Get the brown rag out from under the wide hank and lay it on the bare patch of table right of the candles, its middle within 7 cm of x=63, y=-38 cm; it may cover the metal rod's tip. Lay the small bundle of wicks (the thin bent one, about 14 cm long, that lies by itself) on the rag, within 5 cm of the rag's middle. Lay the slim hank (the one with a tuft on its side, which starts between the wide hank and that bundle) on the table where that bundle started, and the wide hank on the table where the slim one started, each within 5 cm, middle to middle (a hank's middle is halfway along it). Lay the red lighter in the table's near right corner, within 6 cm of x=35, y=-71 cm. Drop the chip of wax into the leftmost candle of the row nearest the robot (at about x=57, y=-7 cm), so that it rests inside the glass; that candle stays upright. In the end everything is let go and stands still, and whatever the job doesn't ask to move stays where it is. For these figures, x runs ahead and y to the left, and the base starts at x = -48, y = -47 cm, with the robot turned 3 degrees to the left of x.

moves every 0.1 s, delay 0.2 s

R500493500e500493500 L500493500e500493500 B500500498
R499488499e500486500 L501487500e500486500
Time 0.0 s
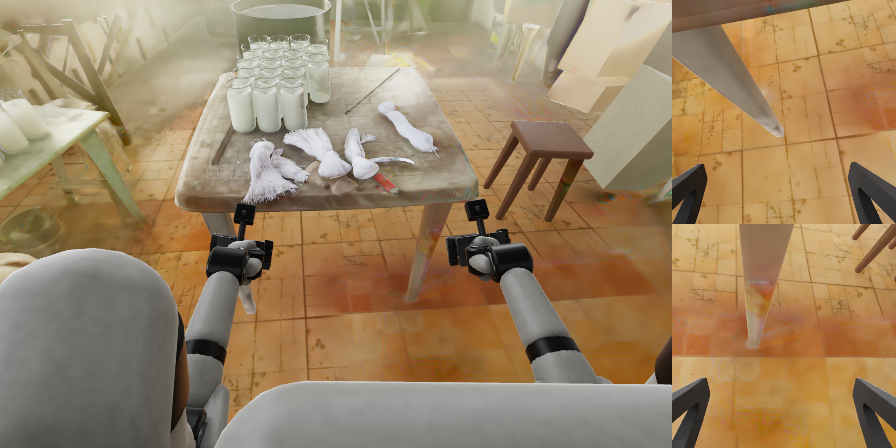C545 R586653386511566574598479504089e578600268 L447656382485567572598519502089e460601266

R498482499e500480500 L500481500e500480500
R499480499e500478500 L500479500e500478500
R499479500e500478500 L500478500e500478500
R499479500e500478500 L500478500e500478500
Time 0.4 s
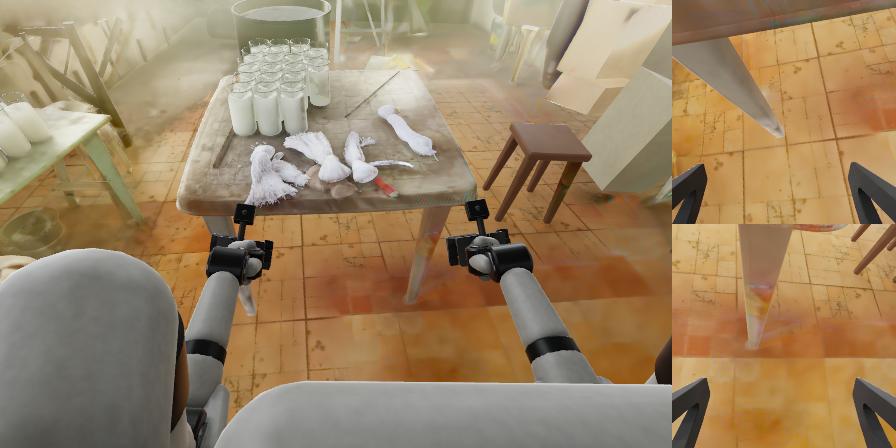C546 R585655385513566574598479502089e575602268 L446658384487567573598519500089e457603268

R499479500e500478500 L500478500e500478500
R499479499e500478500 L500478500e500478500
R498479499e500478500 L500478500e500478500
R499479499e500478500 L500478500e500478500
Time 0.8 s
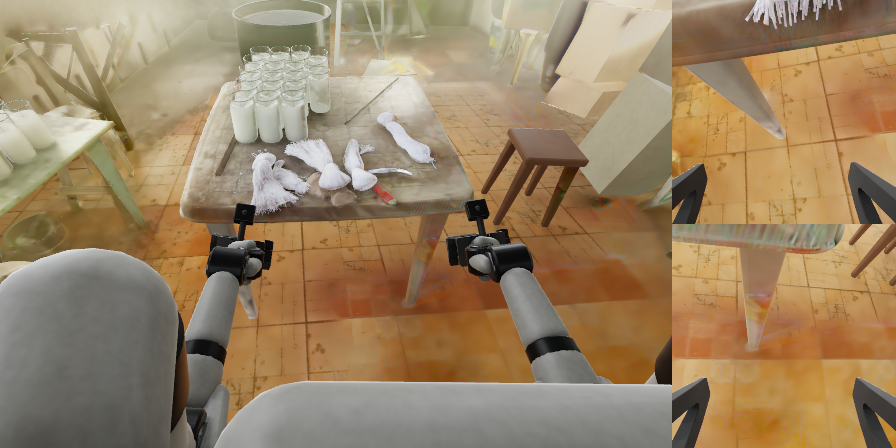C546 R586656382512566574598479503089e577603265 L447659380486567573598519501089e459604264

R499479500e500478500 L500478500e500478500
R499478500e500477500 L500478500e500478500
R499479499e500477500 L500478500e500478500
R498479499e500478500 L500478500e500478500
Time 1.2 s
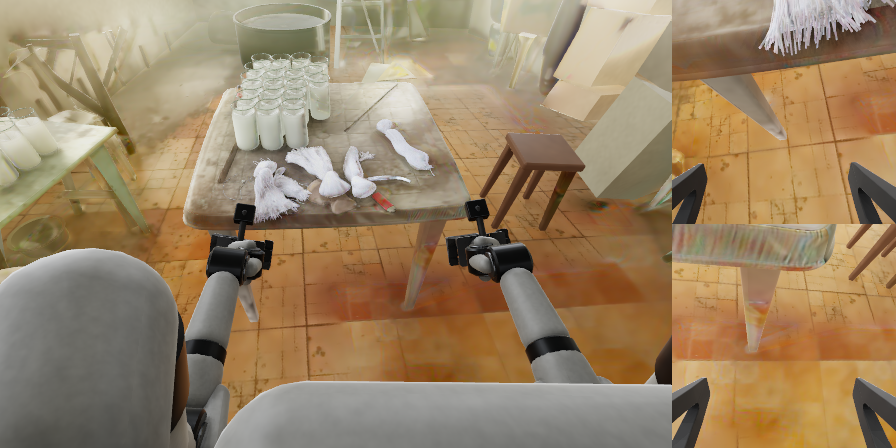C546 R584655387512566574598479502089e574602269 L445657385487567573598519500089e456603269

R499479499e500478500 L500478500e500478500
R499479500e500478500 L500478500e500478500
R499479500e500478500 L500478500e500478500
R499479500e500478500 L501478500e500478500
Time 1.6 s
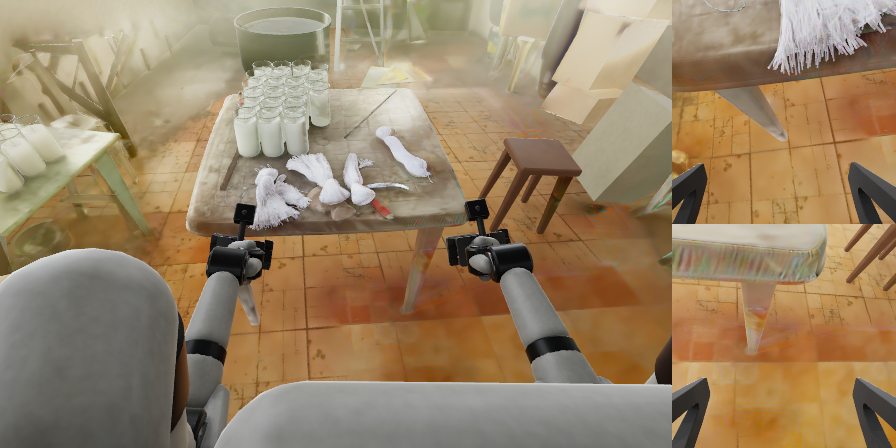C546 R585656384512566574598479502089e576603267 L446659382487567573598519501089e458604266

R499479499e500478500 L501478500e500478500
R498479499e500477500 L500478500e500478500
R499478500e500477500 L500478500e500478500
R500478500e500477500 L500478500e500478500
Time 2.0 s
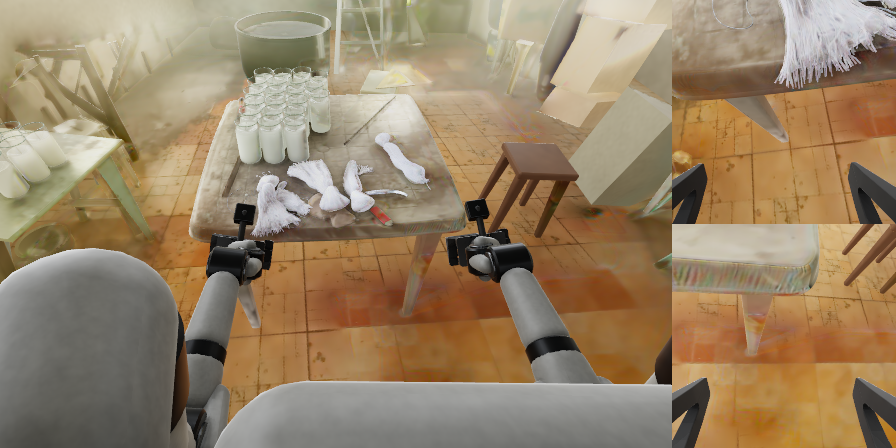C546 R585651388512566574598479503089e577598270 L446654385486567573598519502089e459599268

R500478500e500478500 L500478500e500478500
R499479499e500478500 L500478500e500478500
R499479499e500478500 L500478500e500478500
R499478500e500477500 L500478500e500478500
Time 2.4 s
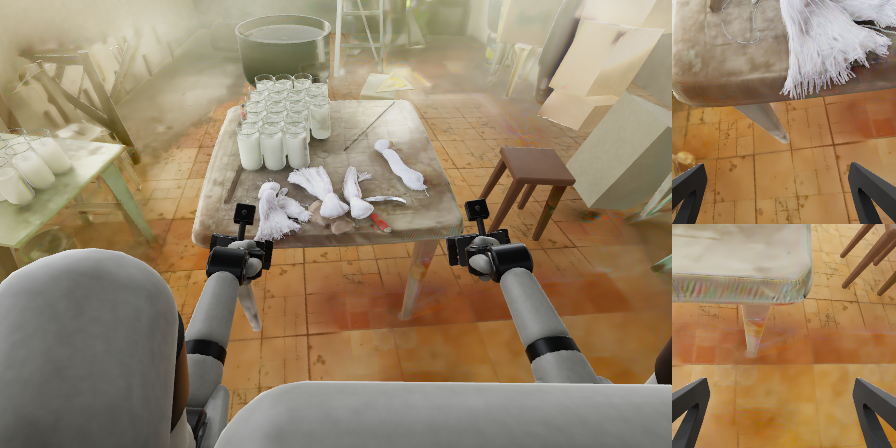C545 R584654386512566574598479503089e574601269 L445656384486567573598519501089e456602267

R499479500e500478500 L500479500e500479500
R499487500e500486500 L499486499e500486500
R499493499e500492500 L499493500e500492500
R499498499e500497499 L500497500e500497500
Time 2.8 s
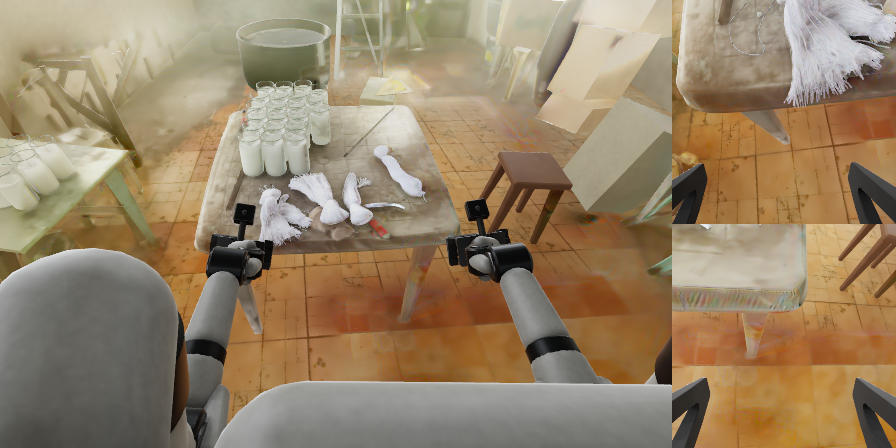C546 R583652385512566574598479503089e573600268 L444655383486567573598519501089e455601267

Re500498500 Le500498500
Re500498500 Le500499500
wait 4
R498501486497498500460 L503500485497504500500
R494504472495497500460 L507501470494507499500
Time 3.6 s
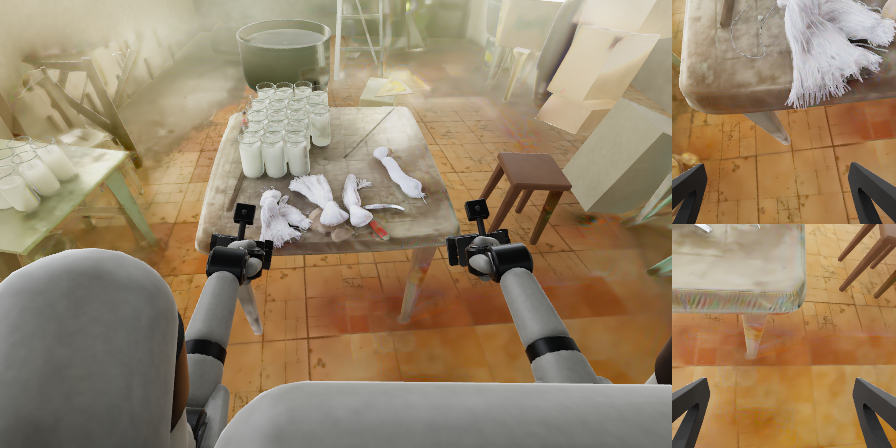C546 R583653385512566574598479503089e574601267 L444656383486567573598519501089e454602265

R496507477495497500465 L505503476495505499500
R493512473494497501485 L507507473494506499500
R492509468493496501500 L511504468492509499500
R491508463493496501500 L510502462491510499500
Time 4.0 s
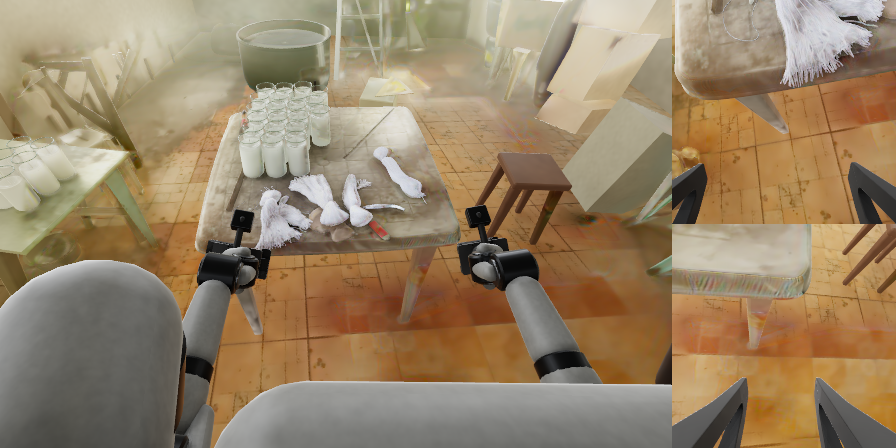C546 R582654377510570571598479506039e576602261 L445656374492572569598518493089e450602259

R494510471494497500500 L507504471493507499500
R493510471494497500500 L508503471494507499500
R491508467493496501500 L510502466493508499500
R490508463493495501500 L510503461492509499500
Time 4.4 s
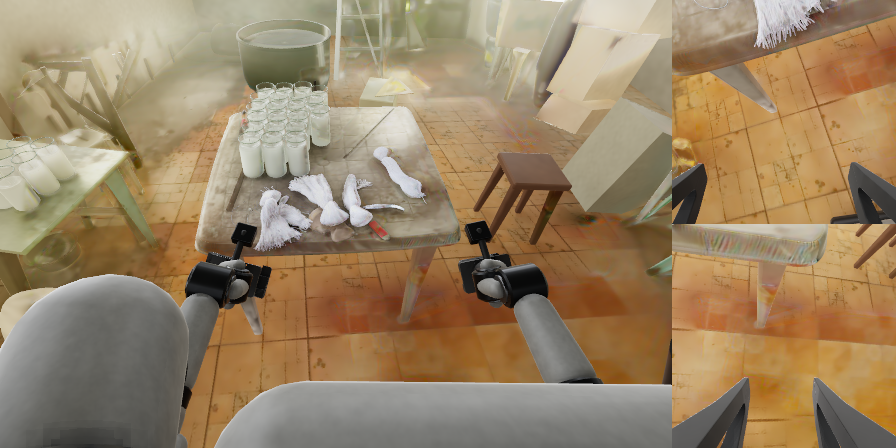C546 R579657366508575566597480512039e579603253 L448657362499578562597517480089e444601251

R493509471494496501500 L506504471493507499500
R493509471494496501500 L507503471493507499500
R492507467493496501500 L507500467493508499500
R491508462492496500500 L508501462492509499500
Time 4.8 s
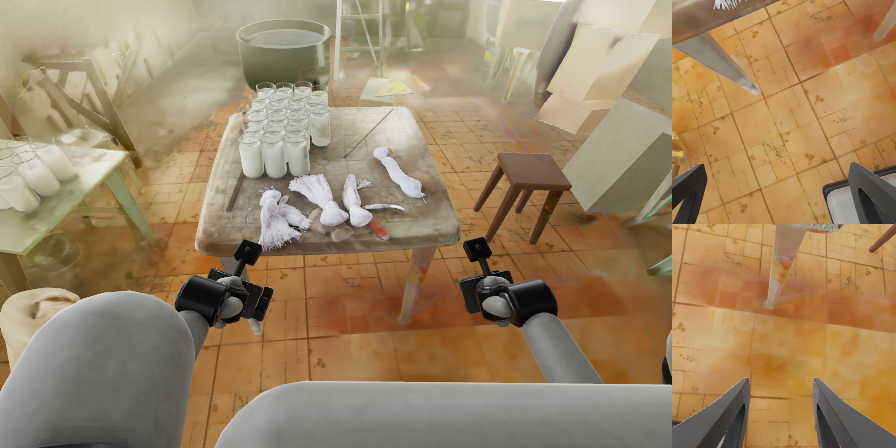C546 R577659355503580560597482518039e582603245 L451658350506584554594513468089e438599244

R494508471494497500500 L505504470494506500500
R494507472494497501500 L506502472494506500500
R493506467493496501500 L507500467493508499500
R492508462493496501500 L508500462492509499500
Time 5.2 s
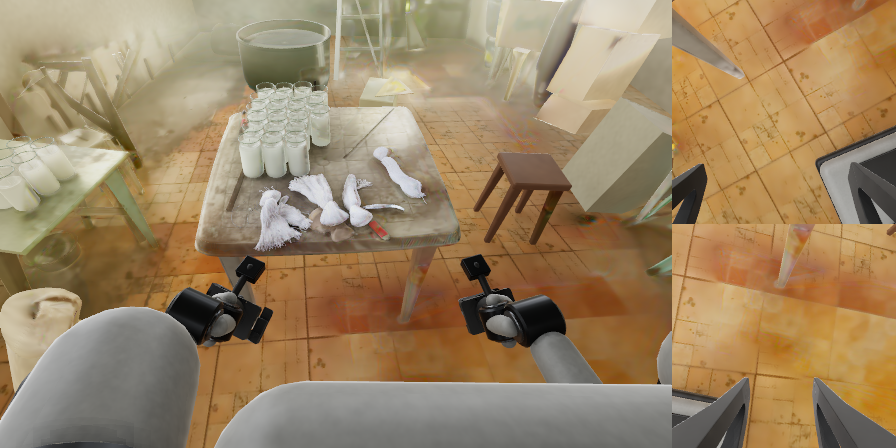C546 R574661343501584554596484524039e584602238 L454659338512588546590510458089e432595238

R496508471494497500500 L506502471493506499500
R496507471494497500500 L507502473494506499500
R494505467493496500500 L506500471494507500500
R492506462493496501500 L508500466492508499500e483481492
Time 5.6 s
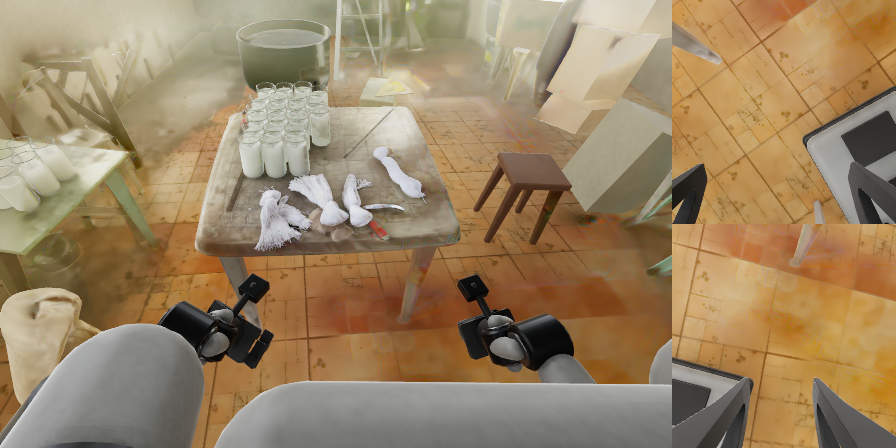C546 R571664332498588548595486529039e586601232 L456660327516592537586505450089e428591233

R496507471494497501500 L506501475494506499500e486485497
R496506471494497500500 L500499491498503500500
R495504468494496500500 L500498499
R493506462493496500500 L502498500
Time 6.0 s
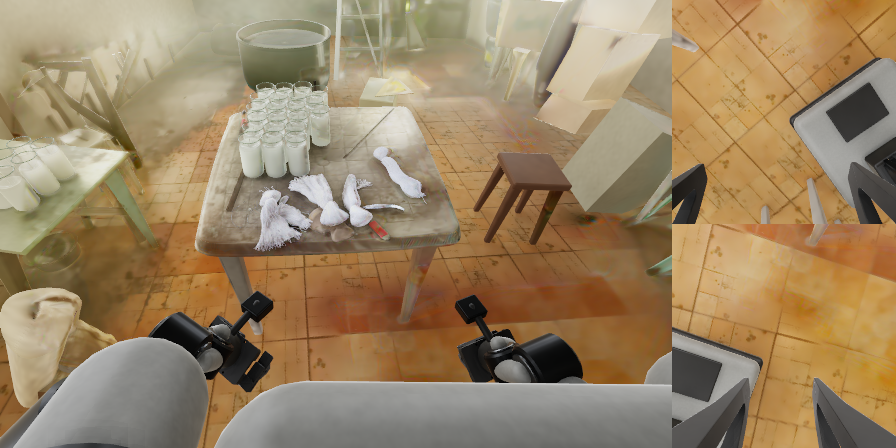C546 R568667319495592540593490535039e588598224 L458660317519594528582500442089e423586231

R496507470493498500500 L502498500
R495505472494497500500e511489493 L502498500
R494504470494496501500e515486493 L502498499e495494504
R495504468494496500500 L501498499e494493504
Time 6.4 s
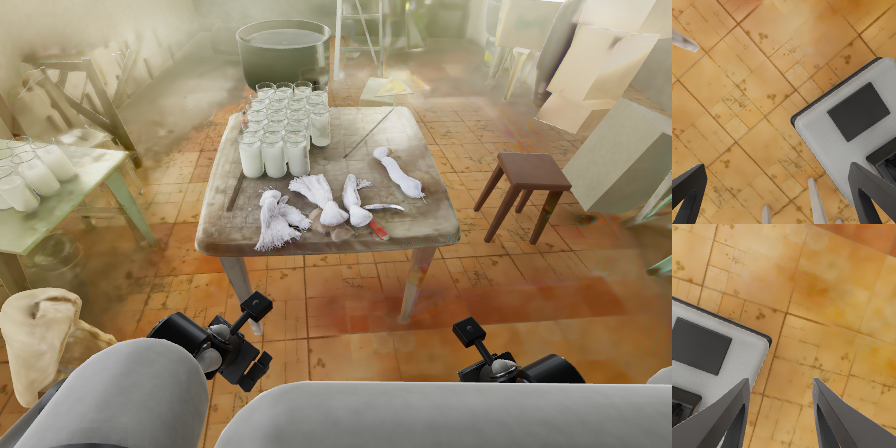C546 R566669308493594533592493539039e590595220 L458660317520594528582500442089e423586231

R497505473495497500500 L498499500
R497502480497498499500 L499498502
R499501483497498499500 L500498502
R498501485497498500500e509491499
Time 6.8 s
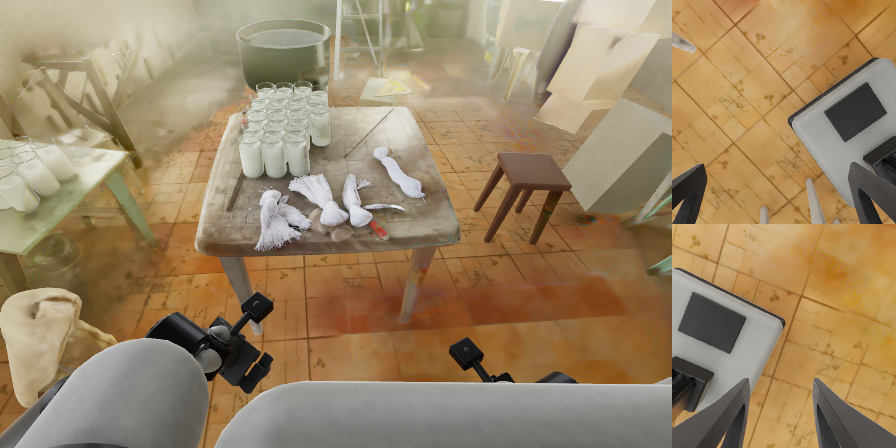C546 R564671298491596525590497544039e594592217 L459660317521594528581499442089e422585232

R499502486e510491501
R500501490498499499500 Le494492505
R499501490 Le493491506
R499501491 L498499500
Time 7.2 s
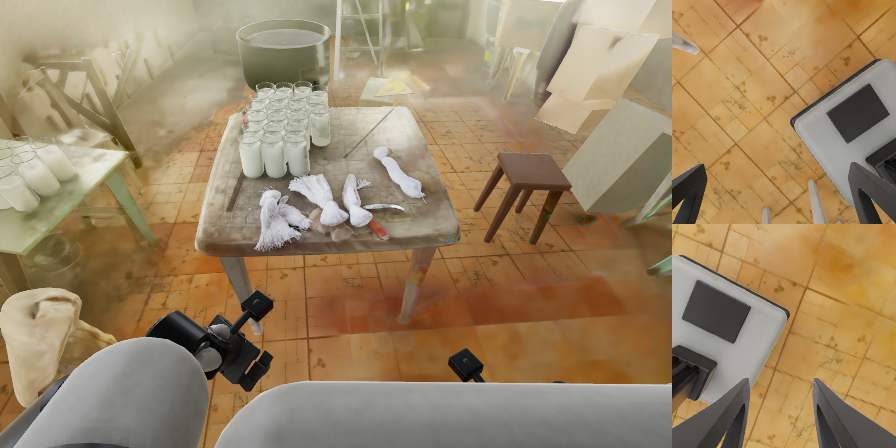C546 R563672293491597522589498546039e596589216 L459660317520594528581500442089e422585232

R498501489498499500500
R498500491e506494502
R499499495e507494504
R500499498
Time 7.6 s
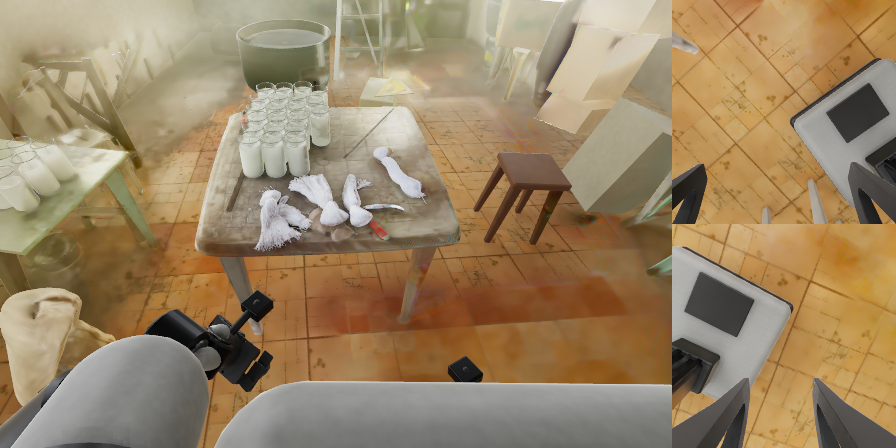C546 R562672289491598520589499546039e597588215 L458660317520594528581500442089e420583233

Le495494504
Le496494504
hold
hold
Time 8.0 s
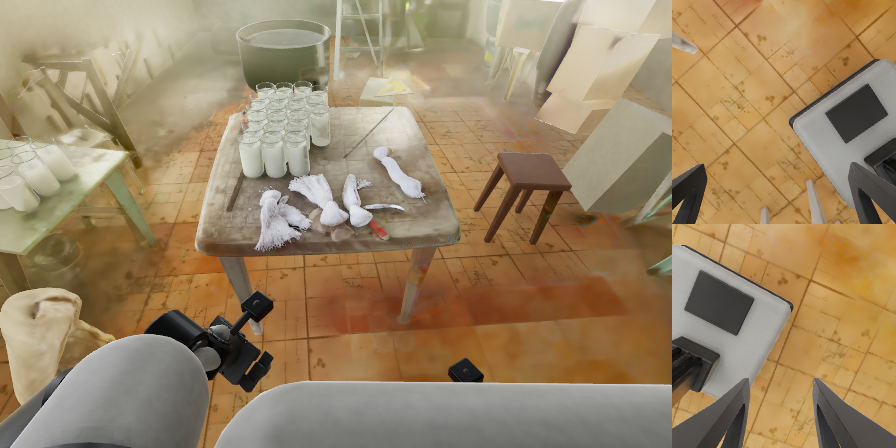C546 R563672289491598520588499547039e598587216 L458660317520594528581500442089e420583234

hold
hold
B505500501
B510501501
B515502501
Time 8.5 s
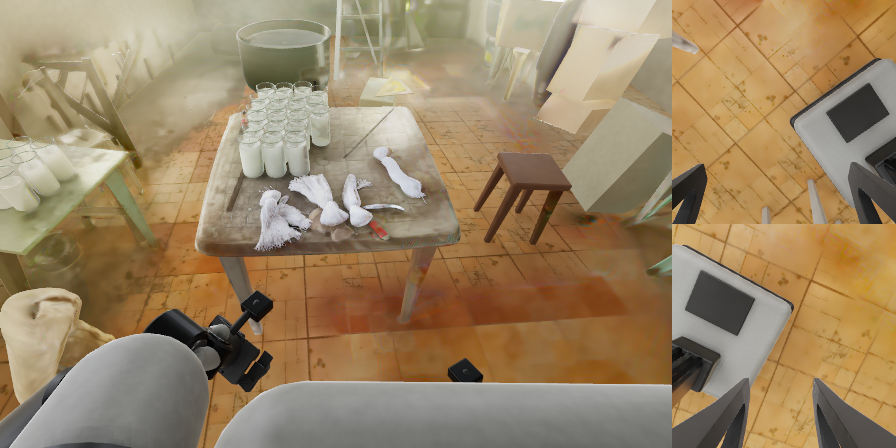C546 R562672288491598520588499547039e599587217 L458660317520594528581500442089e419582235

B518502501
B519503501
B519503501
B519504501
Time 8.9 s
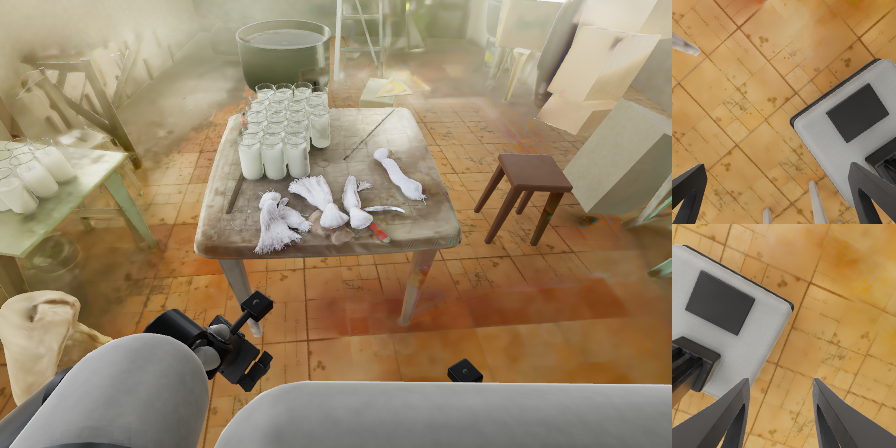C545 R563674292491598520589499546039e599589220 L460661322520594528581500441089e420583239

B519504501
B519504501
B519504502
B519504502
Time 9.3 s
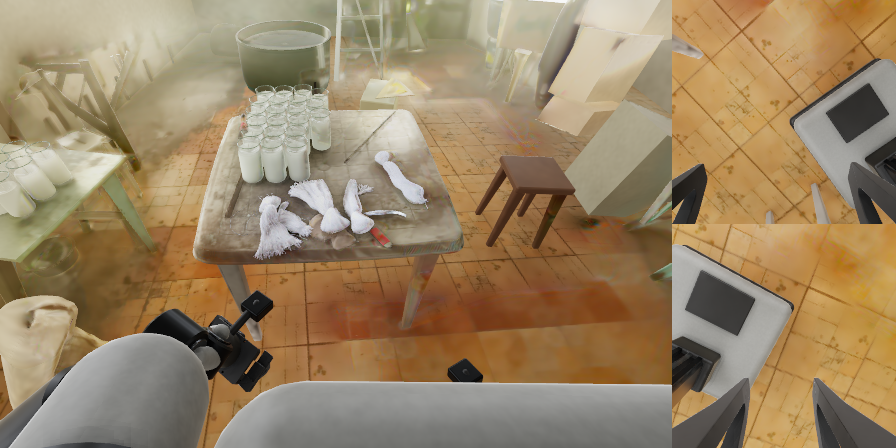C546 R561672289490598520588499547039e598587217 L458659317520594528582500442089e418581234

B519503502
B519503501
B519503501
B519504502
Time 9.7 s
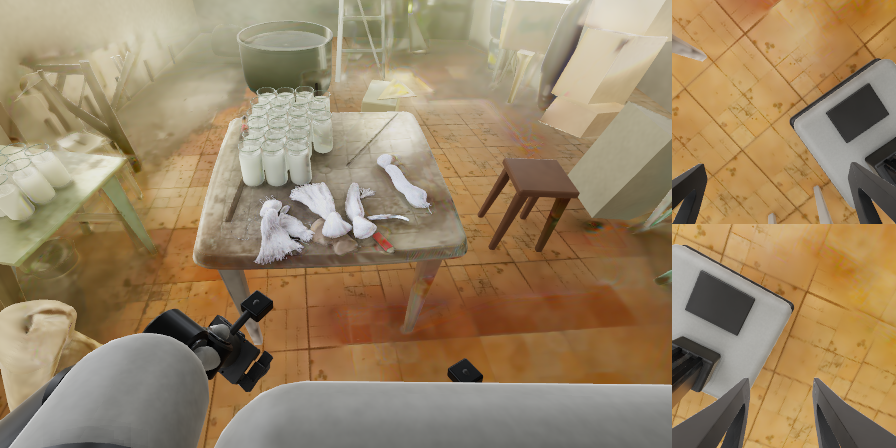C546 R564675290491598520588499547039e601590218 L461663319520594528581500442089e421585237

B520504502
B520504502
B520504501
B519503501
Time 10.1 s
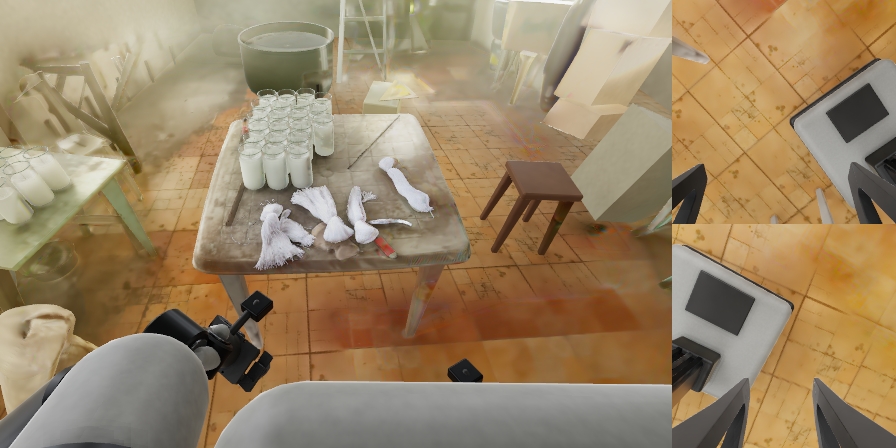C546 R561671292491598520589499546039e597586220 L457659321520594528581500442089e418581239

B519503501
B519503502
B519504502
B519504502
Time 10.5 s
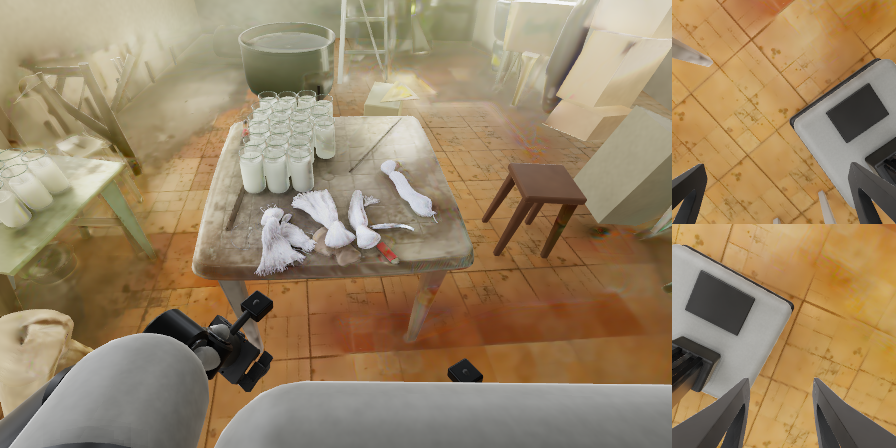C546 R565674289490598520588499547039e601589217 L461662317520594528582500442089e421584234

B519504501
B519504501
B519504502
B520503502
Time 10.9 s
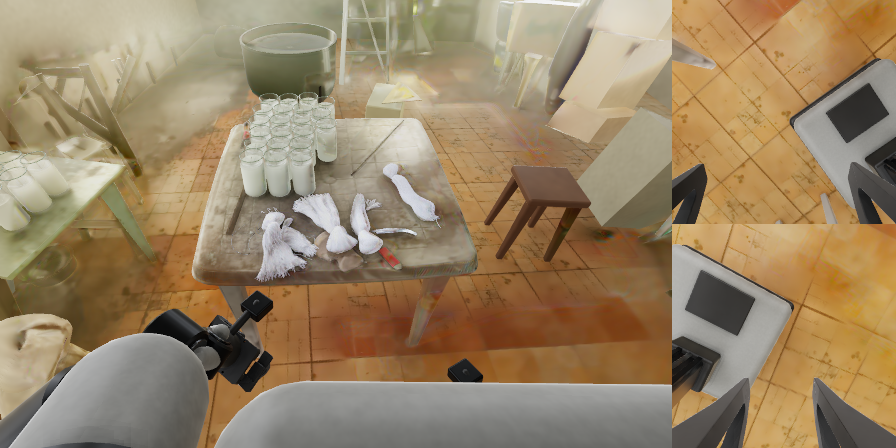C546 R562675289491598520589499546039e598590217 L458663319520594528581500441089e418585237

B520503502
B520503501
B519504501
B519504502
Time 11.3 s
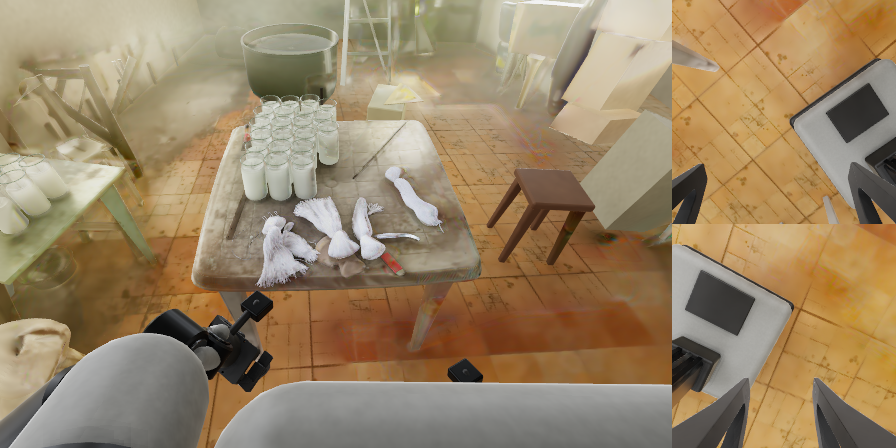C546 R563679289491598520589499546039e599594216 L459666318520594528581500442089e419588235

B519504502
B519504502
B519503501
B519503501
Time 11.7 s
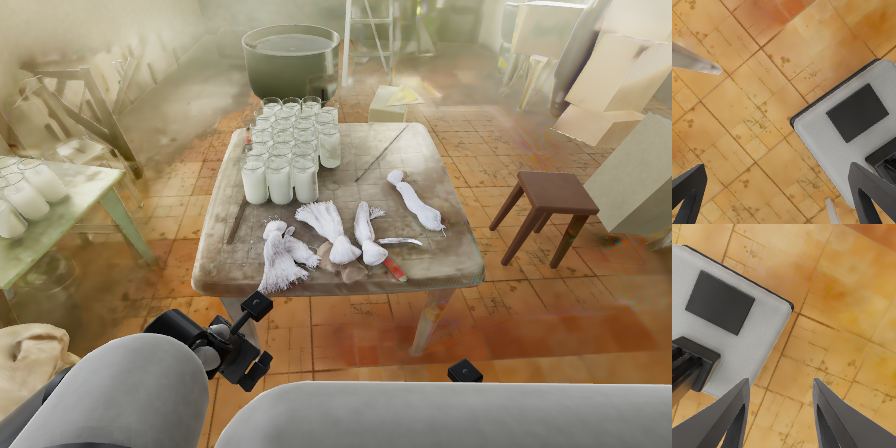C546 R563675290491598520588499547039e599590218 L459663319520594528581500442089e420585237

B519503501
B519504502
B520504502
B520504502
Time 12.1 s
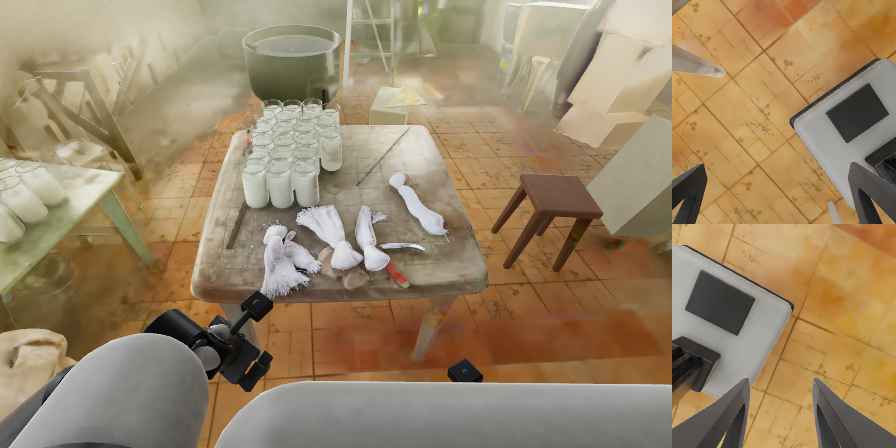C546 R561677288490598520588499547039e598592216 L457664317520594528582500442089e418587234

B520504502
B519503501
B519503501
B519503501
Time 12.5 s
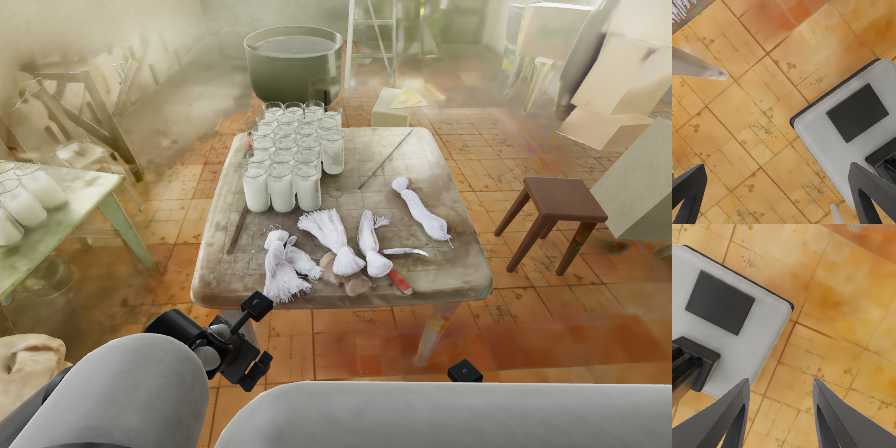C545 R561673293491598520589499546039e597588221 L458661323520594528581500441089e418583240

B519504502
B519504502
B519504502
B519504502
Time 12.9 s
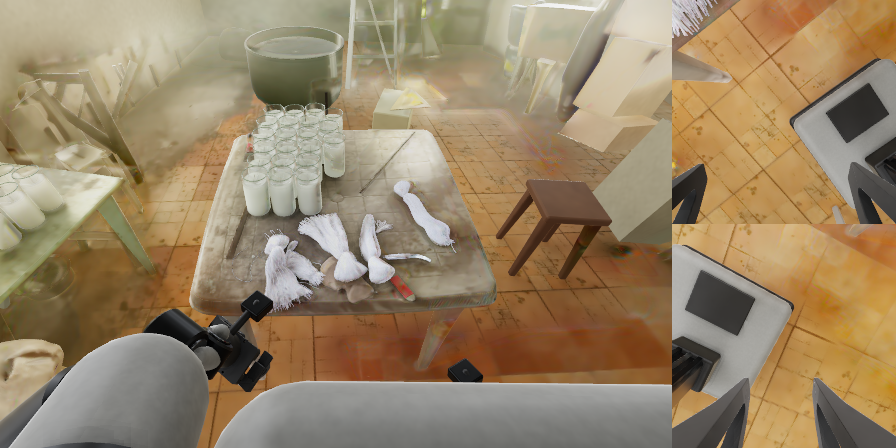C546 R565678289491598520589499547039e601593217 L461666318520594528581500442089e422588236

B520503501
B520503501
B520503501
B519504502
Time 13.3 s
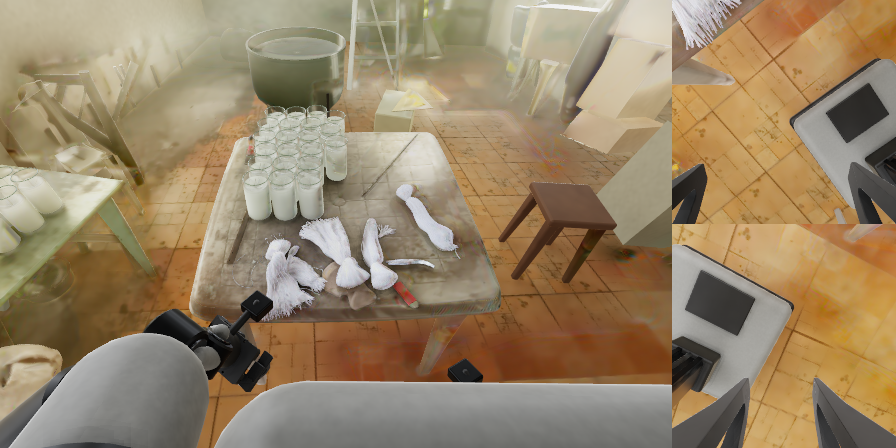C547 R567678287491598520589499546039e603593215 L463666316520594528581500442089e423588234

B519504502
B519504502
B519504501
B519503501
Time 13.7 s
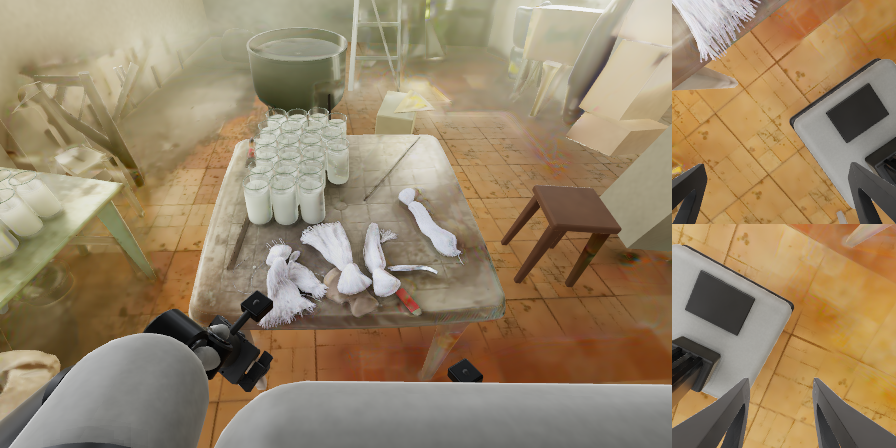C546 R559673284491598520589499546039e595587211 L456660313520594528581500441089e416582231

B519503502
B519503502
B520504502
B520504502
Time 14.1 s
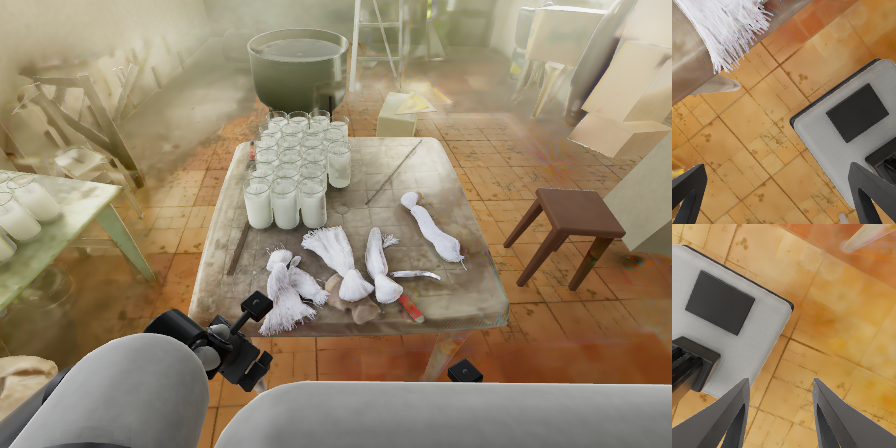C546 R561675288491598520589499546039e597589216 L457662317520594528581500442089e418584235

B520504501
B519504501
B519503502
B519503502
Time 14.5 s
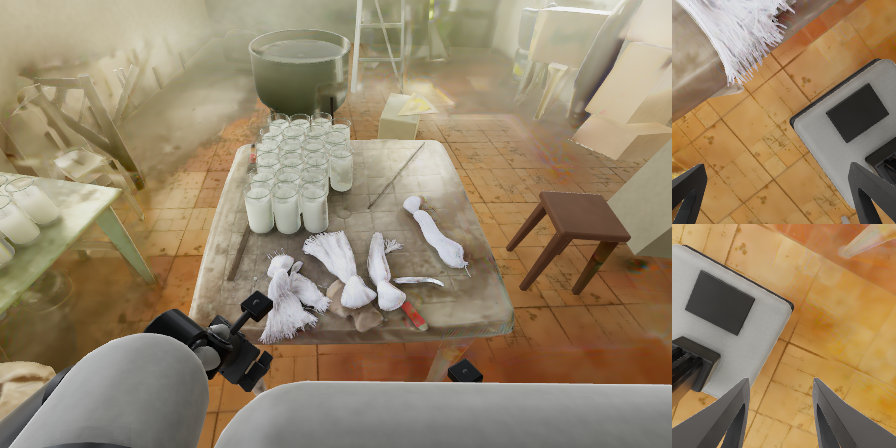C546 R563680285491598520589499546039e599595212 L460667315520594528581500441089e420590232

B519503501
B519504501
B519504502
B519504502
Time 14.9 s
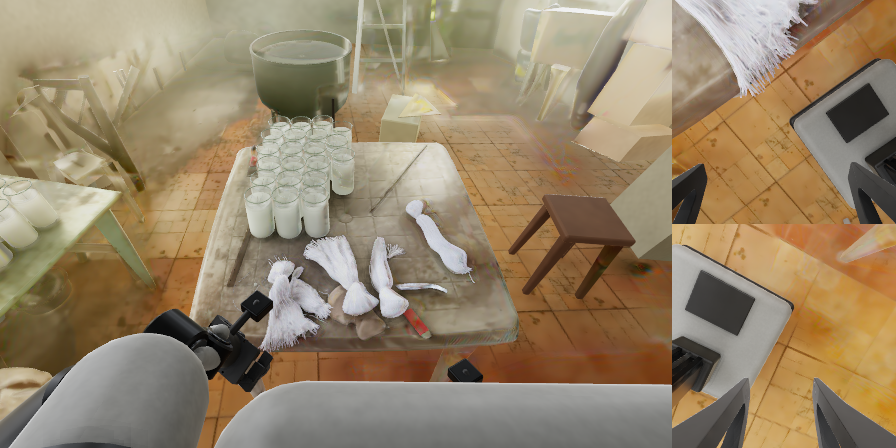C546 R561677287491598520589499547039e597592215 L458665316520594528581500442089e418587233

B520503502
B520503501
B520503501
B519504501
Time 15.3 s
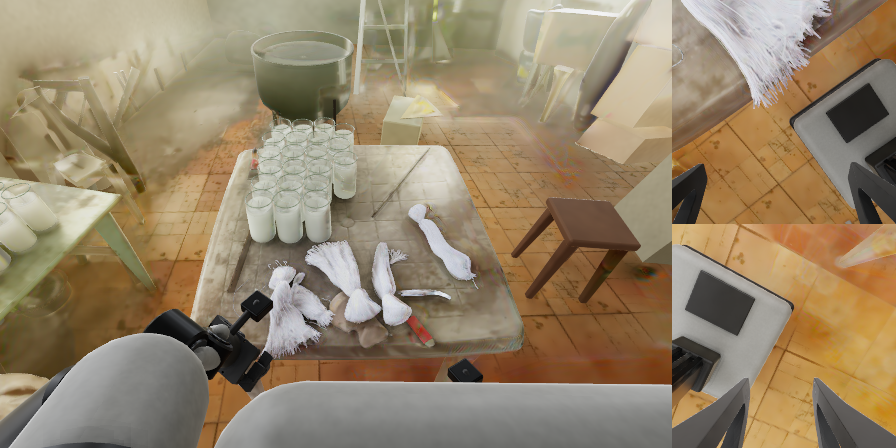C546 R564671292491598520588499547039e600586219 L460658321520594528581500442089e421580238

B519504502
B519504502
B519504502
B519503502
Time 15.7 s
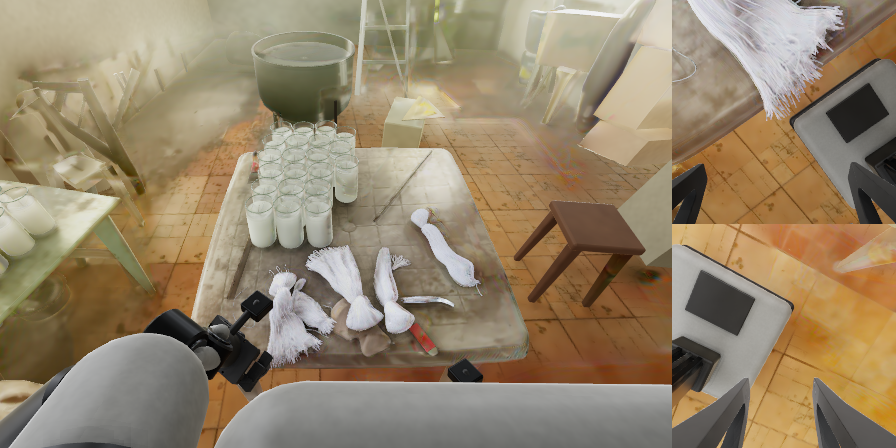C545 R563673292490598520588499548039e600588220 L459661320520594528582500443089e421583236

B519503501
B519503501
B520504501
B520504502
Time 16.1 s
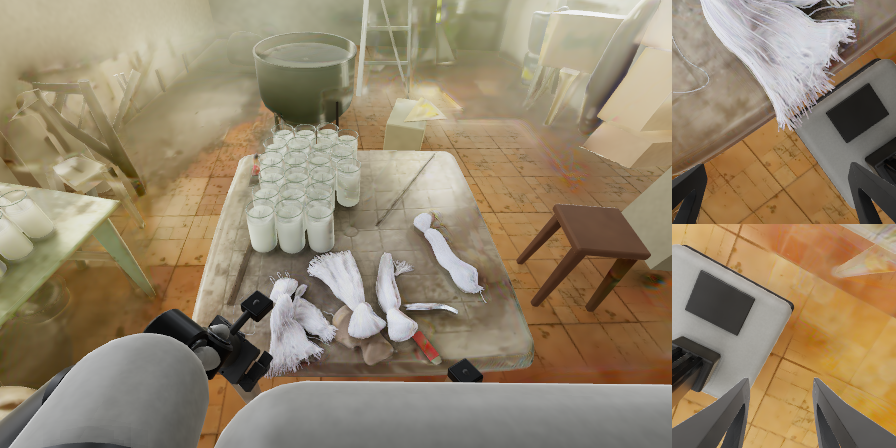C546 R566674290491598520588499547039e603589218 L463662319520594528581500442089e423584236

B520504502
B519503502
B519503501
B519503501
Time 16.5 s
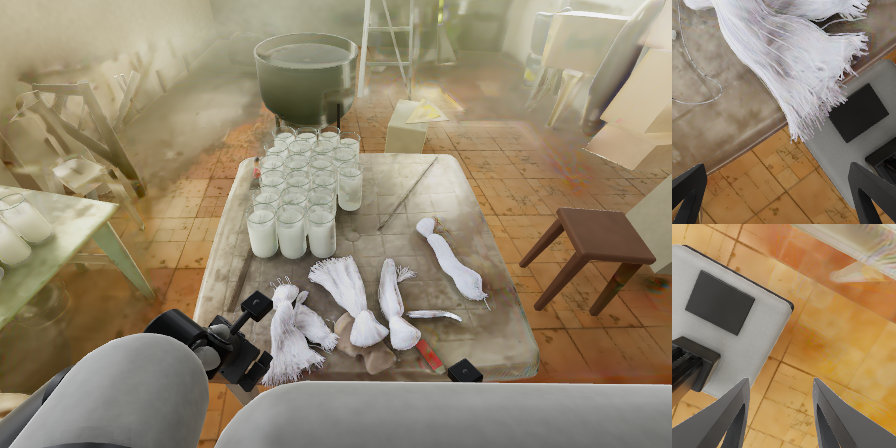C546 R563671289491598520589499546039e599586217 L459659318520594528581500442089e420581236

B519504502
B519504502
B520504502
B520504501
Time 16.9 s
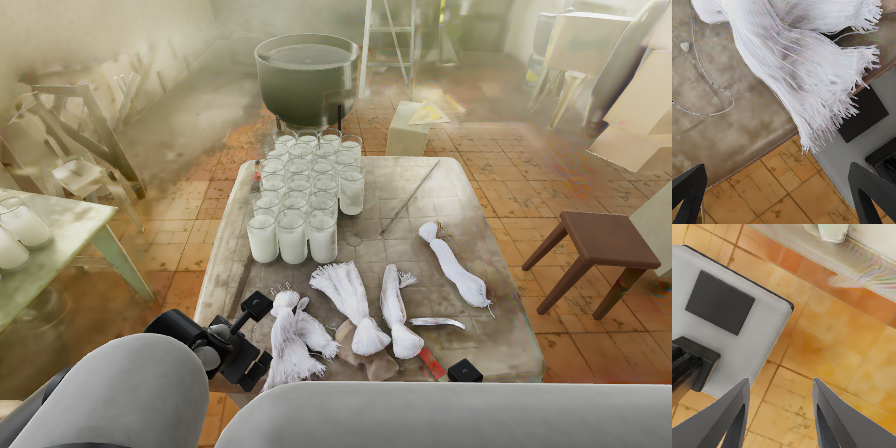C546 R565679291491598520588499547039e601594219 L461667320520594528581500442089e422589237

B520503501
B519503502
B519503502
B519504501
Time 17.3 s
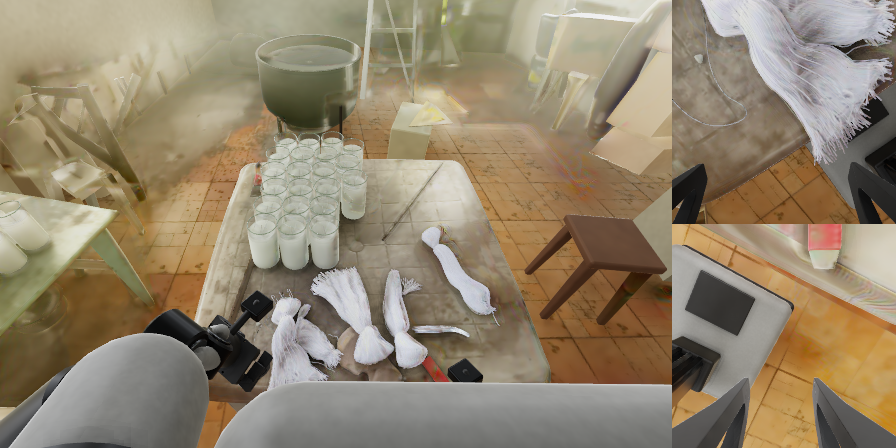C546 R564674289491598520588499547039e600589216 L460661318520594528581500442089e421583235

B519504501
B519504502
B519504502
B519503502
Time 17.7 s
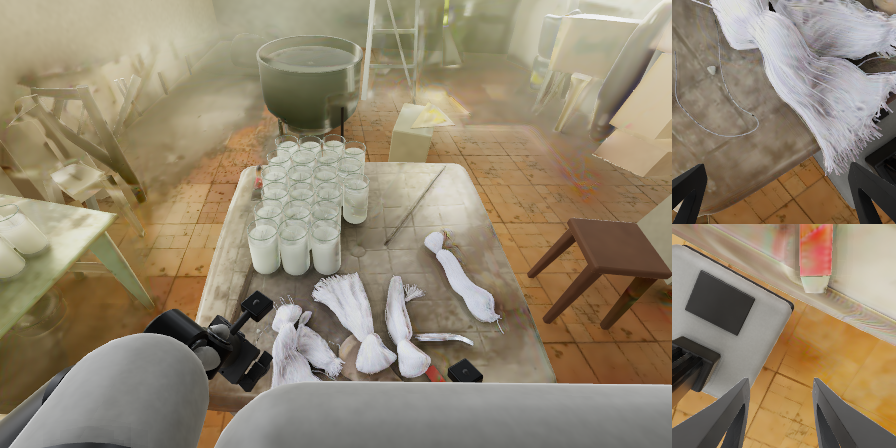C546 R565675288490598520588499547039e602590215 L461663316520594528582500442089e422585233

B520503501
B520503501
B520503502
B519504502
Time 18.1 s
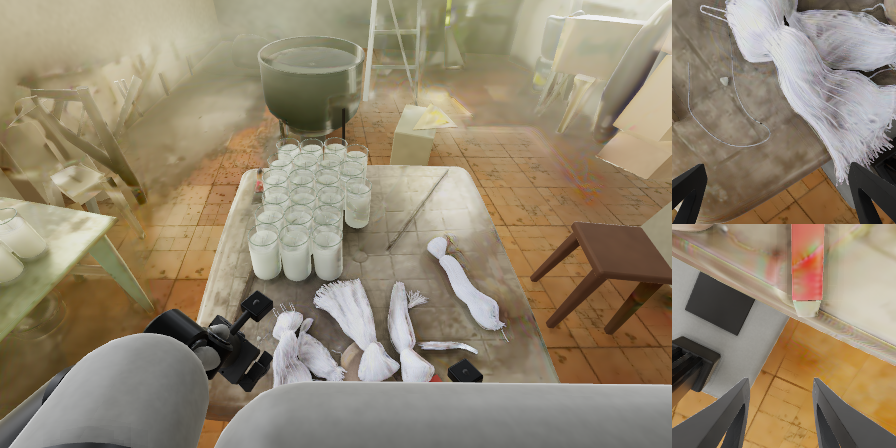C546 R565675289491598520588499547039e602590217 L461662318520594528581500442089e422584235

B519504502
B519504501
B519504501
B520503501
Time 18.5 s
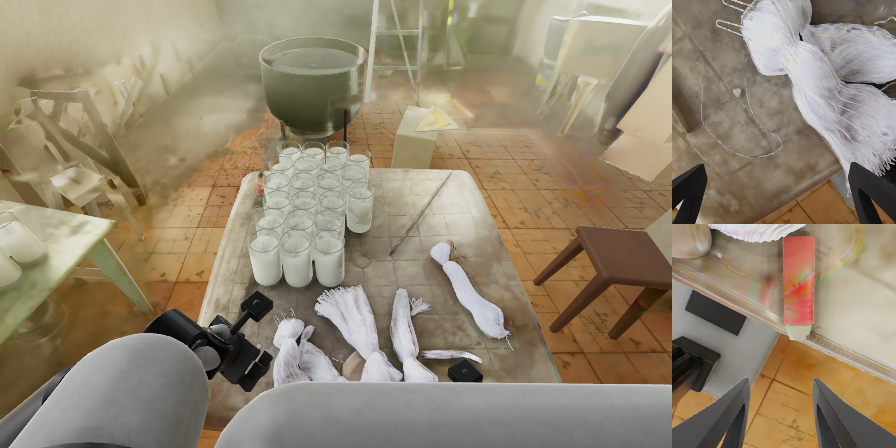C546 R561676288491598520589499546039e597591215 L458664317520594528581500441089e418586235

B519503502
B520503502
B519503502
B519504502
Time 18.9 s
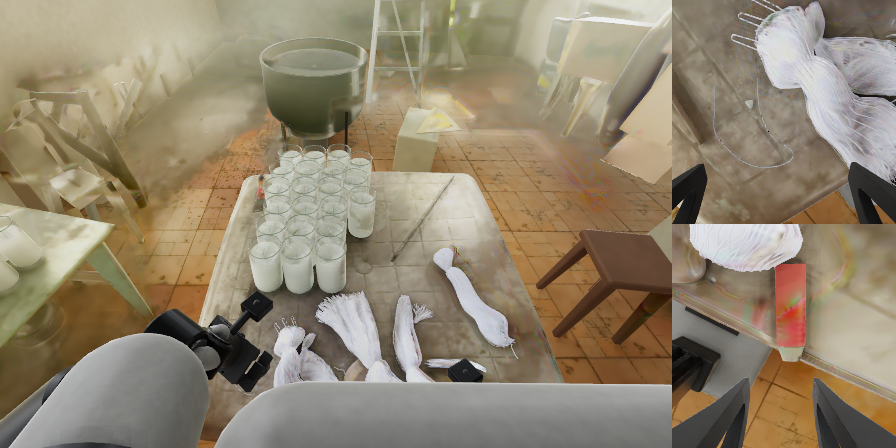C546 R564676289490598520587499548039e602591218 L459664316520594528583500444089e422586233

B519504501
B514503501
B510502501
B505501500
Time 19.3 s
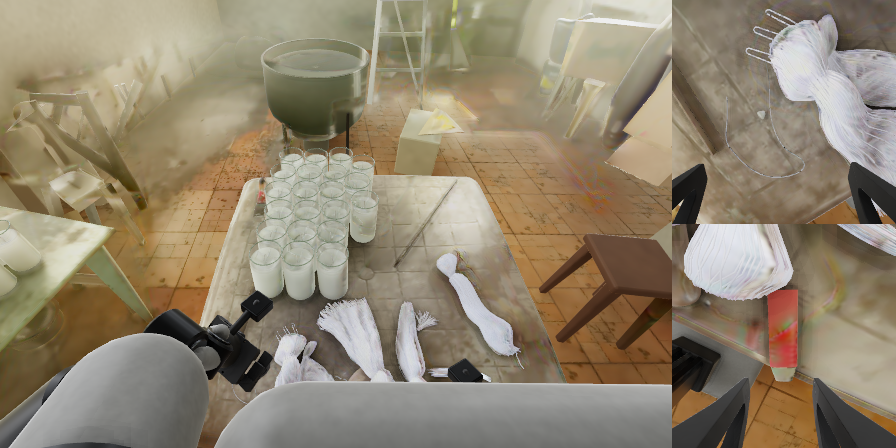C546 R564676290491598520588499547039e600591217 L460664319520594528581500442089e421586235

hold
hold
hold
R499502501499499500500
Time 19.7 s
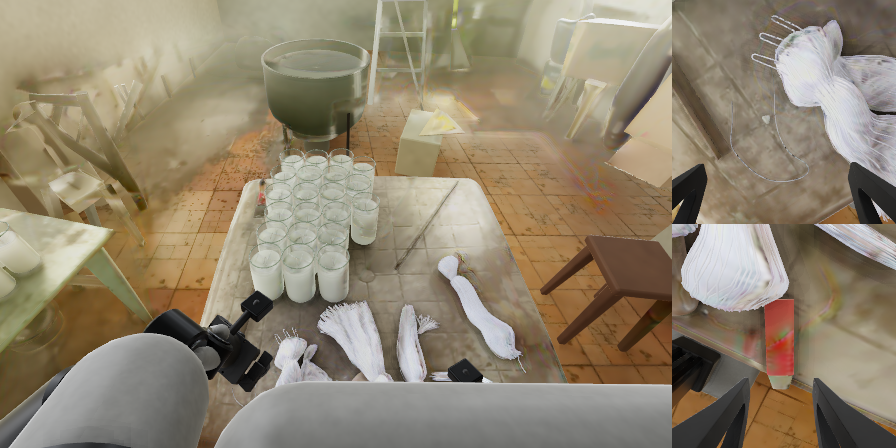C546 R562675287490598520588499547039e598590215 L458663316520594528582500442089e419585233

R499505502
R499506502
R499505505
R497505504
R496505504
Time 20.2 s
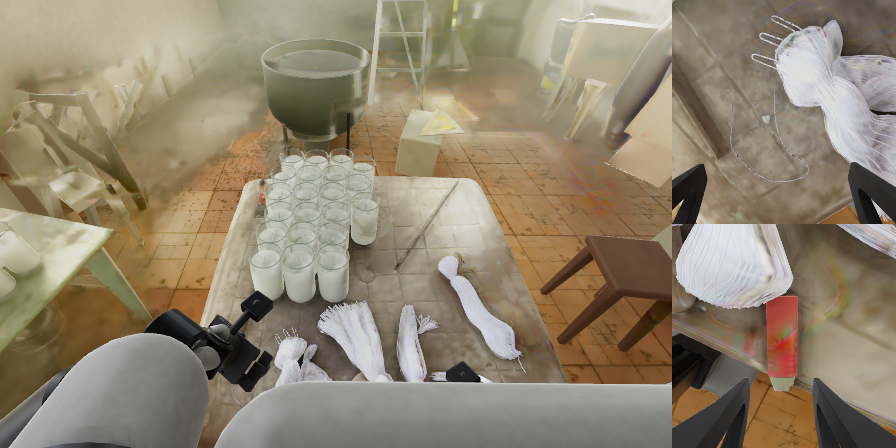C546 R561678287491598518588500548039e598591217 L458663316520594528582500442089e419585233

R497505505
R496505505500499501500
R496505505
R497504505
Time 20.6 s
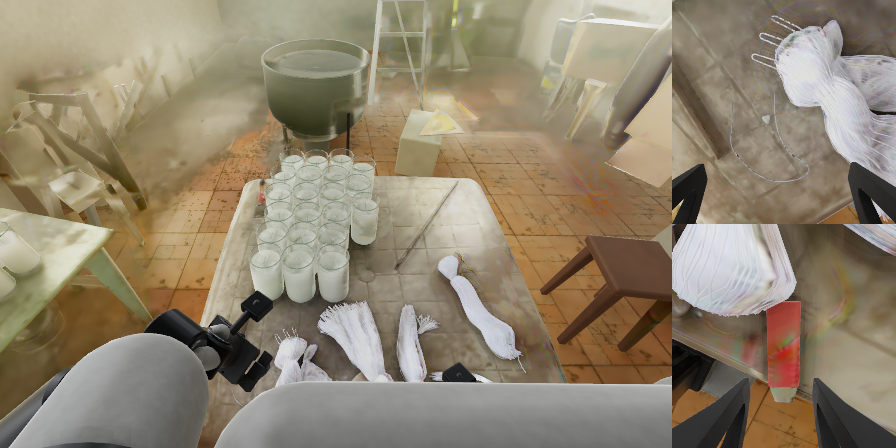C546 R561681287491598518588500548039e598592218 L458663316520594528582500442089e419585233

R497505504
R496505503
R496505503
R496505504
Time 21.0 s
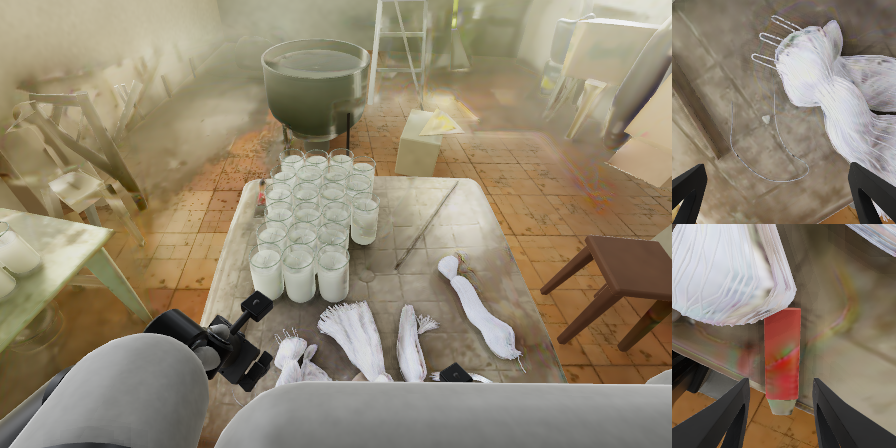C546 R560684288491598517587500549039e597593220 L458663316520594528582500442089e419585233

R496506503
R496506503
R497505504
R497505504
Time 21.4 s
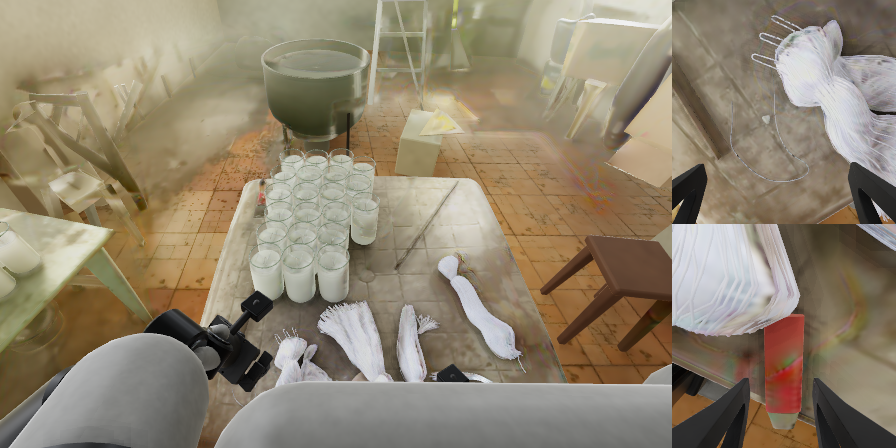C546 R560687289491598518587500549039e596594221 L458663316520594528582500442089e419585233

R496505504
R496503502
R496502502
R496502503
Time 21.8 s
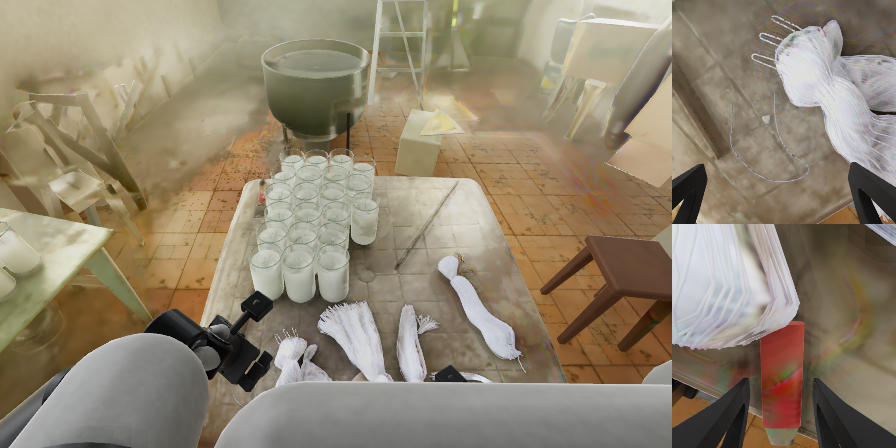C546 R560689289491598518587500549039e595595222 L458663316520594528582500442089e419585233

R496502503
R497502503
R497502503
R500500500500500500500
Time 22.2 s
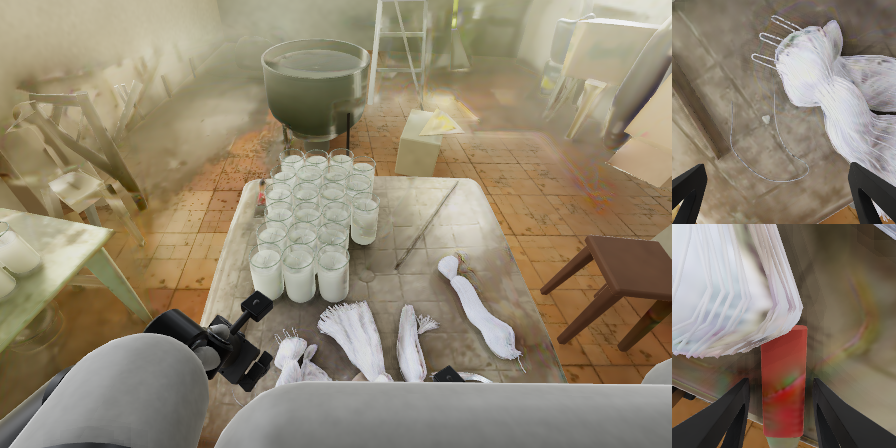C546 R560690290491598518587500549039e595596223 L458663316520594528582500442089e419585233

hold
R500499500
R499498500
R499497500
R500496500
R499497500
R500498500
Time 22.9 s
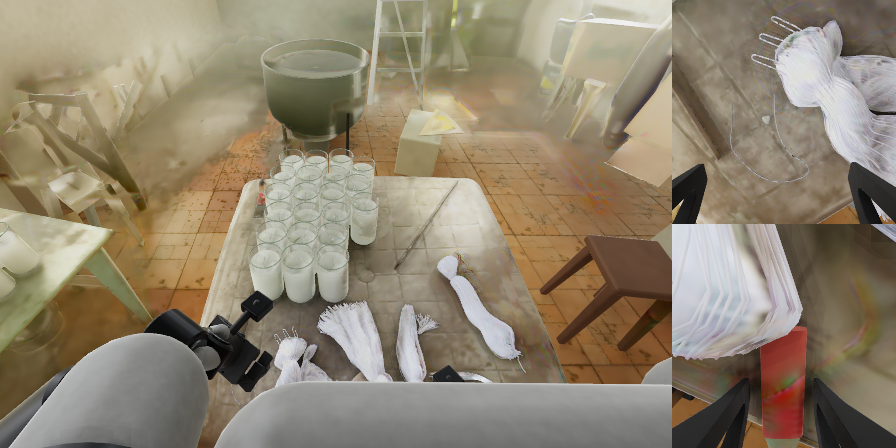C546 R559690290491598518587500549039e595596223 L458663316520594528582500442089e419585233

R500498499
R500497499
R500497500500500500495
R500498500500500500495
R500498500500500500490
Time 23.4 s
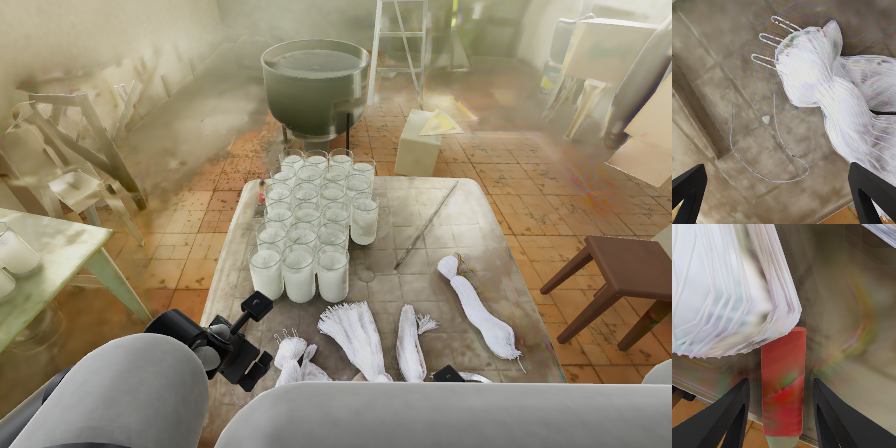C546 R559690290490598518587499549037e595595222 L458663316520594528582500442089e419585233

R501498500500500500490
R500498500500500500490
R500499499500500500490
R499499499500500500490
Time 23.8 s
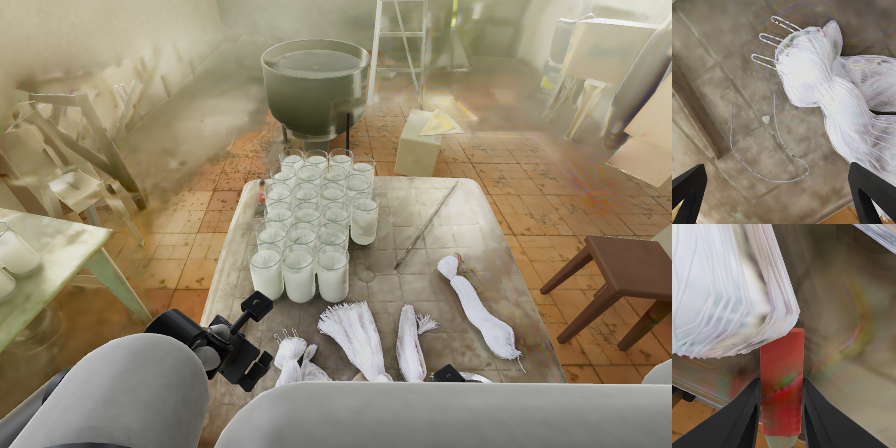C546 R560689290491598519587499549025e595595222 L458663316520594528582500442089e419585233

R500499500500500500490
R500499500500500500495
R500499500500500500495
R500499500500500500495
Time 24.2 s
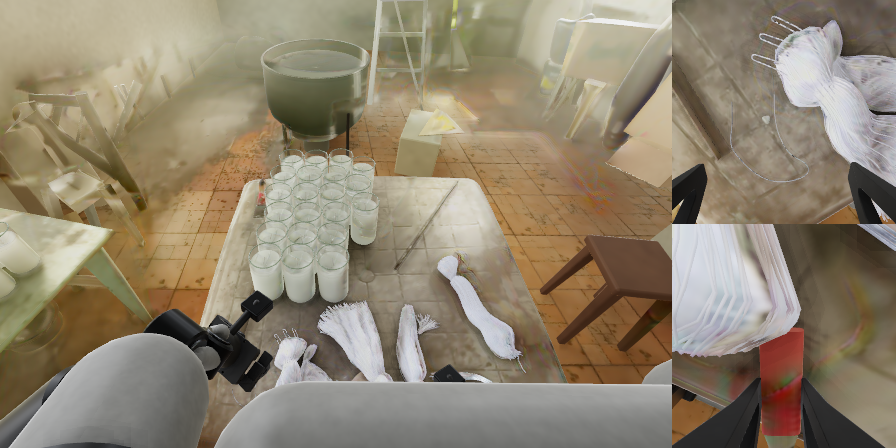C546 R559689290491598518587499549024e595595222 L458663316520594528582500442089e419585233

R500499500500500500505
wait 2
R505491499
R511484498
R517472500
R520464501
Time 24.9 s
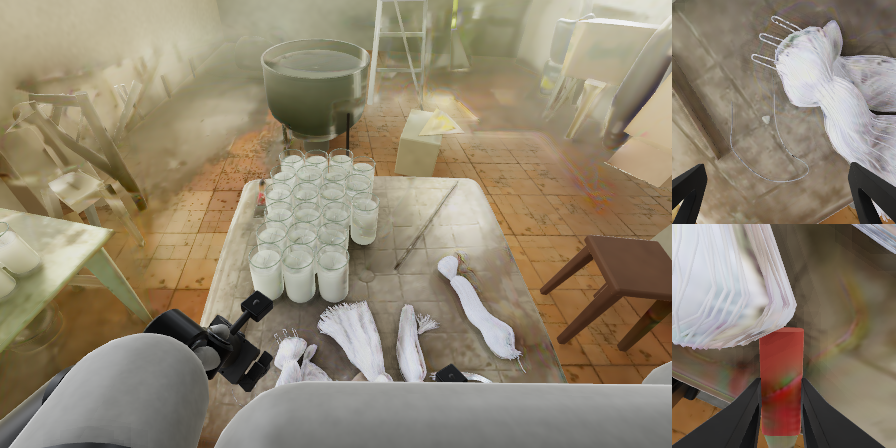C546 R562686290491598519587499548024e597593221 L458663316520594528582500442089e419585233

R525476504
R530494503
R533503501e520480509
R534503504e520479511
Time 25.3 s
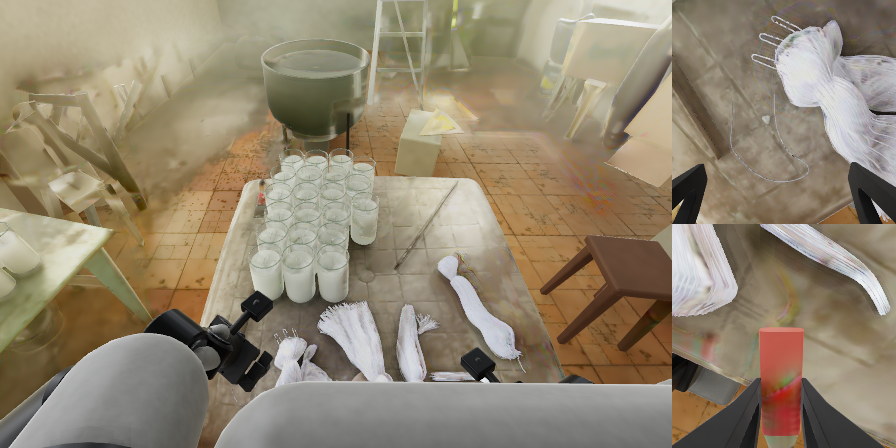C546 R573676293491598519587498549024e604587220 L458663316520594528582500442089e419585233

R537501507
R537501507
R534502504
R534503504
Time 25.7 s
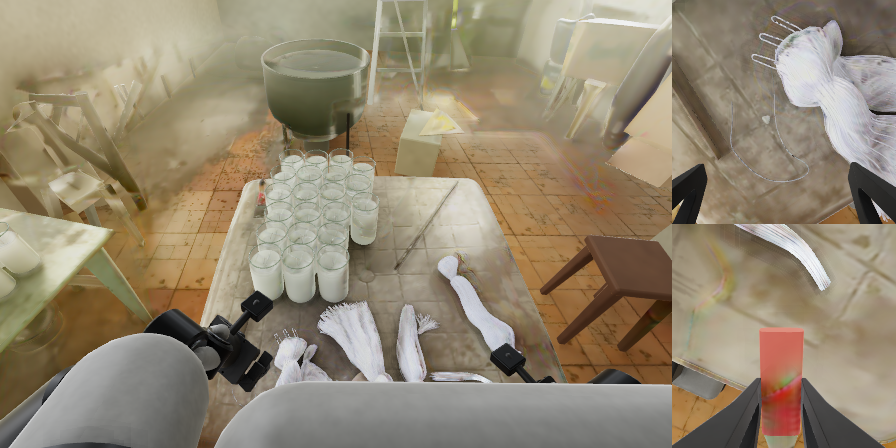C546 R587676296492598519587498549024e610580223 L458663316520594528582500442089e419585233

R534503505e509488508
R534502507
R536502507
R534502507
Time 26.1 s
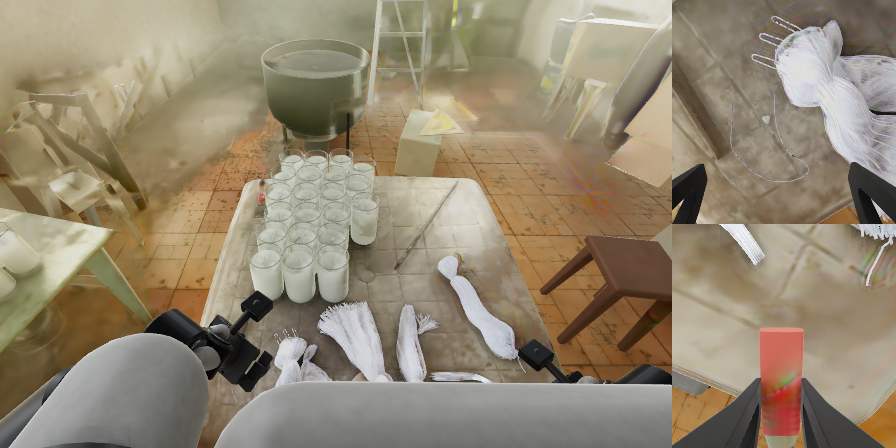C546 R601677298491598518587499549024e613576225 L458663316520594528582500442089e419585233

R521501504
R511508503
R508514505e498506508
R510515504e497507508
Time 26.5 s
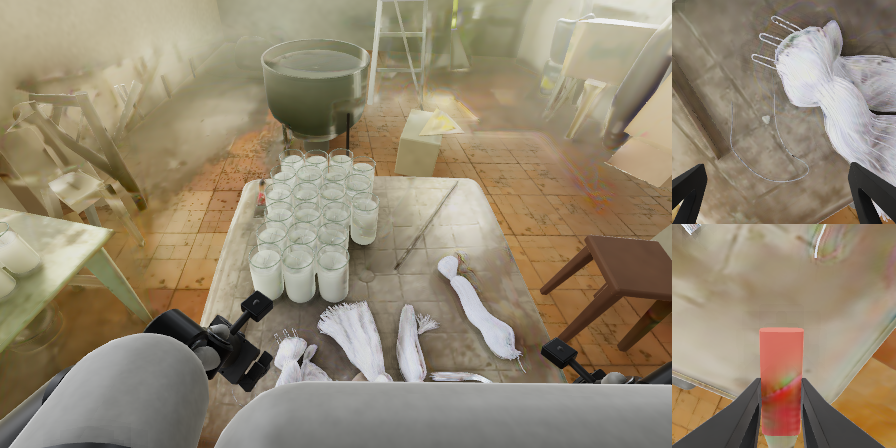C546 R609680299490598518587500549024e614575228 L458663316520594528582500442089e419585233

R507509508
R505506508
R504504505
R500505503
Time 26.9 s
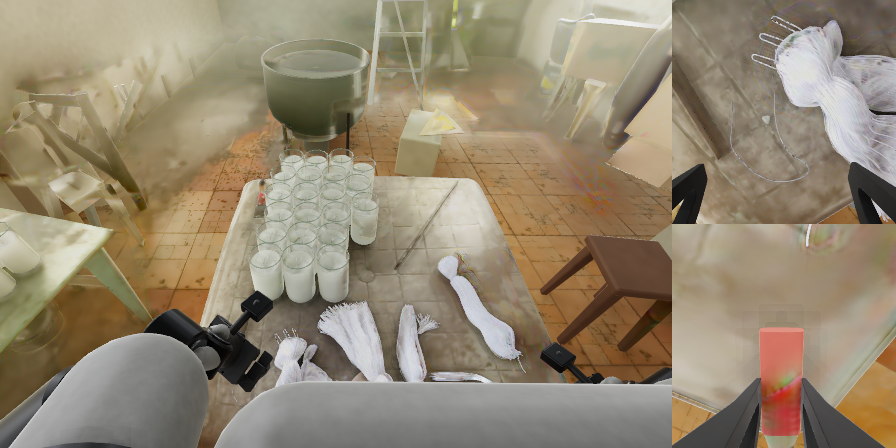C546 R613685299491598517587499549024e614576230 L458663316520594528582500442089e419585233

R500506503
R500507502
R501506503
R499506503e499501507
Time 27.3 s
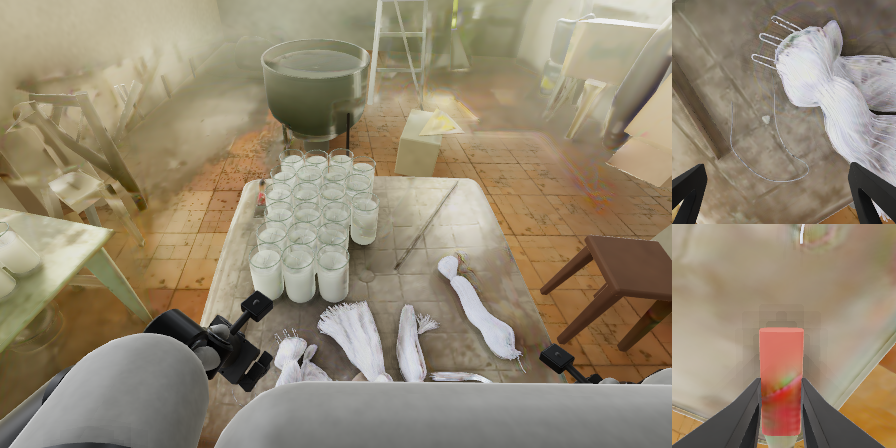C546 R613688299491598517587499549024e613578231 L458663316520594528582500442089e419585233

R499503503501500501519e500499506
R501500504501500500519
R502500502500500500512
hold
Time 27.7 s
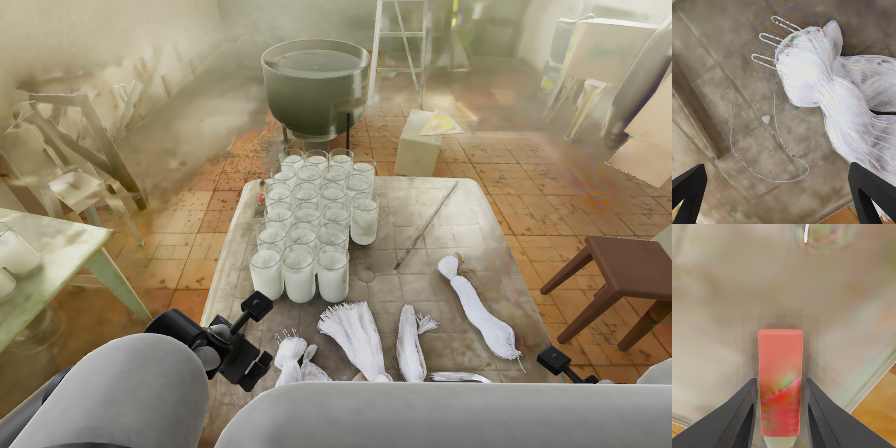C546 R612689300490598517587500549040e613578232 L458663316520594528582500442089e419585233

hold
hold
hold
hold
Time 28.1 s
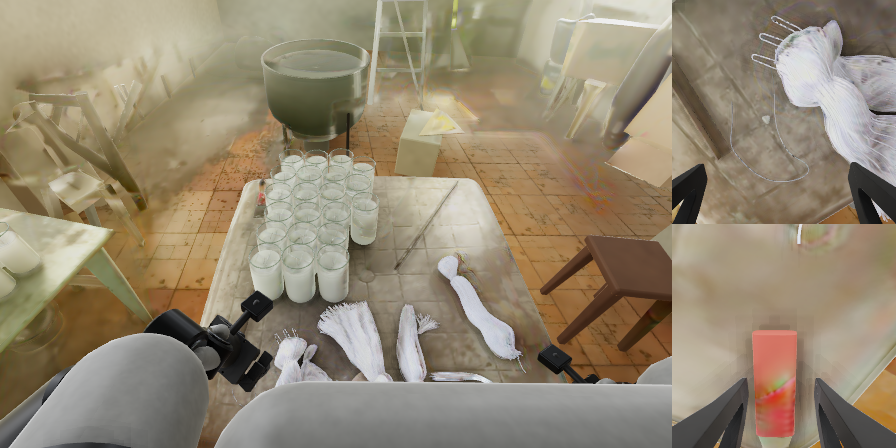C546 R613689300491598517587500549041e613578233 L458663316520594528582500442089e419585233

hold
hold
hold
hold
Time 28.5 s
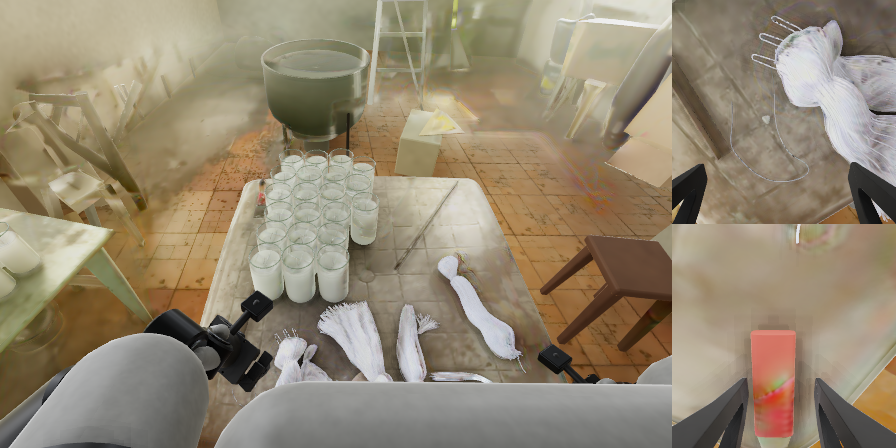C546 R613689300491598517587500549041e614577232 L458663316520594528582500442089e419585233

R500485499
R501471498
R495456498
R485454491
R472475485499492499540
R471495482501491500540e473526459
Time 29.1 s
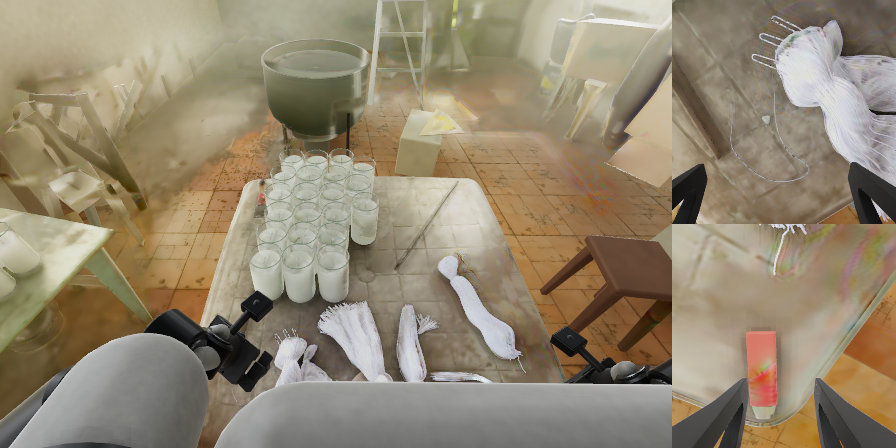C546 R613670306493597521586495550041e614574226 L458663316520594528582500442089e419585233

R481500490504488498534
R485496501507485497515
R485497502507484497506
R482498502507484498500
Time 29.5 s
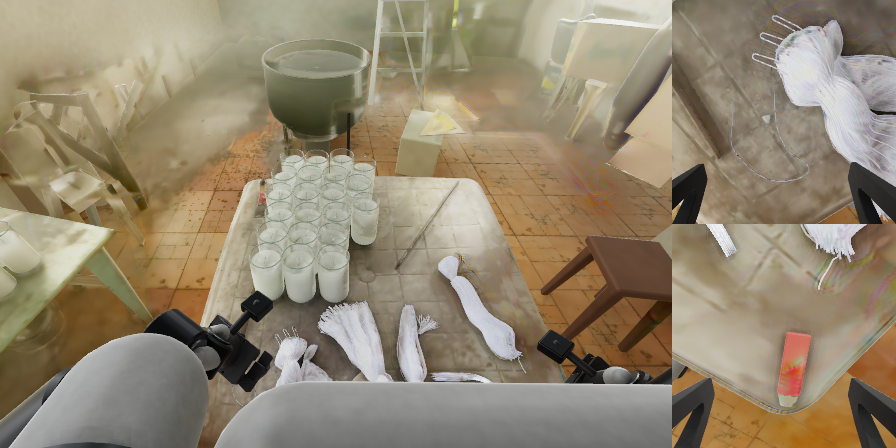C546 R605669301493597524575489565088e602583212 L458663316520594528582500442089e419585233

R478497503508485498500
R476497504508485497500
R473497505507485497500
R476497505507484497500
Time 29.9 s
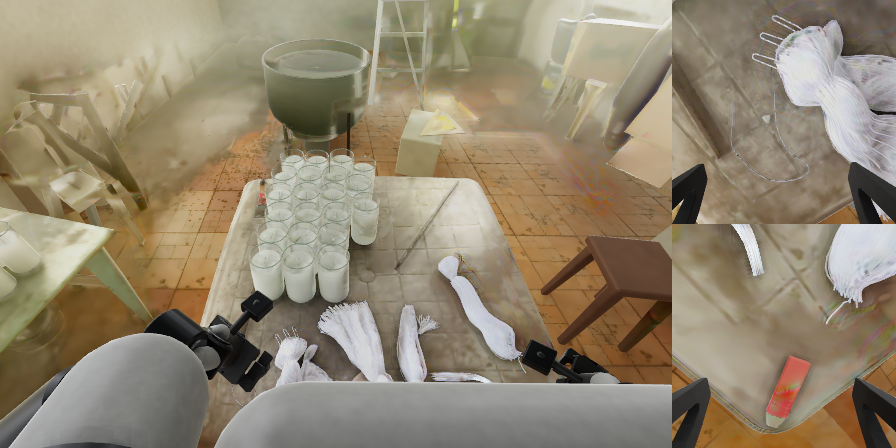C546 R599669302491595531558480579089e587593204 L458663316520594528582500442089e419585233

R475497505508484497500e454515496
R476498504507485497500e456513499
R476498504507485497500
R478497504507485496500
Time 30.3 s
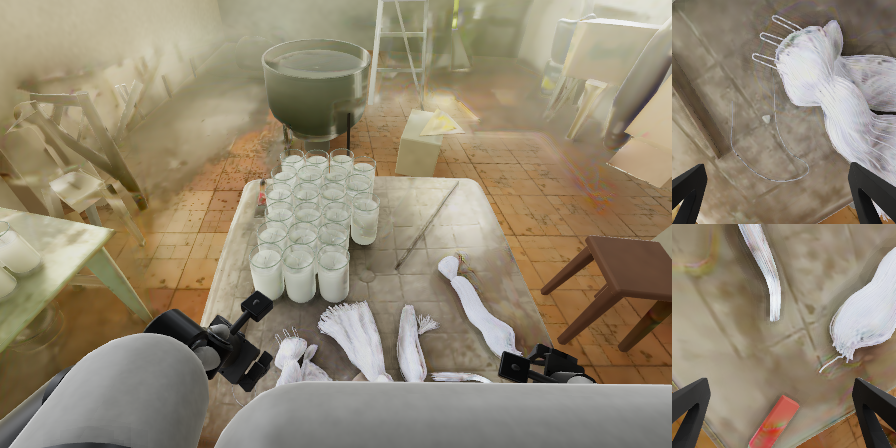C546 R586669305486591539533467588089e569600201 L458663316520594528582500442089e419585233

R478498504508484496500e482503501
R477499505508485497500
R479499504507485496500
R477498504507483495500
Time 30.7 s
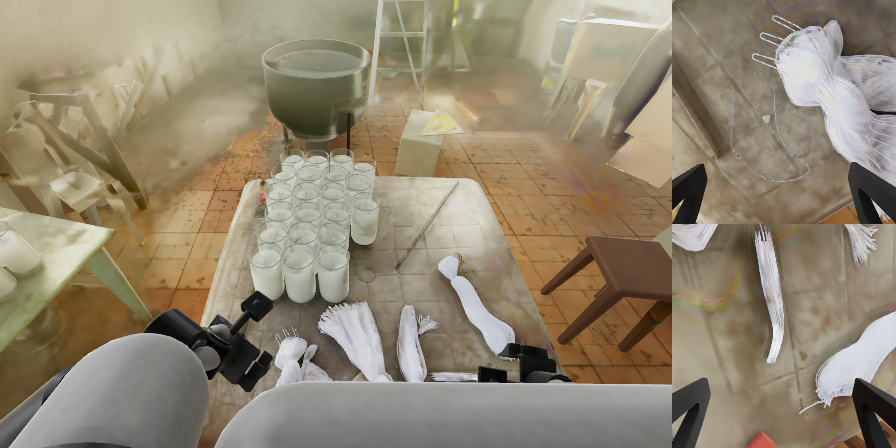C546 R577668307481587545510456589089e561602202 L458663316520594528582500442089e419585233

R478499504507483495500
R478499504507483495500
R482498503507483495500e508499503
R483497503508482496500e508500504
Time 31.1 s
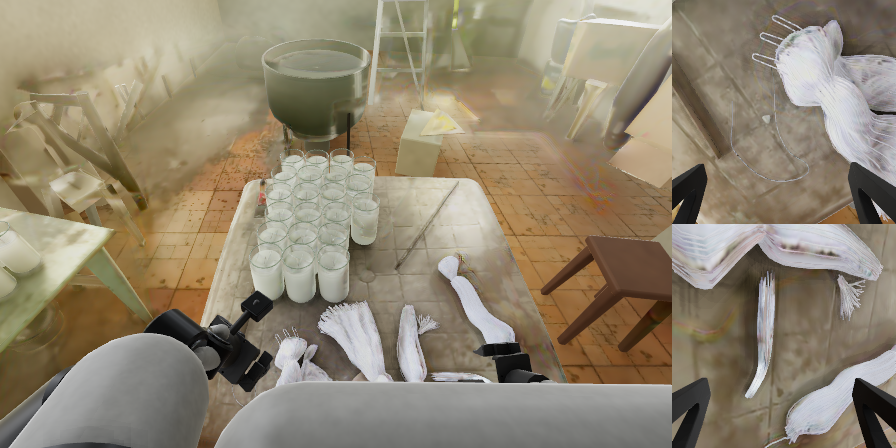C546 R567668309475584549487447584089e564602202 L458663316520594528582500442089e419585233

R486498502508483496500
R486499500508483495500
R478499494506486496500
R471499489504489497500
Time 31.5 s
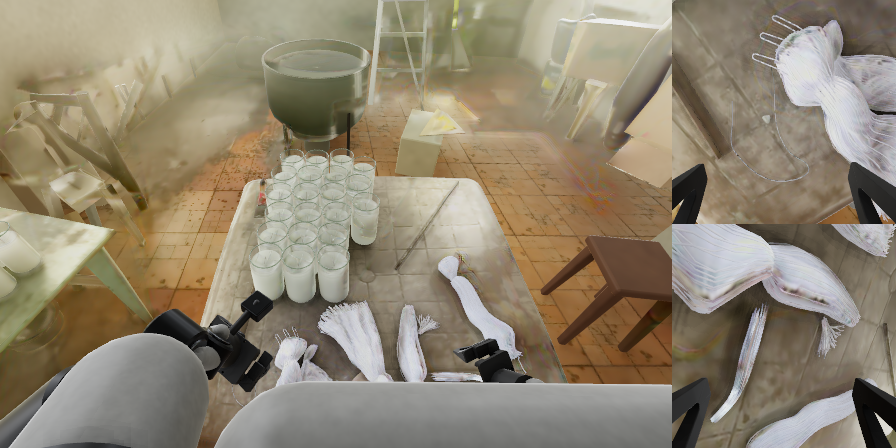C546 R560667310468580551464440571089e567601203 L458663316520594528582500442089e419585233

R476493493505493498500
R488495491503497499500
R498497495e421514512 Le501500500
R501497499501504501500e449507510
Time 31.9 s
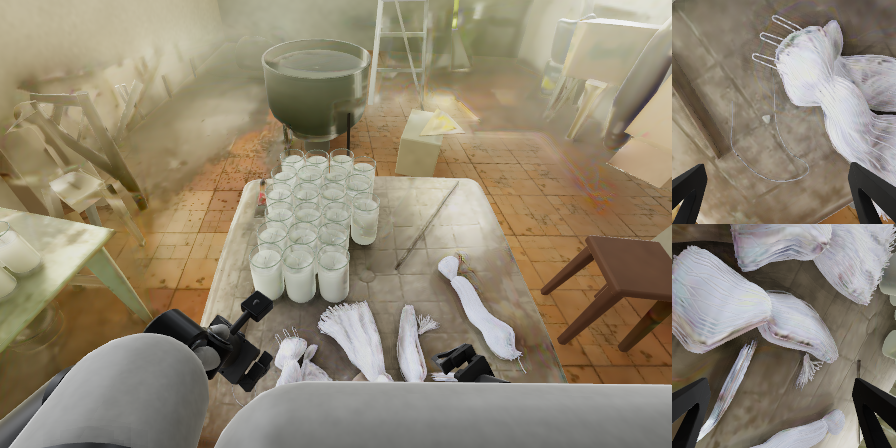C546 R551667306464578550452438562089e562602203 L458663316520594528582500442089e419585233

R502496502501503500500
R504496501
R503498499
R503498499
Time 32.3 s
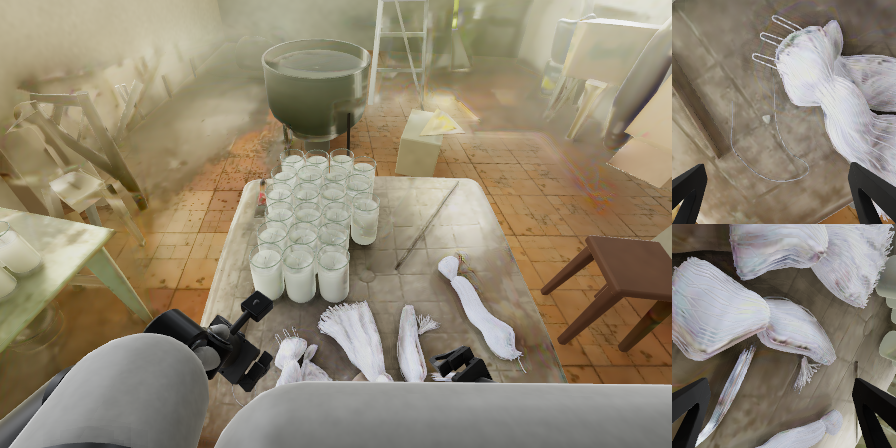C546 R550667306464578552454437563089e547605205 L458663316520594528582500442089e419585233

R503498499
R503499499
hold
hold
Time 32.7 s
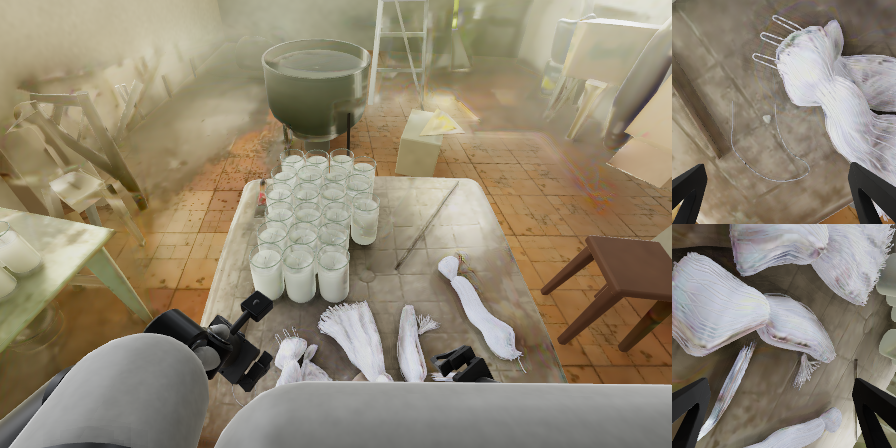C546 R551666306465578552454437563089e547605205 L458663316520594528582500442089e419585233

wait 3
R499498501e501499500
R495496505502500501500e506499499
R490494511504499502500e513499498
R482492516505498503500e521498498
R478492517505498504500e527498499
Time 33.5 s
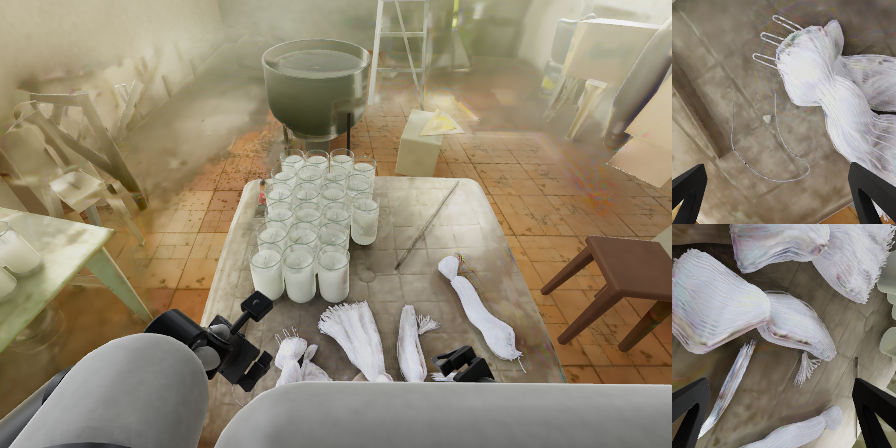C546 R550666308464577554455436562089e550605205 L458663316520594528582500442089e419585233

R475492517506498504500e532497500
R472494513505498504500e536495501
R469496507504497505500e540493503
R469498501503497505500e543491505
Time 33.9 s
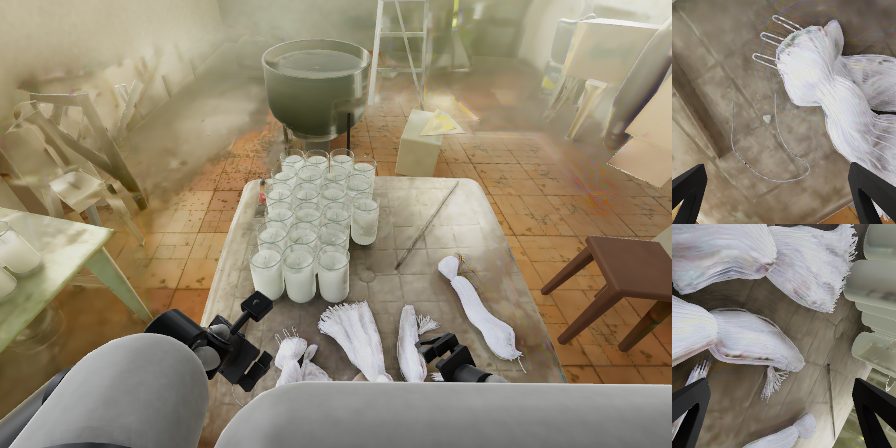C546 R542663313460571558457430556089e559604204 L458663316520594528582500442089e419585233

R471502493501498504500e545489507
R474507485499498503500e545486509
R480511477497499502500e545484512
R488514471496499500500e544481514
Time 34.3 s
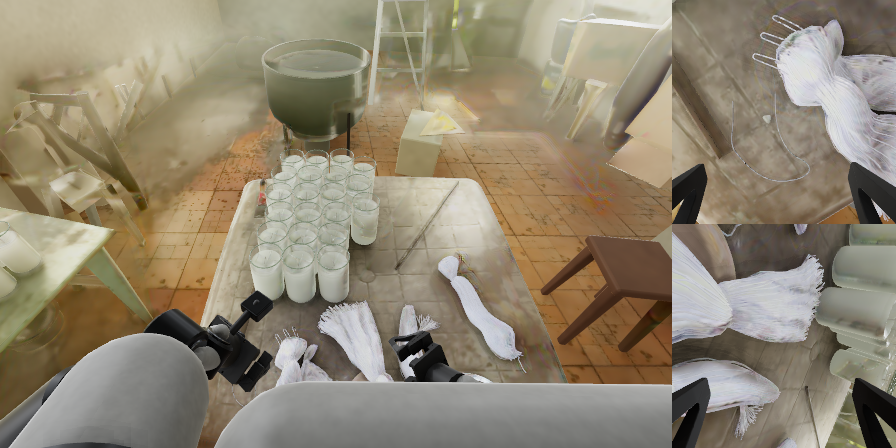C546 R529662313454565560461424552089e574600205 L458663316520594528582500442089e419585233

R495516466495499498500e542479516
R503519463494500496500e539478518
R510518461494501495500e536477518
R517517461495501494500e532477518
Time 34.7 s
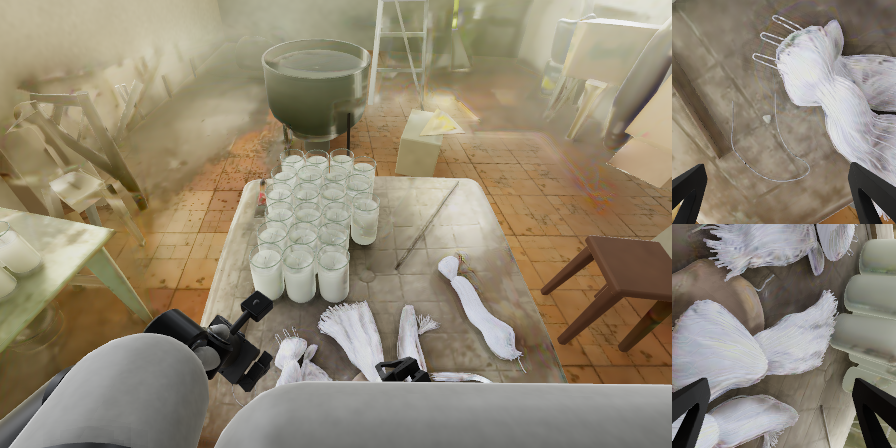C546 R523668300454568556462427557089e592592211 L457663316520594528582500442089e418585233

R522515464495501493500e527478518
R523513468495501493500e523480516
R522510474496500493500e518483514
R519507480497500494500e513487511
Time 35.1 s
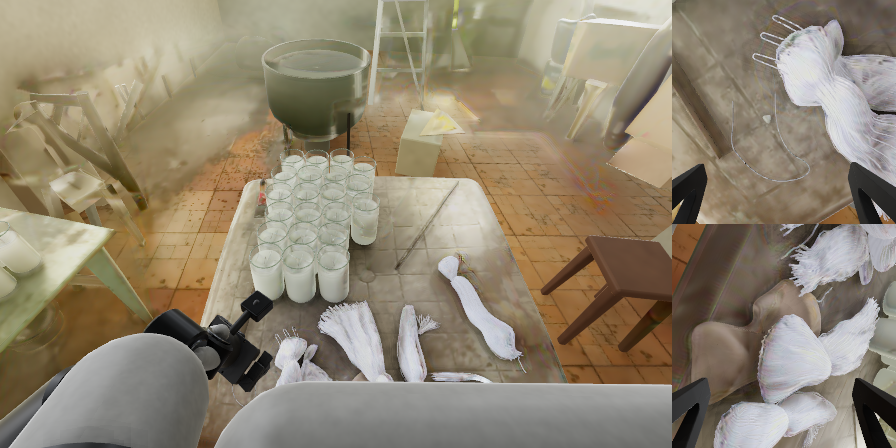C546 R529673285460575553458434563089e603585216 L457663316520594528582500442089e418585233

R513504488499500496500e508491507
R507502495e504496504
R504502499
R504501500
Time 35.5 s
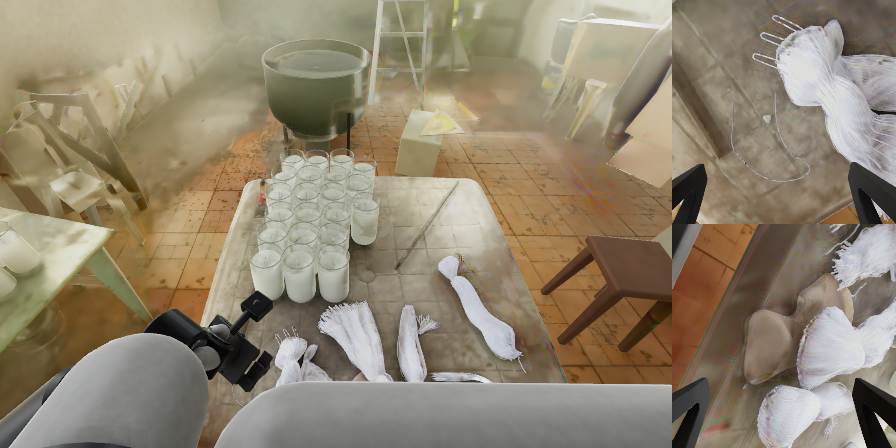C546 R533675280464578551455437564089e607581219 L457663316520594528582500442089e418585233

R503501499
R503501499
R503501499
R502500499
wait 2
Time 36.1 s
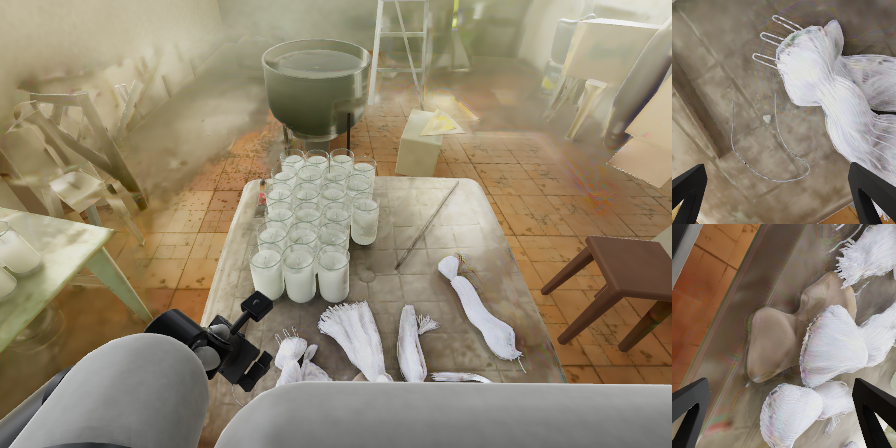C546 R534675280464578551455438564089e607581220 L457663316520594528582500442089e418585233

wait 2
R501503500
R501506499
R499507499
R497505501500499502500e501502513
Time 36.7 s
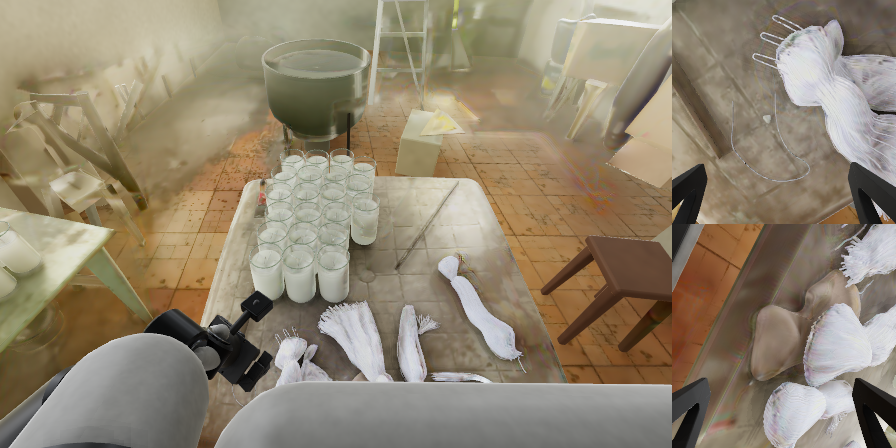C546 R535677279466579551454439564089e607581221 L457663316520594528582500442089e418585233

R497505502e502501517
R502504507
R503504510
R498503504
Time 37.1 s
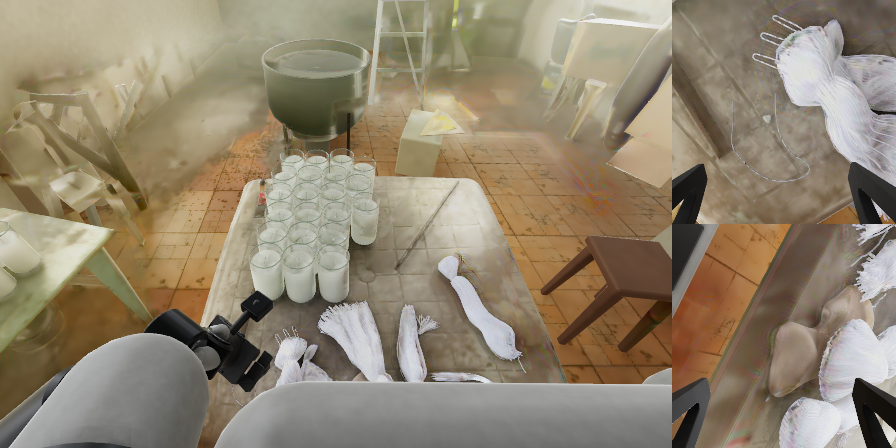C546 R534680278463579549453439564089e607582223 L457663316520594528582500442089e418585233

R499504502500500500500
R498504502e499502506
R499506503e498503507
R499505504500499501500
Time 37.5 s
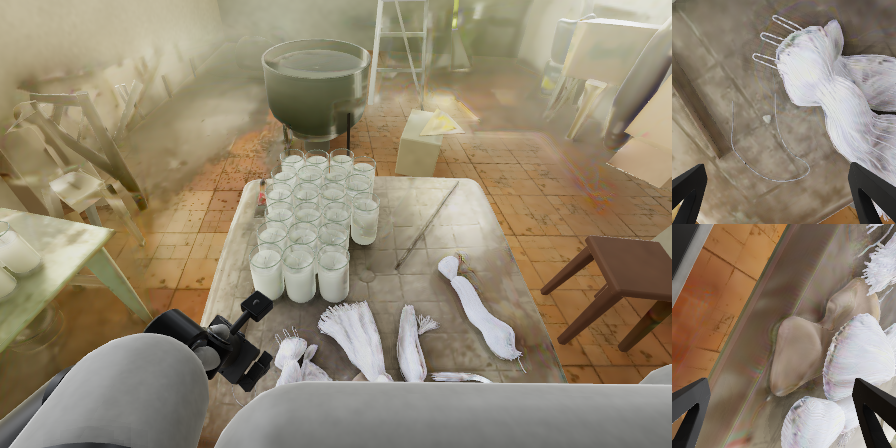C546 R535682278464579549453439564089e606583224 L457663316520594528582500442089e418585233

R498505504
R497505502
R497506501
R498505502
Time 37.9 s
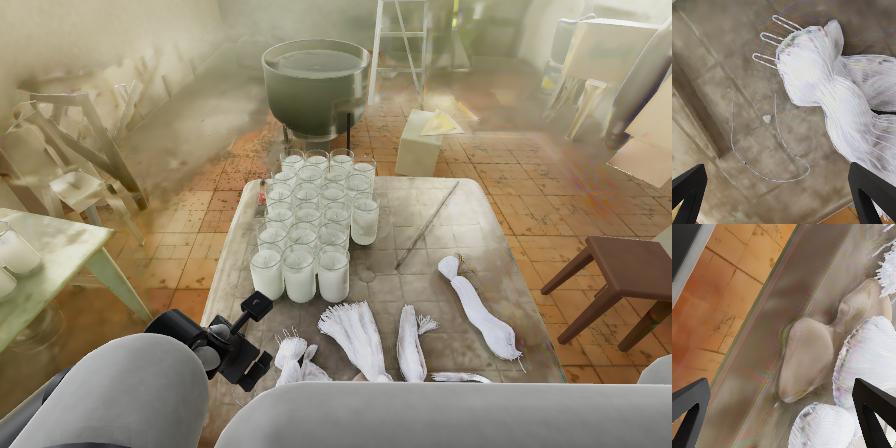C546 R535685278463579549453439564089e605585225 L457663316520594528582500442089e418585233

R498505503501499501500
R498505504
R499506504
R498505504
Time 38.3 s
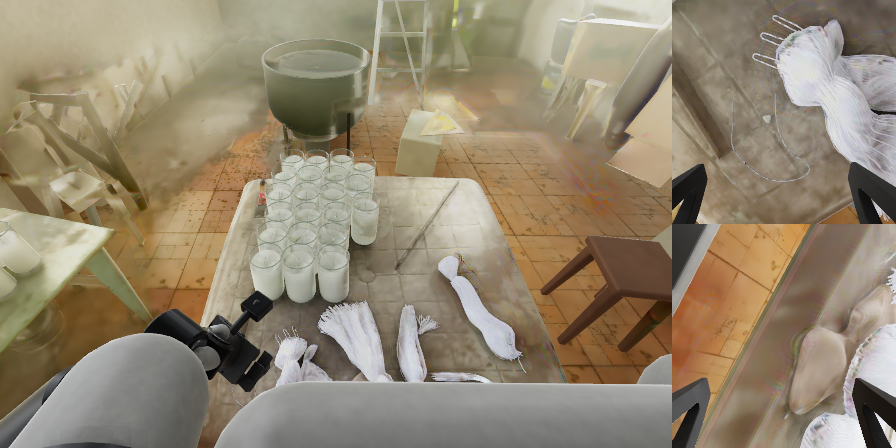C546 R535688277463579548453439564089e604586225 L457663316520594528582500442089e418585233

R498505503
R498506503
R499506504
R498505505
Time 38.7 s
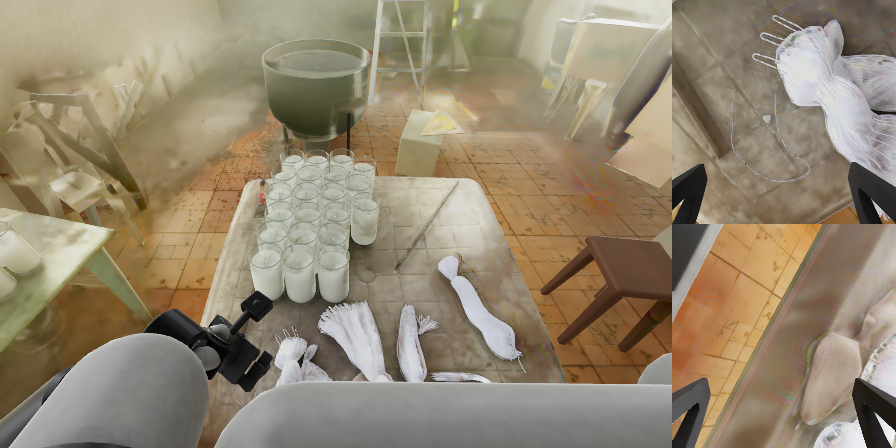C546 R535692277463579548453439564089e602588225 L457663316520594528582500442089e418585233

R498505505
R498505504
R498505504
R498506504
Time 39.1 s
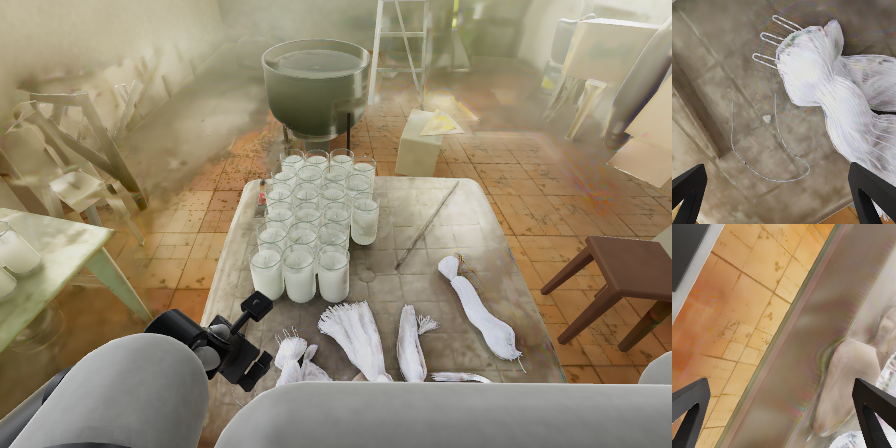C546 R535694277463579548453439564089e600590224 L457663316520594528582500442089e418585233

R500507503
R500500500
R500500500500500500500
hold
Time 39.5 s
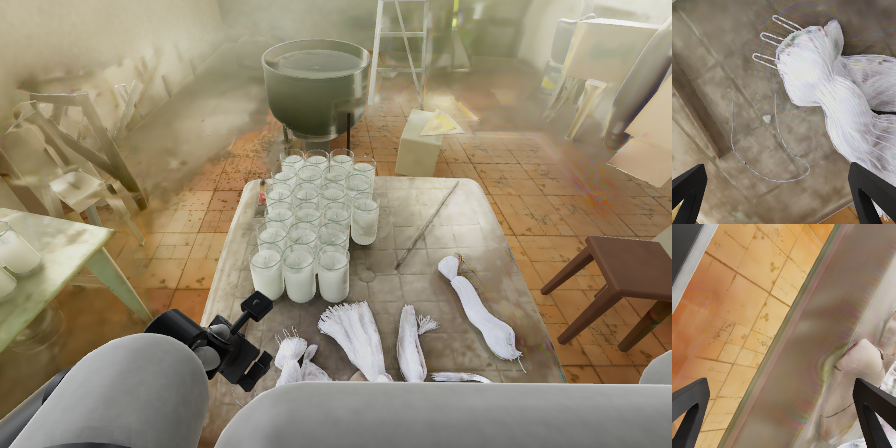C546 R534696278461578550454437563089e598591224 L457663316520594528582500442089e418585233

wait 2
R504503496
R508504492
R511504487
R509502483
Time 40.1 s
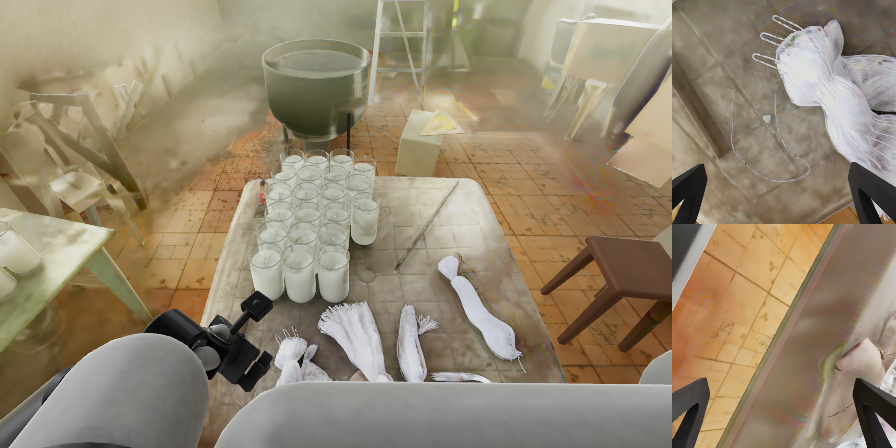C546 R534696278461577550454436562089e598591224 L457663316520594528582500442089e418585233

R506497489
R502493496
R496487506500501500460
R491484510500501501460
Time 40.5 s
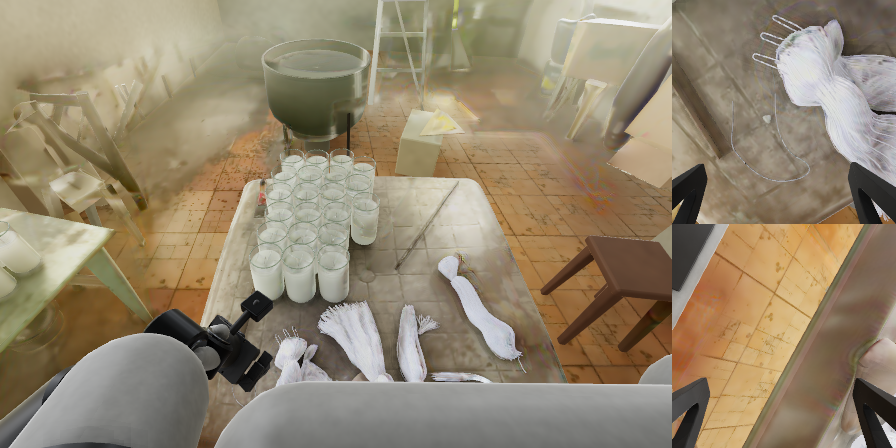C546 R538696274462578550453437562089e600590223 L457663316520594528582500442089e418585233

R489485510500500501460
R490487508499500500460
R492487511500500500461
R491486512500500501477
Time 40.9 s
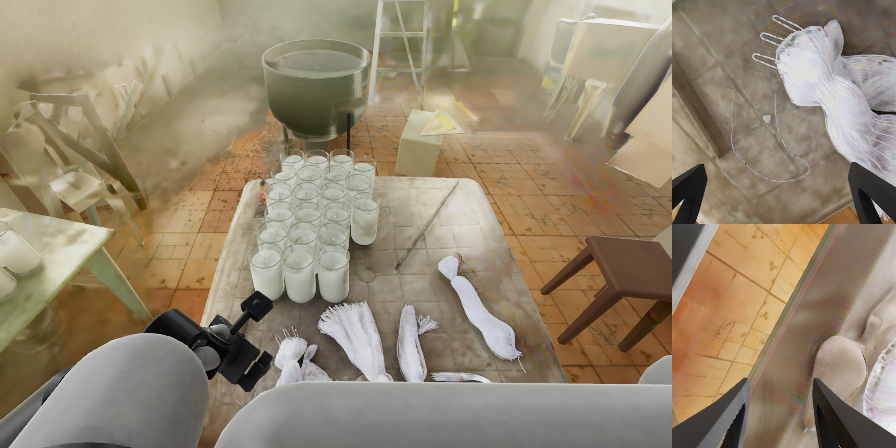C546 R535692277462578549453438563023e601589224 L457663316520594528582500442089e418585233

R495491506500500500492
R496494502500500500493
R498498499499500500493
R498497499
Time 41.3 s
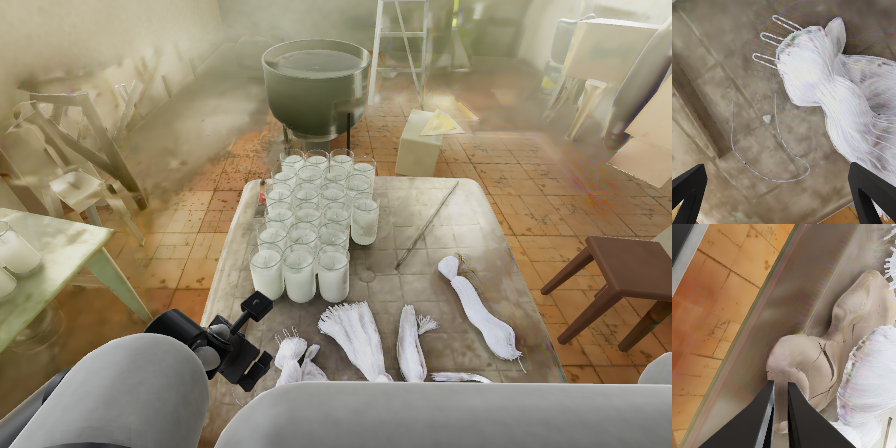C546 R533689281462578550454437563007e602588225 L457663316520594528582500442089e418585233

R498497500
R498497500
R498497500
R498498500
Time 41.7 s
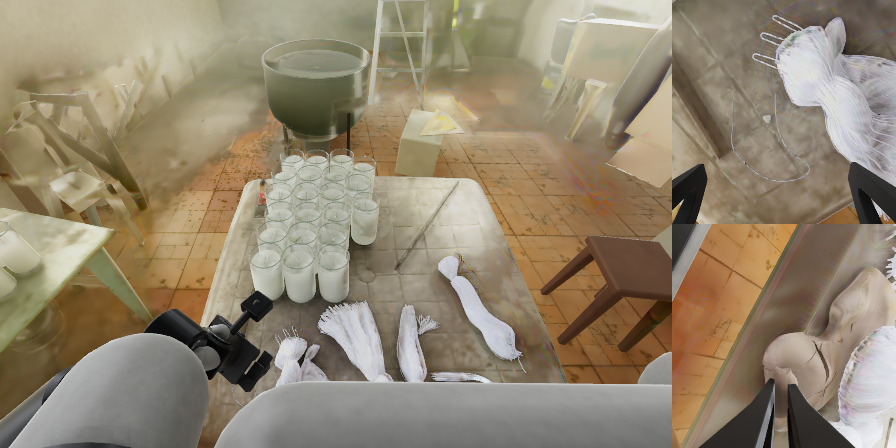C546 R533689280462578550454437563007e602588225 L457663316520594528582500442089e418585233

hold
hold
hold
hold
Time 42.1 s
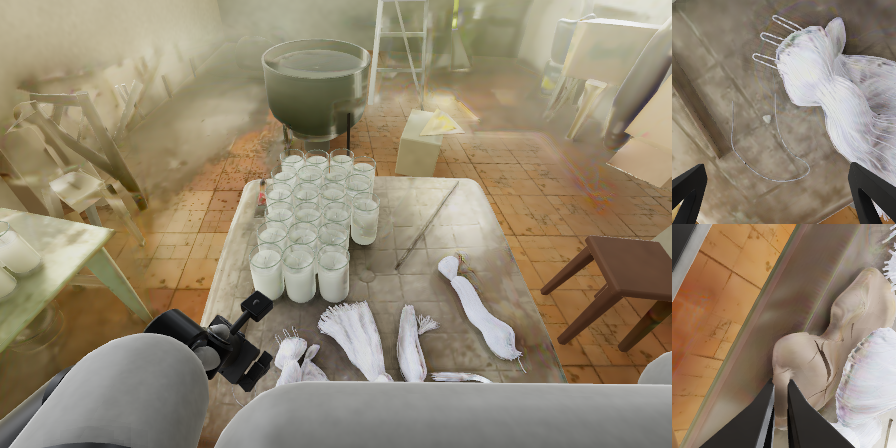C546 R533688280462578549454437563007e602588225 L457663316520594528582500442089e418585233

hold
hold
hold
hold
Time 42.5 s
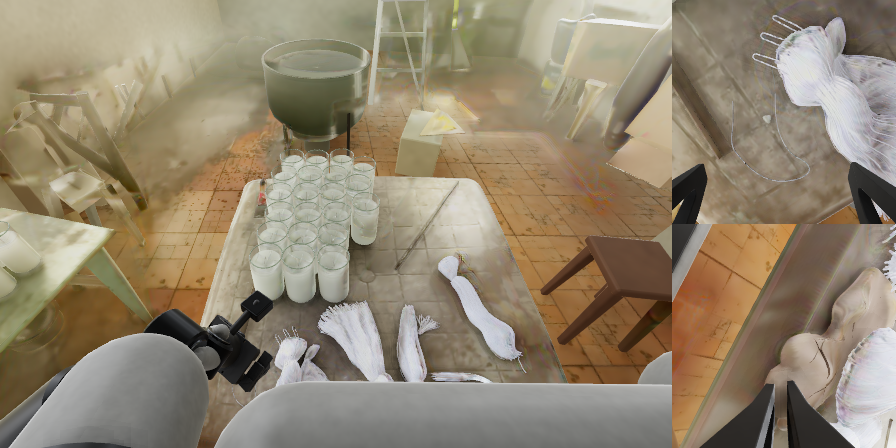C546 R532688280462578549454438563007e602588225 L457663316520594528582500442089e418585233

hold
hold
hold
hold
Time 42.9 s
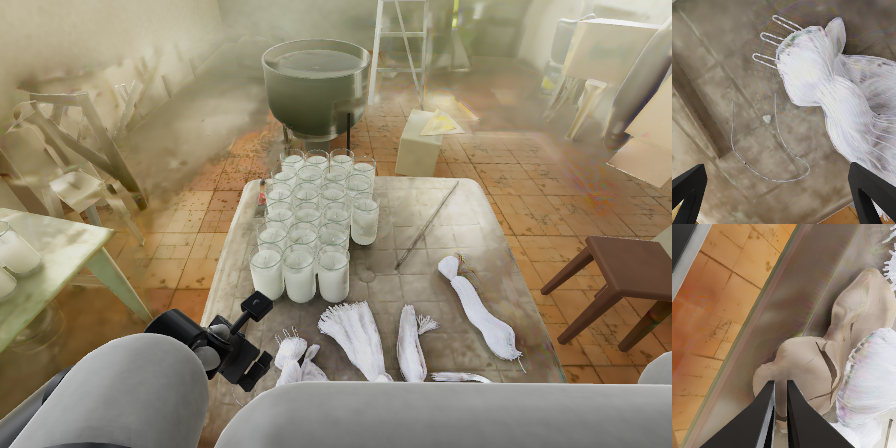C546 R532688280462578549454438563007e602588225 L457663316520594528582500442089e418585233

hold
hold
hold
hold
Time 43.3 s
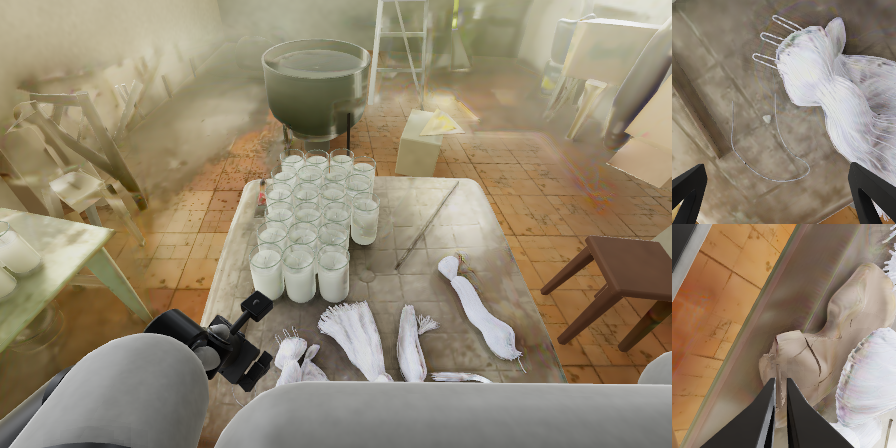C546 R532688280462578549454438563007e602588225 L457663316520594528582500442089e418585233

hold
hold
hold
hold
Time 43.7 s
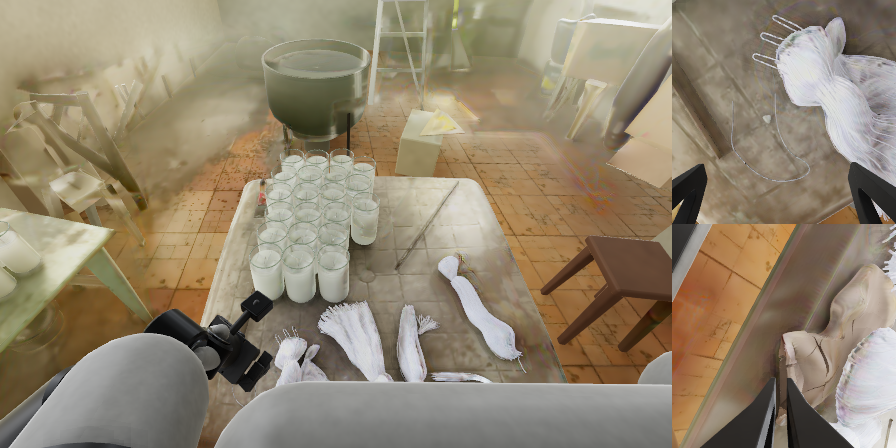C546 R532688280462578549454438563007e602588225 L457663316520594528582500442089e418585233

hold
hold
hold
hold
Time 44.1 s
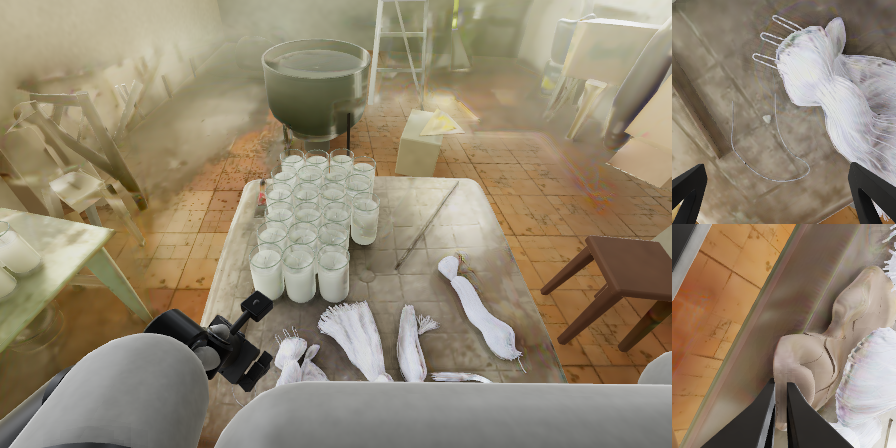C546 R533688280462578549454438563007e602588225 L457663316520594528582500442089e418585233

R501499500500500500492
R500499499500500500492
R500499500501500500492
R508495490
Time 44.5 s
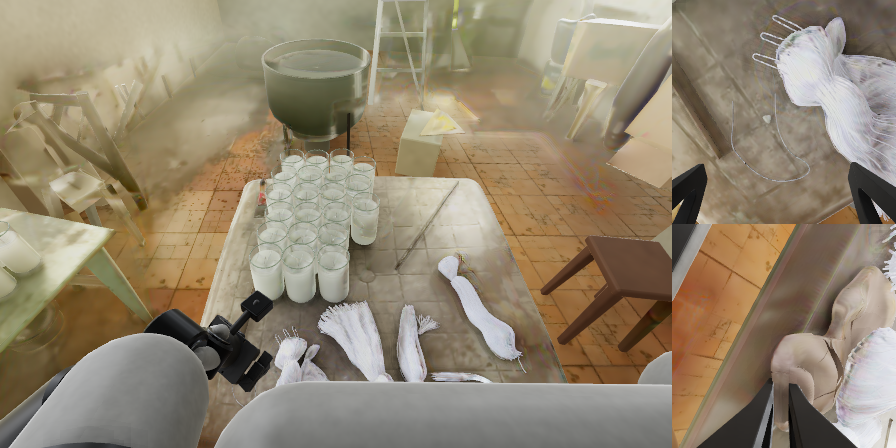C546 R533688280462578549454438563008e602587225 L457663316520594528582500442089e418585233

R516492479
R521483480
R520477485
R513463509
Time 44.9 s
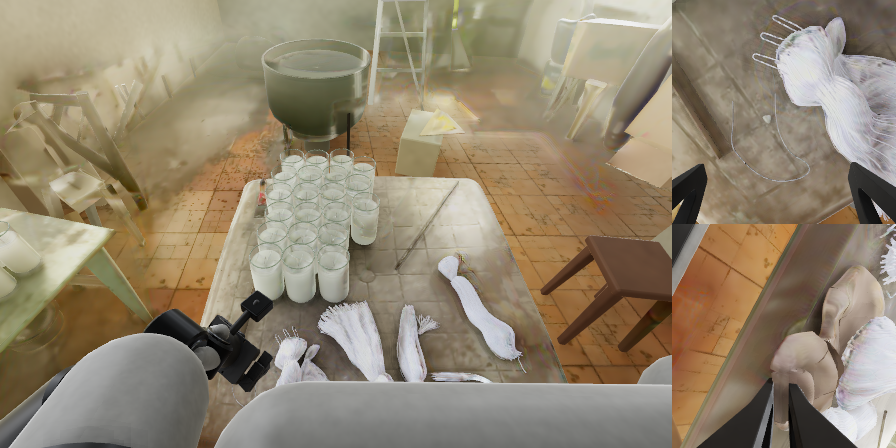C546 R538685276462578550453437562008e606583226 L457663316520594528582500442089e418585233

R509457527
R506453537
R508453538
R506453532e514460533
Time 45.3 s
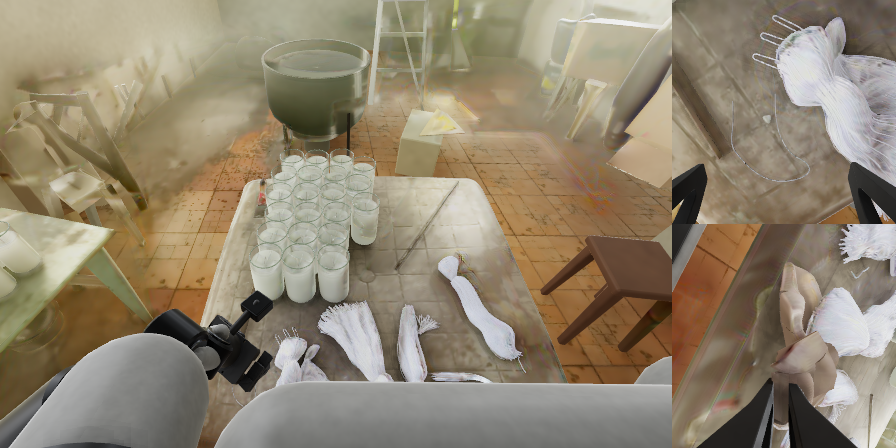C546 R540668284461577550454436562008e614571234 L457663316520594528582500442089e418585233

R504452531e511458531
R505453541
R505453548503500498492
R501469540
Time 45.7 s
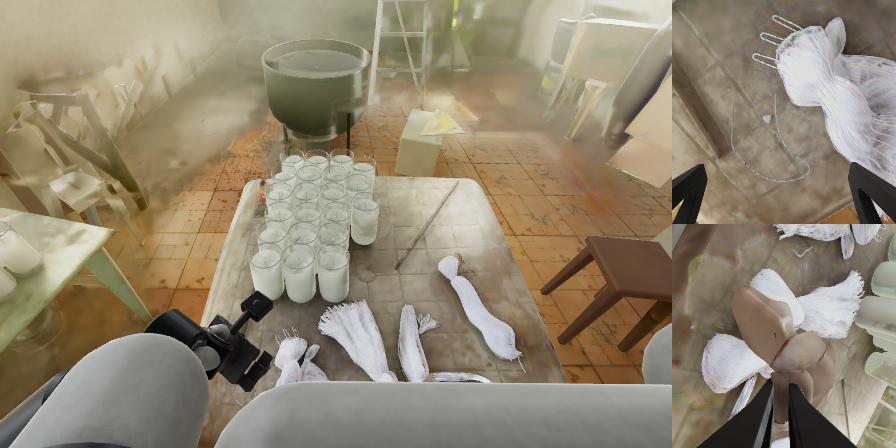C546 R541650297461577550454437562008e619558244 L457663316520594528582500442089e418585233

R499482540
R496487541
R497493524e497498512
R498496526e496500514
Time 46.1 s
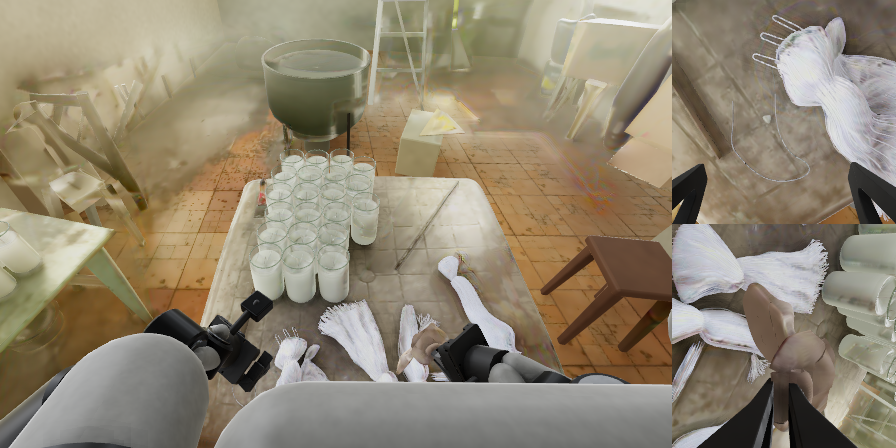C546 R541641310462578550453437562008e619552250 L457663316520594528582500442089e418585233

R497496534
R496493544
R496495528
R496499525
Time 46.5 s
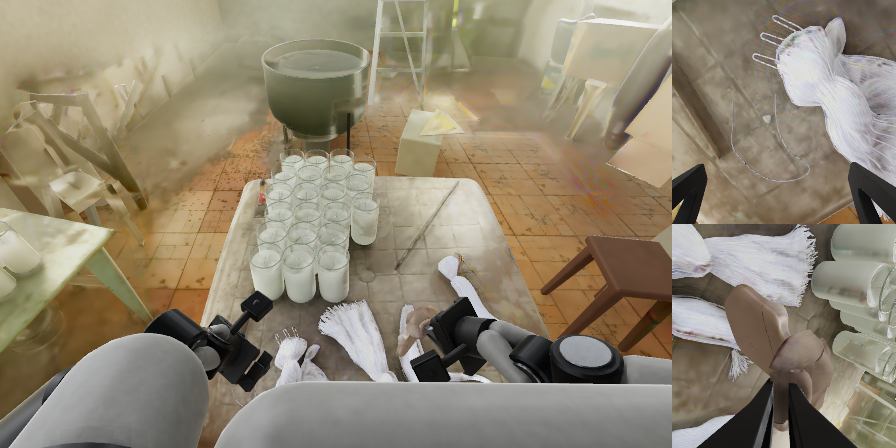C546 R540640324462578550453437562008e618554255 L457663316520594528582500442089e418585233

R496500530499499500492
R496496540e491508520
R496495528e493502516
R495495527
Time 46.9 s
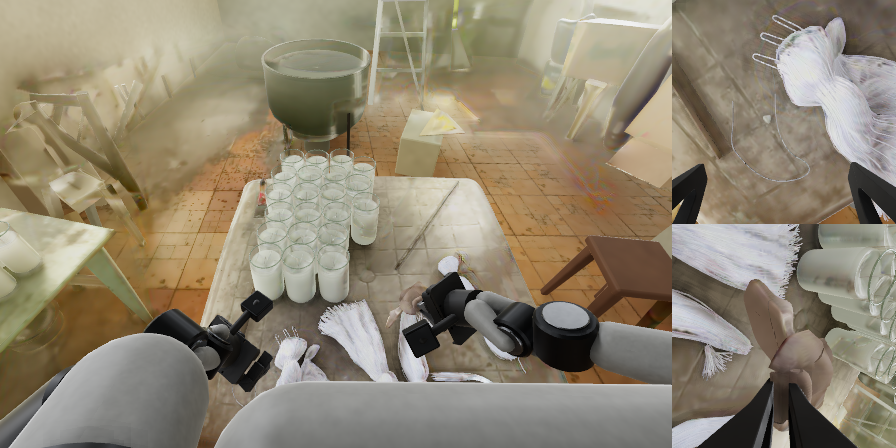C546 R539640333462578549453438563008e616558259 L457663316520594528582500442089e418585233

R494498530
R496498539
R496494529
R494495527
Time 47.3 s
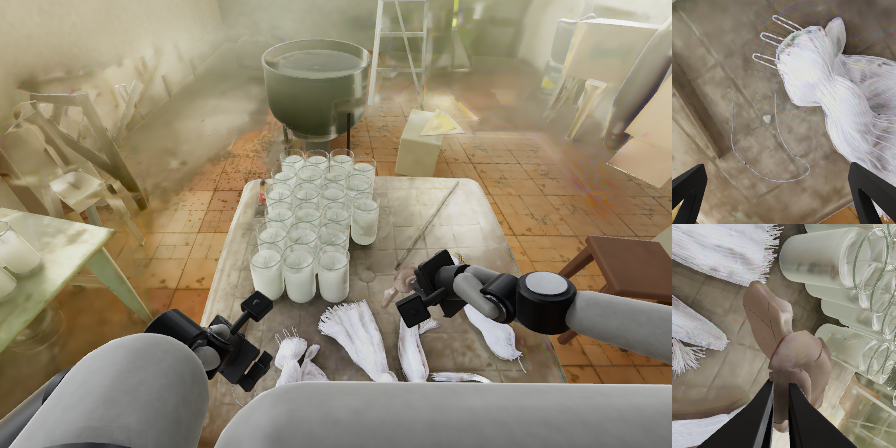C546 R537640347462579549452438562008e612562266 L457663316520594528582500442089e418585233

R495498530
R496497539501499500492
R495494528
R495495527
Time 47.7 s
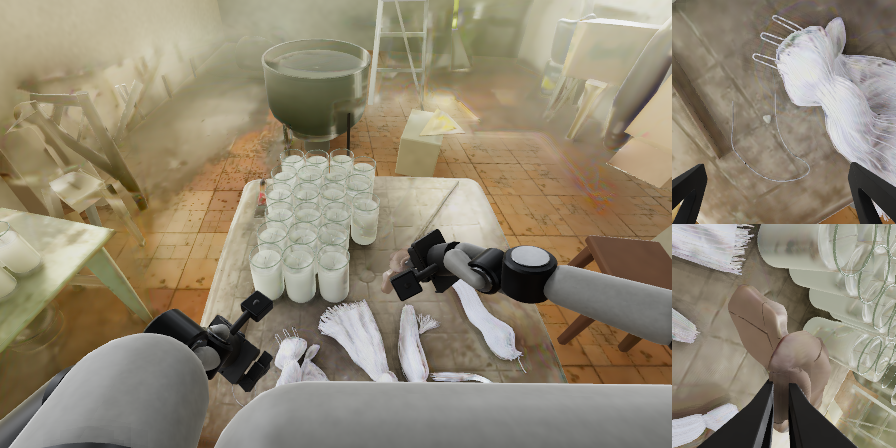C546 R536639356462579549452438562008e609566270 L457663316520594528582500442089e418585233

R495497531
R496496540
R494493528
R491496526
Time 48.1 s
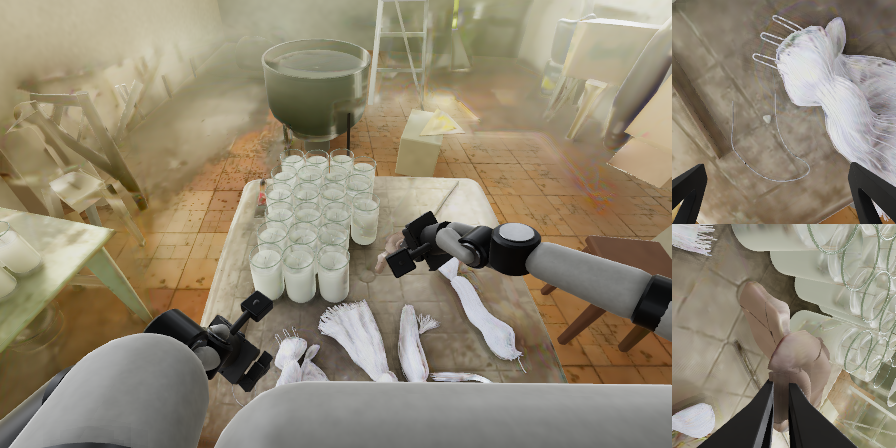C546 R535639368462579549451438562008e603570276 L457663316520594528582500442089e418585233

R491500530
R492499534
R491494527
R488498518
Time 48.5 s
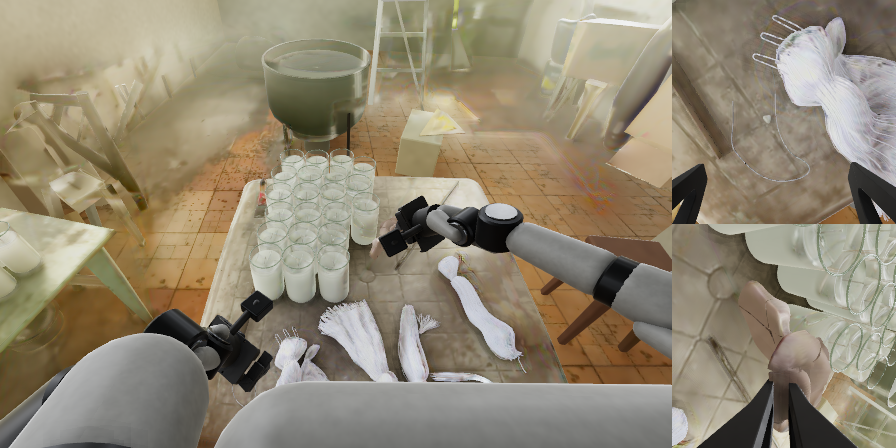C546 R532640381461578549452438562008e595573284 L457663316520594528582500442089e418585233

R489503514
R489504510
R491502509
R494499509
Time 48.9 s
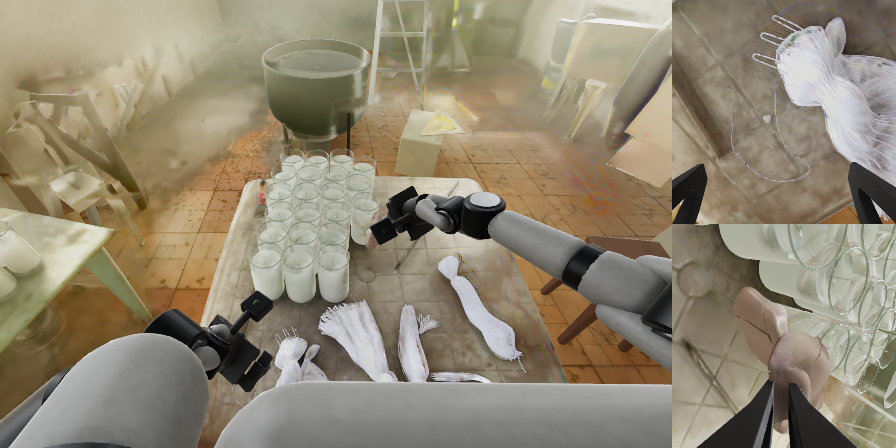C546 R528641387461578548452438562008e589575288 L457663316520594528582500442089e419585233

R495499509
R495499508
R495500507
R495500507
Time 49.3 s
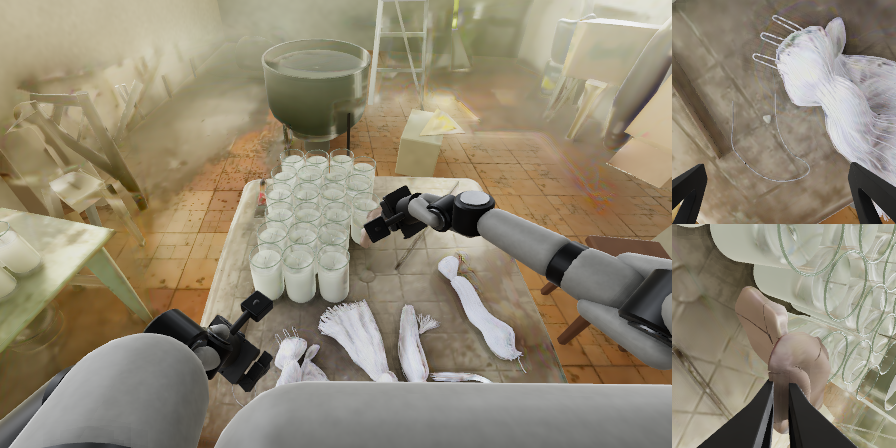C546 R526642389461578548452438562008e585576290 L457663316520594528582500442089e419585233

R497499506
R498497504
R500496503
R501497503
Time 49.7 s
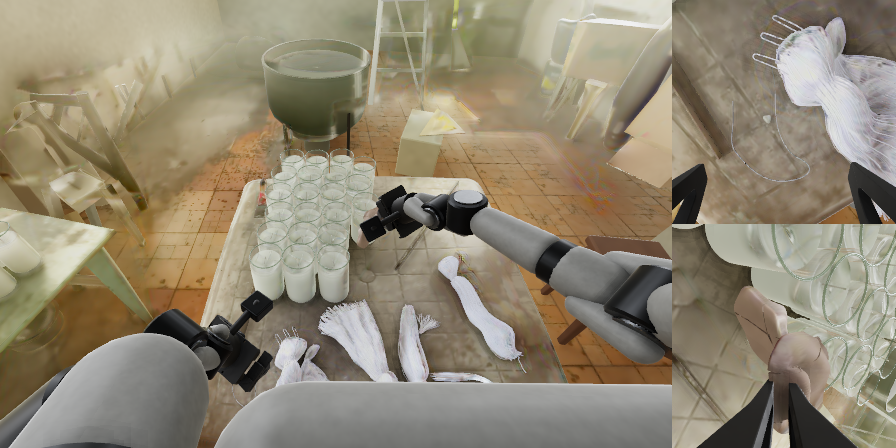C546 R524643390461579548452438562008e583576292 L457663316520594528582500442089e419585233

R501497503
R501497503
R500497502
R500498501
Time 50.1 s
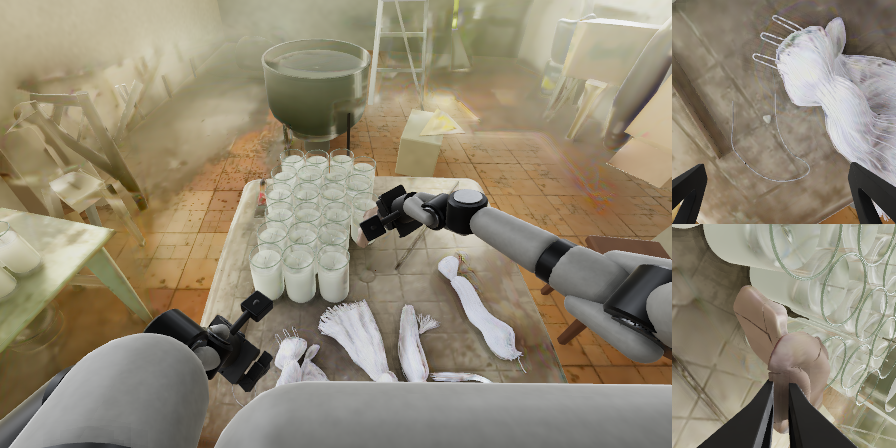C546 R525643391461578548452438562008e583576292 L457663316520594528582500442089e419585233

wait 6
R505508495
R511517491499500499492
R517527486
R522536480
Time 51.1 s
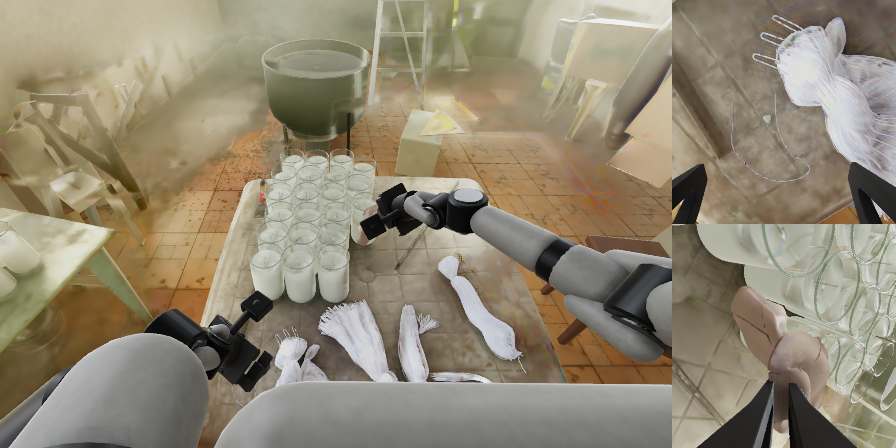C546 R525642391460577550452436560008e583577291 L457663316520594528582500442089e419585233

R522538478
R520536479
R519534480
R519534480
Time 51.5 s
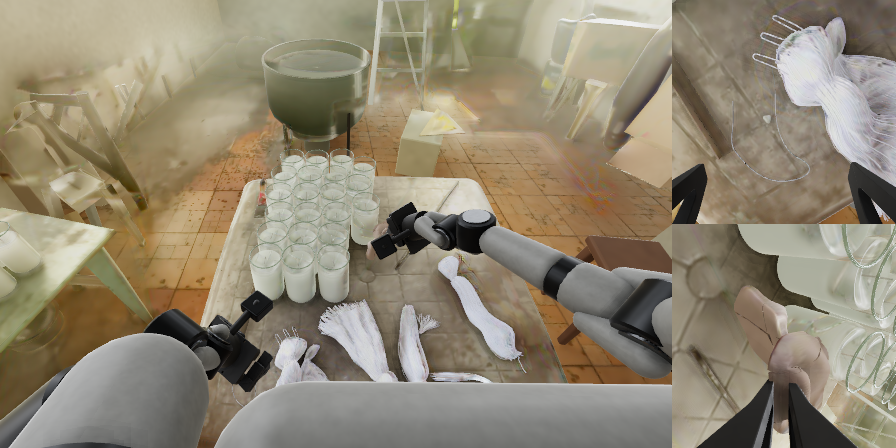C546 R532653386461578549452437561008e585579289 L457663316520594528582500442089e419585233

R520533481
R520533481
R519532482
R516529483
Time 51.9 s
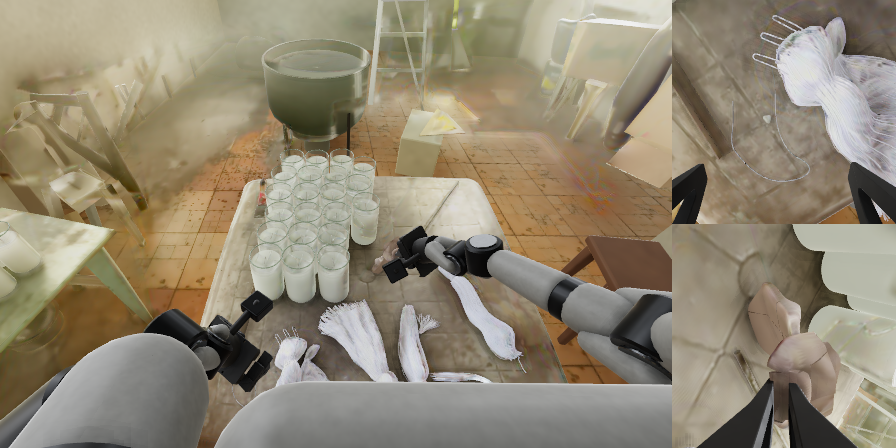C546 R540667379461578549451438561008e585582286 L458663316520594528582500442089e419585233

R506518488
R503513490
R505512491
R508514490
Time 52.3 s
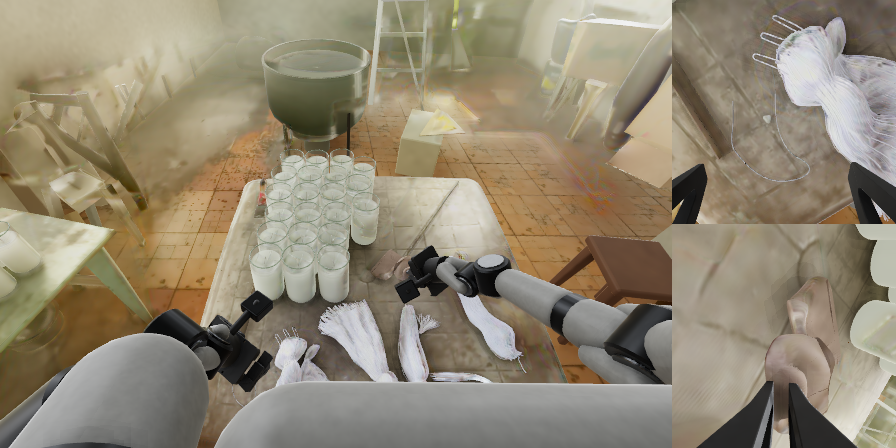C546 R545675374462578549451438561008e584584285 L458663316520594528582500442089e419585233

R505511490
R501508492
R502506494
R504507493
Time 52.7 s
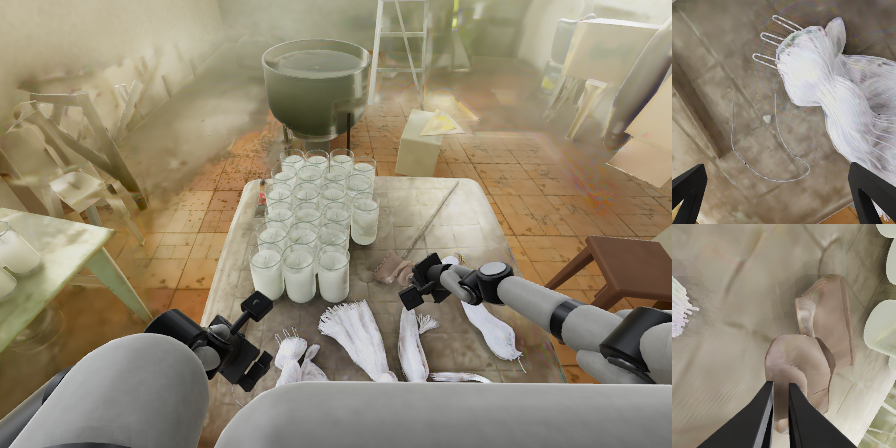C546 R548679372462579549451438562008e583585284 L458663316520594528582500442089e419585233

R504508492
R504509492
R505508493
R502506494
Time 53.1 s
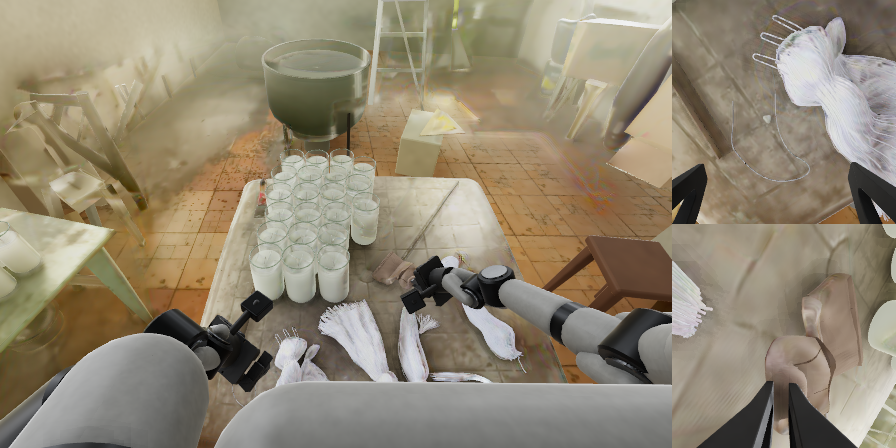C546 R549681371462578549451438561008e583586284 L458663316520594528582500442089e419585233

R499504495499500500518
R499503496499500500518
R499503496499500500515
R499503496
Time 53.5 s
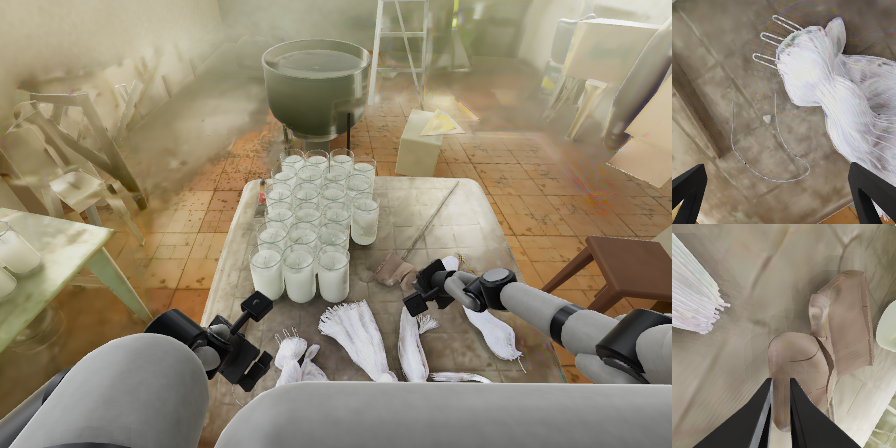C546 R550682370462579549451438562017e583586284 L458663316520594528582500442089e419585233

R499503496
R500503496
R500502497
hold
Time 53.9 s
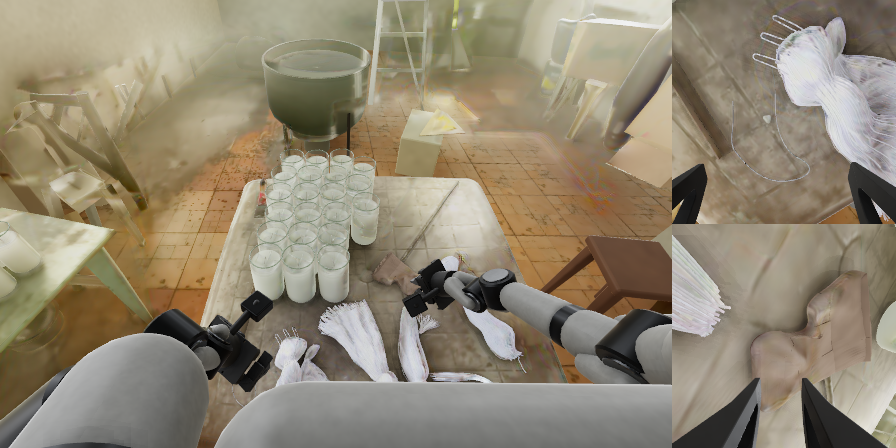C546 R550682370462579548451438562025e582586284 L458663316520594528582500442089e419585233

hold
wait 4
R508497492
R516494485
R522481482
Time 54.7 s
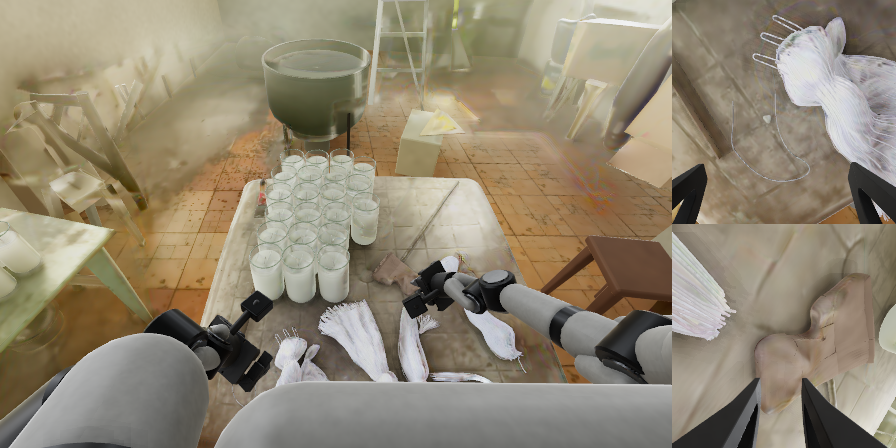C546 R550682369461579548451438562025e584586283 L457663316520594528582500442089e419585233

R524471483
R521467480499501499513
R523472474497503499513
R520488473491507500507
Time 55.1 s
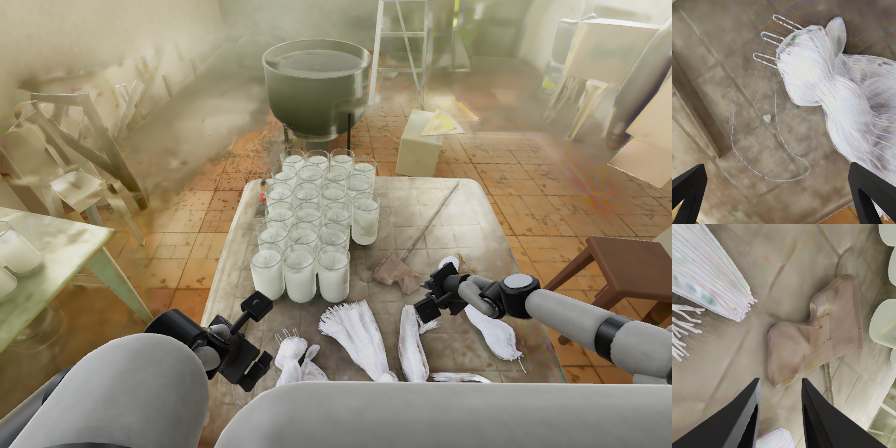C546 R554674362460578548452437562028e596581276 L458663316520594528582500442089e419585233

R516499477486510502500
R512506473485511503500
R509506468485510504500
R513508463484510503500
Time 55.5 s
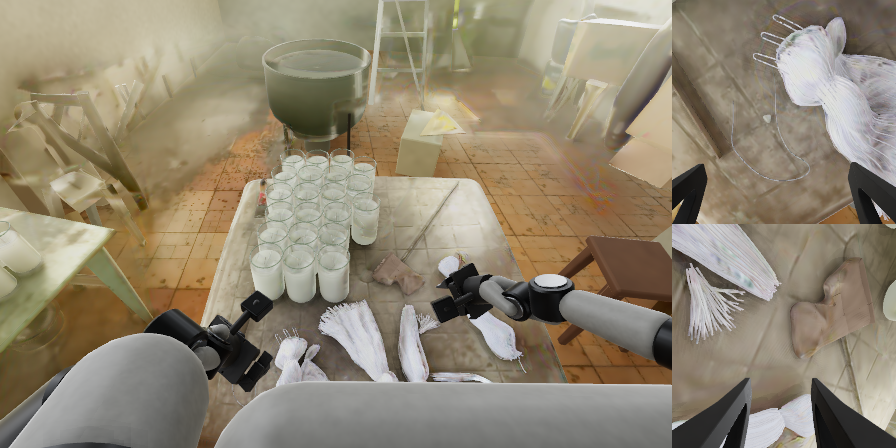C546 R561669354463583542461445574037e606573270 L458663316520594528582500442089e419585233

R516508463484511502500
R514507465485511503500
R513507465485511503500
R513507463484511503500
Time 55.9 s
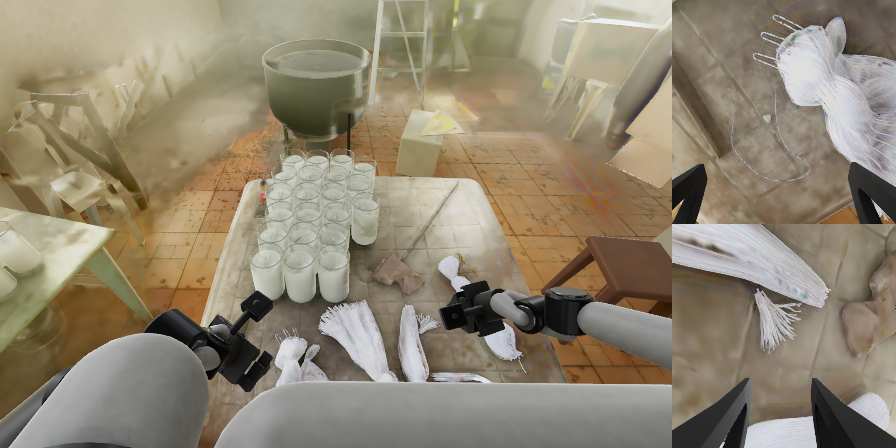C546 R565671340462588528478462590037e610569266 L457663316520594528582500442089e419585233

R512506464484510503500
R508504477490506502500
R507503480492505501500e504497492
R506503479491506502500
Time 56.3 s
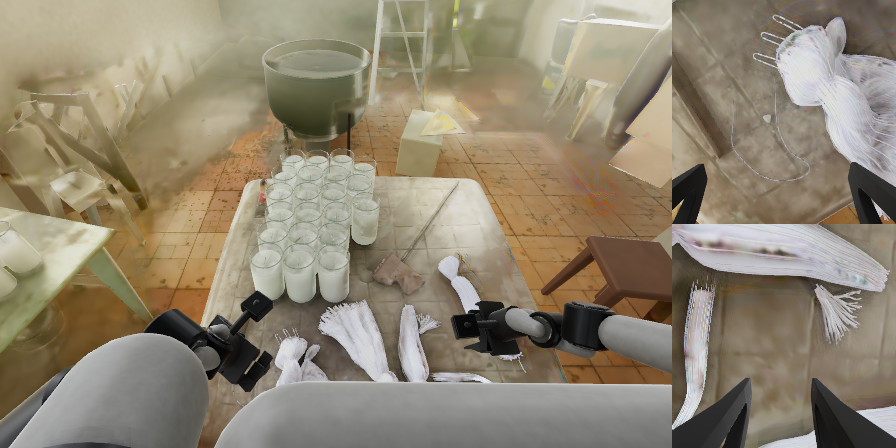C546 R570674329461591517492479597037e613566263 L458663316520594528582500442089e419585233

R508504478491506502500
R508502485493505501500
R507501488494504500500
R506501489495504500500
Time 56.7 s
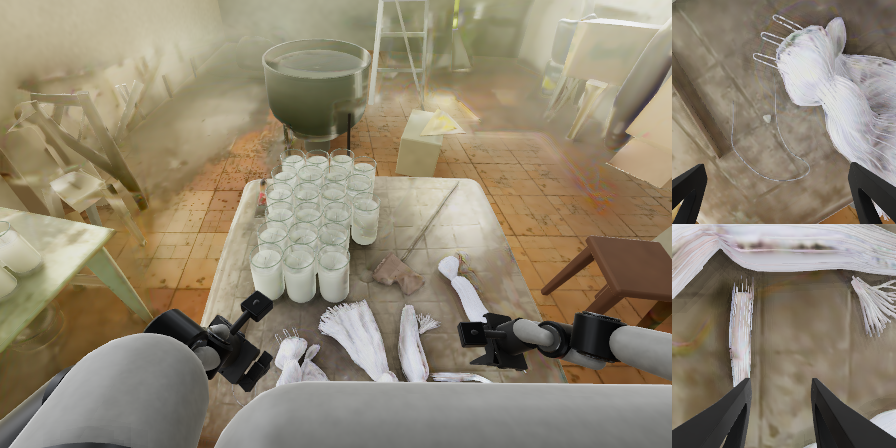C546 R571675322459591510499489599037e614565261 L458663316520594528582500442089e419585233

R505502489495503500500
R504501489496503500500
R504501490496503500500
R505501489495503500500
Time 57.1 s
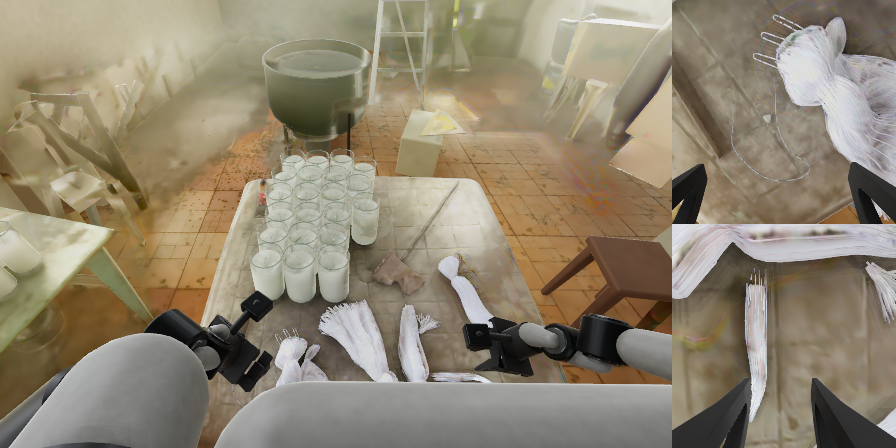C546 R573676319458591507503493600037e614565260 L458663316520594528582500442089e419585233

R503501489496502501500
R502501492497501500500
R502501494
R500500496
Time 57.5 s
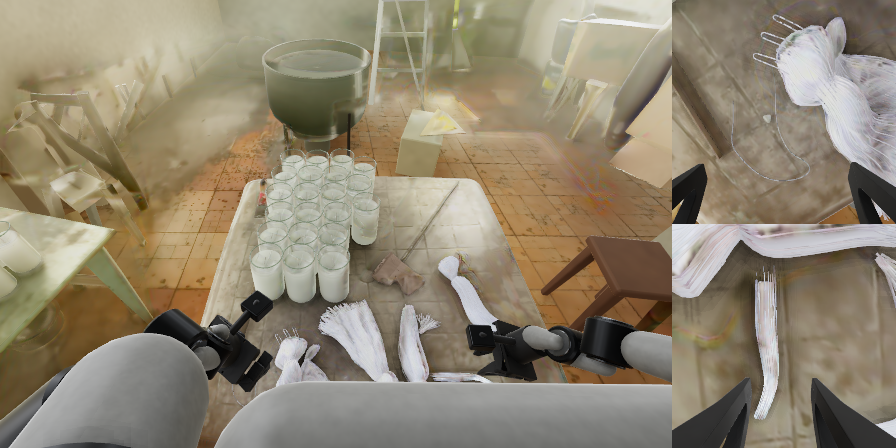C546 R574676317458591505506497600037e615564260 L458663316520594528582500442089e419585233

R500500496
R500500496
R500500496
R501499497
R501499498
R501499499
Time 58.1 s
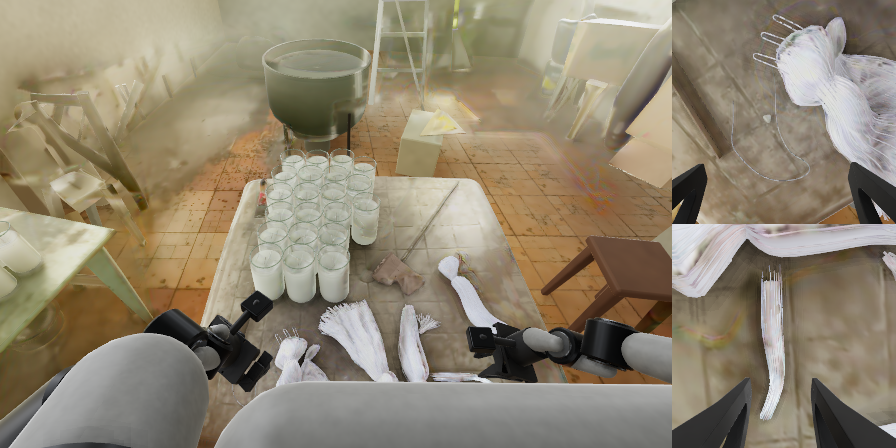C546 R574676316458590504506498600037e615564260 L458663316520594528582500442089e419585233

hold
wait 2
R496506500
R493514499
R492519499500499501500
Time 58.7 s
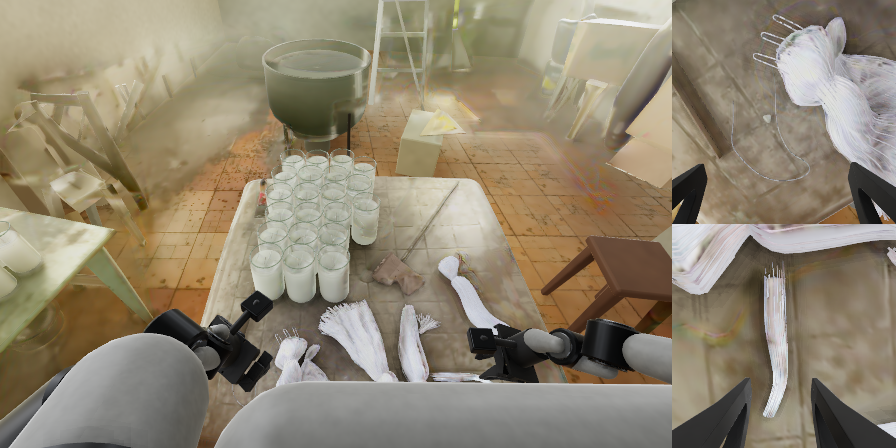C546 R574677316458591504507499600037e614565260 L458663316520594528582500442089e419585233

R491518498
R493512502
R494508504
R495507504
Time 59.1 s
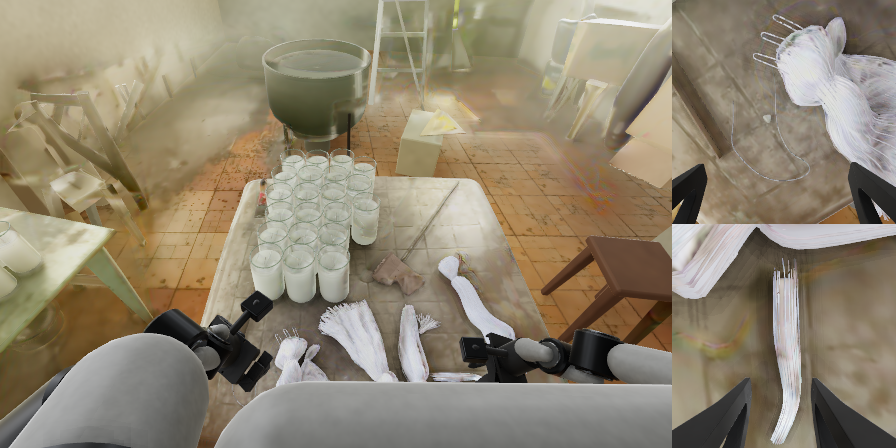C546 R571684314458591502506500600037e612570260 L458663316520594528582500442089e419585233

R496507503
R496506502
R496506502
R496506502
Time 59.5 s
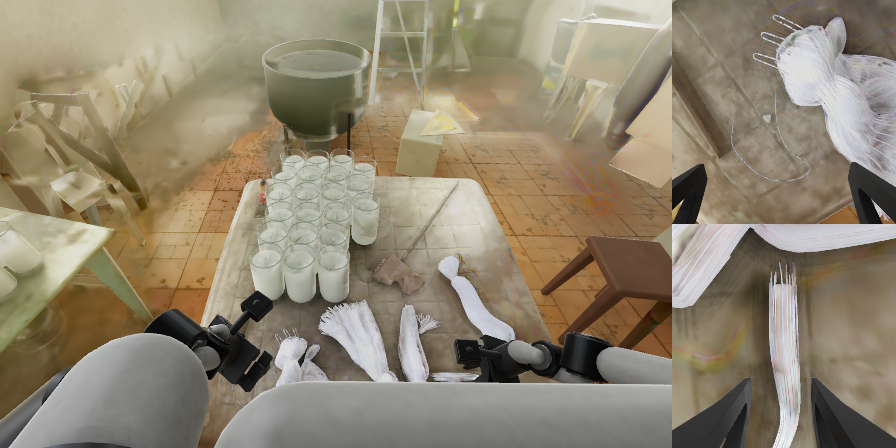C546 R570687314458591503506500600037e610573260 L458663316520594528582500442089e419585233

R497504503
R498501503501499501495
R500499503501499500495
R500499502500500500490
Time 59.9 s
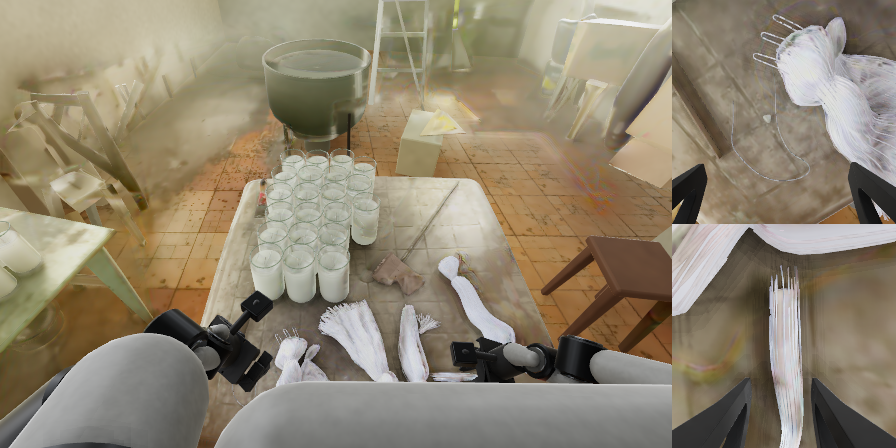C546 R569689314457590503506500600036e609575260 L458663316520594528582500442089e419585233

R500499502500500500490
R500499503501500500490
R499499503501500500490
R500500502500500500490
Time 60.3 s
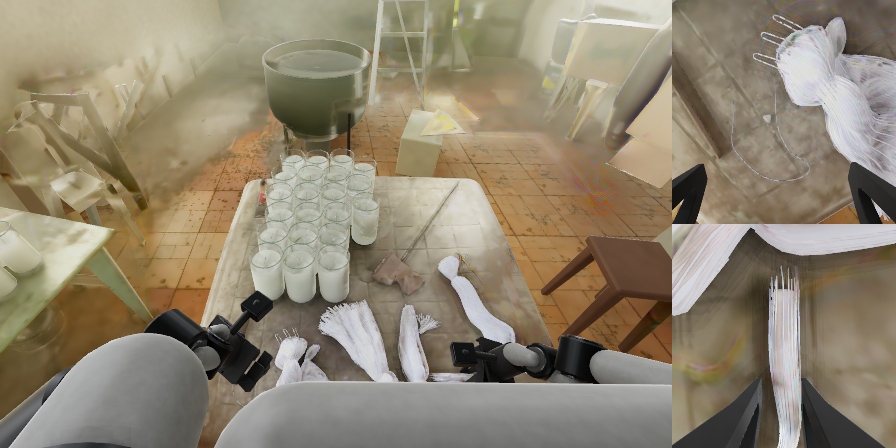C546 R569689314457590502505500600021e609575260 L458663316520594528582500442089e419585233

R500500501500500500491
R501499500500500500495
R501499499500500500492
R501499500500500500495
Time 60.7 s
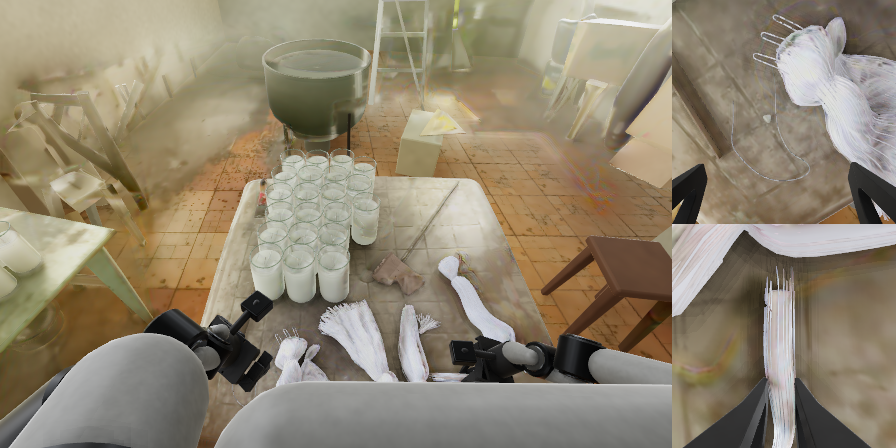C546 R568689315457590503505500600016e609575260 L458663316520594528582500442089e419585233

R500499500500500500495
R500499500500500500505
hold
hold
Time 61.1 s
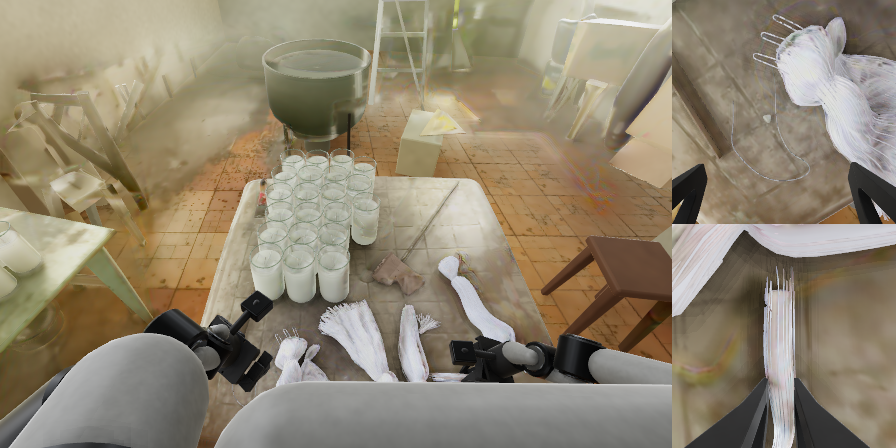C546 R568689315457590503505500600015e610574260 L458663316520594528582500442089e419585233

hold
R500486501500502500500
R499474502501503501500
R496461512501503501500
R495455522501504500500
R490465533502508502500
R488482534502512503500
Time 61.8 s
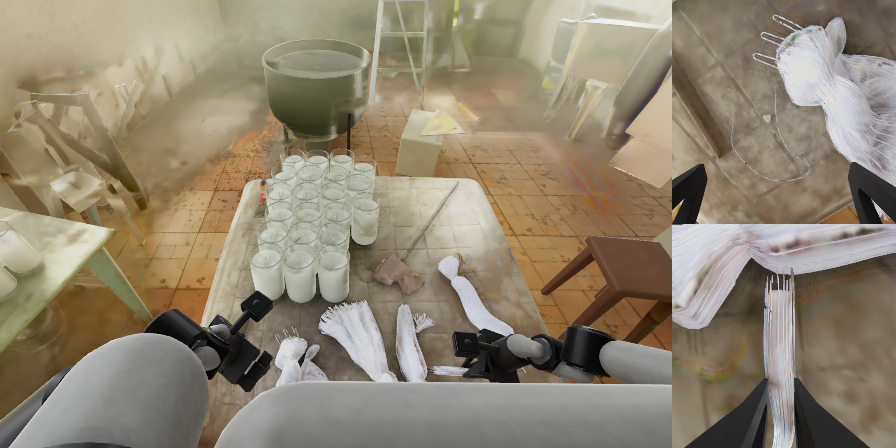C546 R566676319456590505510499599015e612569260 L458663316520594528582500442089e419585233

R492496518500508502500
R487498521501506503500
R488499530501507502500
R484498536501508503500
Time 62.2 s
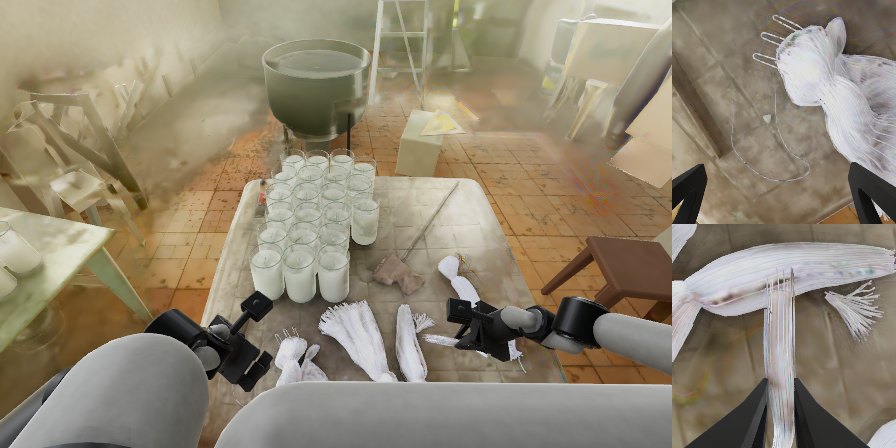C546 R563672328454588512522498598015e612569263 L457663316520594528582500442089e419585233

R481496536501508504500
R483496537501508503500
R483496536501508503500
R481495536501507503500e480519512
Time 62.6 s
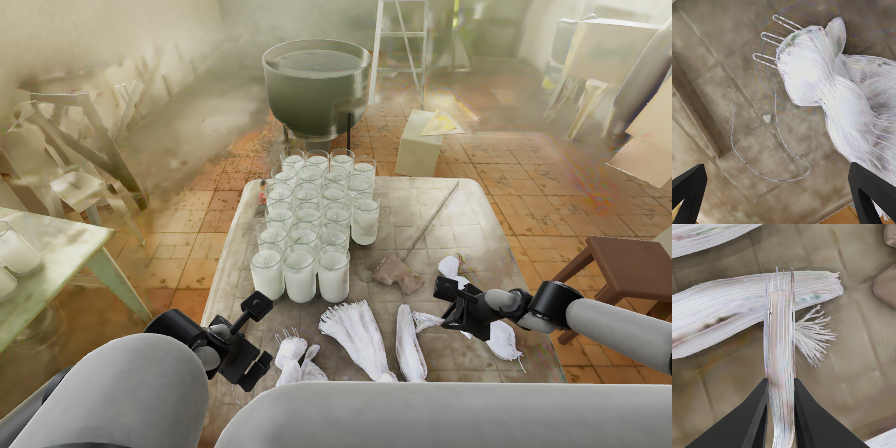C546 R558672342453586519533497594015e606575267 L457663316520594528582500442089e419585233

R481496536501507503500e478519513
R481497535501508503500
R482499532500508503500
R482497534501507503500
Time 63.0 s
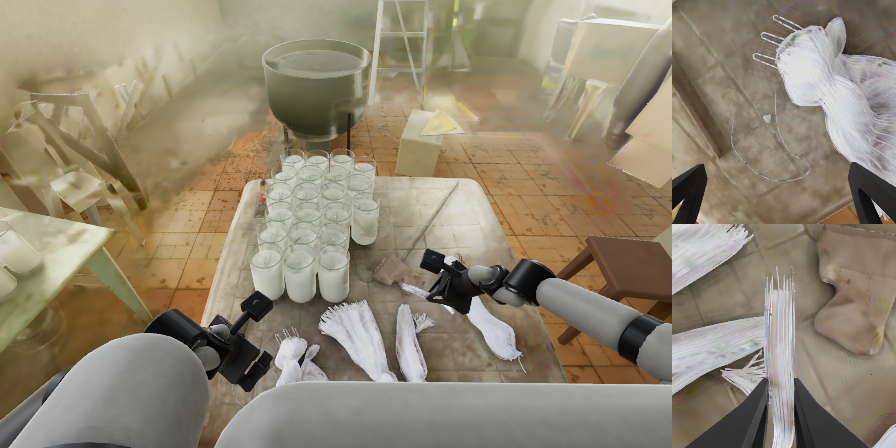C546 R552671357452584526544497590015e598582273 L458663316520594528582500442089e419585233

R483494538501507503500
R482493539501509503500
R481494536502509503500
R482495530502507503500
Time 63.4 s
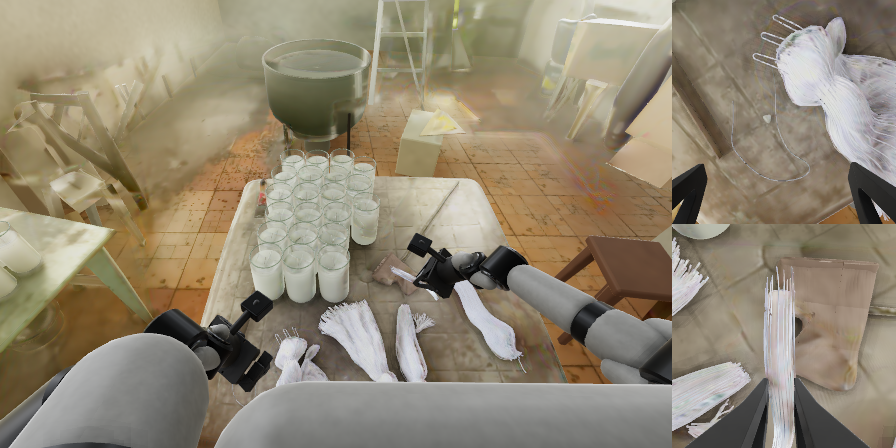C546 R547672370453582531554499584015e588586279 L458663316520594528582500442089e419585233

R488503522501506503500
R492508517501504502500
R492510512501503501500
R491507510
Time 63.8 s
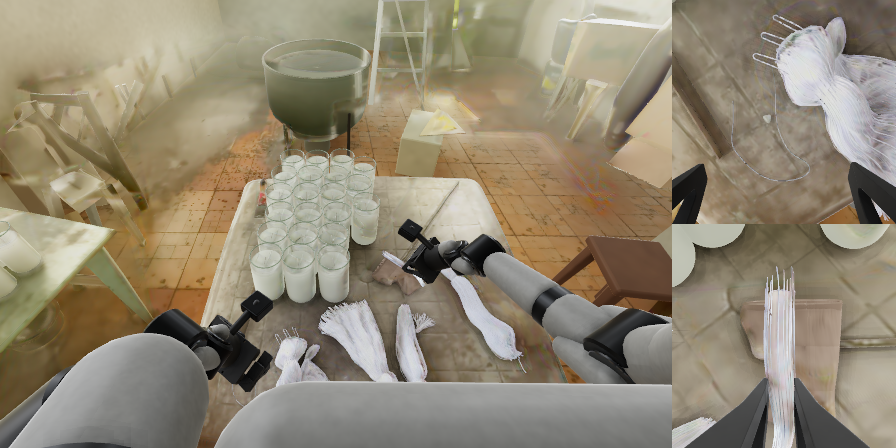C546 R544675379453581536562500579015e578588286 L458663316520594528582500442089e419585233

R492502511502502501500
R495497509
R496499506
R498502504
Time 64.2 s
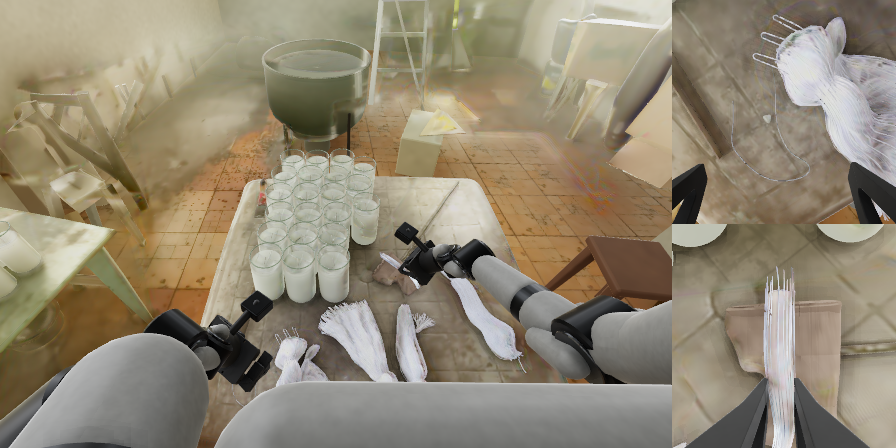C546 R542678380454580537564501577015e572588289 L458663316520594528582500442089e419585233

R499503503
R496502504
R496501505
R495498504501500501520
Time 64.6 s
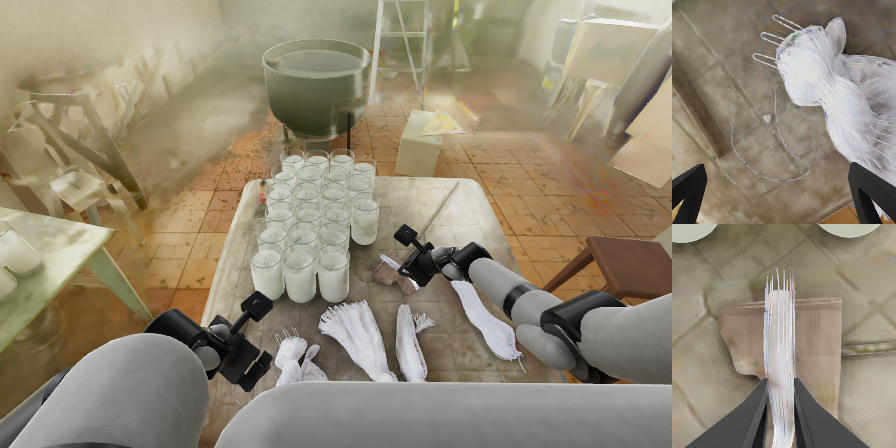C546 R542681381455580539564500577015e569587291 L458663316520594528582500442089e419585233

R495496503500500501520
R497496502500499501513
R497496503
R498496503
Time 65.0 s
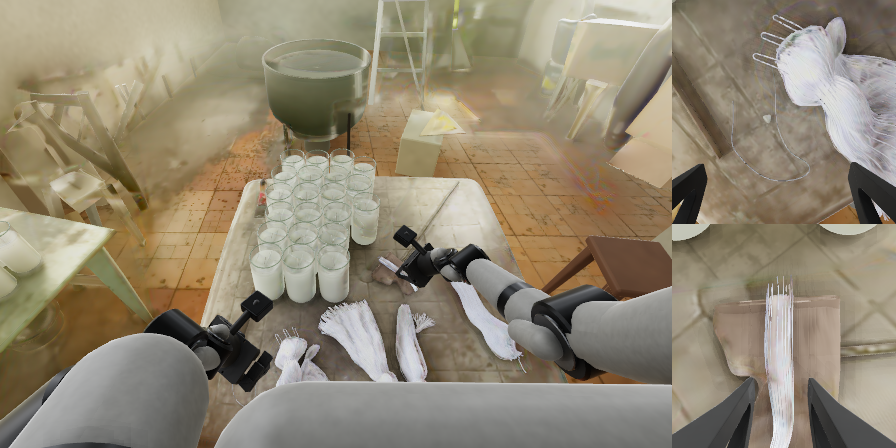C546 R542682381454580539564500577034e567587292 L458663316520594528582500442089e419585233

R497496502e500501498
R497496502
R499498501
R502502498
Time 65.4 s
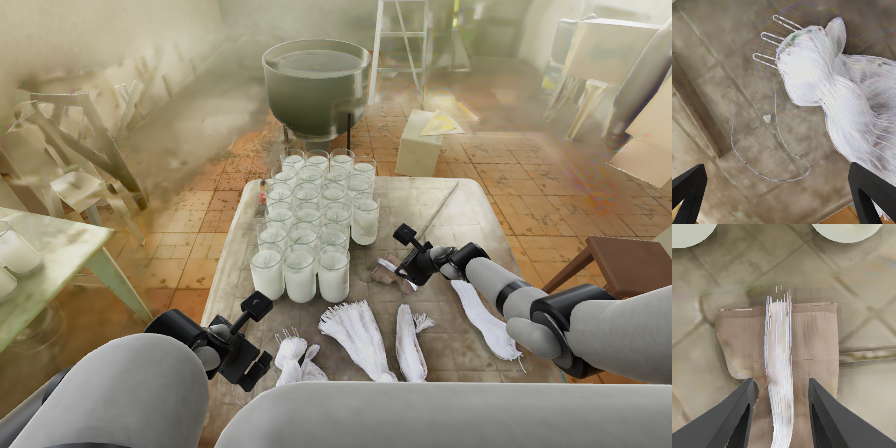C546 R541680383453579540564499577034e567587293 L458663316520594528582500442089e419585233

R501501498
hold
hold
hold
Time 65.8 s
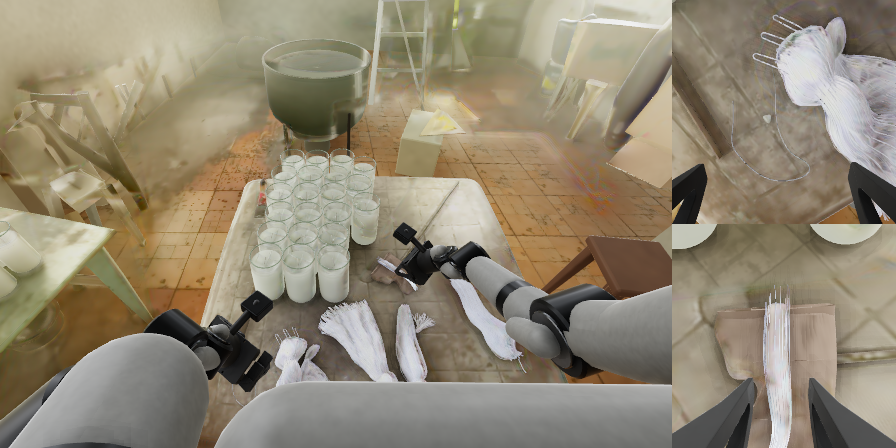C546 R541680383453579539564499577034e567587292 L458663316520594528582500442089e419585233

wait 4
R503486497
R507472494
R519460486
R530457477501503497500
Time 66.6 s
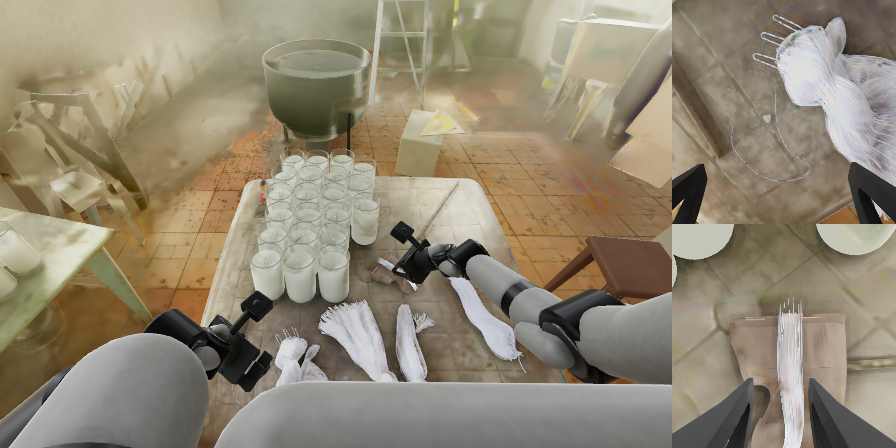C546 R538677381451579537563502578034e572587289 L458663316520594528582500442089e419585233

R524475466497506497540
R516494462494510497540
R507506459492511497526
R502508459492511498506
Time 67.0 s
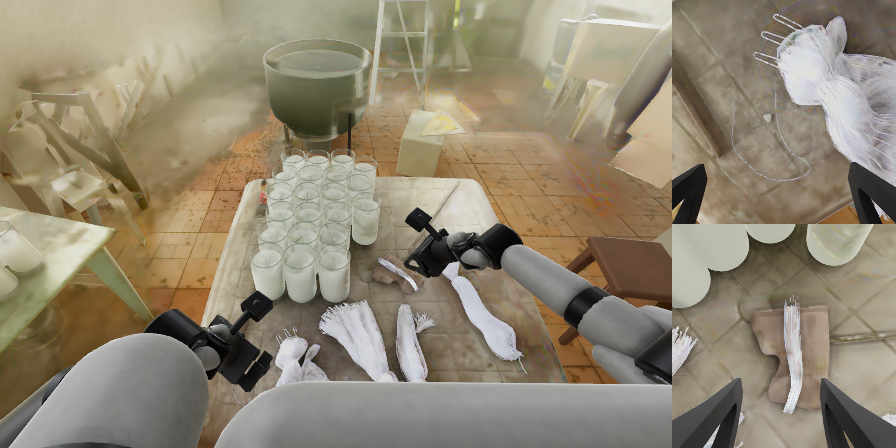C546 R546661371457581540569501572067e591586277 L458663316520594528582500442089e419585233

R502506468493510498500e502514477
R504507469494510498500e500515475
R505505469495511498500
R501506464494511499500
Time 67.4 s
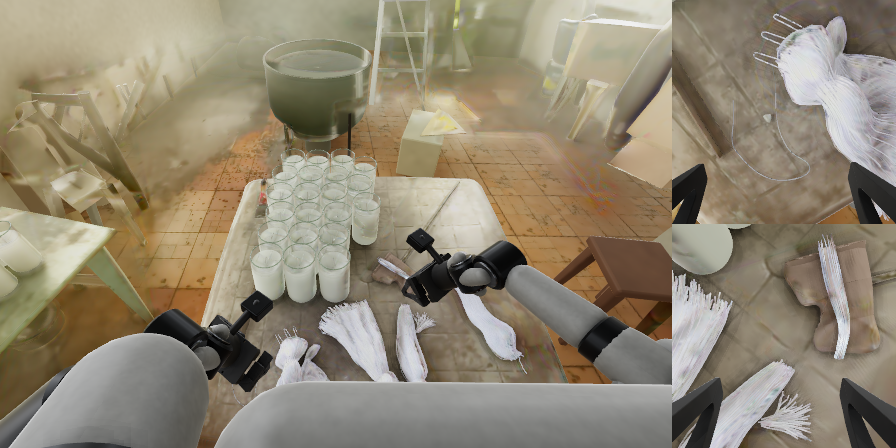C546 R545664357464586537579506561073e594590267 L457663316520594528582500442089e419585233

R505506476496508499500
R504505476496507499500
R505503471495509498500
R503504466495511498500
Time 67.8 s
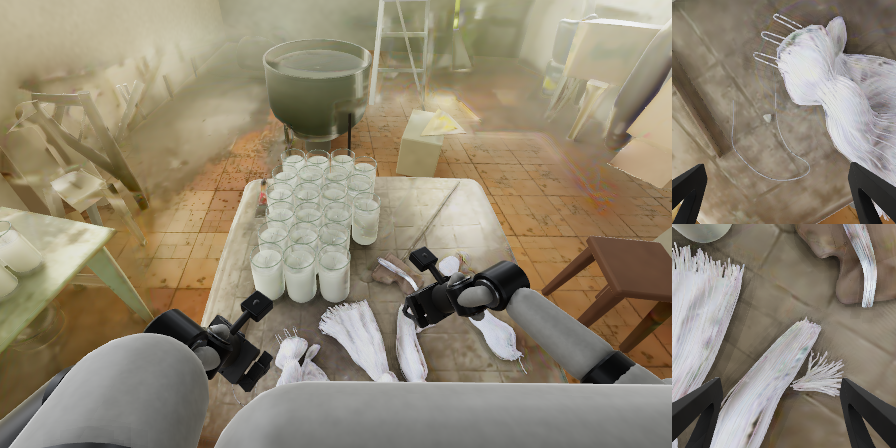C546 R545666345468588535585510552073e593595259 L457663316520594528582500442089e419585233

R502507473495507499500
R501506473495507499500e482516472
R501502473496509498500e475520466
R497503470496510500500
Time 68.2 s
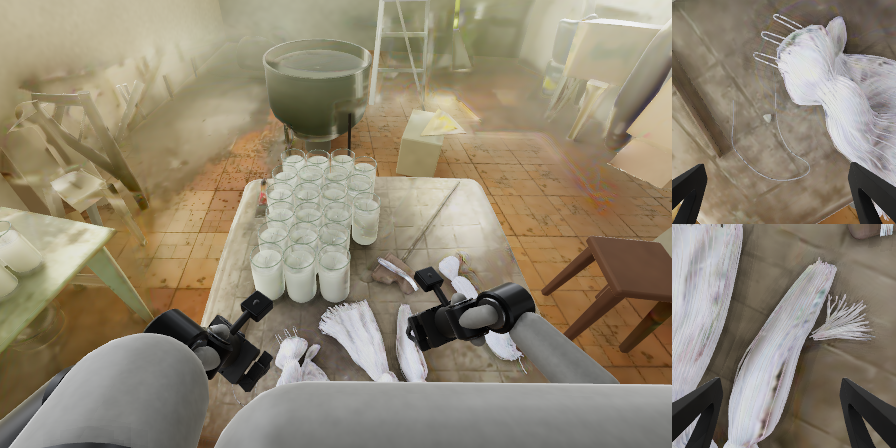C546 R546668332475592531591512540073e590600247 L457663316520594528582500442089e419585233

R497508471494508500500
R503503480496507499500
R502499488499506499500e480508481
R502499489499505499500e479507482
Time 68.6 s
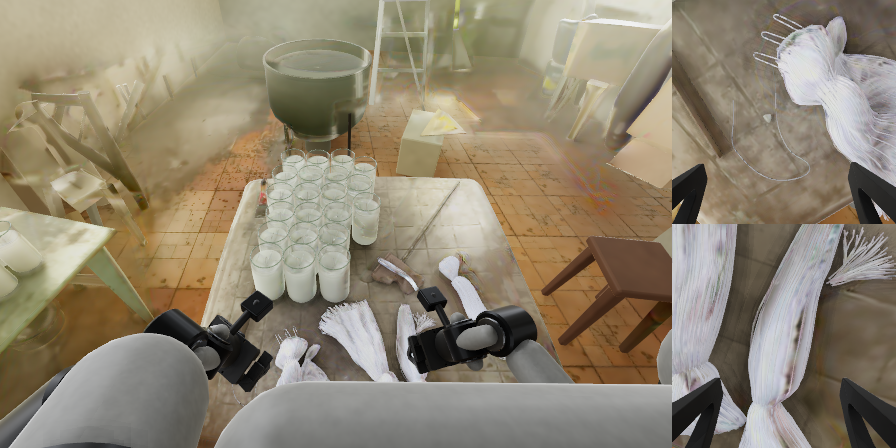C546 R545671321478594527594513530073e583605238 L458663316520594528582500442089e419585233

R499503487497504501500
R500501491498503500500
R502499495500503500500
R502499495500503500500
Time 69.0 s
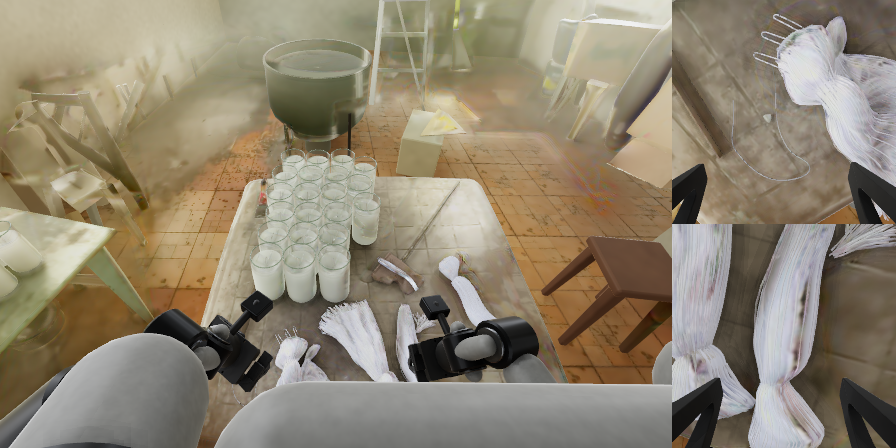C546 R545671316480595526596513525073e576608231 L458663316520594528582500442089e419585233

R504501494499504499500e486503491
R504500495499504498500e484503491
R501499497
R502499499
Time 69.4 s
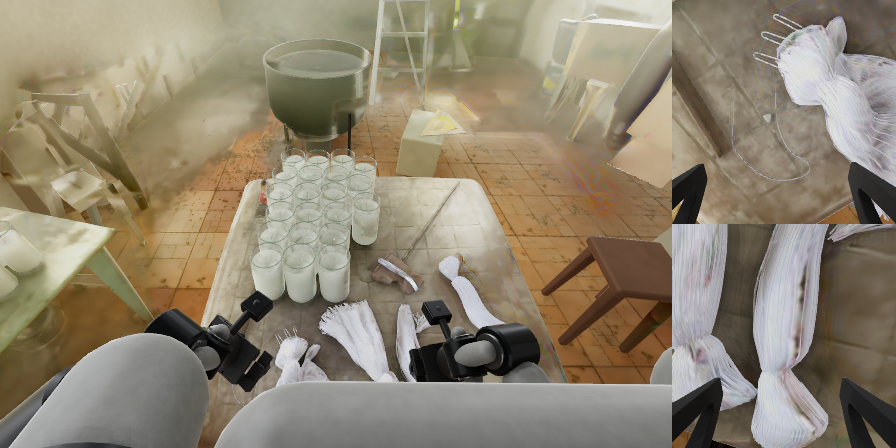C546 R546671313483595525597512521073e574608229 L458663316520594528582500442089e419585233

R503499502
R503499502
R503499502
R503499502
R502499501
hold
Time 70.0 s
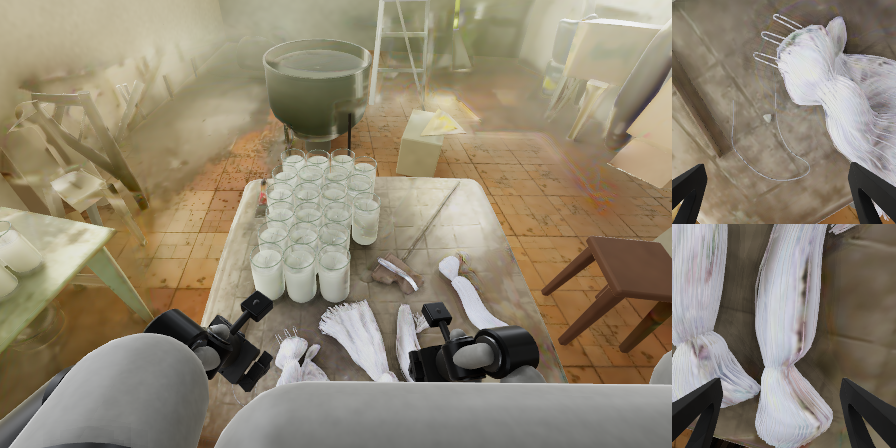C546 R545671313482595525597513520073e572609228 L458663316520594528582500442089e419585233

hold
R499509503
R497519506500499501500
R497524506
R495518508
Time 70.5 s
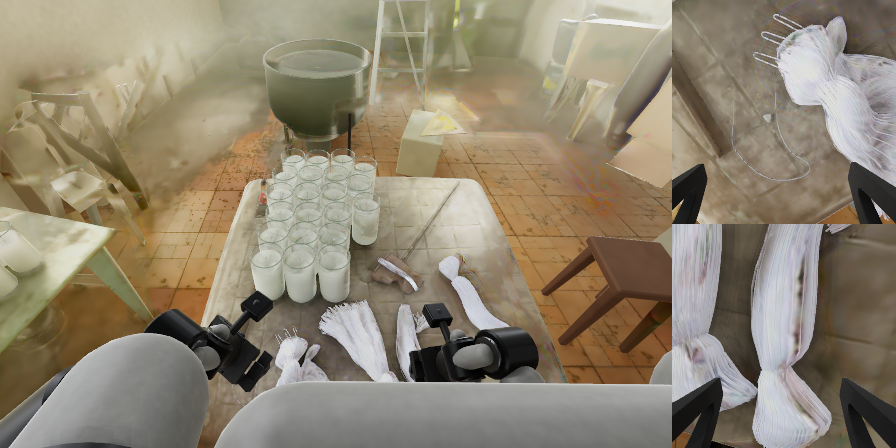C546 R546676313483595524597513519073e572609229 L458663316520594528582500442089e419585233

R496514507e494502506
R495512505e492502504
R493506504
R494505503
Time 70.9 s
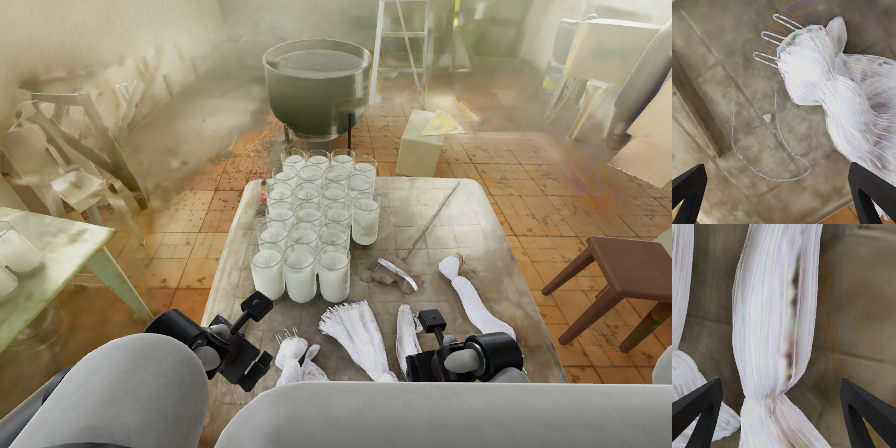C546 R546682315483595524597512520073e571609231 L458663316520594528582500442089e419585233

R496505505
R496506504
R495506503
R495506504
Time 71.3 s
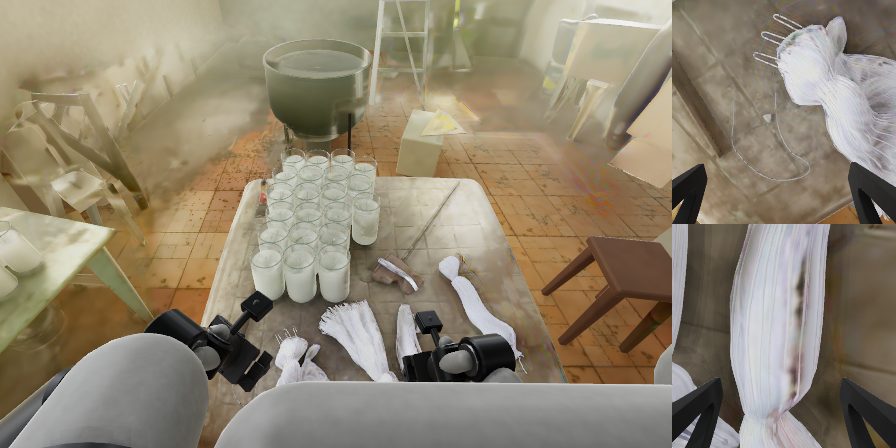C546 R545685316482595524597513520073e570610232 L458663316520594528582500442089e419585233

R495504504
R496501503501499501494
R496499503501498501494
R497499502500498500488e495500500
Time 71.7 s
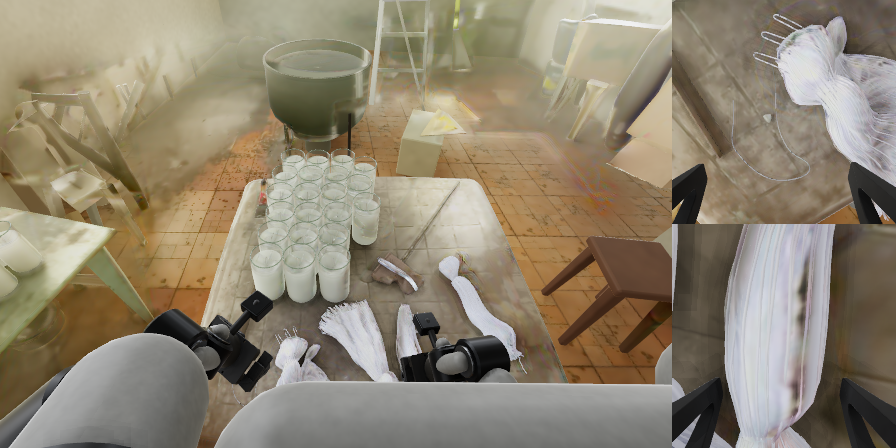C546 R544687316482595524597513520072e569610233 L458663316520594528582500442089e419585233

R498499501500499500488e495500500
R496499500500500501488
R498499500500500500488
R501499500500500499488
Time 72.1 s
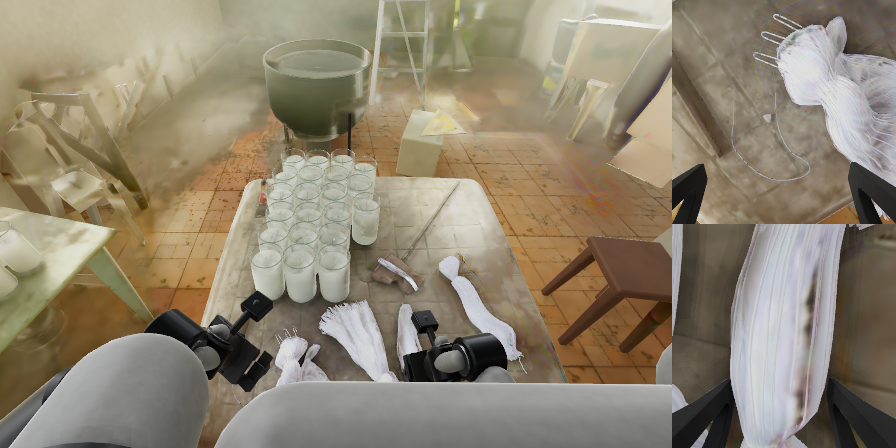C546 R543687317481595525597514521053e568610234 L458663316520594528582500442089e419585233

R500499500500500500488
R500499500500500500488
R500499500500500500494
R500499500500500500494
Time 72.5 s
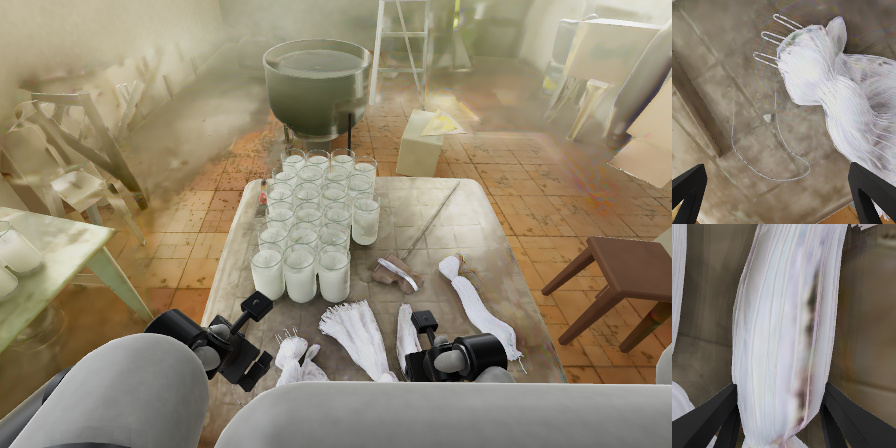C546 R543687317482595525597513521046e568610234 L458663316520594528582500442089e419585233

R500499500500500500494
R500499500500500500504
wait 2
R505487498500499500500
R511475497500498500500
R524478495501494500500
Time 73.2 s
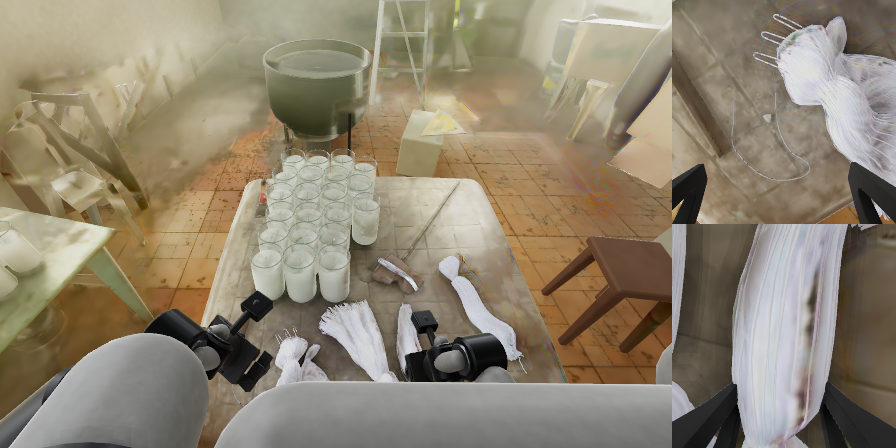C546 R543686317482595525597513521046e571610233 L458663316520594528582500442089e419585233

R534489491500491500500
R533496488499491499500
R531497491500492499500
R531497491500492500500
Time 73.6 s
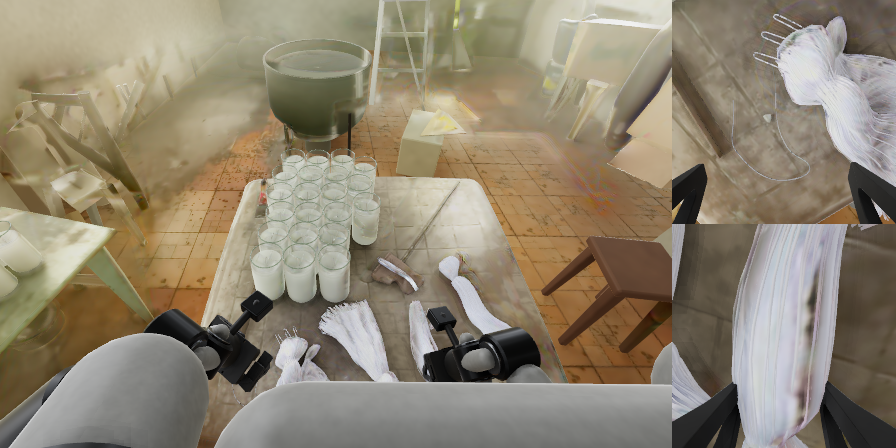C546 R555680314480595523594512531046e581606231 L458663316520594528582500442089e419585233

R535499490500492499500
R524499493500494500500
R515504494500495501500
R514507496500496501500
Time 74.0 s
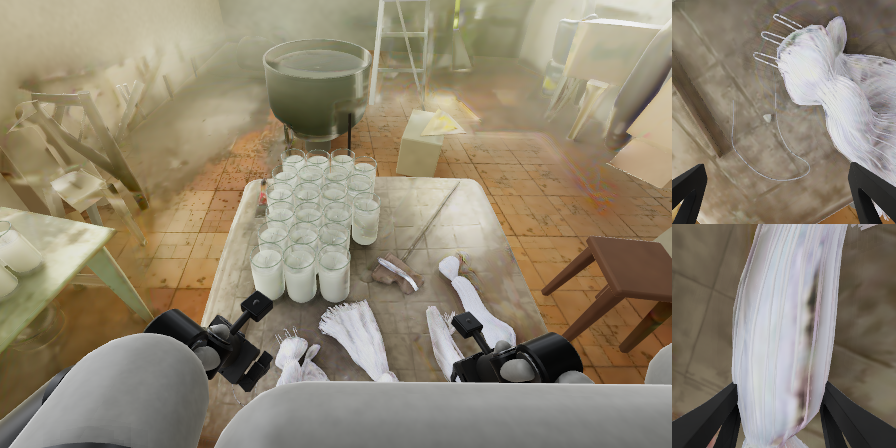C546 R567679311479595521591512540046e592600229 L458663316520594528582500442089e419585233

R518509495499497499500
R516508495499497499500
R509505497
R507506498
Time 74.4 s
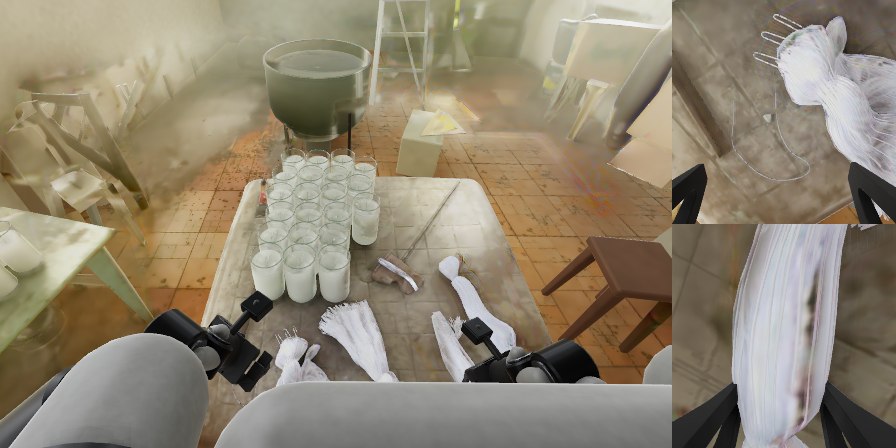C546 R570682310476595520589513544046e596597229 L458663316520594528582500442089e419585233

R504507499
R503507499
R501507500500499501500
R499507500
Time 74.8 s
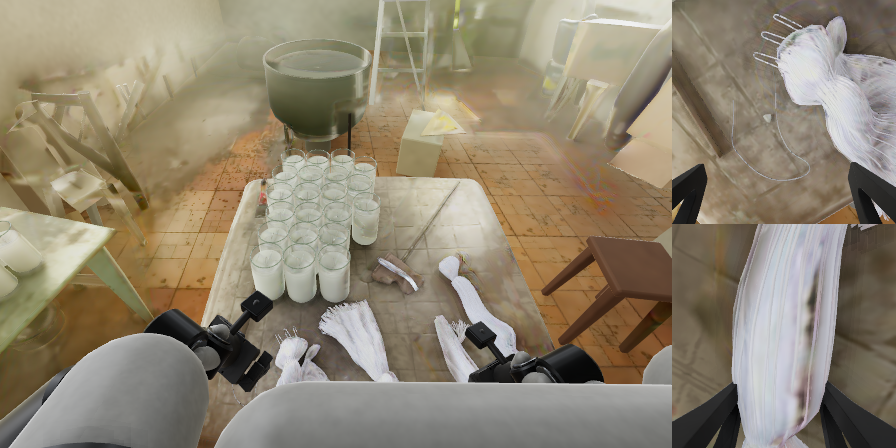C546 R573685309477595519589513544046e597596229 L458663316520594528582500442089e419585233

R500505501
R500501503501499500519
R499500503501500500519
R499499501500500500512
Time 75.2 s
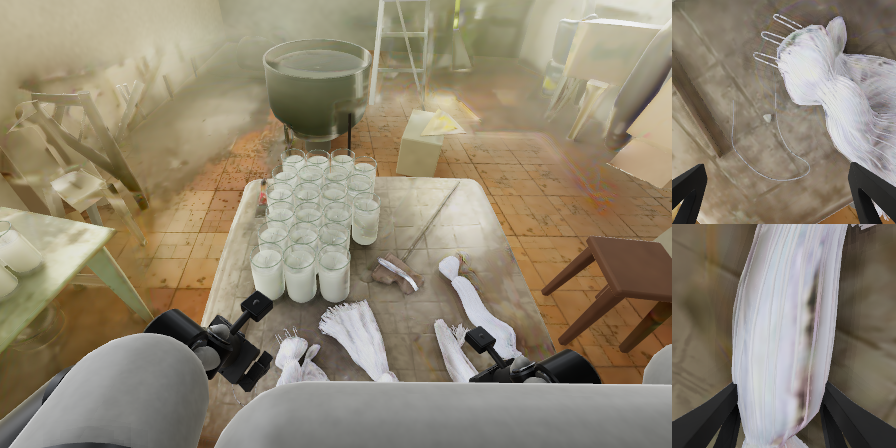C546 R573687308476595519588513545052e597596229 L458663316520594528582500442089e419585233

hold
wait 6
R502486499
R504472497
R497455500
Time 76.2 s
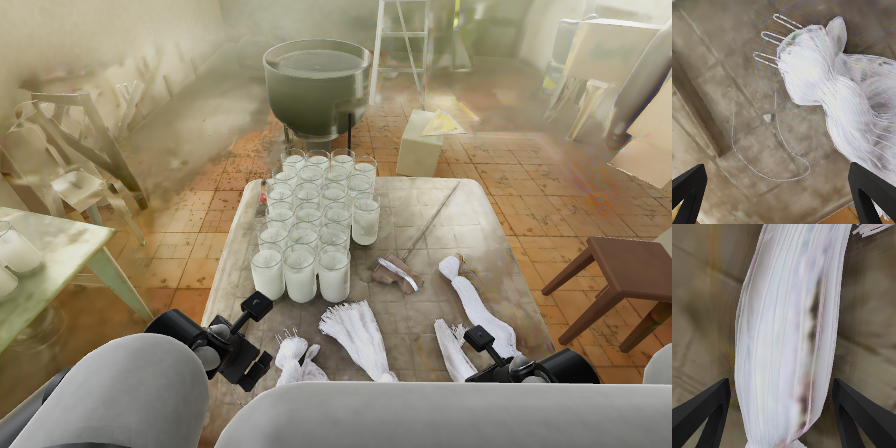C546 R572686309476595519588513546063e597596229 L458663316520594528582500442089e419585233

R488452495
R473469497501500502512
R469489501502501501512
R463498501500502501507
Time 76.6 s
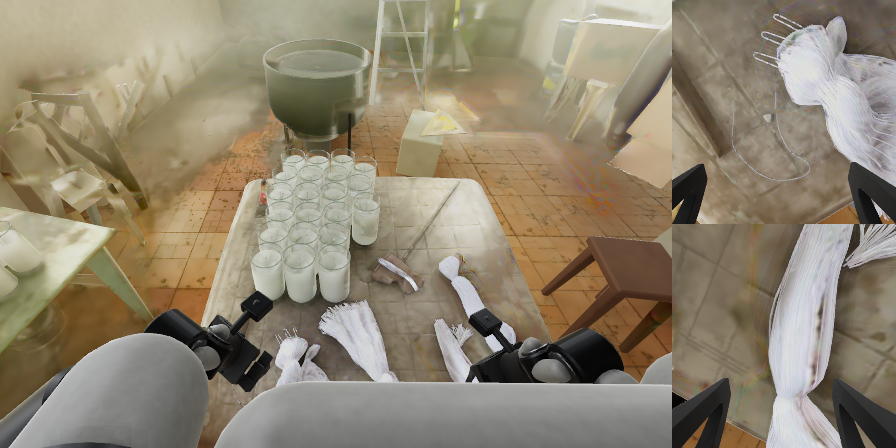C546 R569670310476595520588513546066e598594227 L458663316520594528582500442089e419585233

R475495505
R479492513504501500500
R475497510503501499500e490508510
R461499506501501502500e485510511
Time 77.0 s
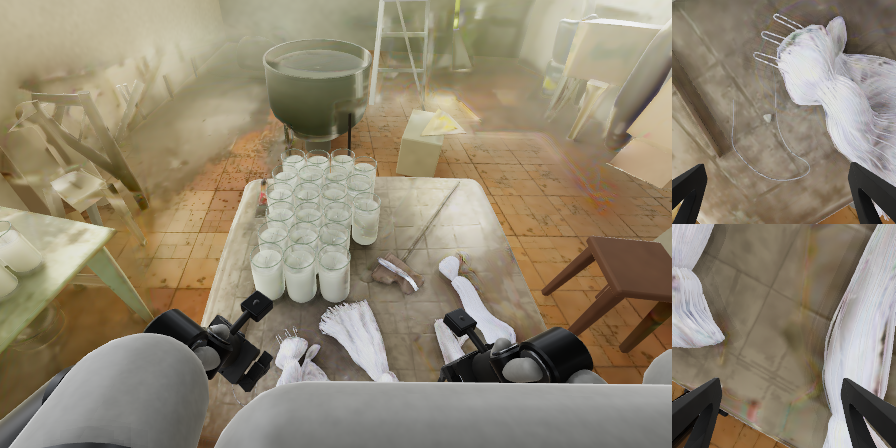C546 R557669310476595522589512545074e592599228 L458663316520594528582500442089e419585233

R479500505
R480498508502502500500
R474500507
R465500505501501502500
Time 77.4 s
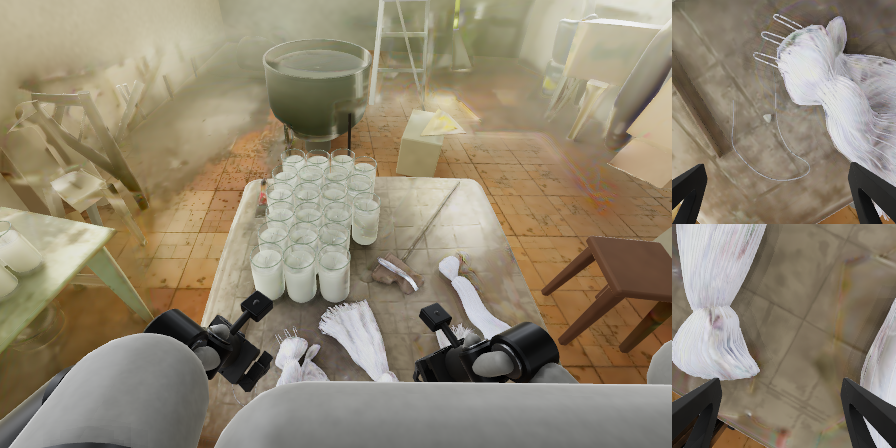C546 R546669312475594524589513544074e587603231 L458663316520594528582500442089e419585233

R477499507
R485499507
R485499505
R486500503501501500500
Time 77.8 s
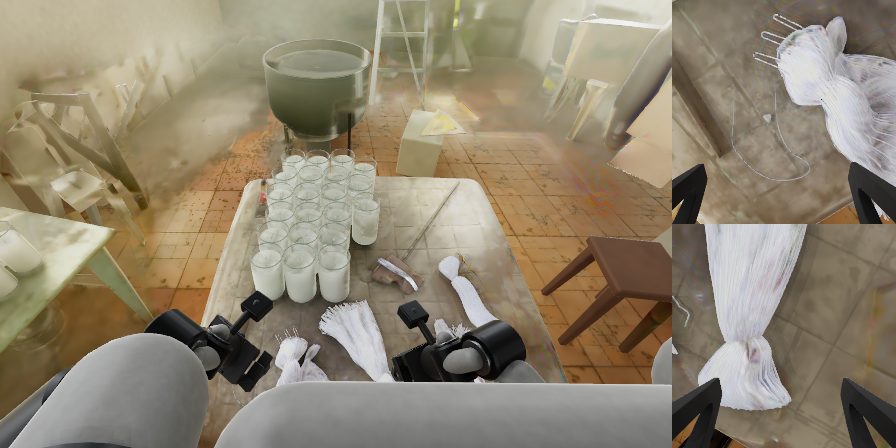C546 R534669314473593525589514544074e580606233 L457663316520594528582500442089e419585233

R490500503
R492499502
R492499502
R494499504
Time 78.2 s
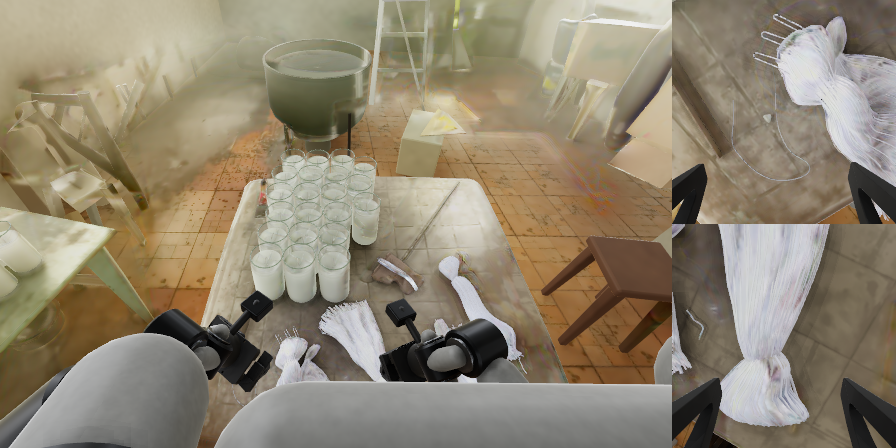C546 R529670314473593525589514543074e577607234 L457663316520594528582500442089e419585233

R494499503
R494499502
R495499501
Re493501497
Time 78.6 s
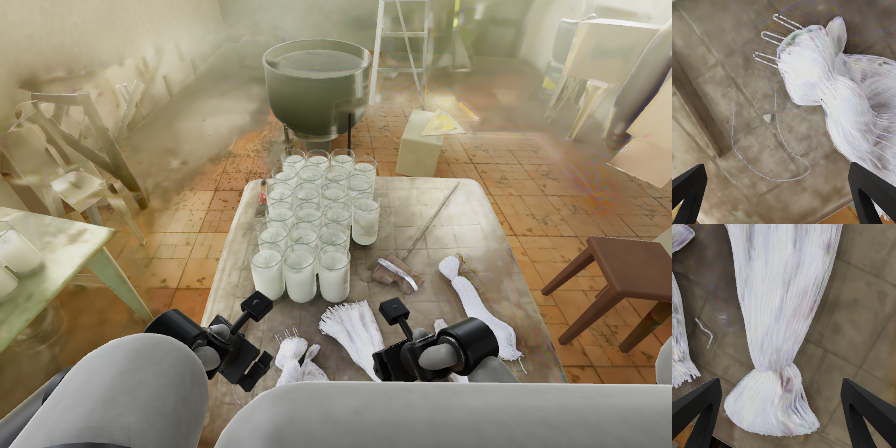C546 R526670315473593526589514543074e575608235 L457663316520594528582500442089e419585233

Re495501497
hold
hold
hold
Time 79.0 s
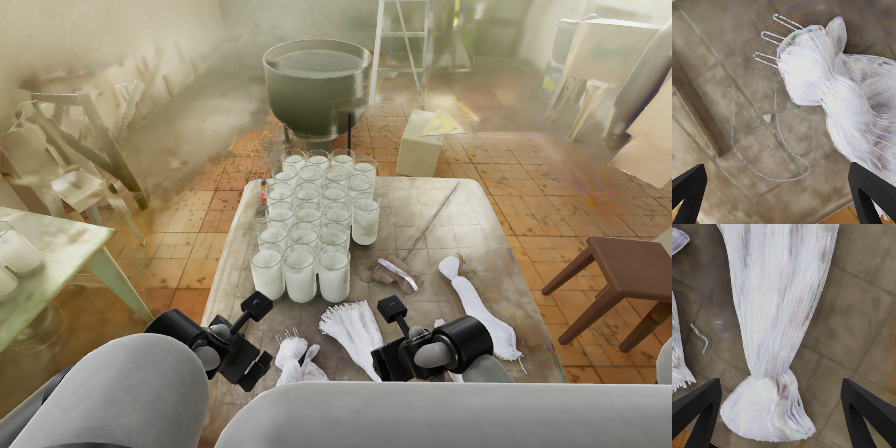C546 R527670316475593527589511543074e573609235 L457663316520594528582500442089e419585233

hold
hold
hold
hold
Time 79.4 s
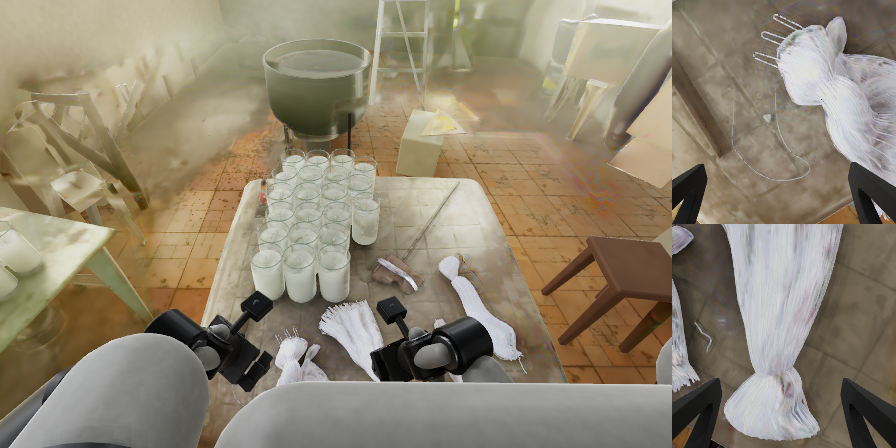C546 R526670315474593526589512543074e572609235 L457663316520594528582500442089e419585233

hold
R496510500501502500500
R492520499501503500500
R492526499
R492522501
R495517506
R496513507e489502503
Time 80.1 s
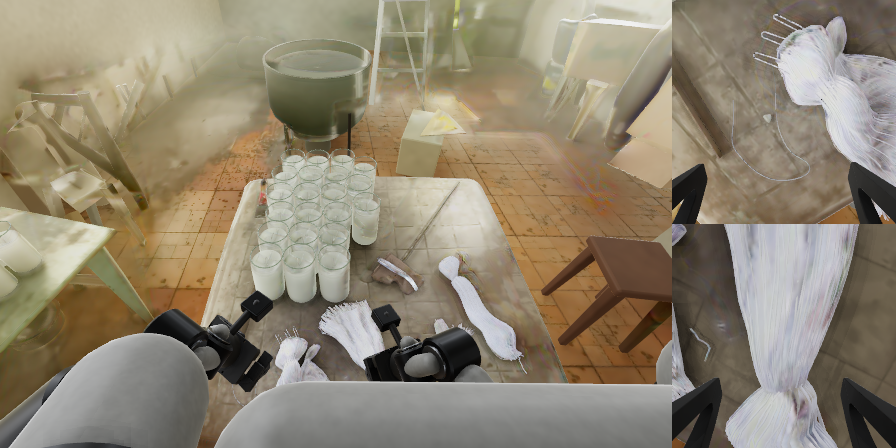C546 R523679314474593526590514540074e569610235 L458663316520594528582500442089e419585233

R497507507e490502501
R495505505
R497508501
R498509502
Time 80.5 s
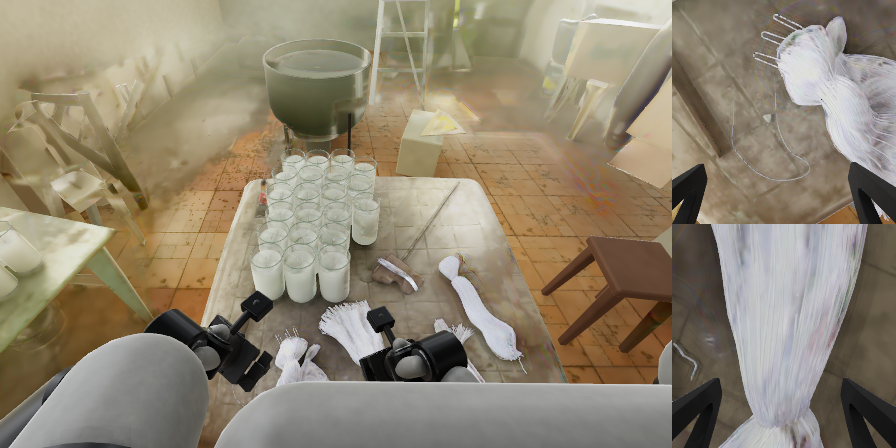C546 R522682317475593527590512541074e566610236 L458663316520594528582500442089e419585233

R498507504
R499506505
R499505506
R500503505501500500492
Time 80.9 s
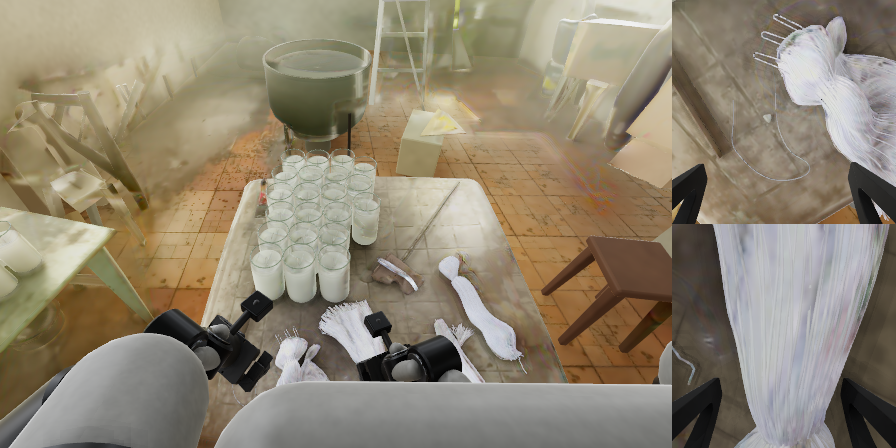C546 R521686316475593526591513540074e565611236 L458663316520594528582500442089e419585233

R500501504501500500492
R501499503501500500485
R501499503501500500485
R501499503501500500485
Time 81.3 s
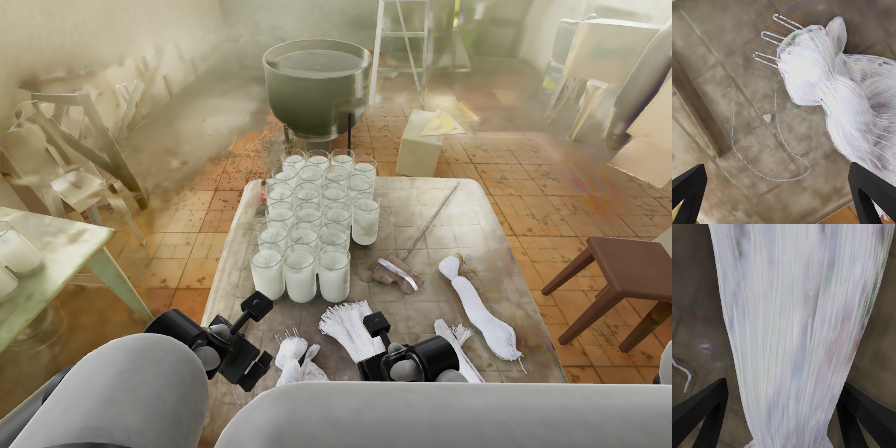C546 R520687317474593526591513540061e565611237 L458663316520594528582500442089e419585233

R501500502501500500485
R500499502501500500485
R501500501500500499485
R501500501500500499485
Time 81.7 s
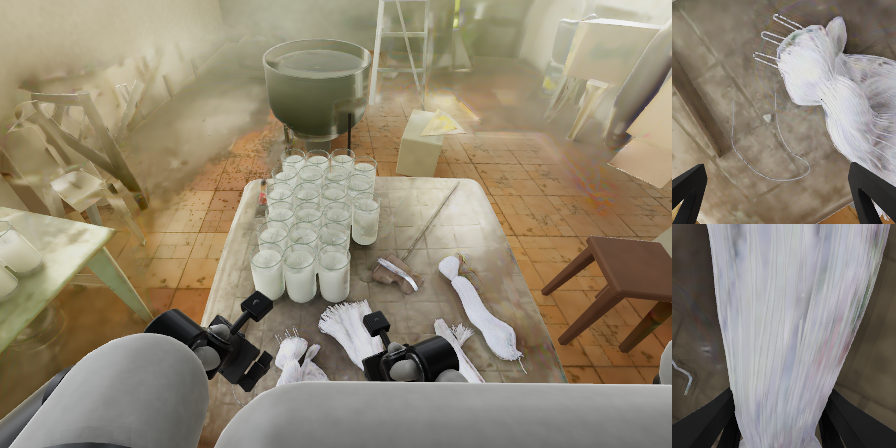C546 R520686317474593527591513540041e565611237 L458663316520594528582500442089e419585233

R501499501500500499485
R501499500500500500492
R501499500500500500492
R500499500500500500492
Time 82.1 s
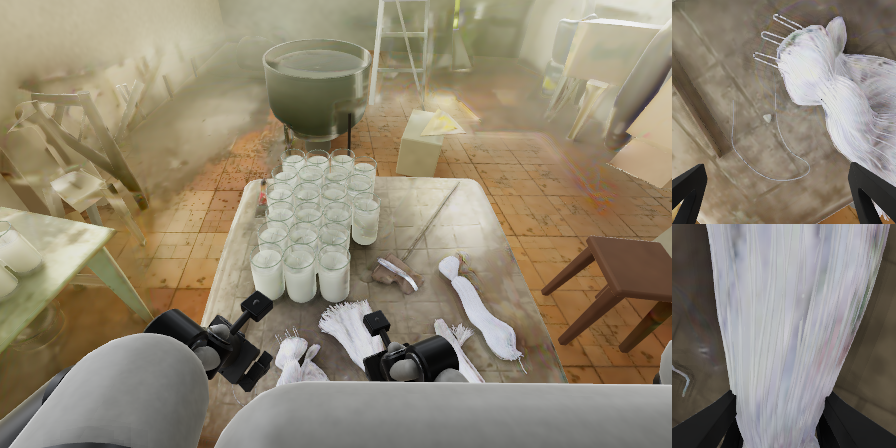C546 R520686318475593527591513540039e565611237 L458663316520594528582500442089e419585233

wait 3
R503488499
R507476499
R519474499501502500490
R530481496500504500490
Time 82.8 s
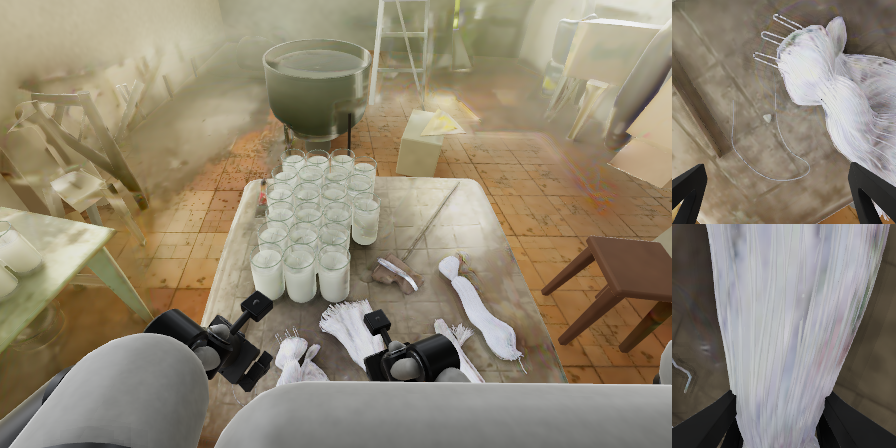C546 R521682318474593527590513541039e566610236 L458663316520594528582500442089e419585233

R533489491499503499490
R529495490499502500490
R530498492499503501490
R533500493499504500490
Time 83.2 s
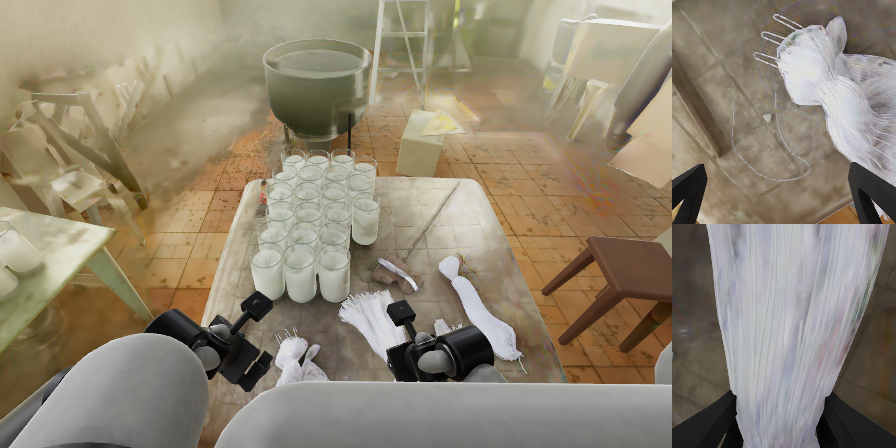C546 R533676318477593530592512537039e571609232 L458663316520594528582500442089e419585233

R518499494
R508506495
R506511497
R509514497
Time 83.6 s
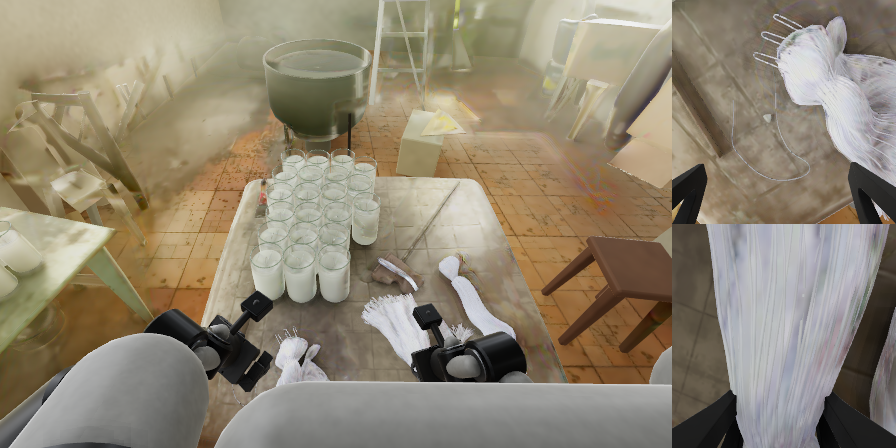C546 R543677316478593530594511533039e575608229 L458663316520594528582500442089e419585233

R508512497500501500490
R505509498
R503505498
R501504499
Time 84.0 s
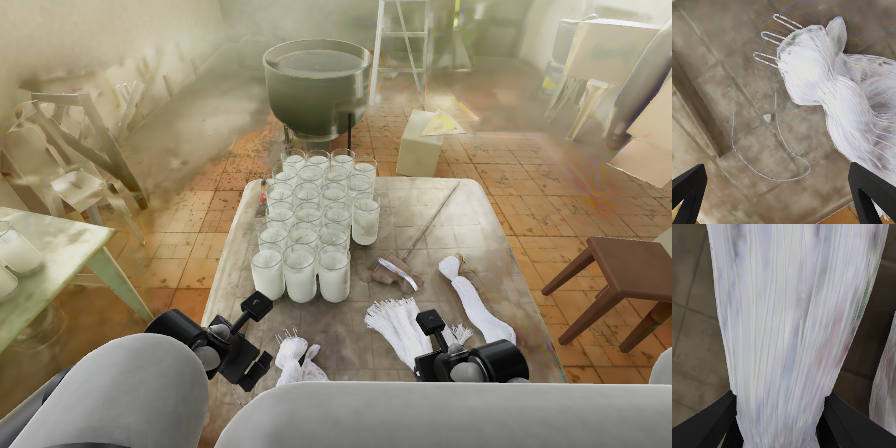C546 R546682316478593530594511533039e576607228 L458663316520594528582500442089e419585233

R501505499
R501507499
R500507500
R499506500
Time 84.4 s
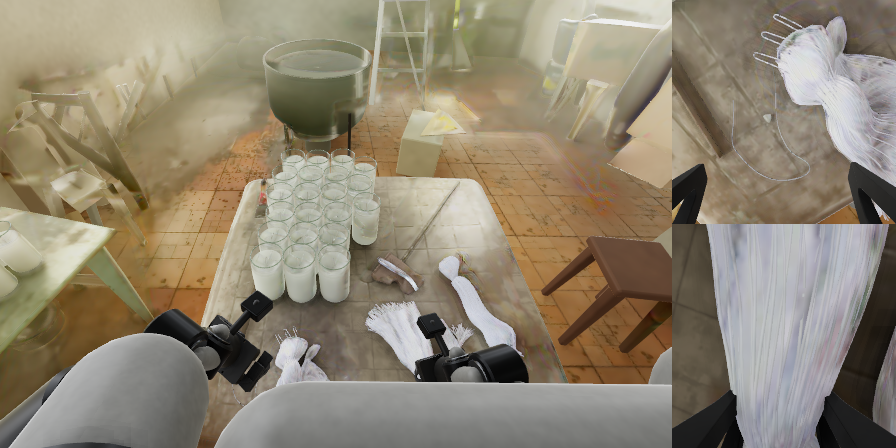C546 R546684315478593530594512532038e576607228 L458663316520594528582500442089e419585233

R499503500500500501519
R499500501500500501519
R498499502500500501514
R498499502
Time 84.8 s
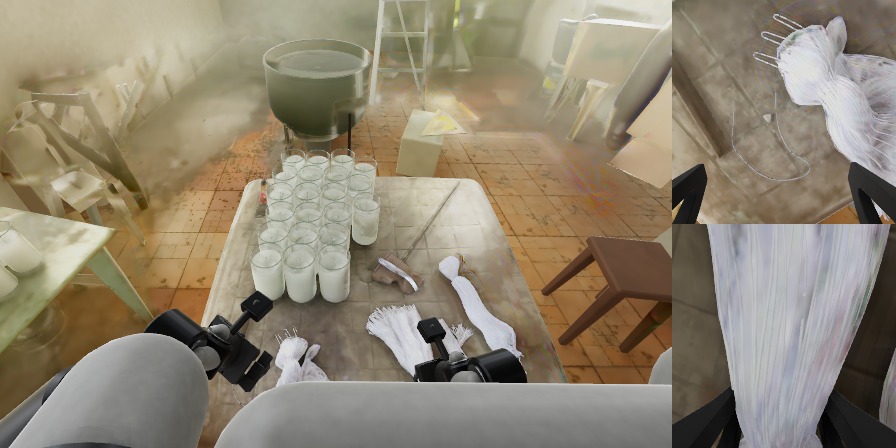C546 R547686314478593529594512532049e576607228 L458663316520594528582500442089e419585233

R499499501
hold
hold
hold
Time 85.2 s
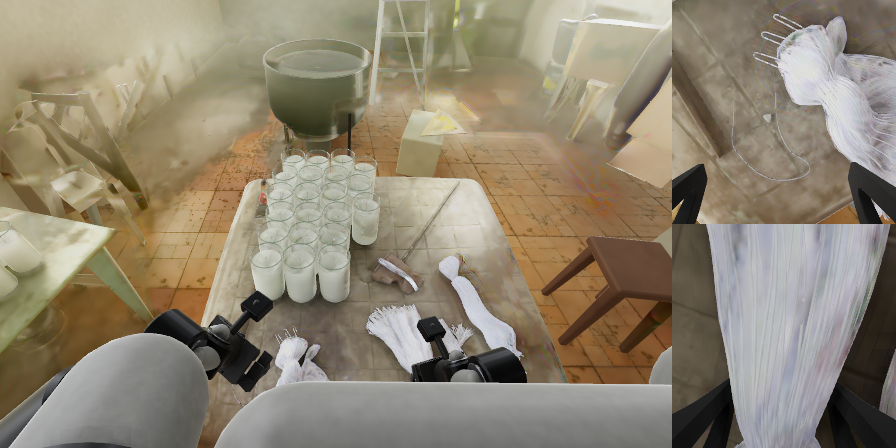C546 R546686315477593529594513532056e576607229 L458663316520594528582500442089e419585233

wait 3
R501484497 L498507500497499503460
R503470495 L497515501494499505460
R510462495 L493518505493499506460
R515467491 L491516510494500507472
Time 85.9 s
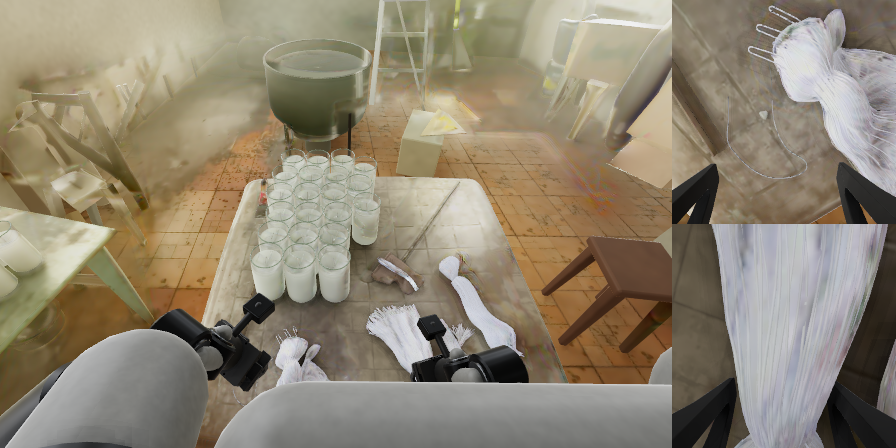C546 R546680315476592531594513533056e577607227 L458667314518596522582498442054e419586236

R516468489 L493517509493500507488
R508478492 L497510506495499504500
R518487493500498496500 L497508506496499503500
R529491491499497494500 L496512504495500504500
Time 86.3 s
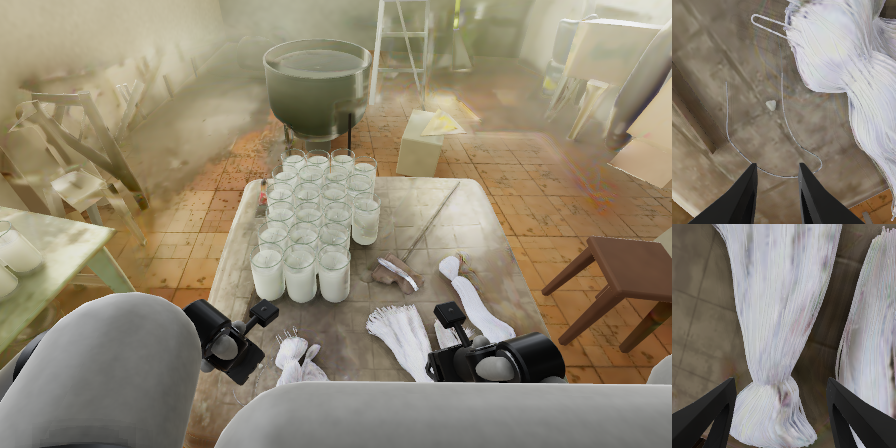C546 R551668314478592531594512532056e580605224 L455674316509599514582500443026e422588244

R534489493499497492500e529483498 L496514503494500505500
R522491494499497495500e525485500 L498509504496500503500
R521495496500497495500 L500502504
R520496498501498496500 L500500502
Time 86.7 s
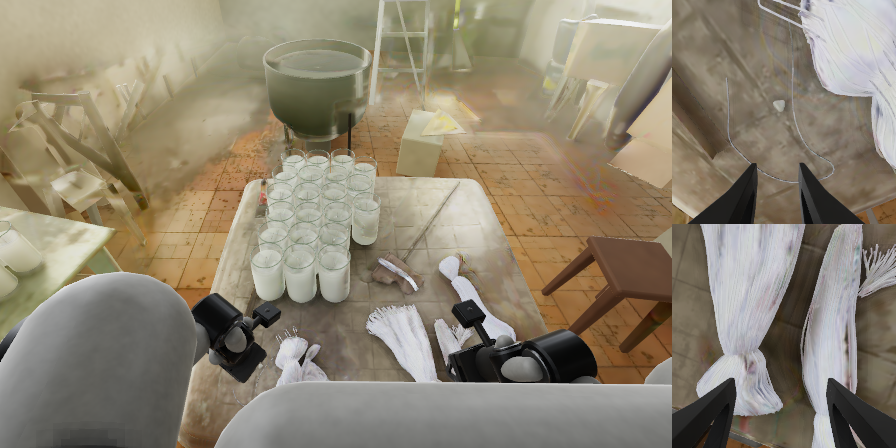C546 R561665311482594529593507535056e588601222 L454679317504600507582501443026e425590250

R515498496500498497500 Le498495505
R510498496500498498500 Le497495505
R508497498
R507497499500498498500e514490503 L497499501
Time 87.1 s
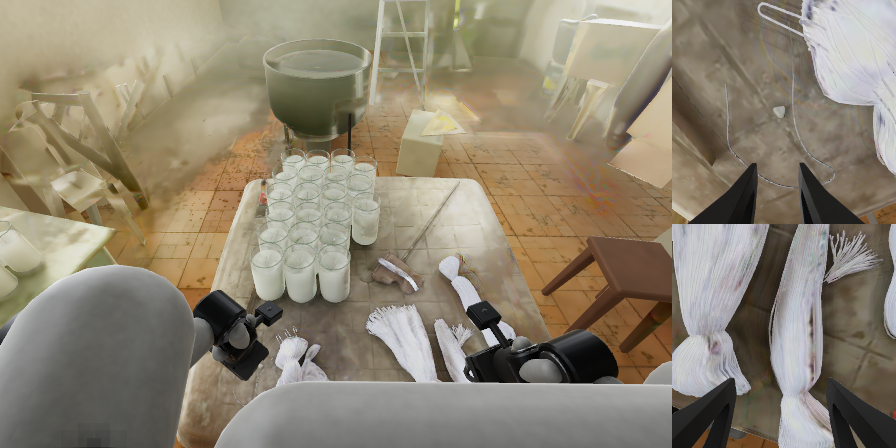C546 R569664311487595530593501537056e593597222 L455679317504600506582500443026e425590251

R506498498e515489505
R511499499500499497500
R513498500500499497500
R508499499
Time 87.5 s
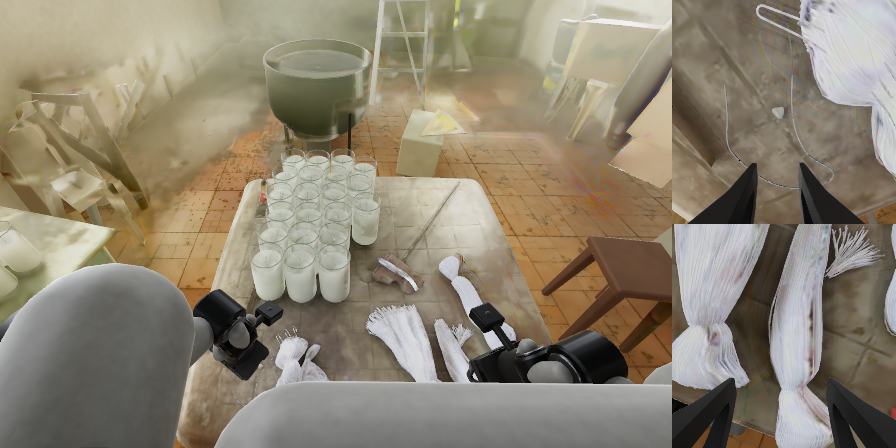C546 R571664310487595529592501538056e596595222 L454680317504600506582500443026e425590252

R504499499
hold
hold
hold
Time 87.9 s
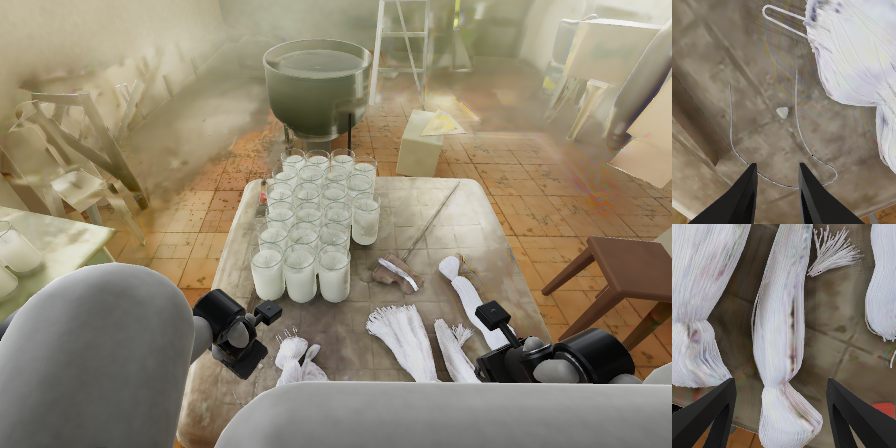C546 R573663311488595530592499539056e598594223 L454679318504600506582501443026e425589252

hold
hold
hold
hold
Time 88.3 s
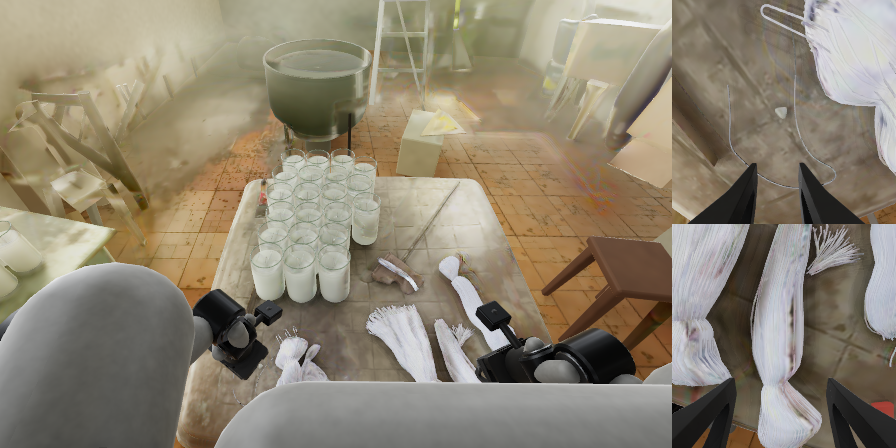C546 R573664310488595529592499539056e598594223 L454679317504600506582500443026e425590252

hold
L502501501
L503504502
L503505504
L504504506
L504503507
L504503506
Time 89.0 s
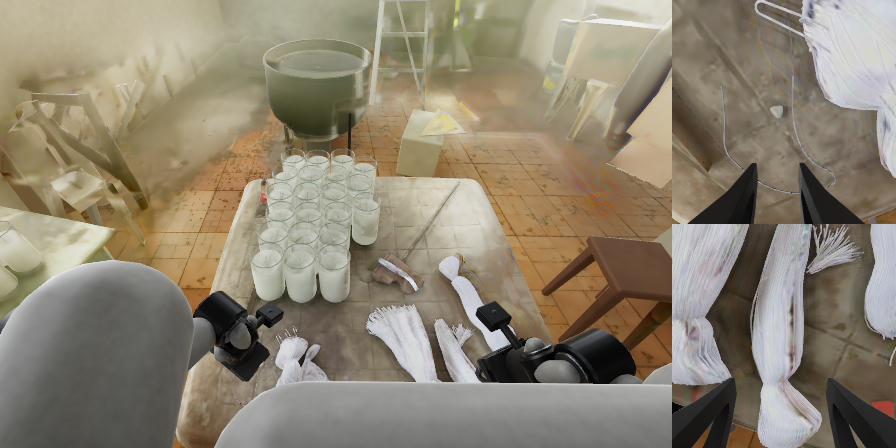C546 R573664310488595529592499539056e598594223 L454682318503600505583500443026e426590253

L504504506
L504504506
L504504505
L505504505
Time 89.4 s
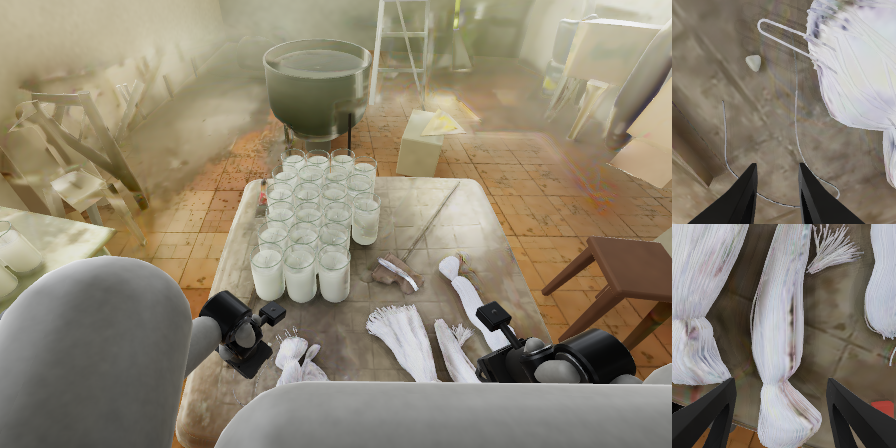C546 R573664310488595529592499539056e598594223 L455684319503600506583501444026e427591255

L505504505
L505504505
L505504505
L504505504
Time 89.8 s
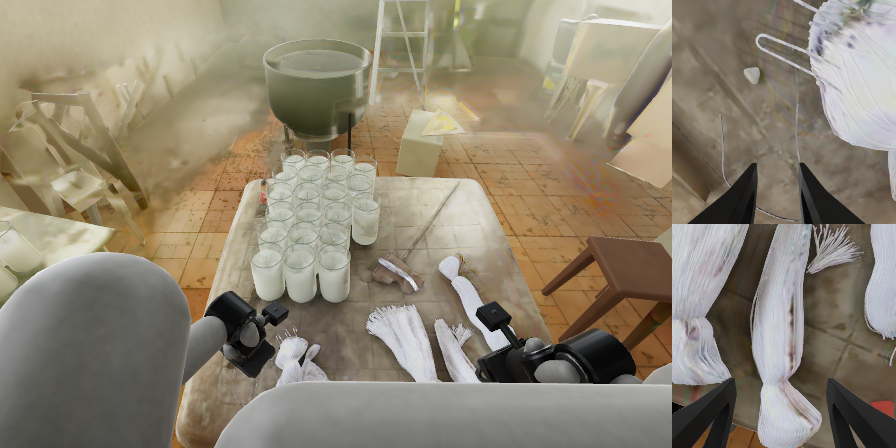C546 R573664310488595529592499539056e598594223 L456686321503600506583501444026e429592256

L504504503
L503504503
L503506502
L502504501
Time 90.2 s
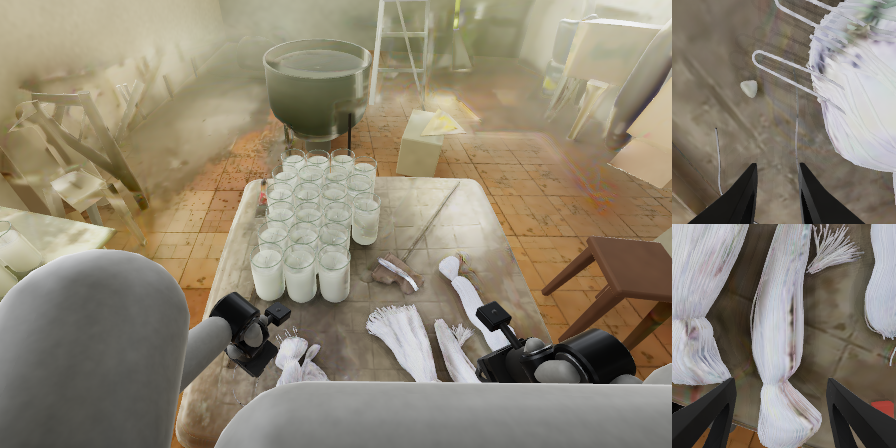C546 R573664310488595529592499539056e598594223 L457688322503600506583501444026e431593257

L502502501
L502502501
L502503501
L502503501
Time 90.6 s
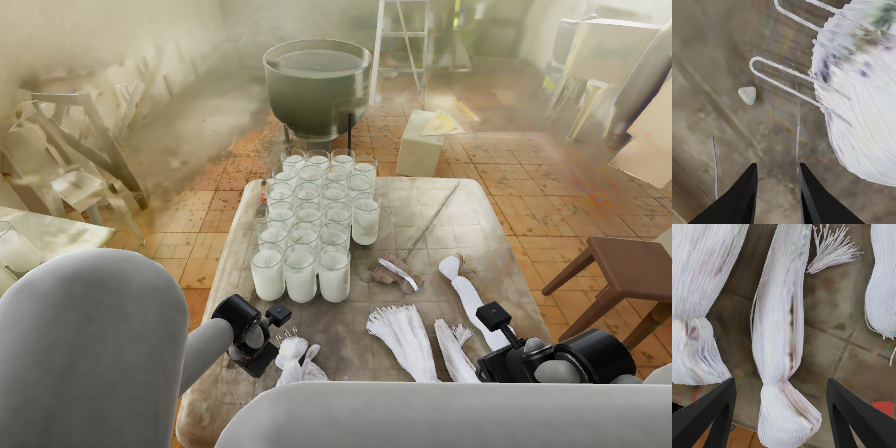C546 R573664310488595529592499539056e598594223 L457690322503600506583501444026e431594258

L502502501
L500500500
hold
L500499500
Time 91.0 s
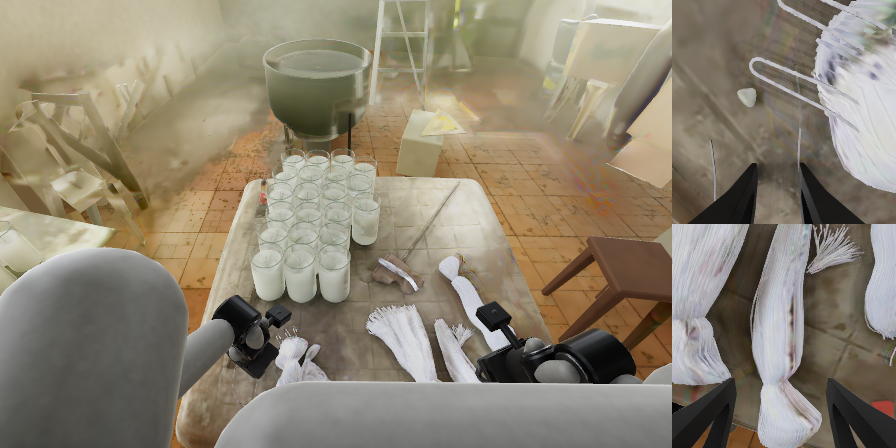C546 R573664310488595529592499539056e598594223 L457691322503600506583501444026e432594258

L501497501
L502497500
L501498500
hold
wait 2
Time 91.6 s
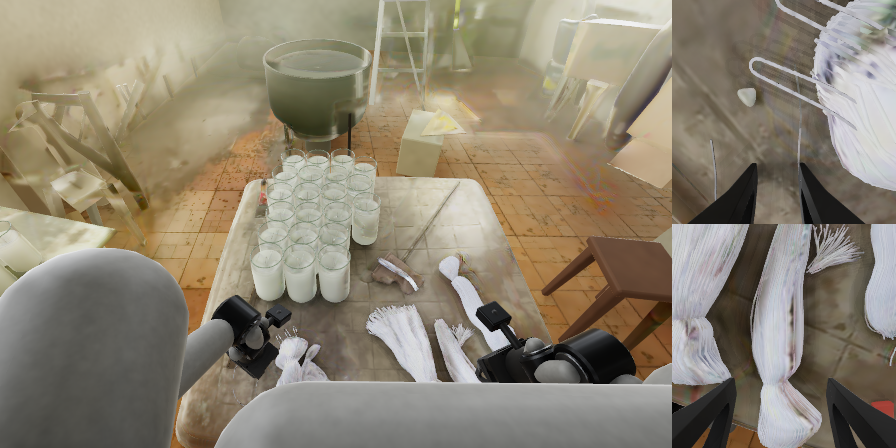C546 R573664310488595529592499539056e598594223 L457690322503600506582501443026e432594258

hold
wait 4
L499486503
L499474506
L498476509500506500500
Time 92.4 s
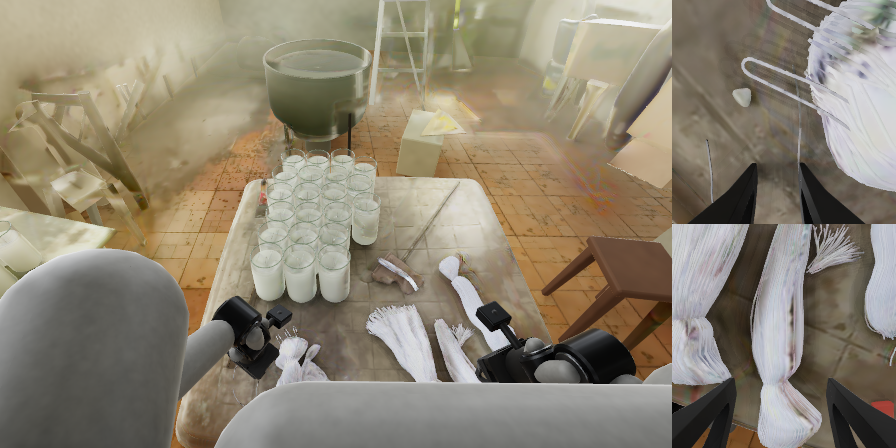C546 R573664310488595529592499539056e598594223 L457689321503600506582501443026e431593258

L496484512500513501500
L496490511500517501500
L493493511500517501500
L492494511501517501500
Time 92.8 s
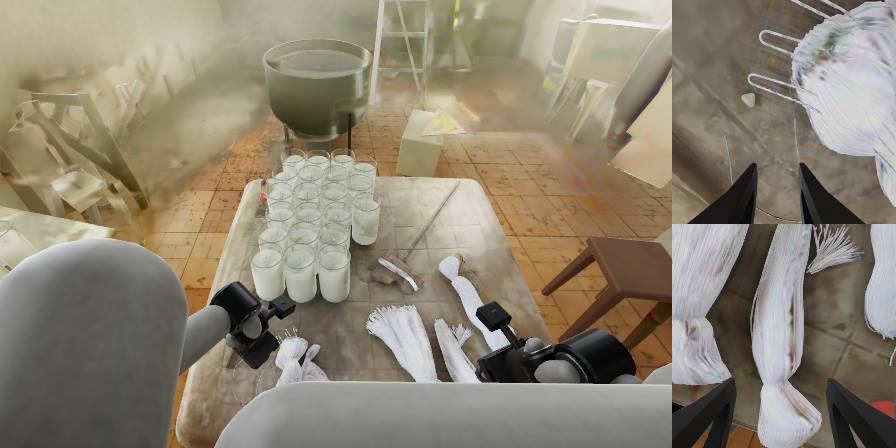C546 R573664310488595529592499539056e598594223 L459682325506600505572499431026e427587262

L493494512501518501500
L494494511500516501500
L493494511500512502500
L494495510501511501500
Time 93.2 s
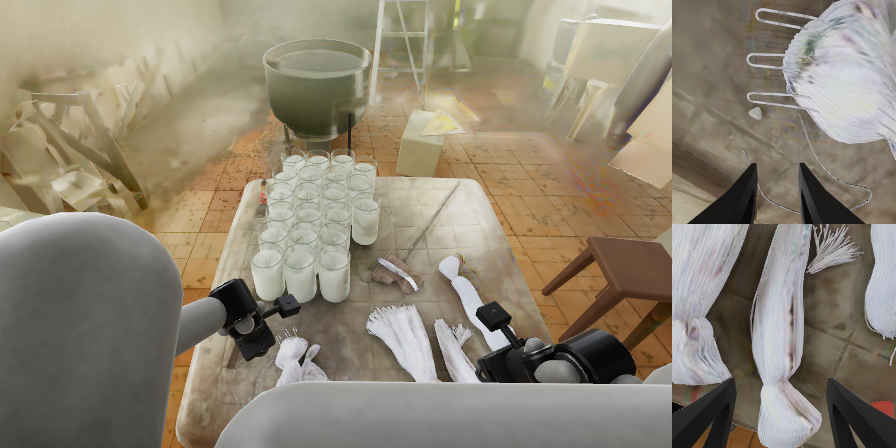C546 R573664310488595529592499539056e598594223 L458681328507600503553499415026e424580267

L496498505500507501500
L495498504500506501500
L496498506500509501500
L497497507500510501500
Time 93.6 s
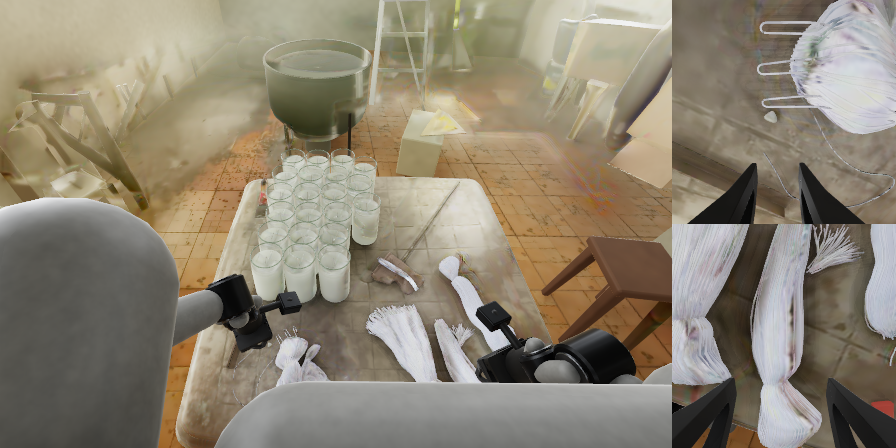C546 R573664310488595529592499539056e598594223 L457680331507600503543500410026e423576270

L495497505500505501500
L498498502
L498500499
L497500499
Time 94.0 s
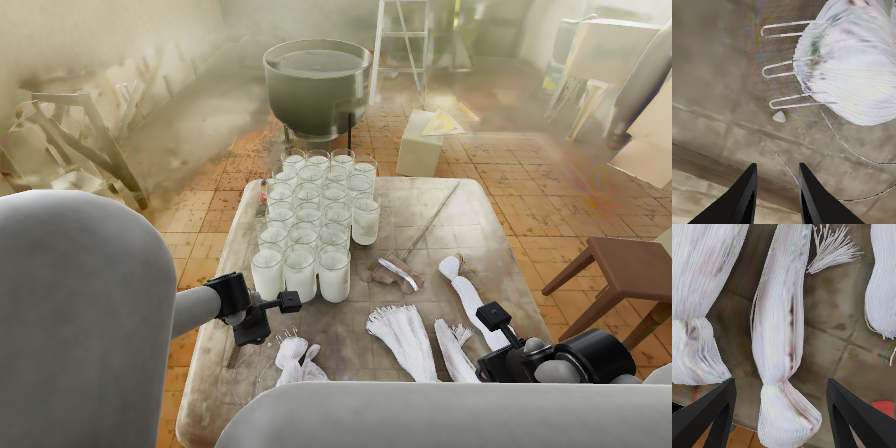C546 R573664310488595529592499539056e598594223 L457679333507600503535500406026e423575271

L498500499
L498500498
L498500499
hold
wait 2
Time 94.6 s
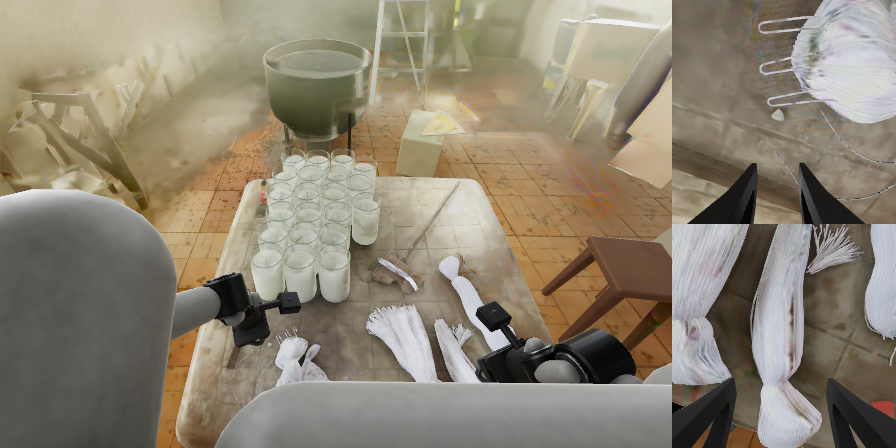C546 R573664310488595529592499539056e598594223 L456679332507600502535500406026e423575271

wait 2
L502502501
L504504501
L504505501
L507505502
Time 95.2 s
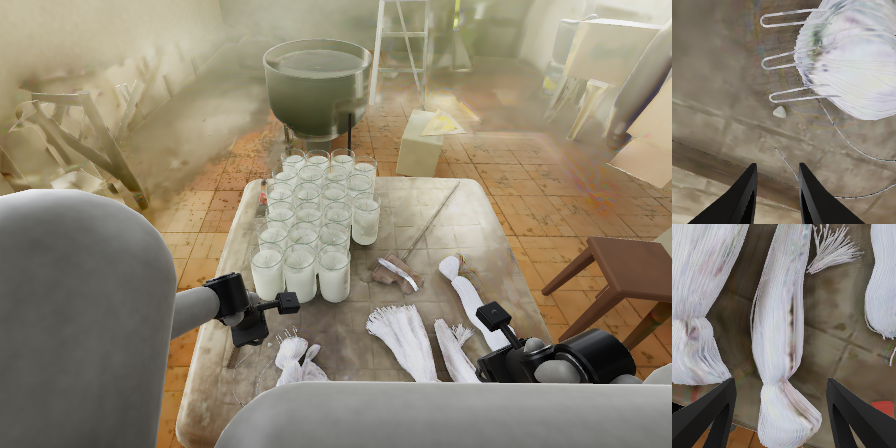C546 R573664310488595529592499539056e598594223 L455680332506600502535500406026e423575272

L506505502
L506506501
L506506501
L506506502
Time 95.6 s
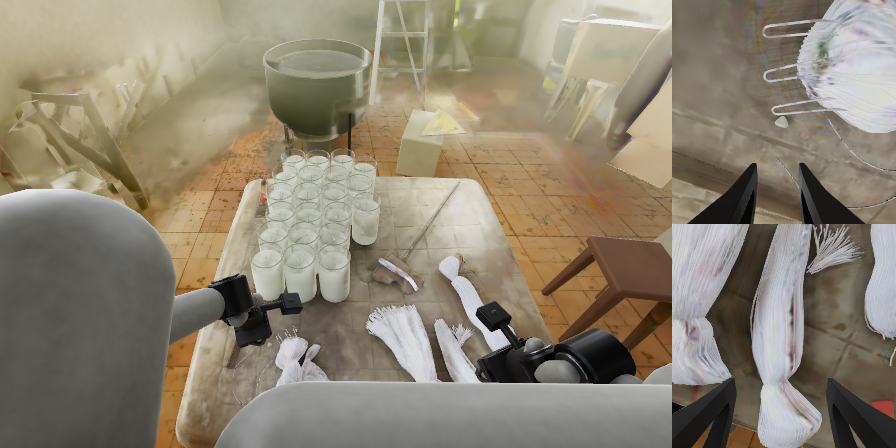C546 R573664310488595529592499539056e598594223 L457682333506600502535500406026e425577273

L505505502
L506505502
L505505502
L505505502
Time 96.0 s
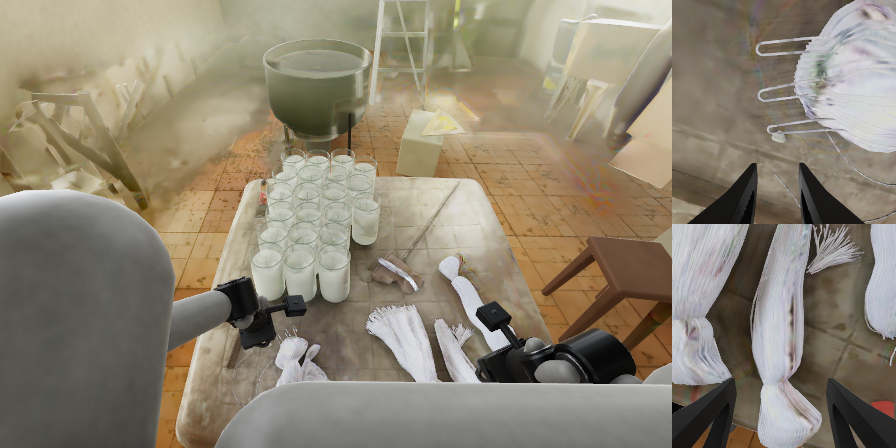C546 R573664310488595529592499539056e598594223 L459684333506600502535500406026e427579273

L505506503
L504506503
L503505502
L502505503
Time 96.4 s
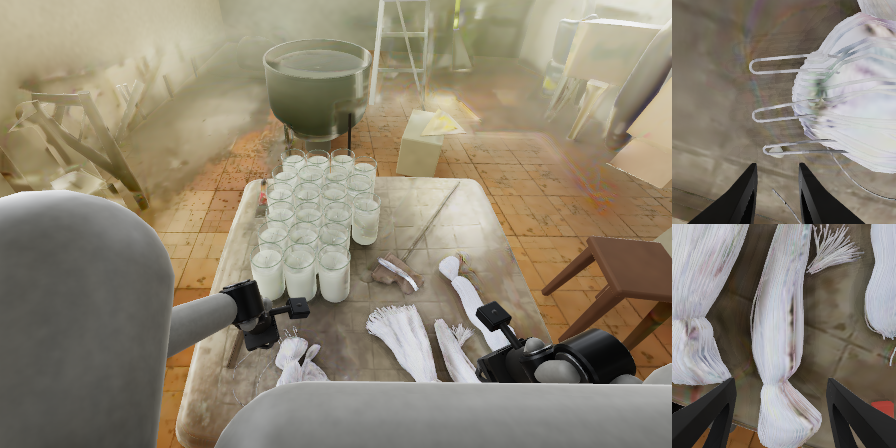C546 R573664310488595529592499539056e598594223 L461687333506600502534499406026e429580274

L500506503
L500504503
L501502502
L501501503
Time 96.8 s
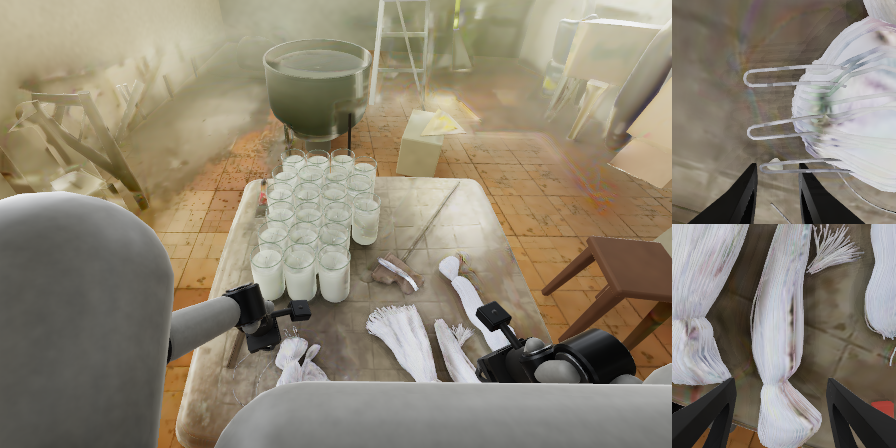C546 R573664310488595529592499539056e598594223 L461690333506600501534499406026e430582274

L500502503
L500503502
L500503502
L501502502
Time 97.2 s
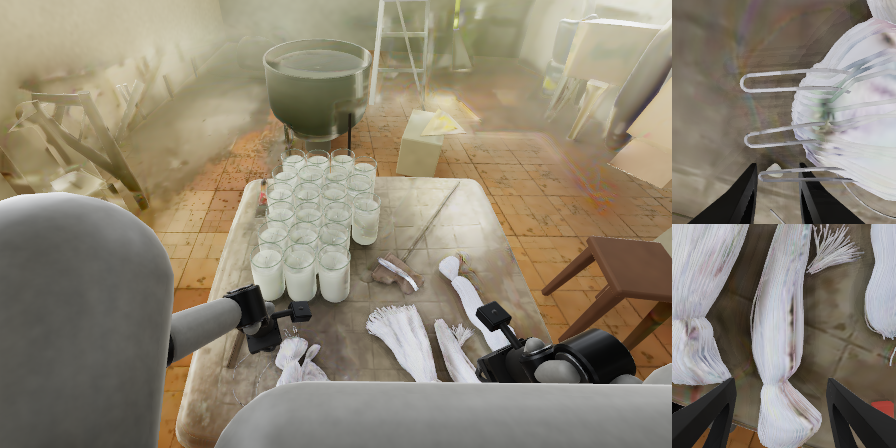C546 R573664310488595529592499539056e598594223 L461691333506600501534499406026e431582274

L500500500
hold
L500499500
L501499500
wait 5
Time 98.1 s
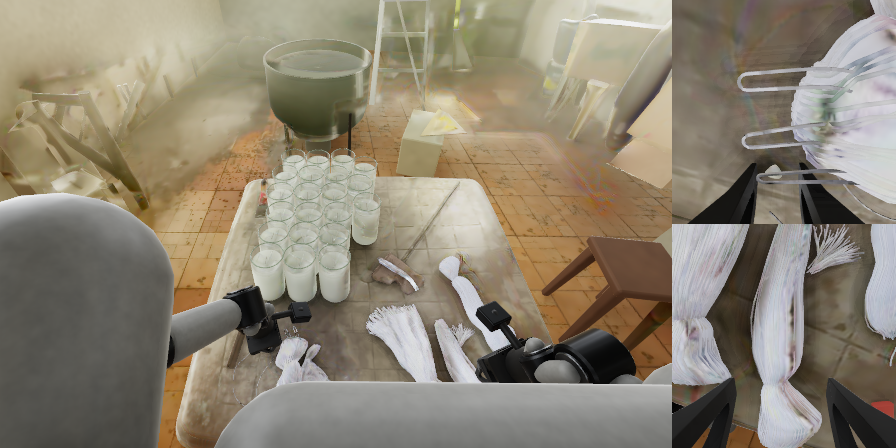C546 R573664310488595529592499539056e598594223 L461691333507600502534499406026e431583274

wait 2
L500500500
L500500499499500500495
L499500499499500500495
L500500500499500500495
L500499500499500500495
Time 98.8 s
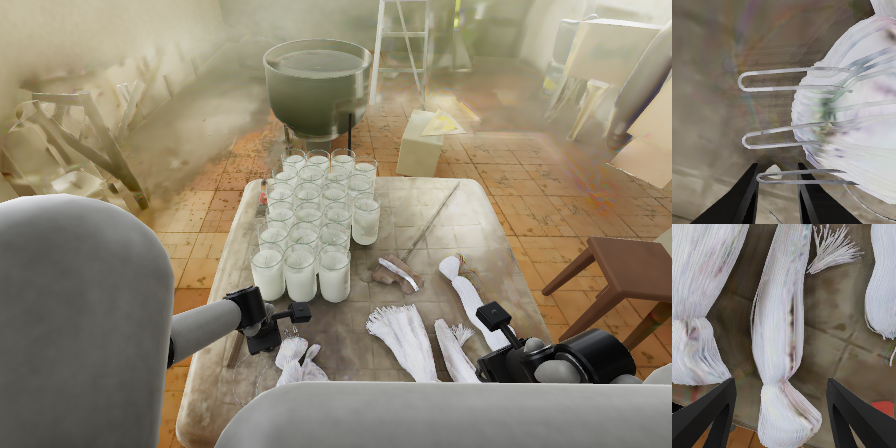C546 R573664310488595529592499539056e598594223 L461691333507600502535500406021e431583274

L500499500499500500495
L500499500500500500495
L500499500500500500495
L500499500500500500495
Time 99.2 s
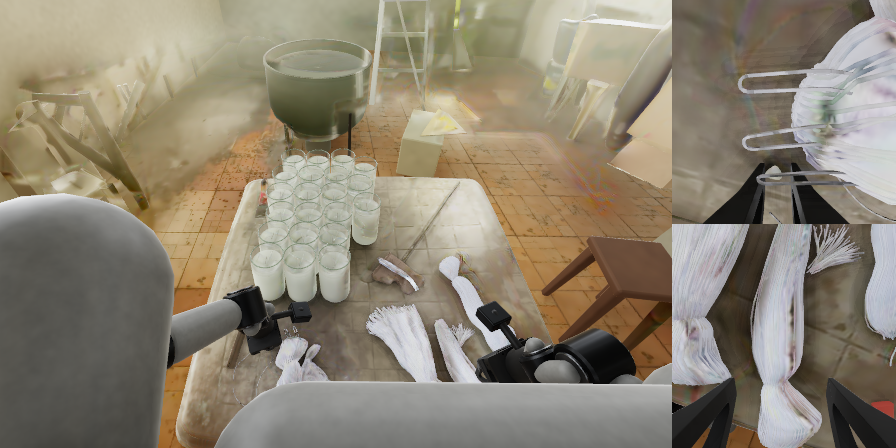C546 R573664310488595529592499539056e598594223 L461691333507600502534499406014e431583274

L499499500500500500495
L499499500500500500495
L499499500500500500495
L499499500500500500495
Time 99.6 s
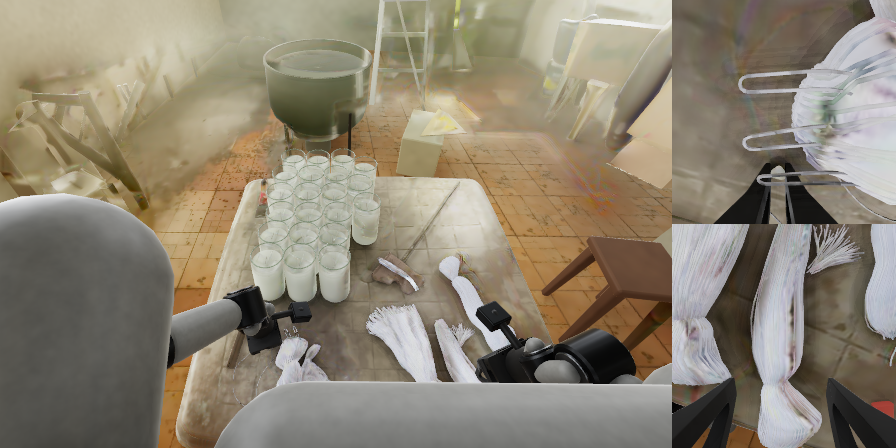C546 R573664310488595529592499539056e598594223 L461691333507600502534499406009e431583274

L499499500500500500495
L499499500500500500508
hold
hold
hold
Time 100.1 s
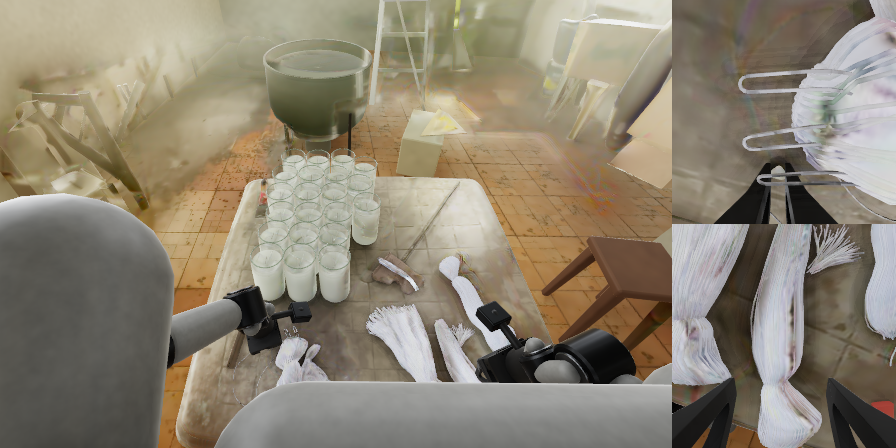C546 R573664310488595529592499539056e598594223 L461691333507600502534499406009e431583274

L500485499502498497500
L499471497503497494500
L493454499505495491500
L487445500506493490500
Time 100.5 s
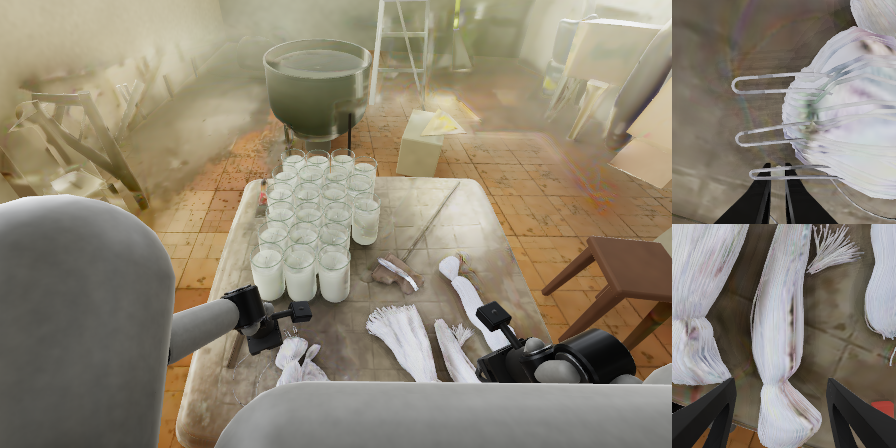C546 R573664310488595529592499539056e598594223 L463686332513599503536498407009e427579271

L487445508507490491500
L490451514506488492500
L493458523505486493500
L494460531505484494500
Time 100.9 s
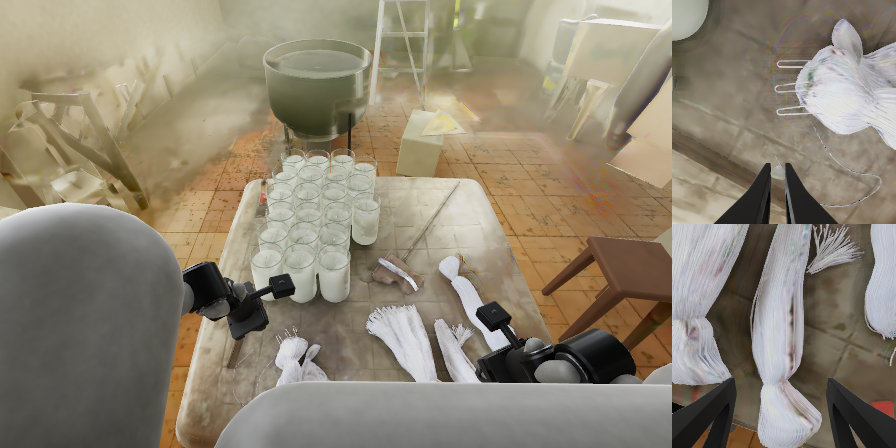C546 R573664310488595529592499539056e598594223 L459666335524596513546500411009e416570266

L495465535505483494500
L498469535505483493500
L499480535504489496500
L503490533502496498500
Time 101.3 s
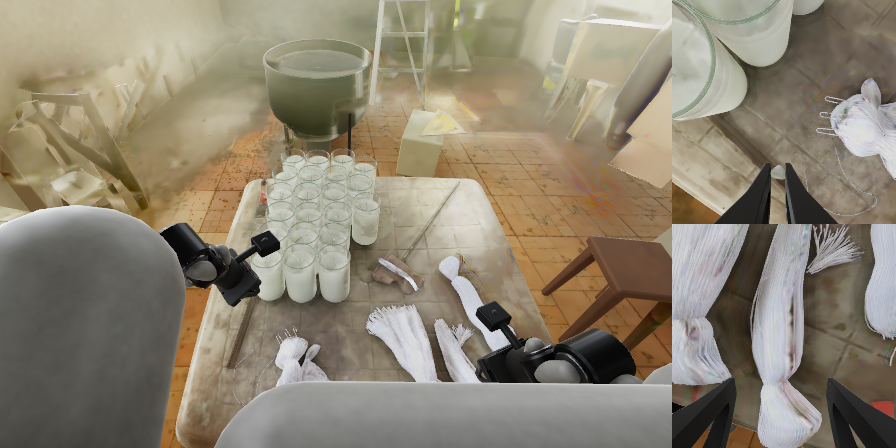C546 R573664310488595529592499539056e598594223 L457649350529592528568501426009e415567267

L502494531
L503493525
L505496520
L504502515
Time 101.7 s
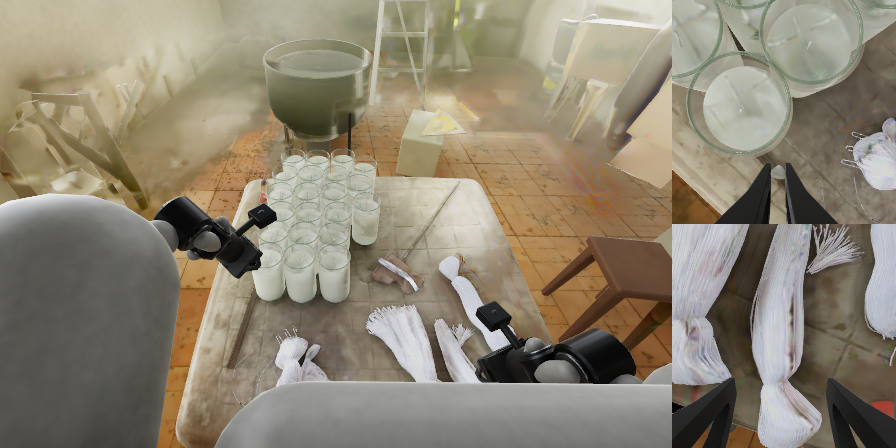C546 R573664310488595529592499539056e598594223 L457646362530590531571501429009e418569272

L504503513
L504501512
L503500511
L503500509
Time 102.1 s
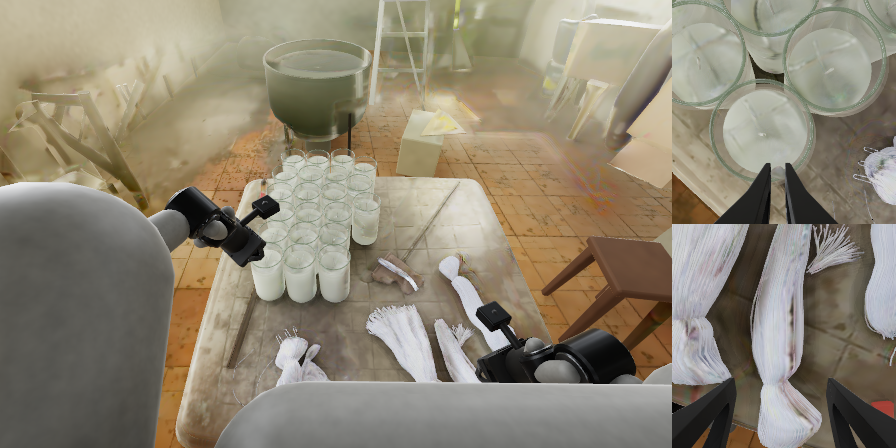C546 R573664310488595529592499539056e598594223 L457648367530591530571500430009e422571276

L503500507
L503500508
L502500508
L503499506
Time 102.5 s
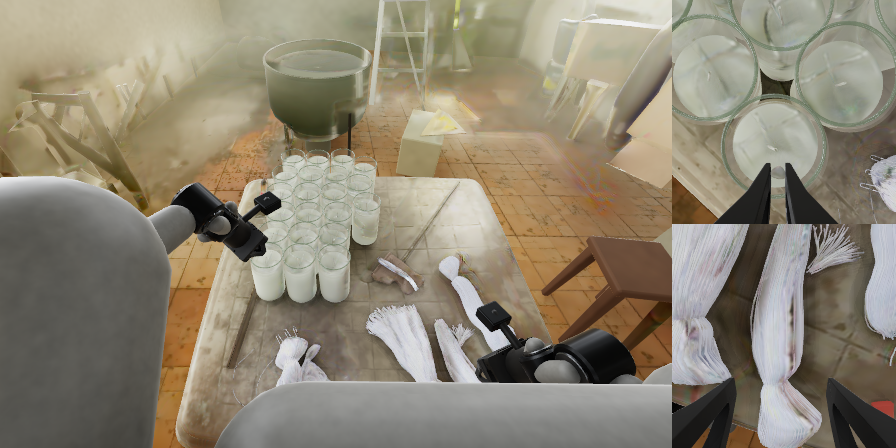C546 R573664310488595529592499539056e598594223 L457648370530591530571500430009e424571278

L503499503
L502499500
hold
hold
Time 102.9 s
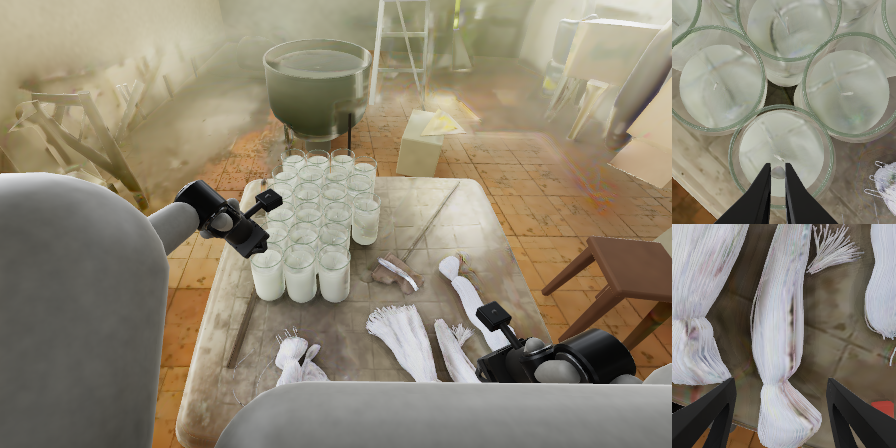C546 R573664310488595529592499539056e598594223 L458648372530590530571500430009e425572280

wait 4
L502504502
L503508503
L505509502
L505507501
L504507501
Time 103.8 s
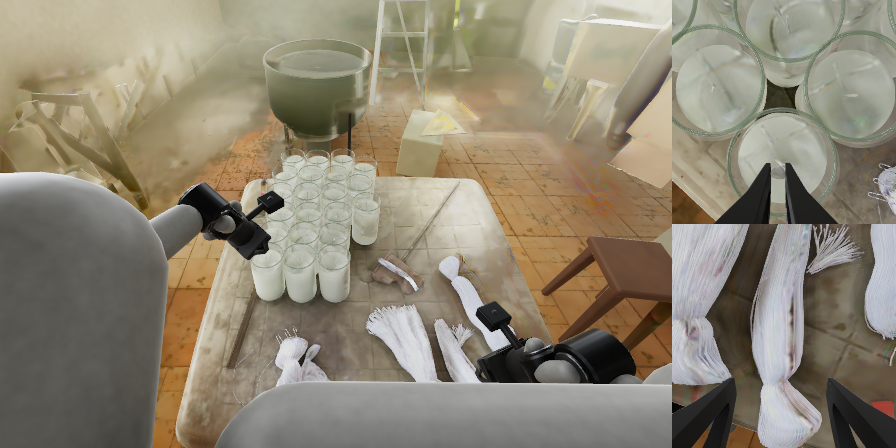C546 R573664310488595529592499539056e598594223 L459651373529591531571501429009e426573280

L504507501
L504507501
L504506501
L502504500499499500514
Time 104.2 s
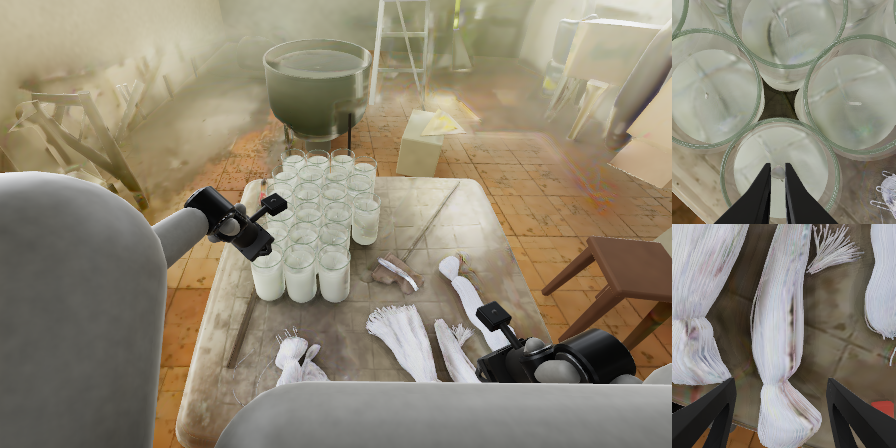C546 R573664310488595529592499539056e598594223 L460653373529591531571501429009e428574281

L501502499499499500512
L500501499500499500507
hold
hold
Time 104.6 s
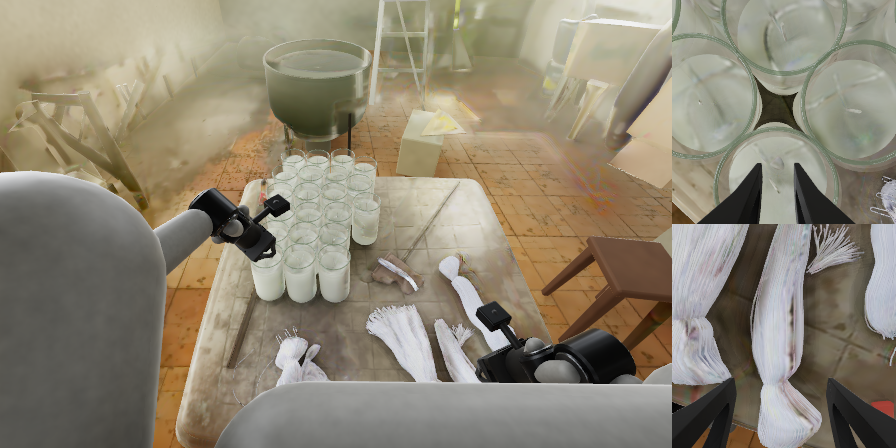C546 R573664310488595529592499539056e598594223 L461654374530590531571501429020e429575282

hold
hold
hold
hold
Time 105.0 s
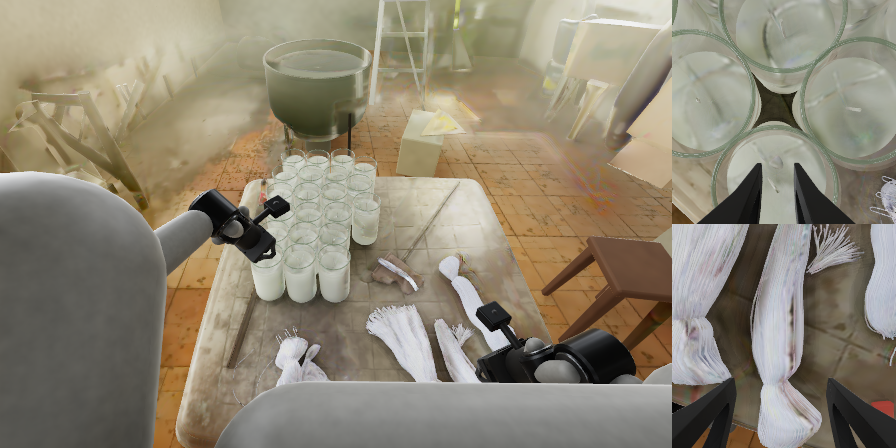C546 R573664310488595529592499539056e598594223 L461654373529591530571501429020e429575282

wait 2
L498489497
L497480495
L494472484500501499540
L490470475500501500540
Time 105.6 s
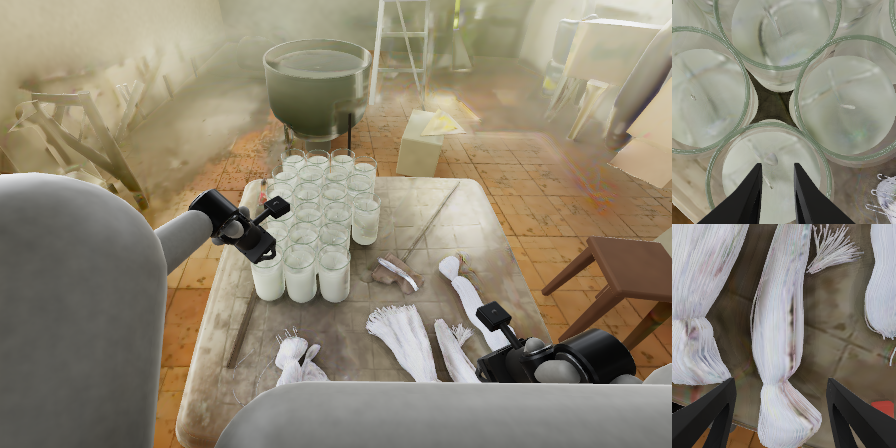C546 R573664310488595529592499539056e598594223 L461652371530591530571500429020e426573279

L490482469500500501526
L492497468500499501507
L497503470
L498501479
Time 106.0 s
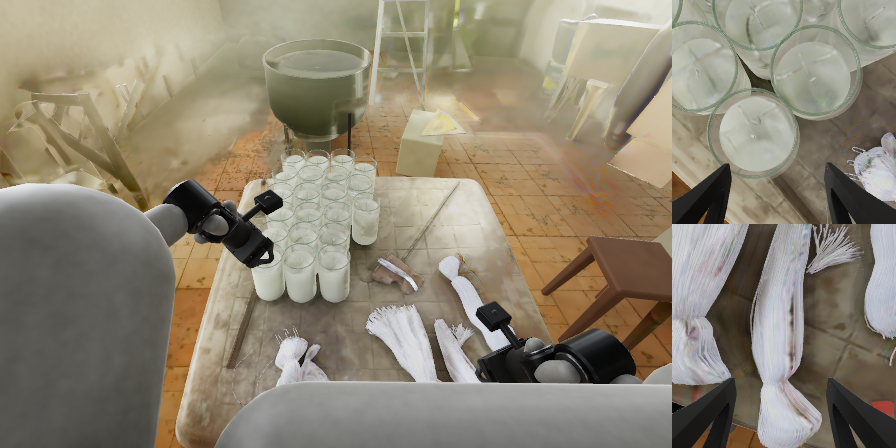C546 R573664310488595529592499539056e598594223 L459643361530590531570501429059e419569273

L497498486
L498496489
L499498490
L500499491
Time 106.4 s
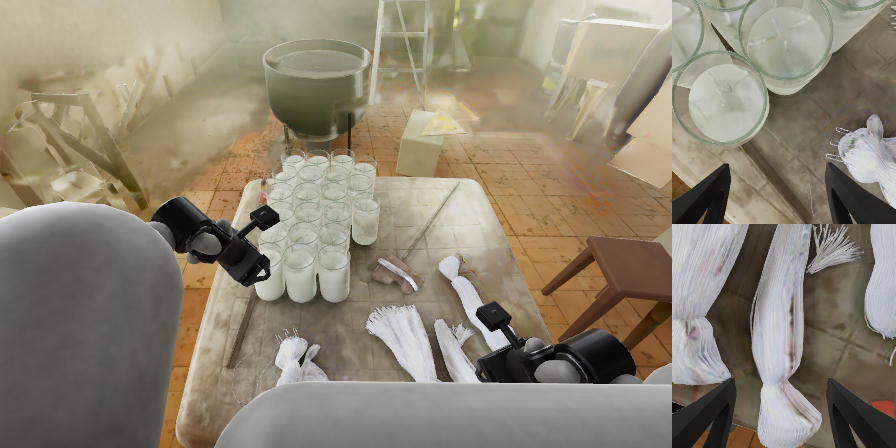C546 R573664310488595529592499539056e598594223 L458644354530591530571500429059e415568267

L500497493
L500496495
L500497494
L500497494
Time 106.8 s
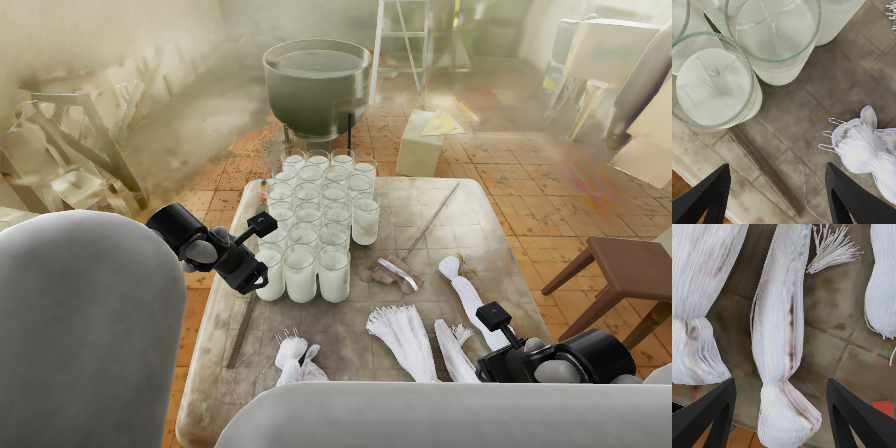C546 R573664310488595529592499539056e598594223 L458644350529591530571500429059e413567265

L501497497
L501497501
L501496502
L501496502
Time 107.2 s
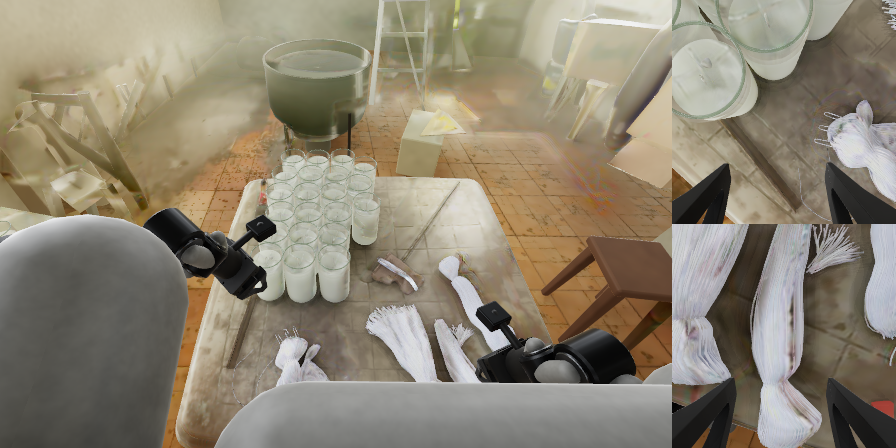C546 R573664310488595529592499539056e598594223 L458645348529591529571500429059e413566263

L501496502
L502496502
L501497501
L501498501
hold
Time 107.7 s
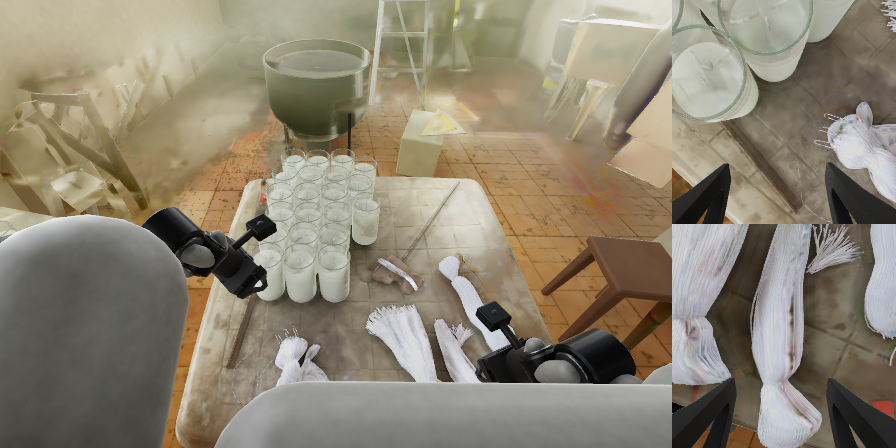C546 R573664310488595529592499539056e598594223 L458644348530591530571500429059e413566263

hold
hold
hold
hold
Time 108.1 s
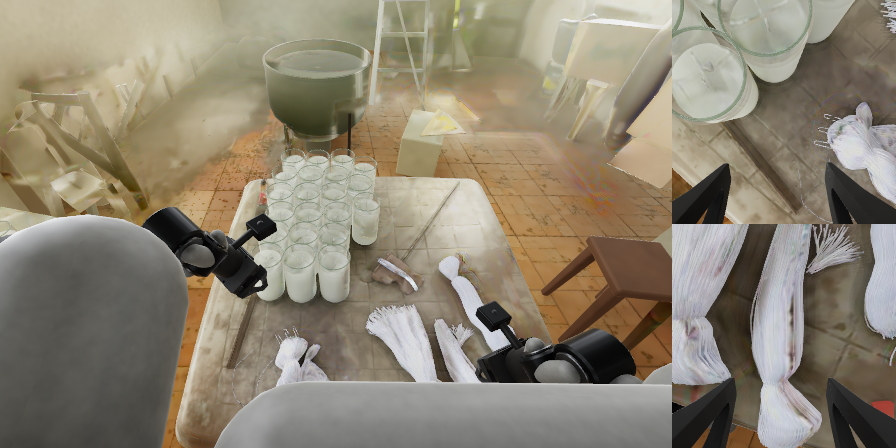C546 R573664310488595529592499539056e598594223 L458644348530591530571500429059e413566263

hold
hold
hold
hold
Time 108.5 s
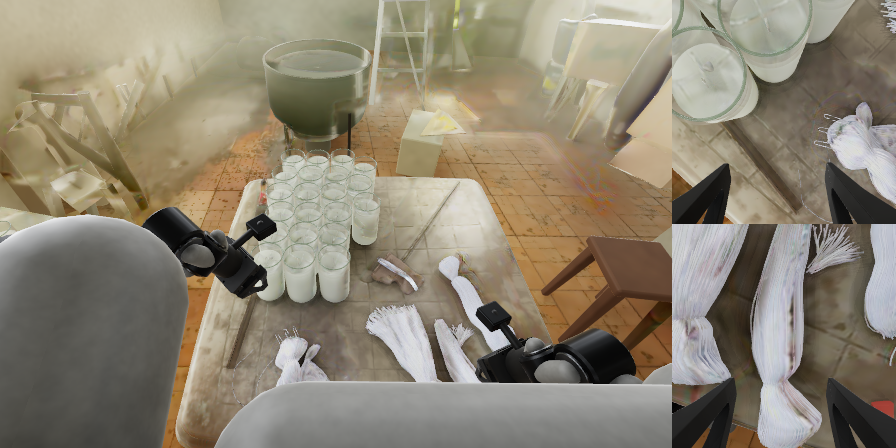C546 R573664310488595529592499539056e598594223 L458644348530591530571500429059e413566263

hold
hold
hold
hold
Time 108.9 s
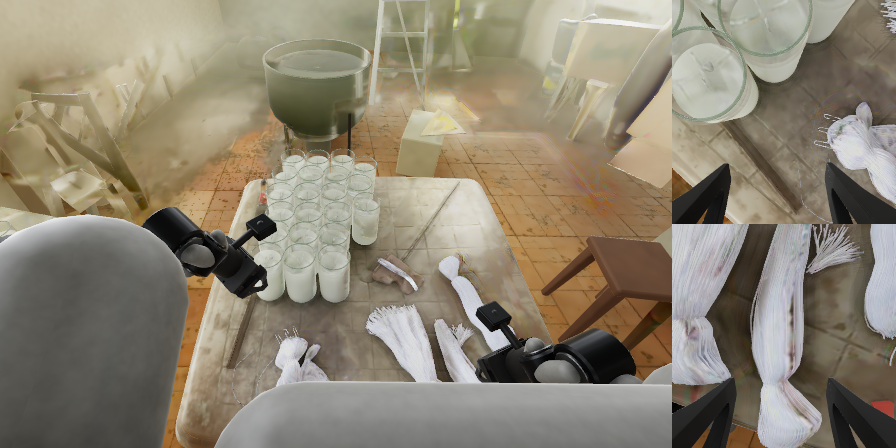C546 R573664310488595529592499539056e598594223 L458644348530591530571500429059e413566263

done
